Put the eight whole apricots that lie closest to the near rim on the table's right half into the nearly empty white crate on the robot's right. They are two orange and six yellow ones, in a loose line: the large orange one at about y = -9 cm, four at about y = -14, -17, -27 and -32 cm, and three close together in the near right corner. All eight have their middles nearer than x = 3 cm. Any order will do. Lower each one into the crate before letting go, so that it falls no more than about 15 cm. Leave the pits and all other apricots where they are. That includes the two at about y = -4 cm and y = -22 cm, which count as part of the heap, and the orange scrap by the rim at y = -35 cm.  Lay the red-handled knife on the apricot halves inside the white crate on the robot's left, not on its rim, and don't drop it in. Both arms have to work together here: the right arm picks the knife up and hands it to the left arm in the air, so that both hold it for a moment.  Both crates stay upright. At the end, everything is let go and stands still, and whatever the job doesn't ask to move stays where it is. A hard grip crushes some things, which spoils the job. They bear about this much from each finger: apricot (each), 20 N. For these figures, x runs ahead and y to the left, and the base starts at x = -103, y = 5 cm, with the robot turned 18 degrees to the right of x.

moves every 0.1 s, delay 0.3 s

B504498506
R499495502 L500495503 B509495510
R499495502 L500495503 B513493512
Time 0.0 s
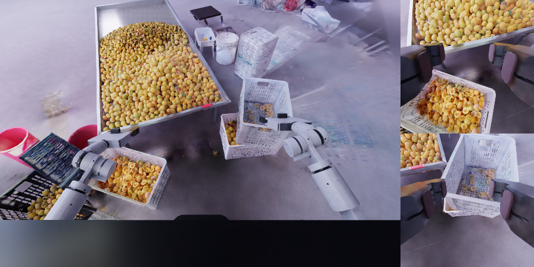C556 R603702416500567574600501499101e612646254 L388717406498566575600502501102e385649240 E500556

R499497502 L500496502 B516491514
R499497502 L500496502 B518491516
R500497502 L499497503 B518490516
R500498501 L500498502 B518490516
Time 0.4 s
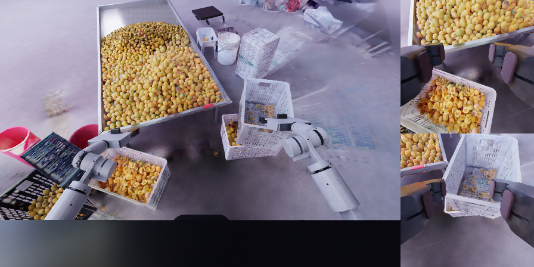C556 R603700415500567574600501500101e613644254 L389715404497566575600502502102e387647238 E500556

B518490517
B517490517
B517490517
B517490517
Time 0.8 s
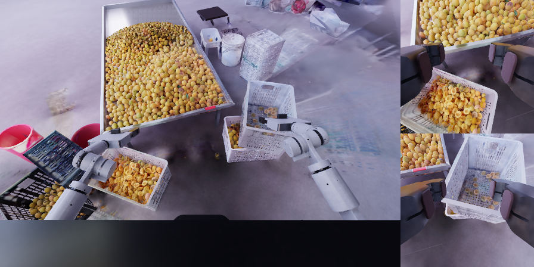C555 R602702420499567574600501500101e613645258 L388716407497566575600502503102e387648241 E500556

B518490517
B518490517
B518490517
B518490516
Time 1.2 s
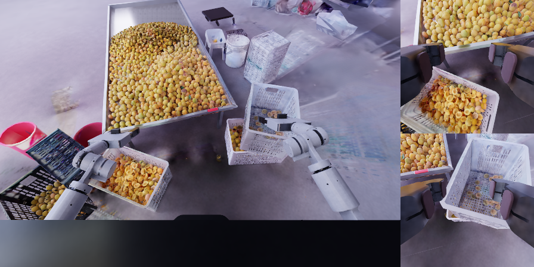C556 R604702421499567574600501500101e615646259 L389717409497566575600502502102e388649243 E500556

B517490516
B517491516
B517491517
B518491517
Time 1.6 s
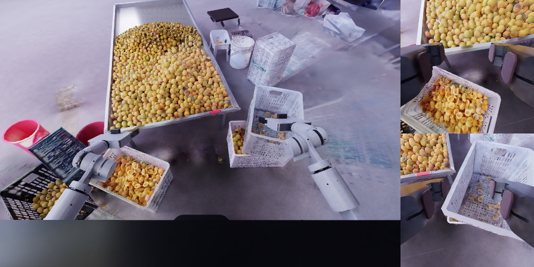C556 R605704416499567574600501500101e616647255 L391719404497566575600502502102e390650238 E500556

B518490517
B518490517
B518490517
B517490517
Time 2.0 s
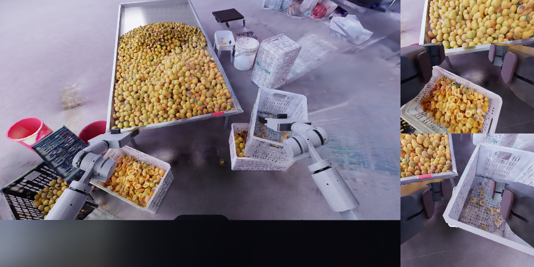C556 R605703412500567574600501499101e615647250 L391718401498566575600502501102e388650236 E500556

B517490517
B517490517
B517490517
B518490517
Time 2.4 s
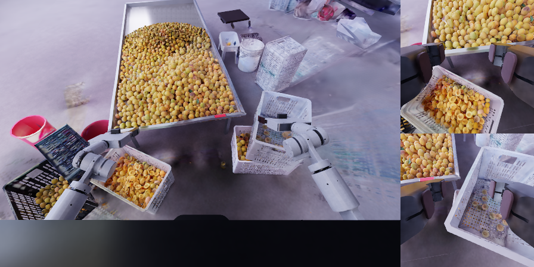C555 R602700411500567574600501499101e612644250 L388715401498566575600502501102e385647235 E500556

B518490516
B518490516
B517490517
B517490517
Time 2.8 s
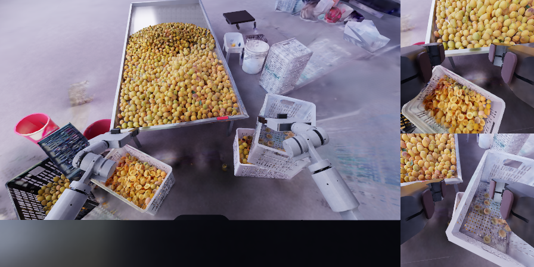C556 R603702416500567574600501499101e613645254 L389717404497566575600502502102e387648239 E500556

B517490517
B517490517
B518490517
B518490516
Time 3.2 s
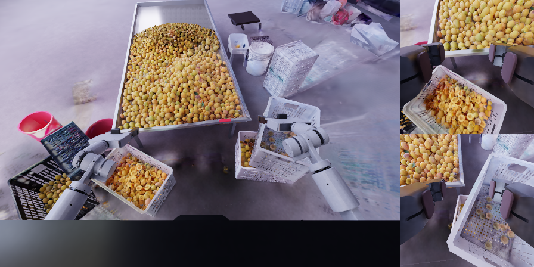C556 R603699416500567574600501499101e613643254 L388714404497566575600502502102e387646239 E500556

B518490517
B517490517
B517490517
B517490517
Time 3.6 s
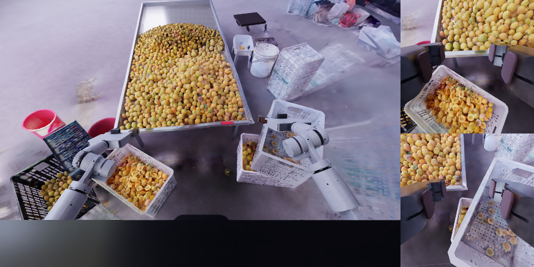C557 R601704413499567574600501500101e612647252 L387719401497566575600502502102e386650235 E500556

B517490517
B517490517
B517490517
B517490517
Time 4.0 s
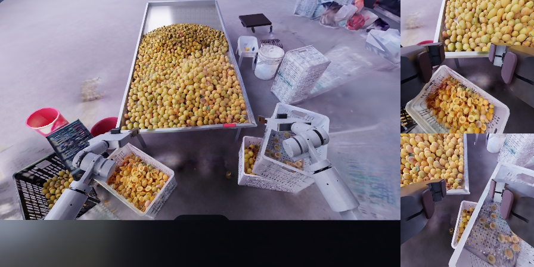C554 R599699421498567574600501501101e612642260 L385714406496566575600502504102e386645240 E500556

B517490517
B518490516
B518490516
B518490516
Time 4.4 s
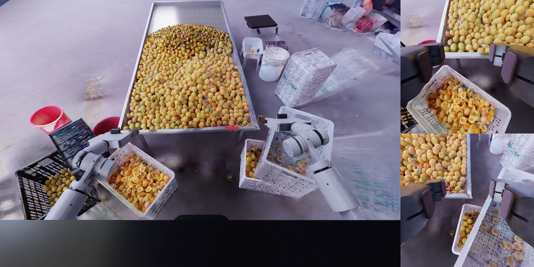C556 R601702415499567574600501500101e612646253 L387717402497566575600502503102e386649236 E500556

B517490517
B517490517
B517490517
B517490517
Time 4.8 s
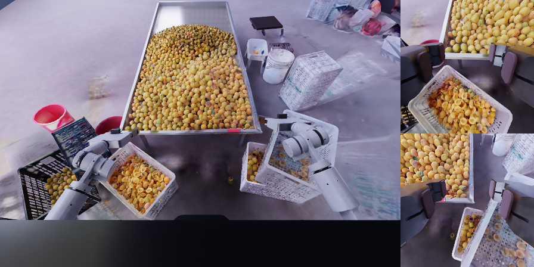C556 R601703417499567574600501500101e613646256 L387717404497566575600502503102e386649239 E500556

B517489517
B517489517
B517489517
B517490517
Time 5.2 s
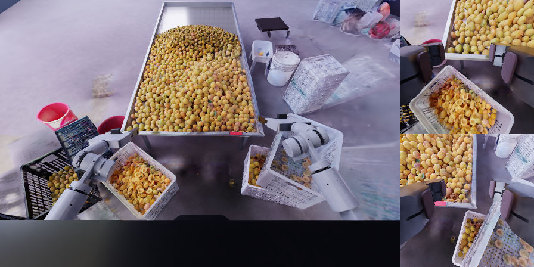C556 R601701417498567574600501501101e613644255 L386715402496566575600502503102e387647236 E500556

B517490517
B517490516
B517490516
B517490517
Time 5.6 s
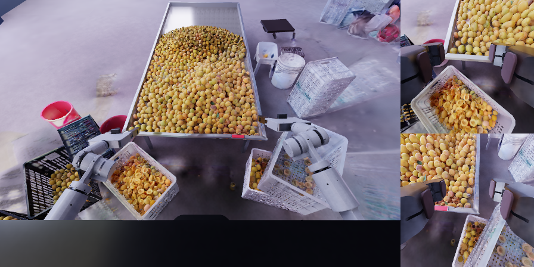C556 R604702415500567574600501500101e615645253 L390717403497566575600502502102e388648237 E500556

B517490517
B517490517
B517490517
B517490517
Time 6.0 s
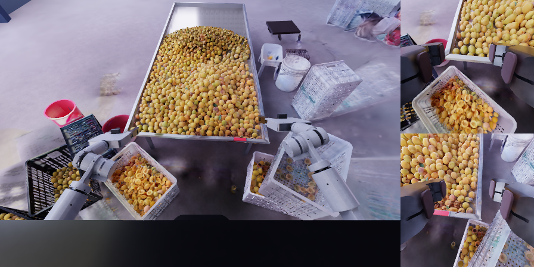C556 R602703417500567574600501499101e612646255 L387717406497566575600502502102e385649240 E500556

B517490517
B517490517
B517490516
B517489516
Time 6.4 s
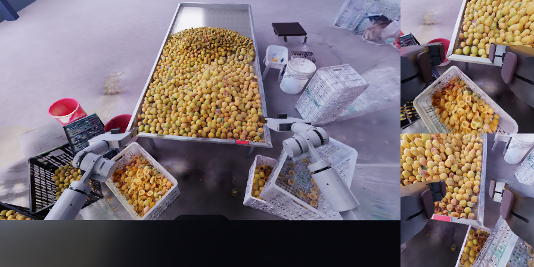C556 R605699412500567574600501499101e615643250 L391714401497566575600502502102e389646235 E500556

B517489517
B517489517
B517490517
B517490517
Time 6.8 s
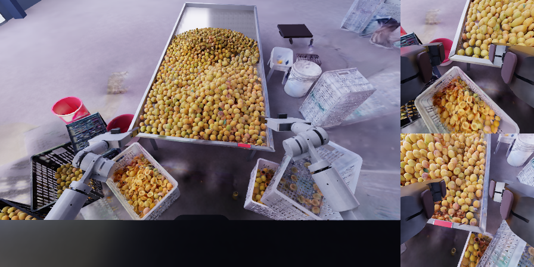C556 R600702418499567574600501500101e612646256 L385717404496566575600502503102e385649238 E500556

B517490517
B517490516
B517490517
B518490517
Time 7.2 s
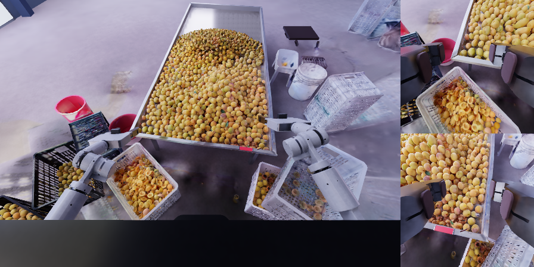C556 R600701418499567574600501500101e612644256 L386716405497566575600502503102e385647239 E500556

B518490517
B518490517
B517491517
B517491517
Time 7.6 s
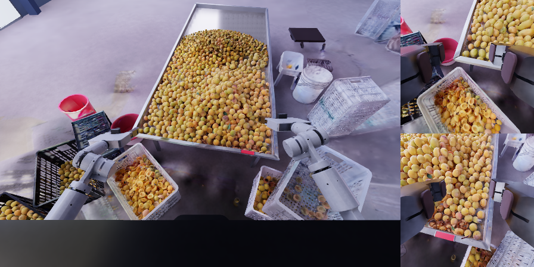C556 R605704415500567574600501500101e616648253 L391719403497566575600502502102e389651237 E500556

B517491517
B518491517
B518491516
B518492516
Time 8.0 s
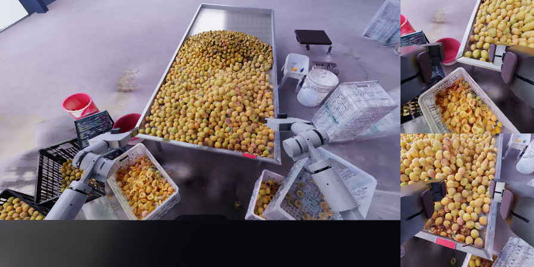C556 R606699417499567574600501500101e617643255 L392714405497566575600502502102e391646239 E500556

B518492516
B518492517
B518492517
B518492517
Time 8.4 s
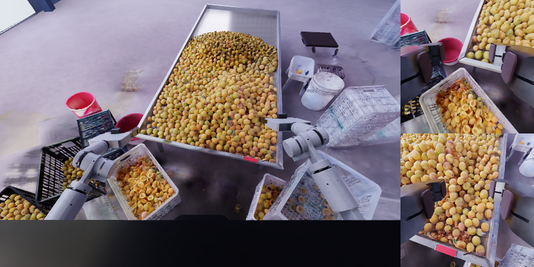C555 R599696420500567574600501500101e609640258 L384711408497566575600502502102e383643243 E500556

B518492517
B518491517
B518491517
B518491517
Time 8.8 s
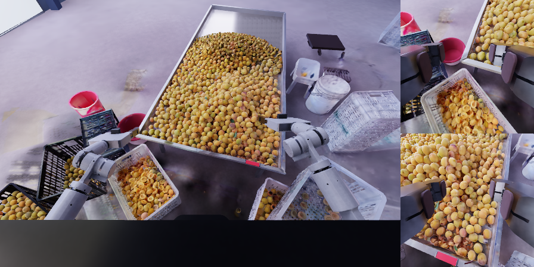C555 R601701413498567574600501501101e614644252 L387715398496566575600502503102e387647233 E500556

B519492517
B519492517
B518492517
B518492516
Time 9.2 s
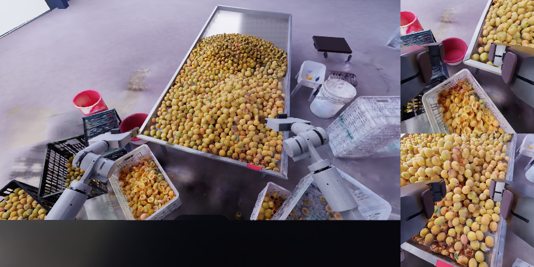C556 R602701414500567574600501499101e613645252 L388716403497566575600502502102e386647237 E500556

B518492516
B518492517
B518491517
B518491517
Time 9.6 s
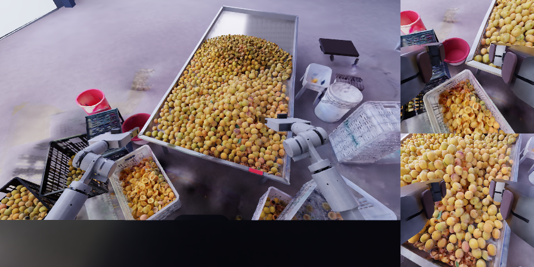C556 R604698416499567574600501500101e615642255 L390713404497566575600502502102e389645238 E500556

B518491517
B518492517
B518492517
B518492517
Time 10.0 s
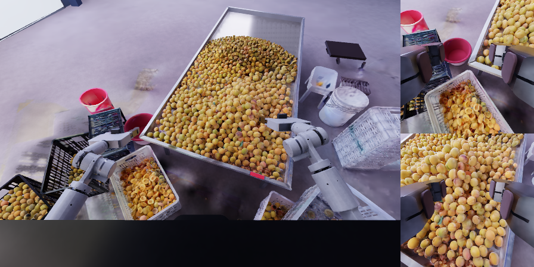C556 R609702416499567574600501500101e620645254 L395717403497566575600502502102e394648238 E500556

B518491517
B514494512
B510496508
B506498505
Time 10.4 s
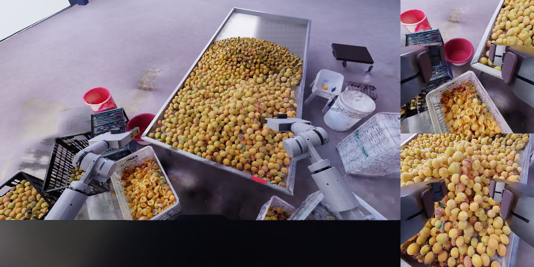C556 R600707417499567574600501500101e611650255 L385721404497566575600502502102e385653238 E500556

hold
hold
hold
hold
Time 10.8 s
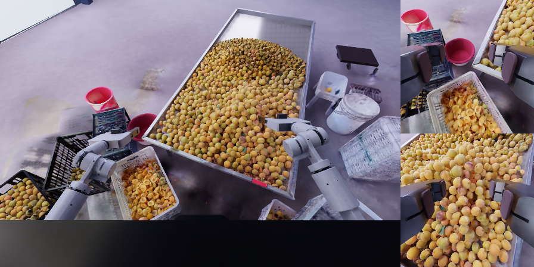C556 R602704413500567574600501499101e612648251 L387719402497566575600502502102e385650236 E500556

hold
R501501499500501501500e499500500
R503503497499504503500e497500500
R505507493497507505500e494500501
R508511489496511508500e490501501
R510515486495514511500e487501500
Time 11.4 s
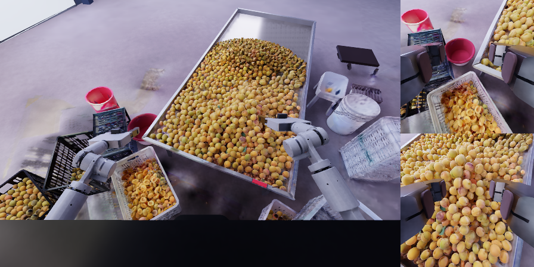C556 R602704413500567574600502498101e611648251 L387719402497566575600502502102e385650236 E500556

R510519482494517512500e485501501
R510522477493520514500e483501501
R508524472492522515500e481501500
R508526468491524516500e480500501
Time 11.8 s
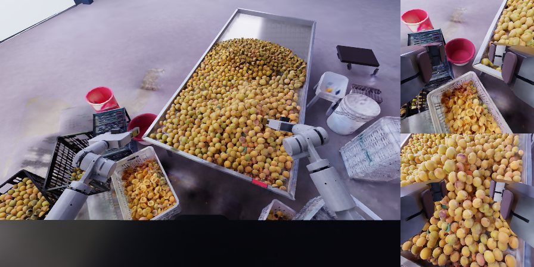C556 R606709407504572569597515479101e607648251 L387719402497566575600502502102e385650236 E500556

R505528464491525516500e479500500
R502530459490527516500e477500499
R498531454489528516500e476499499
R494530451489528515500e476499497
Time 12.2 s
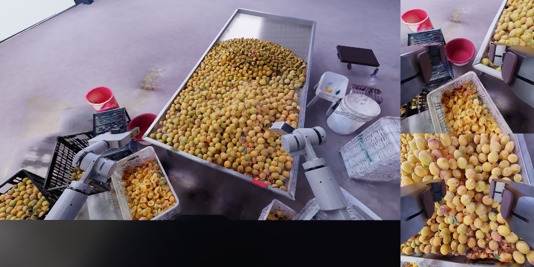C556 R610720394508582557577530444101e599648251 L387719402497566575600502502102e385650236 E500556

R491528449489528513500e477498496
R488526447489528512500e477498496
R484525445489527512500e478497496
R482522446489526510500e478497497
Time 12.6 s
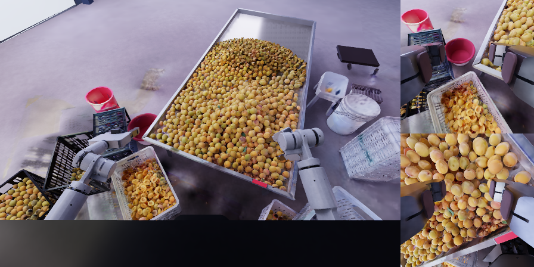C556 R610733373509592538538532413101e590648251 L387719402497566575600502502102e385650236 E500556

R481518449489524508500e480496498
R480515452489522507500e483496499
R481512456490519506500e484496499
R483508463492516504500e486497498
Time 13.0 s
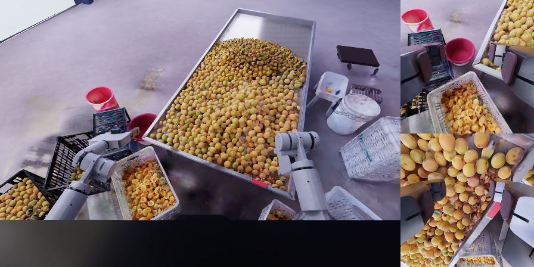C556 R603743350506598518494519402101e580647250 L387719402497566575600502502102e385650236 E500556

R486506470493513503500e489497498
R489504478495509502500e493498499
R494502488497505501500e496499499
R498501495e498499500
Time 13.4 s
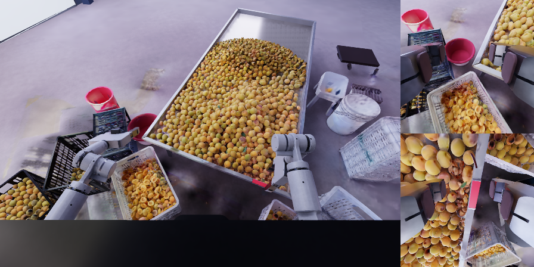C556 R596748332502600503467504406101e574645249 L387719402497566575600502502102e385650236 E500556

hold
hold
hold
hold
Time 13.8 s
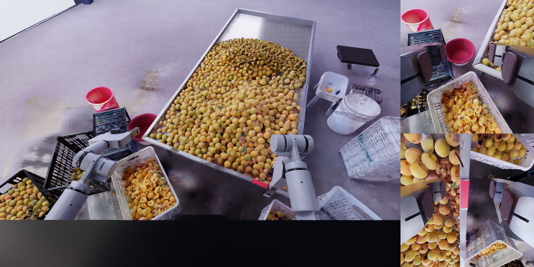C556 R594748327500600499461499408101e573645249 L387719402497566575600502502102e385650236 E500556

L514505499499502500500e502500501
L552519497497509499500e508501505
L601532492495517498500e516502510
L643540481494524497500e523502514
L670538468494530497500e529501517
L601519478497517498500e518500511
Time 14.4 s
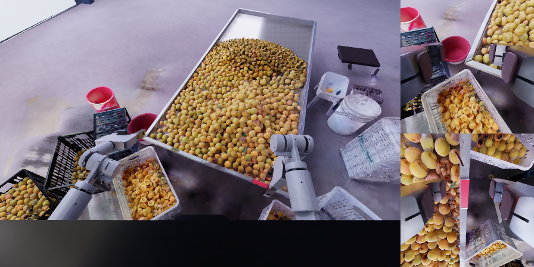C556 R594748327500600499461499408101e572645249 L402724401504568573600502492102e388651238 E500556

L605512470498518499500e519499511
L658516444499531500500e530497518
L604508460499520499500e520498511
L591503457500519500500e520497511
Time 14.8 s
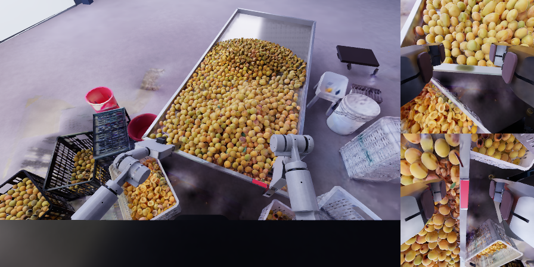C556 R594749327500600499461499408101e572645249 L459737390530572562591497459102e398651244 E500556

L621502436502528501500e527495516
L617498430502527500500e528494515
L581496446503520501500e521494511
L546496468502512500500e512496506
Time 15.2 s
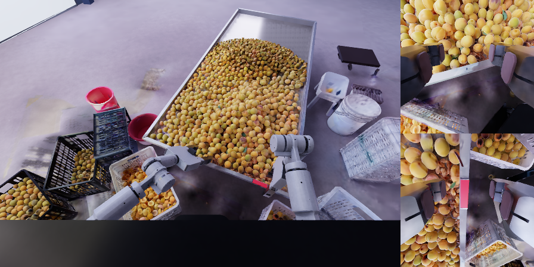C556 R594749327500600499461499408101e572645249 L511741368551572547570497428102e407650250 E500556

L516499489501504500500e504498502
L502500499
hold
hold
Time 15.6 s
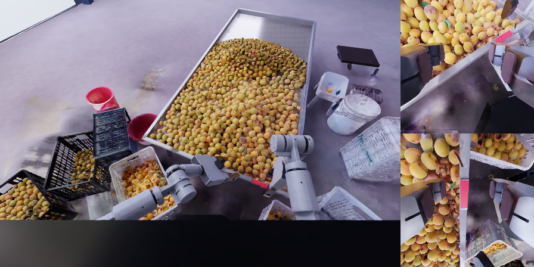C556 R594749327500600499460499408101e572645249 L542739348562571534549499413102e415648254 E500556

hold
R499505502500500501460
R498509504500500501460
R498509504500500500486
R499508503500500500493e521506496
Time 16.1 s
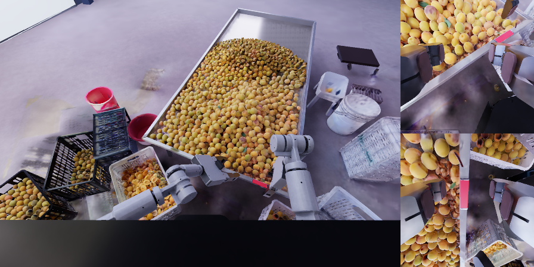C556 R594749327500600499460499408081e573645249 L542739348561571534549500413102e415648254 E500556

R499507503500500500509e526507496
R504506502
R501506502
R499505502e517503498
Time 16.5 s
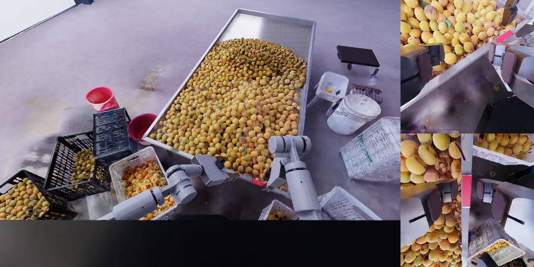C556 R592752329499600500460499409052e577646249 L542739348561571534549500413102e415648254 E500556

R500503501e522504497
R504503500
R503504499
R500504500500500500505
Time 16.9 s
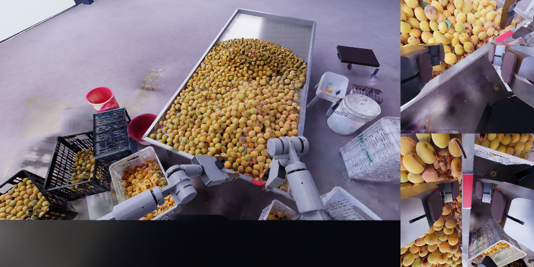C556 R592755330499600500460499409046e582647249 L542739348561571534549500413102e415648254 E500556

R500504500e518503497
R500503500e522503497
R505503500
R503503500
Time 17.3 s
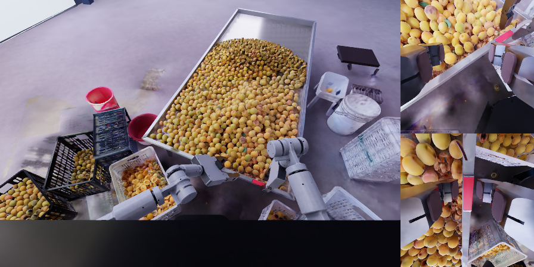C556 R592756330499600499460499409050e586648249 L542739348561571534549500413102e415648254 E500556

R500502499
R500502500e514501498
R500503500e518501499
R504503500
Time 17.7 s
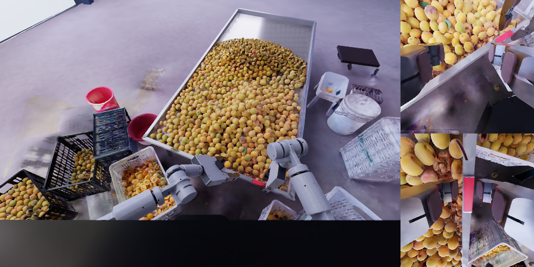C556 R593758330499600500460499408049e591648248 L542739348561571534549500413102e415648254 E500556

R502502500
R500502500
R500503500
R500503500e512500499
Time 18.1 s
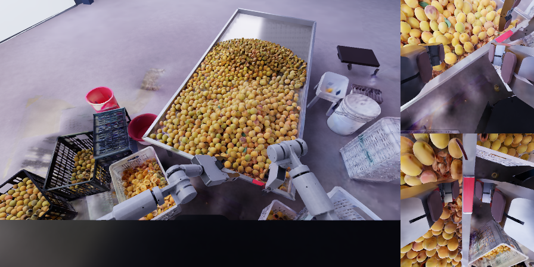C556 R593759330499600500460499408046e595649248 L542739348561571534549500413102e415648254 E500556

R500502500e514500499
R503501499
hold
hold
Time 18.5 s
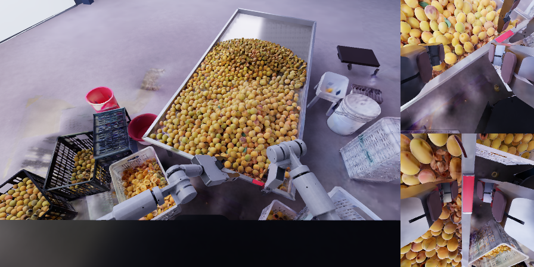C556 R592760330499600499460499409051e597649249 L542739348561571534549500413102e415648254 E500556

hold
hold
hold
hold
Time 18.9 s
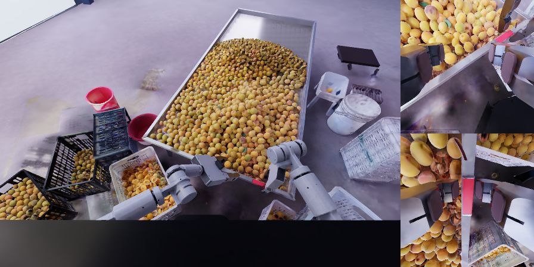C556 R593760330500600499460499408046e599649248 L542739348561571534549500413102e415648254 E500556

R500500500500499500490
R500501500500499500490
R500501500500500500508
hold
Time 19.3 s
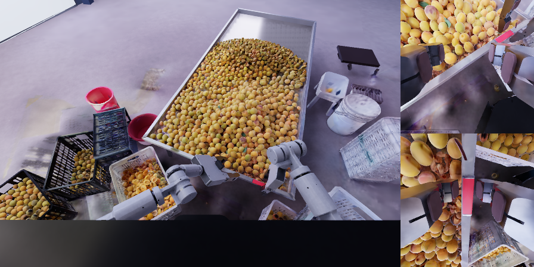C556 R593760330500600499460499408041e599649248 L542739348561571534549500413102e415648254 E500556

Re507500499
Re507500499
hold
hold
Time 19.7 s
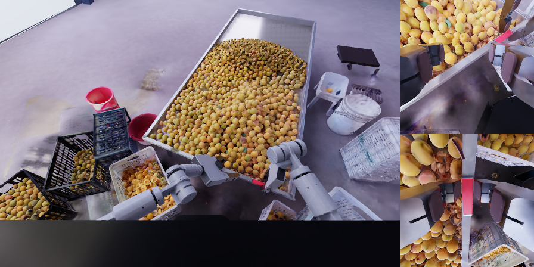C556 R593760330499600499460499408036e599649249 L542739348561571534549500413102e415648254 E500556

hold
hold
hold
R500501499
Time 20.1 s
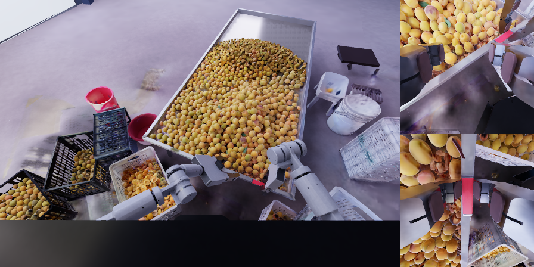C556 R592760330499600499460499408034e600649249 L542739348561571534549500413102e415648254 E500556

hold
R500501500
R500500500
R500500500
hold
hold
R500500500500500500509
R500500500500500500509
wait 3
Re505499501
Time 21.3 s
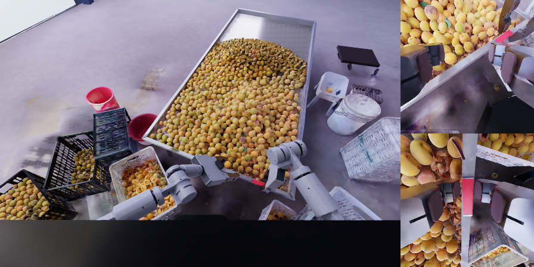C556 R593761330499600500460499408040e601649249 L542739348561571534549500413102e415648254 E500556

Re505500501
hold
hold
hold
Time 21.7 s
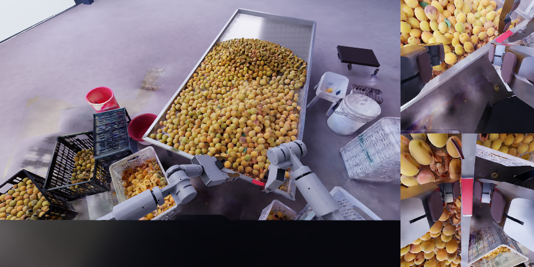C556 R593761330499600499460499408042e601649249 L542739348561571534549500413102e415648254 E500556

R500501500
R500502500
R500502500
R500502500
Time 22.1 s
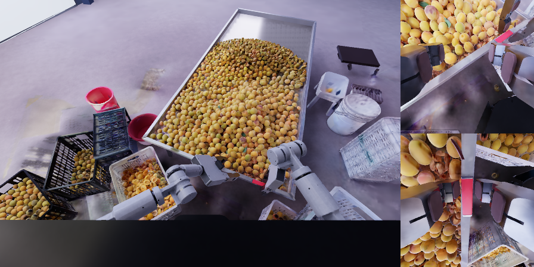C556 R593761330499600499460499408043e602649249 L542739348561571534549500413102e415648254 E500556

R500502500
R500502500
R500502500
R500502500e507499501
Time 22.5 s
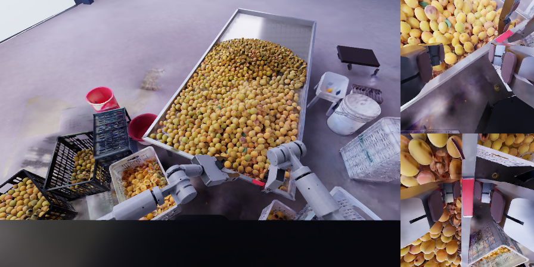C556 R593762330499600500460499408040e602649249 L542739348561571534549500413102e415648254 E500556

Re507499501
hold
hold
hold
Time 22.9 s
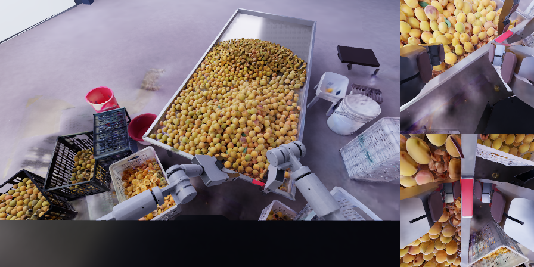C556 R592762330499600499460499408041e603649249 L542739348561571534549500413102e415648254 E500556

hold
hold
hold
hold
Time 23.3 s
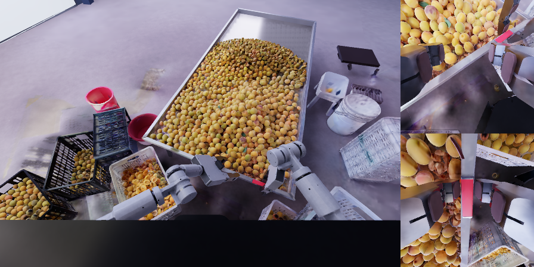C556 R593763330499600499460499408041e603649249 L542739348561571534549500413102e415648254 E500556

hold
hold
hold
R500500500500500500493
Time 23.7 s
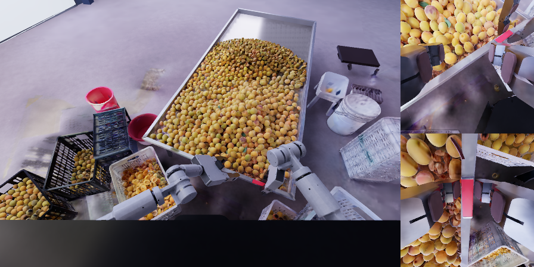C556 R593763330499600499460499408041e603649249 L542739348561571534549500413102e415648254 E500556

R499500500500500500493
R500500500500499500509
hold
hold
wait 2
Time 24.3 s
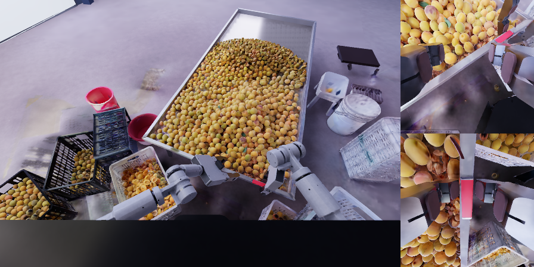C556 R593763329499600499460499408034e603649249 L542739348561571534549500413102e415648254 E500556

hold
R500500500500500500496
hold
R500500499500499500506
hold
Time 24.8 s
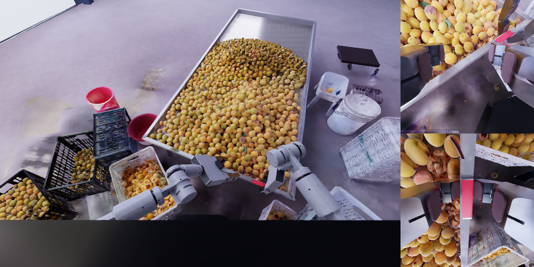C556 R592763329499600499460499408029e603649249 L542739348561571534549500413102e415648254 E500556

hold
hold
hold
hold
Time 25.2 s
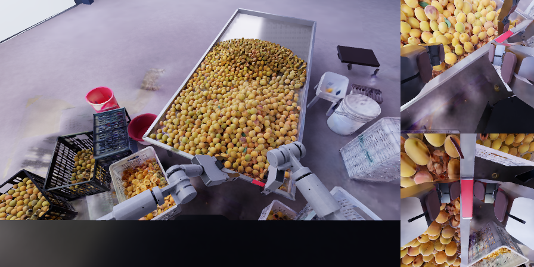C556 R593763330499600499460499408026e604649249 L542739348561571534549500413102e415648254 E500556

hold
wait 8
R500500500500500500496
hold
R499500500500500500505
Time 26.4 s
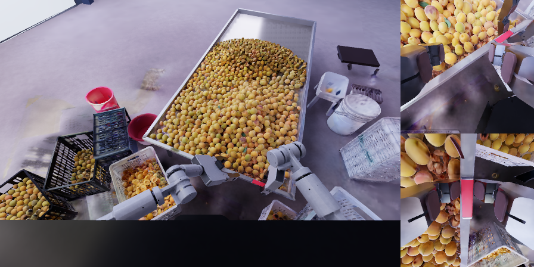C556 R593763330499600499460499408026e604649249 L542739348561571534549500413102e415648254 E500556

hold
hold
hold
hold
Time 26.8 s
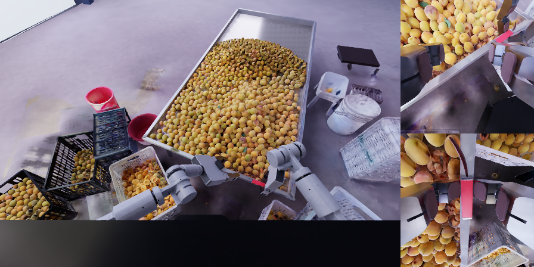C556 R593763330499600499460499408020e604649249 L542739348561571534549500413102e415648254 E500556

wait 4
R500499500
R500498500
R500498500
R500498500
R500498500
R500498500
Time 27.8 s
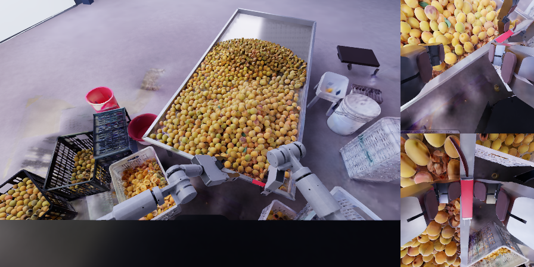C556 R593763329499600499460499408020e604649249 L542739348561571534549500413102e415648254 E500556

R500498500
R500497500
R500496500
R500495500e506499501
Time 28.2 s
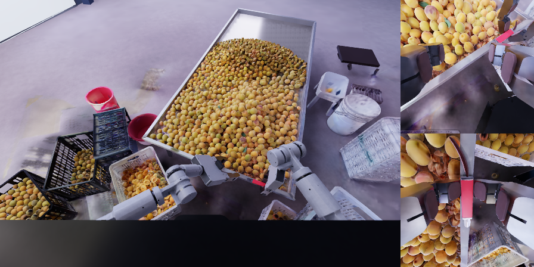C556 R593762329499600499460499408020e604649249 L542739348561571534549500413102e415648254 E500556

R500493500e506499501
R502491500
R500491500
R500495501
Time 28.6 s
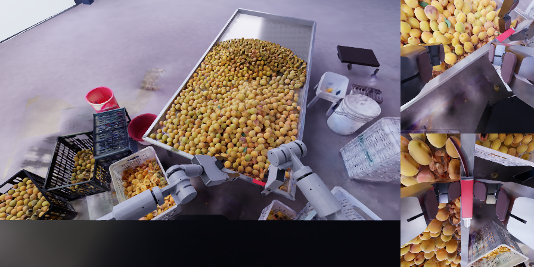C556 R592760330499600499460499408020e604649249 L542739348561571534549500413102e415648254 E500556

hold
hold
hold
hold
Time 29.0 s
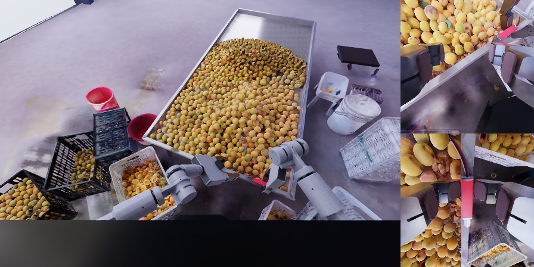C556 R593758330500600499460499408020e605648249 L542739348561571534549500413102e415648254 E500556

R496500502500497500500e499499502
R486500509500492501500e496498510
R474499518500485502500e491495521
R465498525500478501500e487492530
R460496530500474501500e484488536
R459493533500472501500e482485539
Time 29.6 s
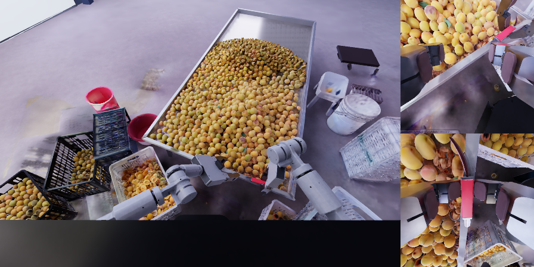C556 R589757332499600499469499405020e604648252 L542739348561571534549500413102e415648254 E500556

R462490534501471500500e482482539
R467488534501472499500e483481536
R474488531501475499500e484480534
R481488527501479499500e486482527
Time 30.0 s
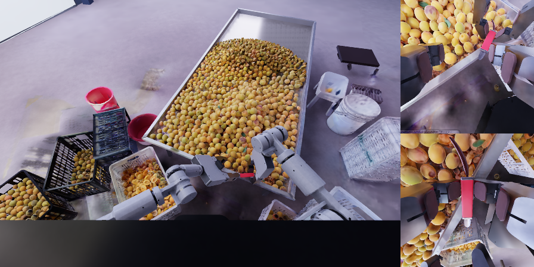C556 R572756345498600498509498400020e597643267 L542739348561571534549500413102e415648254 E500556

R487490520501484498500e489486520
R492493512501491499500e494491511
R497496505e498497504
hold
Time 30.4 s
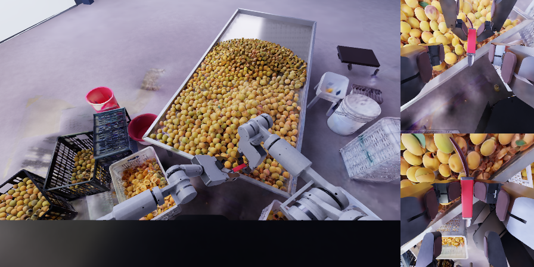C556 R562751357499600499544499410020e591635280 L542739348561571534549500413102e415648254 E500556

hold
hold
hold
L502502503e503499502
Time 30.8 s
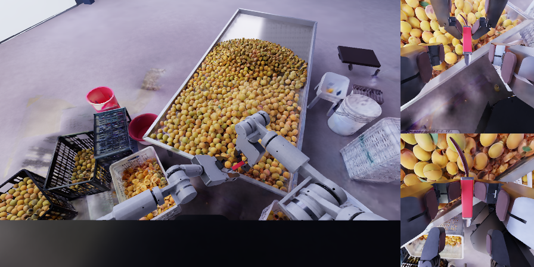C556 R561750359500600500548500412020e590634282 L542739348561571534549500413102e416648254 E500556

L507509509500499500500e512496506
L512517514500498500500e521492510
L517520513e527489512
L519519508e528487512
L519515503e524488510
L513510499e515492507
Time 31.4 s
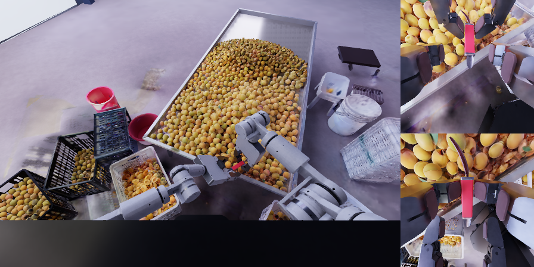C556 R561750359500600500548500412020e590634282 L545745352561571535550500414102e421646257 E500556

L506502499e506497503
hold
hold
hold
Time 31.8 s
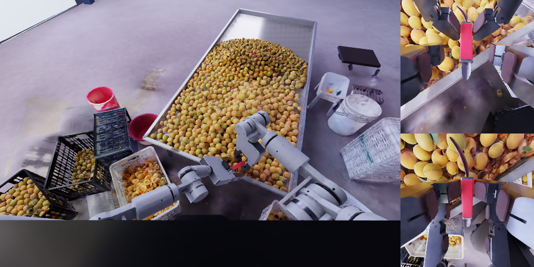C556 R561750359500600500548500412020e590634282 L552750353561571535550500414102e430642260 E500556

hold
L500499501500499500460
L500499501500499500460
L500498501500500500481e491500510
L499498501500500500485e488501512
L498499501
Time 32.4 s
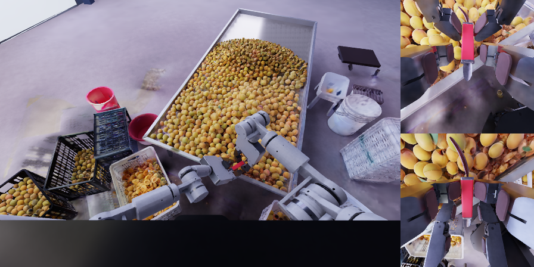C556 R561750359500600500548500412020e590634282 L551750354560571536551500414063e429642261 E500556

hold
hold
Le497499504
Le497499504
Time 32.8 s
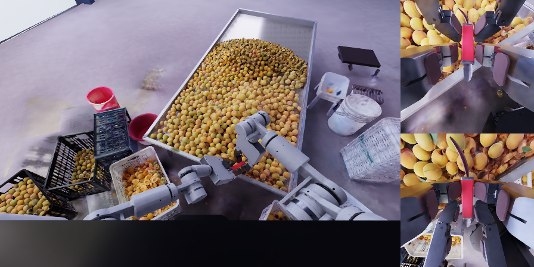C556 R561750359500600499549500413020e590634282 L552749354560571536551500414046e427642263 E500556

hold
hold
hold
L500501500500500500475
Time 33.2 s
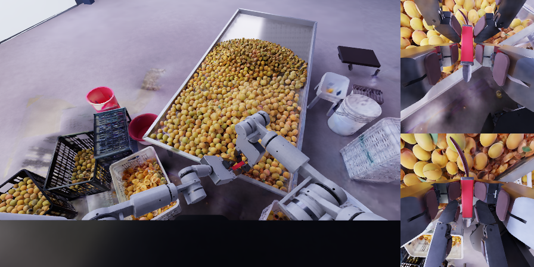C556 R561750359500600499549500413020e590634282 L552749354561571536551499414046e426642264 E500556

L500501500500500500475
L500501500
L500502500500500500506
hold
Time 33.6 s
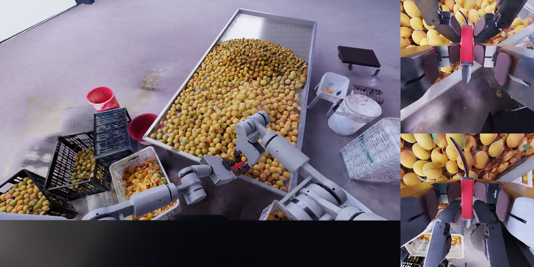C556 R559750358499600499548500412020e590634282 L552750354561571536551499414020e426642264 E500556

Le495499506
Le495499506
hold
hold
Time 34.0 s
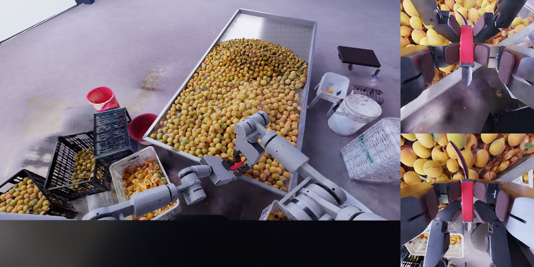C556 R559750359499600499549500413020e589634282 L552750354561571536552499414020e426642264 E500556

hold
hold
hold
hold
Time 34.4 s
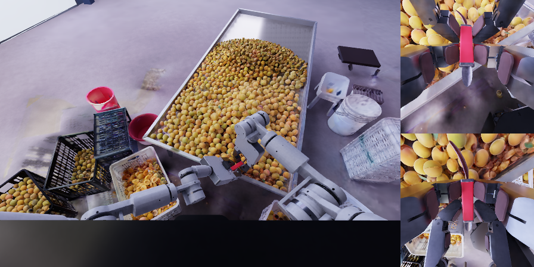C556 R559750358499600499549500413020e589634282 L552750353560571536551500414020e425642265 E500556

hold
R500500500500500500540
R500500500500500500540
R500500500500500500514
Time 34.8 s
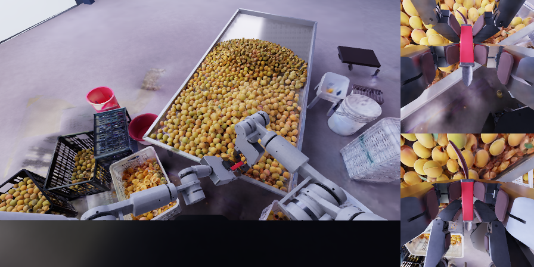C556 R559750359499600499549500413020e589634282 L552750354560571536551500414020e425641265 E500556

hold
R500494500e509498504
R500488500e511498504
R503482502
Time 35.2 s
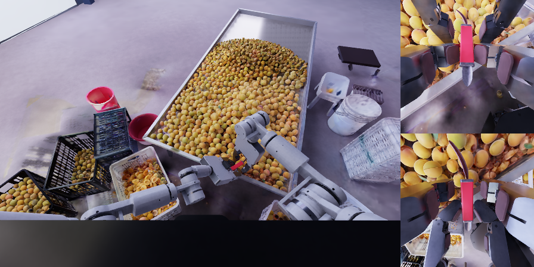C556 R559750359499600499549500413062e590633282 L552750354560571536551500414020e425641265 E500556

R500478501
R500475501
R500474501
R499475502e509495507
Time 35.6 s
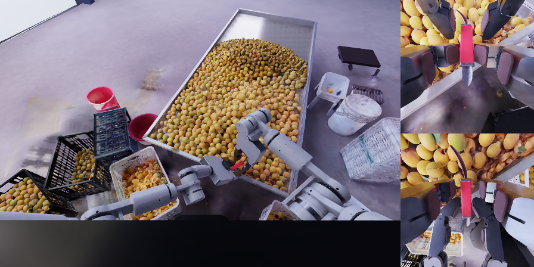C556 R560745358500600499549499413062e593633283 L552750354560571536551500414020e425641265 E500556

R500477501e510495508
R501487501
R500496501
hold
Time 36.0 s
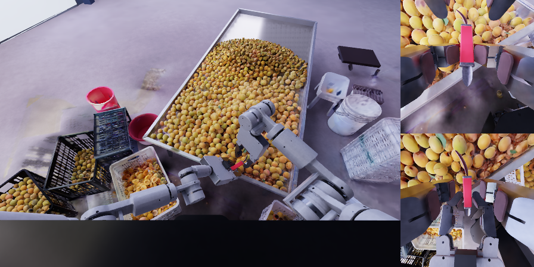C556 R560734359499600499548500413063e595632285 L552750354560571536551500414020e425641265 E500556

hold
hold
hold
hold
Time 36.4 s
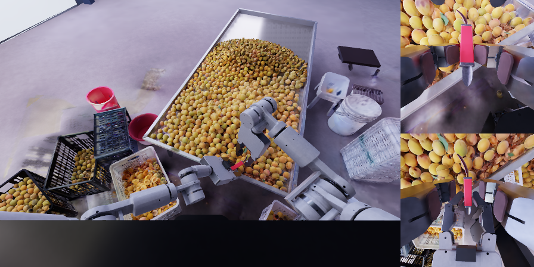C556 R560731359500600500549500413062e596632286 L552750354560571536551500414020e425641265 E500556

hold
L494498499
L489497497
L487497496
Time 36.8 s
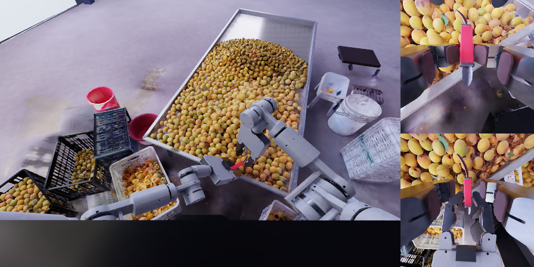C556 R560731359500600500549500413064e596632286 L552750354560571536551500414020e425642265 E500556

L486497496
L488498497
L488498497
L488497497
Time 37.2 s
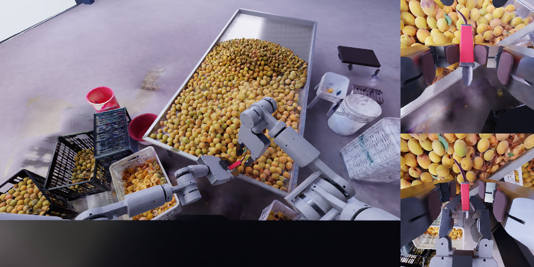C556 R560731359500600500549500413060e596632286 L547748354561571536551500414020e420644264 E500556

L487498497
L486498497
L486497497e491505489
L487497497e493505487
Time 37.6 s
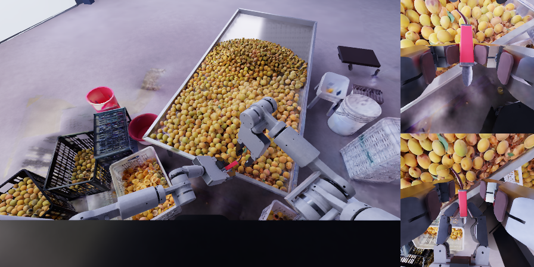C556 R560731359500600500549500413064e596632286 L542747353560571536551500414020e414646262 E500556

L487497496
L488498496
L488499497
L487498498
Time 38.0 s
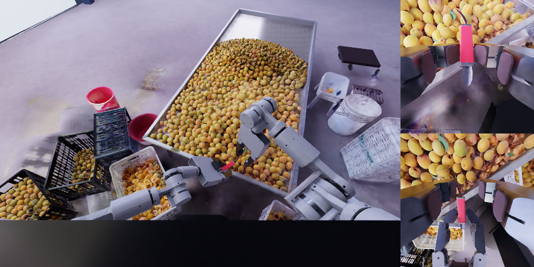C556 R560731359500600500549500413060e596632286 L537746351561571536551500414020e409648259 E500556

L486498498
L486499498e494503490
L486499498e495503488
L486499498
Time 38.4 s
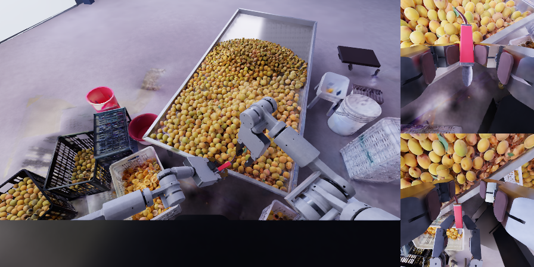C556 R560731359500600500549500413064e596632286 L531745350560571537552500414020e403649257 E500556

L487498498
L487499498
L487499498
L486499499e496501492
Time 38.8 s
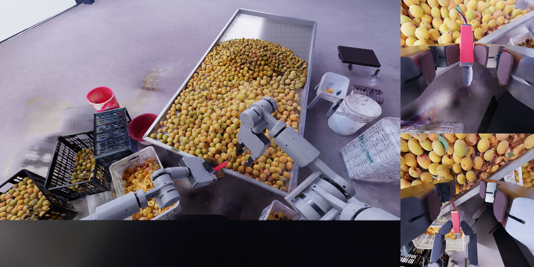C556 R560731359500600500549500413062e596632286 L525744350561571536551500414020e399650254 E500556

R500500500500500500505 L486500499e497502491
L486501499
L487499499499500500500
L485500499
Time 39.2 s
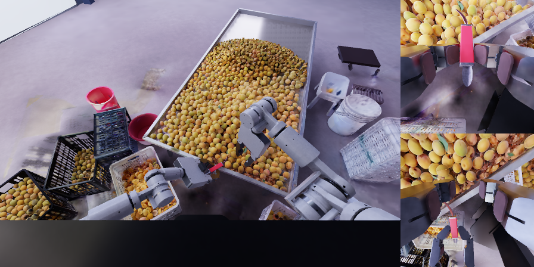C556 R560731359500600500549500413063e596632286 L519744349560571536551501414020e395650252 E500556

L486499500e493500494
L488499500e496501493
L488500499
L486500500
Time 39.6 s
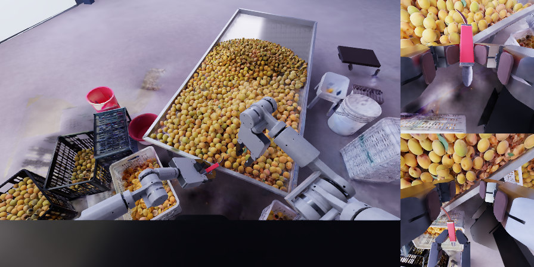C556 R560731359500600500549500413061e596632286 L513744348560571536551500414020e390650250 E500556

L485501500500500501500
L486501500
L486501501
L485501500
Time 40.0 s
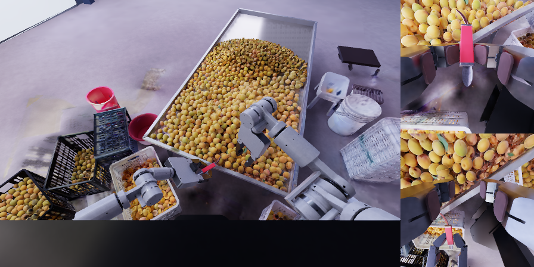C556 R560731359500600500549500413065e596632286 L508744348560572535551500414020e387650249 E500556

L486501500
L488501501
L487501500
R500500500500500500505 L486500500499500501500
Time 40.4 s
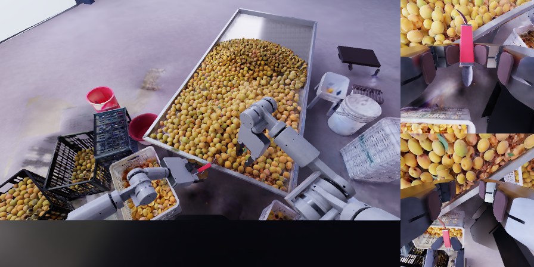C556 R560731359500600500549500413060e596632286 L502744348560572535551500414020e382650249 E500556

L486500501
L486501501e492498497
L486501501e491498496
L486500501
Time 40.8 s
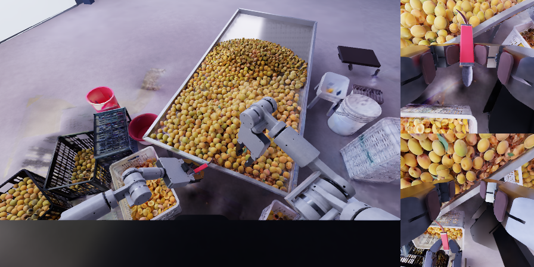C556 R560731359500600500549500413065e596632286 L496745347559573535551499414020e377649249 E500556

L485501500
L487501500
L487501501
L486501501
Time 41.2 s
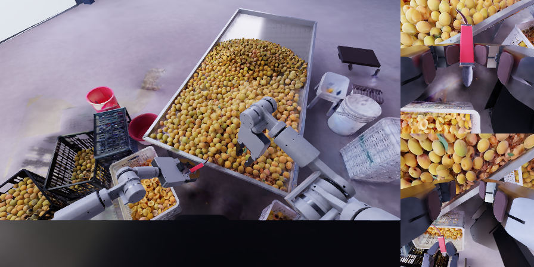C556 R560731359500600500549500413061e596632286 L490745348559573535551499414020e373648249 E500556

L486501501500499501500
L486501500
L487500500e486494503
L485501501e485493505
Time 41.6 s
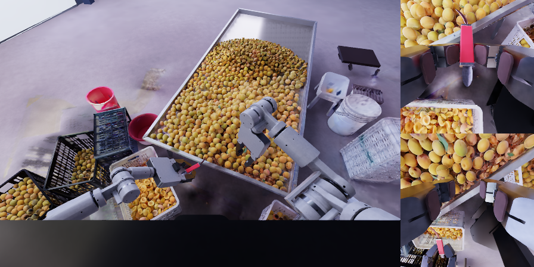C556 R560731359500600500549500413064e596632286 L485746349559573535551499414020e368646249 E500556

L485502500
L487501500
L487501500
L486500501500500501500
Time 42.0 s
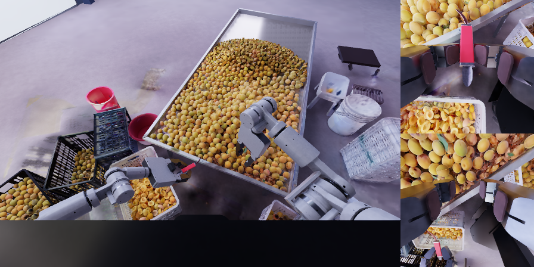C556 R560731359500600500549500413062e596632286 L478746349558573535552499415020e363644249 E500556

L485501501
L486501501
L485501500
L486501500
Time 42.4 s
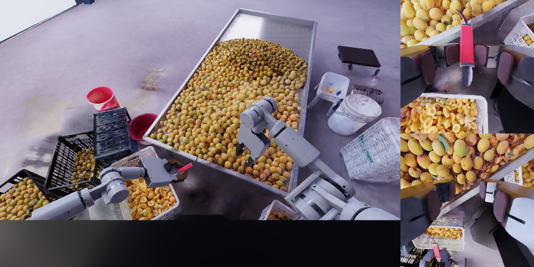C556 R560731359500600500549500413063e596632286 L473747348558574535552500415020e358642249 E500556

L486501501
L487501501499500501500
L487501501
L487500501
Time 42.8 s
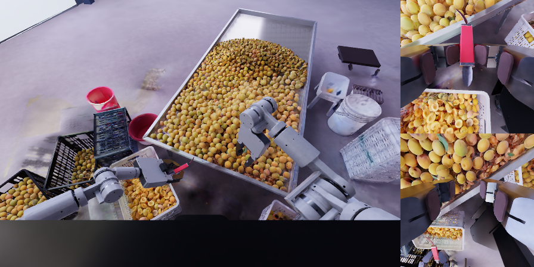C556 R560731359500600500549500413064e596632286 L467747348558574535552500415020e354640249 E500556

R500500500500500500505 L485501500
L485501501
L486500501
L486501501
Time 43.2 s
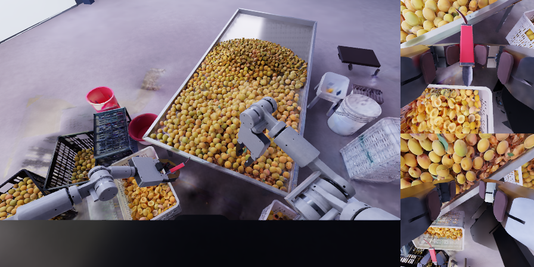C556 R560731359500600500549500413062e596632286 L461747349557574534552499415020e350637251 E500556

L486502500
L487501501
L487501501500500501500e490491507
L486501501
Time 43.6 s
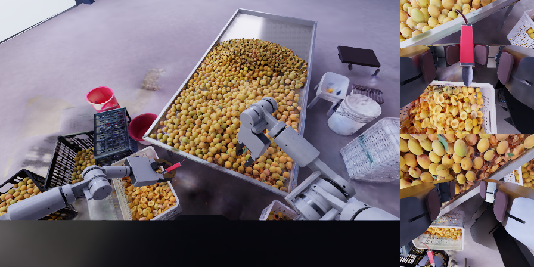C556 R560731359500600500549500413064e596632286 L455747350557574535552499415020e345634252 E500556

L485502501
L485502502499500501500
L486502501
L486501502
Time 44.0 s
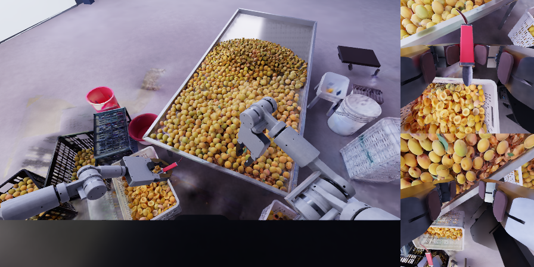C556 R560731359500600500549500413060e596632286 L450748350557575535552500415020e341630254 E500556

L485502501
L487502501e496496500
L487502502e497497499
L487502502499500501500
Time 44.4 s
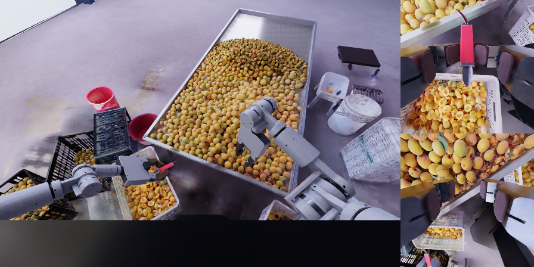C556 R560731359500600500549500413065e596632286 L444748351557575534552499415020e337627256 E500556

L486502502
L486501503
L486502502
L486503502
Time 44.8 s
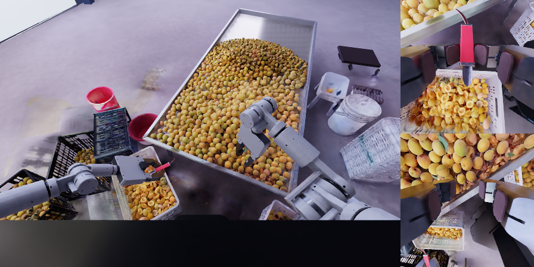C556 R560731359500600500549500413061e596632286 L439749351556576533552499415020e335624257 E500556

L486503503500500501500e498498499
L487502502e499500497
L487501504500499501500
L487503502
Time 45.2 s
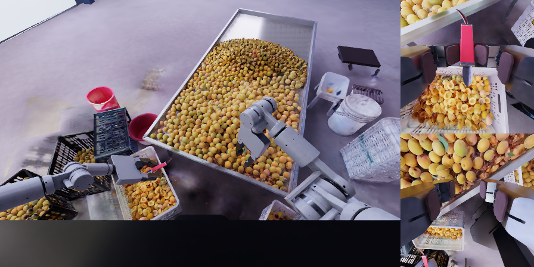C556 R560731359500600500549500413065e596632286 L433750352556576533552499414020e332621259 E500556

L487503503499500501500
L486503503
L486502504
L486503503e499499499
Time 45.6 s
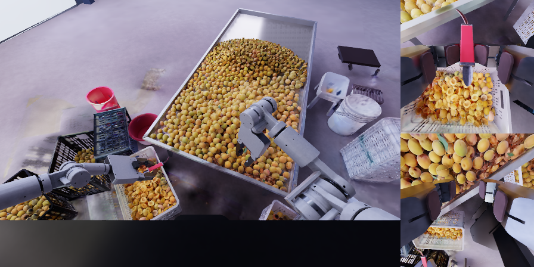C556 R560731359500600500549500413061e596632286 L428752353555577533552499415020e331620259 E500556

L486503504500500501500e500501498
L487502503
L489502502499500501500
L488503504
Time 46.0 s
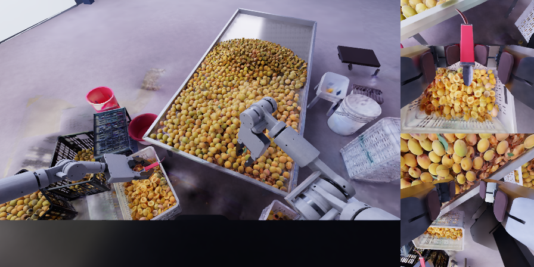C556 R560731359500600500549500413064e596632286 L421753355554578533552500414020e330618261 E500556

L487503505
L487504504499500501500
L487504503
L487503504500499501500
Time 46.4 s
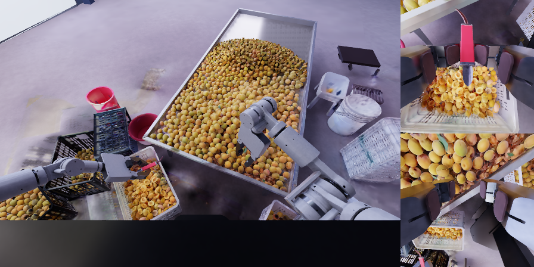C556 R560731359500600500549500413063e596632286 L416754355553579531552499414020e330617262 E500556

L487503504
L489503503
L488503504499500501500
L488504504
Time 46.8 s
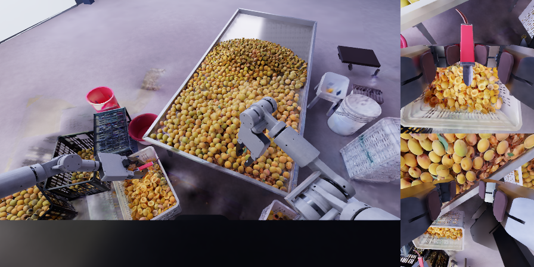C556 R560731359500600500549500413061e596632286 L411756356552580531552499415020e330617263 E500556

L488504505
L488504505499500501500
L488504505
L488503505500500501500
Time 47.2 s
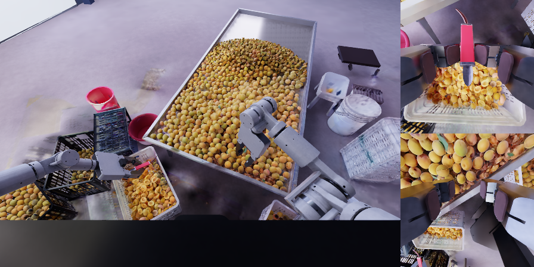C556 R560731359500600500549500413065e596632286 L405758357551581530552499415020e331617263 E500556

L488504504
L490504503500500501500
L490503504499500501500
L489504504
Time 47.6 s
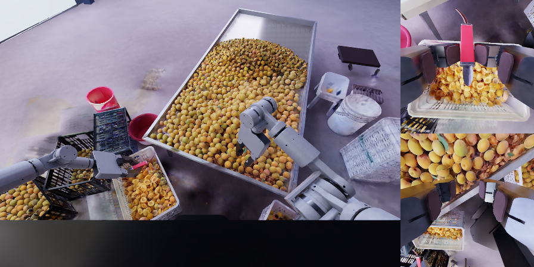C556 R560731359500600500549500413061e596632286 L400760359550582529552499415020e332618265 E500556

L488504506500499501500
L488504506499499502500
L488505505
L488504506
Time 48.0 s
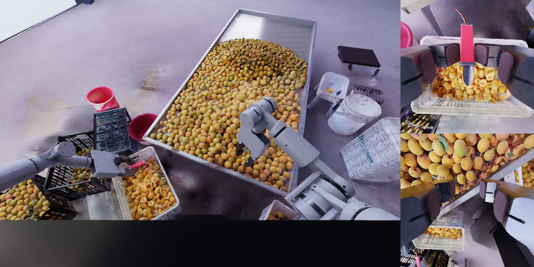C556 R560731359500600500549500413064e596632286 L395762360549583528552499414020e334619267 E500556

L489504505500500501500
L490504505
L491503504499500501500
L491503504
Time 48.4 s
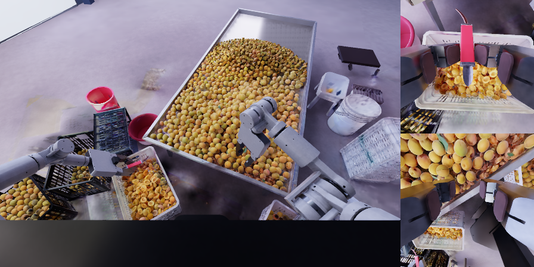C556 R560731359500600500549500413062e596632286 L389764362547584528552499415020e336619269 E500556

L493502504
L493502503
L494502503
L495502503499500501500
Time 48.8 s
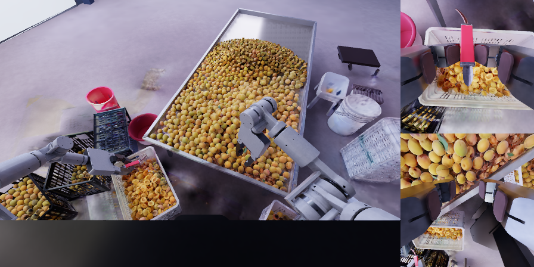C556 R560731359500600500549500413062e596632286 L385766364546585527552499415020e338620272 E500556

L496502503
L496501504
L496501502
L497501502e502502499
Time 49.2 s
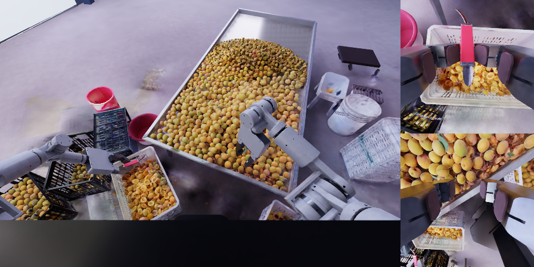C556 R560731359500600500549500413065e596632286 L383766365545585527552499415020e340620274 E500556

L497501501
L498501501
L497501501500500501500
L498501502
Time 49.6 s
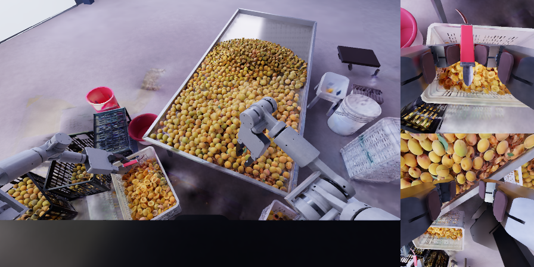C556 R560731359500600500549500413061e596632286 L381767366545585526552499415020e342620276 E500556

L498501501
L498500501
L499500501
L498501501
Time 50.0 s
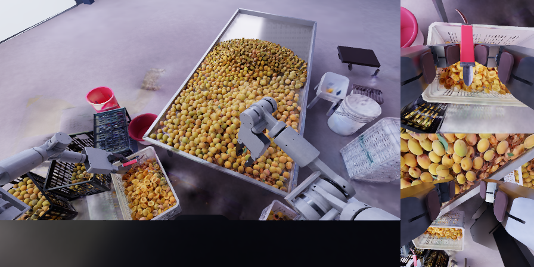C556 R560731359500600500549500413065e596632286 L380768366545586526552499415020e343621276 E500556

L498501501
hold
L499500501
L498501501
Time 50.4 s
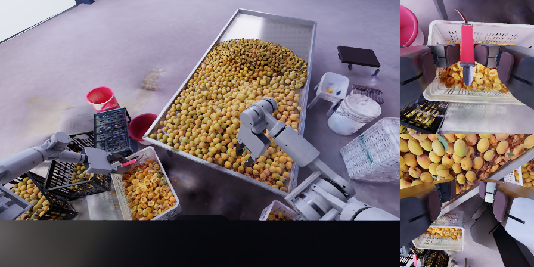C556 R560731359500600500549500413061e596632286 L378768366544586526552499415020e344621278 E500556

L498501501499499501500
L499500501
hold
hold
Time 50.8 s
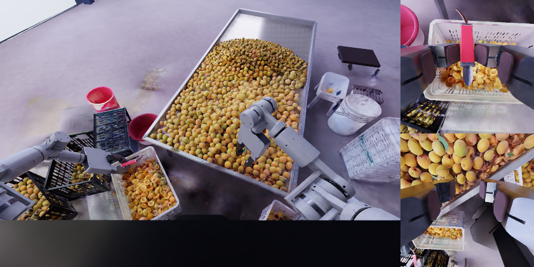C556 R560731359500600500549500413064e596632286 L378769367544586526552499415020e345620279 E500556

hold
hold
hold
hold
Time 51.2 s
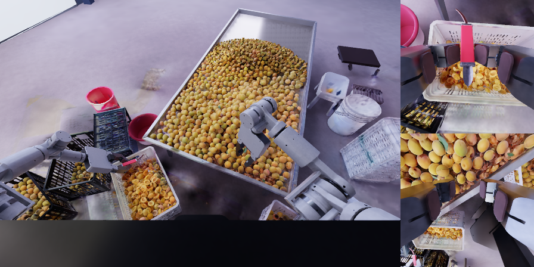C556 R560731359500600500549500413062e596632286 L379768367544586526553498415020e345620279 E500556

hold
hold
hold
R500500500500499500500e499499501
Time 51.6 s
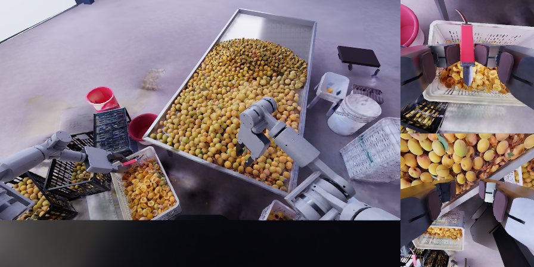C556 R560731359500600500549500413062e596632286 L379768367544586526553498415020e345620279 E500556

R499502500500494500500e500498502
R498505499499488500500e500497503
R499508499499484499500e500496505
R500510499499480499500e501496505
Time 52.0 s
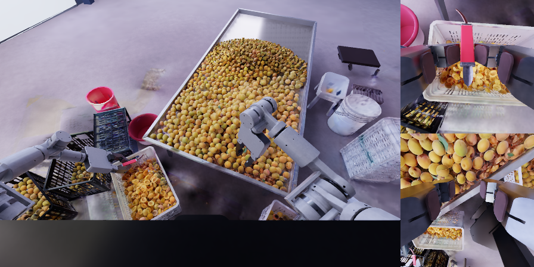C556 R560731359500600500550500414065e596631286 L379768367544586526553498415020e345620279 E500556

R501511498498477499500e501495506
R502512499498476500500e501494507
R504512499498475500505e502494506
R506513498498474499500e502494507
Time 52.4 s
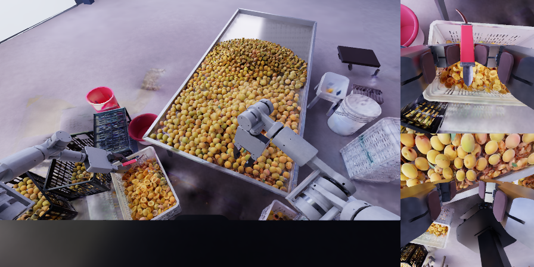C556 R559735358500600498572498431060e596630288 L379768367544586526553498415020e345620279 E500556

R506513499498475500500e502494507
R507511500498477500500e501494506
R508510500498478500500e501494506
R507509501498481500500e501495505
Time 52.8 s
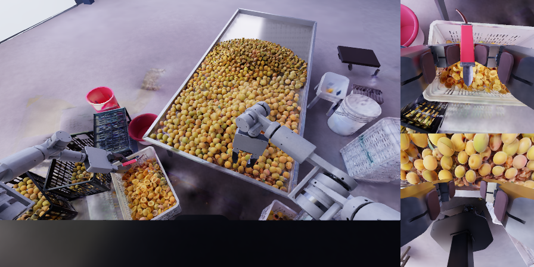C556 R560741357502600495593497465065e597628290 L379768367544586526553498415020e345620279 E500556

R507507501499485500500e501496504
R506505501500489500500e502498502
R504503500500494500500e501499501
Re499499501
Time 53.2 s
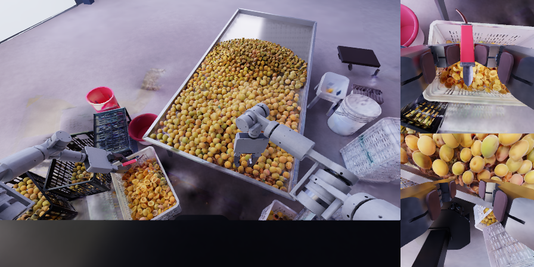C556 R563745357503600493600497495060e597626293 L379768367544586526553498415020e345620279 E500556

hold
hold
hold
hold
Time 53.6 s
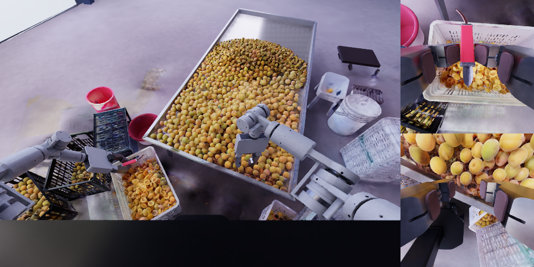C556 R564746358504600493600497503065e598625293 L379768367544586526553498415020e345620279 E500556

hold
hold
L499506500
L500512500
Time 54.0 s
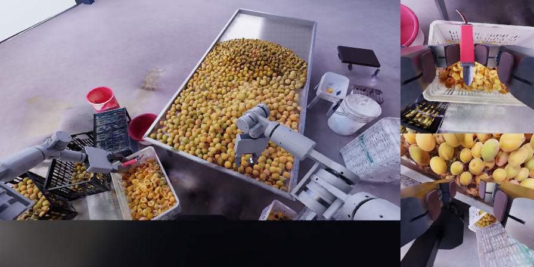C556 R564746358504600493600497503060e598625293 L379768367544586526553498415020e345620279 E500556

L501513501
L502513502
L503509503
L504508502
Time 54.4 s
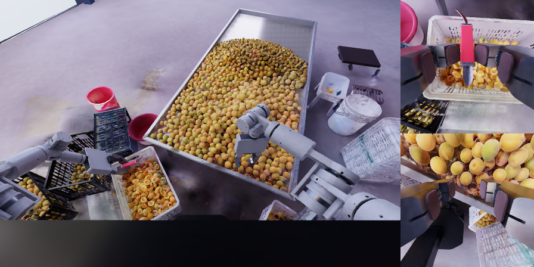C556 R564746358504600493600497503065e598626293 L377772366543587525552499415020e349621282 E500556

Re504516503 L502512501e497517498
R500502501 L500516501e496520496
L500515499
R500497500 L499515500
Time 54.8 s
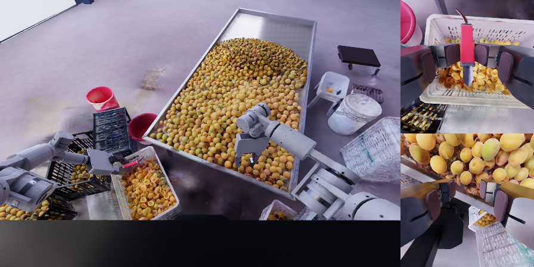C556 R566743360504600493600497504063e600624295 L380773370544586526553499415020e358619292 E500556

R500494500e505516504 L501514501e496519498
R500496501 L500516502e495520496
R500496500 L499512499
R500495500 L500512499
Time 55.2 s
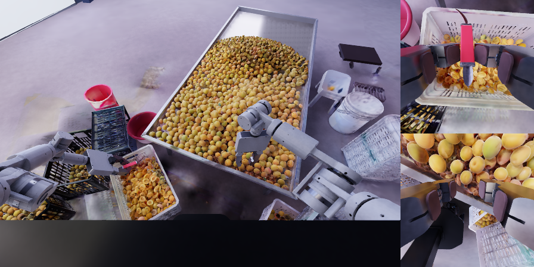C555 R570739355504600493600497504061e606624292 L384773366543586526553499415020e362619287 E500556

R501492499 L501513501501501499500
R500494500 L500515501
R500496500 L501516500
R500494500 L500515500
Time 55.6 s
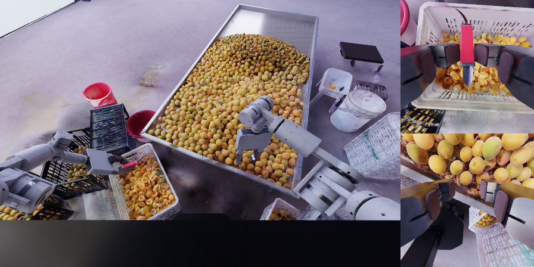C555 R561728366504600493600496504065e598618303 L375768375544586526552499415020e353614296 E500556

R501493500 L500515500
R500493500 L500515500
R500494500 L501511500
R501494500 L501511500
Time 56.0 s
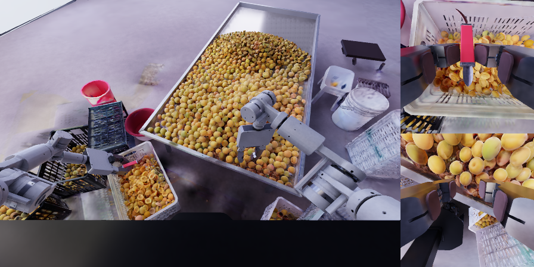C556 R567728355504600493600496504061e605624293 L381773364544586526552499415020e358620285 E500556

R501493499 L500513501
R500495500 L500515501
R500496500 L500515500
R500495500 L500515500
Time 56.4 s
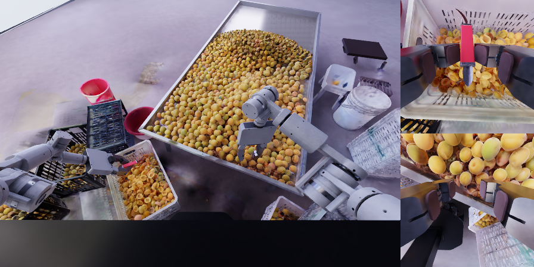C556 R566721360504600493600496504064e605621298 L379772368544586526553499415020e358618289 E500556

R500494500 L500515500
R500494500 L500515500
R501494500 L500511500
R500494500 L500511501
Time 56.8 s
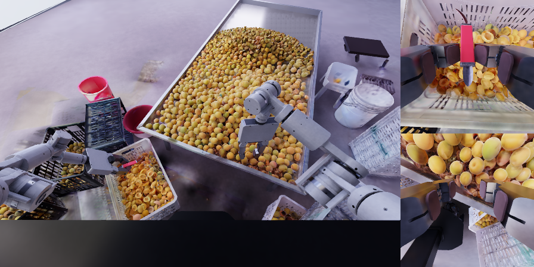C556 R569719363504600493600496504062e608623302 L382775371544586527553499415020e360622292 E500556

R500493499499500500505 L501513501
R500496501 L500515500
R500495501 L500515500
R500495499 L500515500
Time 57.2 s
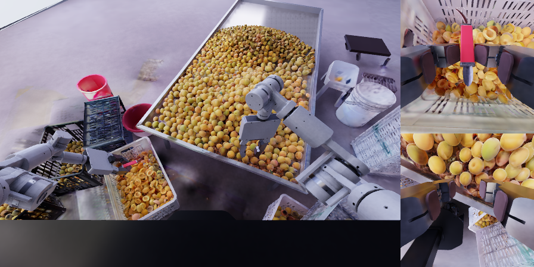C556 R566712358504600493600496504064e606621300 L380774366544586527553499415020e358620288 E500556

R500495500 L500515500
R500494500 L500514500
R500494500 L500511500
R501494499 L501510500e500513498
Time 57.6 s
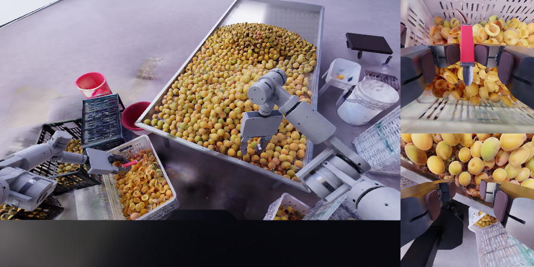C556 R567704358504600493600496504063e606617301 L380772366544586527553499415020e359619287 E500556

R500496500 L500511501
R500495499 L500509500
R500496500 L499510500
R500495500 L500508500
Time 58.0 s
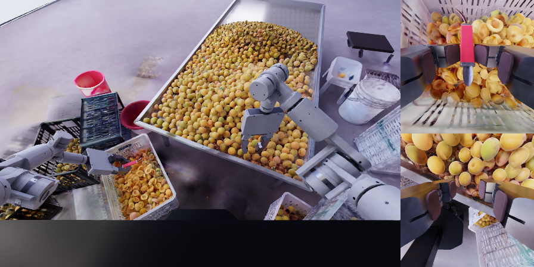C556 R567700359504600492600496504061e606616303 L380773368544586526552500415020e359619290 E500556

R500497501 L499508501
R501495499 L500506500
R500497500 L500506500
R500496500 L500505500
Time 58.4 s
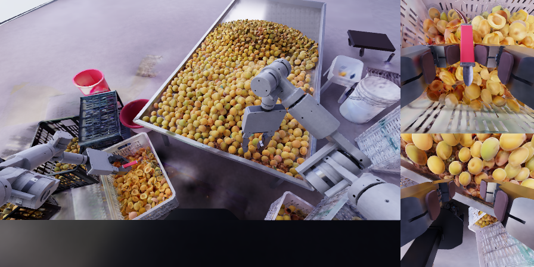C556 R570696359504600492600496503065e608614303 L383772368544586526552499415020e361619290 E500556

R500496500 L500505500
L500506499
R500498500 L500504500
R500498499 L500504500
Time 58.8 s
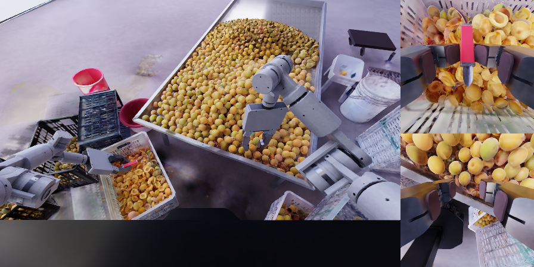C556 R563694357504600492600496501062e601614302 L377773370545586525551499414020e354620292 E500556

R500498500 L500503500
L499504501
L500503501
L500503500
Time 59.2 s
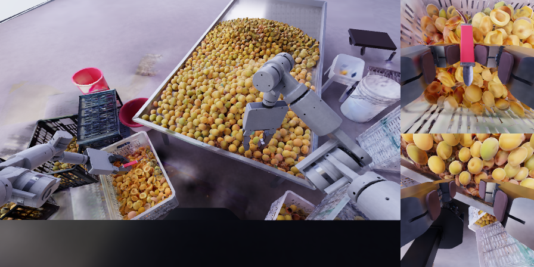C556 R564692359504600492600496503062e602612305 L378772368545586526552499415020e357619290 E500556

L500503499
L500503500
L500503501
L500504500
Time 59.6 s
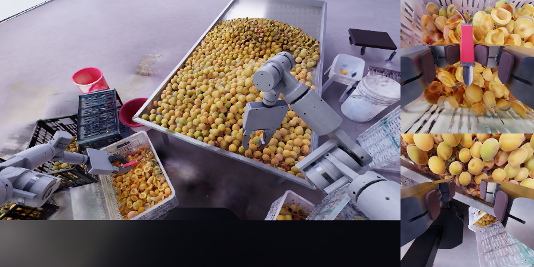C556 R564691359504600492600496503064e602612305 L377772369544586527552500415020e357619290 E500556

L500503500
L499503500
L500503500
hold
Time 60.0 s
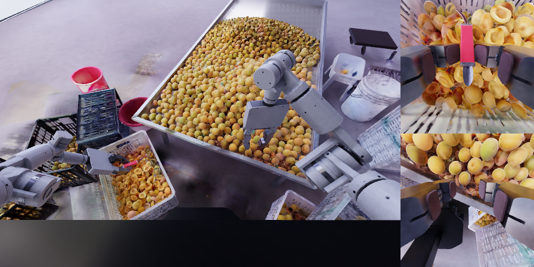C556 R566688360504600492600496503060e604610306 L380770368544586526552499415020e359617290 E500556

hold
hold
hold
hold
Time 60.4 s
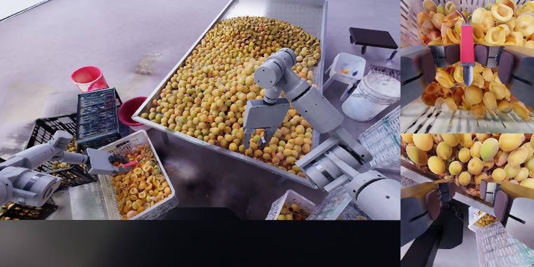C556 R566686360504600492600496503065e604609306 L380770368545586526552499415020e359617290 E500556

hold
L500501500
L500503500
L500503500
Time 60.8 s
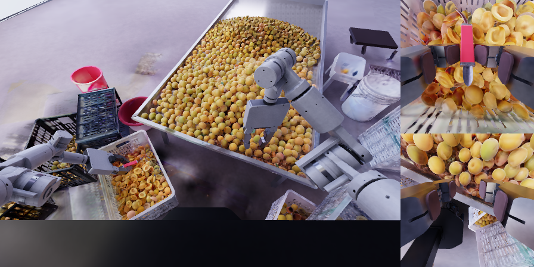C556 R566686360504600492600496503062e604609306 L380770368545586526552499415020e359617290 E500556

L500503500
L500503500
L500503500
L500503500
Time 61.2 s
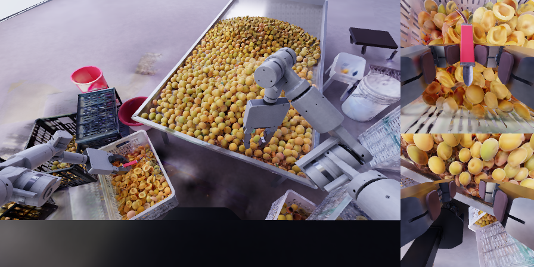C556 R566686360504600492600496503062e604609306 L379770369544586527552500415020e359617290 E500556

L499503501
L500503501
L500503500
L500503500
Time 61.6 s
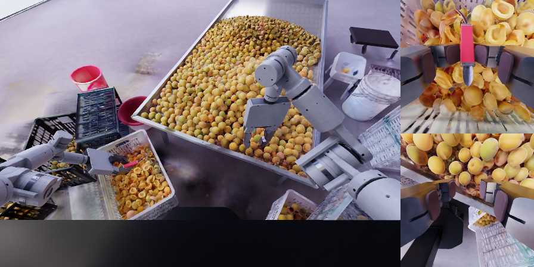C556 R568682364504600492600496503062e606606312 L382768373545586526552499414020e361615295 E500556

R500499500501500500505 L500503500
L500504500
L500503500
L500503500
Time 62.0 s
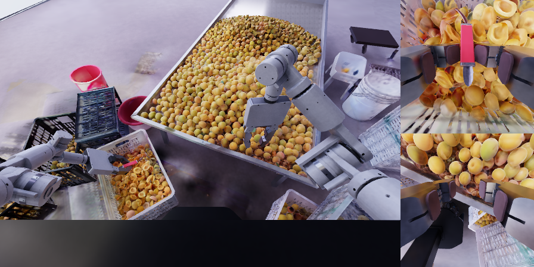C556 R567681364504600493600496504062e606606312 L381768373545586526552499415020e361615295 E500556

L500503500
L500503500
L500500500
L500500500
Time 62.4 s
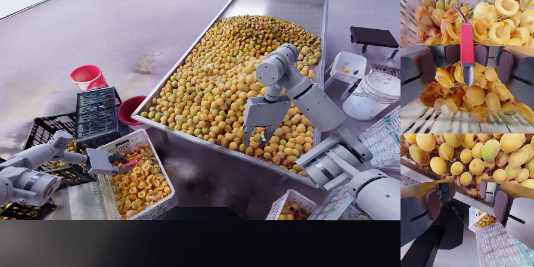C556 R567680364503600493600497504063e606606312 L381768374544586527552499415020e361615295 E500556

hold
L500500499
L499499499
hold
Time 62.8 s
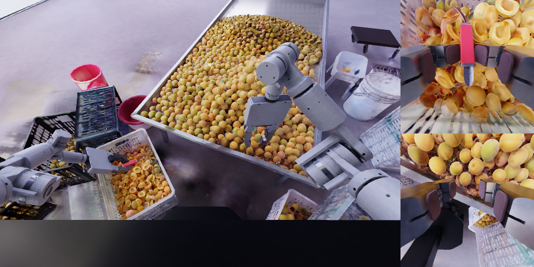C556 R568682359504600493600496503062e605608306 L381769370545585526551499414020e360617292 E500556

hold
hold
hold
L500499500500500500532
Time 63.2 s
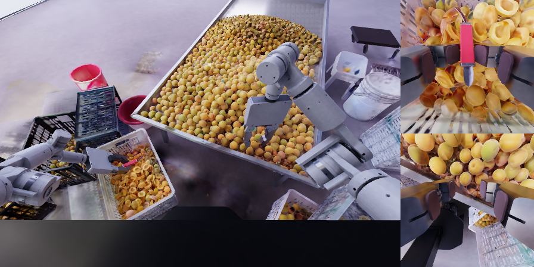C556 R568682359504600493600496503063e605608306 L381769370545585526551499414020e360617292 E500556

L500497500500500500532
L500497500500500500514
L499497500500500501506
L500497499
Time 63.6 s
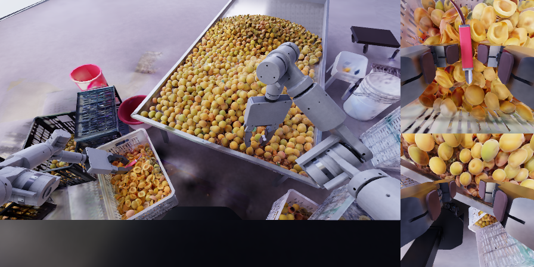C556 R568682359504600493600496503061e605608306 L381768370546585525551498414037e359617291 E500556

L500496499
L500494497
L499491499
L500482499
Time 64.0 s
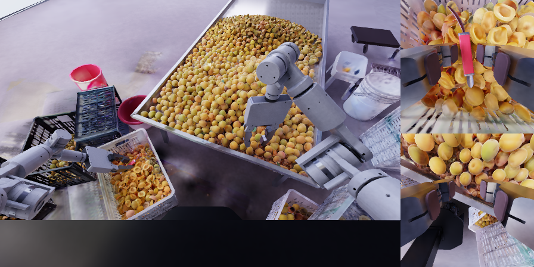C556 R568682359504600493600496503064e605608306 L382766370545585526551498414050e355620284 E500556

L500474498
L499467499
L498463498
L498459499
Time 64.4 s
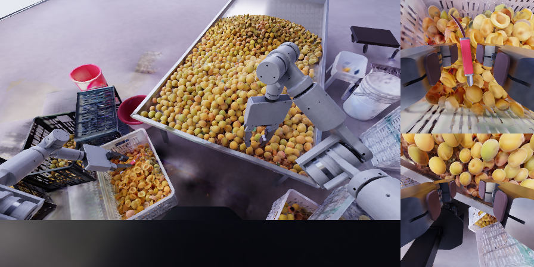C556 R568682359504600493600496503061e605608306 L382760371545585526552499414050e349621276 E500556

L499456499
L499460499
L498465499e488492489
L499482499e495498493
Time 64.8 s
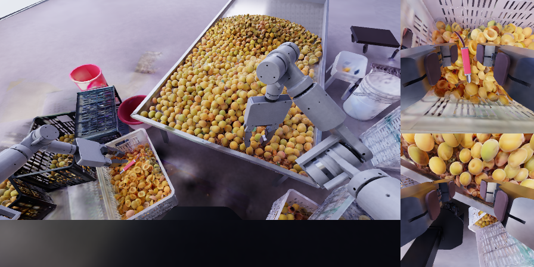C556 R568682359504600493600496503065e605608306 L381743370545585526551498414050e339618268 E500556

L500496501
hold
hold
hold
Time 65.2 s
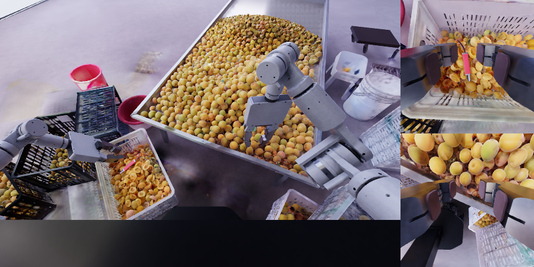C556 R568682359504600493600496503061e605608306 L381731371545585526551499414050e334615264 E500556

hold
hold
hold
hold
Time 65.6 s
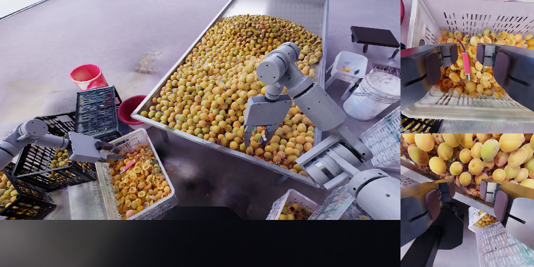C556 R568682359504600493600496503065e605608306 L381731371545586526551499414050e334615264 E500556

hold
hold
hold
R498503500498500499500e496497502
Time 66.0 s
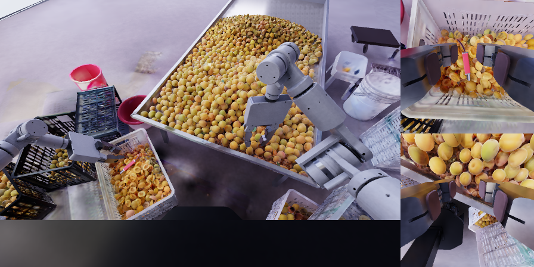C556 R568682359504600493600496503061e605608307 L381731371545586526551499414050e334615264 E500556

R494510500496499498500e489491506
R491516500494499497500e481485509
R492519500492500495500e475480511
R496518501493501494500e473478511
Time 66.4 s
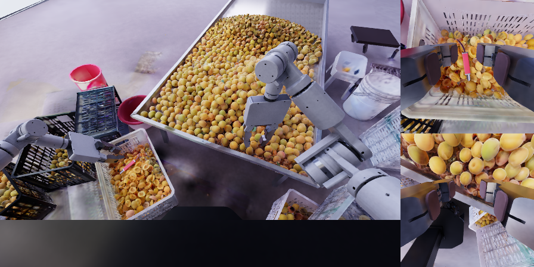C556 R567683359504600491600496502065e603606308 L381731371545586526551499414050e334615264 E500556

R501513502495501495500e478481508
R502507501497501497500e486488504
R501502501e495496501
hold
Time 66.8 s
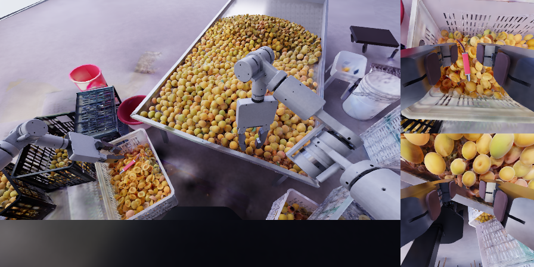C556 R564690359511598481599490503060e594599311 L381731371545586526551499414050e334615264 E500556

hold
hold
hold
hold
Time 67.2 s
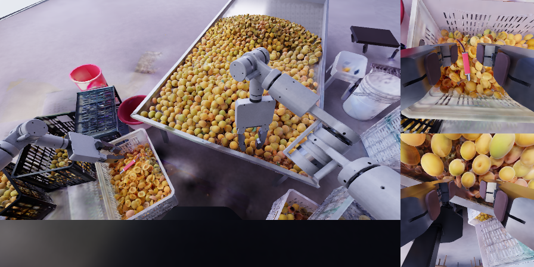C556 R565691359512597479599488503065e591596312 L381731371545586526551499414050e334615264 E500556

hold
hold
hold
hold
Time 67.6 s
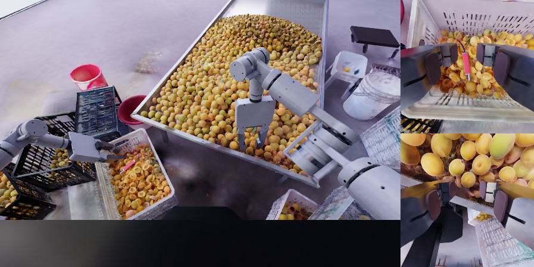C556 R565691359512597479599488503062e591596312 L381731371545586526551499414050e334615264 E500556

hold
hold
hold
hold
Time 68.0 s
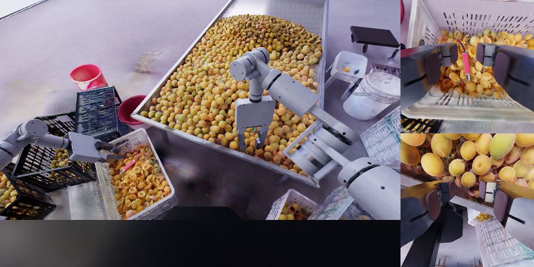C556 R565691359512597479599488503063e591596312 L381731371545586526551499414050e334615264 E500556

hold
hold
hold
hold
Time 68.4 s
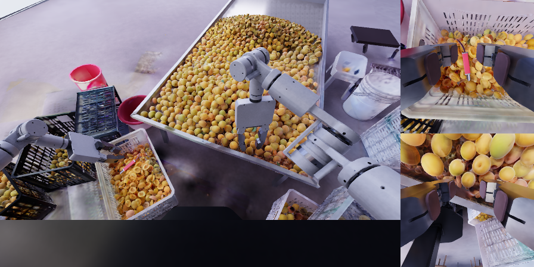C556 R565691359512597479599488503063e591596312 L381731371545586526551499414050e334615264 E500556

R500501499500500500491
R500502499500500500491
R501503500
R501503500500500500505
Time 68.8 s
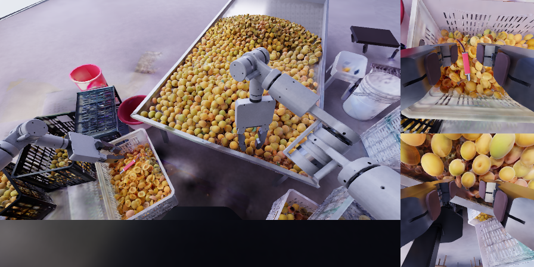C556 R565691359512597479599488503054e591596312 L381731371545586526551499414050e334615264 E500556

R501503499
R500503499
R500503499
R501502499
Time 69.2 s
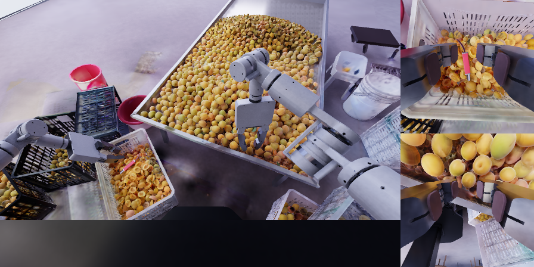C556 R564692359512597479599488503051e591596312 L381731371545586526551499414050e334615264 E500556

R501503499
R500503499
R500503499
R500503500
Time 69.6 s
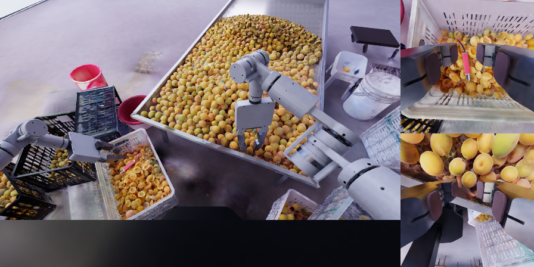C556 R564693359512597479599488503051e592597312 L381731371545586526551499414050e334615264 E500556

R501503500
R501502499
R501502499
R501503499
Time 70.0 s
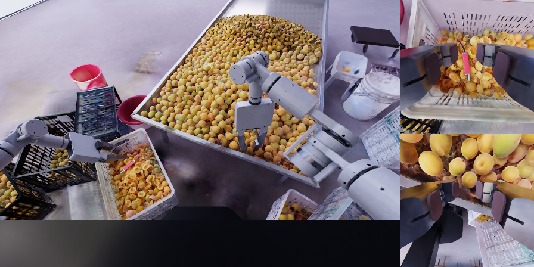C556 R564694358512597479599488503047e592598312 L381731371545586526551499414050e334615264 E500556

R500503499
R500503499
R500503500
R500503500
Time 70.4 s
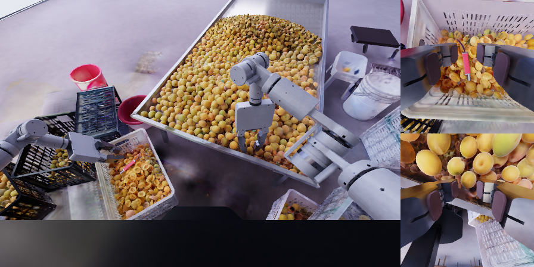C556 R565695358512597479599488503051e592598311 L381731371545586526551499414050e334615264 E500556

R500503500
R501503499
R501503499
R500503499
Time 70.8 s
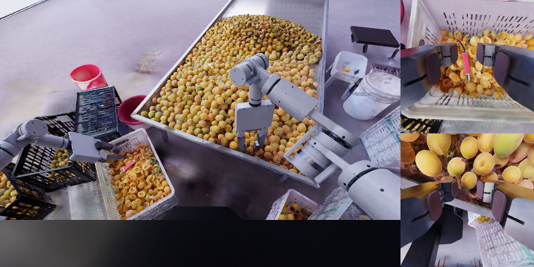C556 R565696358512597479599488503051e592599311 L381731371545586526551499414050e334615264 E500556

R500503499
R500503500
R500502500
R500502499
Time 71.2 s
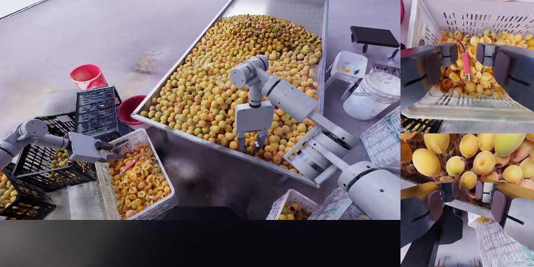C556 R565697358512597479599488503047e592599311 L381731371545586526551499414050e334615264 E500556

R500503499
R500503499
R501502499
R501503500
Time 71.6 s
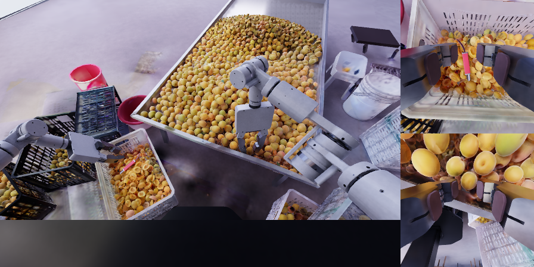C556 R565698358512597479599488503051e592600311 L381731371545586526551499414050e334615264 E500556

R500503500
R500502499
R500502499
R500503499
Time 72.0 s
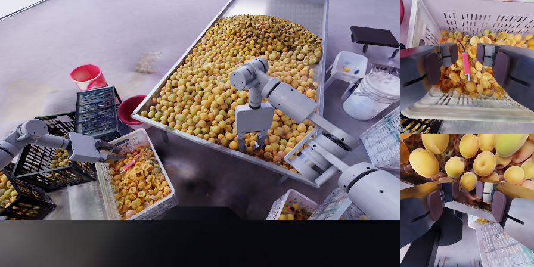C556 R565699358512597479599488503049e593600310 L381731371545586526551499414050e334615264 E500556

R500503500
R500503499
R500502499
R500502500
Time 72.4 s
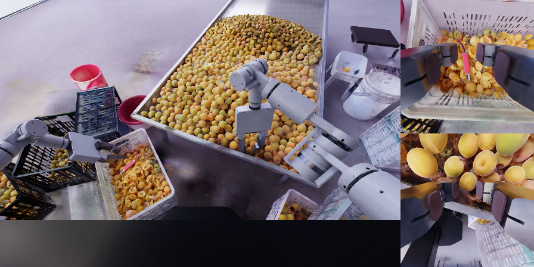C556 R566700357512597479599488503050e593601310 L381731371545586526551499414050e334615264 E500556

R500502500
R500502499
R500502499
R500503499
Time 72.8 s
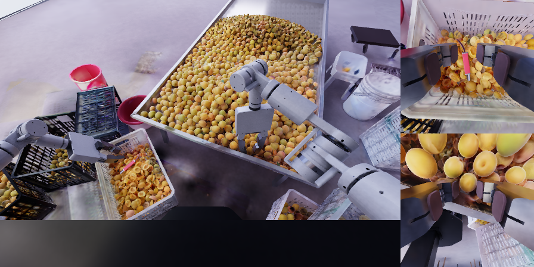C556 R566701357512597479599488503050e593601310 L381731371545586526551499414050e334615264 E500556

R500500500
R500500500
R502503500
R501500500
R499499500
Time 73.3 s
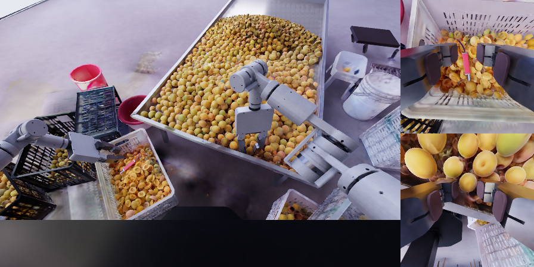C556 R566701357513597479599488503050e593601310 L381731371545586526551499414050e334615264 E500556

hold
R500500500500500500486
R500501500500500500486
R500501500500500500509
R501502499
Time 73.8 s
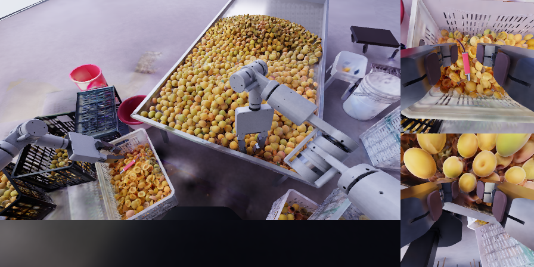C556 R566701357513597479599487503042e593601310 L381731371545586526551499414050e334615264 E500556

hold
R500500500500500500508
hold
hold
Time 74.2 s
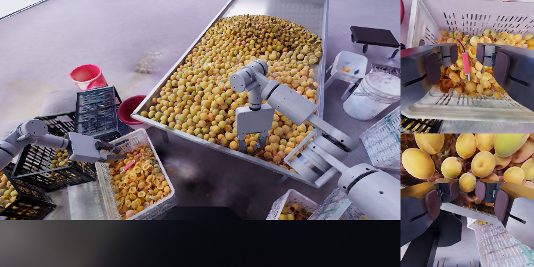C556 R567701358513597479599487503034e593601310 L381731371545586526551499414050e334615264 E500556

hold
R500502500
R500503499
R500502499
R500500500
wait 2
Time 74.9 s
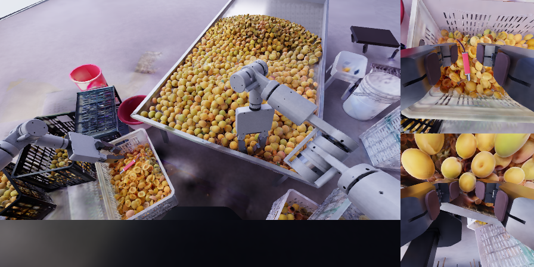C556 R567701358513597479599487503034e593601310 L381731371545586526551499414050e334615264 E500556

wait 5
R500501500500500500491
R500501500500500500491
R500502500
R500502499
hold
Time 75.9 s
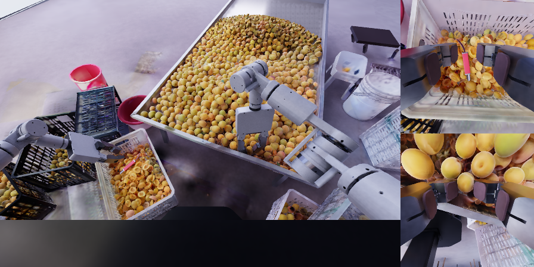C556 R567701358513597479599487503022e593602310 L381731371545586526551499414050e334615264 E500556

hold
hold
hold
hold
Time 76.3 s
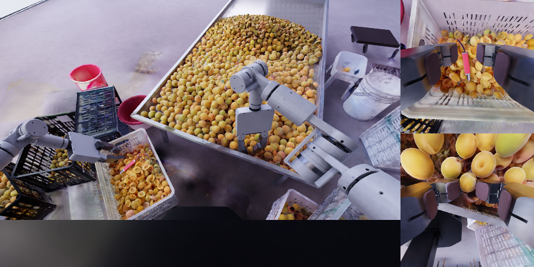C556 R567702358513597479599487503021e593602310 L381731371545586526551499414050e334615264 E500556

hold
hold
hold
hold
R500500500
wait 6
R500497500
R500493501
R499490502
R499487502
R498483502
R498481503
R499489502
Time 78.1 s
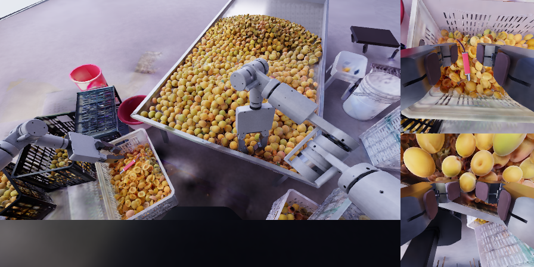C556 R567699357513597479599487503022e593601310 L381731371545586526551499414050e334615264 E500556

R499497501
hold
hold
hold
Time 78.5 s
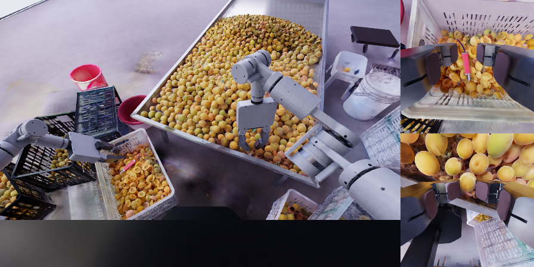C556 R567693359513597479599487503022e593598312 L381731371545586526551499414050e334615264 E500556

R504488498
R508475496
R519469490501506501500
R529466484501511501500
R536470481501514502500
R537473480502515502500
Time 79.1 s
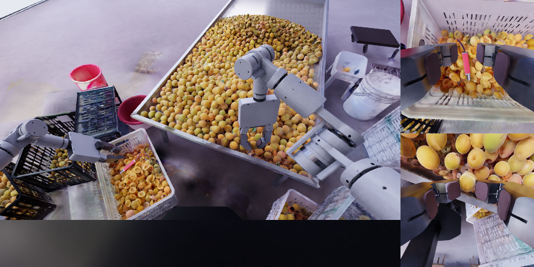C556 R568686356512597479599488501022e597598312 L381731371545586526551499414050e334615264 E500556

R537473479502515502500
R537474479502515502500
R538473480502515502500e521513489
R537474479502515502500e519510490
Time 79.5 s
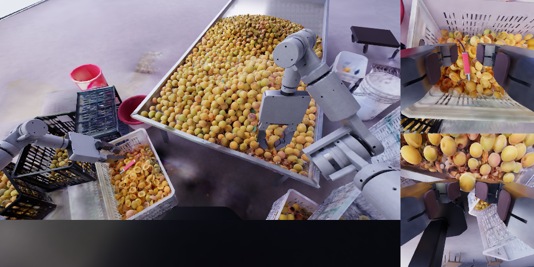C556 R584672348506598479597490480022e612604309 L381731371545586526551499414050e334615264 E500556

R535474479502515503500
R537473479502515502500
R537473479502516502500
R536473480502515502500e524496496
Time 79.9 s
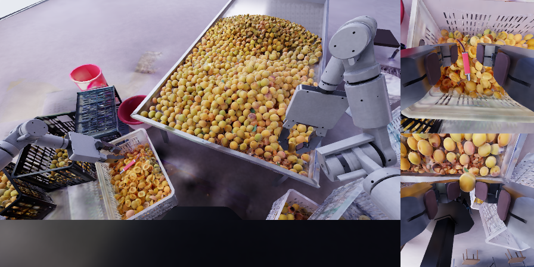C556 R600660338498598481590493457022e622608304 L381731371545586526551499414050e334615264 E500556

R520485489501508501500e518496498
R506496499
hold
hold
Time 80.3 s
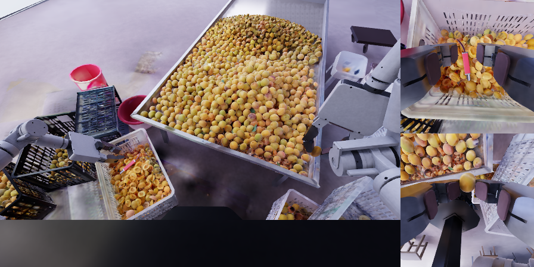C556 R615649328492598483579496438022e629609302 L381731371545586526551499414050e334615264 E500556

hold
R504504497500501501500e505503496
R517512487498503503500e519510485
R535521474496505504500e535516471
R551526461496507504500e549518455
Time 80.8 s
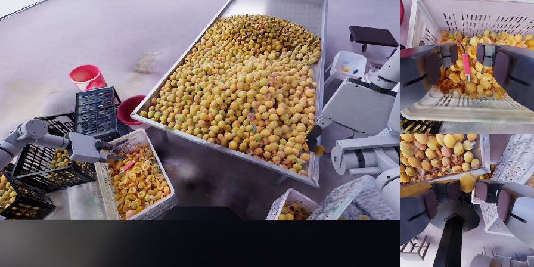C556 R616649328492598484578496438022e632609301 L381731371545586526551499414050e334615264 E500556

R563526449496509504500e559517440
R573521441497510502500e563509429
R578512434498509500500e562498422
R579499433499508497500e558486420
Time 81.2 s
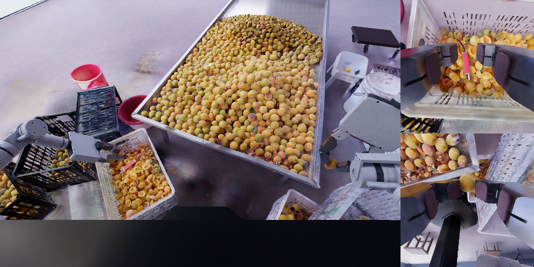C556 R631658315484597480574498432022e647614286 L381731371545586526551499414050e334615264 E500556

R576488436500507494500e552475424
R567480444500505493500e542468433
R556475454500503493500e532465446
R542477467500501493500e522470461
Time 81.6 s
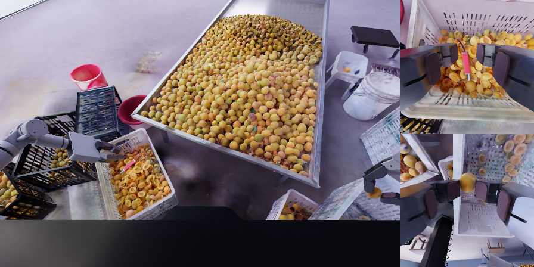C556 R663661288482596481565497424022e672612255 L381731371545586526551499414050e334615264 E500556

R524485481500500495500e512481477
R509494493e504493491
R502499499
hold
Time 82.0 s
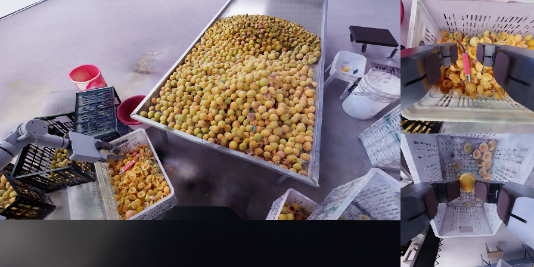C556 R684651271491598482562491422022e684600234 L381731371545586526551499414050e334615264 E500556

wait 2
R498510504501500501500e498505497
R494537512501501503500e491516490
R491568514500502503500e484527482
R494590506e477533472
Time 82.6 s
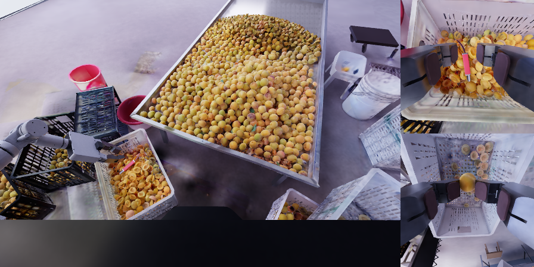C556 R685651271492598482562491422022e684600232 L381731371545586526551499414050e334615264 E500556

R500595491499500500500e474532464
R504583478498499498500e476525464
R502553478497499498500e484514476
R499521488e494505490
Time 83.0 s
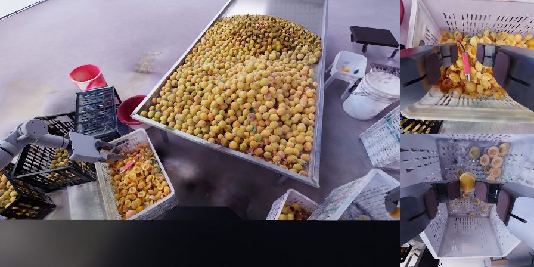C556 R684681277490598485561494421022e678609224 L381731371545586526551499414050e334615264 E500556

R499504497
hold
hold
hold
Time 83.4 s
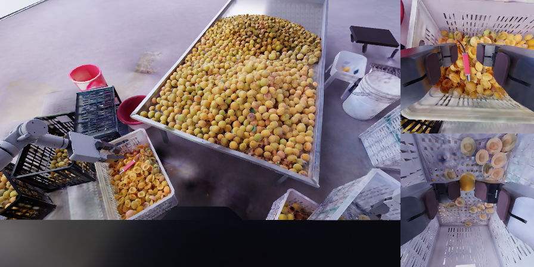C556 R685700270492598482561491421022e672615215 L381731371545586526551499414050e334615264 E500556

R500500500500500500540
R500500500500500500540
R500499500500500500513
hold
R497486503
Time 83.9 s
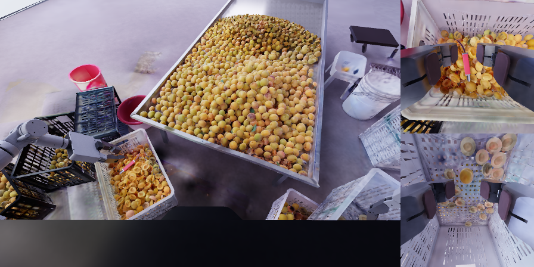C556 R685700270492598482561491422057e672615215 L381731371545586526551499414050e334615264 E500556

R494472507
R491459512
R488450515
R486449520
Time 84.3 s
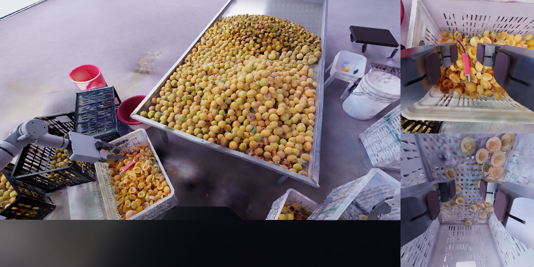C556 R684696270491598481561490422060e673614217 L381731371545586526551499414050e334615264 E500556

R483451523
R479454528502498500500
R477457530502497501500
R474461533503491502500
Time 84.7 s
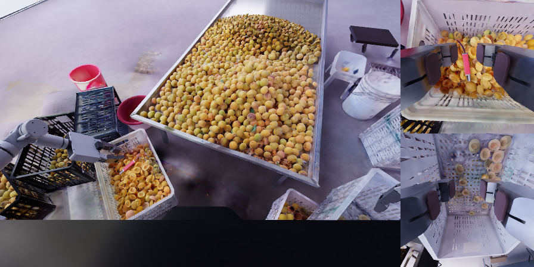C556 R678675277491598481561490421064e677610229 L381731371545586526551499414050e334615264 E500556

R471463534504487503500e507476538
R470467534505485504500e507473533
R473469532505483503500
R485483519503490502500
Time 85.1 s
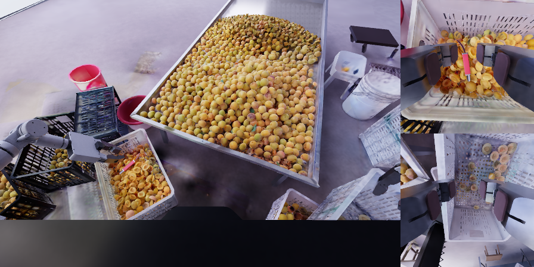C556 R666657289490598483569494428063e679605249 L381731371545586526551499414050e334615264 E500556

R497495507e502494503
Re503496497
hold
hold
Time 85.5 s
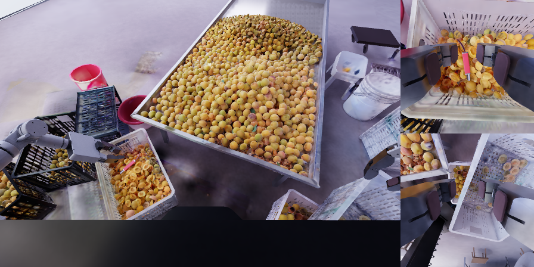C556 R657648300489598487581501441060e679599260 L381731371545586526551499414050e334615264 E500556

hold
hold
hold
hold
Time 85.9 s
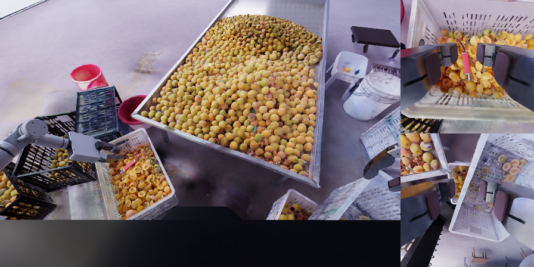C556 R657648300489598487581501441065e680598260 L381731371545586526551499414050e334615264 E500556

hold
hold
hold
R497503503500501499500e498502503
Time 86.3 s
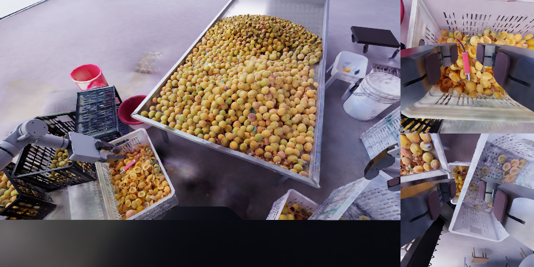C556 R657648300489598487581501441060e680598260 L381731371545586526551499414050e334615264 E500556

R490512512500503499500e493507508
R480524524499506498500e486513515
R469535534499508496500e478518522
R458544543501508495500e470524525
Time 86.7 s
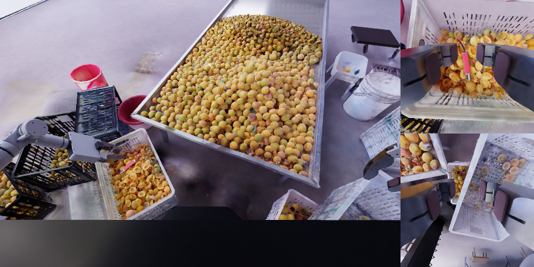C556 R657649301489599487580500440064e679599261 L381731371545586526551499414050e334615264 E500556

R447550549503508495500e462528527
R438552551505508495500e456529527
R427550552507506495500e450529526
R417545552510504496505e445528524
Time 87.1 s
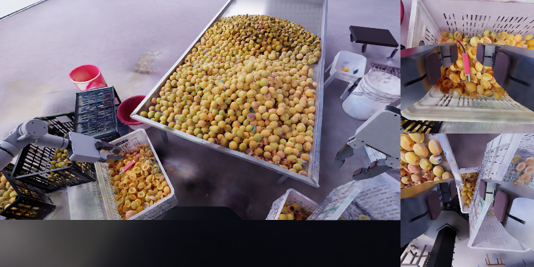C556 R643665318494599489571496430060e668607270 L381731371545586526551499414050e334615264 E500556

R410537550513503497500e443526519
R404528544513502499500e442523515
R403518537514500501500e445518511
R408507530514499503500e451515506
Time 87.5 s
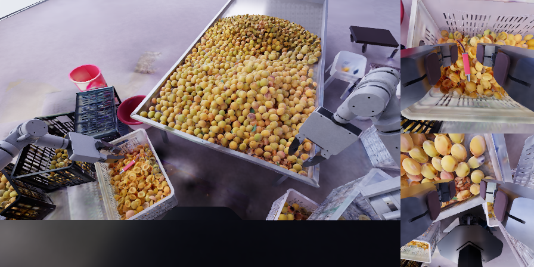C556 R611685342501600503563502422064e647618280 L381731371545586526551499414050e334615264 E500556

R419500522511498504500e458511503
R437497514509498503500e468507502
R462497507505499502500e482504500
R485499501501499501505e493502500
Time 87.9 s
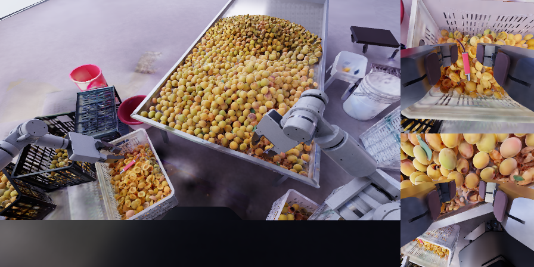C556 R573691359500597524561519423060e626626285 L381731371545586526551499414050e334615264 E500556

R497500500
hold
hold
hold
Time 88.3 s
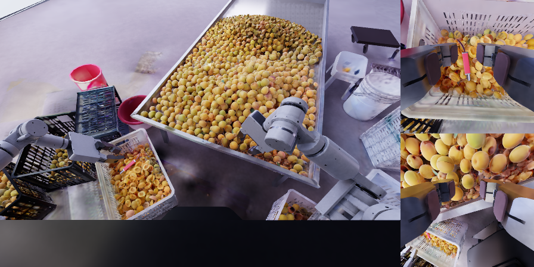C556 R559690362497595530562525426065e618627286 L381731371545586526551499414050e334615264 E500556

hold
hold
hold
R500501501500500500487
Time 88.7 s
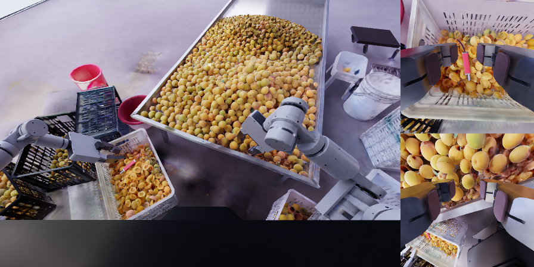C556 R559690362497595530562525426063e618627286 L381731371545586526551499414050e334615264 E500556

R500502501500500500488
R500503500
R500503501500500500506
R501503501500500500505
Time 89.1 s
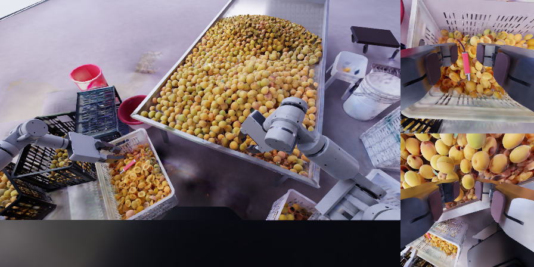C556 R559690362497595530562525426043e618627285 L381731371545586526551499414050e334615264 E500556

R501503501e495506493
R500503500e494507493
R498503499
R500503501
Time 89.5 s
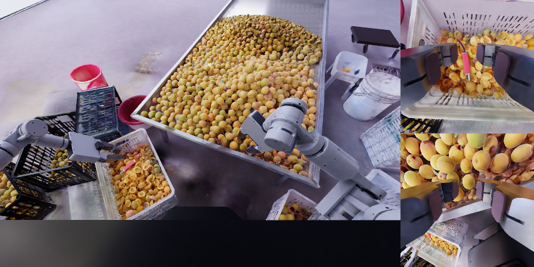C556 R559691362497595530562526426049e618628285 L381731371545586526551499414050e334615264 E500556

R500503501
R500502501
R500503500e497505494
R500503500e496506493
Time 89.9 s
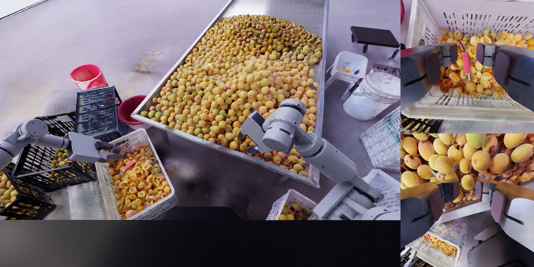C556 R559692362497595530562526426044e617629283 L381731371545586526551499414050e334615264 E500556

R499503500
R500503501
R500503501
R500503501
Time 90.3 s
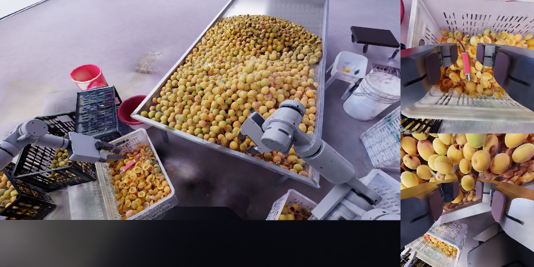C556 R559693363497595530562526426047e616630282 L381731371545586526551499414050e334615264 E500556

R500503501
R500502501e496505494
R500502501e496505494
R498503500
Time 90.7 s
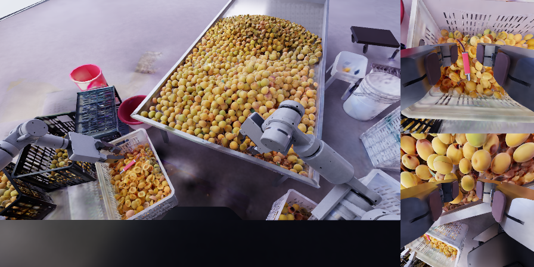C556 R559694363497595530562526426049e615630282 L381731371545586526551499414050e334615264 E500556

R500503500
R500503501
R499503501
R500503500
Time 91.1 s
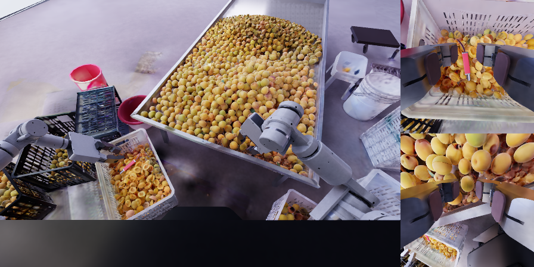C556 R559695363497595530562526425045e614631281 L381731371545586526551499414050e334615264 E500556

R500503501
R500503501e497504494
R500502501e496504494
R498503500
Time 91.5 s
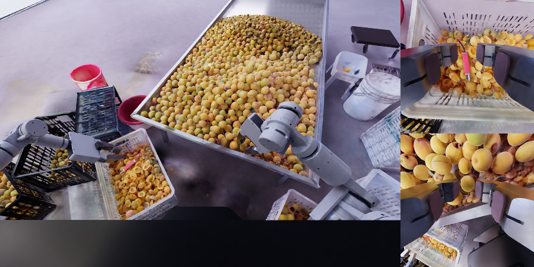C556 R559696364497595530561526425046e614632280 L381731371545586526551499414050e334615264 E500556

R500503501
R500503501
R500502501
R500503500
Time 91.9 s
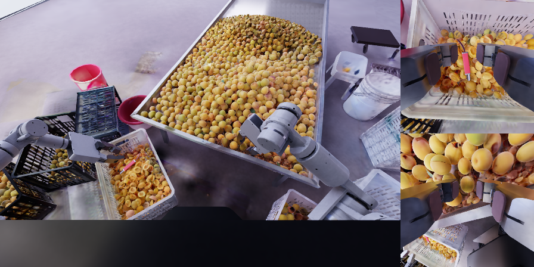C556 R559697364497595530562526426049e613632279 L381731371545586526551499414050e334615264 E500556

R500503501
R500503501
R500503501e497504495
R500503500501500500505e497504494
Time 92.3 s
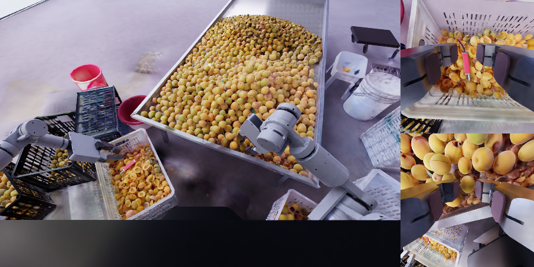C556 R559698364497595530561526425044e613633279 L381731371545586526551499414050e334615264 E500556

R499503500
R500503500
hold
R500502501
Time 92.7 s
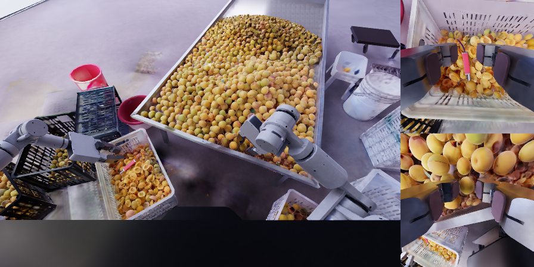C556 R559700364497595531562526426048e612633278 L381731371545586526551499414050e334615264 E500556

R500503501
R500503501
R500502501
R500502501
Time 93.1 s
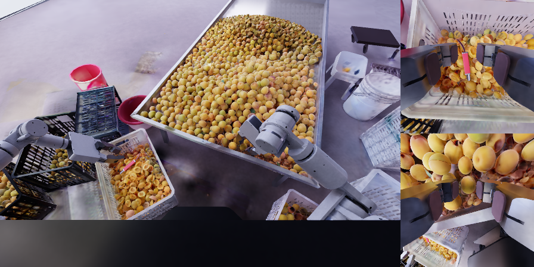C556 R559700365496595531562527426048e612634277 L381731371545586526551499414050e334615264 E500556

R500503501
R500502500500500500505
R500502500
R500502501
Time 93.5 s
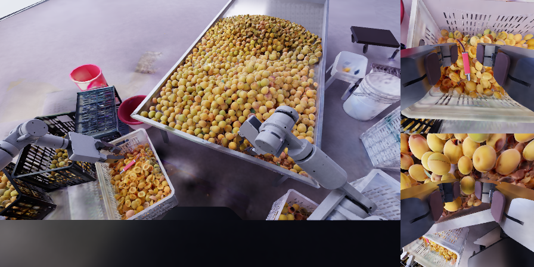C556 R559701365496595531561527426044e612634277 L381731371545586526551499414050e334615264 E500556

R500502501
R500502501e495502497
R500502500e495503497
R499503500
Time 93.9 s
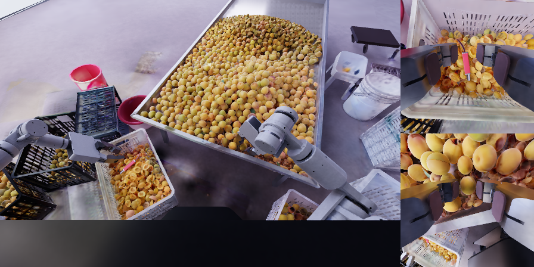C556 R559701365496595531561527426048e612634277 L381731371545586526551499414050e334615264 E500556

R499502501
R500502500
R500500500
R500500500
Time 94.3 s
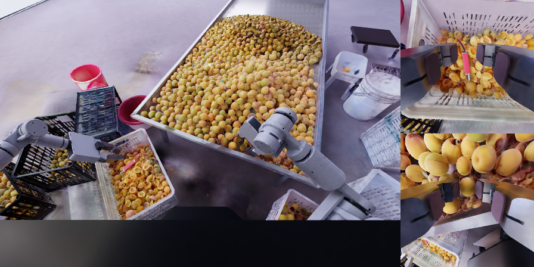C556 R559702366497595531562526426046e612634276 L381731371545586526551499414050e334615264 E500556

hold
hold
R500500500500500500489
R500501500500500500489
R500501500500500500510
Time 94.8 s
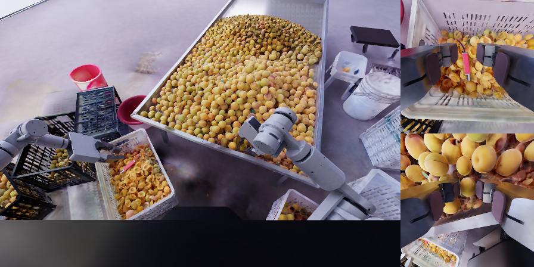C556 R559703366497595531562526426046e612634276 L381731371545586526551499414050e334615264 E500556

hold
R500501500
R500501500500500500505
hold
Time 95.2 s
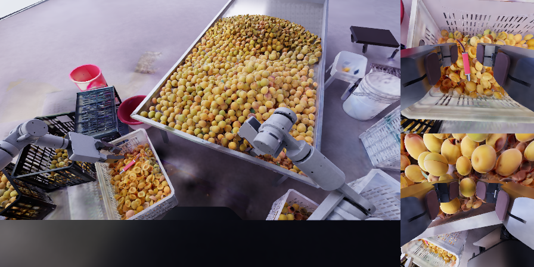C556 R559703366497595531562526426033e612634276 L381731371545586526551499414050e334615264 E500556

hold
hold
hold
R500501501
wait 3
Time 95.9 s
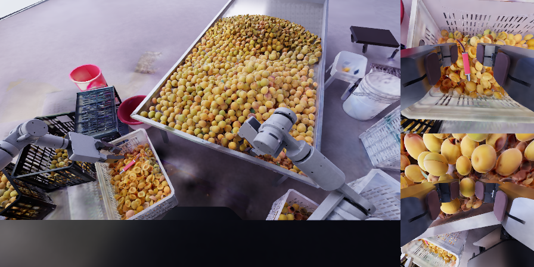C556 R559703366497595531562526426034e612634276 L381731371545586526551499414050e334615264 E500556

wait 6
R500500500500500500490
R500500500500500500490
hold
R500501500
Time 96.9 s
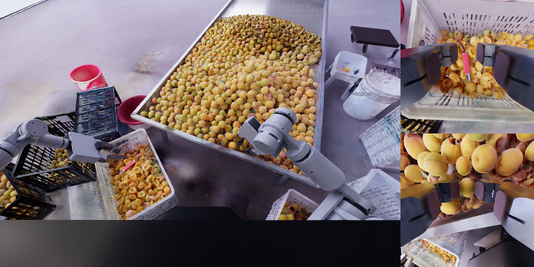C556 R559703366497595531562526426029e612634276 L381731371545586526551499414050e334615264 E500556

hold
hold
hold
hold
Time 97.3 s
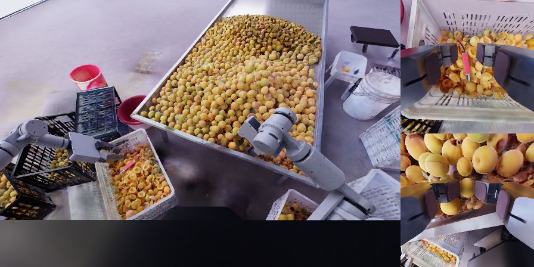C556 R559703366497595532562527426021e612634276 L381731371545586526551499414050e334615264 E500556

hold
hold
hold
R500501500
R500500500
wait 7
R500498499
R500494499
R500489499
R500487498
R500483498
R500480498
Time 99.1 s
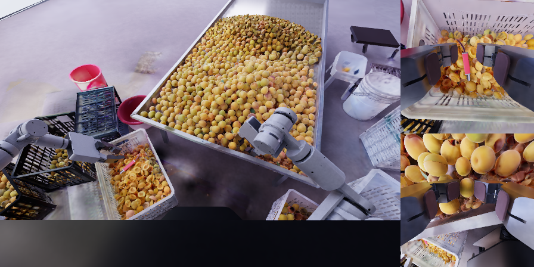C556 R560702365497595531562526426021e611634276 L381731371545586526551499414050e334615264 E500556

R499488499
R499497500
hold
hold
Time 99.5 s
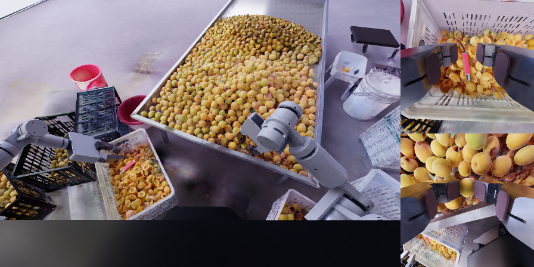C556 R560695365498595531562526426021e611633279 L381731371545586526551499414050e334615264 E500556

R504487498
R508474496
R520466490496498501500
R531464483493496501500
R535466482492495501500
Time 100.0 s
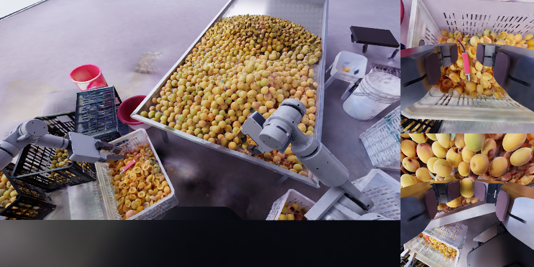C556 R561691363498595531562525426021e611632280 L381731371545586526551499414050e334615264 E500556

R538469480491495501500
R539469480490495501500e506484520
R539469480490495500500e505483521
R539469480491496501500
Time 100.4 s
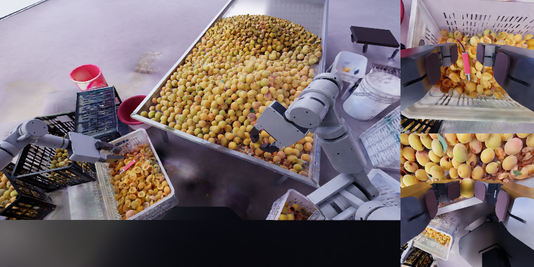C556 R574677355494598519566518427021e614627287 L381731371545586526551499414050e334615264 E500556

R538469480491495501500
R539469479490495501500
R538469479490495501500
R538470479491495501500
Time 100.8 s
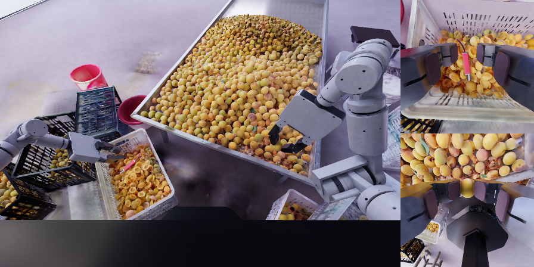C556 R590664344492600503572507431021e619619296 L381731371545586526551499414050e334615264 E500556

R539470479491495501500e532472511
R522483490495498500500e526481505
R508496499
hold
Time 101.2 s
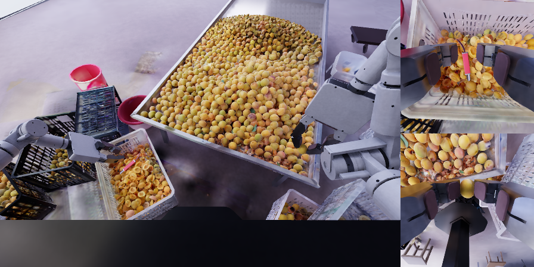C556 R607651334491599487578499437021e624610303 L381731371545586526551499414050e334615264 E500556

hold
hold
R505503497499501501500e505502497
R518512487498502503500e519510486
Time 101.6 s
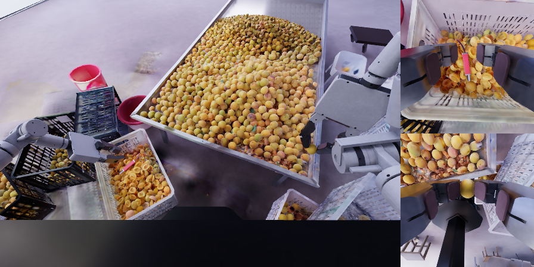C556 R611648333492598484578497438021e631606303 L381731371545586526551499414050e334615264 E500556

R536522473496504504500e535518470
R554528459495507505500e549521455
R567527447496509505500e559520439
R578522437497511503500e564513427
R583512431498510500500e563501420
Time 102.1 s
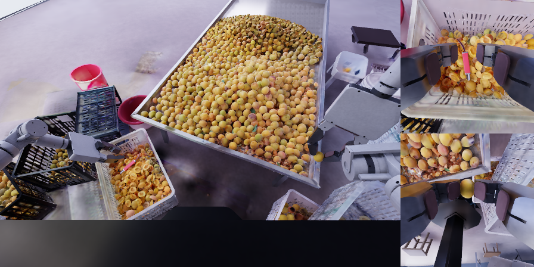C556 R621655325486597480576498435021e641610294 L381731371545586526551499414050e334615264 E500556

R584500429499509497500e559488418
R579488432500507494500e551478422
R572478440501504492500e542469431
R560474450501502492500e532467443
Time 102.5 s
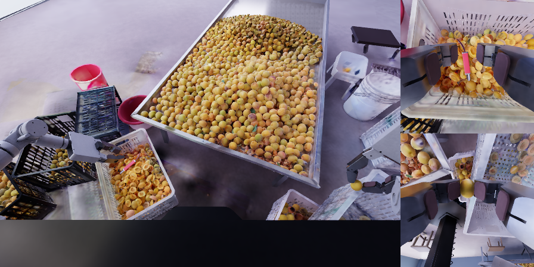C556 R654662297480596480567498425021e666613264 L381731371545586526551499414050e334615264 E500556

R545476463500502492500e522471459
R525484479500501495500e512482477
R510493492e505493491
R502499499
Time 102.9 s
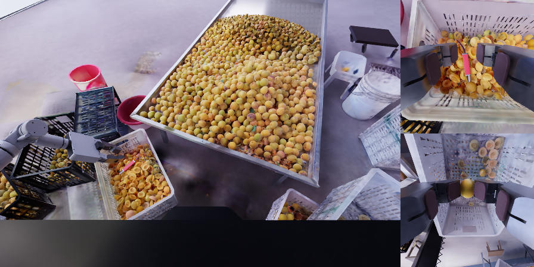C556 R681653274489598482562493422021e682603238 L381731371545586526551499414050e334615264 E500556

hold
hold
hold
hold
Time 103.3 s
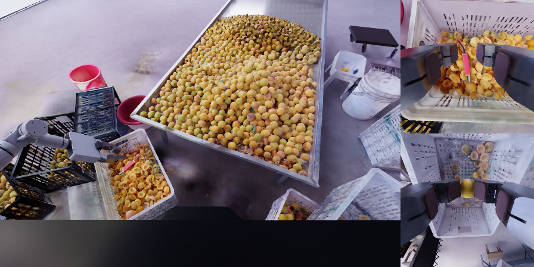C556 R685651270491598482561491422021e684600232 L381731371545586526551499414050e334615264 E500556

R498510503e498505498
R493537512501500502500e491516491
R490568515501501504500e483527481
R494590506e477533472
R500596490498500500500e474531465
R504583478497499498500e476524464
R503553479498499498500e484514475
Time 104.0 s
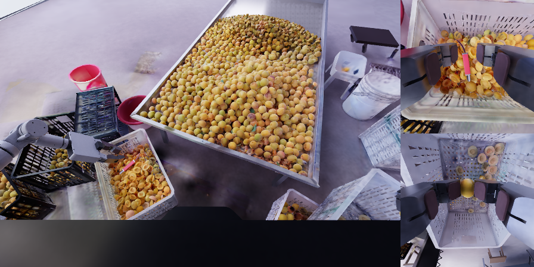C556 R684671276489598485561495421021e680606227 L381731371545586526551499414050e334615264 E500556

R500521489e493505489
R499504496
hold
hold
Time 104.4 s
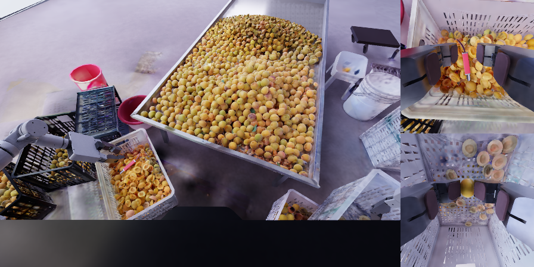C556 R685700270491598482562491422021e672615215 L381731371545586526551499414050e334615264 E500556

hold
hold
R500499500500500500540
R500499500500500500540
R500499500500500500521
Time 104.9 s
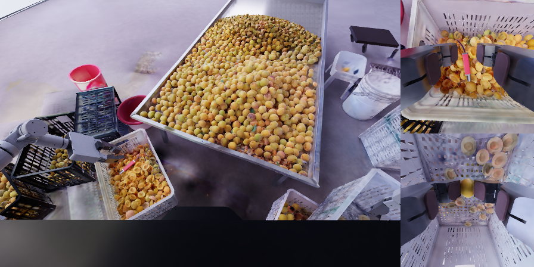C556 R685700269491598482562491422021e671615214 L381731371545586526551499414050e334615264 E500556

R500499500500500500510
R497486504
R494472507500500500505
R491459512500500500505
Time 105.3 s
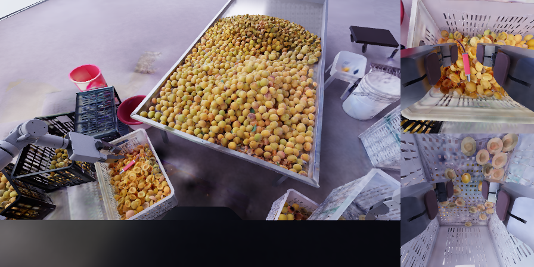C556 R685700270491598482562491422068e672615215 L381731371545586526551499414050e334615264 E500556

R488450515
R485449519
R483452523
R480455527501498499500
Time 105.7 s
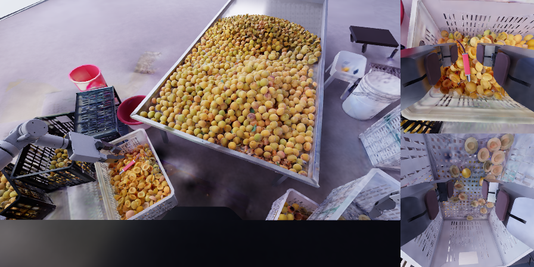C556 R681686273491598481561491422073e674613222 L381731371545586526551499414050e334615264 E500556

R477457530502497500500
R474460533503492502500
R471464535504487503500e506476540
R470467535504485503500e507473535
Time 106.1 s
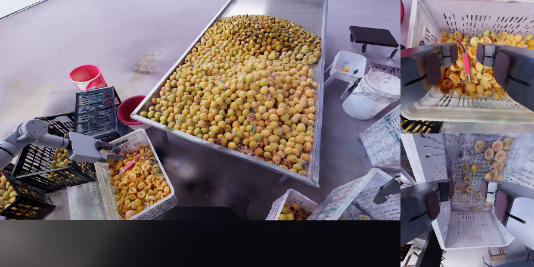C556 R672666282491598482563491422069e678608239 L381731371545586526551499414050e334615264 E500556

R472469532504483503500
R484482520503490502500
R496495507e502494504
Re503496497
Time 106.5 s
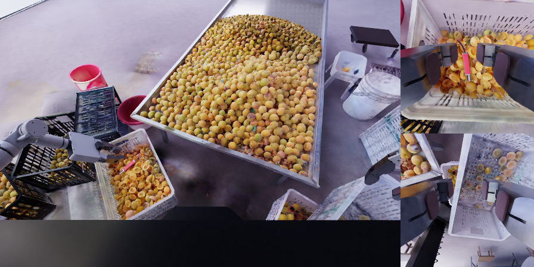C556 R660651297490598485577498436073e680601256 L381731371545586526551499414050e334615264 E500556

hold
hold
R501500500500500500505
hold
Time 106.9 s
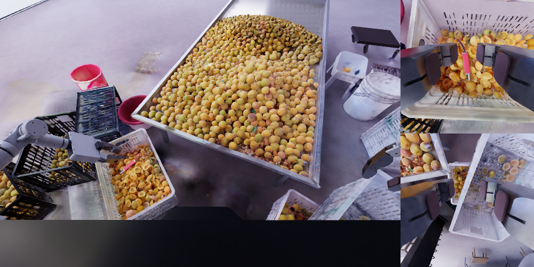C556 R657648300490598486580500440067e679598261 L381731371545586526551499414050e334615264 E500556

hold
hold
hold
hold
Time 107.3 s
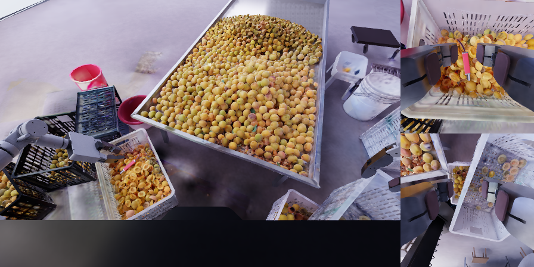C556 R657648300490598486580500441072e679598261 L381731371545586526551499414050e334615264 E500556

hold
R500500500500500500505
hold
hold
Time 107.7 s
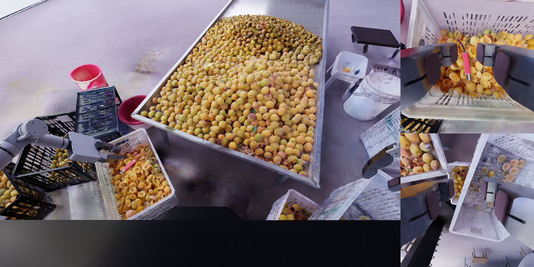C556 R657648300490598486580500441069e679598261 L381731371545586526551499414050e334615264 E500556

hold
R492503506500499502500e497502504
R471512523500495506500e489507516
R444523544500491512500e478513530
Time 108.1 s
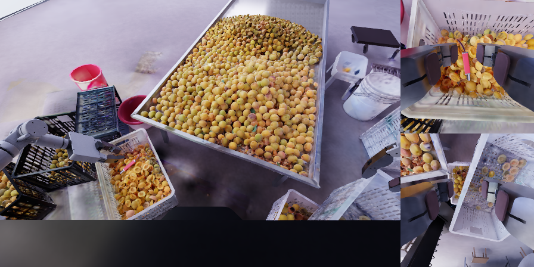C556 R657648300490598486580500440071e679598261 L381731371545586526551499414050e334615264 E500556

R420531560501488515500e467516541
R401538569502485516505e455517549
R389540572503483515500e445515553
R383542571504482512500e437510554
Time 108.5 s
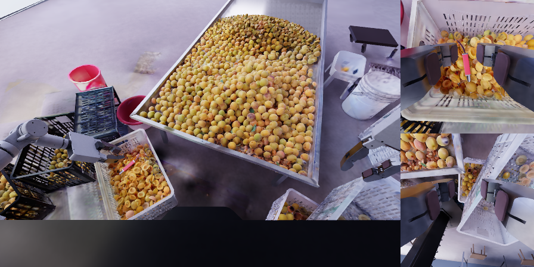C556 R640655314478596485585511449070e672601270 L381731371545586526551499414050e334615264 E500556

R383543565506481508500e431505550
R392541556508482505500e431501543
R405536546509483502500e435497533
R422529536509484499500e443494526
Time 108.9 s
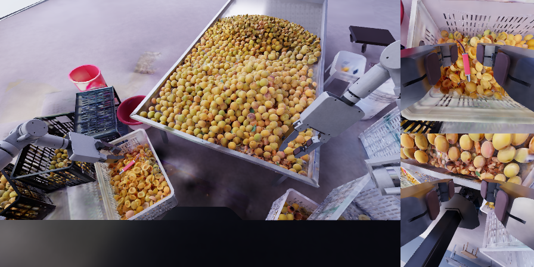C556 R593673346464592484591532473068e649607291 L381731371545586526551499414050e334615264 E500556

R442521526508488499500e455494517
R466512514505493499500e473496509
R487504504501497500500e489498504
R497500501
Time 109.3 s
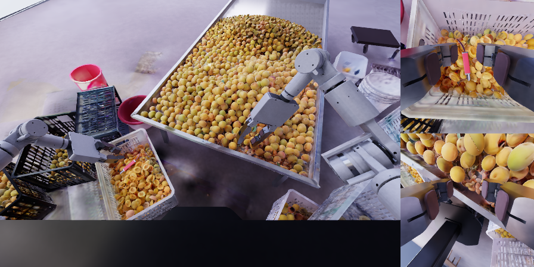C556 R556688365465593488593536501073e625606305 L381731371545586526551499414050e334615264 E500556

hold
hold
hold
hold
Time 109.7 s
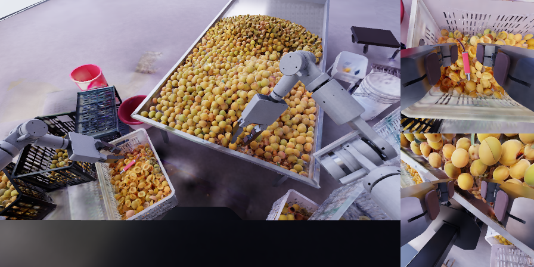C556 R551690368466593488594535506069e619605307 L381731371545586526551499414050e334615264 E500556

hold
hold
hold
hold
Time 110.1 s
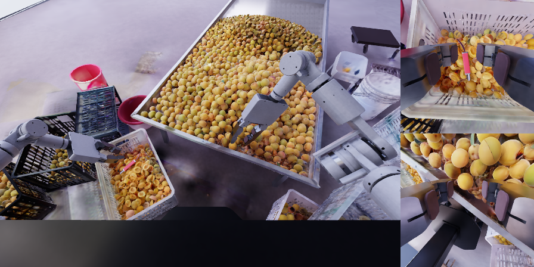C556 R551690368466593488594535506073e619605307 L381731371545586526551499414050e334615264 E500556

hold
hold
hold
hold
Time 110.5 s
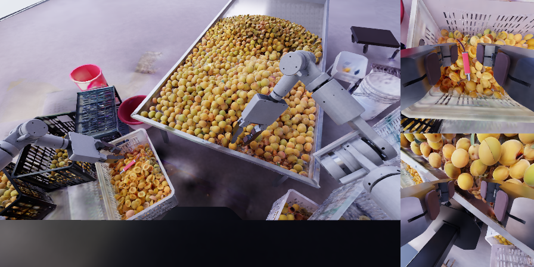C556 R551690368466593488594535506068e619605307 L381731371545586526551499414050e334615264 E500556

R500501500500499500486
R499502500500498499484
R498502499500497499500
R498502499500497500500
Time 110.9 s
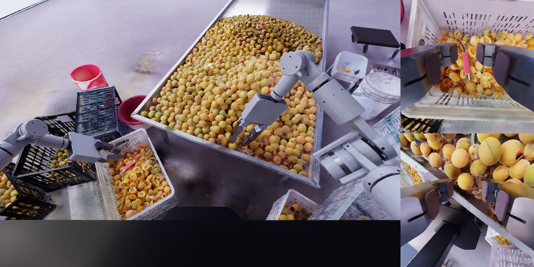C556 R551690368466593488594535506064e618605307 L381731371545586526551499414050e334615264 E500556

R498502500500497500506
R499502500500497500505
R499502500500497500500
R499502499
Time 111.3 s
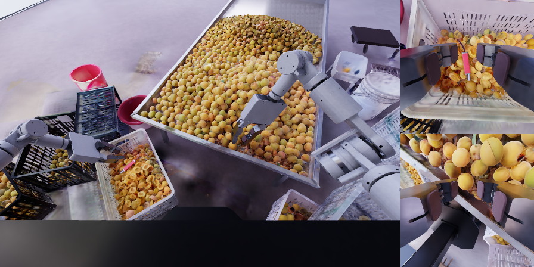C556 R550691368467594487594534509055e617604308 L381731371545586526551499414050e334615264 E500556

R498502500500498500500
R498502500501497500500
R498502499500497500500
R499502499500497500500
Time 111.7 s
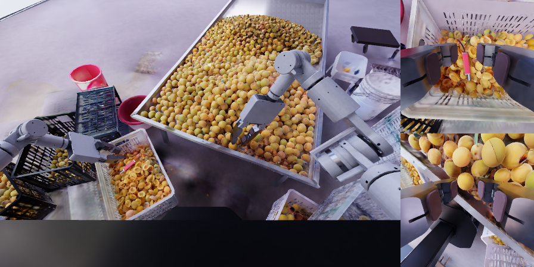C556 R550691368468594486593534513055e616603309 L381731371545586526551499414050e334615264 E500556

R499502500500497500505
R498502500500497500505
R498502500500497500500
R499502499
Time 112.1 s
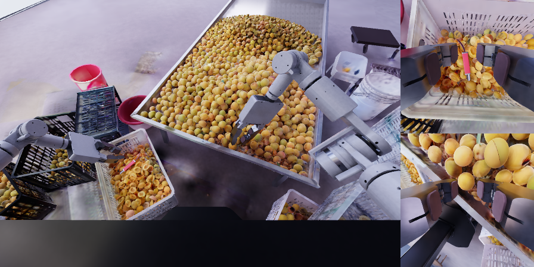C556 R549692367468594485592534517054e614602309 L381731371545586526551499414050e334615264 E500556

R499502499
R499502500
R500503500
R499503499
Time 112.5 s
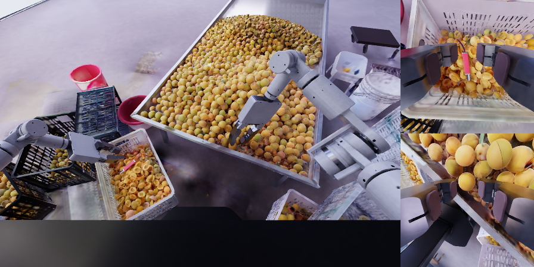C556 R549693367469594484592534520058e613601310 L381731371545586526551499414050e334615264 E500556

R499503499
R500503499
R500502500500500500505
R500502500500500500505
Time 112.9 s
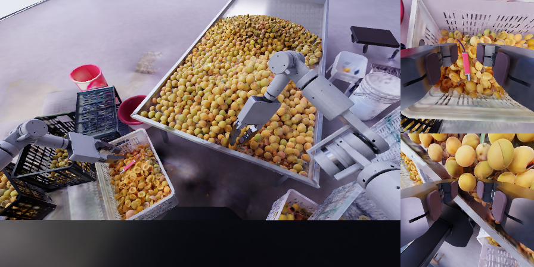C556 R548693367468594484592534520053e613602310 L381731371545586526551499414050e334615264 E500556

R500503500
R499503499
R499503499
R499503500
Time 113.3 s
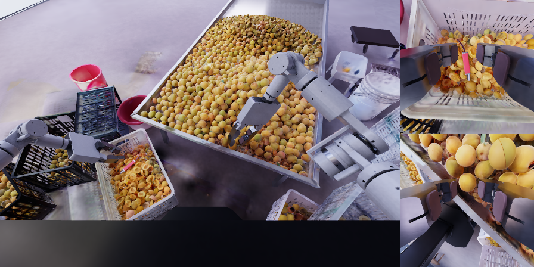C556 R548694367468593484592535520057e612602310 L381731371545586526551499414050e334615264 E500556

R499503500
R500503499
R500502499500500500505
R499503499
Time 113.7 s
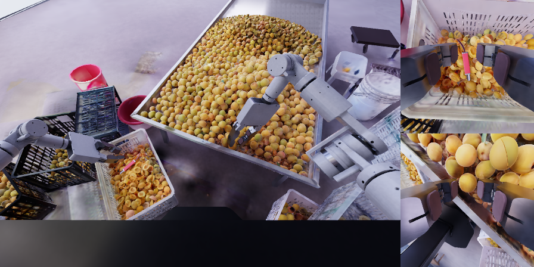C556 R547695367468593484592535520053e612602310 L381731371545586526551499414050e334615264 E500556

R500503499
R500503500
R500500500
R500500500
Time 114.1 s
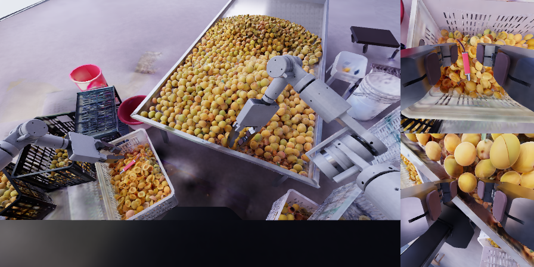C556 R547696366468593484592535519056e612603309 L381731371545586526551499414050e334615264 E500556

hold
hold
hold
hold
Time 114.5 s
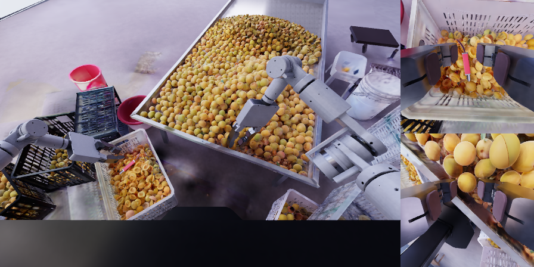C556 R547697366468593484592535519056e612603309 L381731371545586526551499414050e334615264 E500556

hold
hold
R500501500
hold
hold
R499501500
hold
hold
hold
R500500499
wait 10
R500501500
R499502500
R499502500
R500502499
R500502499
R499502500
R500500500
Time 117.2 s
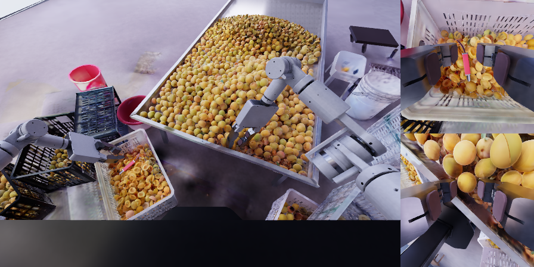C556 R546698366468593484592535520056e612603309 L381731371545586526551499414050e334615264 E500556

R500500500
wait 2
R501497501500500500513
R502495501500500500513
R503492502
R503490502
R504488503
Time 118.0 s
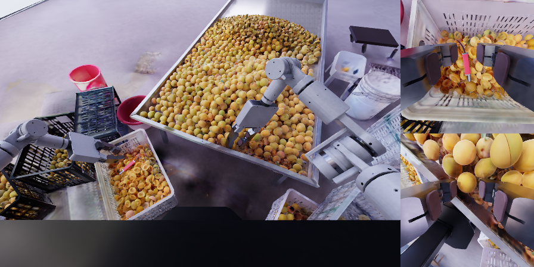C556 R546698366468593484592534520064e612603309 L381731371545586526551499414050e334615264 E500556

R504487503
R503493502500500500505
hold
hold
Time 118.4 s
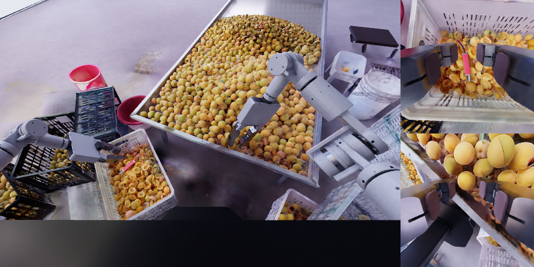C556 R548694367469594484592534520065e612602310 L381731371545586526551499414050e334615264 E500556

hold
hold
hold
hold
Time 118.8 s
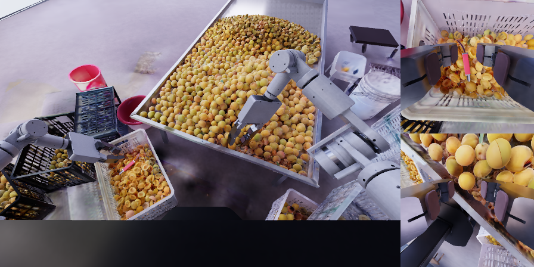C556 R548692367469594484592534520068e613601310 L381731371545586526551499414050e334615264 E500556

hold
hold
hold
hold
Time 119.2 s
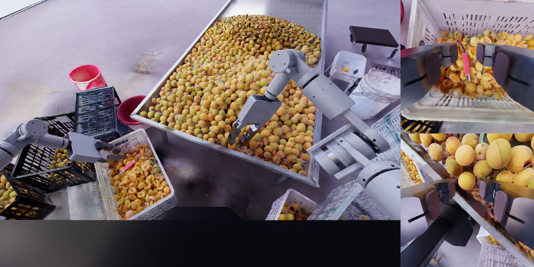C556 R548692367469594484592534520066e613601310 L381731371545586526551499414050e334615264 E500556

hold
R500494500
R500487500
R500485501
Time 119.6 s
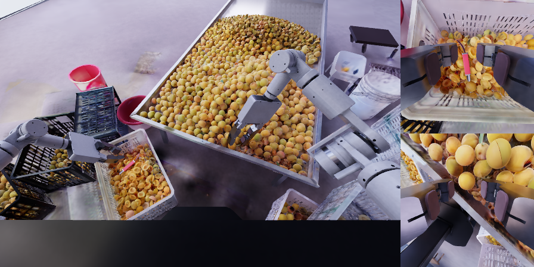C556 R548692367469594484592534520068e613601310 L381731371545586526551499414050e334615264 E500556

R499485501
R500491501
R500498501
hold
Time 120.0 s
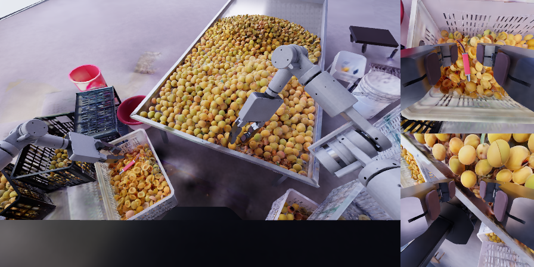C556 R549687367469594483592534520065e613600311 L381731371545586526551499414050e334615264 E500556

hold
hold
R499500499500501500500e502503498
R497500498501504500500e504509494
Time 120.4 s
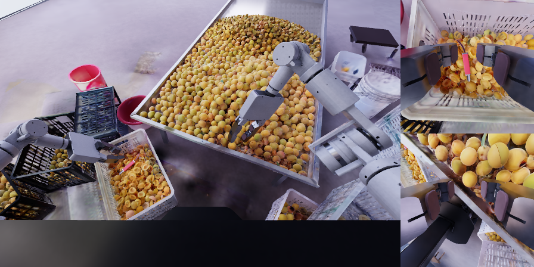C556 R548686368469594484592534520068e613599311 L381731371545586526551499414050e334615264 E500556

R495500496502507500500e507517489
R494498494502510500500e510523485
R494495494503513501500e511526481
R495491496504516503500e514530476
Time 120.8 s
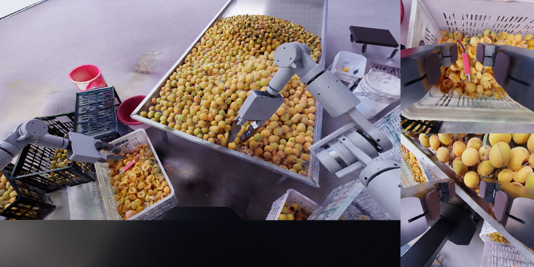C556 R547685367468594486593534516065e615602310 L381731371545586526551499414050e334615264 E500556

R499487496505519504500e514531473
R502482497505520504500e514530471
R504478497505520505500e513525473
R508479497505520506500e512523472
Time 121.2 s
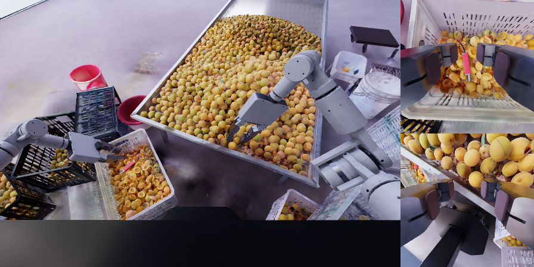C556 R545682366464593498593536497069e619612301 L381731371545586526551499414050e334615264 E500556

R509480498504517506500e510519476
R508484498503513505500e507512483
R506489498502507503500e504507489
R503496498e501502497
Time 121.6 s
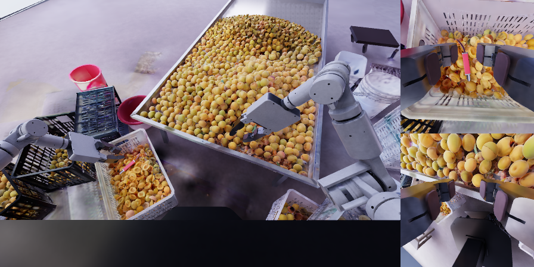C556 R548673365460590517585544472065e624623290 L381731371545586526551499414050e334615264 E500556

hold
hold
hold
hold
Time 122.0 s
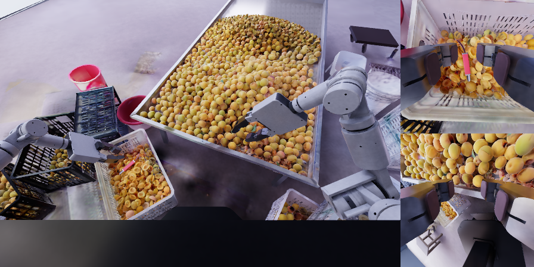C556 R550669365458588522581547466069e626626286 L381731371545586526551499414050e334615264 E500556

hold
R500521500e503507489
R501559497500501500505e510519467
R504568491e511520462
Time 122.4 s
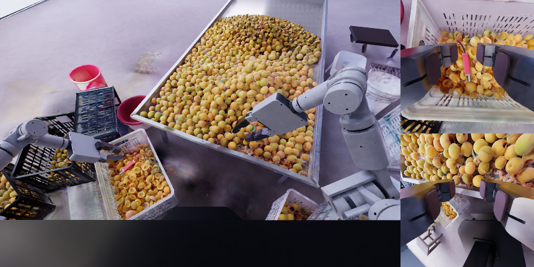C556 R550669365458588523581547465064e626627284 L381731371545586526551499414050e334615264 E500556

R505537490e505510481
R502509496
hold
hold
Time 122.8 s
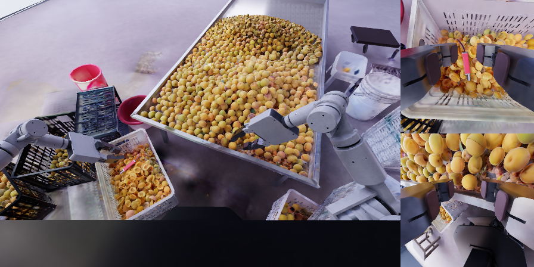C556 R551689363458588523580547464069e629632274 L381731371545586526551499414050e334615264 E500556

hold
hold
R499501500500499500492
R499501501500499500493
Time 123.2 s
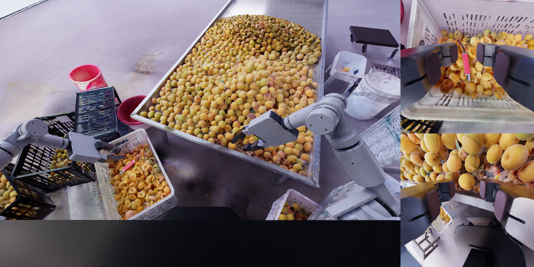C556 R551689363459588523581547464065e629632274 L381731371545586526551499414050e334615264 E500556

R499502501
R498502501
R498502501
R498502501
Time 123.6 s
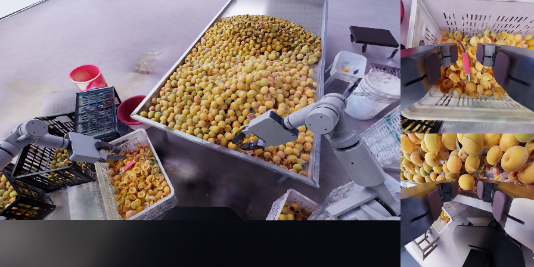C556 R551690363459588523581547465054e629632274 L381731371545586526551499414050e334615264 E500556

R498503501
R498503500
R498502500e493502500
R498502501e492502501
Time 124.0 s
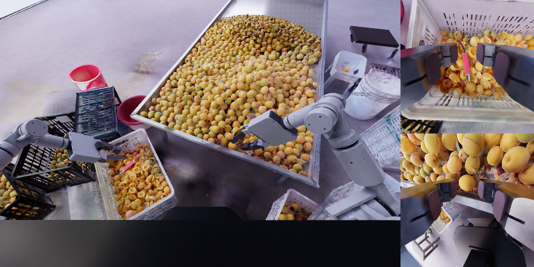C556 R551690364458588523581547464058e629632274 L381731371545586526551499414050e334615264 E500556

R497502501
R498502501
R499502500
R499502500500500499505
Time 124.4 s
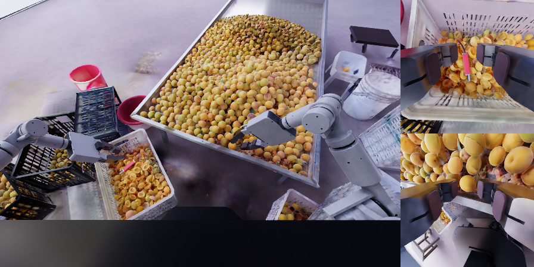C556 R550691364458588523581547465053e627633274 L381731371545586526551499414050e334615264 E500556

R498503501
R498503501
R499503500
R498503500
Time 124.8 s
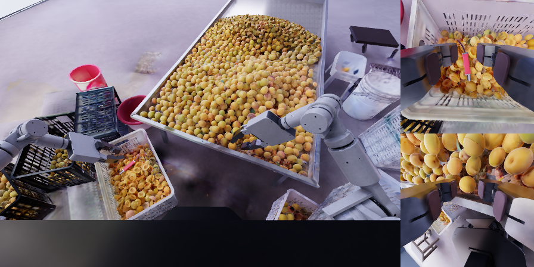C556 R550692365459588523581547465057e627633274 L381731371545586526551499414050e334615264 E500556

R498502500
R499502500
R499503500
R498503500
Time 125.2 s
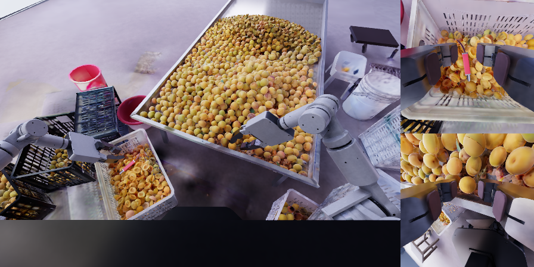C556 R549693365459588523581547465055e626633274 L381731371545586526551499414050e334615264 E500556

R499503500
R499503500
R498503500
R498503501
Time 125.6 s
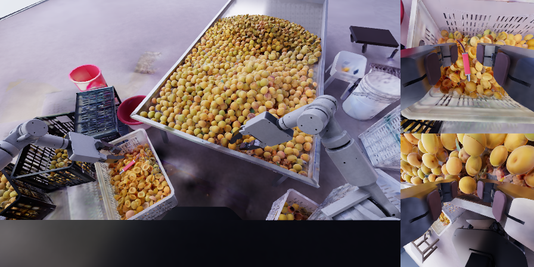C556 R549693365459588523581547464054e626633274 L381731371545586526551499414050e334615264 E500556

R498502501
R499502500e494502499
R499503500e494503499
R498503500
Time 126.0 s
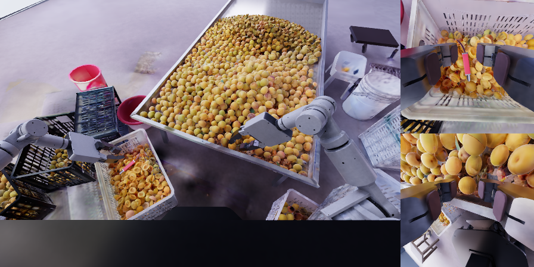C556 R548695366459588523581547464058e625633273 L381731371545586526551499414050e334615264 E500556

R498502500
R498502500
R498503501
R499503500
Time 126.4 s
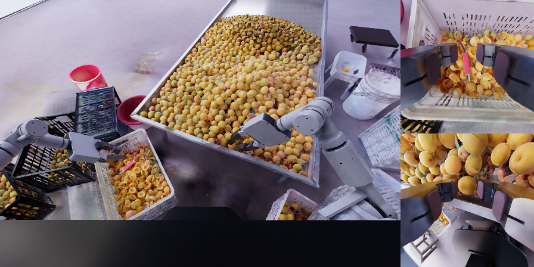C556 R548696366459588523581547465054e624634273 L381731371545586526551499414050e334615264 E500556

R499502500
R498502500
R498503500
R499503500
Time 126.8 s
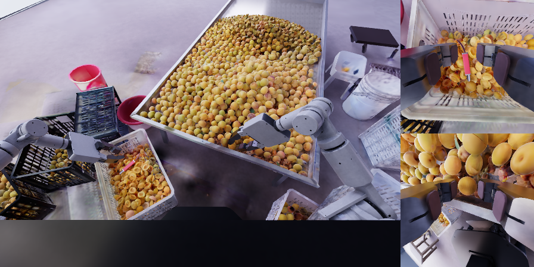C556 R547696366459588523581547464057e624634273 L381731371545586526551499414050e334615264 E500556

R499503500
R498502501
R498502501
R499503500
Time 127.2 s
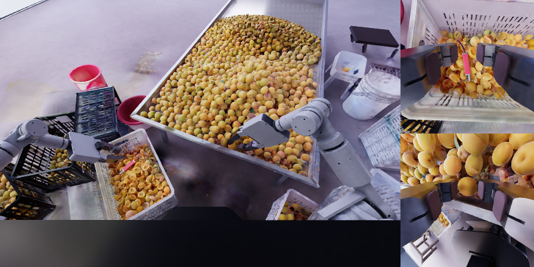C556 R547697366459588523581547464056e623634273 L381731371545586526551499414050e334615264 E500556

R498503500
R498502500
R499502500
R499502500
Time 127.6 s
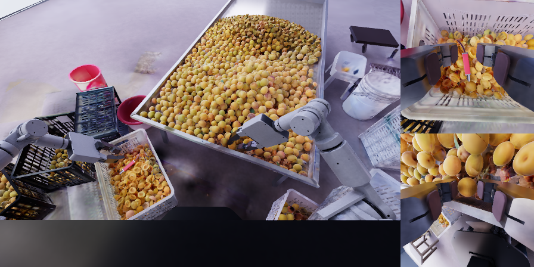C556 R547698367459588523581547464055e623634273 L381731371545586526551499414050e334615264 E500556

R498503500
R498503500
R499502500
R499502500
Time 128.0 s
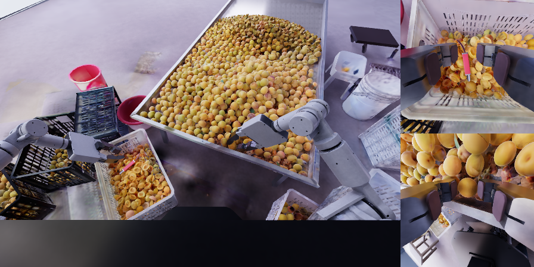C556 R546699367459588523581547465056e623635273 L381731371545586526551499414050e334615264 E500556

R499502500
R499502500
R499503500
R499503500
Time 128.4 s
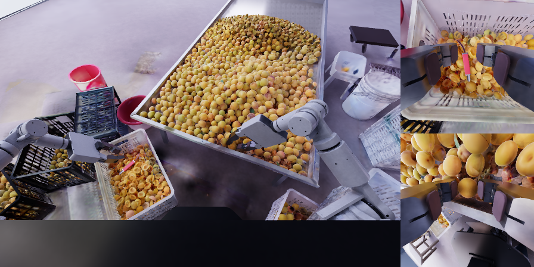C556 R546699367459588524581547465056e623635273 L381731371545586526551499414050e334615264 E500556

R500500500 B500500500
R500500500
R501497498
R502492495
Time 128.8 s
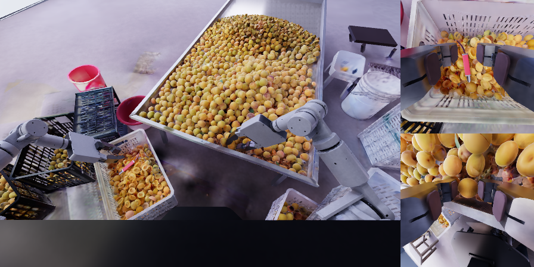C556 R545699368459588524581547466056e622635273 L381731371545586526551499414050e334615264 E500556

R503491495
R502495498
hold
R499501500
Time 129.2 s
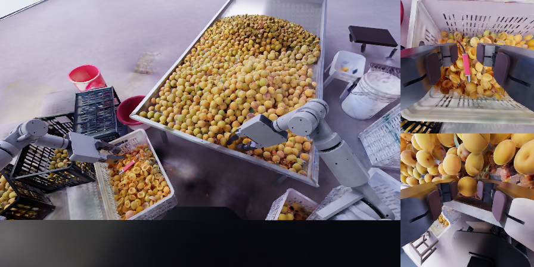C556 R546698366459588523581546465054e622635273 L381731371545586526551499414050e334615264 E500556

R498502501
R499502501
R499502500
hold
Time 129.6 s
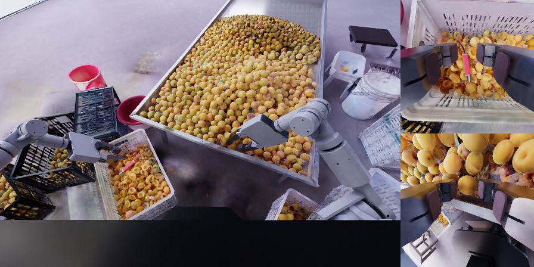C556 R546697366459588523581546465058e623635273 L381731371545586526551499414050e334615264 E500556

hold
R499502501
R499502500
R499502500
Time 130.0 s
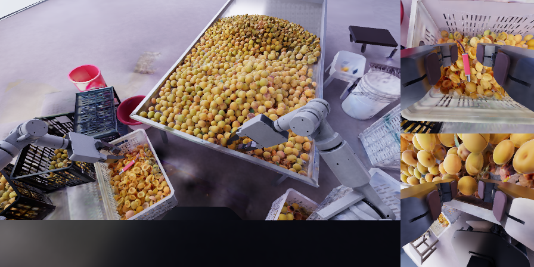C556 R546698366459588523581547465056e623635273 L381731371545586526551499414050e334615264 E500556

hold
hold
hold
hold
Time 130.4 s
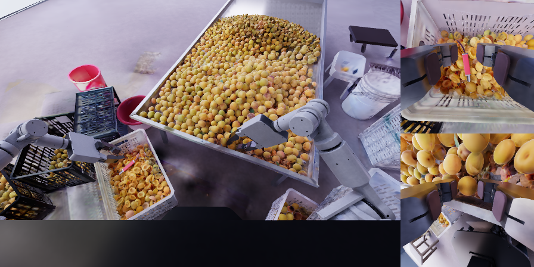C556 R546698366459588523581547465056e623635273 L381731371545586526551499414050e334615264 E500556

hold
hold
hold
hold
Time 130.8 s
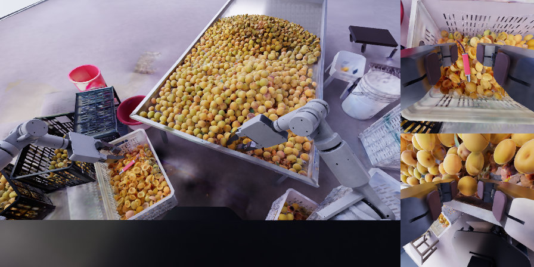C556 R546698366459588523581547465056e623635273 L381731371545586526551499414050e334615264 E500556

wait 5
R500501501
R499502501
R499502500
R499502500
R499502501
R499502501
R499502500
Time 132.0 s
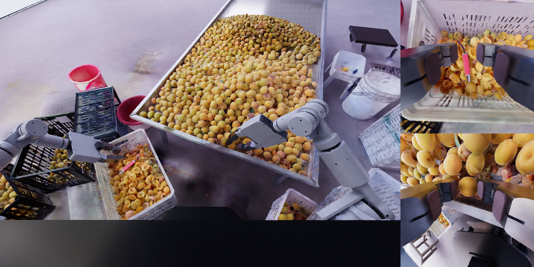C556 R545699367459588524581547465056e622635273 L381731371545586526551499414050e334615264 E500556

R500502500
R500500500
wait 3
R501500500500500500483
R501500500500500500483
R499502500500500500509
hold
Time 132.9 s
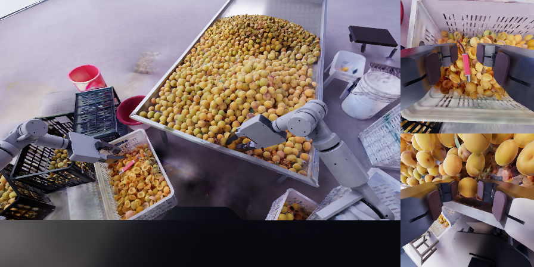C556 R545699367459588524581547465047e622635273 L381731371545586526551499414050e334615264 E500556

hold
R501500501500500500508
hold
R500500500500500500505
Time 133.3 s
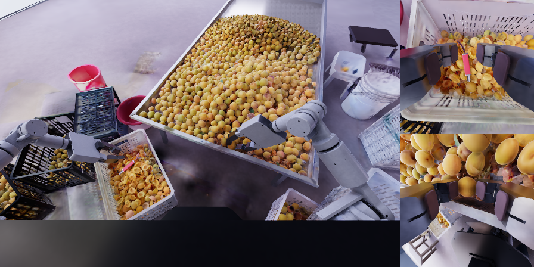C556 R545700367459588524581547465038e622635273 L381731371545586526551499414050e334615264 E500556

hold
hold
hold
R500501500
R500500500
R500500500
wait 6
R500500500500500500491
R500501500500500500491
R499502501500500500505
hold
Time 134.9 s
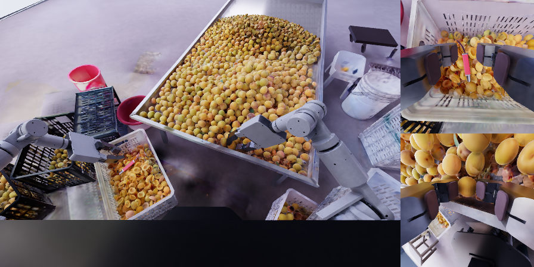C556 R545700367459588523581547465032e622635273 L381731371545586526551499414050e334615264 E500556

hold
hold
hold
hold
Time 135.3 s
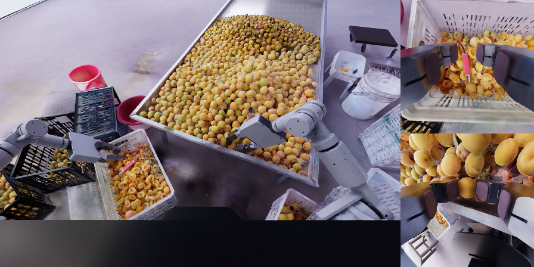C556 R545700367459588524581547465025e622635273 L381731371545586526551499414050e334615264 E500556

hold
R500501500
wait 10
R501497500
R501493499
R502489499
R503487499
R503483499
R504480498
R503488500
R501497501
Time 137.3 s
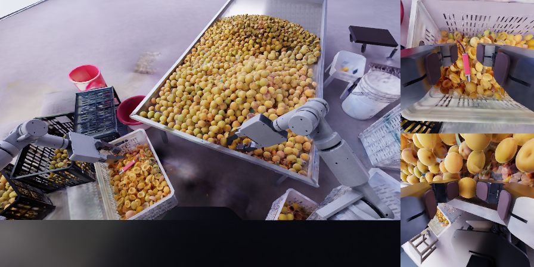C556 R545697366459589523582546465025e622634274 L381731371545586526551499414050e334615264 E500556

hold
hold
R505488499
R508475498
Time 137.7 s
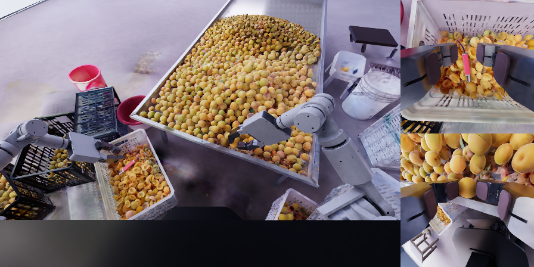C556 R546692365459588523582546465025e623633275 L381731371545586526551499414050e334615264 E500556

R520468493496502497500
R530466487493503495500
R534467485492504494500
R535469483491505493500
R536470482491504492500
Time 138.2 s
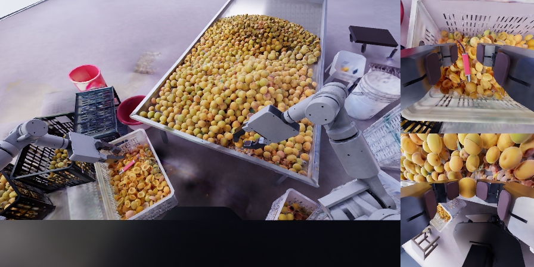C556 R553683361462591519582542461025e624629281 L381731371545586526551499414050e334615264 E500556

R537470483491504492500
R535471483491505493500
R535471483491505493500e493479522
R536471483491504493500e494478522
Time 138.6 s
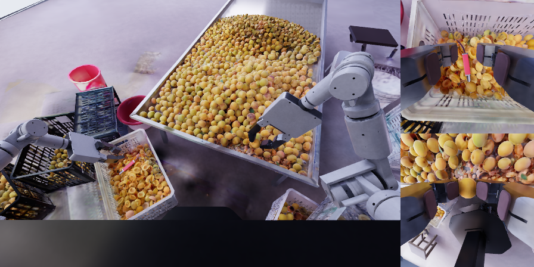C556 R569670353474596507583526451025e625620293 L381731371545586526551499414050e334615264 E500556

R535470482491504493500
R535471481491505493500
R535472482490505493500
R519484491495502496500
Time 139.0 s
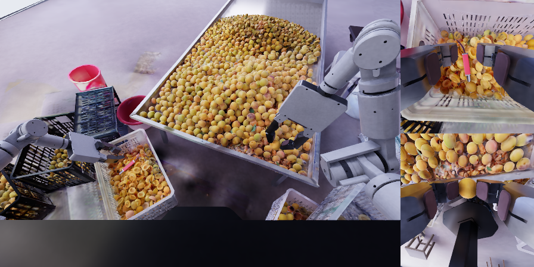C556 R585657344485599494581509442025e623611302 L381731371545586526551499414050e334615264 E500556

R503496499e507494502
Re508497500
R502500501
hold
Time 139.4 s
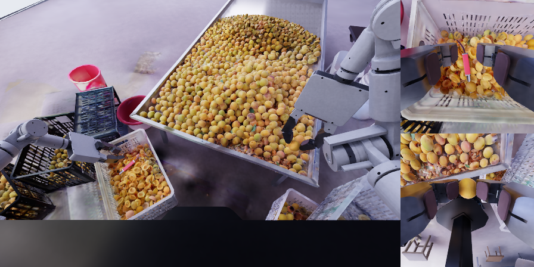C556 R595649338492598484578497438025e623603308 L381731371545586526551499414050e334615264 E500556

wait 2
R506503497499501501500e506503497
R523510488497502503500e519510488
R544519476496504505500e536519474
R565526463496507505500e551525459
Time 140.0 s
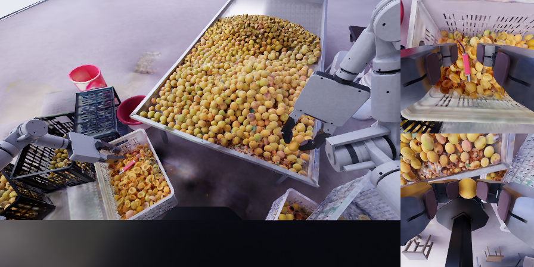C556 R596649338491598484578497438025e627604306 L381731371545586526551499414050e334615264 E500556

R581527451496508505500e561524445
R593522439496509503500e566518433
R599513429498510500500e565509425
R600501425500509498500e561498421
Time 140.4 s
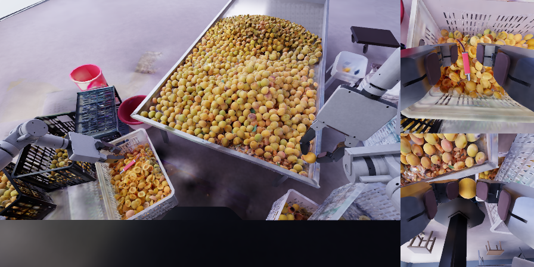C556 R617657325483596480574499433025e642610293 L381731371545586526551499414050e334615264 E500556

R594490425500507495500e554487424
R584480430501505492500e545479430
R568475440501504491500e535476442
R550477455500502492500e524478457
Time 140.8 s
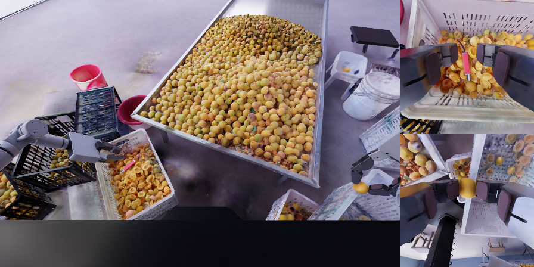C556 R658661295481596480566498425025e667613263 L381731371545586526551499414050e334615264 E500556

R530484473500501495500e514485475
R511493490e505494490
R502499498
hold
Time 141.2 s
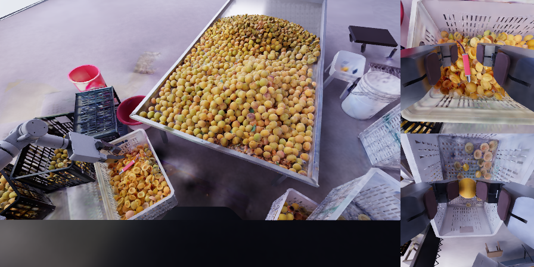C556 R683652272491598482562491422025e681605241 L381731371545586526551499414050e334615264 E500556

hold
hold
hold
R498506503e499502498
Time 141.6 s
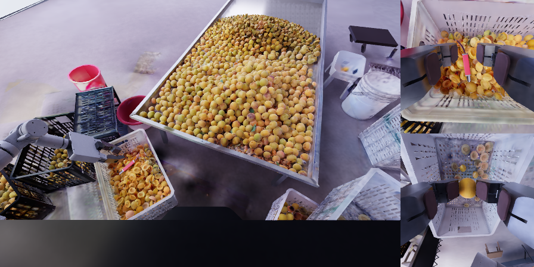C556 R685651271492598482562491422025e682604238 L381731371545586526551499414050e334615264 E500556

R494523509500500502500e495509493
R491544512500501503500e490517485
R491562510500501503500e485523477
R495573503e482525470
R501575492e481522466
R505570485499500498500e482518465
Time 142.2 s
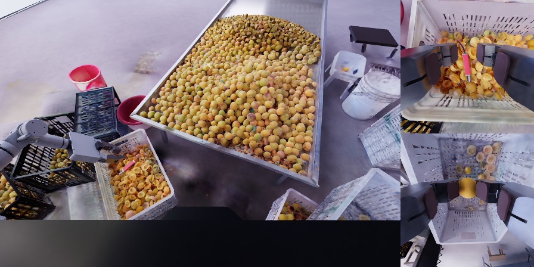C556 R683664276489598484562494421025e679608234 L381731371545586526551499414050e334615264 E500556

R506556480498499497500e484513469
R504534483e490507481
R500513491e496502493
R499503498
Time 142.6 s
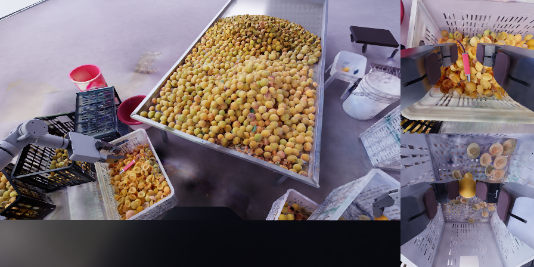C556 R684694274491598483562493422025e672616221 L381731371545586526551499414050e334615264 E500556

hold
hold
hold
R500499500500500500540
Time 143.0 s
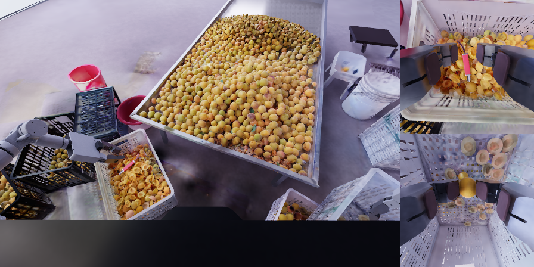C556 R685700270491598482562491422025e669618217 L381731371545586526551499414050e334615264 E500556

R500499500500500500540
R500499500500500499510
hold
R497486503
R494472507
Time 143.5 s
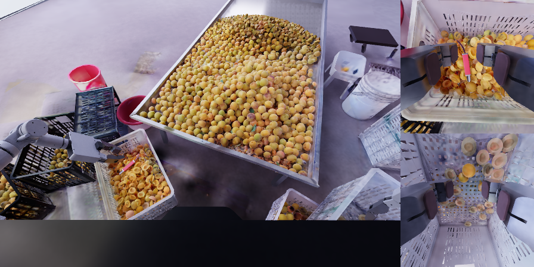C556 R685700270491598482562491422065e669618217 L381731371545586526551499414050e334615264 E500556

R491459512
R488450515500500500505
R485449521
R483451524
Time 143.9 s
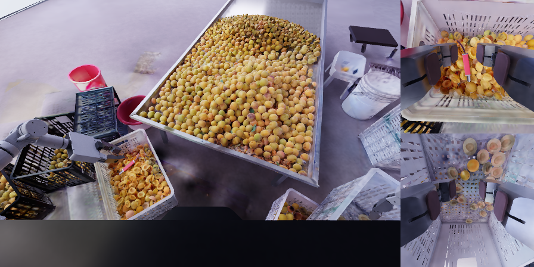C556 R683691272492598482562491422061e671617222 L381731371545586526551499414050e334615264 E500556

R479455527502498500500
R477457529502497500500
R474461532503492502500e510476539
R472464536504487503500e511470533
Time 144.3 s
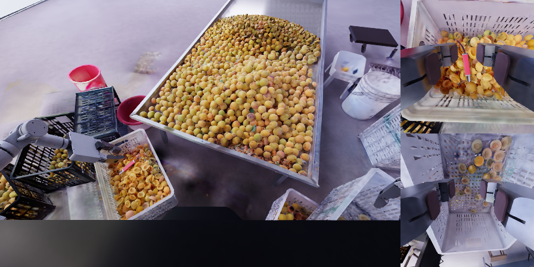C556 R675671280491598481562491422065e675613238 L381731371545586526551499414050e334615264 E500556

R473466532503485502500
R471469533504483503500
R483483520503490502500e502485518
R496495507e507490498
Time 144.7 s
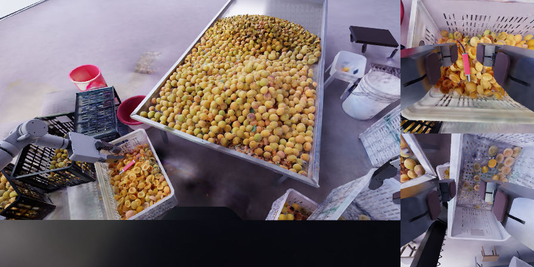C556 R663654294490598484573496432061e677605255 L381731371545586526551499414050e334615264 E500556

R502499499
hold
hold
hold
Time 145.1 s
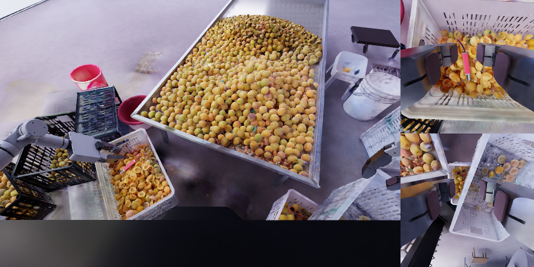C556 R657648301490598486581500441065e677600263 L381731371545586526551499414050e334615264 E500556

hold
hold
hold
R500500500500500501505
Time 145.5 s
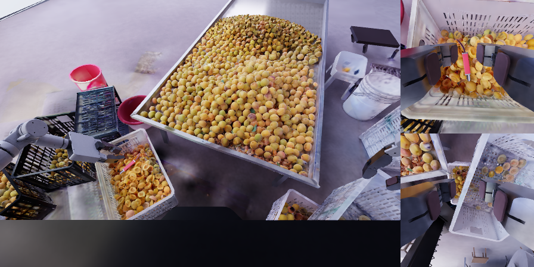C556 R657648301490598486581500441060e677600263 L381731371545586526551499414050e334615264 E500556

hold
hold
hold
hold
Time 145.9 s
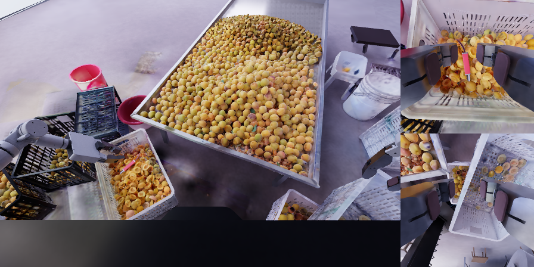C556 R657648300490598485581500441065e677600263 L381731371545586526551499414050e334615264 E500556

hold
hold
hold
hold
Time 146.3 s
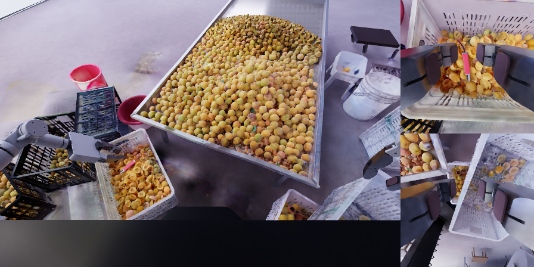C556 R657648300490598485581500441060e677600263 L381731371545586526551499414050e334615264 E500556

hold
hold
hold
hold
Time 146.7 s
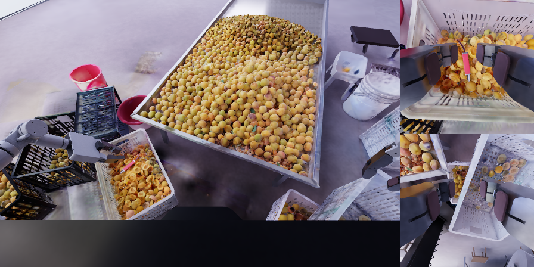C556 R657648300490598485581500441065e677600263 L381731371545586526551499414050e334615264 E500556

hold
hold
hold
hold
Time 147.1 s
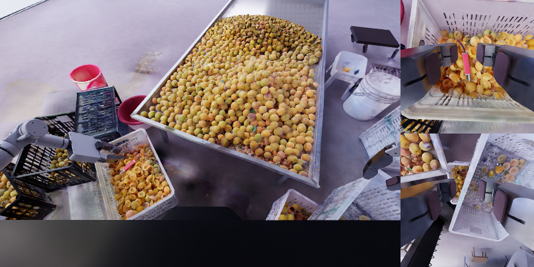C556 R657648300490598485581500441060e677600263 L381731371545586526551499414050e334615264 E500556

hold
hold
hold
hold
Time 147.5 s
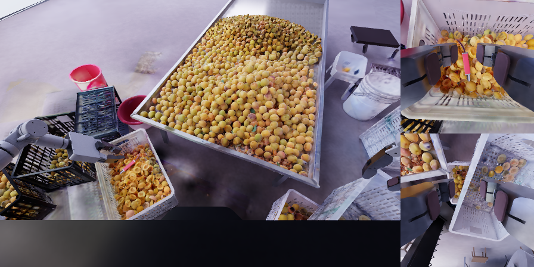C556 R657648300490598485581500441065e677600263 L381731371545586526551499414050e334615264 E500556

hold
hold
hold
R492505508500500501500e496502505
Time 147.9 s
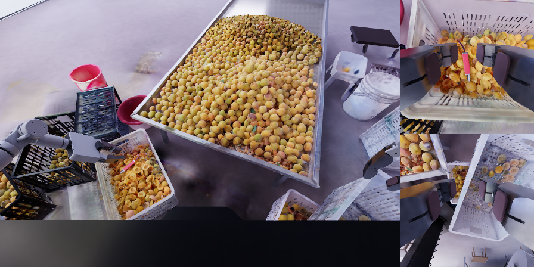C556 R657648300490598485581500441061e677600263 L381731371545586526551499414050e334615264 E500556

R469519529499498504500e486508518
R441536552498495508500e472514534
R420551568498493509500e459517545
R408561574499491506500e447517551
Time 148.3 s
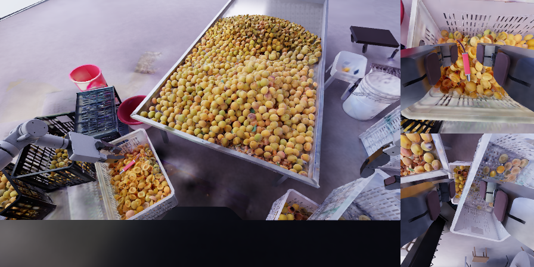C556 R654650303488598485581501441065e675601266 L381731371545586526551499414050e334615264 E500556

R407566573501489501500e439514551
R413564568503488497500e436509546
R427556557505487495500e439505538
R446541544506489494505e451502526
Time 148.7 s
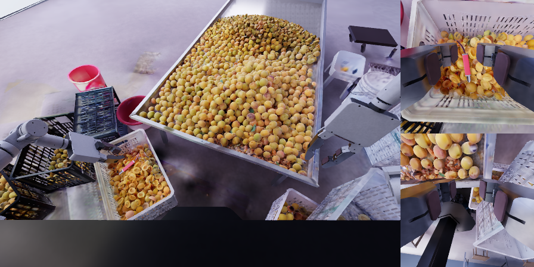C556 R620673334480597483586509450060e658607284 L381731371545586526551499414050e334615264 E500556

R468524526504493496500e470500515
R488509508501497499500e488500505
R498501501
hold
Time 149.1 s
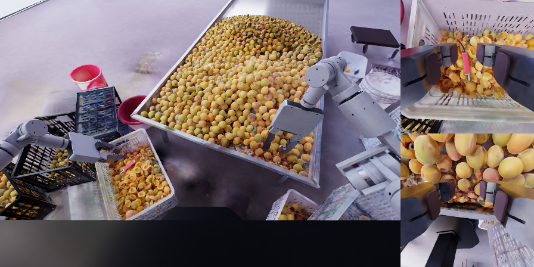C556 R593694357489599488594506466065e636609298 L381731371545586526551499414050e334615264 E500556

hold
hold
hold
R500501499500500499472
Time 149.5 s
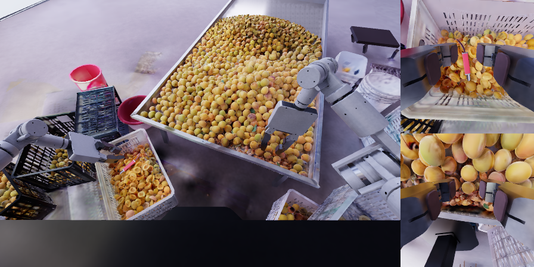C556 R591696358490599488594506467062e633609299 L381731371545586526551499414050e334615264 E500556

R500502499500500499472
R500503499
R500503499500500500505
R500503499500500500506
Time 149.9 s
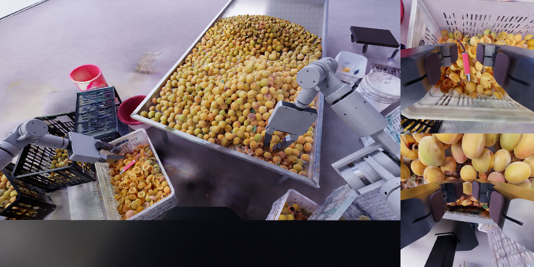C556 R591696358490599488594505467027e633609299 L381731371545586526551499414050e334615264 E500556

R500503499
R501502499
R501502499
R500502499501500500507e496506497
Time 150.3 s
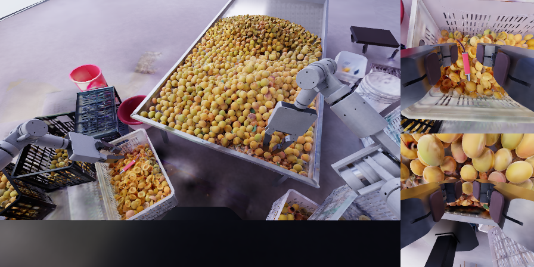C556 R591697358490599488594505467030e633610299 L381731371545586526551499414050e334615264 E500556

R500503499e496507497
R500503499
R500502499
R500502499500500500505
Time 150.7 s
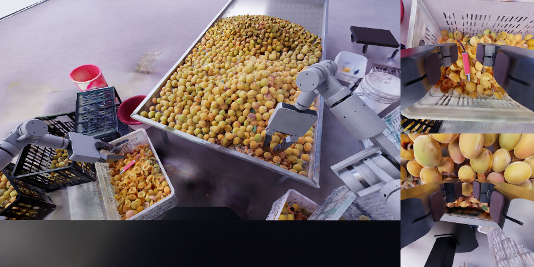C556 R592698358491599489594505467033e633611298 L381731371545586526551499414050e334615264 E500556

R500502499500500500506
R500502500
R500503500
R500503499
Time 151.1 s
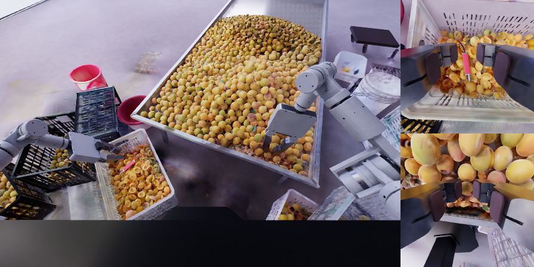C556 R592699357490599488594505467034e633612297 L381731371545586526551499414050e334615264 E500556

R500503499500500499507
hold
hold
R500502500
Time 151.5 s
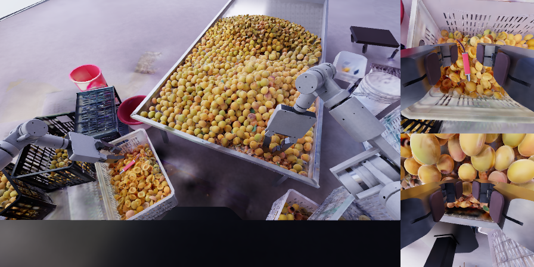C556 R592699357490599489594506467033e633612297 L381731371545586526551499414050e334615264 E500556

R500503500
R500502499500500500506
R500502499
R500502500
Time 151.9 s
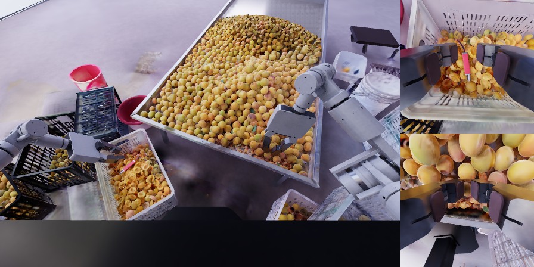C556 R592700357490599489594505467029e632612297 L381731371545586526551499414050e334615264 E500556

R500502500e495503500
R500502500e495504499
R498502499
R499502499
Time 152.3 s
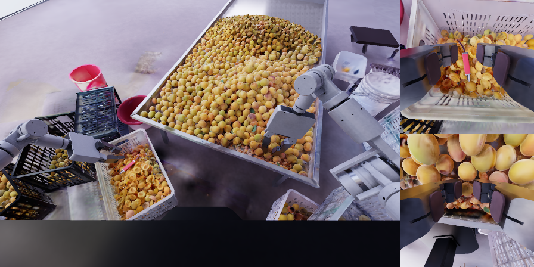C556 R592701357491599489594505467033e632613296 L381731371545586526551499414050e334615264 E500556

R500502500
R500502500
R500502500
R500500500
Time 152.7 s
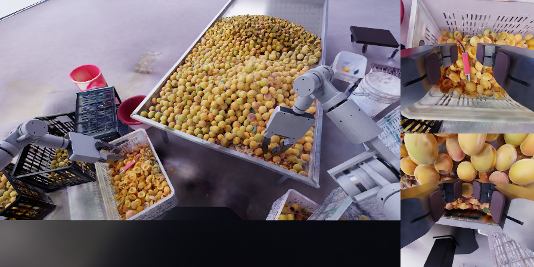C556 R591702357491599489594505467030e631614296 L381731371545586526551499414050e334615264 E500556

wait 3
R499500498
R498500496
R498500496
R498501495
R498501495
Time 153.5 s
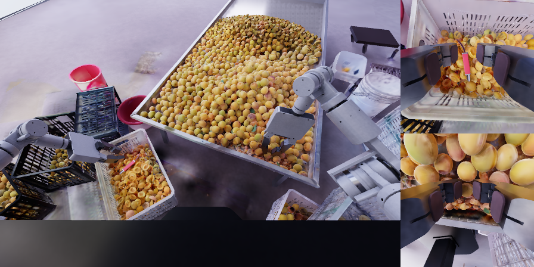C556 R591702357491599489594505467030e631614296 L381731371545586526551499414050e334615264 E500556

R498500495
R498500495
R498500495
R498500495
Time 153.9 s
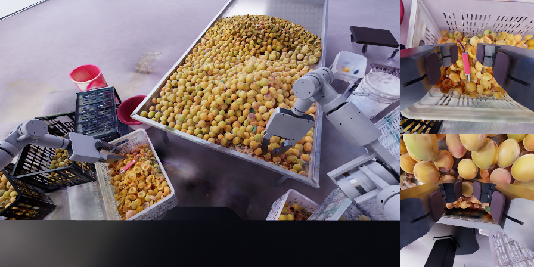C556 R590702355491599490594505467030e631615295 L381731371545586526551499414050e334615264 E500556

R498500495
R498500495
R498500495
R497500495
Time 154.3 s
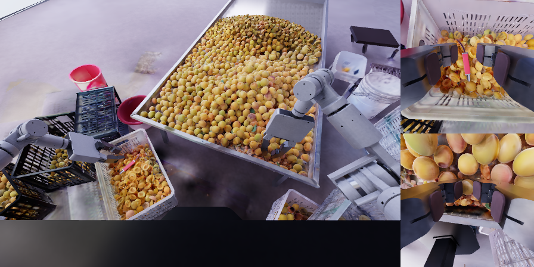C556 R590702354491599490594505467030e632616294 L381731371545586526551499414050e334615264 E500556

R497500496
R499500497
R499500496
R498500496
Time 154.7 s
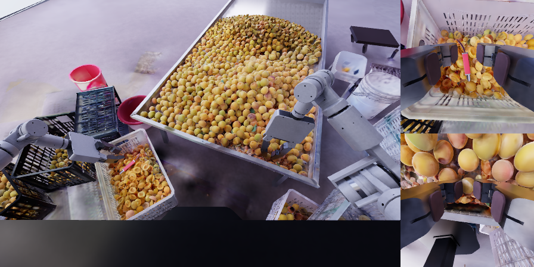C556 R589701352491599490594505466030e632617293 L381731371545586526551499414050e334615264 E500556

R498500497
R499500497
R499500497
R499500497
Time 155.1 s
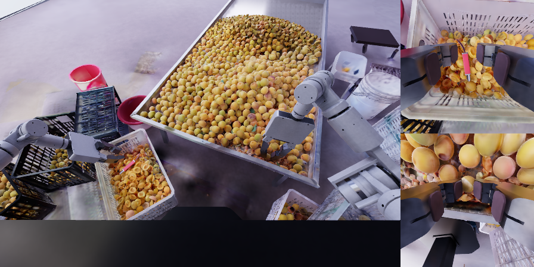C556 R588701351491599490594505467030e632618292 L381731371545586526551499414050e334615264 E500556

R499500497
R499500497
R499500497
R499500498
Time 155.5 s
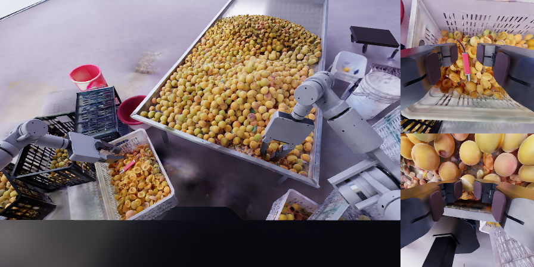C556 R588701350491599490594506467030e632618292 L381731371545586526551499414050e334615264 E500556

R499500498
R499501498499494500500
R500501499498488500500
R502500500498487500500
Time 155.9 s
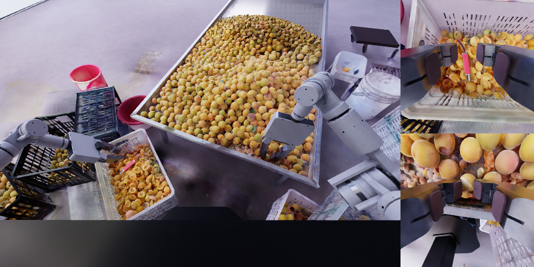C556 R587701349491599490594506467030e632618291 L381731371545586526551499414050e334615264 E500556

R501499501498487500500
R501500500498487500500
R501500500498487500500
R501500501498487500500
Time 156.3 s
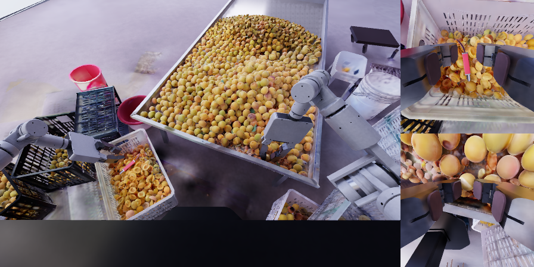C556 R587701348492599486598505483030e631616294 L381731371545586526551499414050e334615264 E500556

R501500501498487500500
R501500500499493500500
hold
hold
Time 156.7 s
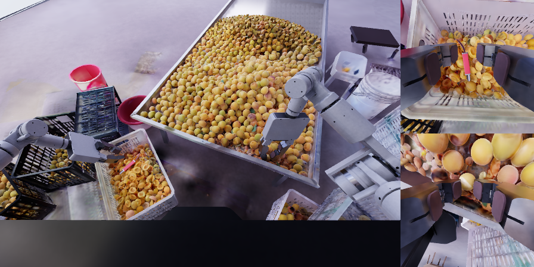C556 R588701349495598482600505504030e629613298 L381731371545586526551499414050e334615264 E500556

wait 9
R500501500500500500510
R499502501500500500510
R499502500
R500502500
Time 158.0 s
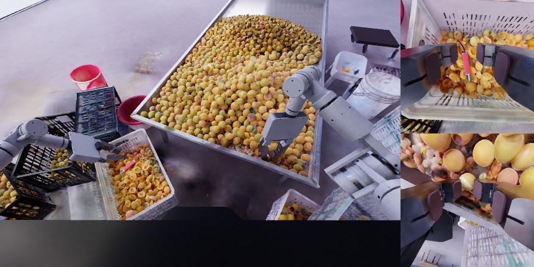C556 R588701349496598481600506508034e628612299 L381731371545586526551499414050e334615264 E500556

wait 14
R499500501500500500511
R499501502500500500511
R499501502
R499501502
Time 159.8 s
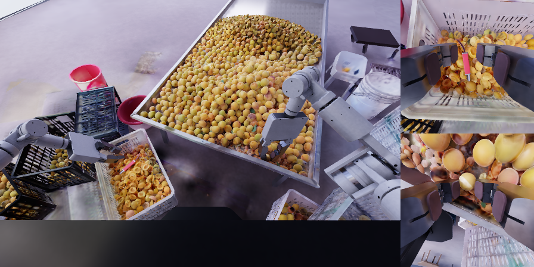C556 R588702349496598481600505508039e628612299 L381731371545586526551499414050e334615264 E500556

R499501502
R499501502
R499501502
R498501502
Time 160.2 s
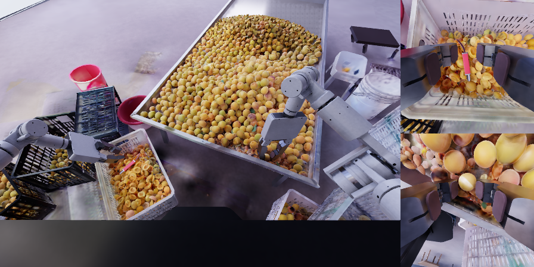C556 R587702349496598480600506507045e627612299 L381731371545586526551499414050e334615264 E500556

R498501503
R499501503
hold
hold
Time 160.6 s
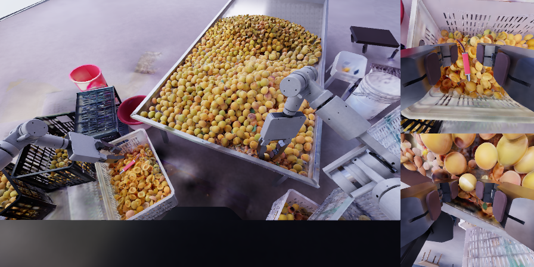C556 R586703350496598480600506507045e627611300 L381731371545586526551499414050e334615264 E500556

hold
R500501500
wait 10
R500500500500500500491
R500500500500500500491
R500502500500500500510
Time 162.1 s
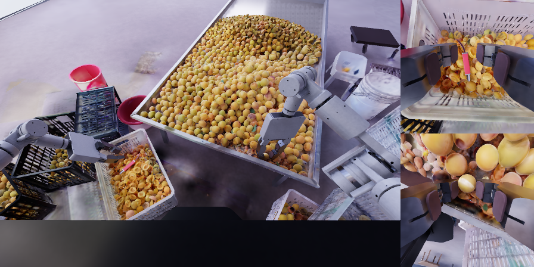C556 R586703350496598480600506508045e626611300 L381731371545586526551499414050e334615264 E500556

hold
hold
R500500499500500500505
hold
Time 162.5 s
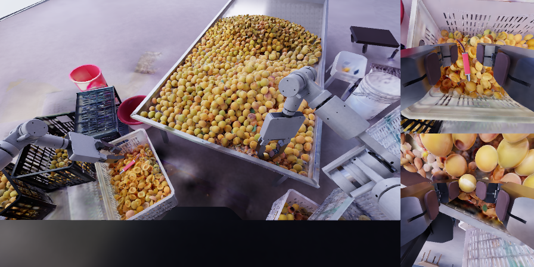C556 R586703350496598480600506508033e626611300 L381731371545586526551499414050e334615264 E500556

hold
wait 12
R500500500500500500491
R500499500500500500491
R500499500500500500505
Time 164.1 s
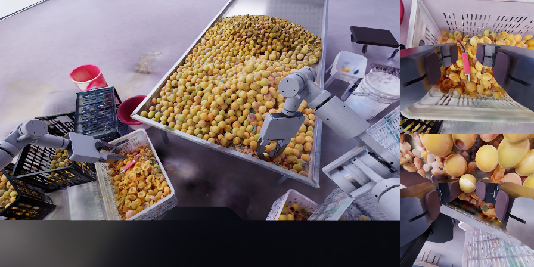C556 R586703350496598480600506508033e626611300 L381731371545586526551499414050e334615264 E500556

hold
R500498501
R500498501
R500497500
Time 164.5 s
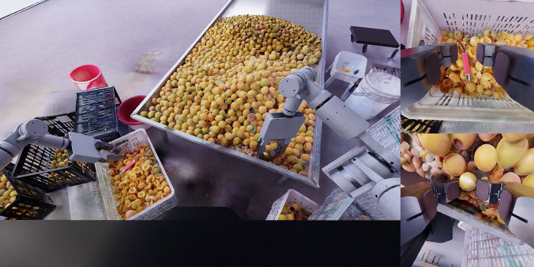C556 R587703350496598480600505508022e626611300 L381731371545586526551499414050e334615264 E500556

R500495500
R500491501
R500487502
R500483502
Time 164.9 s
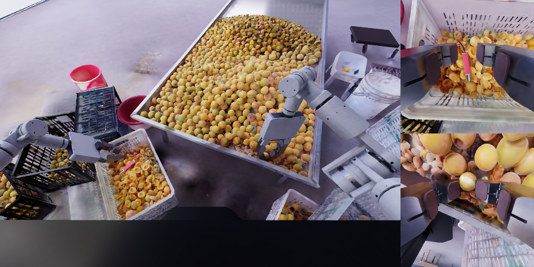C556 R587703350496598480600505508022e626611300 L381731371545586526551499414050e334615264 E500556

R500480502
R500488502
R500497502
hold
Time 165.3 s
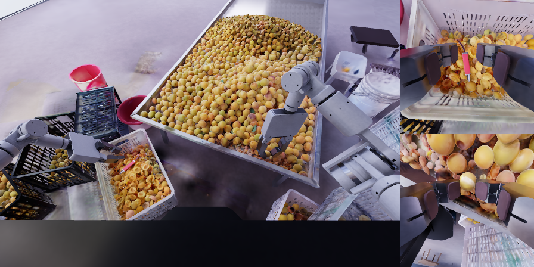C556 R587697350497598480600505508022e626609302 L381731371545586526551499414050e334615264 E500556

hold
R504486497
R509473495500501500500
R521468490500507499500
R531465483500512498500
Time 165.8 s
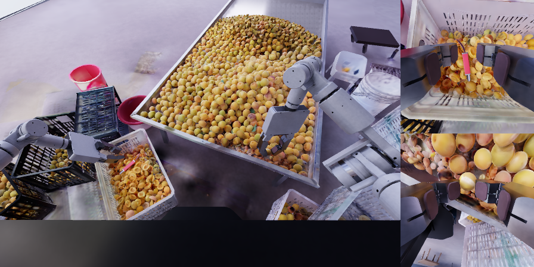C556 R587694350497598480600505508022e627608303 L381731371545586526551499414050e334615264 E500556

R536467479501515499500
R538470477501516499500
R539472476500516498500e519506486
R538472477500516498500e516505487
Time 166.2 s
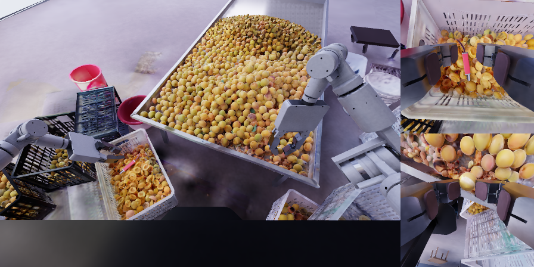C556 R597680345496598480600503495022e634607301 L381731371545586526551499414050e334615264 E500556

R537471477500516498500
R538471476500516498500
R538471476500516499500
R538471477501516498500
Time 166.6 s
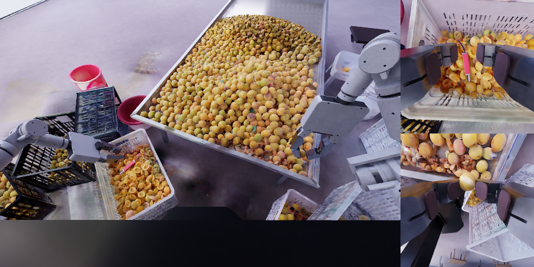C556 R613667334494598481595500470022e644609294 L381731371545586526551499414050e334615264 E500556

R538471477501517498500e534485485
R538470476500517499500e540479482
R526482487500510498500
R508496498
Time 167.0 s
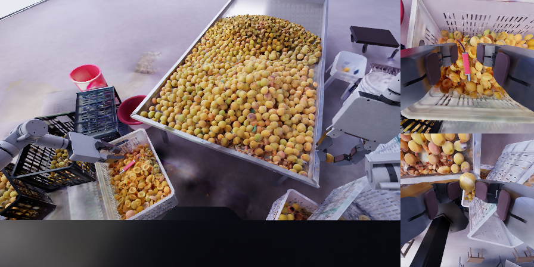C556 R629655322492598482585497448022e652607290 L381731371545586526551499414050e334615264 E500556

hold
hold
hold
hold
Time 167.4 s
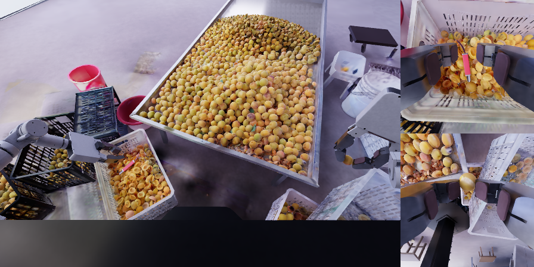C556 R638648318492598484578496437022e661602285 L381731371545586526551499414050e334615264 E500556

R506505494499501501500e505504492
R524517476498505502500e516513469
R547526455498510502500e528520443
R563526439498513500500e533517426
R569518433497513497500e532507422
R564508440498510495500e527497433
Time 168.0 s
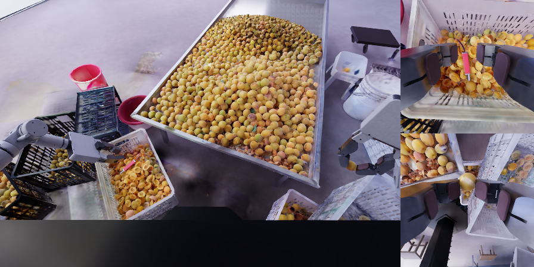C556 R644653311489598483575497434022e665605276 L381731371545586526551499414050e334615264 E500556

R542501461499506495500e516494457
R516500483499503498500e506497483
R503500497
hold
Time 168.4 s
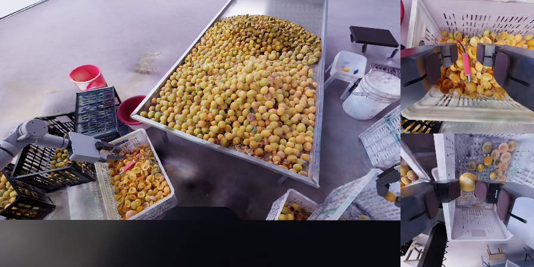C556 R670659286490598482563492423022e677608249 L381731371545586526551499414050e334615264 E500556

hold
hold
hold
R499506500e499502497
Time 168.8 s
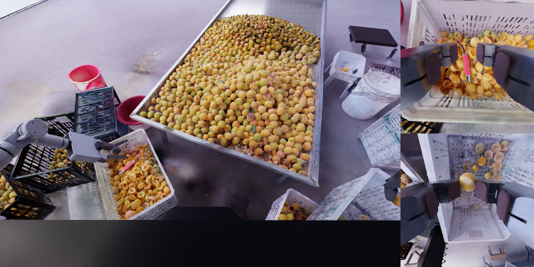C556 R673659284491598482562491422022e678608245 L381731371545586526551499414050e334615264 E500556

R498520501500500502500e497508488
R498538499500500503500e494513476
R503553493500501503500e491517465
R512560484e490516458
R521562474499501499500e490512454
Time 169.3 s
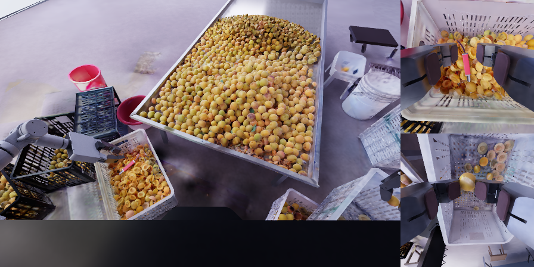C556 R672665285490598483563493422022e677610241 L381731371545586526551499414050e334615264 E500556

R525556468498501497500e490508455
R525544467498500497500e492504464
R516526477498499498500e495501477
R506510489e498500492
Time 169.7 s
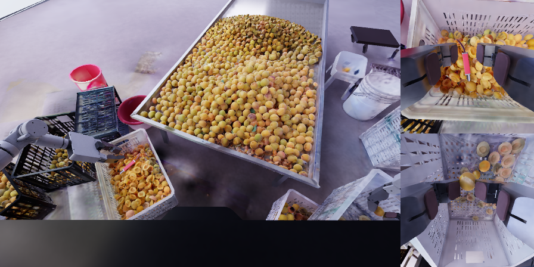C556 R679690278489598484562494422022e673615225 L381731371545586526551499414050e334615264 E500556

R501502497
hold
hold
hold
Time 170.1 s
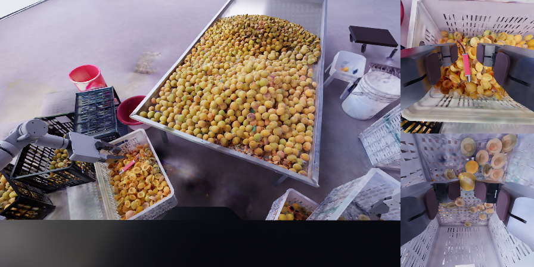C556 R685700270492598482562491422022e671616216 L381731371545586526551499414050e334615264 E500556

R500500500500500500540
R500499500500500500540
R500499500500500500513
hold
R497485504
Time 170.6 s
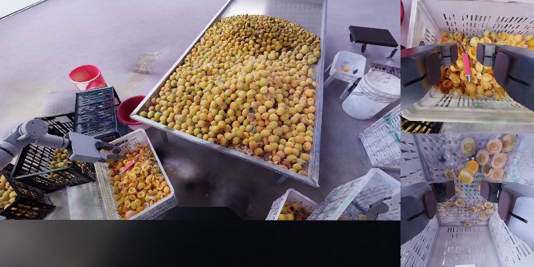C556 R685700270492598482562491422057e671616216 L381731371545586526551499414050e334615264 E500556

R493472507
R491459512
R489450515
R486449520
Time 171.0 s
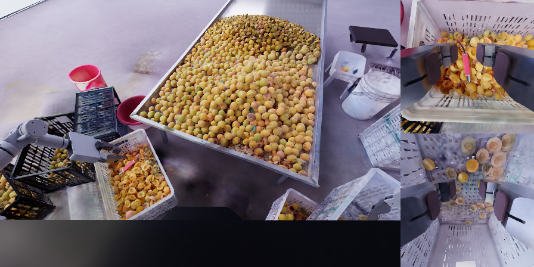C556 R684696271491598481562491422060e672615219 L381731371545586526551499414050e334615264 E500556

R483451523
R480454526502498500500
R477456529502497500500
R473461532503492502500
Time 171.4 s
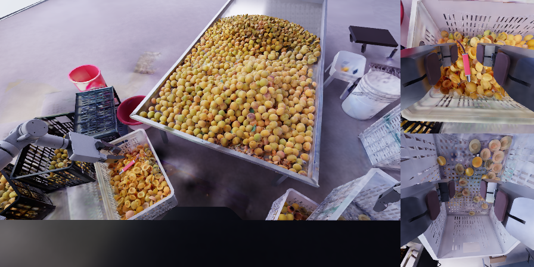C556 R677675277491598481562491422065e676612231 L381731371545586526551499414050e334615264 E500556

R471464535504488503500e509473535
R470467535504485503500e510469530
R472469532504483503500
R485482520503491502505
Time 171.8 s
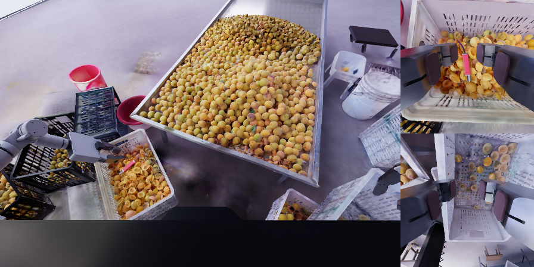C556 R666658290490598483569495428061e677607251 L381731371545586526551499414050e334615264 E500556

R497495506e502494502
Re504496496
hold
hold
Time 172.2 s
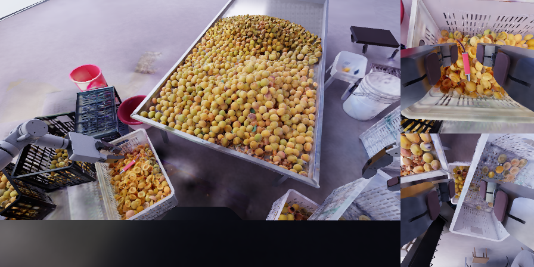C556 R657648301489598486580500440066e678599262 L381731371545586526551499414050e334615264 E500556

hold
hold
hold
hold
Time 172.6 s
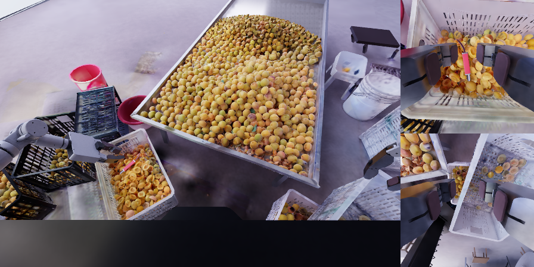C556 R657648300490598486580500440060e679598261 L381731371545586526551499414050e334615264 E500556

hold
hold
hold
hold
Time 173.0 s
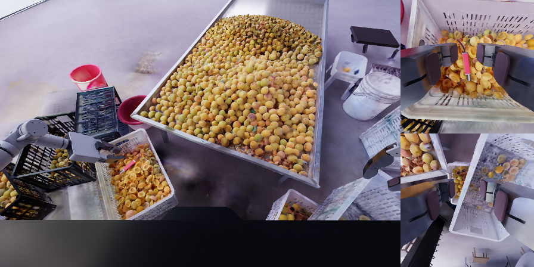C556 R657648300490598486580500440065e679598261 L381731371545586526551499414050e334615264 E500556

hold
hold
hold
hold
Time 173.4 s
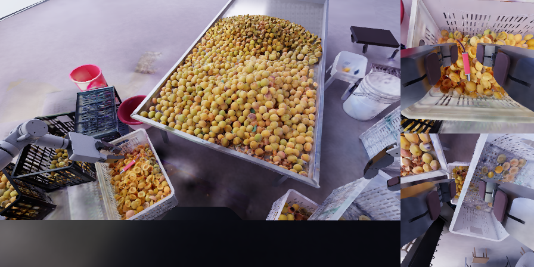C556 R657648300490598486580500440060e679598261 L381731371545586526551499414050e334615264 E500556

hold
hold
hold
hold
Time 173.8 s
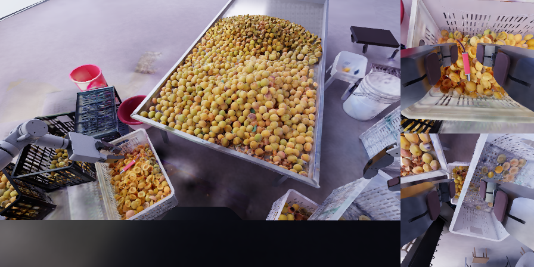C556 R657648300490598486580500440064e679598261 L381731371545586526551499414050e334615264 E500556

hold
hold
hold
hold
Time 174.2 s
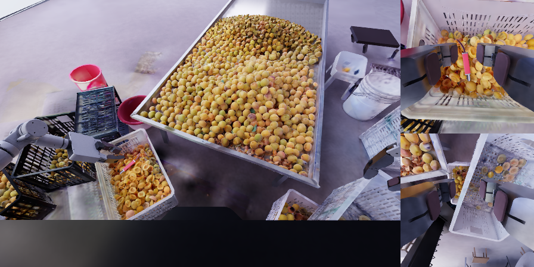C556 R657648300490598486580500440062e679598261 L381731371545586526551499414050e334615264 E500556

hold
hold
hold
hold
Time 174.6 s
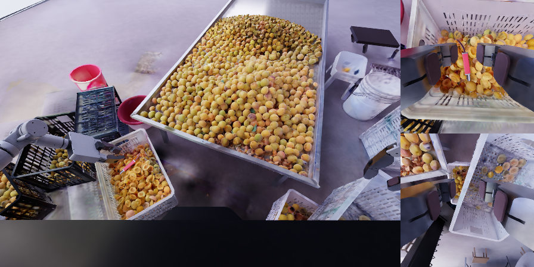C556 R657648300490598486580500440063e679598261 L381731371545586526551499414050e334615264 E500556

hold
hold
hold
hold
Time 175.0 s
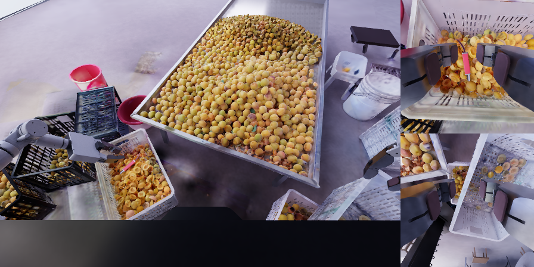C556 R657648300490598486580500440062e679598261 L381731371545586526551499414050e334615264 E500556

hold
hold
hold
hold
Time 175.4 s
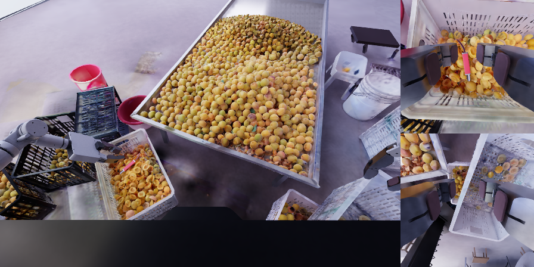C556 R657648300490598486580500440062e679598261 L381731371545586526551499414050e334615264 E500556

hold
hold
hold
hold
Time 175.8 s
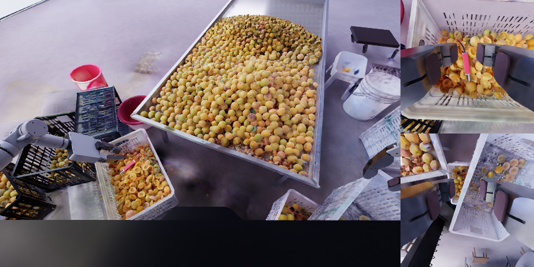C556 R657648300490598486580500440064e679598261 L381731371545586526551499414050e334615264 E500556

hold
hold
R500500500500500500505
hold
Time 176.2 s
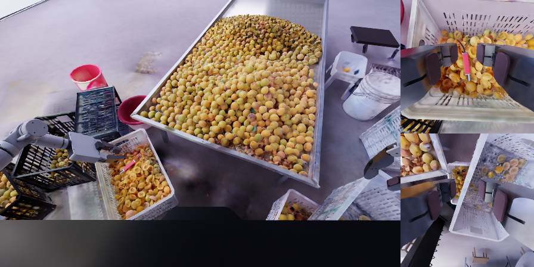C556 R657648300490598486580500440060e679598261 L381731371545586526551499414050e334615264 E500556

hold
hold
R494504505500500501500e497502504
R479516517498500502500e489507515
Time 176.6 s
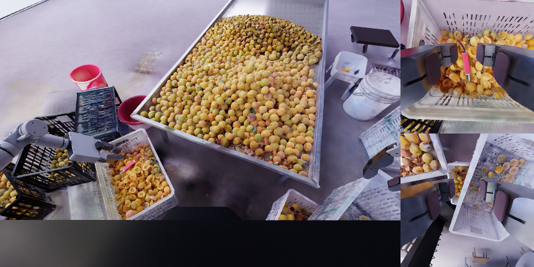C556 R657648300490598486580500440065e679599261 L381731371545586526551499414050e334615264 E500556

R459530533495500503500e476513531
R443542543492500502500e463516545
R431551549492498500500e452517551
R425557551494497496505e442515553
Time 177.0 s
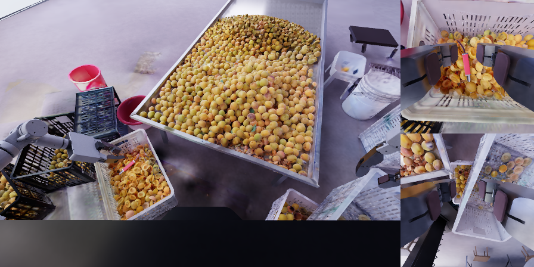C556 R651653305487598484580500440060e675601266 L381731371545586526551499414050e334615264 E500556

R426557549496495492500e434511552
R431551546499493489500e430506547
R440543543502492486500e431501540
R452532538504492487500e438497531
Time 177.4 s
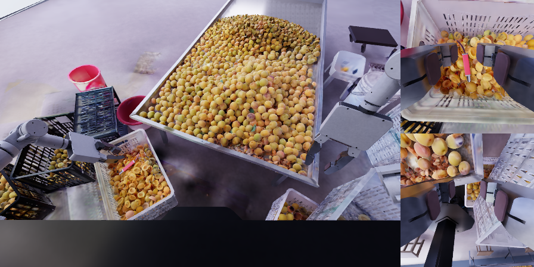C556 R623675327491596474581492442065e654607287 L381731371545586526551499414050e334615264 E500556

R465521531505494490500e452496520
R478511519503496494500e470497511
R491503507501498498500e488498504
R497500501
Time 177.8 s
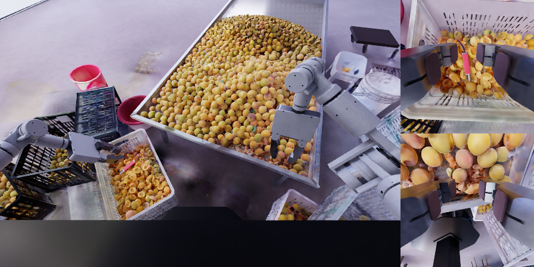C556 R600693346512597478584478450060e629608302 L381731370545586526551499414050e334615264 E500556

hold
hold
hold
hold
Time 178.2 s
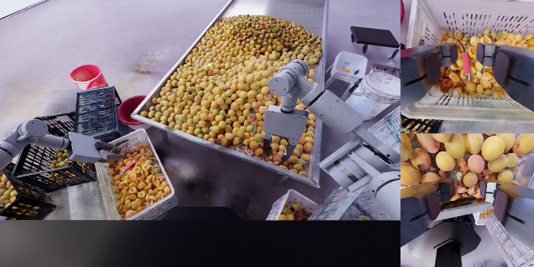C556 R596694349516597480584476451065e622607304 L381731371545586526551499414050e334615264 E500556

hold
hold
R501501500500500500486
R502502499500500500486
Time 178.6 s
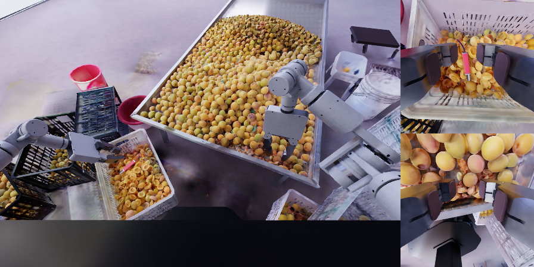C556 R596694349516597480584476451061e622607304 L381731371545586526551499414050e334615264 E500556

R502502499
R501502499
R501502499
R501502499e495506497
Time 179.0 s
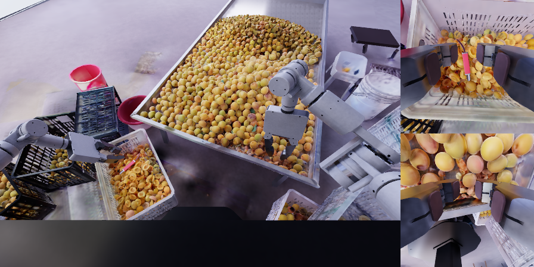C556 R597694349516597480584476451044e623607304 L381731371545586526551499414050e334615264 E500556

R501502499e494507497
R500503499
R501503499
R501502499
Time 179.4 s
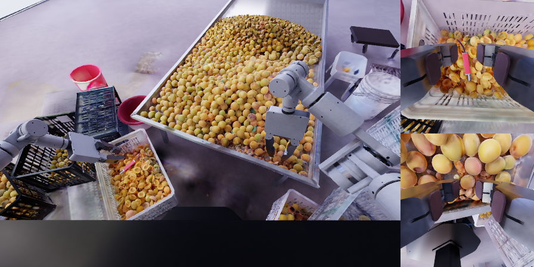C556 R598695349516597480584476451045e623608303 L381731371545586526551499414050e334615264 E500556

R501502499
R501503499
R502503499
R502502499
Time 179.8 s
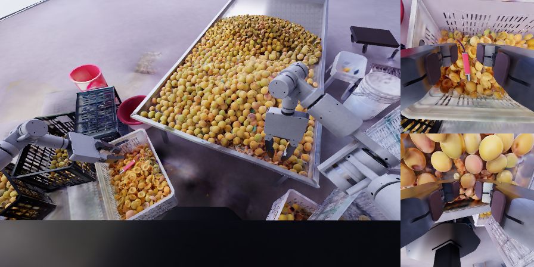C556 R598696348516597480584476451045e622609303 L381731371545586526551499414050e334615264 E500556

R501502499e495505498
R500502499e494505498
R499503499
R500503499
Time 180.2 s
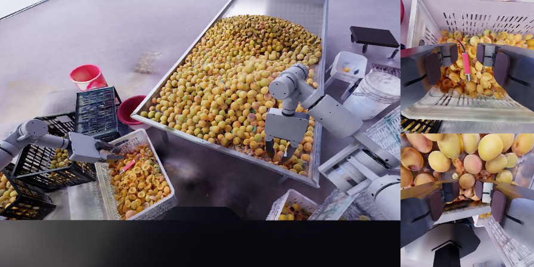C556 R599697348516597480584476451045e622610302 L381731371545586526551499414050e334615264 E500556

R500503499
R500503499
hold
R500502500
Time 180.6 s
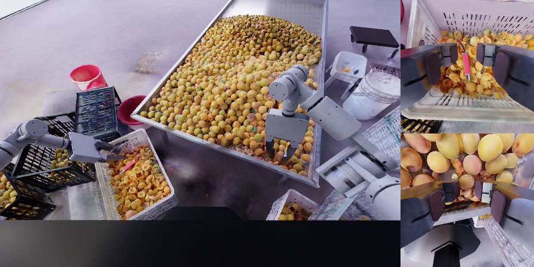C556 R599698348516597480584476451042e622611301 L381731371545586526551499414050e334615264 E500556

R501503500
R501503499
R500503499
R500502499e495504498
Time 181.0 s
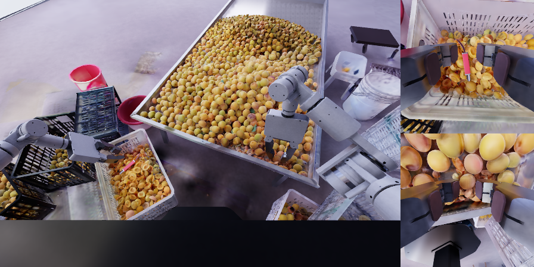C556 R599699347516597480584476451046e622612301 L381731371545586526551499414050e334615264 E500556

R501502500e495504498
R499503499
R500503499
R500502500
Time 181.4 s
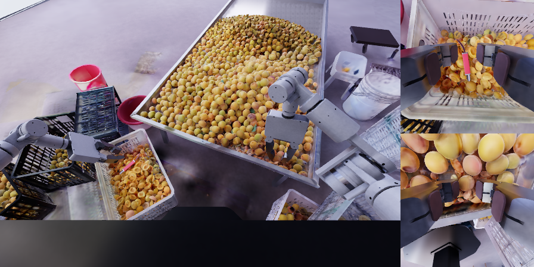C556 R600700347516597480584476451046e621613300 L381731371545586526551499414050e334615264 E500556

R500502499
R500503499
R500503500500500499505
R501502500500500499505
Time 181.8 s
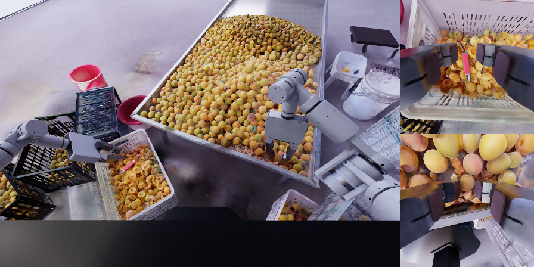C556 R599701347516597480584476451042e621614300 L381731371545586526551499414050e334615264 E500556

R500502499
R500502499
hold
R500502500
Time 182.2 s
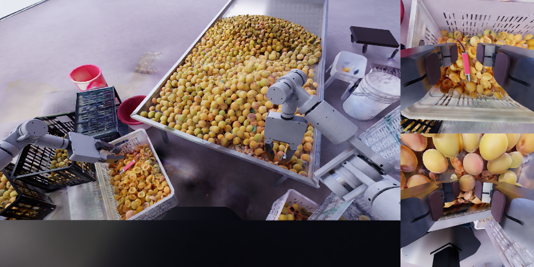C556 R599702347517597480584476451045e621614300 L381731371545586526551499414050e334615264 E500556

R500502500
R501502499
R501502499
R500502500
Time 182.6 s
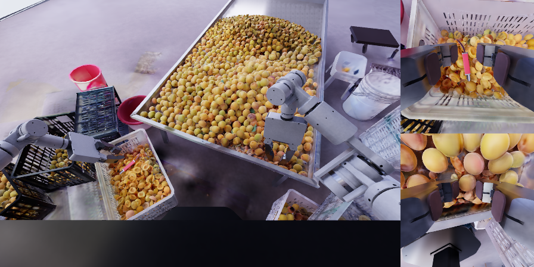C556 R599702347517597480584476451046e621614299 L381731371545586526551499414050e334615264 E500556

R500502500
R500502499
R501502499
R500500500
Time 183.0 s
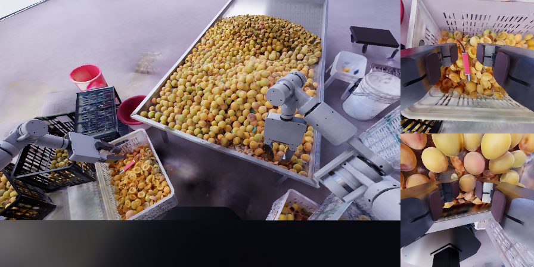C556 R599703347516597480584476451044e621614299 L381731371545586526551499414050e334615264 E500556

R500500500
R501500500
R500499499
R500498499
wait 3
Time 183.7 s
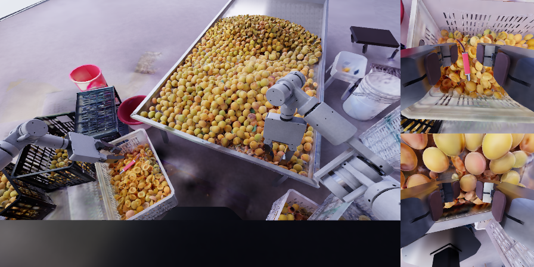C556 R599703347516597480584476451044e620614299 L381731371545586526551499414050e334615264 E500556

R500501500
hold
hold
hold
R500501500
hold
R500501500
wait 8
R500499500
R500498500
hold
hold
hold
hold
hold
R500501500
hold
R500501500
R500502500
R501503499
R500500500
R500500500
R500500500
R499499500
hold
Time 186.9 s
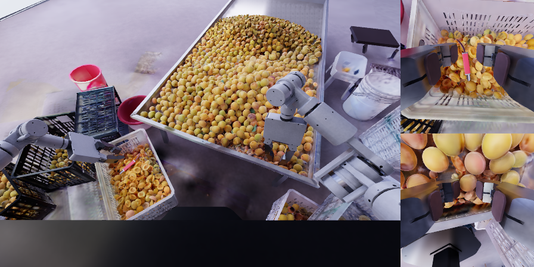C556 R599703347516597480584476451044e621615299 L381731371545586526551499414050e334615264 E500556

R500500500500500500490
R500501500500500500491
R501502500500500500510
hold
R500501499
hold
R500501500500500500506
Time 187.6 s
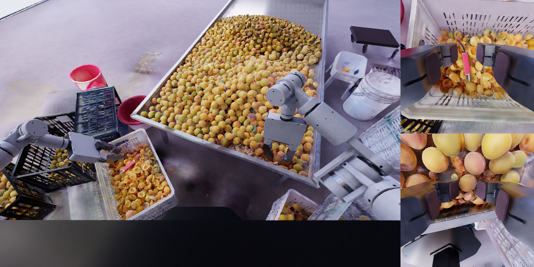C556 R599703347516597480584476451033e621615299 L381731371545586526551499414050e334615264 E500556

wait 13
R500500500500500500491
R500500500500500500491
R500502500
hold
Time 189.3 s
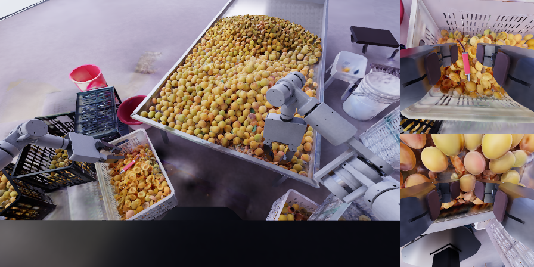C556 R599703346517597480584476451028e621615299 L381731371545586526551499414050e334615264 E500556

hold
hold
hold
hold
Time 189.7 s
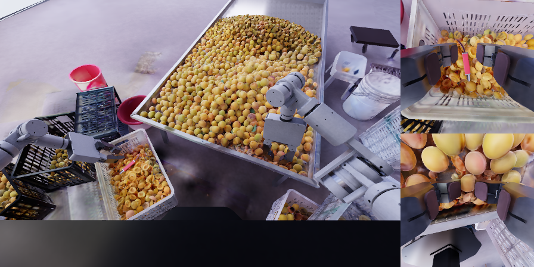C556 R599704347516597481584476451021e621615299 L381731371545586526551499414050e334615264 E500556

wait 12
R500497500
R500493501
R499489501
R498487501
R498483502
R498480503
R499488503
R500500500
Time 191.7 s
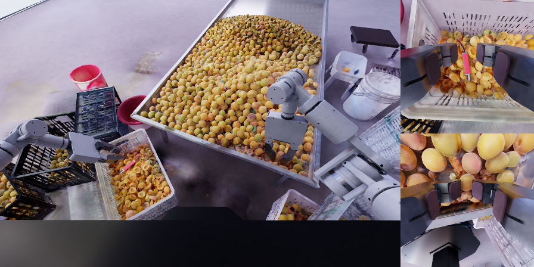C556 R600699346517596480584475451020e620613300 L381731371545586526551499414050e334615264 E500556

R500500500
hold
hold
hold
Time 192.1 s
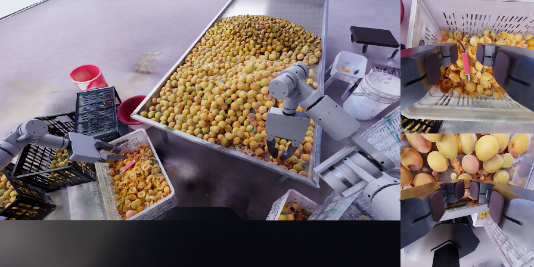C556 R599695347517596480584475451021e620612301 L381731371545586526551499414050e334615264 E500556

R500499500500500500540
R500498500500500500540
R500498500500500500517
R500498500500500500506
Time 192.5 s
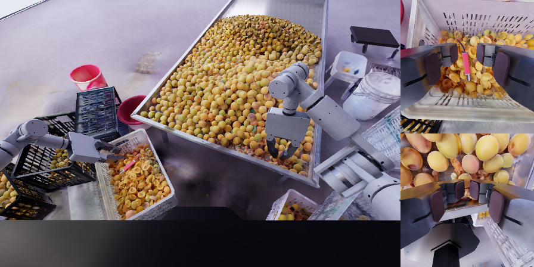C556 R599695347517596480584475451036e620612301 L381731371545586526551499414050e334615264 E500556

R500497500
R500497500
hold
hold
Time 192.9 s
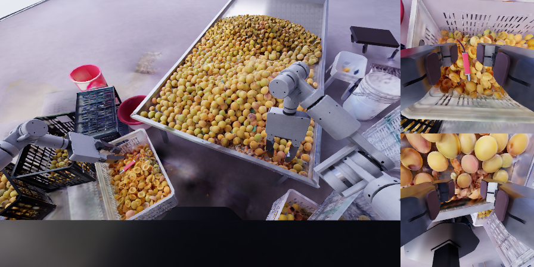C556 R599694347517596480584475451064e620612302 L381731371545586526551499414050e334615264 E500556

hold
hold
hold
hold
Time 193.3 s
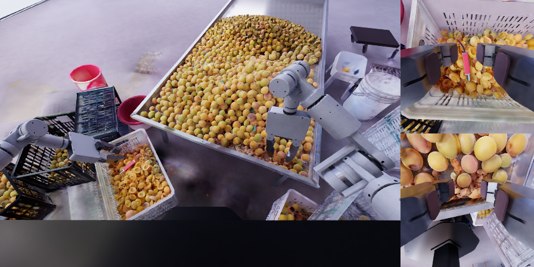C556 R599694347517596480584475451068e620611302 L381731371545586526551499414050e334615264 E500556

hold
hold
hold
hold
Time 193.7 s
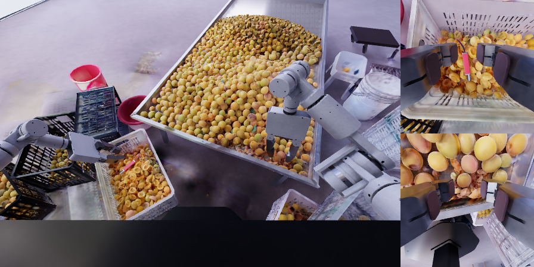C556 R599694347517596480584475451066e620611302 L381731371545586526551499414050e334615264 E500556

hold
R500500500500500500505
hold
hold
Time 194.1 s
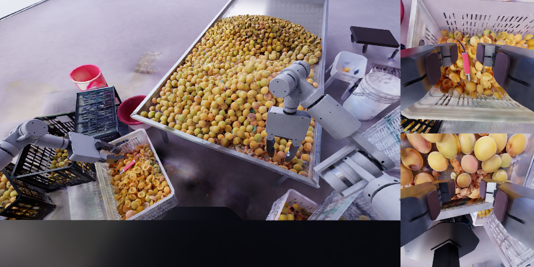C556 R599694347517596480584475451064e620611302 L381731371545586526551499414050e334615264 E500556

hold
hold
R500501500500500500479
R500502501501500500480
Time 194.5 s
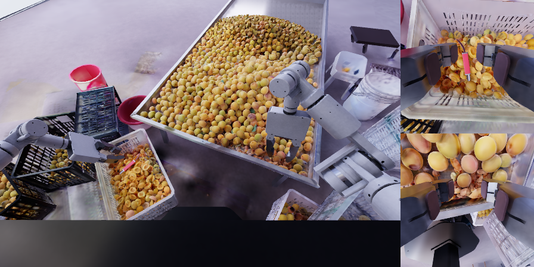C556 R599694347517596480584475451069e620611302 L381731371545586526551499414050e334615264 E500556

R500503501
R500503500501501501505
R501503500501501501505
R501503500
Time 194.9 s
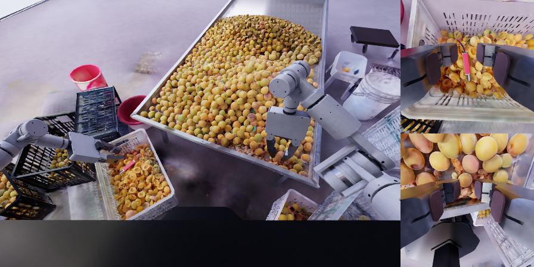C556 R599694347517597481584476451042e620612302 L381731371545586526551499414050e334615264 E500556

R500502500
R500502501501500501500
R500503501
R501503500
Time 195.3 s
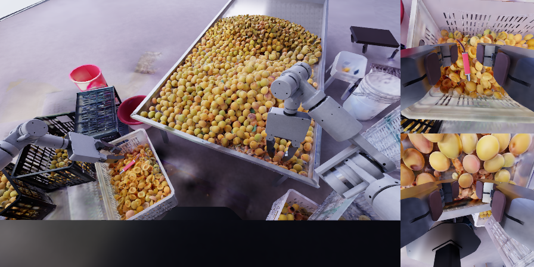C556 R599695347516597482584477450048e621613300 L381731371545586526551499414050e334615264 E500556

R501503500501501501500
R501503500
R500503500e498505496
R500503500e497505496
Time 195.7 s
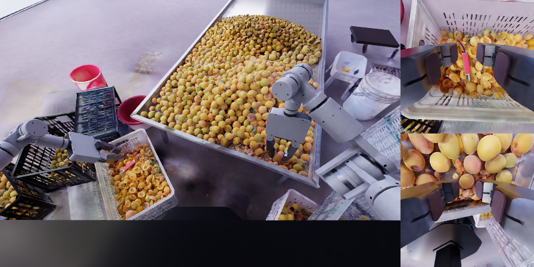C556 R599696348515597483584478450046e622613300 L381731371545586526551499414050e334615264 E500556

R499503500501500501500
R499503500
R500503500501500501505
R501502501501500501505
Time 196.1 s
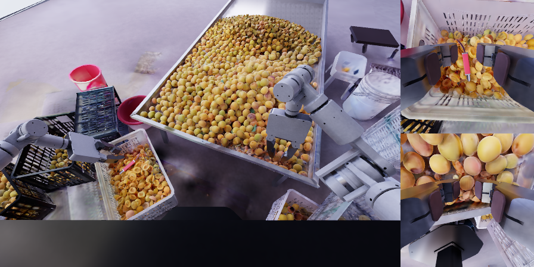C556 R599697348514598484583480449043e622615298 L381731371545586526551499414050e334615264 E500556

R501502500
R500503500501501501500
R500503501
R501503500
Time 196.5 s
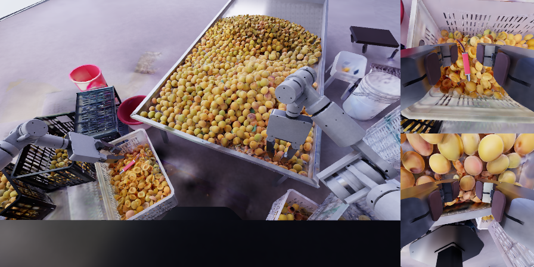C556 R599698348513598485583481448046e623616297 L381731371545586526551499414050e334615264 E500556

R501503499
R500503499
R500502500
R501502500
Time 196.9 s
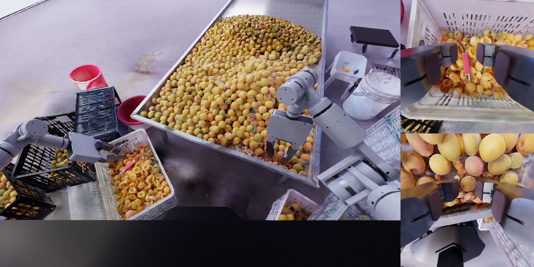C556 R599699348512598486583483448047e624617296 L381731371545586526551499414050e334615264 E500556

R501502500
R500503499
R500503499500500500505
R501503499500500500505
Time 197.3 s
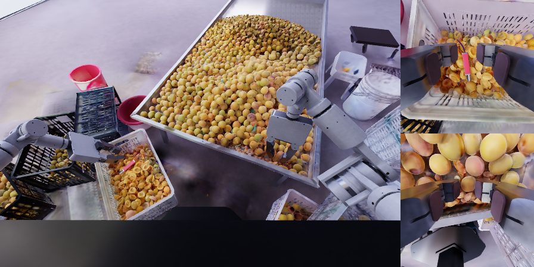C556 R599700348511598486583483447043e624617296 L381731371545586526551499414050e334615264 E500556

R501503499
R501502500
R500502500
R500502500
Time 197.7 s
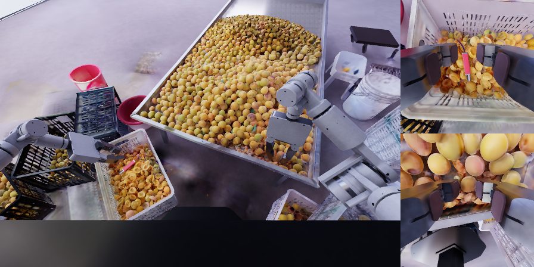C556 R599701348511598486583483447047e624617295 L381731371545586526551499414050e334615264 E500556

R501502499
R500502499
R500502500
R501502500
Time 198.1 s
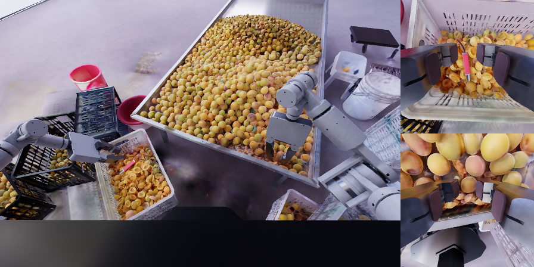C556 R599702348511598486583483447047e624618295 L381731371545586526551499414050e334615264 E500556

R501502500
R500503499
R501503499
R500500500
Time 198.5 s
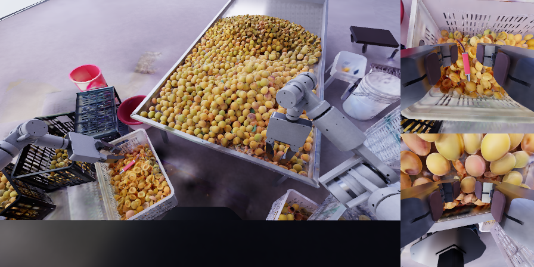C556 R599702348511598486583483447044e624618295 L381731371545586526551499414050e334615264 E500556

R500500500
R499499500
hold
hold
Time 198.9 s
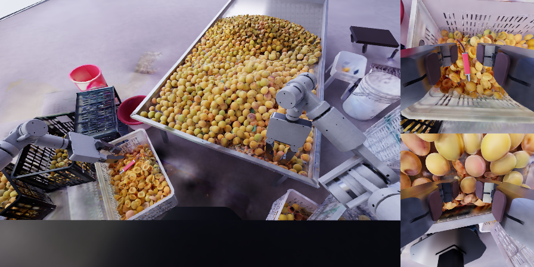C556 R599703348511598486583483447046e624618295 L381731371545586526551499414050e334615264 E500556

hold
R501501499
R501501499
R501501499
R502501499
R500500500
R500500500
hold
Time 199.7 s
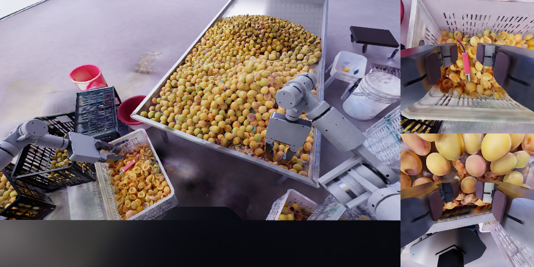C556 R599703348511598486583483447045e624618295 L381731371545586526551499414050e334615264 E500556

hold
R500501500499500499500
R500501499498500497500
R500500500500500500500
R500500500500500500500
R501499499
hold
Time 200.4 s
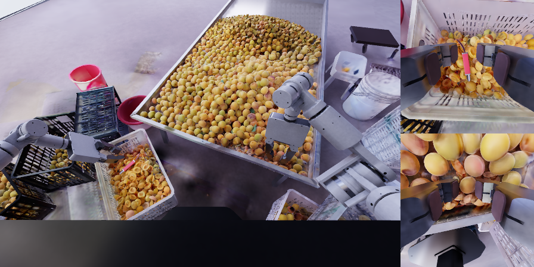C556 R599703348513598485583481448046e623617296 L381731371545586526551499414050e334615264 E500556

hold
hold
hold
hold
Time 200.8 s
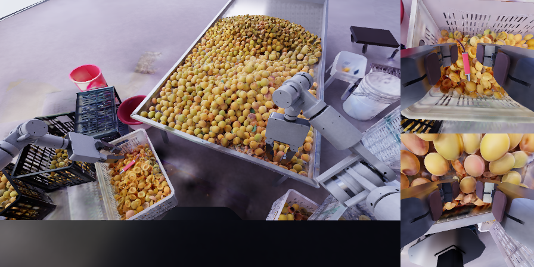C556 R599703348513598485583481447046e623617296 L381731371545586526551499414050e334615264 E500556

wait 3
R500499500500500500506
R501501500500500500506
R502502499
R501500499
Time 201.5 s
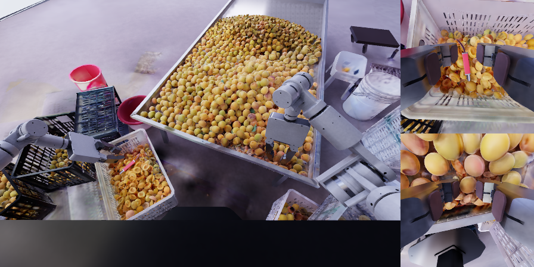C556 R599703348513598485583481447048e623617296 L381731371545586526551499414050e334615264 E500556

hold
R500500500
hold
hold
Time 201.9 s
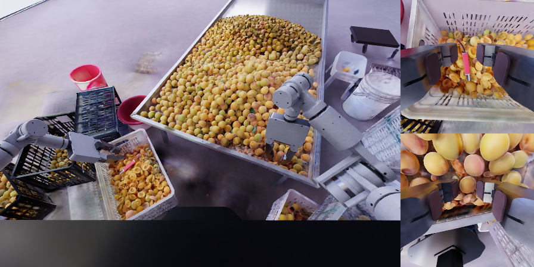C556 R599703348513598485583481447049e623617296 L381731371545586526551499414050e334615264 E500556

R501500500
R500501499
hold
R500500500
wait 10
R500500500499500498500
R500501500498500497500
R499501500498500497500
R500500500498500497500
R500500500498499496500
R499500500498499496500
R499499500498500497500
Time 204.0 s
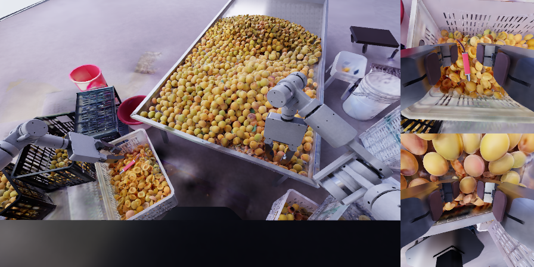C556 R599703348517597482582476448049e620616298 L381731371545586526551499414050e334615264 E500556

R500499500498500497500
hold
R500499500
R499499500
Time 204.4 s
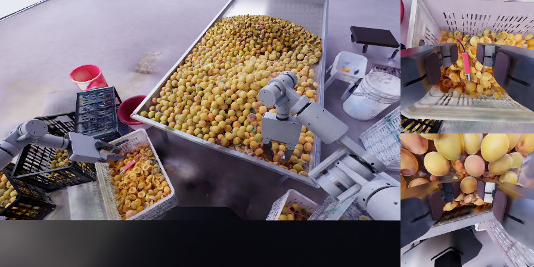C556 R599703348522595480581470449048e615614301 L381731371545586526551499414050e334615264 E500556

R499499500
R500500500
R500500500
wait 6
R500500500501500502500
R500501500502500503500
R501502499502500503500
R501502499502500504500
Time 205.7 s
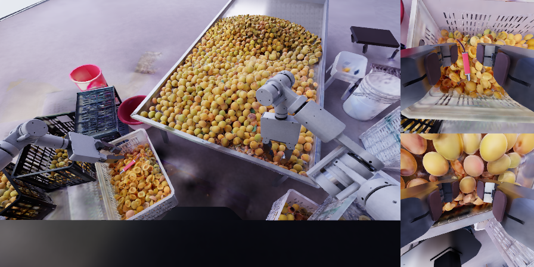C556 R599702348523595479581469450049e615613301 L381731371545586526551499414050e334615264 E500556

R501501500502501504500
R500500500503501504500
hold
hold
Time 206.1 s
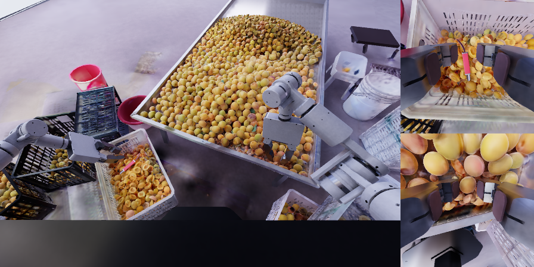C556 R599703348519597482582474449049e618616299 L381731371545586526551499414050e334615264 E500556

hold
hold
hold
hold
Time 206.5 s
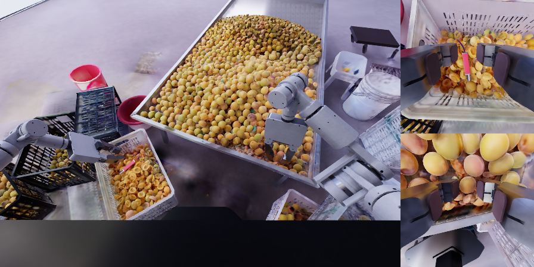C556 R600703348516597484582478448049e621617297 L381731371545586526551499414050e334615264 E500556

hold
hold
R500498500
R500497500
R499498501
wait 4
R500500500500500500494
R501502500500500500494
R501503500
R500503499
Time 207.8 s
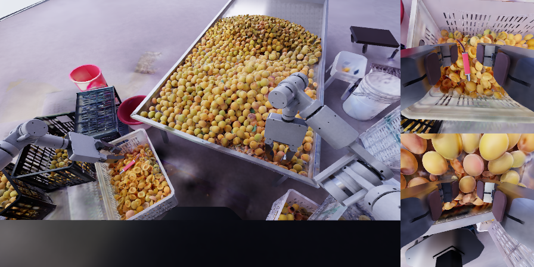C556 R599703347516597484582478448045e621617297 L381731371545586526551499414050e334615264 E500556

hold
hold
hold
R501501500
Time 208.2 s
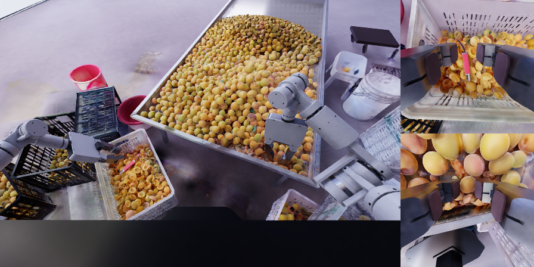C556 R599703347516597484582478448040e621617296 L381731371545586526551499414050e334615264 E500556

hold
R500500500
R500499500
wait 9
R500500500500500500493
R500500500500500500493
R500502500500500500510
R500502500
hold
hold
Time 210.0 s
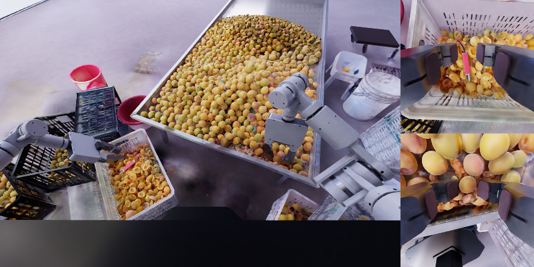C556 R599703347516597484582478448035e621617296 L381731371545586526551499414050e334615264 E500556

hold
R500500500
hold
R501502499
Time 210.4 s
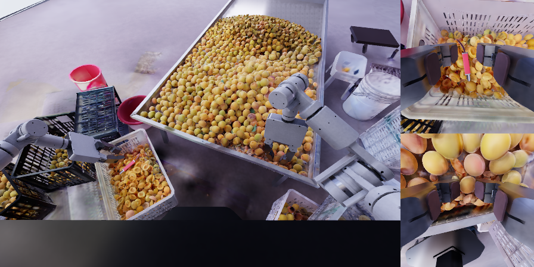C556 R599704347515597484582478448032e621617296 L381731371545586526551499414050e334615264 E500556

R501503499
hold
R500500500
hold
R500500500
R500499500
R500498499
R499498499
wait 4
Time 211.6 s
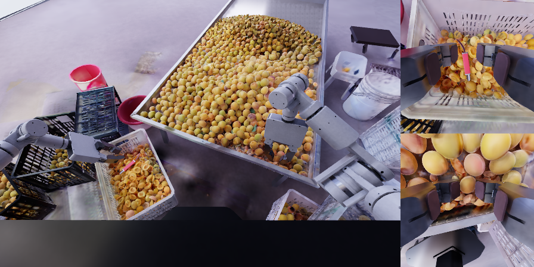C556 R599704347515597484582478448032e621617296 L381731371545586526551499414050e334615264 E500556

hold
R500500500500500500492
R500500500500500500492
R500502500
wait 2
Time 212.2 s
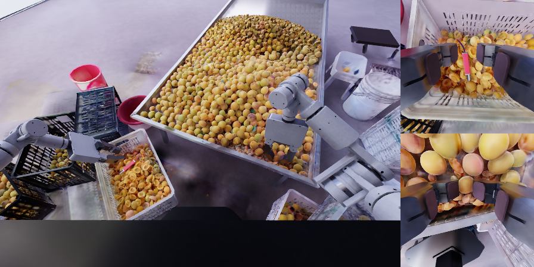C556 R600704347516597483582478448022e621617296 L381731371545586526551499414050e334615264 E500556

hold
hold
hold
hold
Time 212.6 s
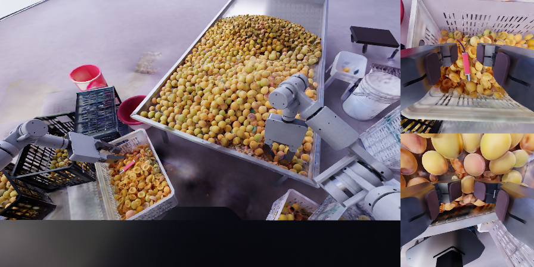C556 R599704347516597484582478448021e621617296 L381731371545586526551499414050e334615264 E500556

hold
hold
R500501500
R500500500
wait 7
R500497500
R499494501
R499490502
R499487501
R499482502
R498480503
R498488502
R499497501
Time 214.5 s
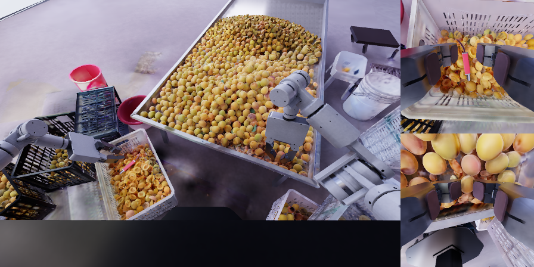C556 R600700347516597483582477448021e621616297 L381731371545586526551499414050e334615264 E500556

hold
hold
R504486498
R509473495
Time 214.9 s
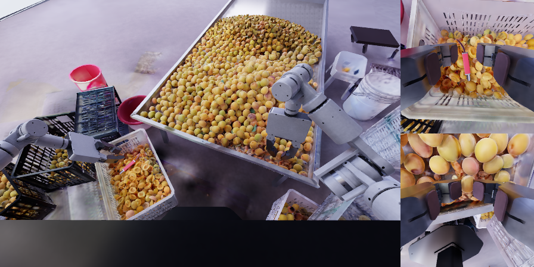C556 R600695348516597484582478448021e621614299 L381731371545586526551499414050e334615264 E500556

R520467488501501502500
R531465481500502504500
R536467478500503505500
R538470475501503505500
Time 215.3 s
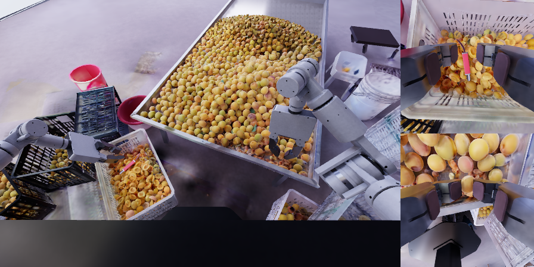C556 R602688345515597483582478448021e623614299 L381731371545586526551499414050e334615264 E500556

R539470474501503505500
R539470475500503505500
R539471475500503505500
R539470475501503505500
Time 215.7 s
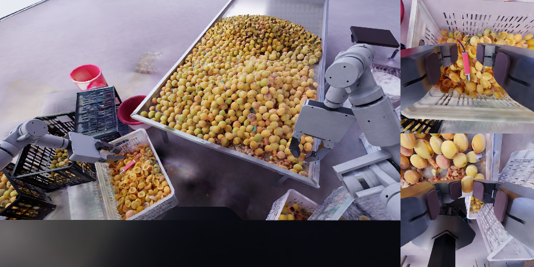C556 R617674335508598483582484445021e636614294 L381731371545586526551499414050e334615264 E500556

R539470475501503505500e540486483
R539470475501503505500e545480480
R542470474501504504500
R540470474500504505500
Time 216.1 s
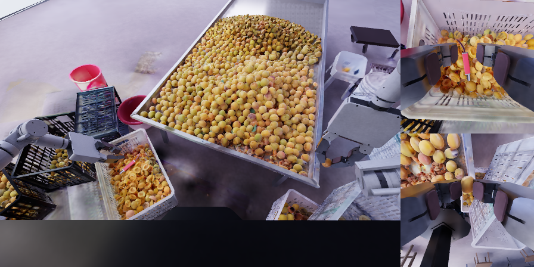C556 R633661323499598483581490442021e649612288 L381731371545586526551499414050e334615264 E500556

R522483487500502503500e525485485
R506496498e514491491
R502500499
hold
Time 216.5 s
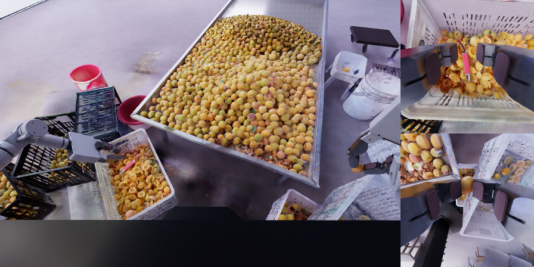C556 R648649313492598484579497438021e663605281 L381731371545586526551499414050e334615264 E500556

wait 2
R505504494500502500500e503503493
R516514479499505501500e511511474
R530523461498509501500e519515452
R542525447497513499500e524513437
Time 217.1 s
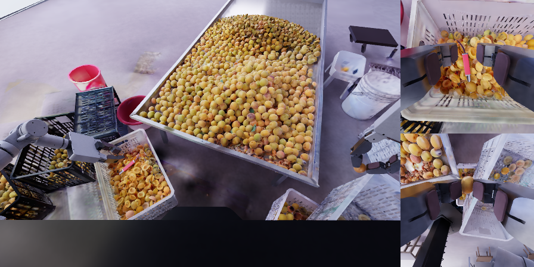C556 R649649312491598484578497438021e667604277 L381731371545586526551499414050e334615264 E500556

R547519444497513497500e523507434
R543511451498510496500e519500444
R528505467499506496500e512497464
R511501486499502498500e505498486
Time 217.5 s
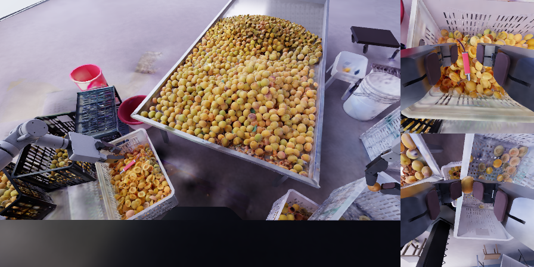C556 R663657295489598482568495427021e673608259 L381731371545586526551499414050e334615264 E500556

R503500497
hold
hold
hold
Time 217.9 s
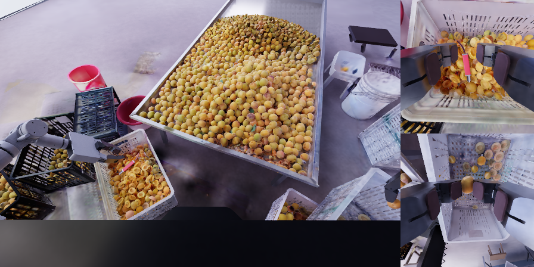C556 R672659284492598482562491422021e678608245 L381731371545586526551499414050e334615264 E500556

hold
R499505500500500501500e499502496
R498520501501501503500e497508487
R498539500501501504500e494514476
R503553493500501503500e491516466
R512560484e490515459
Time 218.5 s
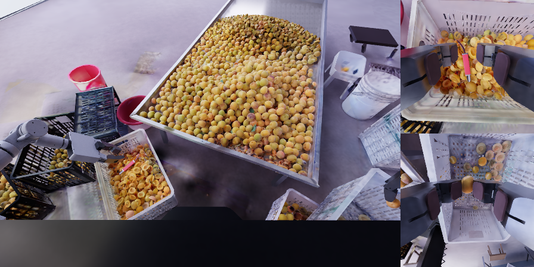C556 R673661284491598483563492422021e677609243 L381731371545586526551499414050e334615264 E500556

R520562475499501499500e489512455
R525556468498500497500e490508456
R524544467497499497500e492504464
R517526477e495502478
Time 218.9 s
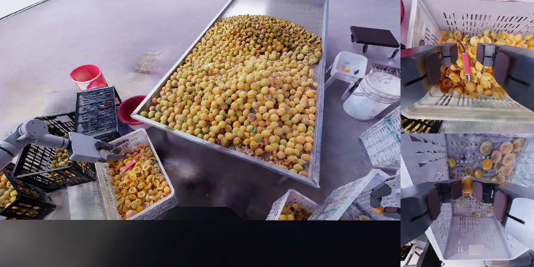C556 R677684282488598485562495422021e674614229 L381731371545586526551499414050e334615264 E500556

R506510489e497501490
R500502497
hold
hold
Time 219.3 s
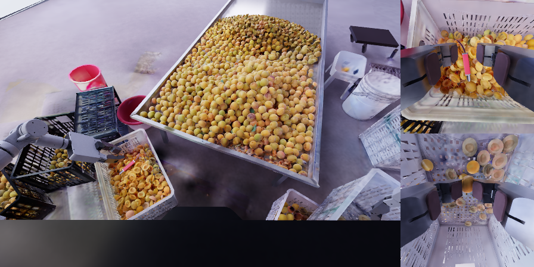C556 R685699270491598482562491422021e671616217 L381731371545586526551499414050e334615264 E500556

hold
R500500500500500499540
R500499500500500499540
R500499500500500500513
hold
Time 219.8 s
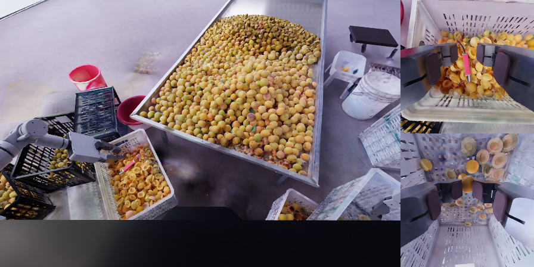C556 R685700270491598482562491422036e671616216 L381731371545586526551499414050e334615264 E500556

R497486504
R493472507
R491459512501500500505
R488450515501500500505
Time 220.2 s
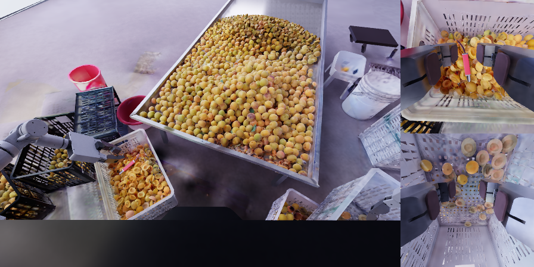C556 R685699270491598481562491422060e671616217 L381731371545586526551499414050e334615264 E500556

R486449520
R483451523
R479454527501498500500
R477457530501497500500
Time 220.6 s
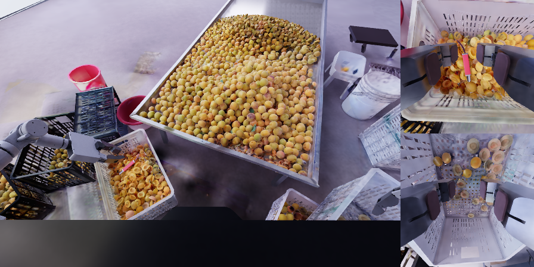C556 R679681275491598482562491422064e674613227 L381731371545586526551499414050e334615264 E500556

R474461532503492501500
R471464534504487502500e508474535
R470467535504485503500e510469531
R473469532504483503500
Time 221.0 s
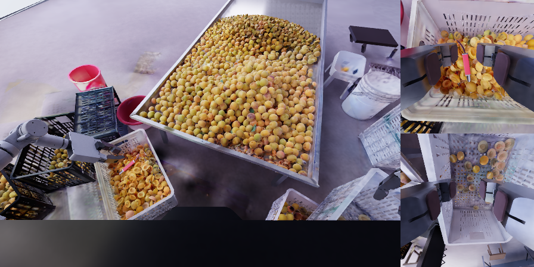C556 R669662286491598482565492424061e677609246 L381731371545586526551499414050e334615264 E500556

R484483520503490502505
R496495507e502494502
Re504496496
R501500499
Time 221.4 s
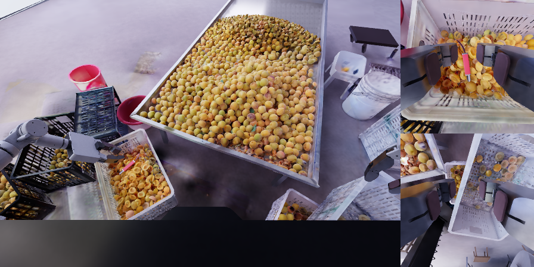C556 R657649300490598486580499440063e678600261 L380731370545586526551499414050e334615264 E500556

hold
hold
hold
R500500500500500500505
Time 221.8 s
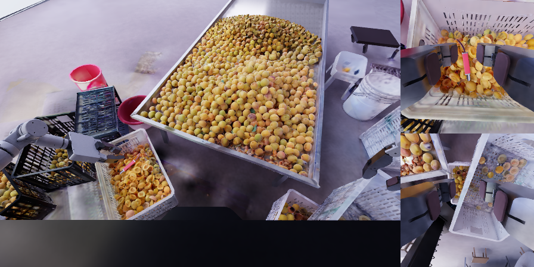C556 R657648301490598486580500441061e678599262 L381731371545586526551499414050e334615264 E500556

hold
hold
hold
hold
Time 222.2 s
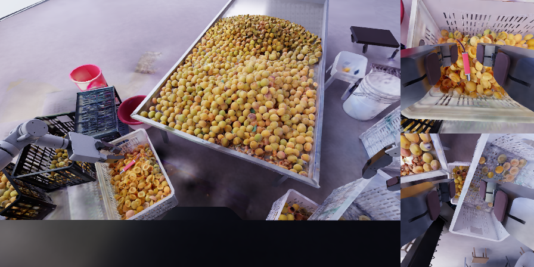C556 R657648301490598486580500441064e678599262 L381731371545586526551499414050e334615264 E500556

hold
hold
hold
hold
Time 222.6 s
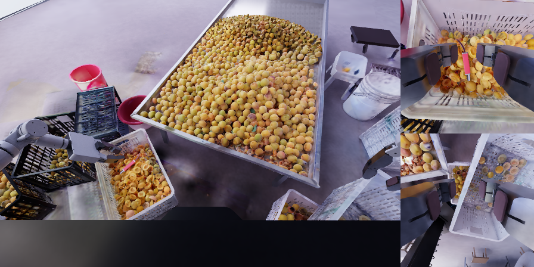C556 R657648300490598486580500441061e678599262 L381731371545586526551499414050e334615264 E500556

R491508509500498501505e496503504
R468531534499493505500e486510517
R445559558498488507500e472518531
R436581569499484504500e460523539
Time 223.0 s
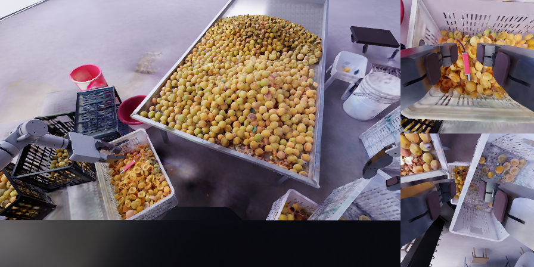C556 R656649301490598486581500441063e677600263 L381731371545586526551499414050e334615264 E500556

R440589566501480500500e455523538
R453579553502480497500e458518531
R473551530501487497500e472511519
R489519509500495499500e489505507
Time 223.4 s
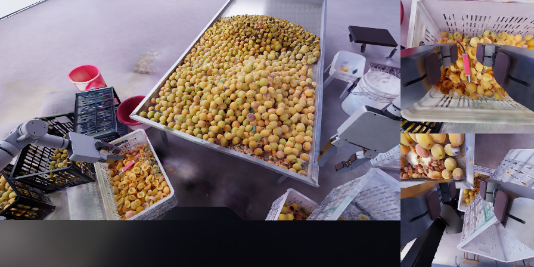C556 R635676328486598484591506459062e666606275 L381731371545586526551499414050e334615264 E500556

R498503501
hold
hold
hold
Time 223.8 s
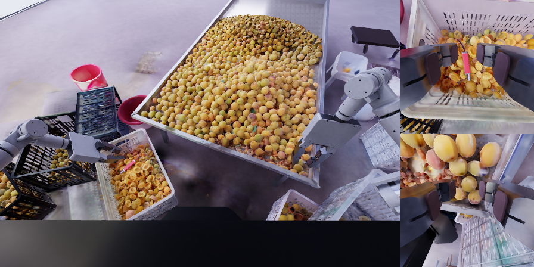C556 R624694338492598483596504474062e656610282 L381731371545586526551499414050e334615264 E500556

hold
hold
hold
hold
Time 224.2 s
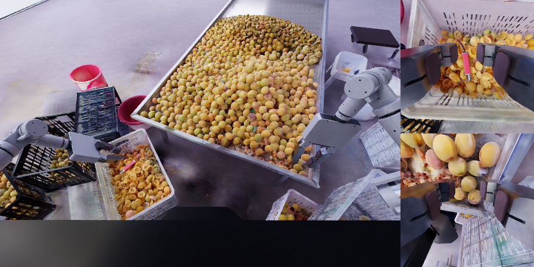C556 R624694338492598483596504474064e656610282 L381731371545586526551499414050e334615264 E500556

hold
hold
hold
R500501499500500500492
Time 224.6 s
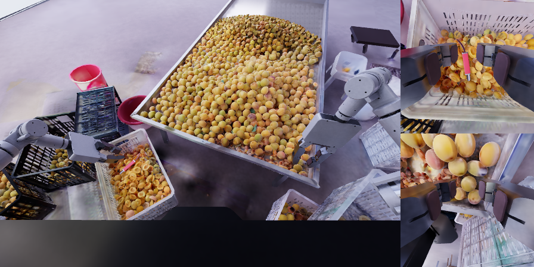C556 R624694338492598483596504474061e656610282 L381731371545586526551499414050e334615264 E500556

R500502499500500500491
R500502499
R501502499
R501503499
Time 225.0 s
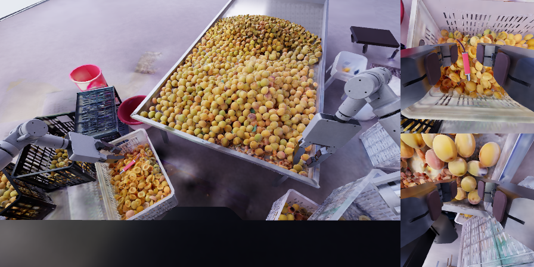C556 R624694338492598483596504474056e656610282 L381731371545586526551499414050e334615264 E500556

R500503498
R500502498500500500505
R501502499500500500505
R501503499
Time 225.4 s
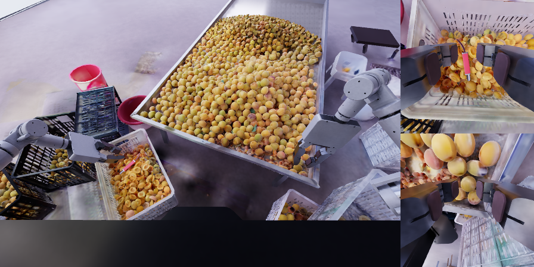C556 R625695338492598483596504474049e656611282 L381731371545586526551499414050e334615264 E500556

R500503499
R500502498
R500502498
R501503499
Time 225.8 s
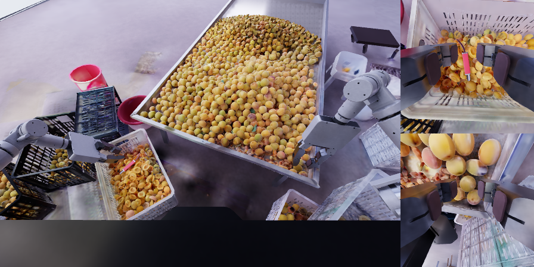C556 R625696337492598483596504474055e656611281 L381731371545586526551499414050e334615264 E500556

R501502499
R500502499500500500505
R500503499500500500505
R500503499
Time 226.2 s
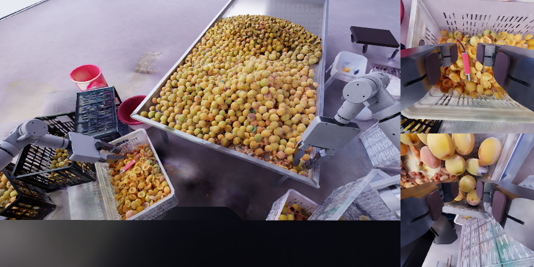C556 R625697337492598483596504474050e656612280 L381731371545586526551499414050e334615264 E500556

R500503499
R500502500
R500502500
R500502499
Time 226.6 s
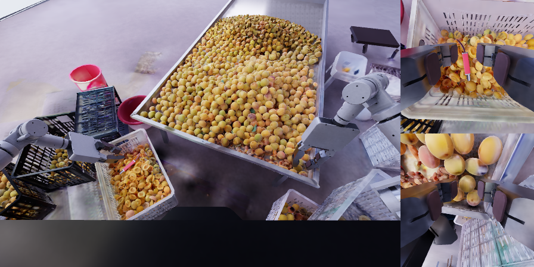C556 R625698337492598483596504474055e656612280 L381731371545586526551499414050e334615264 E500556

R500502499
R500503499
R500502500
R500502500
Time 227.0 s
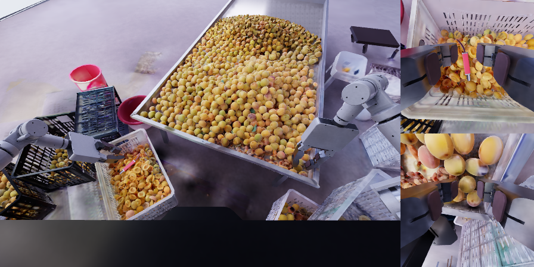C556 R625699337491598484596504474051e656612279 L381731371545586526551499414050e334615264 E500556

R499502499
hold
R500502499
R500503500
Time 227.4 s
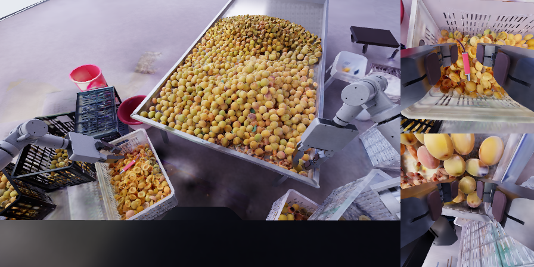C556 R625699337491598484596504474051e656612279 L381731371545586526551499414050e334615264 E500556

R500502500
R500502499
R500502499
R500502499
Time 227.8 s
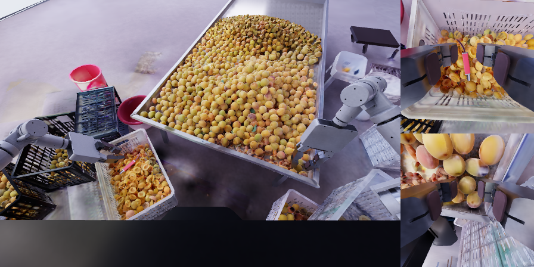C556 R625700337491598484596504474055e656613279 L381731371545586526551499414050e334615264 E500556

R500502500
R500502499
R500502499
R500502499
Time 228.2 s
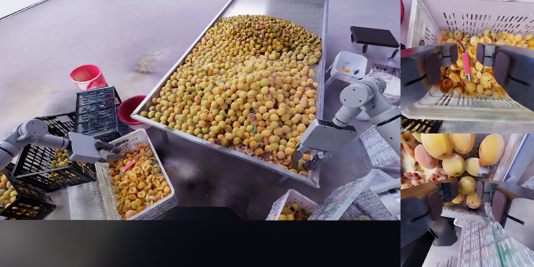C556 R625701337491598484596504474050e656613279 L381731371545586526551499414050e334615264 E500556

R500502500
R500502500
R500502499
R500502499
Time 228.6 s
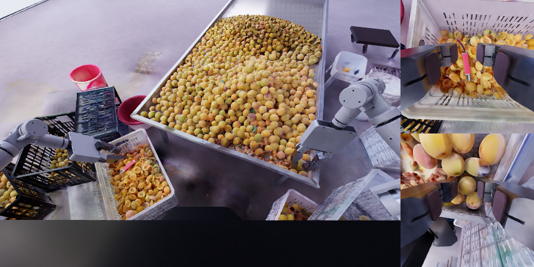C556 R625701336491598484596504474054e656613278 L381731371545586526551499414050e334615264 E500556

R500502500
R500502499
R500502499
R500502499
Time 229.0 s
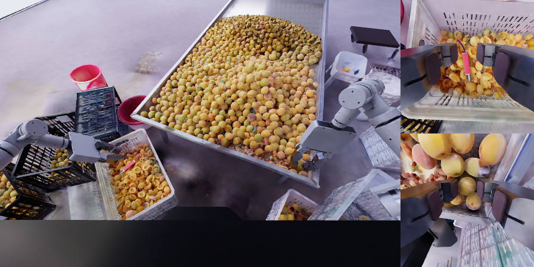C556 R625702336491598484596504473052e656613278 L381731371545586526551499414050e334615264 E500556

R500502499
R500502499
R500500500
hold
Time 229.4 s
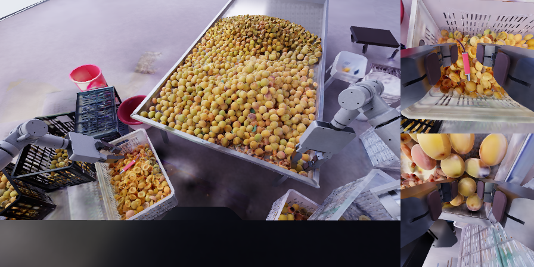C556 R625703337491598484596504473053e656614278 L381731371545586526551499414050e334615264 E500556

hold
hold
hold
hold
hold
hold
R500500500
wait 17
R500500500500500500491
R500500500500500500491
R500501500500500500505
hold
hold
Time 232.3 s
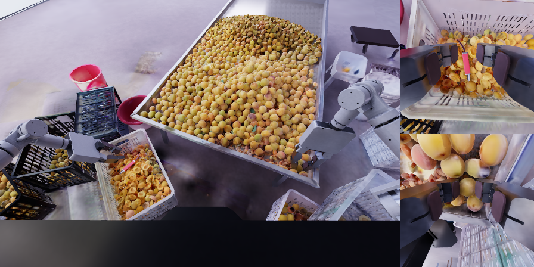C556 R625703337491598484596504474043e656614278 L381731371545586526551499414050e334615264 E500556

hold
hold
R500501500
hold
hold
hold
R500501499
R500500500
R500500500
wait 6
R500500500500500500494
R500500500500500500494
R500501500500500500510
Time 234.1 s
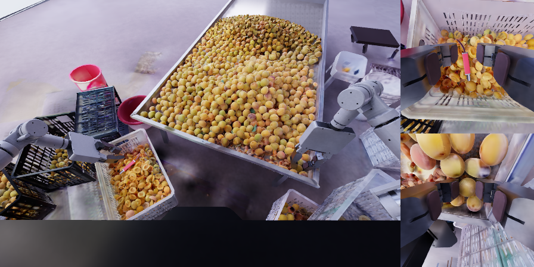C556 R625703337491598484596504474041e656614278 L381731371545586526551499414050e334615264 E500556

hold
hold
hold
hold
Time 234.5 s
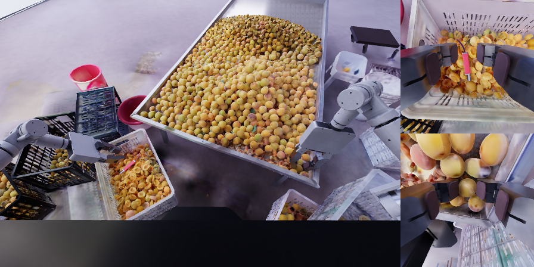C556 R625703337491598484596504474033e656614278 L381731371545586526551499414050e334615264 E500556

R500501500
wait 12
R500500500500500500492
R500500500500500500492
R500501500
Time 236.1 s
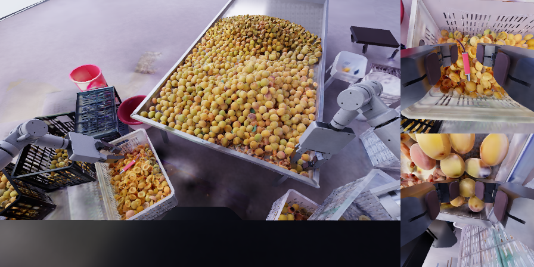C556 R624704337491598484596504474032e656614278 L381731371545586526551499414050e334615264 E500556

hold
hold
hold
R500501500
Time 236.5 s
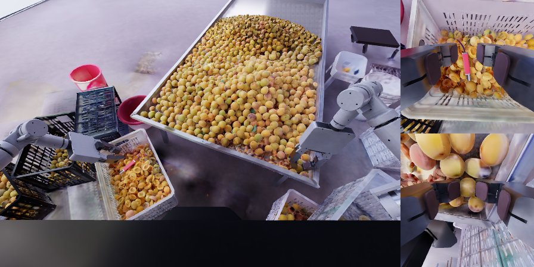C556 R625704337491598484596504474021e656614278 L381731371545586526551499414050e334615264 E500556

hold
hold
hold
hold
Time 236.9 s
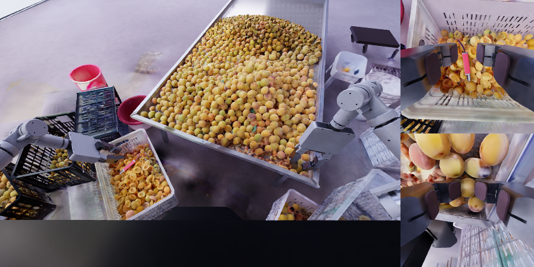C556 R625704336491598484596504474021e656614278 L381731371545586526551499414050e334615264 E500556

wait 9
R500496500
R500493501
R501490502
R501487501
R501483502
R501480502
R500488502
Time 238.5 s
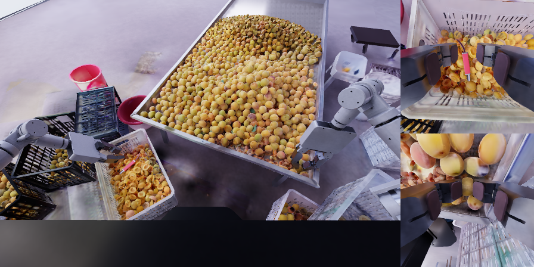C556 R625701336492598483597504474020e656613279 L381731371545586526551499414050e334615264 E500556

R500500500
R500500500
hold
hold
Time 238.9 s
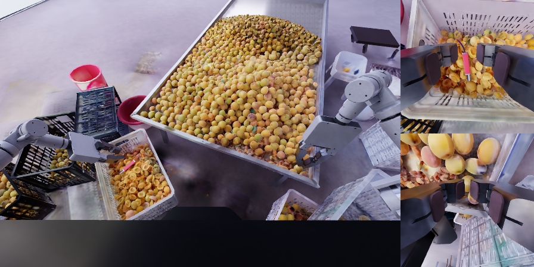C556 R625695337492598484597504474021e657611280 L381731371545586526551499414050e334615264 E500556

hold
hold
hold
hold
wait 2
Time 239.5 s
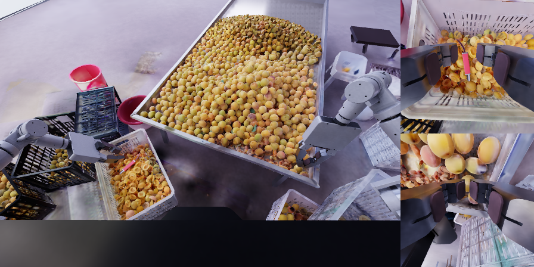C556 R625696337492598484597504474021e657611280 L381731371545586526551499414050e334615264 E500556

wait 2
R500499500500500500540
R500498500500500500540
R500498500500500500513
R500497500
R500497500
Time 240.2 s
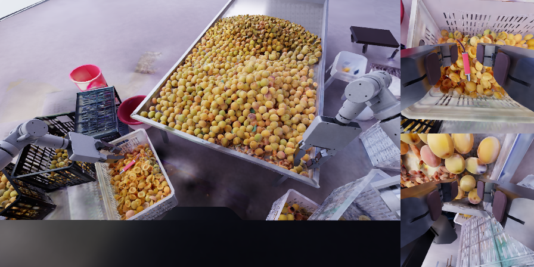C556 R625695337492598484596504474057e657611280 L381731371545586526551499414050e334615264 E500556

R500498501
hold
hold
hold
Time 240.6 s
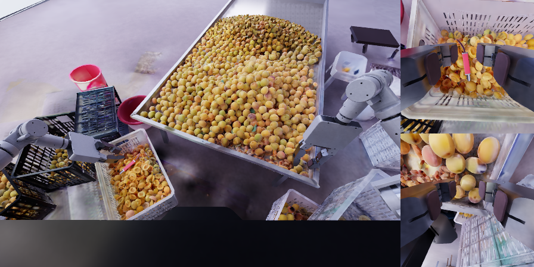C556 R625694337492598484597504474060e657611280 L381731371545586526551499414050e334615264 E500556

hold
hold
R500500499501500500490
R500501499501500500491
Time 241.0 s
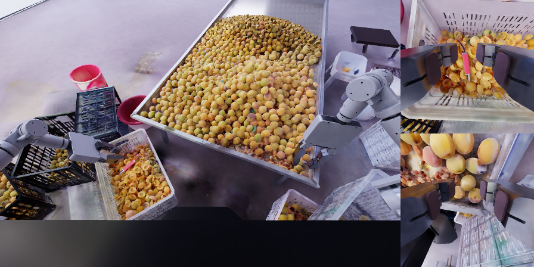C556 R625694337492598484597504474064e657611280 L381731371545586526551499414050e334615264 E500556

R499503499501500499500
R499503499
R499503498502501500500
R499502499
R500502498
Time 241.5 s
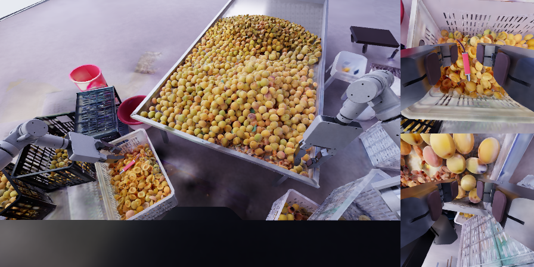C556 R625694337492599485596504474050e657612280 L381731371545586526551499414050e334615264 E500556

R500502499501500499500
R499503499502500499500
R499503499
R500502498501501500500
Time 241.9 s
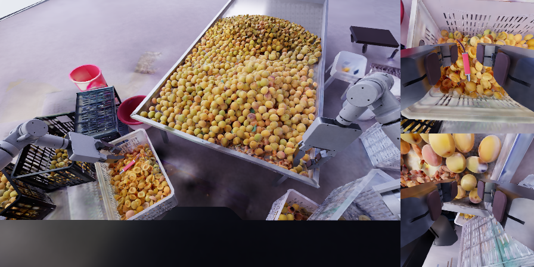C556 R624695336492599486596504473055e658612278 L381731371545586526551499414050e334615264 E500556

R499502499
R499503499502500500500
R499503499
R500502498
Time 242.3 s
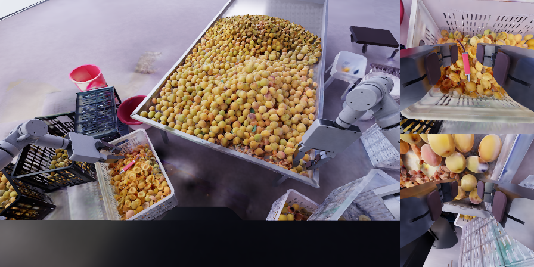C556 R624696336493599488596503473052e658613276 L381731371545586526551499414050e334615264 E500556

R500502499
R500502500
R500502500
R500503500
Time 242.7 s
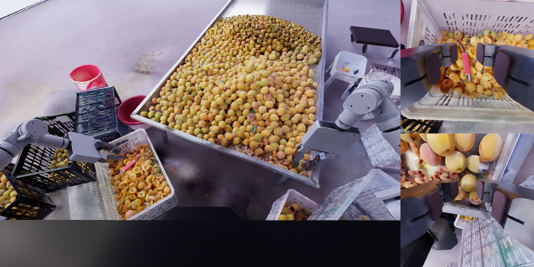C556 R624698335493599489596504473051e658614275 L381731371545586526551499414050e334615264 E500556

R499503500
R499502499
R500501500
R500502500
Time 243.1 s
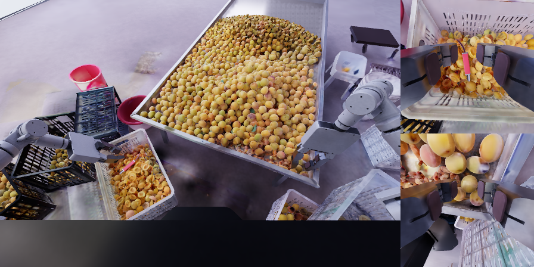C556 R624698336493599490596504472055e658614274 L381731371545586526551499414050e334615264 E500556

R500503500
R499503499
R499502499
R500502500
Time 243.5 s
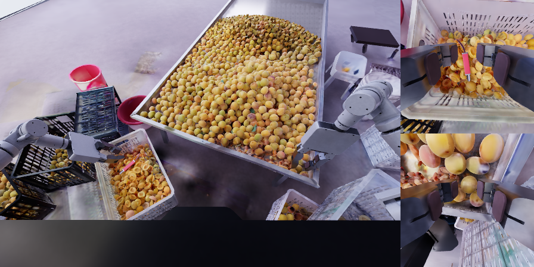C556 R624699336493599490596504472051e658615274 L381731371545586526551499414050e334615264 E500556

R500502500
R500503500
R500503500
R499502499
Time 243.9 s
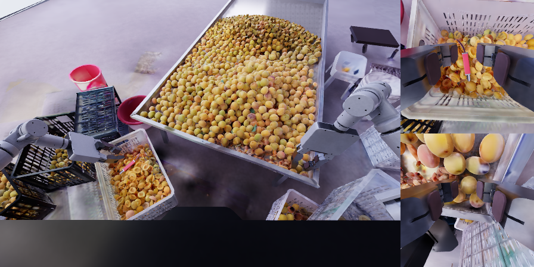C556 R624700336493599490596504472050e658615274 L381731371545586526551499414050e334615264 E500556

R499502499
R500502499
R500501500
R499501500501500501500
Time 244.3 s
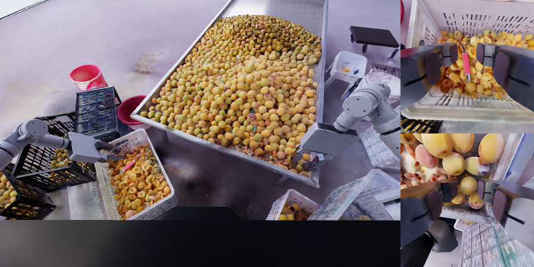C556 R624701336493599490596504472054e658615273 L381731371545586526551499414050e334615264 E500556

R498500501502500502500
R498500501501500502500
R498499501501500502500
R498499501501500503500
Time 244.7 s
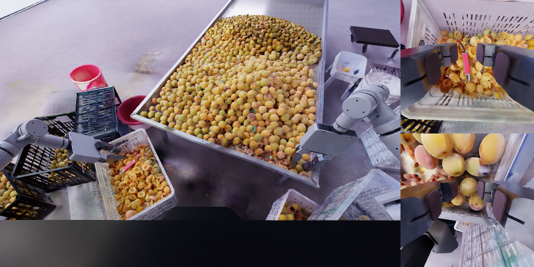C556 R624702336492599491596505472054e659615273 L381731371545586526551499414050e334615264 E500556

R498499500501500503500
R498499501501500502500
R499499501501500502500
R499499501501500503500
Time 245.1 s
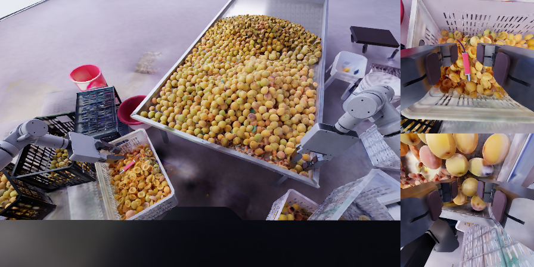C556 R623702337489599492596509472052e660615271 L381731371545586526551499414050e334615264 E500556

R498499501501500503500
R498499501501501503500
R499499501
hold
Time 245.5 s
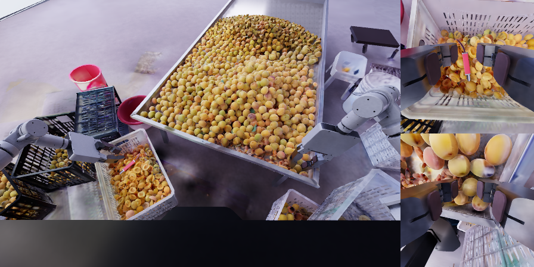C556 R622701337485599493595513473051e661615270 L381731371545586526551499414050e334615264 E500556

hold
hold
hold
hold
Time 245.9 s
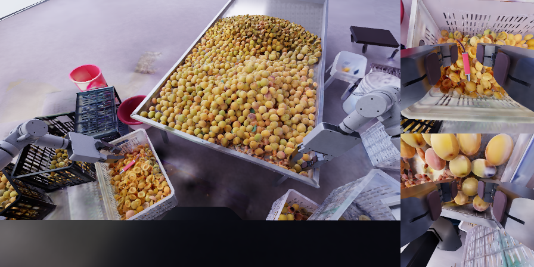C556 R622701338483598494595515472055e661615269 L381731371545586526551499414050e334615264 E500556

hold
hold
hold
hold
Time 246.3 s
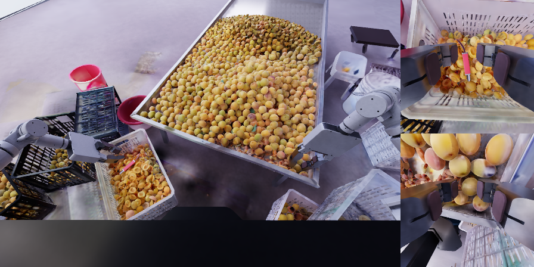C556 R622701337483598494595515472051e661615269 L381731371545586526551499414050e334615264 E500556

R500501499
R501502499500499498500
R502502499499499496500
R501502499499500497500
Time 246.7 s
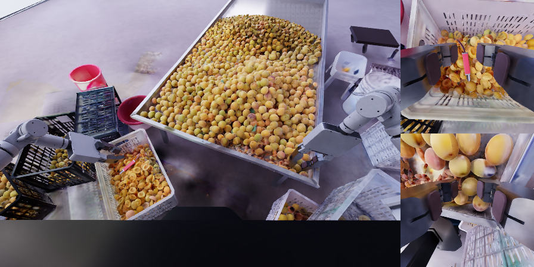C556 R622701337483598494595515472053e661615269 L381731371545586526551499414050e334615264 E500556

hold
R500501500499500498500
R501501499499500496500
R500501500500500497500
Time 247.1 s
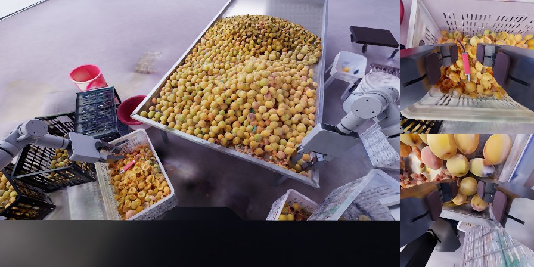C556 R623702337486599493595512472055e660616270 L381731371545586526551499414050e334615264 E500556

R501502499499500498500
R501502499
R499502500
R499502500
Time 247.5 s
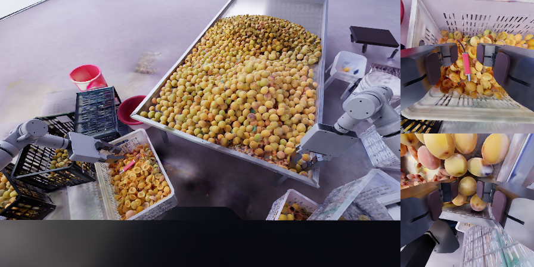C556 R623702337490599492596507472051e659616271 L381731371545586526551499414050e334615264 E500556

R500502500
R500502500
R499502500
R499502499
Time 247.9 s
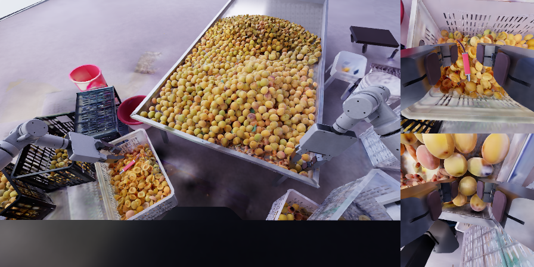C556 R623703337491599491596506472052e659616272 L381731371545586526551499414050e334615264 E500556

R500502499
R500500500
hold
hold
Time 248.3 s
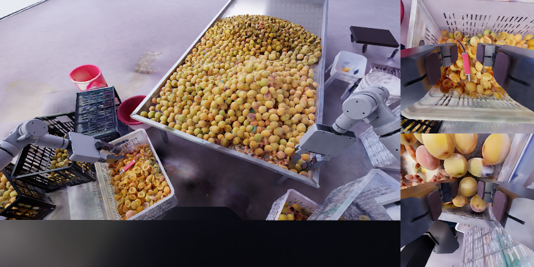C556 R623703337491599491596506472053e659616272 L381731371545586526551499414050e334615264 E500556

hold
R500501500502500500500
R500501500504500500500
R500502498505501500500
R500502498505501499500
R501501498504500499500
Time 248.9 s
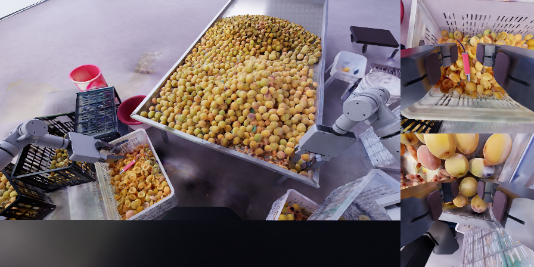C556 R622703337491599493596507472052e659616270 L381731371545586526551499414050e334615264 E500556

R500501498504500500500
R500502498504500500500
R501502498504500499500
hold
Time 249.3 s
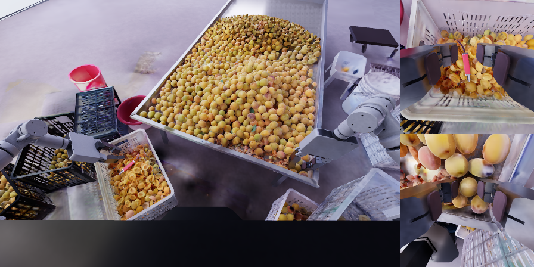C556 R622704337492600501596508472053e662618264 L381731371545586526551499414050e334615264 E500556

hold
hold
hold
hold
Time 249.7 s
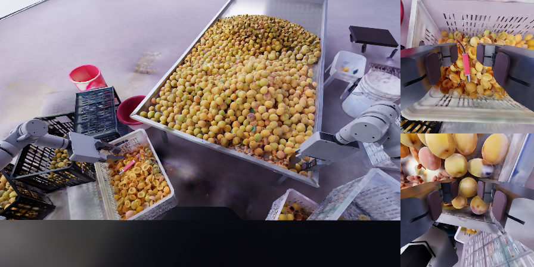C556 R623704337492600506596509472053e663618259 L381731371545586526551499414050e334615264 E500556

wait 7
R500500500500500500483
R500500500500500500483
R500501500500500500510
hold
hold
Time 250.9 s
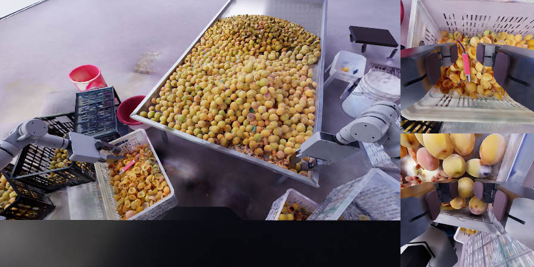C556 R623704337493600506596509472035e663618259 L381731371545586526551499414050e334615264 E500556

R500500500500500500506
hold
R500501500500500500505e495505500
Re495505500
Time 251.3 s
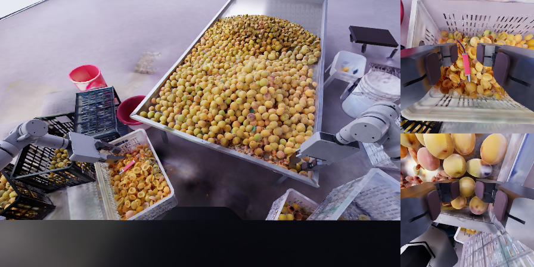C556 R623704337493600506596509472034e663619259 L381731371545586526551499414050e334615264 E500556

hold
hold
hold
hold
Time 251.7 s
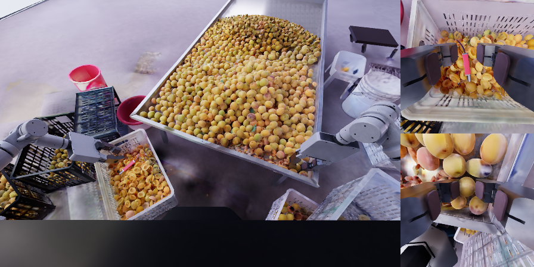C556 R623704337493600506596508472034e662619259 L381731371545586526551499414050e334615264 E500556

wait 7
R500500500500500500491
R500500500500500500491
R499502500
R499502500
hold
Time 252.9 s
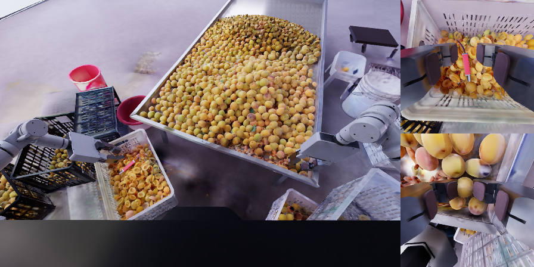C556 R623704337493600506596508472022e662620259 L381731371545586526551499414050e334615264 E500556

hold
hold
Re495505500
Re495505500
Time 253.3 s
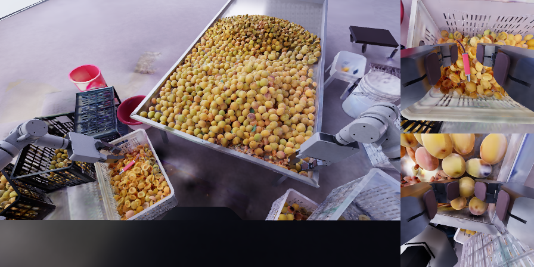C556 R623705337493600506596508472022e662620259 L381731371545586526551499414050e334615264 E500556

hold
hold
hold
hold
hold
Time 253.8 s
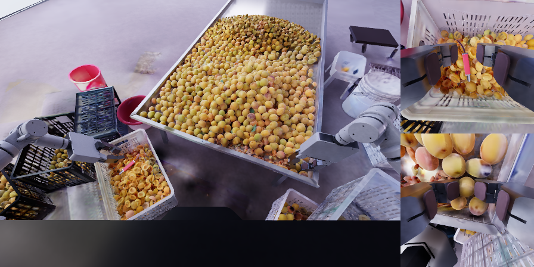C556 R623705337493600506596508472022e661621259 L381731371545586526551499414050e334615264 E500556

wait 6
R500497500
R500493500
R500489500
R500487500
R500483500
R501480500
R501488501
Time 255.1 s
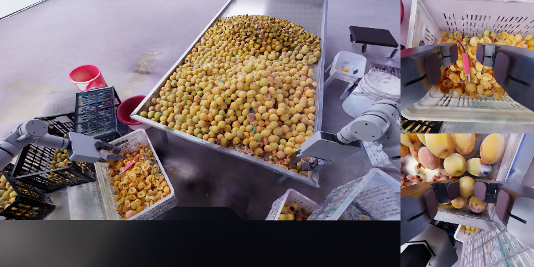C556 R623702336493600505596508472022e661620260 L381731371545586526551499414050e334615264 E500556

R500496502e496503501
Re496504500
hold
hold
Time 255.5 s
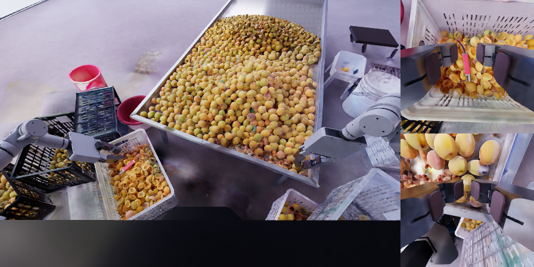C556 R623696336493600505596508472022e661619262 L381731371545586526551499414050e334615264 E500556

hold
hold
hold
hold
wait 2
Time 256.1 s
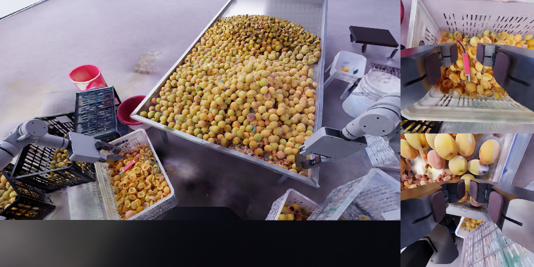C556 R623696336493600505596508472022e660620262 L381731371545586526551499414050e334615264 E500556

hold
hold
hold
hold
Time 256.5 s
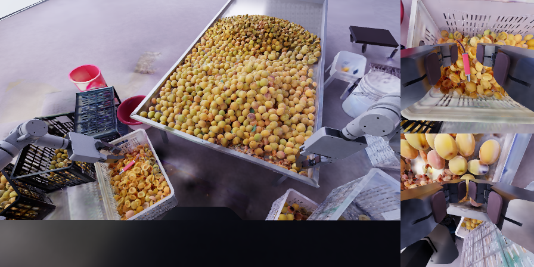C556 R623696336493600505596508472020e660620262 L381731371545586526551499414050e334615264 E500556

hold
hold
hold
hold
hold
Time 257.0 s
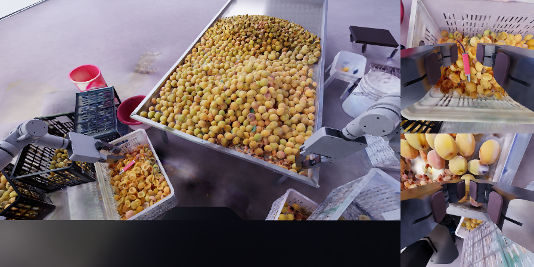C556 R623696336493600505596508472022e660620262 L381731371545586526551499414050e334615264 E500556

R500501500500500500539
R500501500500500500539
R500500500500500500510
R500501500
hold
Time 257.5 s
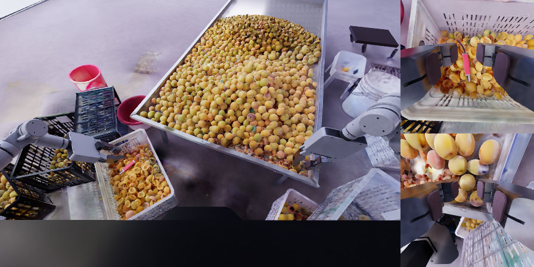C556 R623696336493600505596508472057e660620262 L381731371545586526551499414050e334615264 E500556

hold
R500500500500500500505
R500500500500500500505
hold
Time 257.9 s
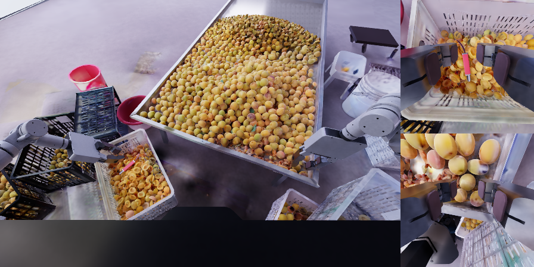C556 R623696336493600505596508472057e660620262 L381731371545586526551499414050e334615264 E500556

hold
hold
R500501500500500500492
R500502500500501500492
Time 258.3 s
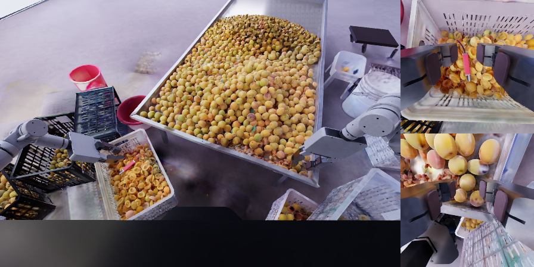C556 R623696336493600505596508472062e660620262 L381731371545586526551499414050e334615264 E500556

R500503500
R499503500501501500500
R500503500
R500503500500501500500
Re493506500
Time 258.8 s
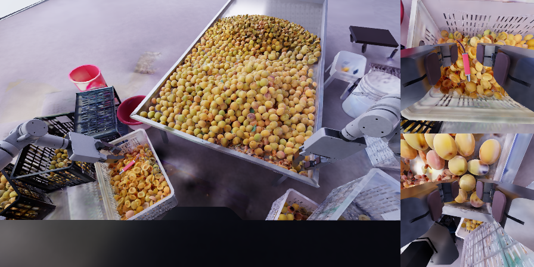C556 R623697336493600506595508471049e660620261 L381731371545586526551499414050e334615264 E500556

R500502500500501500500e493507499
R498503500500502500500
R499503500
R499503500501501500500
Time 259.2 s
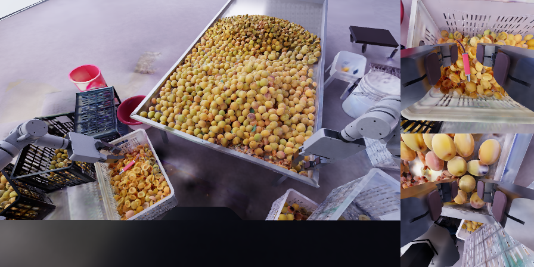C556 R623698336493600506595508470053e659622260 L381731371545586526551499414050e334615264 E500556

R500502500
R500503499500501500500
R500502500
R499502500
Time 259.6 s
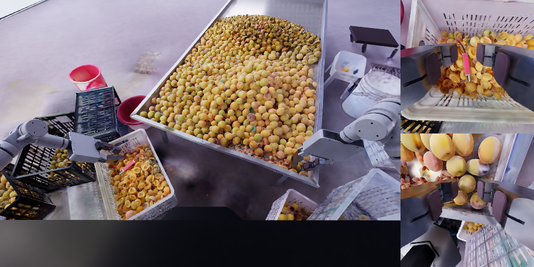C556 R623699336493600507594508468051e658623259 L381731371545586526551499414050e334615264 E500556

R499503500e494506498
R500503500e493506498
R498502500
R499502500
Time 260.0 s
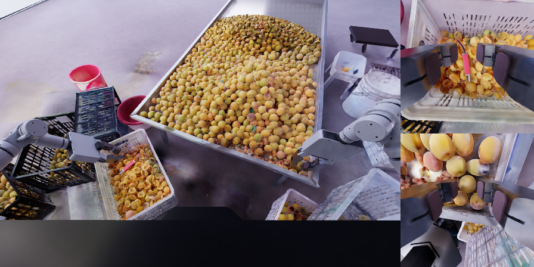C556 R623700337494600507594508468053e658623259 L381731371545586526551499414050e334615264 E500556

R500502500
R500502500
R500502501
R500503501500501500505
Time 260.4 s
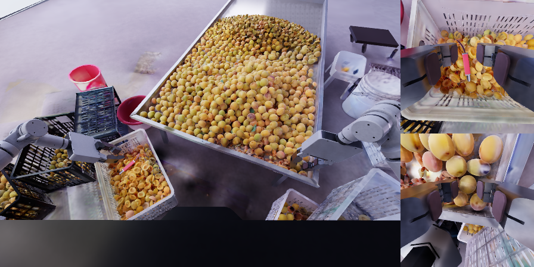C556 R623701337494600507594508468050e656625259 L381731371545586526551499414050e334615264 E500556

R500502500e494505498
R500502500e494506498
R498503500
R499502500
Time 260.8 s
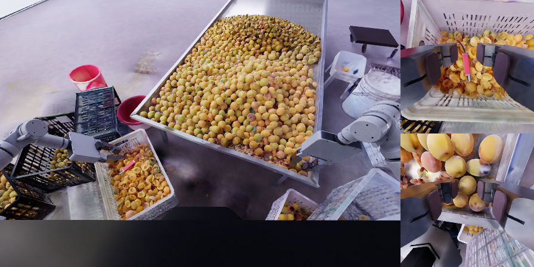C556 R623702337494600507594508467054e656625258 L381731371545586526551499414050e334615264 E500556

R500501500
R500502500
R500502500
R500502500
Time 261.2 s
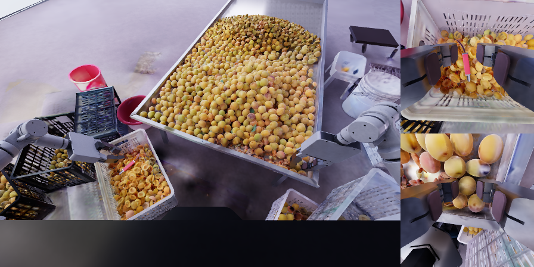C556 R623702337494600508594508467049e654626258 L381731371545586526551499414050e334615264 E500556

R500502500e494505498
R499502500e494505498
R498502500
R500502500
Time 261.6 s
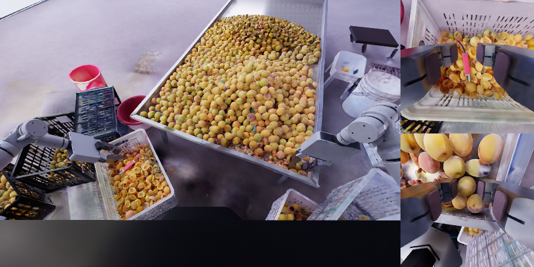C556 R623703337494600508594508467054e654627258 L381731371545586526551499414050e334615264 E500556

R500502500
R500502500
R500502500
R500500500
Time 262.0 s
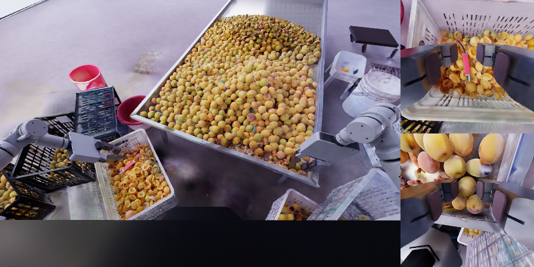C556 R623704337494600508594508467049e653628258 L381731371545586526551499414050e334615264 E500556

hold
hold
hold
R500501500501500502489
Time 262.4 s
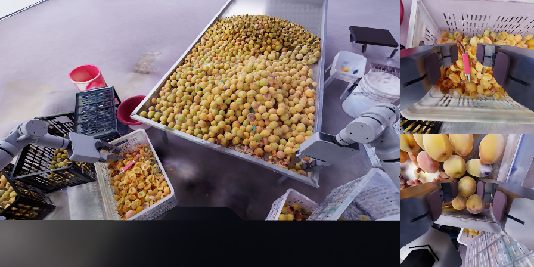C556 R623704337494600508594509467052e653628257 L381731371545586526551499414050e334615264 E500556

R500502500502500503489
R500502499502500503507
R501502499502500503500
R501502499502501504500
R501501499502501504500
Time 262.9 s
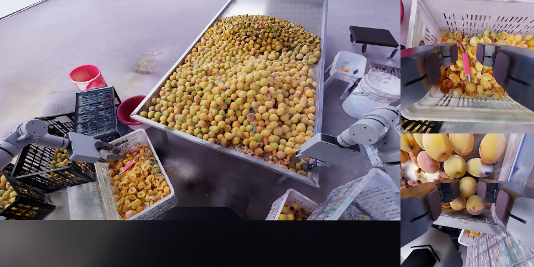C556 R623705337491599509594512467039e654628255 L381731371545586526551499414050e334615264 E500556

R501501499503500503500
R501502499503500503500e498505486
R500502498e496504493
hold
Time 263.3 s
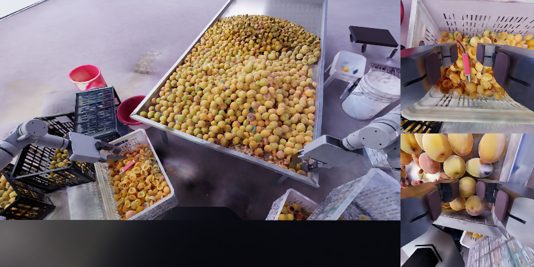C556 R623705337485598513592518467038e656628249 L381731371545586526551499414050e334615264 E500556

hold
hold
hold
hold
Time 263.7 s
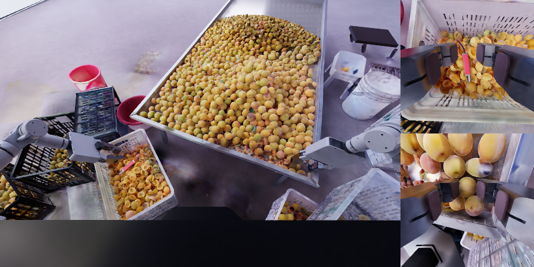C556 R623705337483597515592521467038e655629246 L381731371545586526551499414050e334615264 E500556

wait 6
R500500500500500500489
R500500500500500500489
R500502501
hold
R500501499500500500505
hold
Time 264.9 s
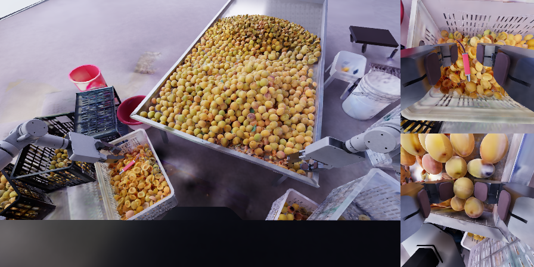C556 R623705338483597516592521467023e655629246 L380731371545586526551499414050e334615264 E500556

hold
hold
Re494504501
Re495504501
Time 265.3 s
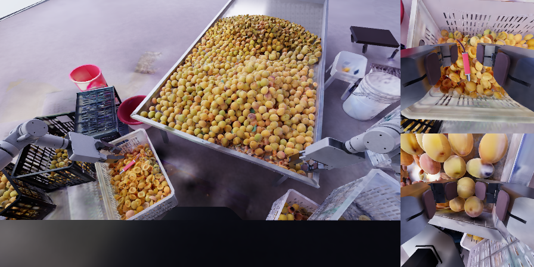C556 R623706337484597516592521467025e655630245 L381731371545586526551499414050e334615264 E500556

R499501501
hold
hold
hold
R500499500
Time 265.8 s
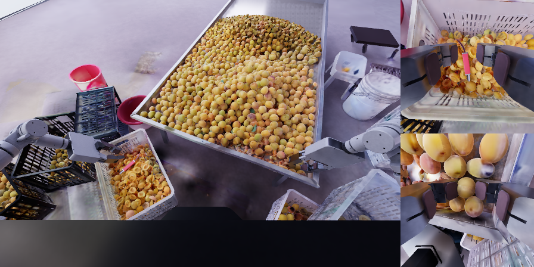C556 R623706337483597516592521467025e654630246 L381731371545586526551499414050e334615264 E500556

R500498499
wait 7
R500499500
R500497500
R501495500
R501493500
R501490500
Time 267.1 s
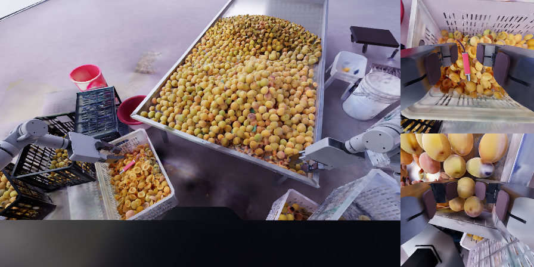C556 R623706337484597515592521467025e654630246 L381731371545586526551499414050e334615264 E500556

R501488499
R502484499
R502481499
R501489500e497501506
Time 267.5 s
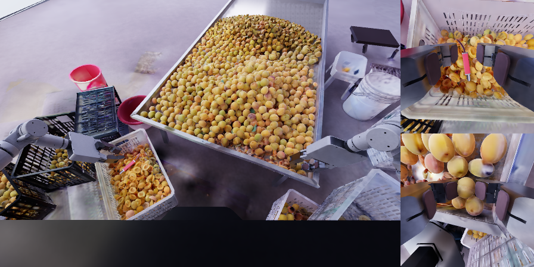C556 R623702337483597515592521467025e654630247 L381731371545586526551499414050e334615264 E500556

R501497501e495503502
hold
hold
hold
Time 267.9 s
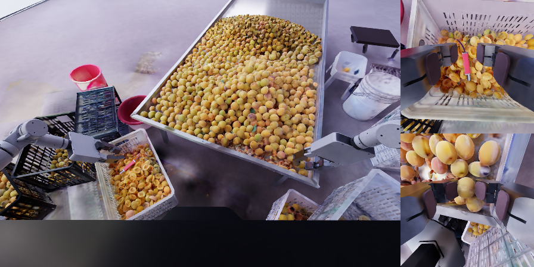C556 R624697336484597515592521467025e655629249 L381731371545586526551499414050e334615264 E500556

R504488498
R507476496
R517469489498502499500
R526466482496504499500
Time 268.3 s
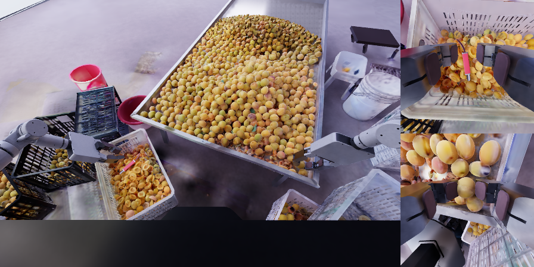C556 R624696336483597515592521467025e655629250 L381731371545586526551499414050e334615264 E500556

R531468479495505499500
R533471478494506498500
R534472477494506498500
R533472477494506498500
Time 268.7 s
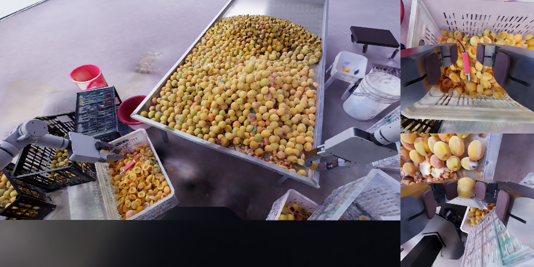C556 R632684329484598510591518463025e659625254 L381731371545586526551499414050e334615264 E500556

R534472477494506498500e510486512
R533472477494506498500e511485510
R532473476494506498500
R533473476494506498500
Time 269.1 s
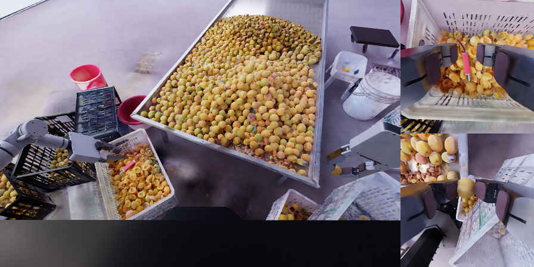C556 R646672318488599501588511454025e665619258 L381731371545586526551499414050e334615264 E500556

R533473476494506498500
R533472476494506498500e526469493
R534472476494506498500e530464487
R536472473493506498500
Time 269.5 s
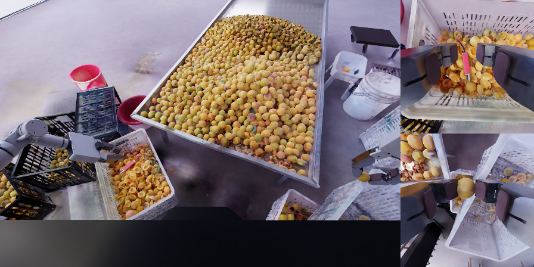C556 R659660306490599492584504445025e671611260 L381731371545586526551499414050e334615264 E500556

R522483486497504498500
R505496499e506492495
Re504495496
R502499499
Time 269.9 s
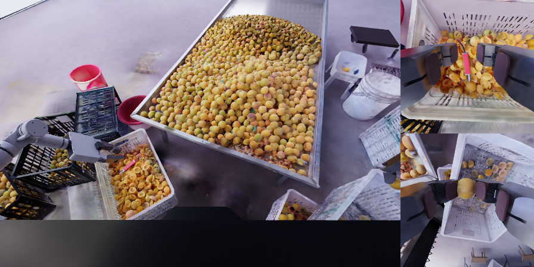C556 R673649296491598484579497439025e679600258 L381731371545586526551499414050e334615264 E500556

R500499500
hold
hold
R500508493499504500500e499506493
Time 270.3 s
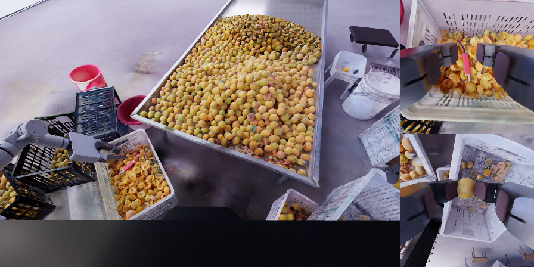C556 R673649296492598485579497438025e681598257 L381731371545586526551499414050e334615264 E500556

R499523477497513498500e497518476
R498532464497519497500e495525463
R499525467497515498500e495520467
R499511484498506499500e498508485
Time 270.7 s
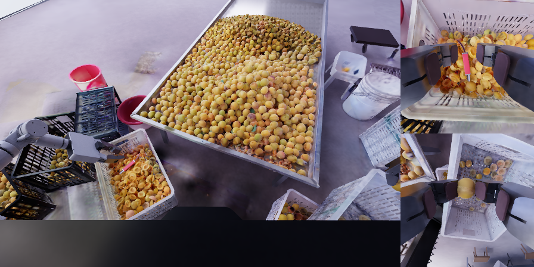C556 R673651294492598484575495434025e680600254 L380731371545586526551499414050e334615264 E500556

R500503496
hold
hold
hold
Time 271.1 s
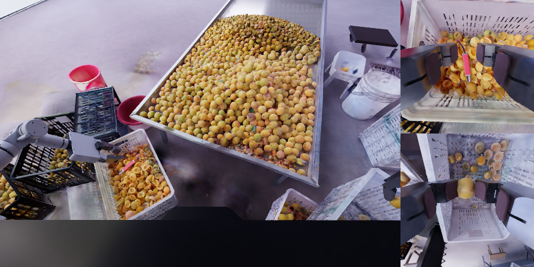C556 R673659283492598481562491422025e679607244 L381731371545586526551499414050e334615264 E500556

R499505501e499502497
R498520501501500502500e497508488
R499538499501500504500e493514476
R504553493500501504500e491516467
R511560486e489516461
R519562475499501499500e489513457
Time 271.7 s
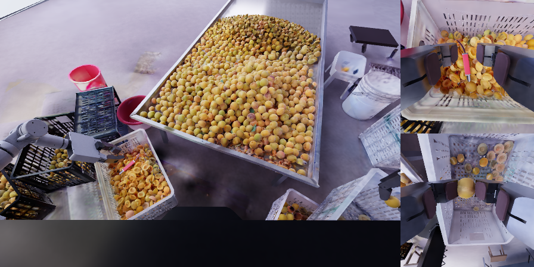C556 R673665285490598483563493422025e678609240 L381731371545586526551499414050e334615264 E500556

R525556468498500497500e489509457
R523544469498499497500e492504466
R515526477e495501478
R506510489e498500492
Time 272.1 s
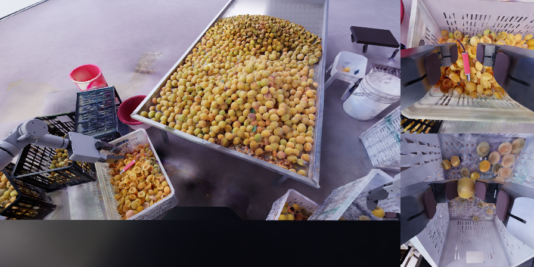C556 R679690278489598484562494422025e673615224 L381731371545586526551499414050e334615264 E500556

R501502497
hold
hold
hold
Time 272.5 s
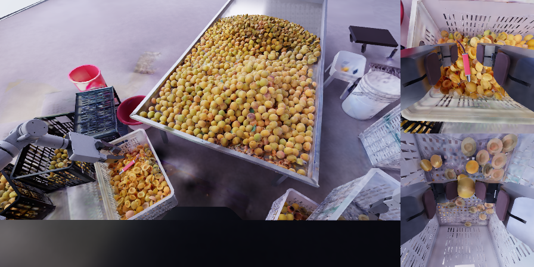C556 R685700270491598482562491422025e671615215 L381731371545586526551499414050e334615264 E500556

R500500500499500500540
R500499500499500500540
R500499500500500500518
R500499500500500500507
R497485504
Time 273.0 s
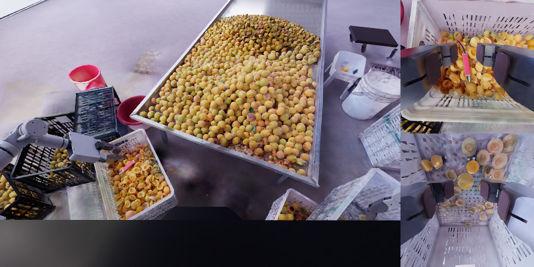C556 R685700271491598482562491422060e671616216 L381731371545586526551499414050e334615264 E500556

R494472507
R491459511500500499505
R488450515
R485449520
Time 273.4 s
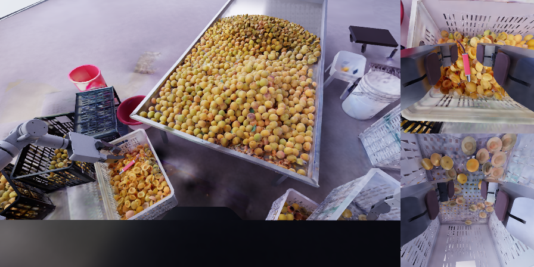C556 R684696271491598482562491422068e672615218 L381731371545586526551499414050e334615264 E500556

R483451524
R480455527501498500500
R477457529502497500500
R474460532503492501500
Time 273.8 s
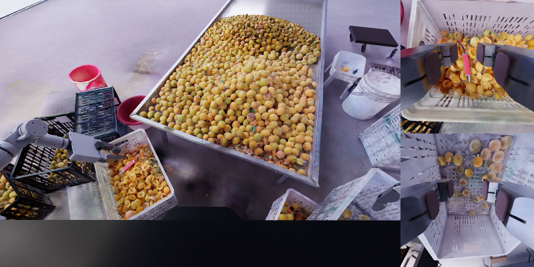C556 R677676278491598481562491422071e676612231 L381731371545586526551499414050e334615264 E500556

R472463534503487503505e508474539
R470467536504485504500e508470534
R473468533504484503500
R485482519502490502500
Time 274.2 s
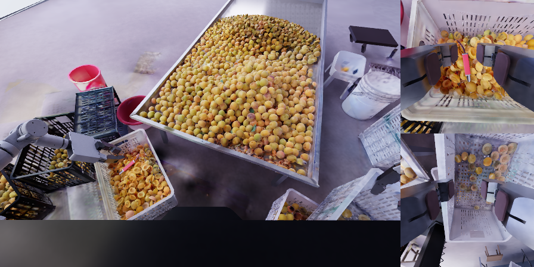C556 R666658290491598483569494428071e677607251 L381731371545586526551499414050e334615264 E500556

R497495506e502493504
Re504495497
R502499499
R501499500500500499505
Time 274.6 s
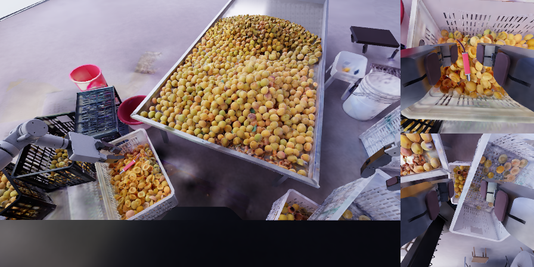C556 R656648301489598486581501441068e678599263 L381731371545586526551499414050e334615264 E500556

hold
hold
hold
hold
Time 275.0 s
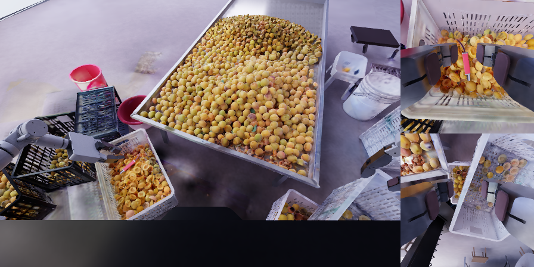C556 R657648301489598486581500441072e679599262 L381731371545586526551499414050e334615264 E500556

R498504502e498501502
R491514509498500498500e493506508
R483527518496500496500e485510518
R475539525496498494500e478515524
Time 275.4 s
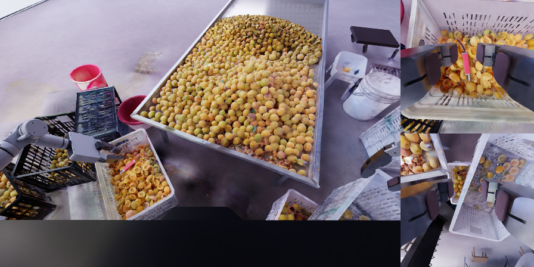C556 R657648301490598485581500441071e678599263 L381731371545586526551499414050e334615264 E500556

R468548528496497492500e471518527
R465552530497495490500e466519529
R461552531499492490500e461519529
R459549531501491490500e459519526
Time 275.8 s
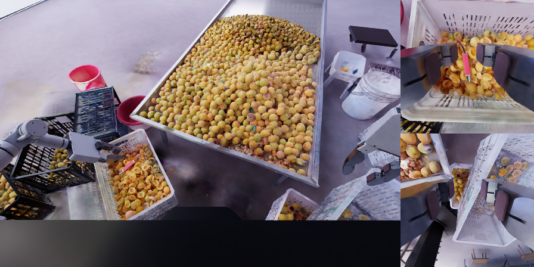C556 R649661310497598481581491442070e671603270 L381731371545586526551499414050e334615264 E500556

R460544529503490490500e460516523
R463535525504491491500e465513518
R470525519503492493500e471509514
R482514512502495496500e482505508
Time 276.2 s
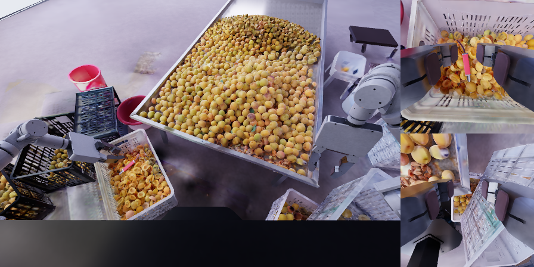C556 R633683324515597482584478451071e656611281 L381731371545586526551499414050e334615264 E500556

R493505504e494502502
R498501500
hold
hold
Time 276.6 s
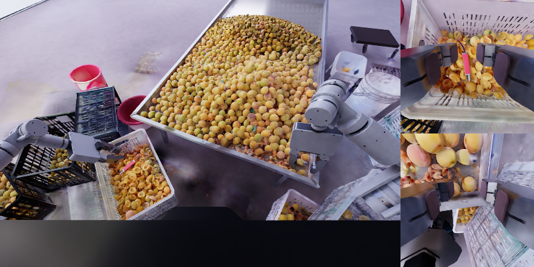C556 R622692331524596488586473458070e645615286 L381731371545586526551499414050e334615264 E500556

hold
hold
hold
hold
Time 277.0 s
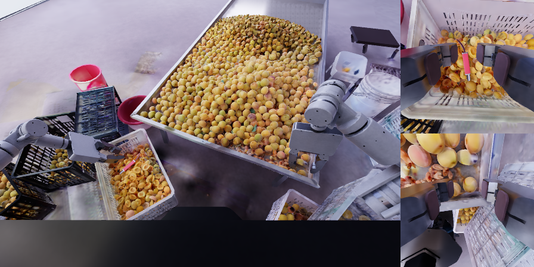C556 R622692331524596488586473457070e645615286 L381731371545586526551499414050e334615264 E500556

hold
hold
hold
hold
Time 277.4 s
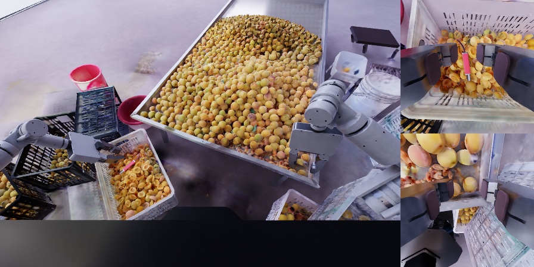C556 R622692331524596488586473457071e645615286 L381731371545586526551499414050e334615264 E500556

R501500500500499500484
R502500499500499500485
R502500498
R502500498
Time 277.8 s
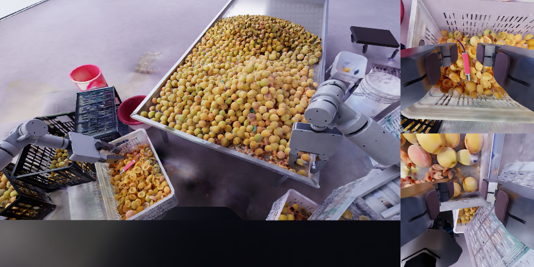C556 R622692331524596488586473457059e645615286 L381731371545586526551499414050e334615264 E500556

R502501499
R502500499
R503500498
R503500498
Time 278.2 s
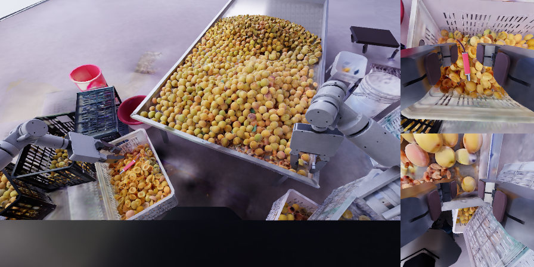C556 R623693331525596488586473458056e646615286 L381731371545586526551499414050e334615264 E500556

R502500498
Re497505497
R501500499500500500505e497505497
R501501499
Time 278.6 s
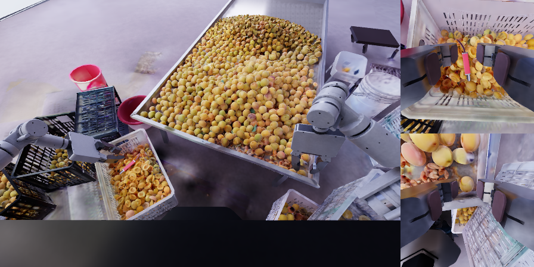C556 R624693330525596488586472458051e647615285 L381731371545586526551499414050e334615264 E500556

R502501499
R502500499
R502500498
R502500498
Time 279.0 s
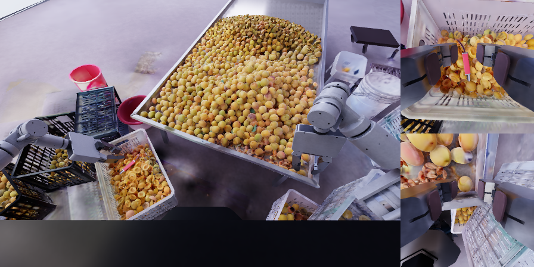C556 R625693329525596488586472457056e646616284 L381731371545586526551499414050e334615264 E500556

R502500499
R503500499
R503500499
Re496505497
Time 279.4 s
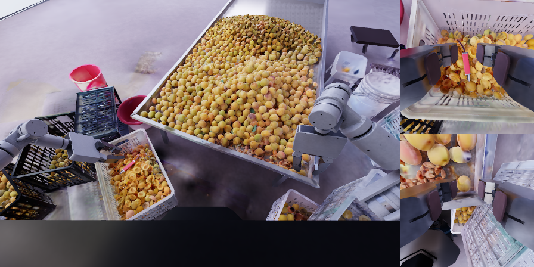C556 R626693329525596488586472457056e647616283 L381731371545586526551499414050e334615264 E500556

R501500499e496506497
R500501498
R502501498
R502501498500500501505
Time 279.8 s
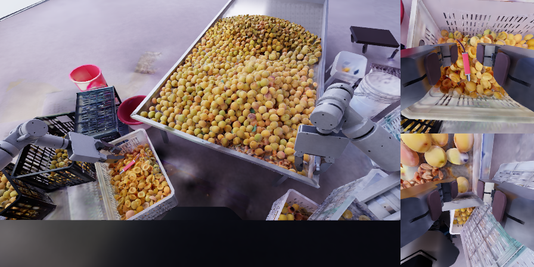C556 R627693329525596488586472457052e647617282 L381731371545586526551499414050e334615264 E500556

R502500499
R503500499
R503500499
R502500498e496504498
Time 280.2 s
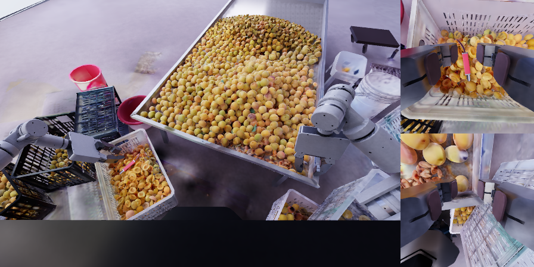C556 R628693328524596488586473457055e647618281 L381731371545586526551499414050e334615264 E500556

R502500498e495505498
hold
R501500499
R502500499
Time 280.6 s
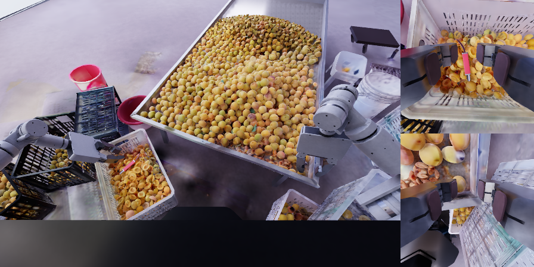C556 R629693327524596488586473457054e647619280 L381731371545586526551499414050e334615264 E500556

R502500499500499500505
R502501499500499500505
R503501499
R502500498e496504498
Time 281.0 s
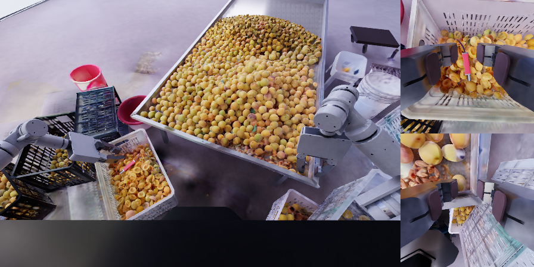C556 R629693327524596488586473457054e647619280 L381731371545586526551499414050e334615264 E500556

R502500498e495504498
R501501499
R502500499
hold
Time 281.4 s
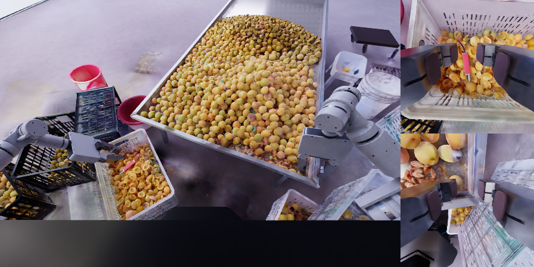C556 R631693326524596488586473457056e647620278 L381731371545586526551499414050e334615264 E500556

R501500499
R502500499
R502500499
R502500498e496504498
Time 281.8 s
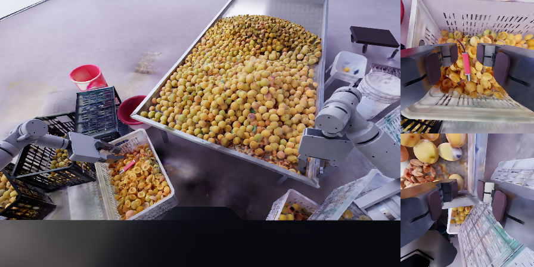C556 R631694325524596488586473458052e647621278 L381731371545586526551499414050e334615264 E500556

R503500498500500500505e496505498
R501501498
R502501499
R502500499
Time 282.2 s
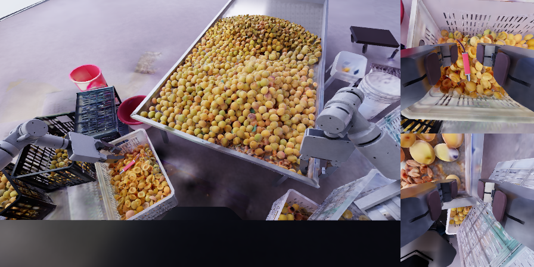C556 R632694325524596488586473457056e647621277 L381731371545586526551499414050e334615264 E500556

R502500499
hold
R501500499
R502500499e496504498
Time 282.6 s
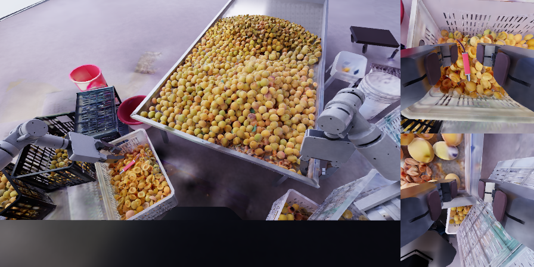C556 R633694324524596488586473457055e647622276 L381731371545586526551499414050e334615264 E500556

R503500498e495504498
R501501498
R501501499
R502500499
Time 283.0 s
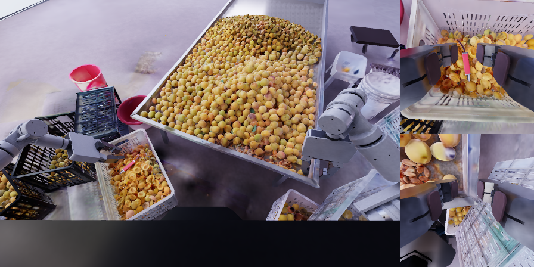C556 R634694324524596488586473457053e647623275 L381731371545586526551499414050e334615264 E500556

R503500499
R502500498
R502500498
Re495504499
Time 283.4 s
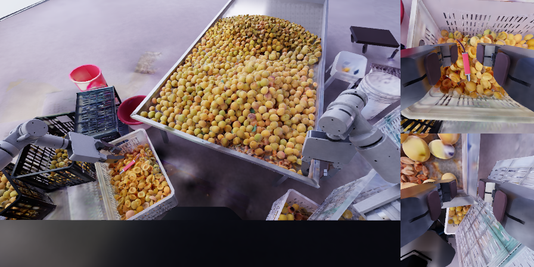C556 R634694323524596488586473457057e647623274 L381731371545586526551499414050e334615264 E500556

R501500500e494504499
R500501499
R501502500
R500502500
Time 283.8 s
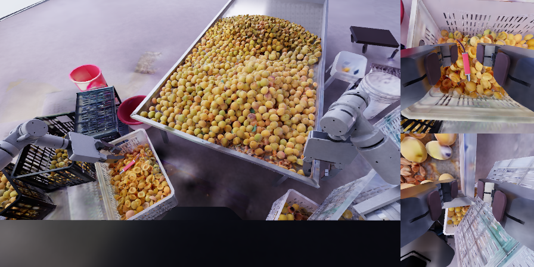C556 R635694323524596488586473457053e647624273 L381731371545586526551499414050e334615264 E500556

R500502500
R500502500
R500502500
R500502500e494504499
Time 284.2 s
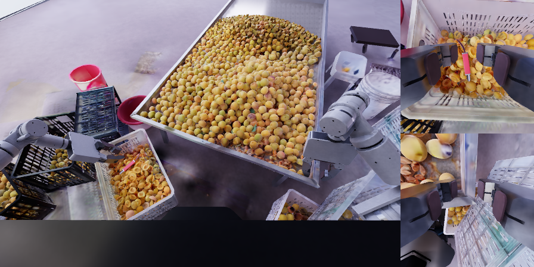C556 R635695323524596488586473457056e646625273 L381731371545586526551499414050e334615264 E500556

R500502500e493505499
R499503500
R500502500
R500502499
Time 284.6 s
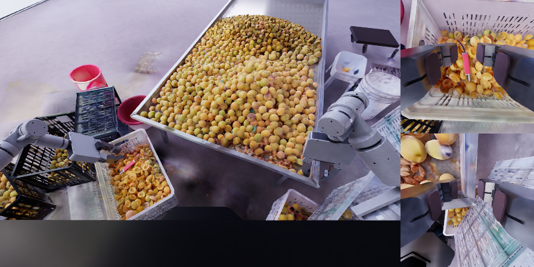C556 R635696323524596488586473457054e645625272 L381731371545586526551499414050e334615264 E500556

R500502500
R500500500
hold
R500499501
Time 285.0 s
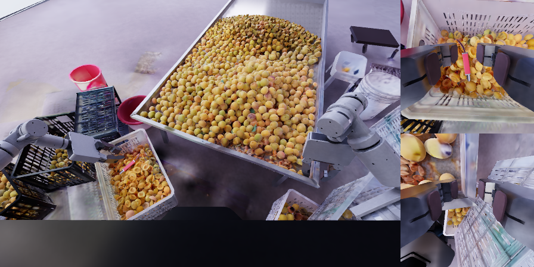C556 R635696323524596488586473457054e645626272 L381731371545586526551499414050e334615264 E500556

R500498501
hold
R499500503
R497500505
R496500506
R497500507
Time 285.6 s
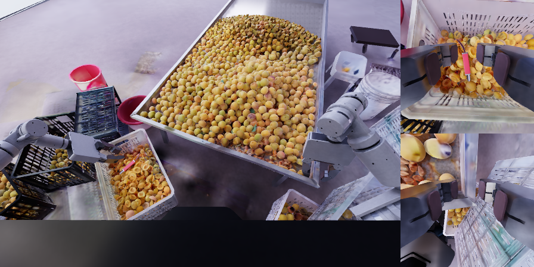C556 R635696323524596488586473457055e645626272 L381731371545586526551499414050e334615264 E500556

R497500507
R496500507
R496500507e491501506
R497500507e491501506
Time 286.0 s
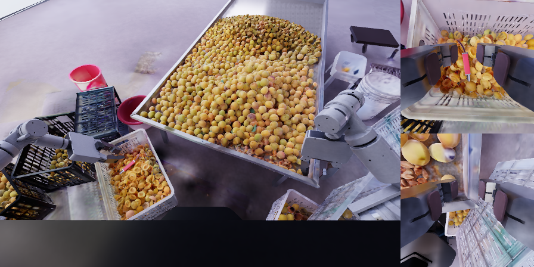C556 R634696325524596488586473457054e643626274 L381731371545586526551499414050e334615264 E500556

R495501506
R496500506
R496500507
R496500508
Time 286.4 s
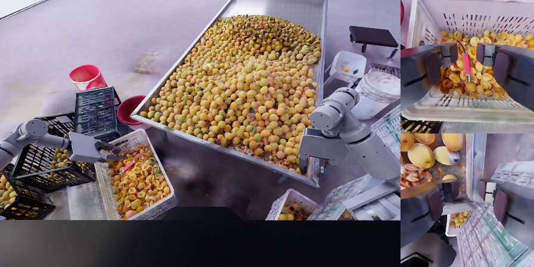C556 R633696327524596487586473458054e641626276 L381731371545586526551499414050e334615264 E500556

R498499504
R497500509e497497507
R497500507
R498500504
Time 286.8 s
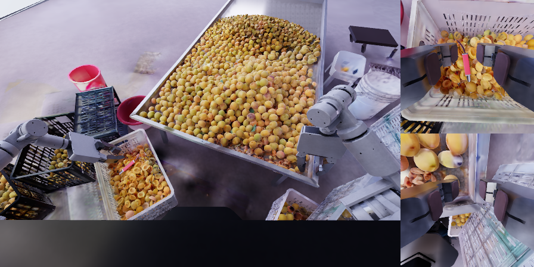C556 R632696330524596487586473457054e639625278 L381731371545586526551499414050e334615264 E500556

R498500504
R498500504
R498500504
R499500503
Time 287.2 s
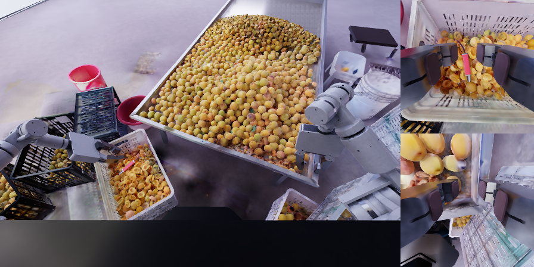C556 R631696332524596488586473457055e638625280 L381731371545586526551499414050e334615264 E500556

R499501503
R499501503
R499500502
R499500502
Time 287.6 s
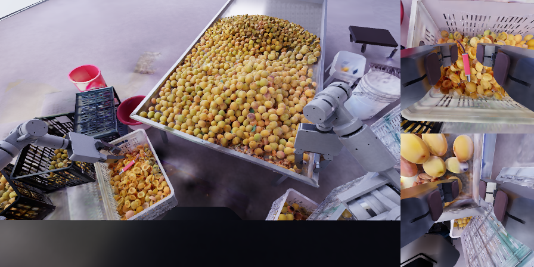C556 R630696334524596488586473457055e638624281 L381731371545586526551499414050e334615264 E500556

R499500503
R499500502
R499500502
R499501502
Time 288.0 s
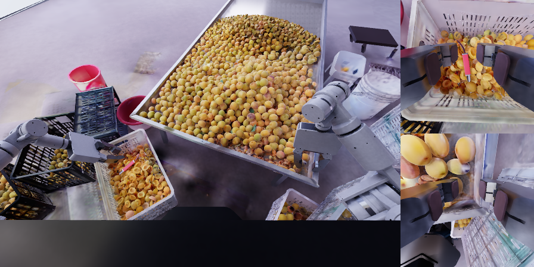C556 R629697335524596488586473457055e637624282 L381731371545586526551499414050e334615264 E500556

R499501502
R499500502
R499500503
R499500502
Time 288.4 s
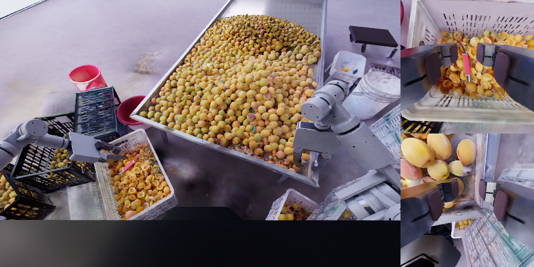C556 R629697336524596488586473457055e637623282 L381731371545586526551499414050e334615264 E500556

R499500501
hold
hold
hold
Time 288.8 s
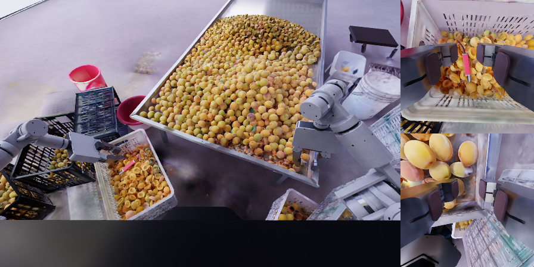C556 R629697336524596488586473457055e636623283 L381731371545586526551499414050e334615264 E500556

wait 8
R500498500500500501500
R500495499501500502500
R498496499503498505500
R496499499505497508500
R498500498505497507500
R499501497503498505500
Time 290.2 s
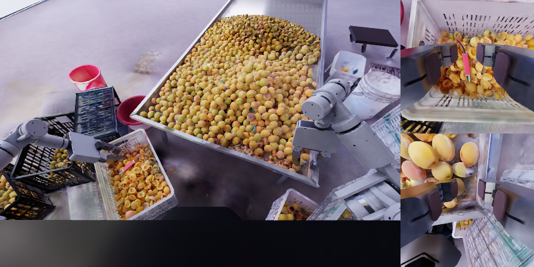C556 R628696337522597490587476458055e637623282 L381731371545586526551499414050e334615264 E500556

R499501498502499504500
R498501499502499505500
R498501499502499505500
R499501499503499504500
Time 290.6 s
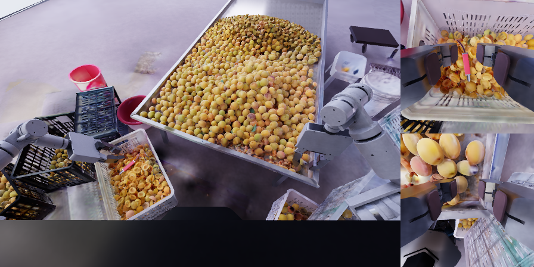C556 R627696336513599496591487460057e643625275 L381731371545586526551499414050e334615264 E500556

R499501499502498503500
R498501498502498503500e500505490
R498501499502499503500e500506489
R498502499502500504500
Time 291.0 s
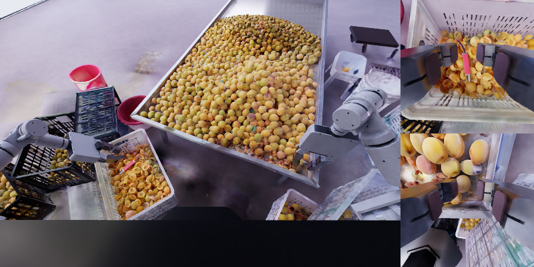C556 R625696336506600500592494462053e646627270 L381731371545586526551499414050e334615264 E500556

R499501499502499504500
R500501499502499503500
R499502500502499503500
R498502499502498504500
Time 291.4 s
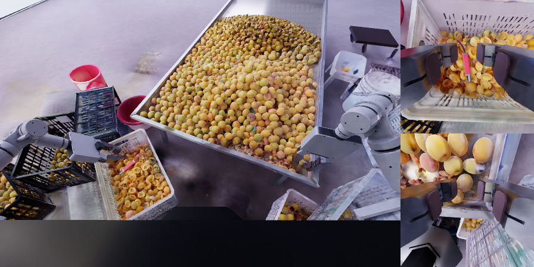C556 R624697335501600503593501464056e647628266 L381731371545586526551499414050e334615264 E500556

R499501499502499504500
R500501499e497505493
Re494505497
hold
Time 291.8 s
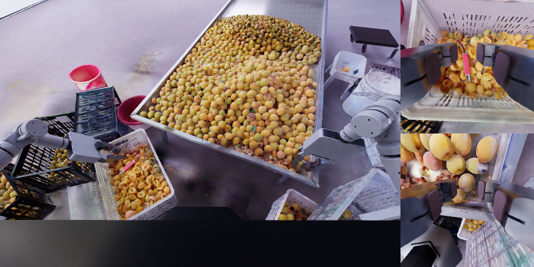C556 R624697335495600506594507466056e649629261 L381731371545586526551499414050e334615264 E500556

hold
hold
hold
hold
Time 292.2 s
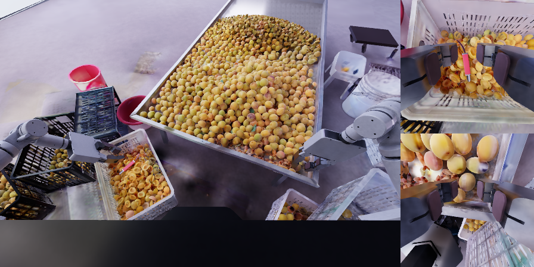C556 R623697335494600507594508466052e648630260 L381731371545586526551499414050e334615264 E500556

hold
hold
hold
R500501501
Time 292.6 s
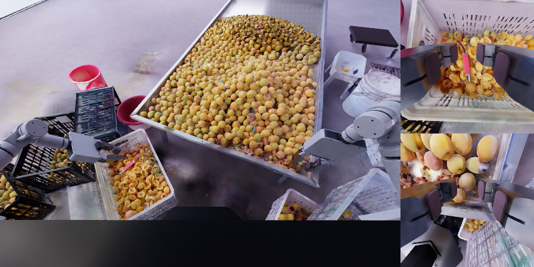C556 R623697335494600507594508466057e648630260 L381731371545586526551499414050e334615264 E500556

R500502501500499501500
R500503500
R501503500
R500503501
R500503501
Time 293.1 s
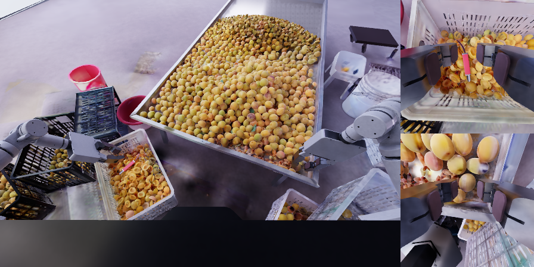C556 R623698336493599507594509467052e648630260 L381731371545586526551499414050e334615264 E500556

R500502500e494504498
R500502501e493505499
R499503501
R500503501
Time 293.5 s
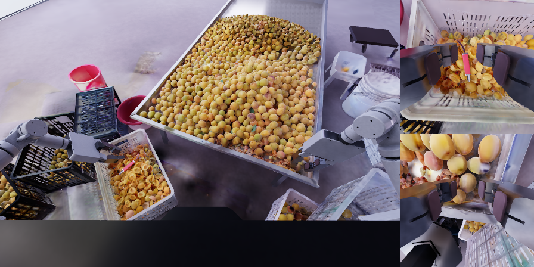C556 R623699336493599507594509467057e648630259 L381731371545586526551499414050e334615264 E500556

R500502501
R500502501
R500503501
R500503500
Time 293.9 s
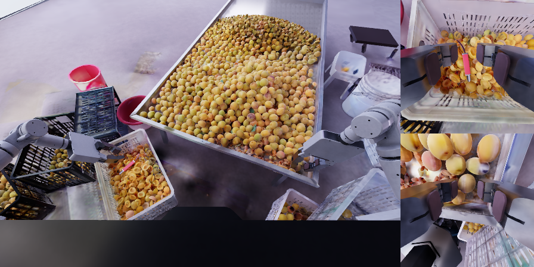C556 R623700336493599507594509467053e647631259 L381731371545586526551499414050e334615264 E500556

R500502500e495504497
R499502501e494505497
R498503501
R500503500
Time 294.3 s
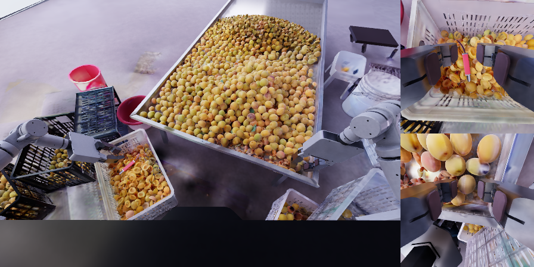C556 R623701336493599507594509467056e647631259 L381731371545586526551499414050e334615264 E500556

R500503500
R500502500
R500502500
R500502500e495504497
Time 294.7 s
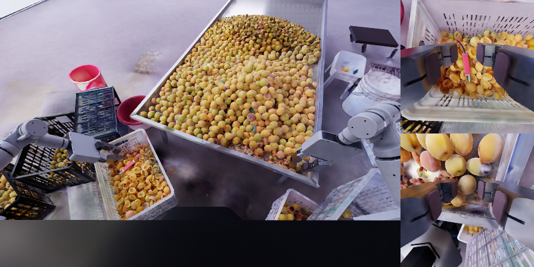C556 R623702337493599507594509467054e645632259 L381731371545586526551499414050e334615264 E500556

R500503500e494504497
R498503500
R499502500
R500502500
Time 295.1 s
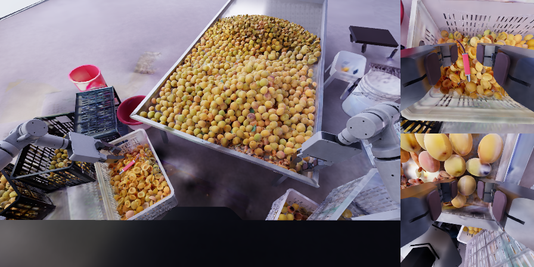C556 R623703337493599507594509467055e644633258 L381731371545586526551499414050e334615264 E500556

R500502500
R500502500
R500502500
R500502500
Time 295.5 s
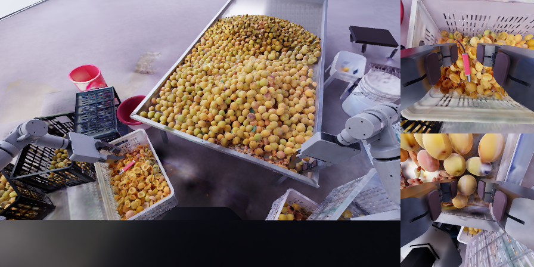C556 R623703336493599507594509467055e644633258 L381731371545586526551499414050e334615264 E500556

R500502500e494504497
R500500500
R500500500
hold
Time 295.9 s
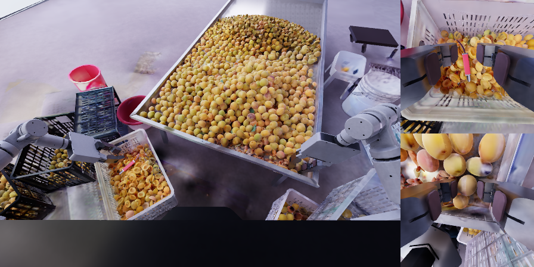C556 R623704337493599507594509468055e643633258 L381731371545586526551499414050e334615264 E500556

R500499500
R500499499
hold
R501500500501500501486
R501501500502500502486
R501502500502500502509
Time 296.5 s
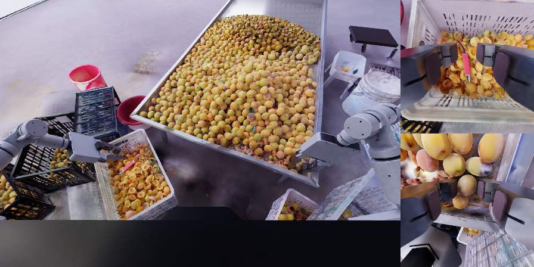C556 R623704337493599507594509467055e642634258 L381731371545586526551499414050e334615264 E500556

R500502500503500503500
R500502499503500503500
R501502498502500503506
R501501499502500503500
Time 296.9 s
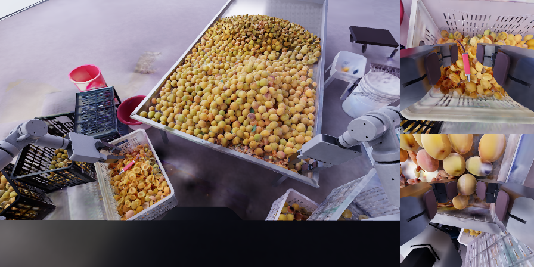C556 R623705337490599510594513467038e643635255 L381731371545586526551499414050e334615264 E500556

R501501500502501503500e497504490
Re496504494
hold
hold
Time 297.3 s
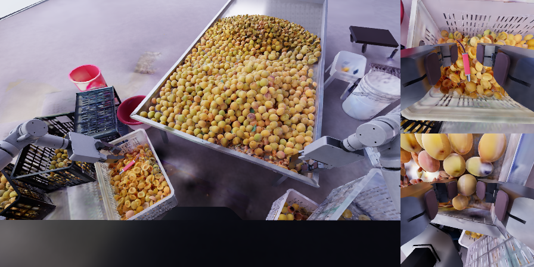C556 R623705337486598513593518468039e644635250 L381731371545586526551499414050e334615264 E500556

hold
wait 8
R500500500500500500489
R500500500500500500489
R500501500
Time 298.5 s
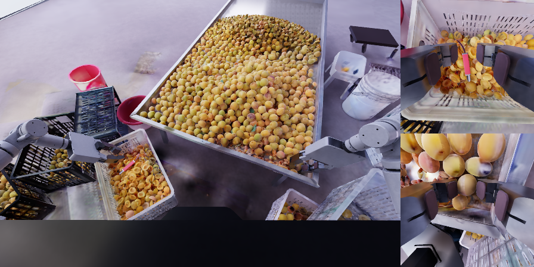C556 R623705337485598514593519467039e643636249 L381731371545586526551499414050e334615264 E500556

hold
R500500500500500500505
hold
hold
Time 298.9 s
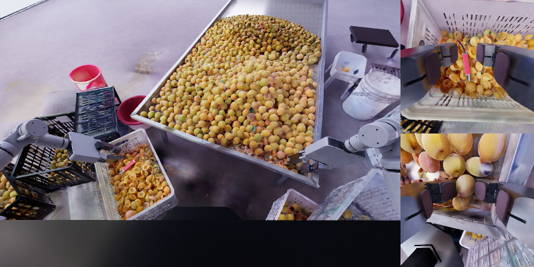C556 R623705337485598514593519467025e643636249 L381731371545586526551499414050e334615264 E500556

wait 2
R500501500
R500502500
R500502500
R500500500
R500500500
hold
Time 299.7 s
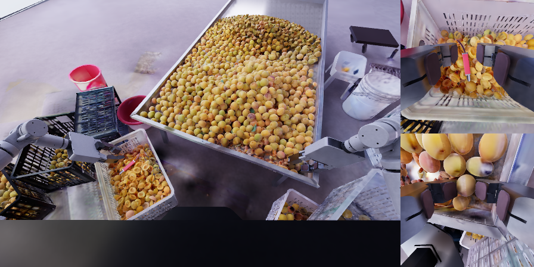C556 R623706337485598514593519467025e643636249 L381731371545586526551499414050e334615264 E500556

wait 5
R500499500
R500497500
R500495500
R501493500
R501490500
R501488500
R502484499
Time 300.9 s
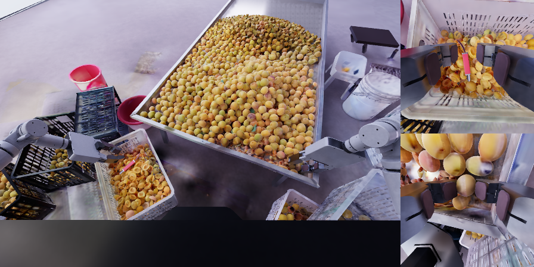C556 R623705336485598514593519468025e643636249 L381731371545586526551499414050e334615264 E500556

R502481499
R501489501
R500497501e496501502
hold
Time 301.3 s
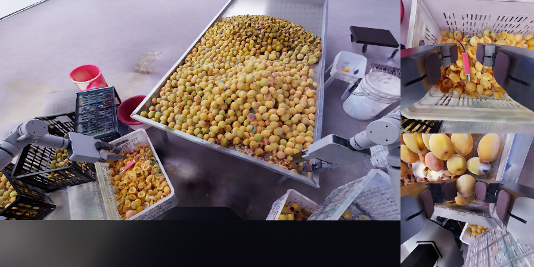C556 R624699335485598513593519467025e644635251 L381731371545586526551499414050e334615264 E500556

hold
hold
hold
R504486498
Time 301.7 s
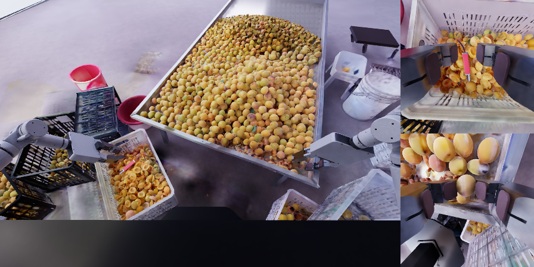C556 R624697335485598514593519467025e644635253 L381731371545586526551499414050e334615264 E500556

R509473495
R520466488497503499500
R530464480495506499500
R534465477494506498500
R536467475493507498500
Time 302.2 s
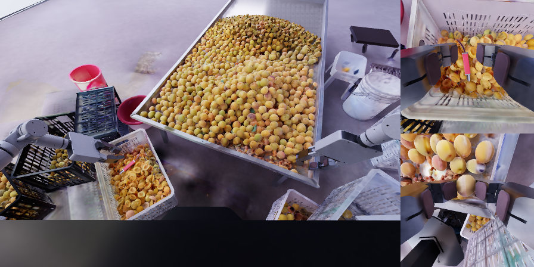C556 R627690333485598512592518466025e645633256 L381731371545586526551499414050e334615264 E500556

R536467475494507498500
R536468474494507498500
R536469474493507498500
R536468474493507499500
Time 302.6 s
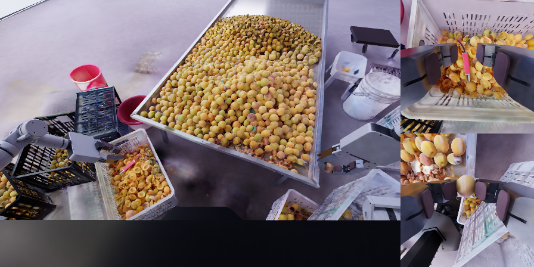C556 R641675321488599503589512456025e651627264 L381731371545586526551499414050e334615264 E500556

R536468474493507499500e533471500
R537468474493507498500e538467493
R539468471493507497500
R537469472493507498500
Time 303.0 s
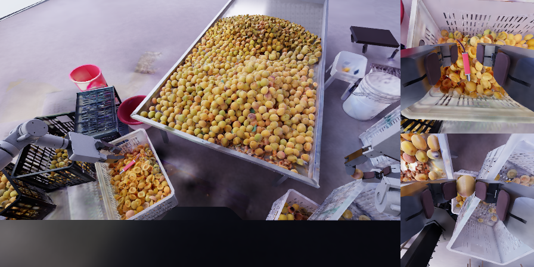C556 R656662309490599493584505446025e659618270 L381731371545586526551499414050e334615264 E500556

R521482486496504499500e518481494
R505495498e511491492
R502499498
hold
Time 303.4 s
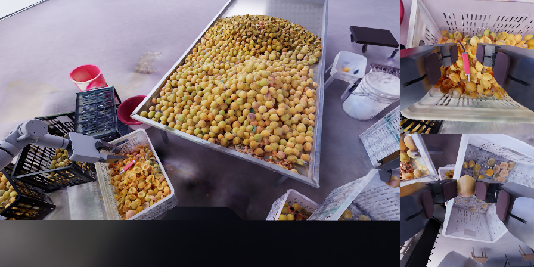C556 R671649298491598484579497438025e670607269 L381731371545586526551499414050e334615264 E500556

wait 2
R500504496500502500500e502503493
R501514486499507499500e506507477
R503522475498512498500e510509460
R504524469498514498500e512507452
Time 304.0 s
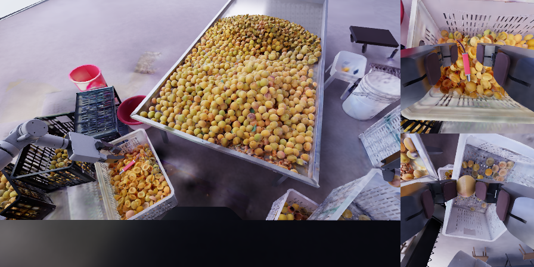C556 R671649297491598484578496438025e673605266 L381731371545586526551499414050e334615264 E500556

R505520469497512498500e511503455
R504512478498507498500e507500471
R502504490499503499500e503500488
hold
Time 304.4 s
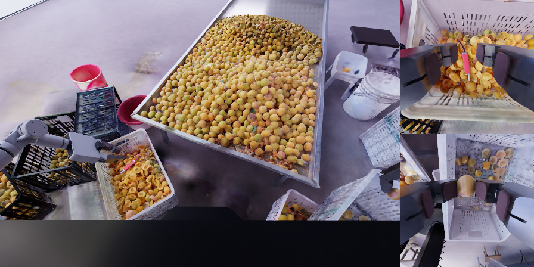C556 R672657288491598483566493425025e676608252 L381731371545586526551499414050e334615264 E500556

hold
hold
hold
R499506501e499502497
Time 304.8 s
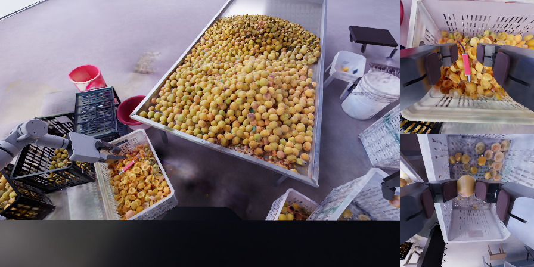C556 R673659283491598482562491422025e678608245 L381731371545586526551499414050e334615264 E500556

R498520501500500502500e497508488
R498538499500500504500e494514476
R503552494501501503500e491517465
R512561484e489517457
R520563474e489512455
R525556468498500498500e490508457
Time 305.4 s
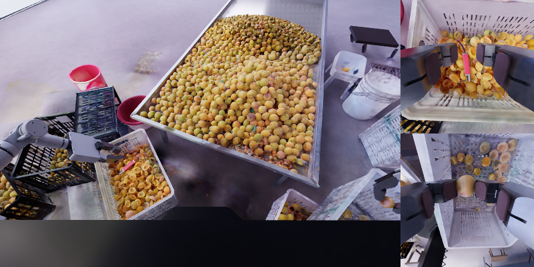C556 R673671285489598484562494422025e676611238 L381731371545586526551499414050e334615264 E500556

R525544467497500496500e492504465
R516526475497500497500e495501478
R505510489e498500491
R501502498
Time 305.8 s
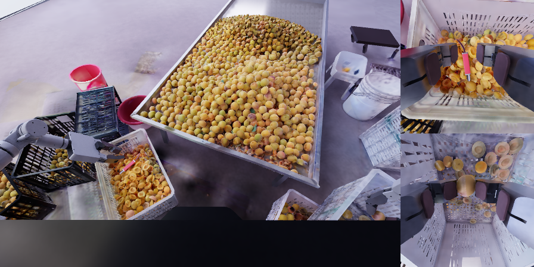C556 R682695275490598483562493422025e672616221 L381731371545586526551499414050e334615264 E500556

hold
hold
hold
R500500500500499501540
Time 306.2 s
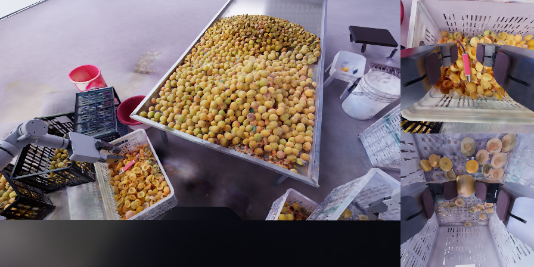C556 R685700270492598481562490422025e671616216 L381731371545586526551499414050e334615264 E500556

R500499500500499500540
R500499500500500500510
R499499499
R497485503
R494472507
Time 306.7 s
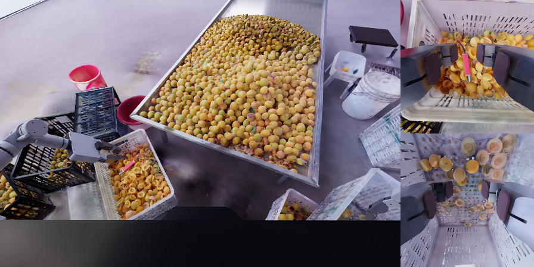C556 R685700270492598481562491422065e671616217 L381731371545586526551499414050e334615264 E500556

R491459513
R489450514
R485449520
R482451523
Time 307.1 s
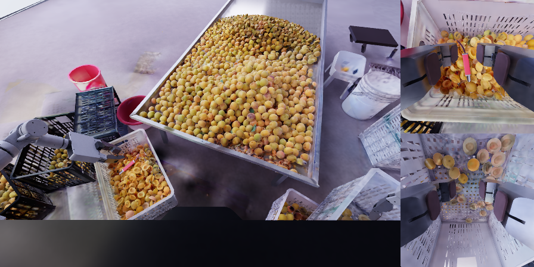C556 R683691272491598481562491422060e672615221 L381731371545586526551499414050e334615264 E500556

R479454527502498500500
R477456529502497500500
R473460533503492502500
R471464535504487503500e510472534
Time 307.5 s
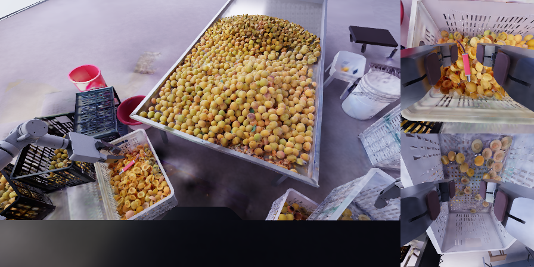C556 R675670280491598481562491422064e676611236 L381731371545586526551499414050e334615264 E500556

R470467534505484504500e511468528
R474469530505483503500
R485482520503490502500
R496495506e503493503
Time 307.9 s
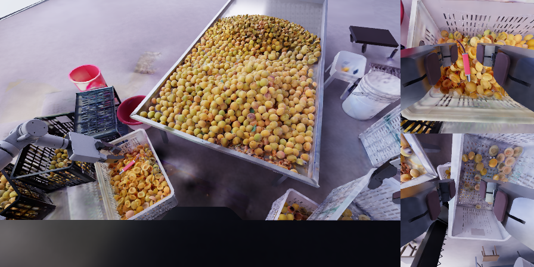C556 R662654294490598484573497432062e678604254 L381731371545586526551499414050e334615264 E500556

Re504495496
R501499499500500500505
hold
hold
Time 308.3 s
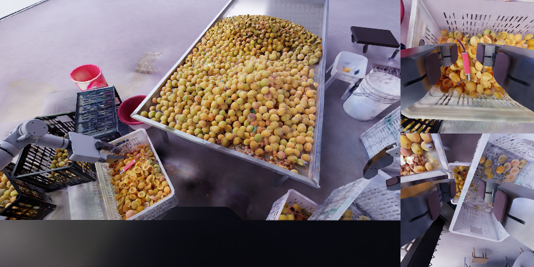C556 R657648300489598486581501441061e678599262 L381731371545586526551499414050e334615264 E500556

hold
hold
hold
hold
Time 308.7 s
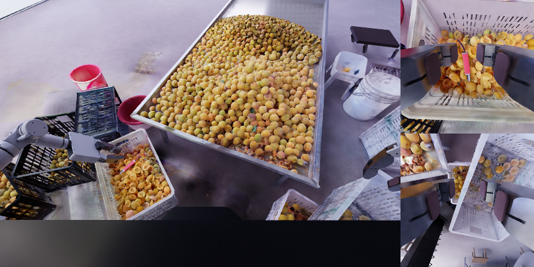C556 R657648300489598486581501441065e679599261 L381731371545586526551499414050e334615264 E500556

hold
hold
hold
hold
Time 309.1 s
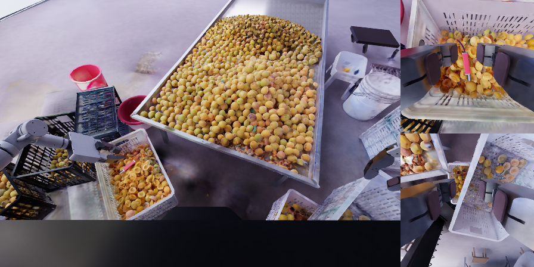C556 R657648300489598486581501441061e679599261 L381731371545586526551499414050e334615264 E500556

hold
hold
R496506505e498503501
R483523519501499500500e492509505
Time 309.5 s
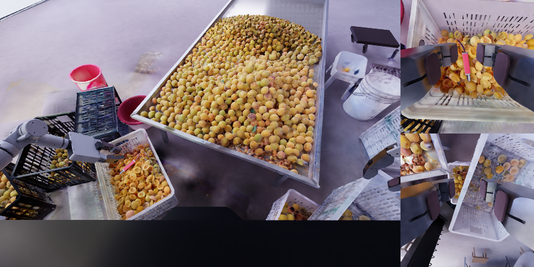C556 R657648300489598486581501441065e679599261 L381731371545586526551499414050e334615264 E500556

R467543533501497500500e484518509
R455559541502494499500e477524512
R447569544504492499500e472529511
R443572541505491499500e470530508
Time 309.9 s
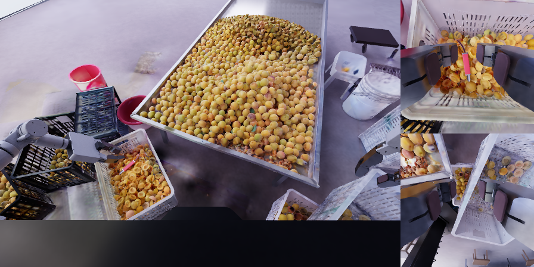C556 R652654306489599488581502441060e676602262 L381731371545586526551499414050e334615264 E500556

R443565532505490499500e471527506
R450551523505490500500e475522503
R467531512503493500500e484514501
R486512503e494505501
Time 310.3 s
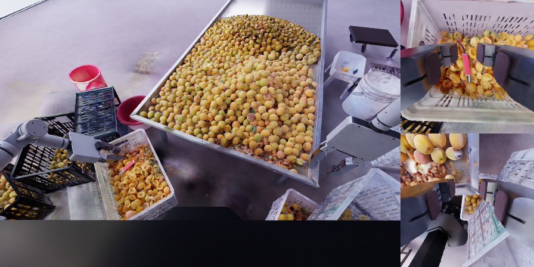C556 R630683326492600494587504451065e666612266 L381731371545586526551499414050e334615264 E500556

R497502500
hold
R500500500500500500505
hold
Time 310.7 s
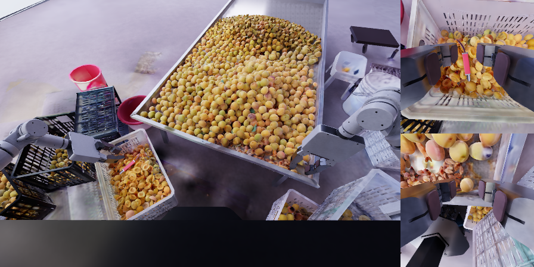C556 R619694331493600497591505459060e660618267 L381731371545586526551499414050e334615264 E500556

hold
hold
hold
hold
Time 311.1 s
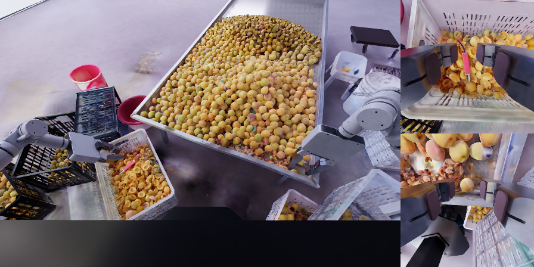C556 R619694331493600497591505459064e660618267 L381731371545586526551499414050e334615264 E500556

hold
hold
hold
hold
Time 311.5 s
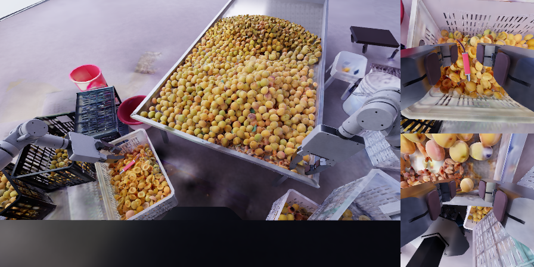C556 R619694331493600497591505459061e660618267 L381731371545586526551499414050e334615264 E500556

hold
hold
hold
hold
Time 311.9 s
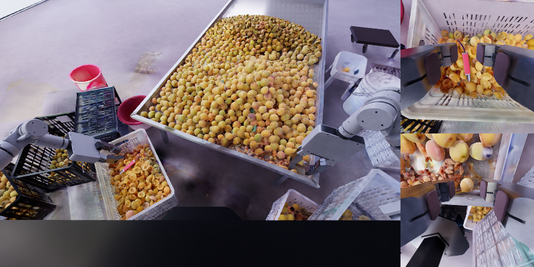C556 R619694331493600497591505459065e660618267 L381731371545586526551499414050e334615264 E500556

hold
hold
R500500500500500500505
hold
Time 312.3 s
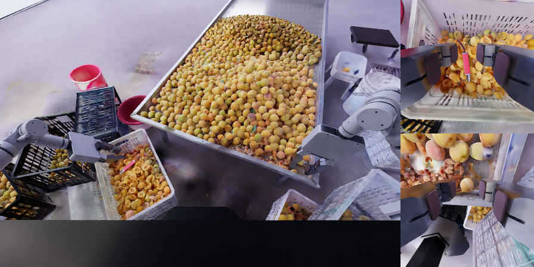C556 R619694331493600497591505459060e660618267 L381731371545586526551499414050e334615264 E500556

hold
hold
hold
R500501500501500501488
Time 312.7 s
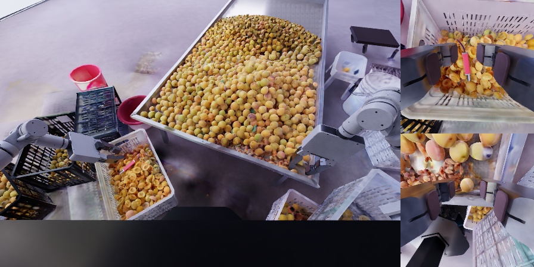C556 R619694331493600497591505459065e660618267 L381731371545586526551499414050e334615264 E500556

R500502499501500503489
R501503498501500503500
R501503500502500503505
R501503499502500503500
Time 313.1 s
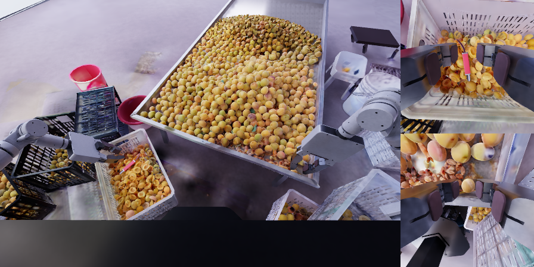C556 R619694331492600498591507459047e660618266 L381731371545586526551499414050e334615264 E500556

R501503499502501503500
R501502499501501503500e500505489
R501502499e498505493
R499501500502500503500
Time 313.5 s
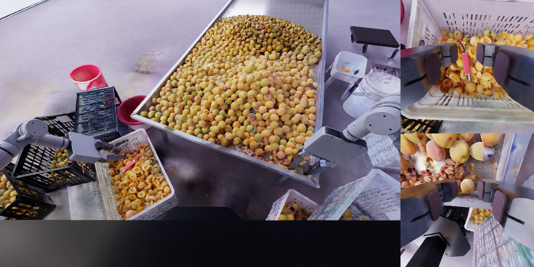C556 R619696331487599500590512459053e662618261 L381731371545586526551499414050e334615264 E500556

R500502500502500504500
R502503499501500503500
R501502500502500503500
R501502499502500503505
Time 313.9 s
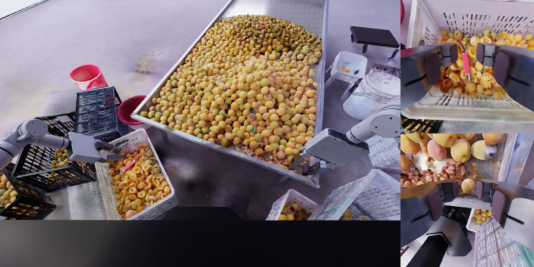C556 R619696330483599502590516459048e663620257 L381731371545586526551499414050e334615264 E500556

R501503499502500503500e499505489
R500503500502500503500e498505489
hold
R501501499501500502500
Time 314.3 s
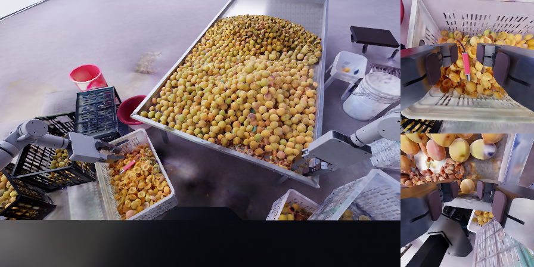C556 R620698330479598504589521460052e664620253 L381731371545586526551499414050e334615264 E500556

R501502499502500503500
R501503499502501503500
R501503499501501503500
R501502500501500503500
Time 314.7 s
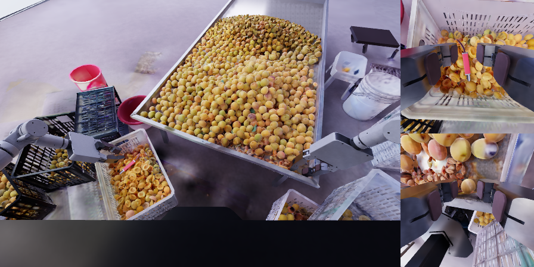C556 R619698330475597506588525460052e664621249 L381731371545586526551499414050e334615264 E500556

R501502500502500503500
R502502499502500503500
R502502499
R501502500e496504498
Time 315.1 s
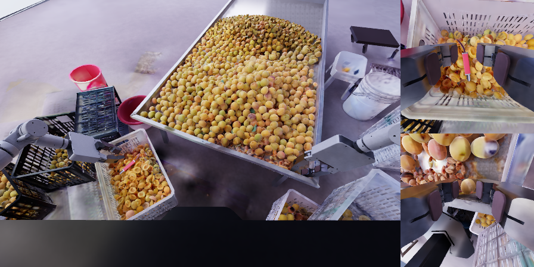C556 R619699330471595509587530460048e665622245 L381731371545586526551499414050e334615264 E500556

R500502501e495505499
R498502501
R499502501
R499502500
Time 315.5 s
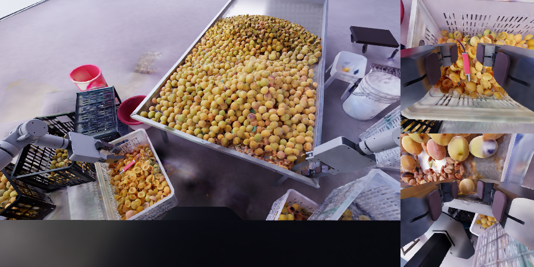C556 R620700330469595510586532461053e665622242 L381731371545586526551499414050e334615264 E500556

R499502500
hold
R500501501
R500502501
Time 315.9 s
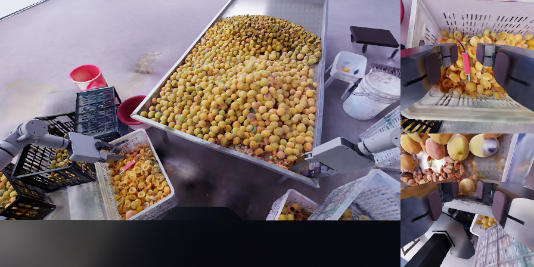C556 R619701330469595510586532461050e664623242 L381731371545586526551499414050e334615264 E500556

R500502501
R500501501
R499501500
R499502500
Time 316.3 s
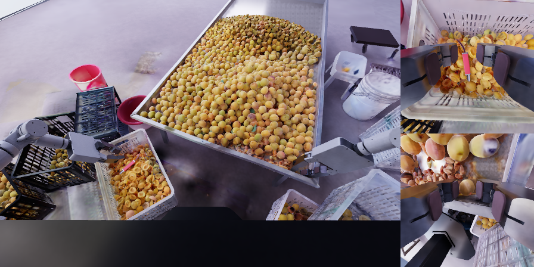C556 R619702330469594510586533460048e664623242 L381731371545586526551499414050e334615264 E500556

R499502500
R500502501
R500502501
R499502501e495504499
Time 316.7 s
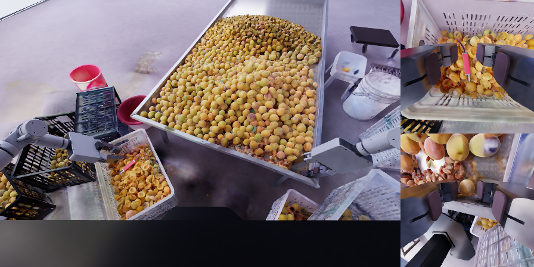C556 R619703330469594510586533460052e664623242 L381731371545586526551499414050e334615264 E500556

Re495505499
R499501500
R500501501
R500501501
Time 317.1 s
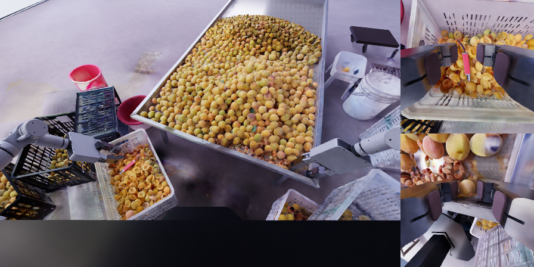C556 R618704330469595510586532461051e663624242 L381731371545586526551499414050e334615264 E500556

R500501500
R499502500
R499502501
hold
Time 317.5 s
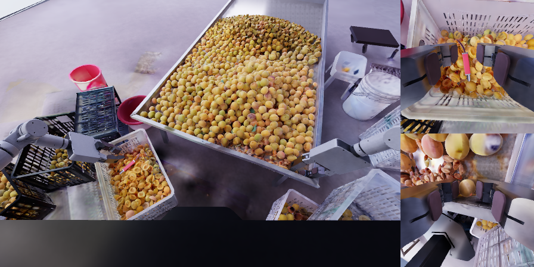C556 R618704330469595509586532461049e662625242 L381731371545586526551499414050e334615264 E500556

R500501501
R500502501
hold
R500500500
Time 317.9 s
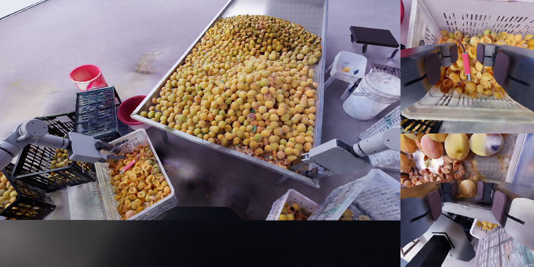C556 R618705330469594510586533460053e662625242 L381731371545586526551499414050e334615264 E500556

hold
hold
hold
hold
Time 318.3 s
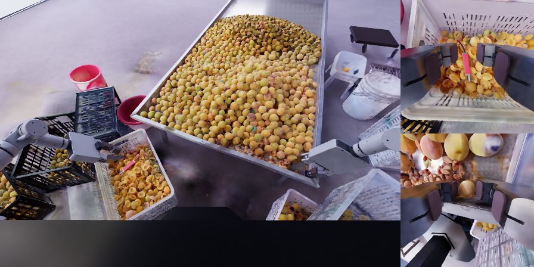C556 R618705330469594510586533461051e662625242 L381731371545586526551499414050e334615264 E500556

hold
hold
R500499500
R500498500
hold
R501499500500500500475
R501500500500500500475
R500501501
R498500502500500500507
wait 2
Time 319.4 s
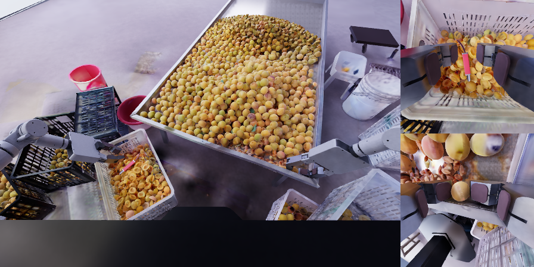C556 R617705331468594510586533461020e662625242 L381731371545586526551499414050e334615264 E500556

hold
hold
hold
hold
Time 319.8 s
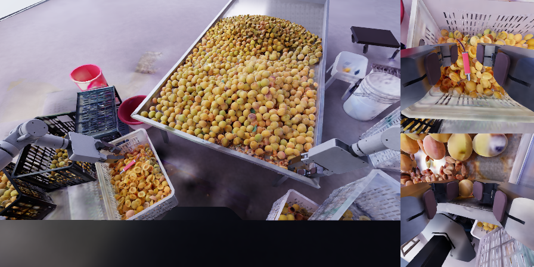C556 R617705330469594510586533460024e662625242 L381731371545586526551499414050e334615264 E500556

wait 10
R500499500
R501497500
R501495500
R500493500
R502490500
R502488499
R503484500
R503481500
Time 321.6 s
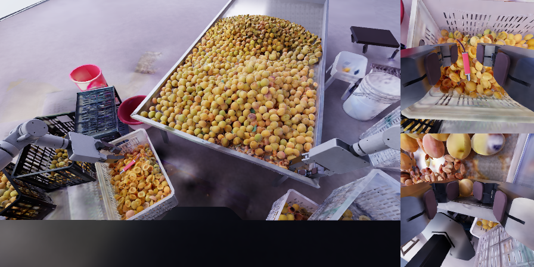C556 R618704330469595509586532461024e662625243 L381731371545586526551499414050e334615264 E500556

R502488501
R501497501
hold
hold
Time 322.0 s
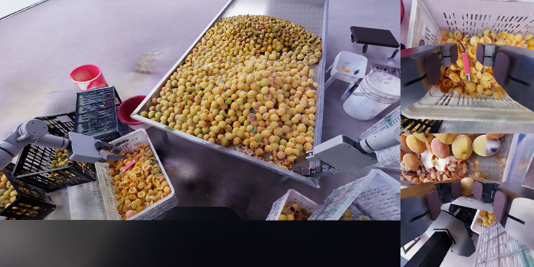C556 R619697329469595509586532461024e663623244 L381731371545586526551499414050e334615264 E500556

hold
hold
hold
R499501501498500496530
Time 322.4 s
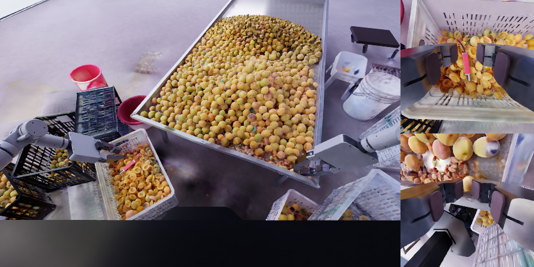C556 R619697329469595509586532461024e664623245 L381731371545586526551499414050e334615264 E500556

R499502502497500493530
R497501503497499492507
R498501502497500493500
R497501503498500493500
R498501502497499492500
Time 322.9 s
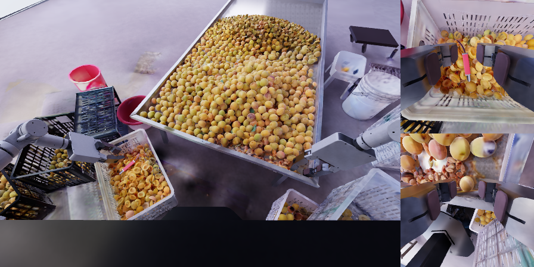C556 R619697329475597506588525459055e662623249 L381731371545586526551499414050e334615264 E500556

R497501502497499492500
R497501503498500493500
R498501502499499496500
Re493504504
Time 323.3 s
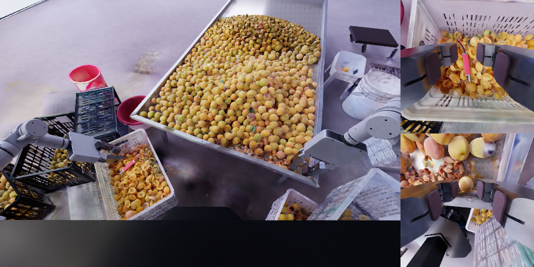C556 R618698330487599501590512459051e659623259 L381731371545586526551499414050e334615264 E500556

R500500500500500500505e495504501
hold
hold
hold
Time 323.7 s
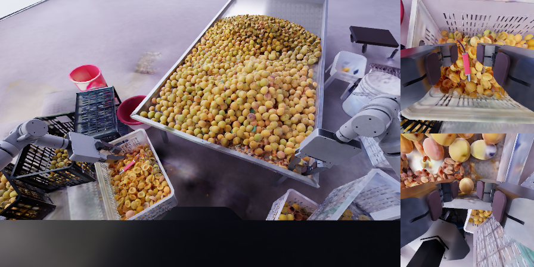C556 R618698331492600500591507459052e655624263 L381731371545586526551499414050e334615264 E500556

hold
hold
R500501499
R500502499
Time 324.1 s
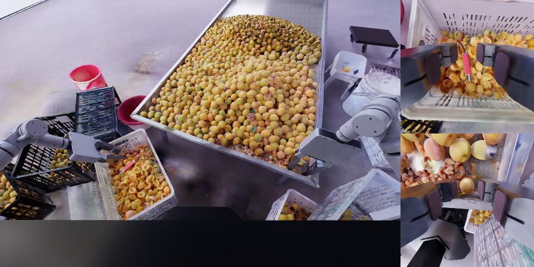C556 R618698331492600500591507459055e655624263 L381731371545586526551499414050e334615264 E500556

R500503499
R500503499501500499500
R500502499
R500502498
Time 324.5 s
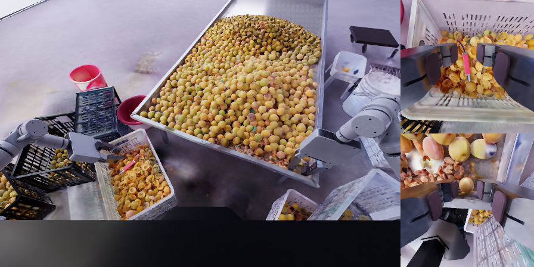C556 R618698330492600500591507459050e655624263 L381731371545586526551499414050e334615264 E500556

R500503499501500500500e495507493
R500503499e494507493
R498503498
R499502499
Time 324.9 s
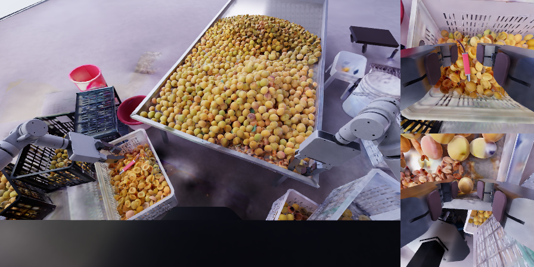C556 R618699330493600501591507459053e655625261 L381731371545586526551499414050e334615264 E500556

R500502500
R500503500
R500503500
R500503500e494505497
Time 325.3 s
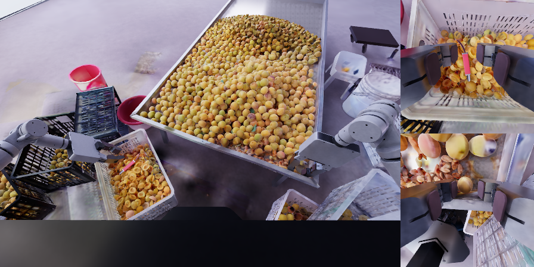C556 R618700330493600501591507459054e653626260 L381731371545586526551499414050e334615264 E500556

R500503500e493506496
R499503499
hold
R500502500
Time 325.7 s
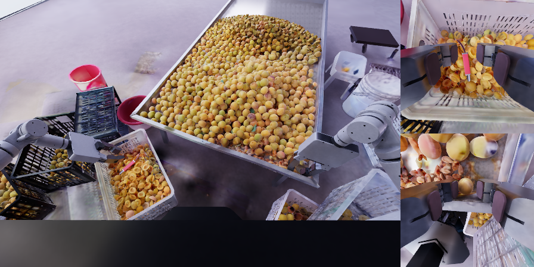C556 R618701330493600502591507459050e652627260 L381731371545586526551499414050e334615264 E500556

R501502500
R502501499
R503500499e496504496
R503500499e495505496
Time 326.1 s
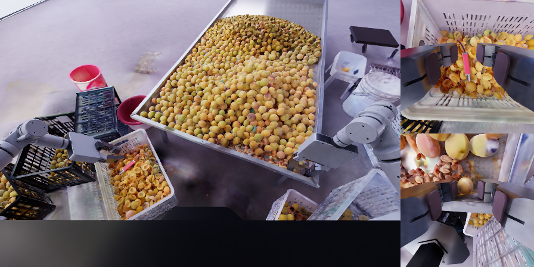C556 R618702330493600501591507459055e651628259 L381731371545586526551499414050e334615264 E500556

R500500499
R501500499
R502499499
R503499498
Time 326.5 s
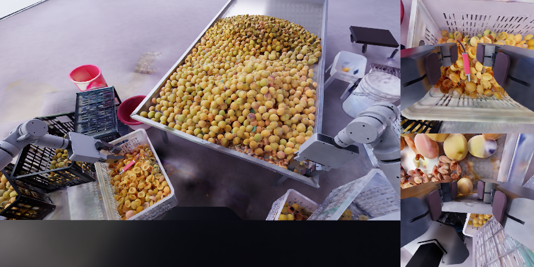C556 R619702330493600502591507459053e650629259 L381731371545586526551499414050e334615264 E500556

R503500499
R502500499
R502500499e496504496
R503500499e495505496
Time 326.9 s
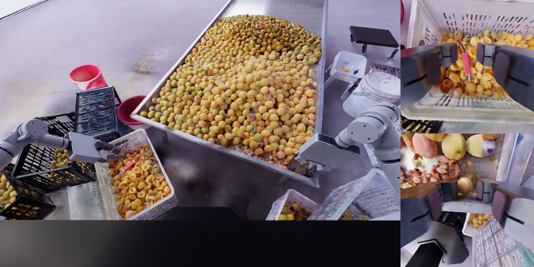C556 R620702329493600502591507459051e650629258 L381731371545586526551499414050e334615264 E500556

hold
R501500499
R502499499
R502499499
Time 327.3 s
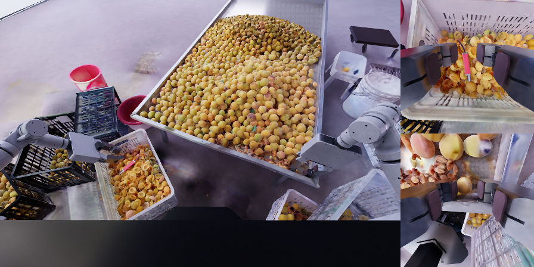C556 R621702329493600502591507459054e650630258 L381731371545586526551499414050e334615264 E500556

R502500499
R502500499e496504497
Re495504497
hold
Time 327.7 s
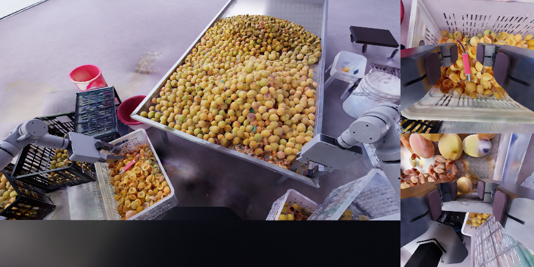C556 R621702329493600501591507459054e650630257 L381731371545586526551499414050e334615264 E500556

hold
hold
hold
hold
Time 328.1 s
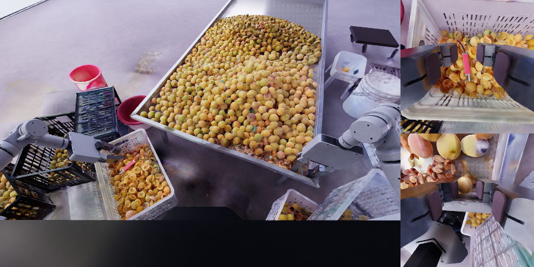C556 R622702328493600501591507459050e649631257 L381731371545586526551499414050e334615264 E500556

hold
hold
hold
hold
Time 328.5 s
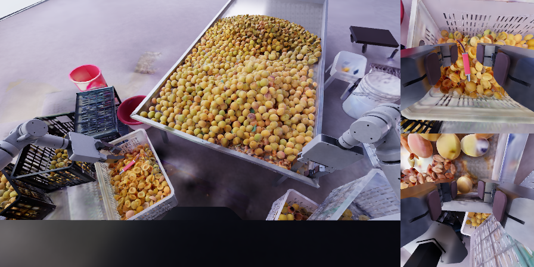C556 R622702328493600501591507459055e649631257 L381731371545586526551499414050e334615264 E500556

hold
hold
hold
R500501500501500500500
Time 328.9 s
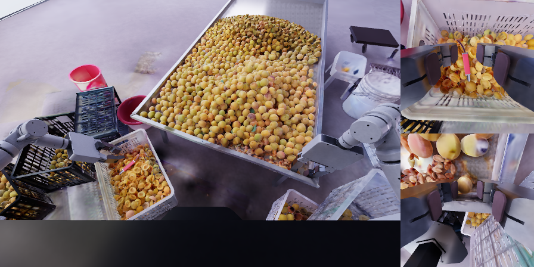C556 R622702328493600501591507459051e649631257 L381731371545586526551499414050e334615264 E500556

R499502500
R499502500
R499502500501501500500
R498503500
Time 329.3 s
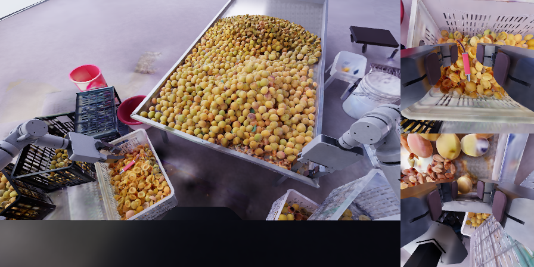C556 R622702328493600502591507459053e649631256 L381731371545586526551499414050e334615264 E500556

R498503500501500501500
R499502500
R499502500e493506496
R498502501501500500500e491507495
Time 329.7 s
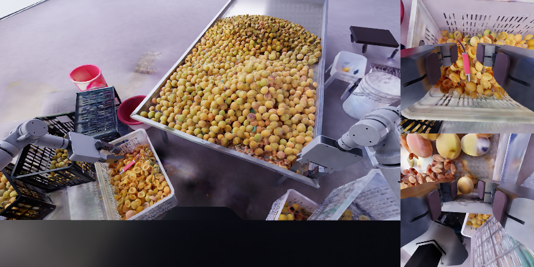C556 R621703328493600503591508459054e648631255 L381731371545586526551499414050e334615264 E500556

R496502501502500501500
R498502500
hold
R500501501
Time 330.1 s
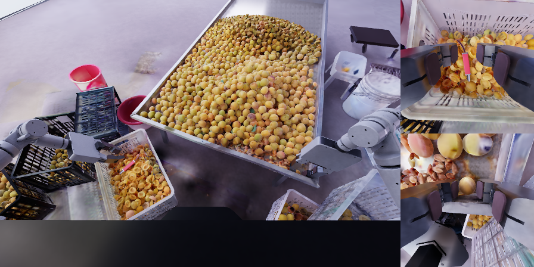C556 R620704328492600504591509459050e647633254 L381731371545586526551499414050e334615264 E500556

R500502501
R500502500e494505495
R499502500e493505495
R498503500
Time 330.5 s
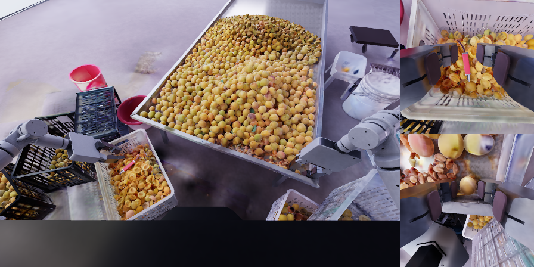C556 R620704329492600505591510459055e646633253 L381731371545586526551499414050e334615264 E500556

R500503500
R500502500
R500502500
Re494504496
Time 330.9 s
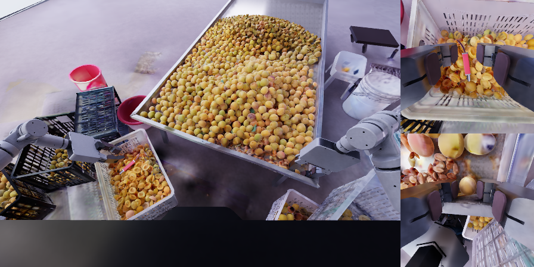C556 R620705329492600505591510459051e645634252 L381731371545586526551499414050e334615264 E500556

hold
R500500500
hold
hold
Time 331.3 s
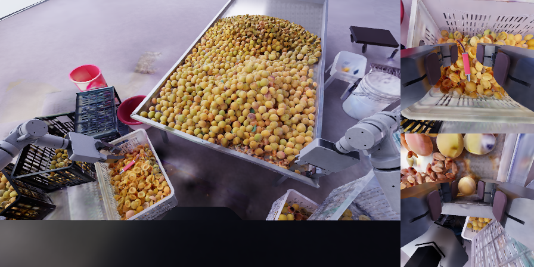C556 R620706329492600505591510460053e644635252 L381731371545586526551499414050e334615264 E500556

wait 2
R500500500500500500485
R500500500500500500485
R500502500500500500511
R500502500
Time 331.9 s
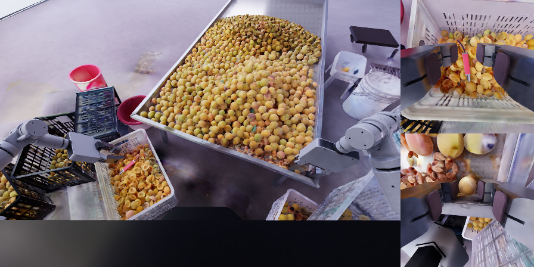C556 R620706329492600505591510459044e643635252 L381731371545586526551499414050e334615264 E500556

hold
R500501500
Re493504501
Re492504501
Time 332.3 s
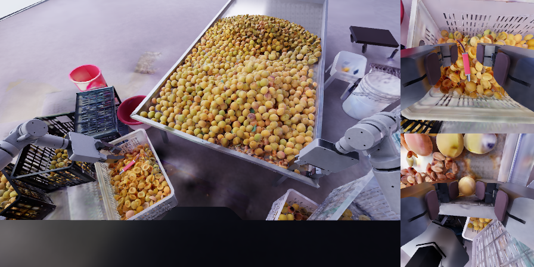C556 R620707329491600505591510459036e643635252 L381731371545586526551499414050e334615264 E500556

hold
hold
hold
hold
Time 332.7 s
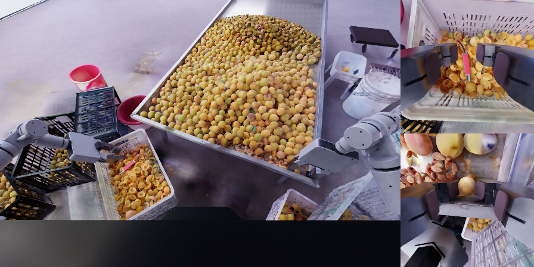C556 R620707329492600505591510460036e641636252 L381731371545586526551499414050e334615264 E500556

hold
hold
R500499500
R500498500
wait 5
R500500500500500500494
R500501500500500500494
R500503500500500500508
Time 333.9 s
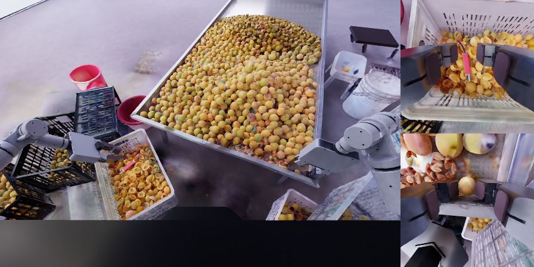C556 R620707328492600505591510459036e641636252 L381731371545586526551499414050e334615264 E500556

R500502499
R500501500
hold
R500501500e493503500
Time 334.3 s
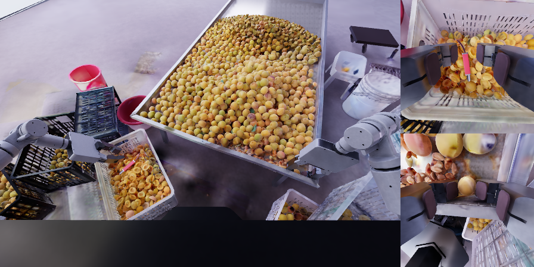C556 R620707329492600505591510459027e641636252 L381731371545586526551499414050e334615264 E500556

Re492504500
R498501500
hold
hold
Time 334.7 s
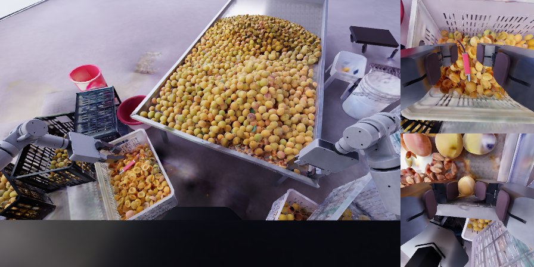C556 R620707329492600505591510459026e640637252 L381731371545586526551499414050e334615264 E500556

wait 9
R500498500
R500497500
R500495500
R501494500
R501491501
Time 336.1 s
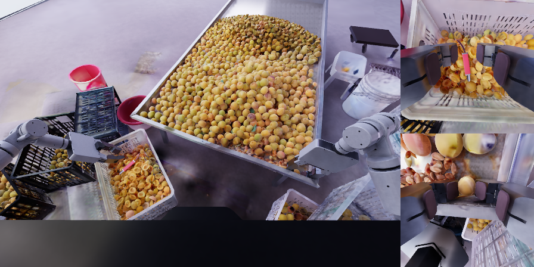C556 R620707329492600505591509459026e639637252 L381731371545586526551499414050e334615264 E500556

R500488500
R500484500e494500509
R501481500e493500511
R499489502
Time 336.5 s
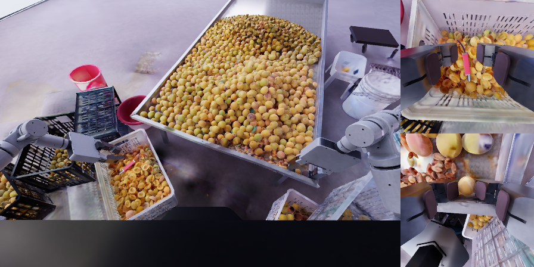C556 R620704328492600505590509458027e639637254 L381731371545586526551499414050e334615264 E500556

R500500500500500500500
R500500500
R499498498
R499498502
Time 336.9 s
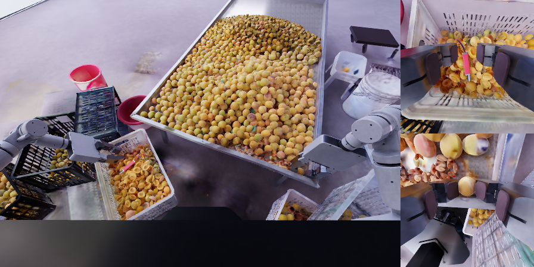C556 R620700328492600505590509458027e638637256 L381731371545586526551499414050e334615264 E500556

hold
hold
hold
hold
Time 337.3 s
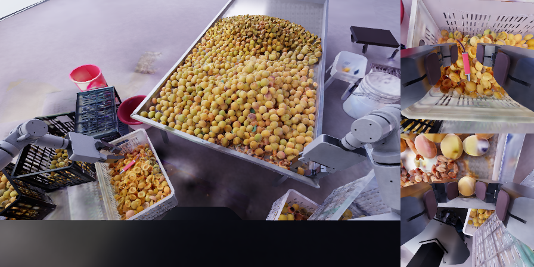C556 R621699328492600504590509457027e638636257 L381731371545586526551499414050e334615264 E500556

R505487499
R510474498
R520466493499501500500
R529463486497504500500
R534464483496505500500
R535465481496505500500
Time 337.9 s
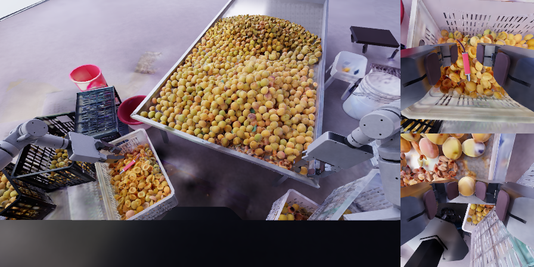C556 R623692326492600503590508458027e639635260 L381731371545586526551499414050e334615264 E500556

R536466480496506500500
R536467480496506500500
R536466480496505500500
R536466479495505500500e532474506
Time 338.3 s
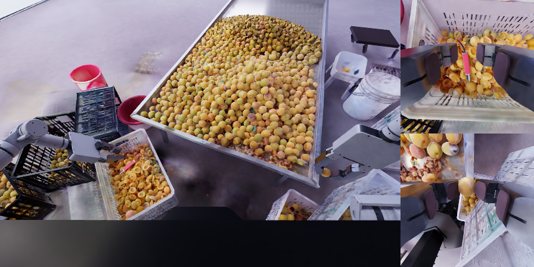C556 R637677317492600497587505451027e645629268 L381731371545586526551499414050e334615264 E500556

R536467480496506499500e536471501
R539467478496506499500
R537466478495505500500
R536466479495505500500e536466493
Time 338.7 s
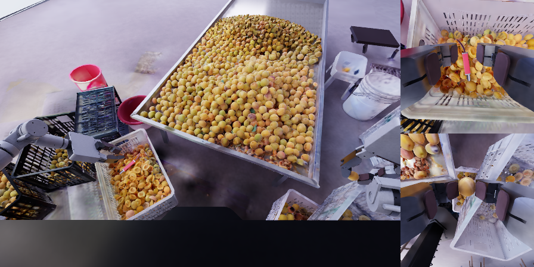C556 R652663308492599490583502445027e655620272 L381731371545586526551499414050e334615264 E500556

R521481489498504499500e526478490
R508495496
hold
hold
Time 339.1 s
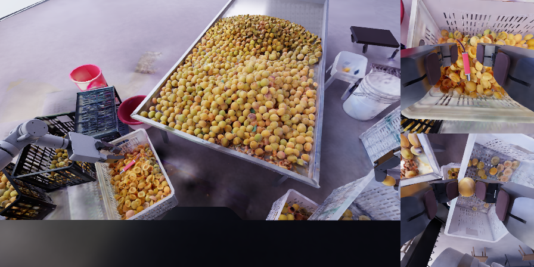C556 R667650298491598484579497439027e667609272 L381731371545586526551499414050e334615264 E500556

hold
R501504496500502500500e503501492
R505514485499507500500e511505473
R510522473497512499500e519505452
R513523466497514497500e522501443
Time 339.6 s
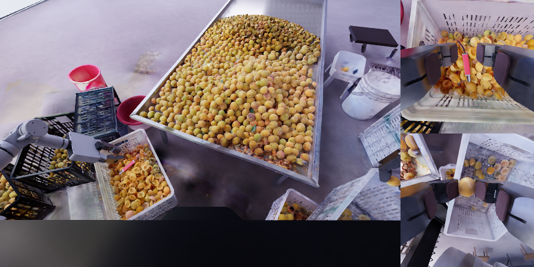C556 R668649298491598484578497438027e669608269 L381731371545586526551499414050e334615264 E500556

R513518466497512496500e519496446
R509510477498508498500e512494465
R505504490499503499500e505497486
R502501497
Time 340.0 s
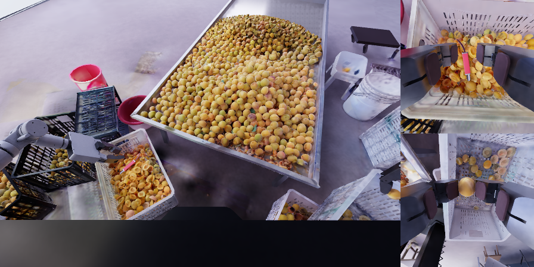C556 R671658288491598483566493425027e675609253 L381731371545586526551499414050e334615264 E500556

hold
hold
hold
R499505501e499502498
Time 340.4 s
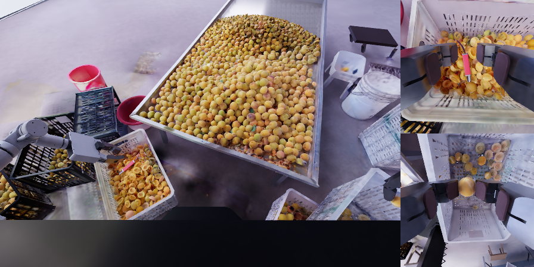C556 R673659283491598482562492422027e678608244 L381731371545586526551499414050e334615264 E500556

R498520501500501502500e497507489
R499538499500501504500e494513476
R503552493500501503500e491516466
R511561485e489516458
R520563474e489513454
R525556469498500498500e490508456
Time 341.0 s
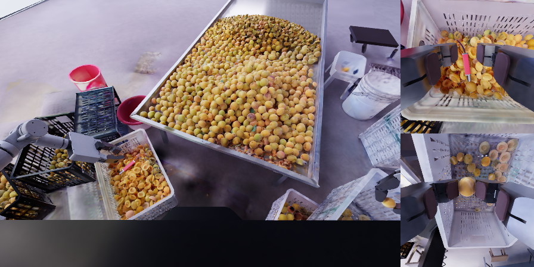C556 R673671284488598484562494422027e676611237 L381731371545586526551499414050e334615264 E500556

R525544467498500496500e492504463
R516526476e494502476
R505510489e498500491
R500502498
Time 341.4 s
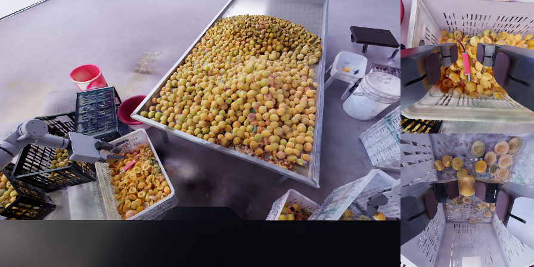C556 R682695275490598483562493422027e672615221 L381731371545586526551499414050e334615264 E500556

hold
hold
hold
R500499500500499500540
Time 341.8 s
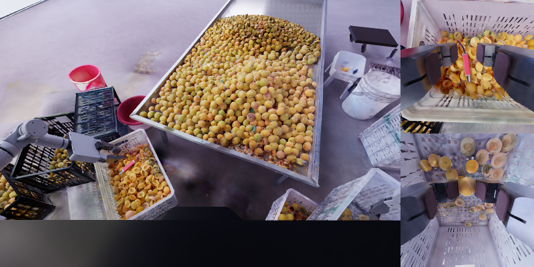C556 R685700270491598482562491422027e671616215 L381731371545586526551499414050e334615264 E500556

R500499500500499500540
R500499500500500500534
R500499500500500500524
R498487502500500500507
R496475504
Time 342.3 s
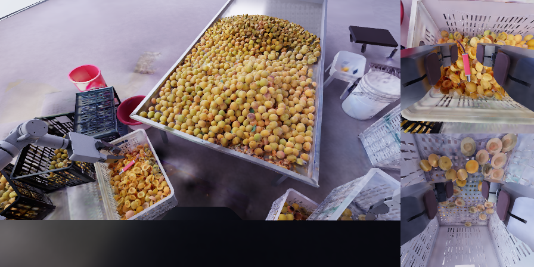C556 R685700270491598482562491422075e671616215 L381731371545586526551499414050e334615264 E500556

R495464508
R493455510
R494452511
R495452511
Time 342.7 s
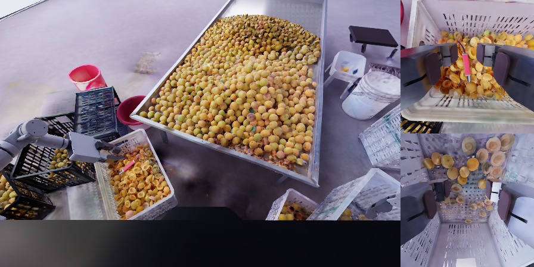C556 R683693271491598482562491422087e673615218 L381731371545586526551499414050e334615264 E500556

R496452510
R496452509
R497452509
R496451508
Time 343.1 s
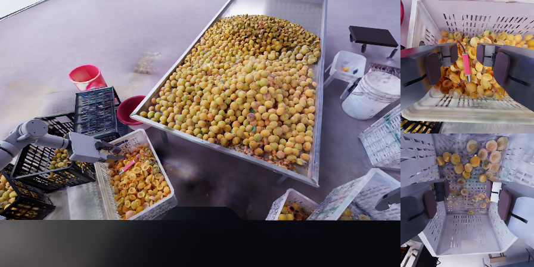C556 R680672275491598482561491422090e678610228 L381731371545586526551499414050e334615264 E500556

R496451508e521458513
R497452509501499499505e523450506
R502471503
R502492502
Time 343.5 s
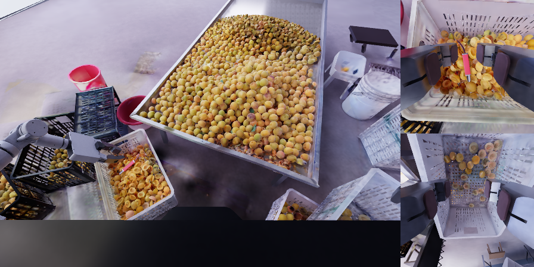C556 R677652278491598482562492422087e683601239 L381731371545586526551499414050e334615264 E500556

hold
hold
hold
hold
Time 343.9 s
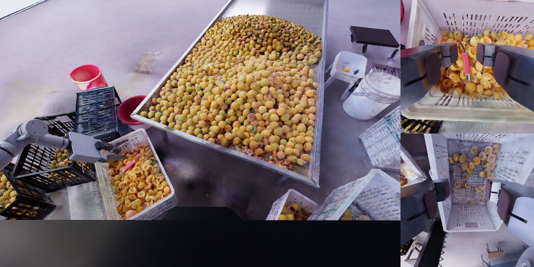C556 R677642280492598483562492422087e688590241 L381731371545586526551499414050e334615264 E500556

hold
hold
hold
hold
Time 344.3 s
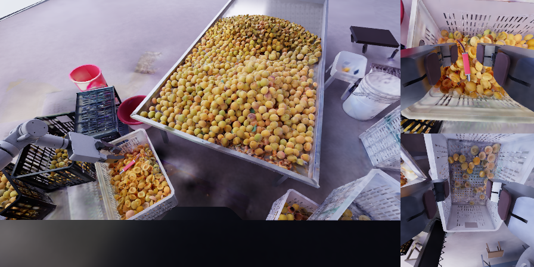C556 R677642280492598483562492422091e688590241 L381731371545586526551499414050e334615264 E500556

hold
hold
hold
hold
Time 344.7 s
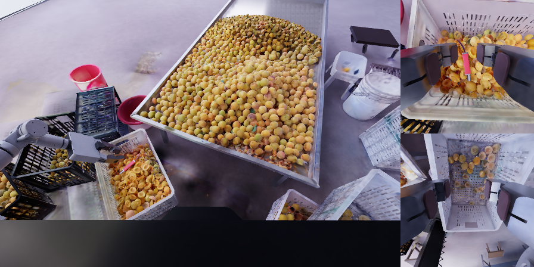C556 R677642280492598483562492422087e688590241 L381731371545586526551499414050e334615264 E500556

hold
hold
hold
hold
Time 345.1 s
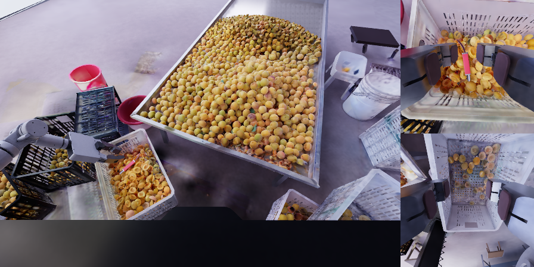C556 R677642280492598483562492422088e688590241 L381731371545586526551499414050e334615264 E500556

hold
hold
hold
hold
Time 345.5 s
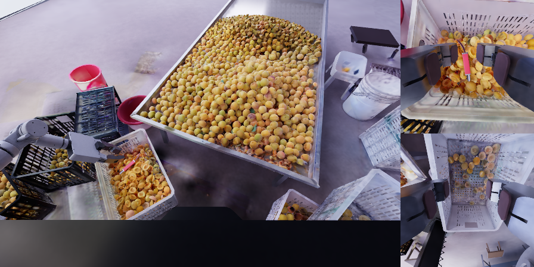C556 R677642280492598483562492422091e688590241 L381731371545586526551499414050e334615264 E500556

hold
hold
hold
hold
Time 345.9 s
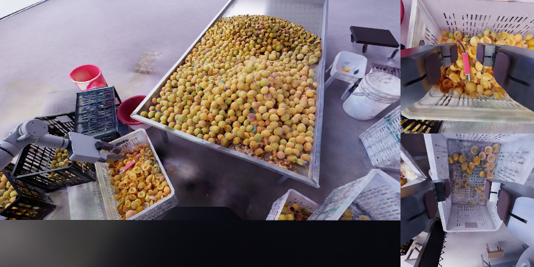C556 R677642280492598483562492422087e688590241 L381731371545586526551499414050e334615264 E500556

hold
hold
hold
hold
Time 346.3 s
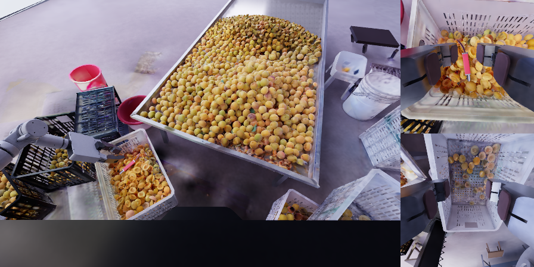C556 R677642280492598483562492422088e688590241 L381731371545586526551499414050e334615264 E500556

hold
hold
hold
hold
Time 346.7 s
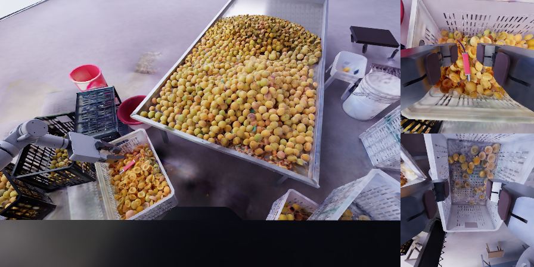C556 R677642280492598483562492422091e688590241 L381731371545586526551499414050e334615264 E500556

hold
hold
hold
hold
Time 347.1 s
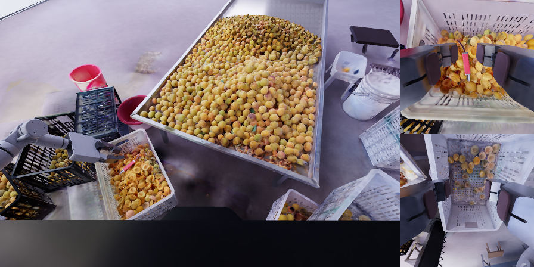C556 R677642280492598483562492422088e688590241 L381731371545586526551499414050e334615264 E500556

hold
hold
hold
hold
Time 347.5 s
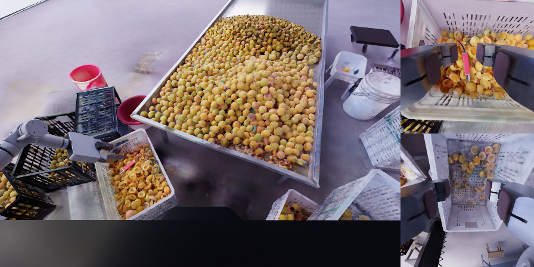C556 R677642280492598483562492422087e688590241 L381731371545586526551499414050e334615264 E500556

hold
hold
hold
hold
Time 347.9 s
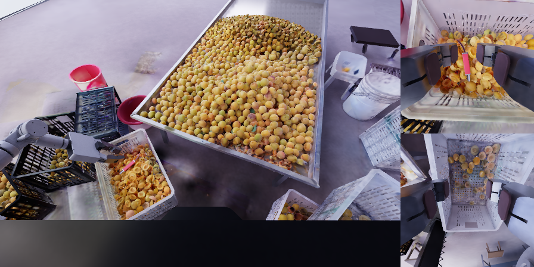C556 R677642280492598483562492422091e688590241 L381731371545586526551499414050e334615264 E500556

hold
hold
hold
hold
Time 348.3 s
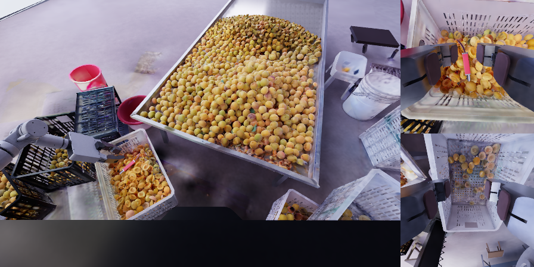C556 R677642280492598483562492422087e688590241 L381731371545586526551499414050e334615264 E500556

hold
hold
hold
hold
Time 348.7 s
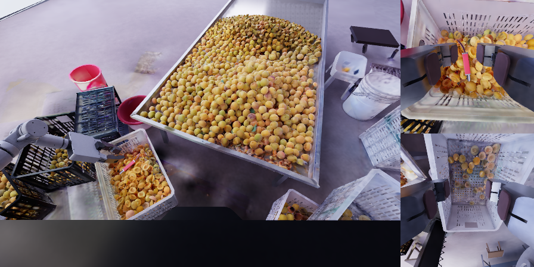C556 R677642280492598483562492422088e688590241 L381731371545586526551499414050e334615264 E500556

hold
hold
hold
hold
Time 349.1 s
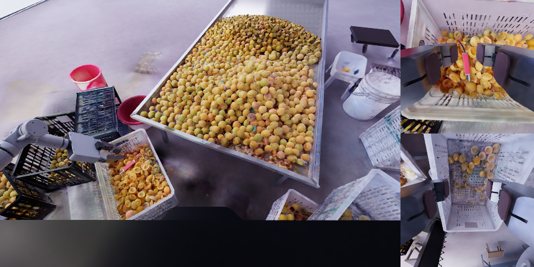C556 R677642280492598483562492422091e688590241 L381731371545586526551499414050e334615264 E500556

hold
hold
hold
hold
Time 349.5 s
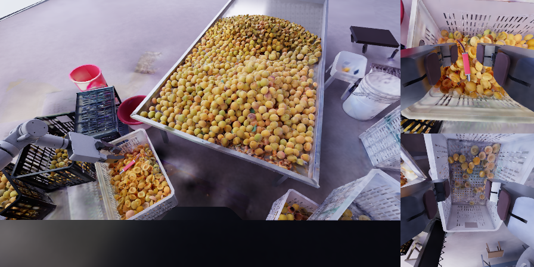C556 R677642280492598483562492422089e688590241 L381731371545586526551499414050e334615264 E500556

hold
hold
hold
hold
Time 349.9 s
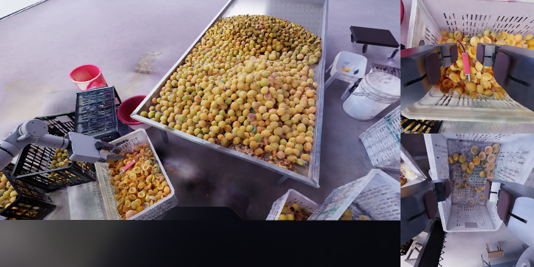C556 R677642280492598483562492422086e688590241 L381731371545586526551499414050e334615264 E500556

hold
hold
hold
hold
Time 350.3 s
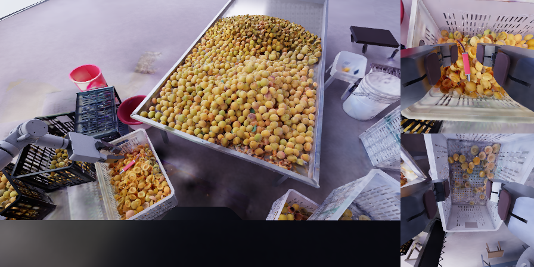C556 R677642280492598483562492422089e688590241 L381731371545586526551499414050e334615264 E500556

hold
hold
hold
hold
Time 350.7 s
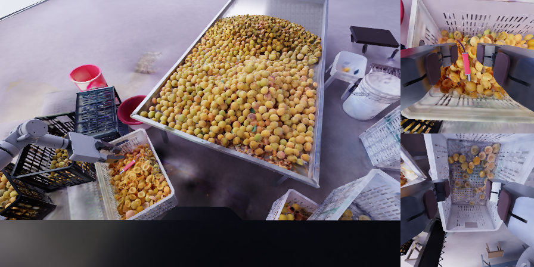C556 R677642280492598483562492422089e688590241 L381731371545586526551499414050e334615264 E500556

done
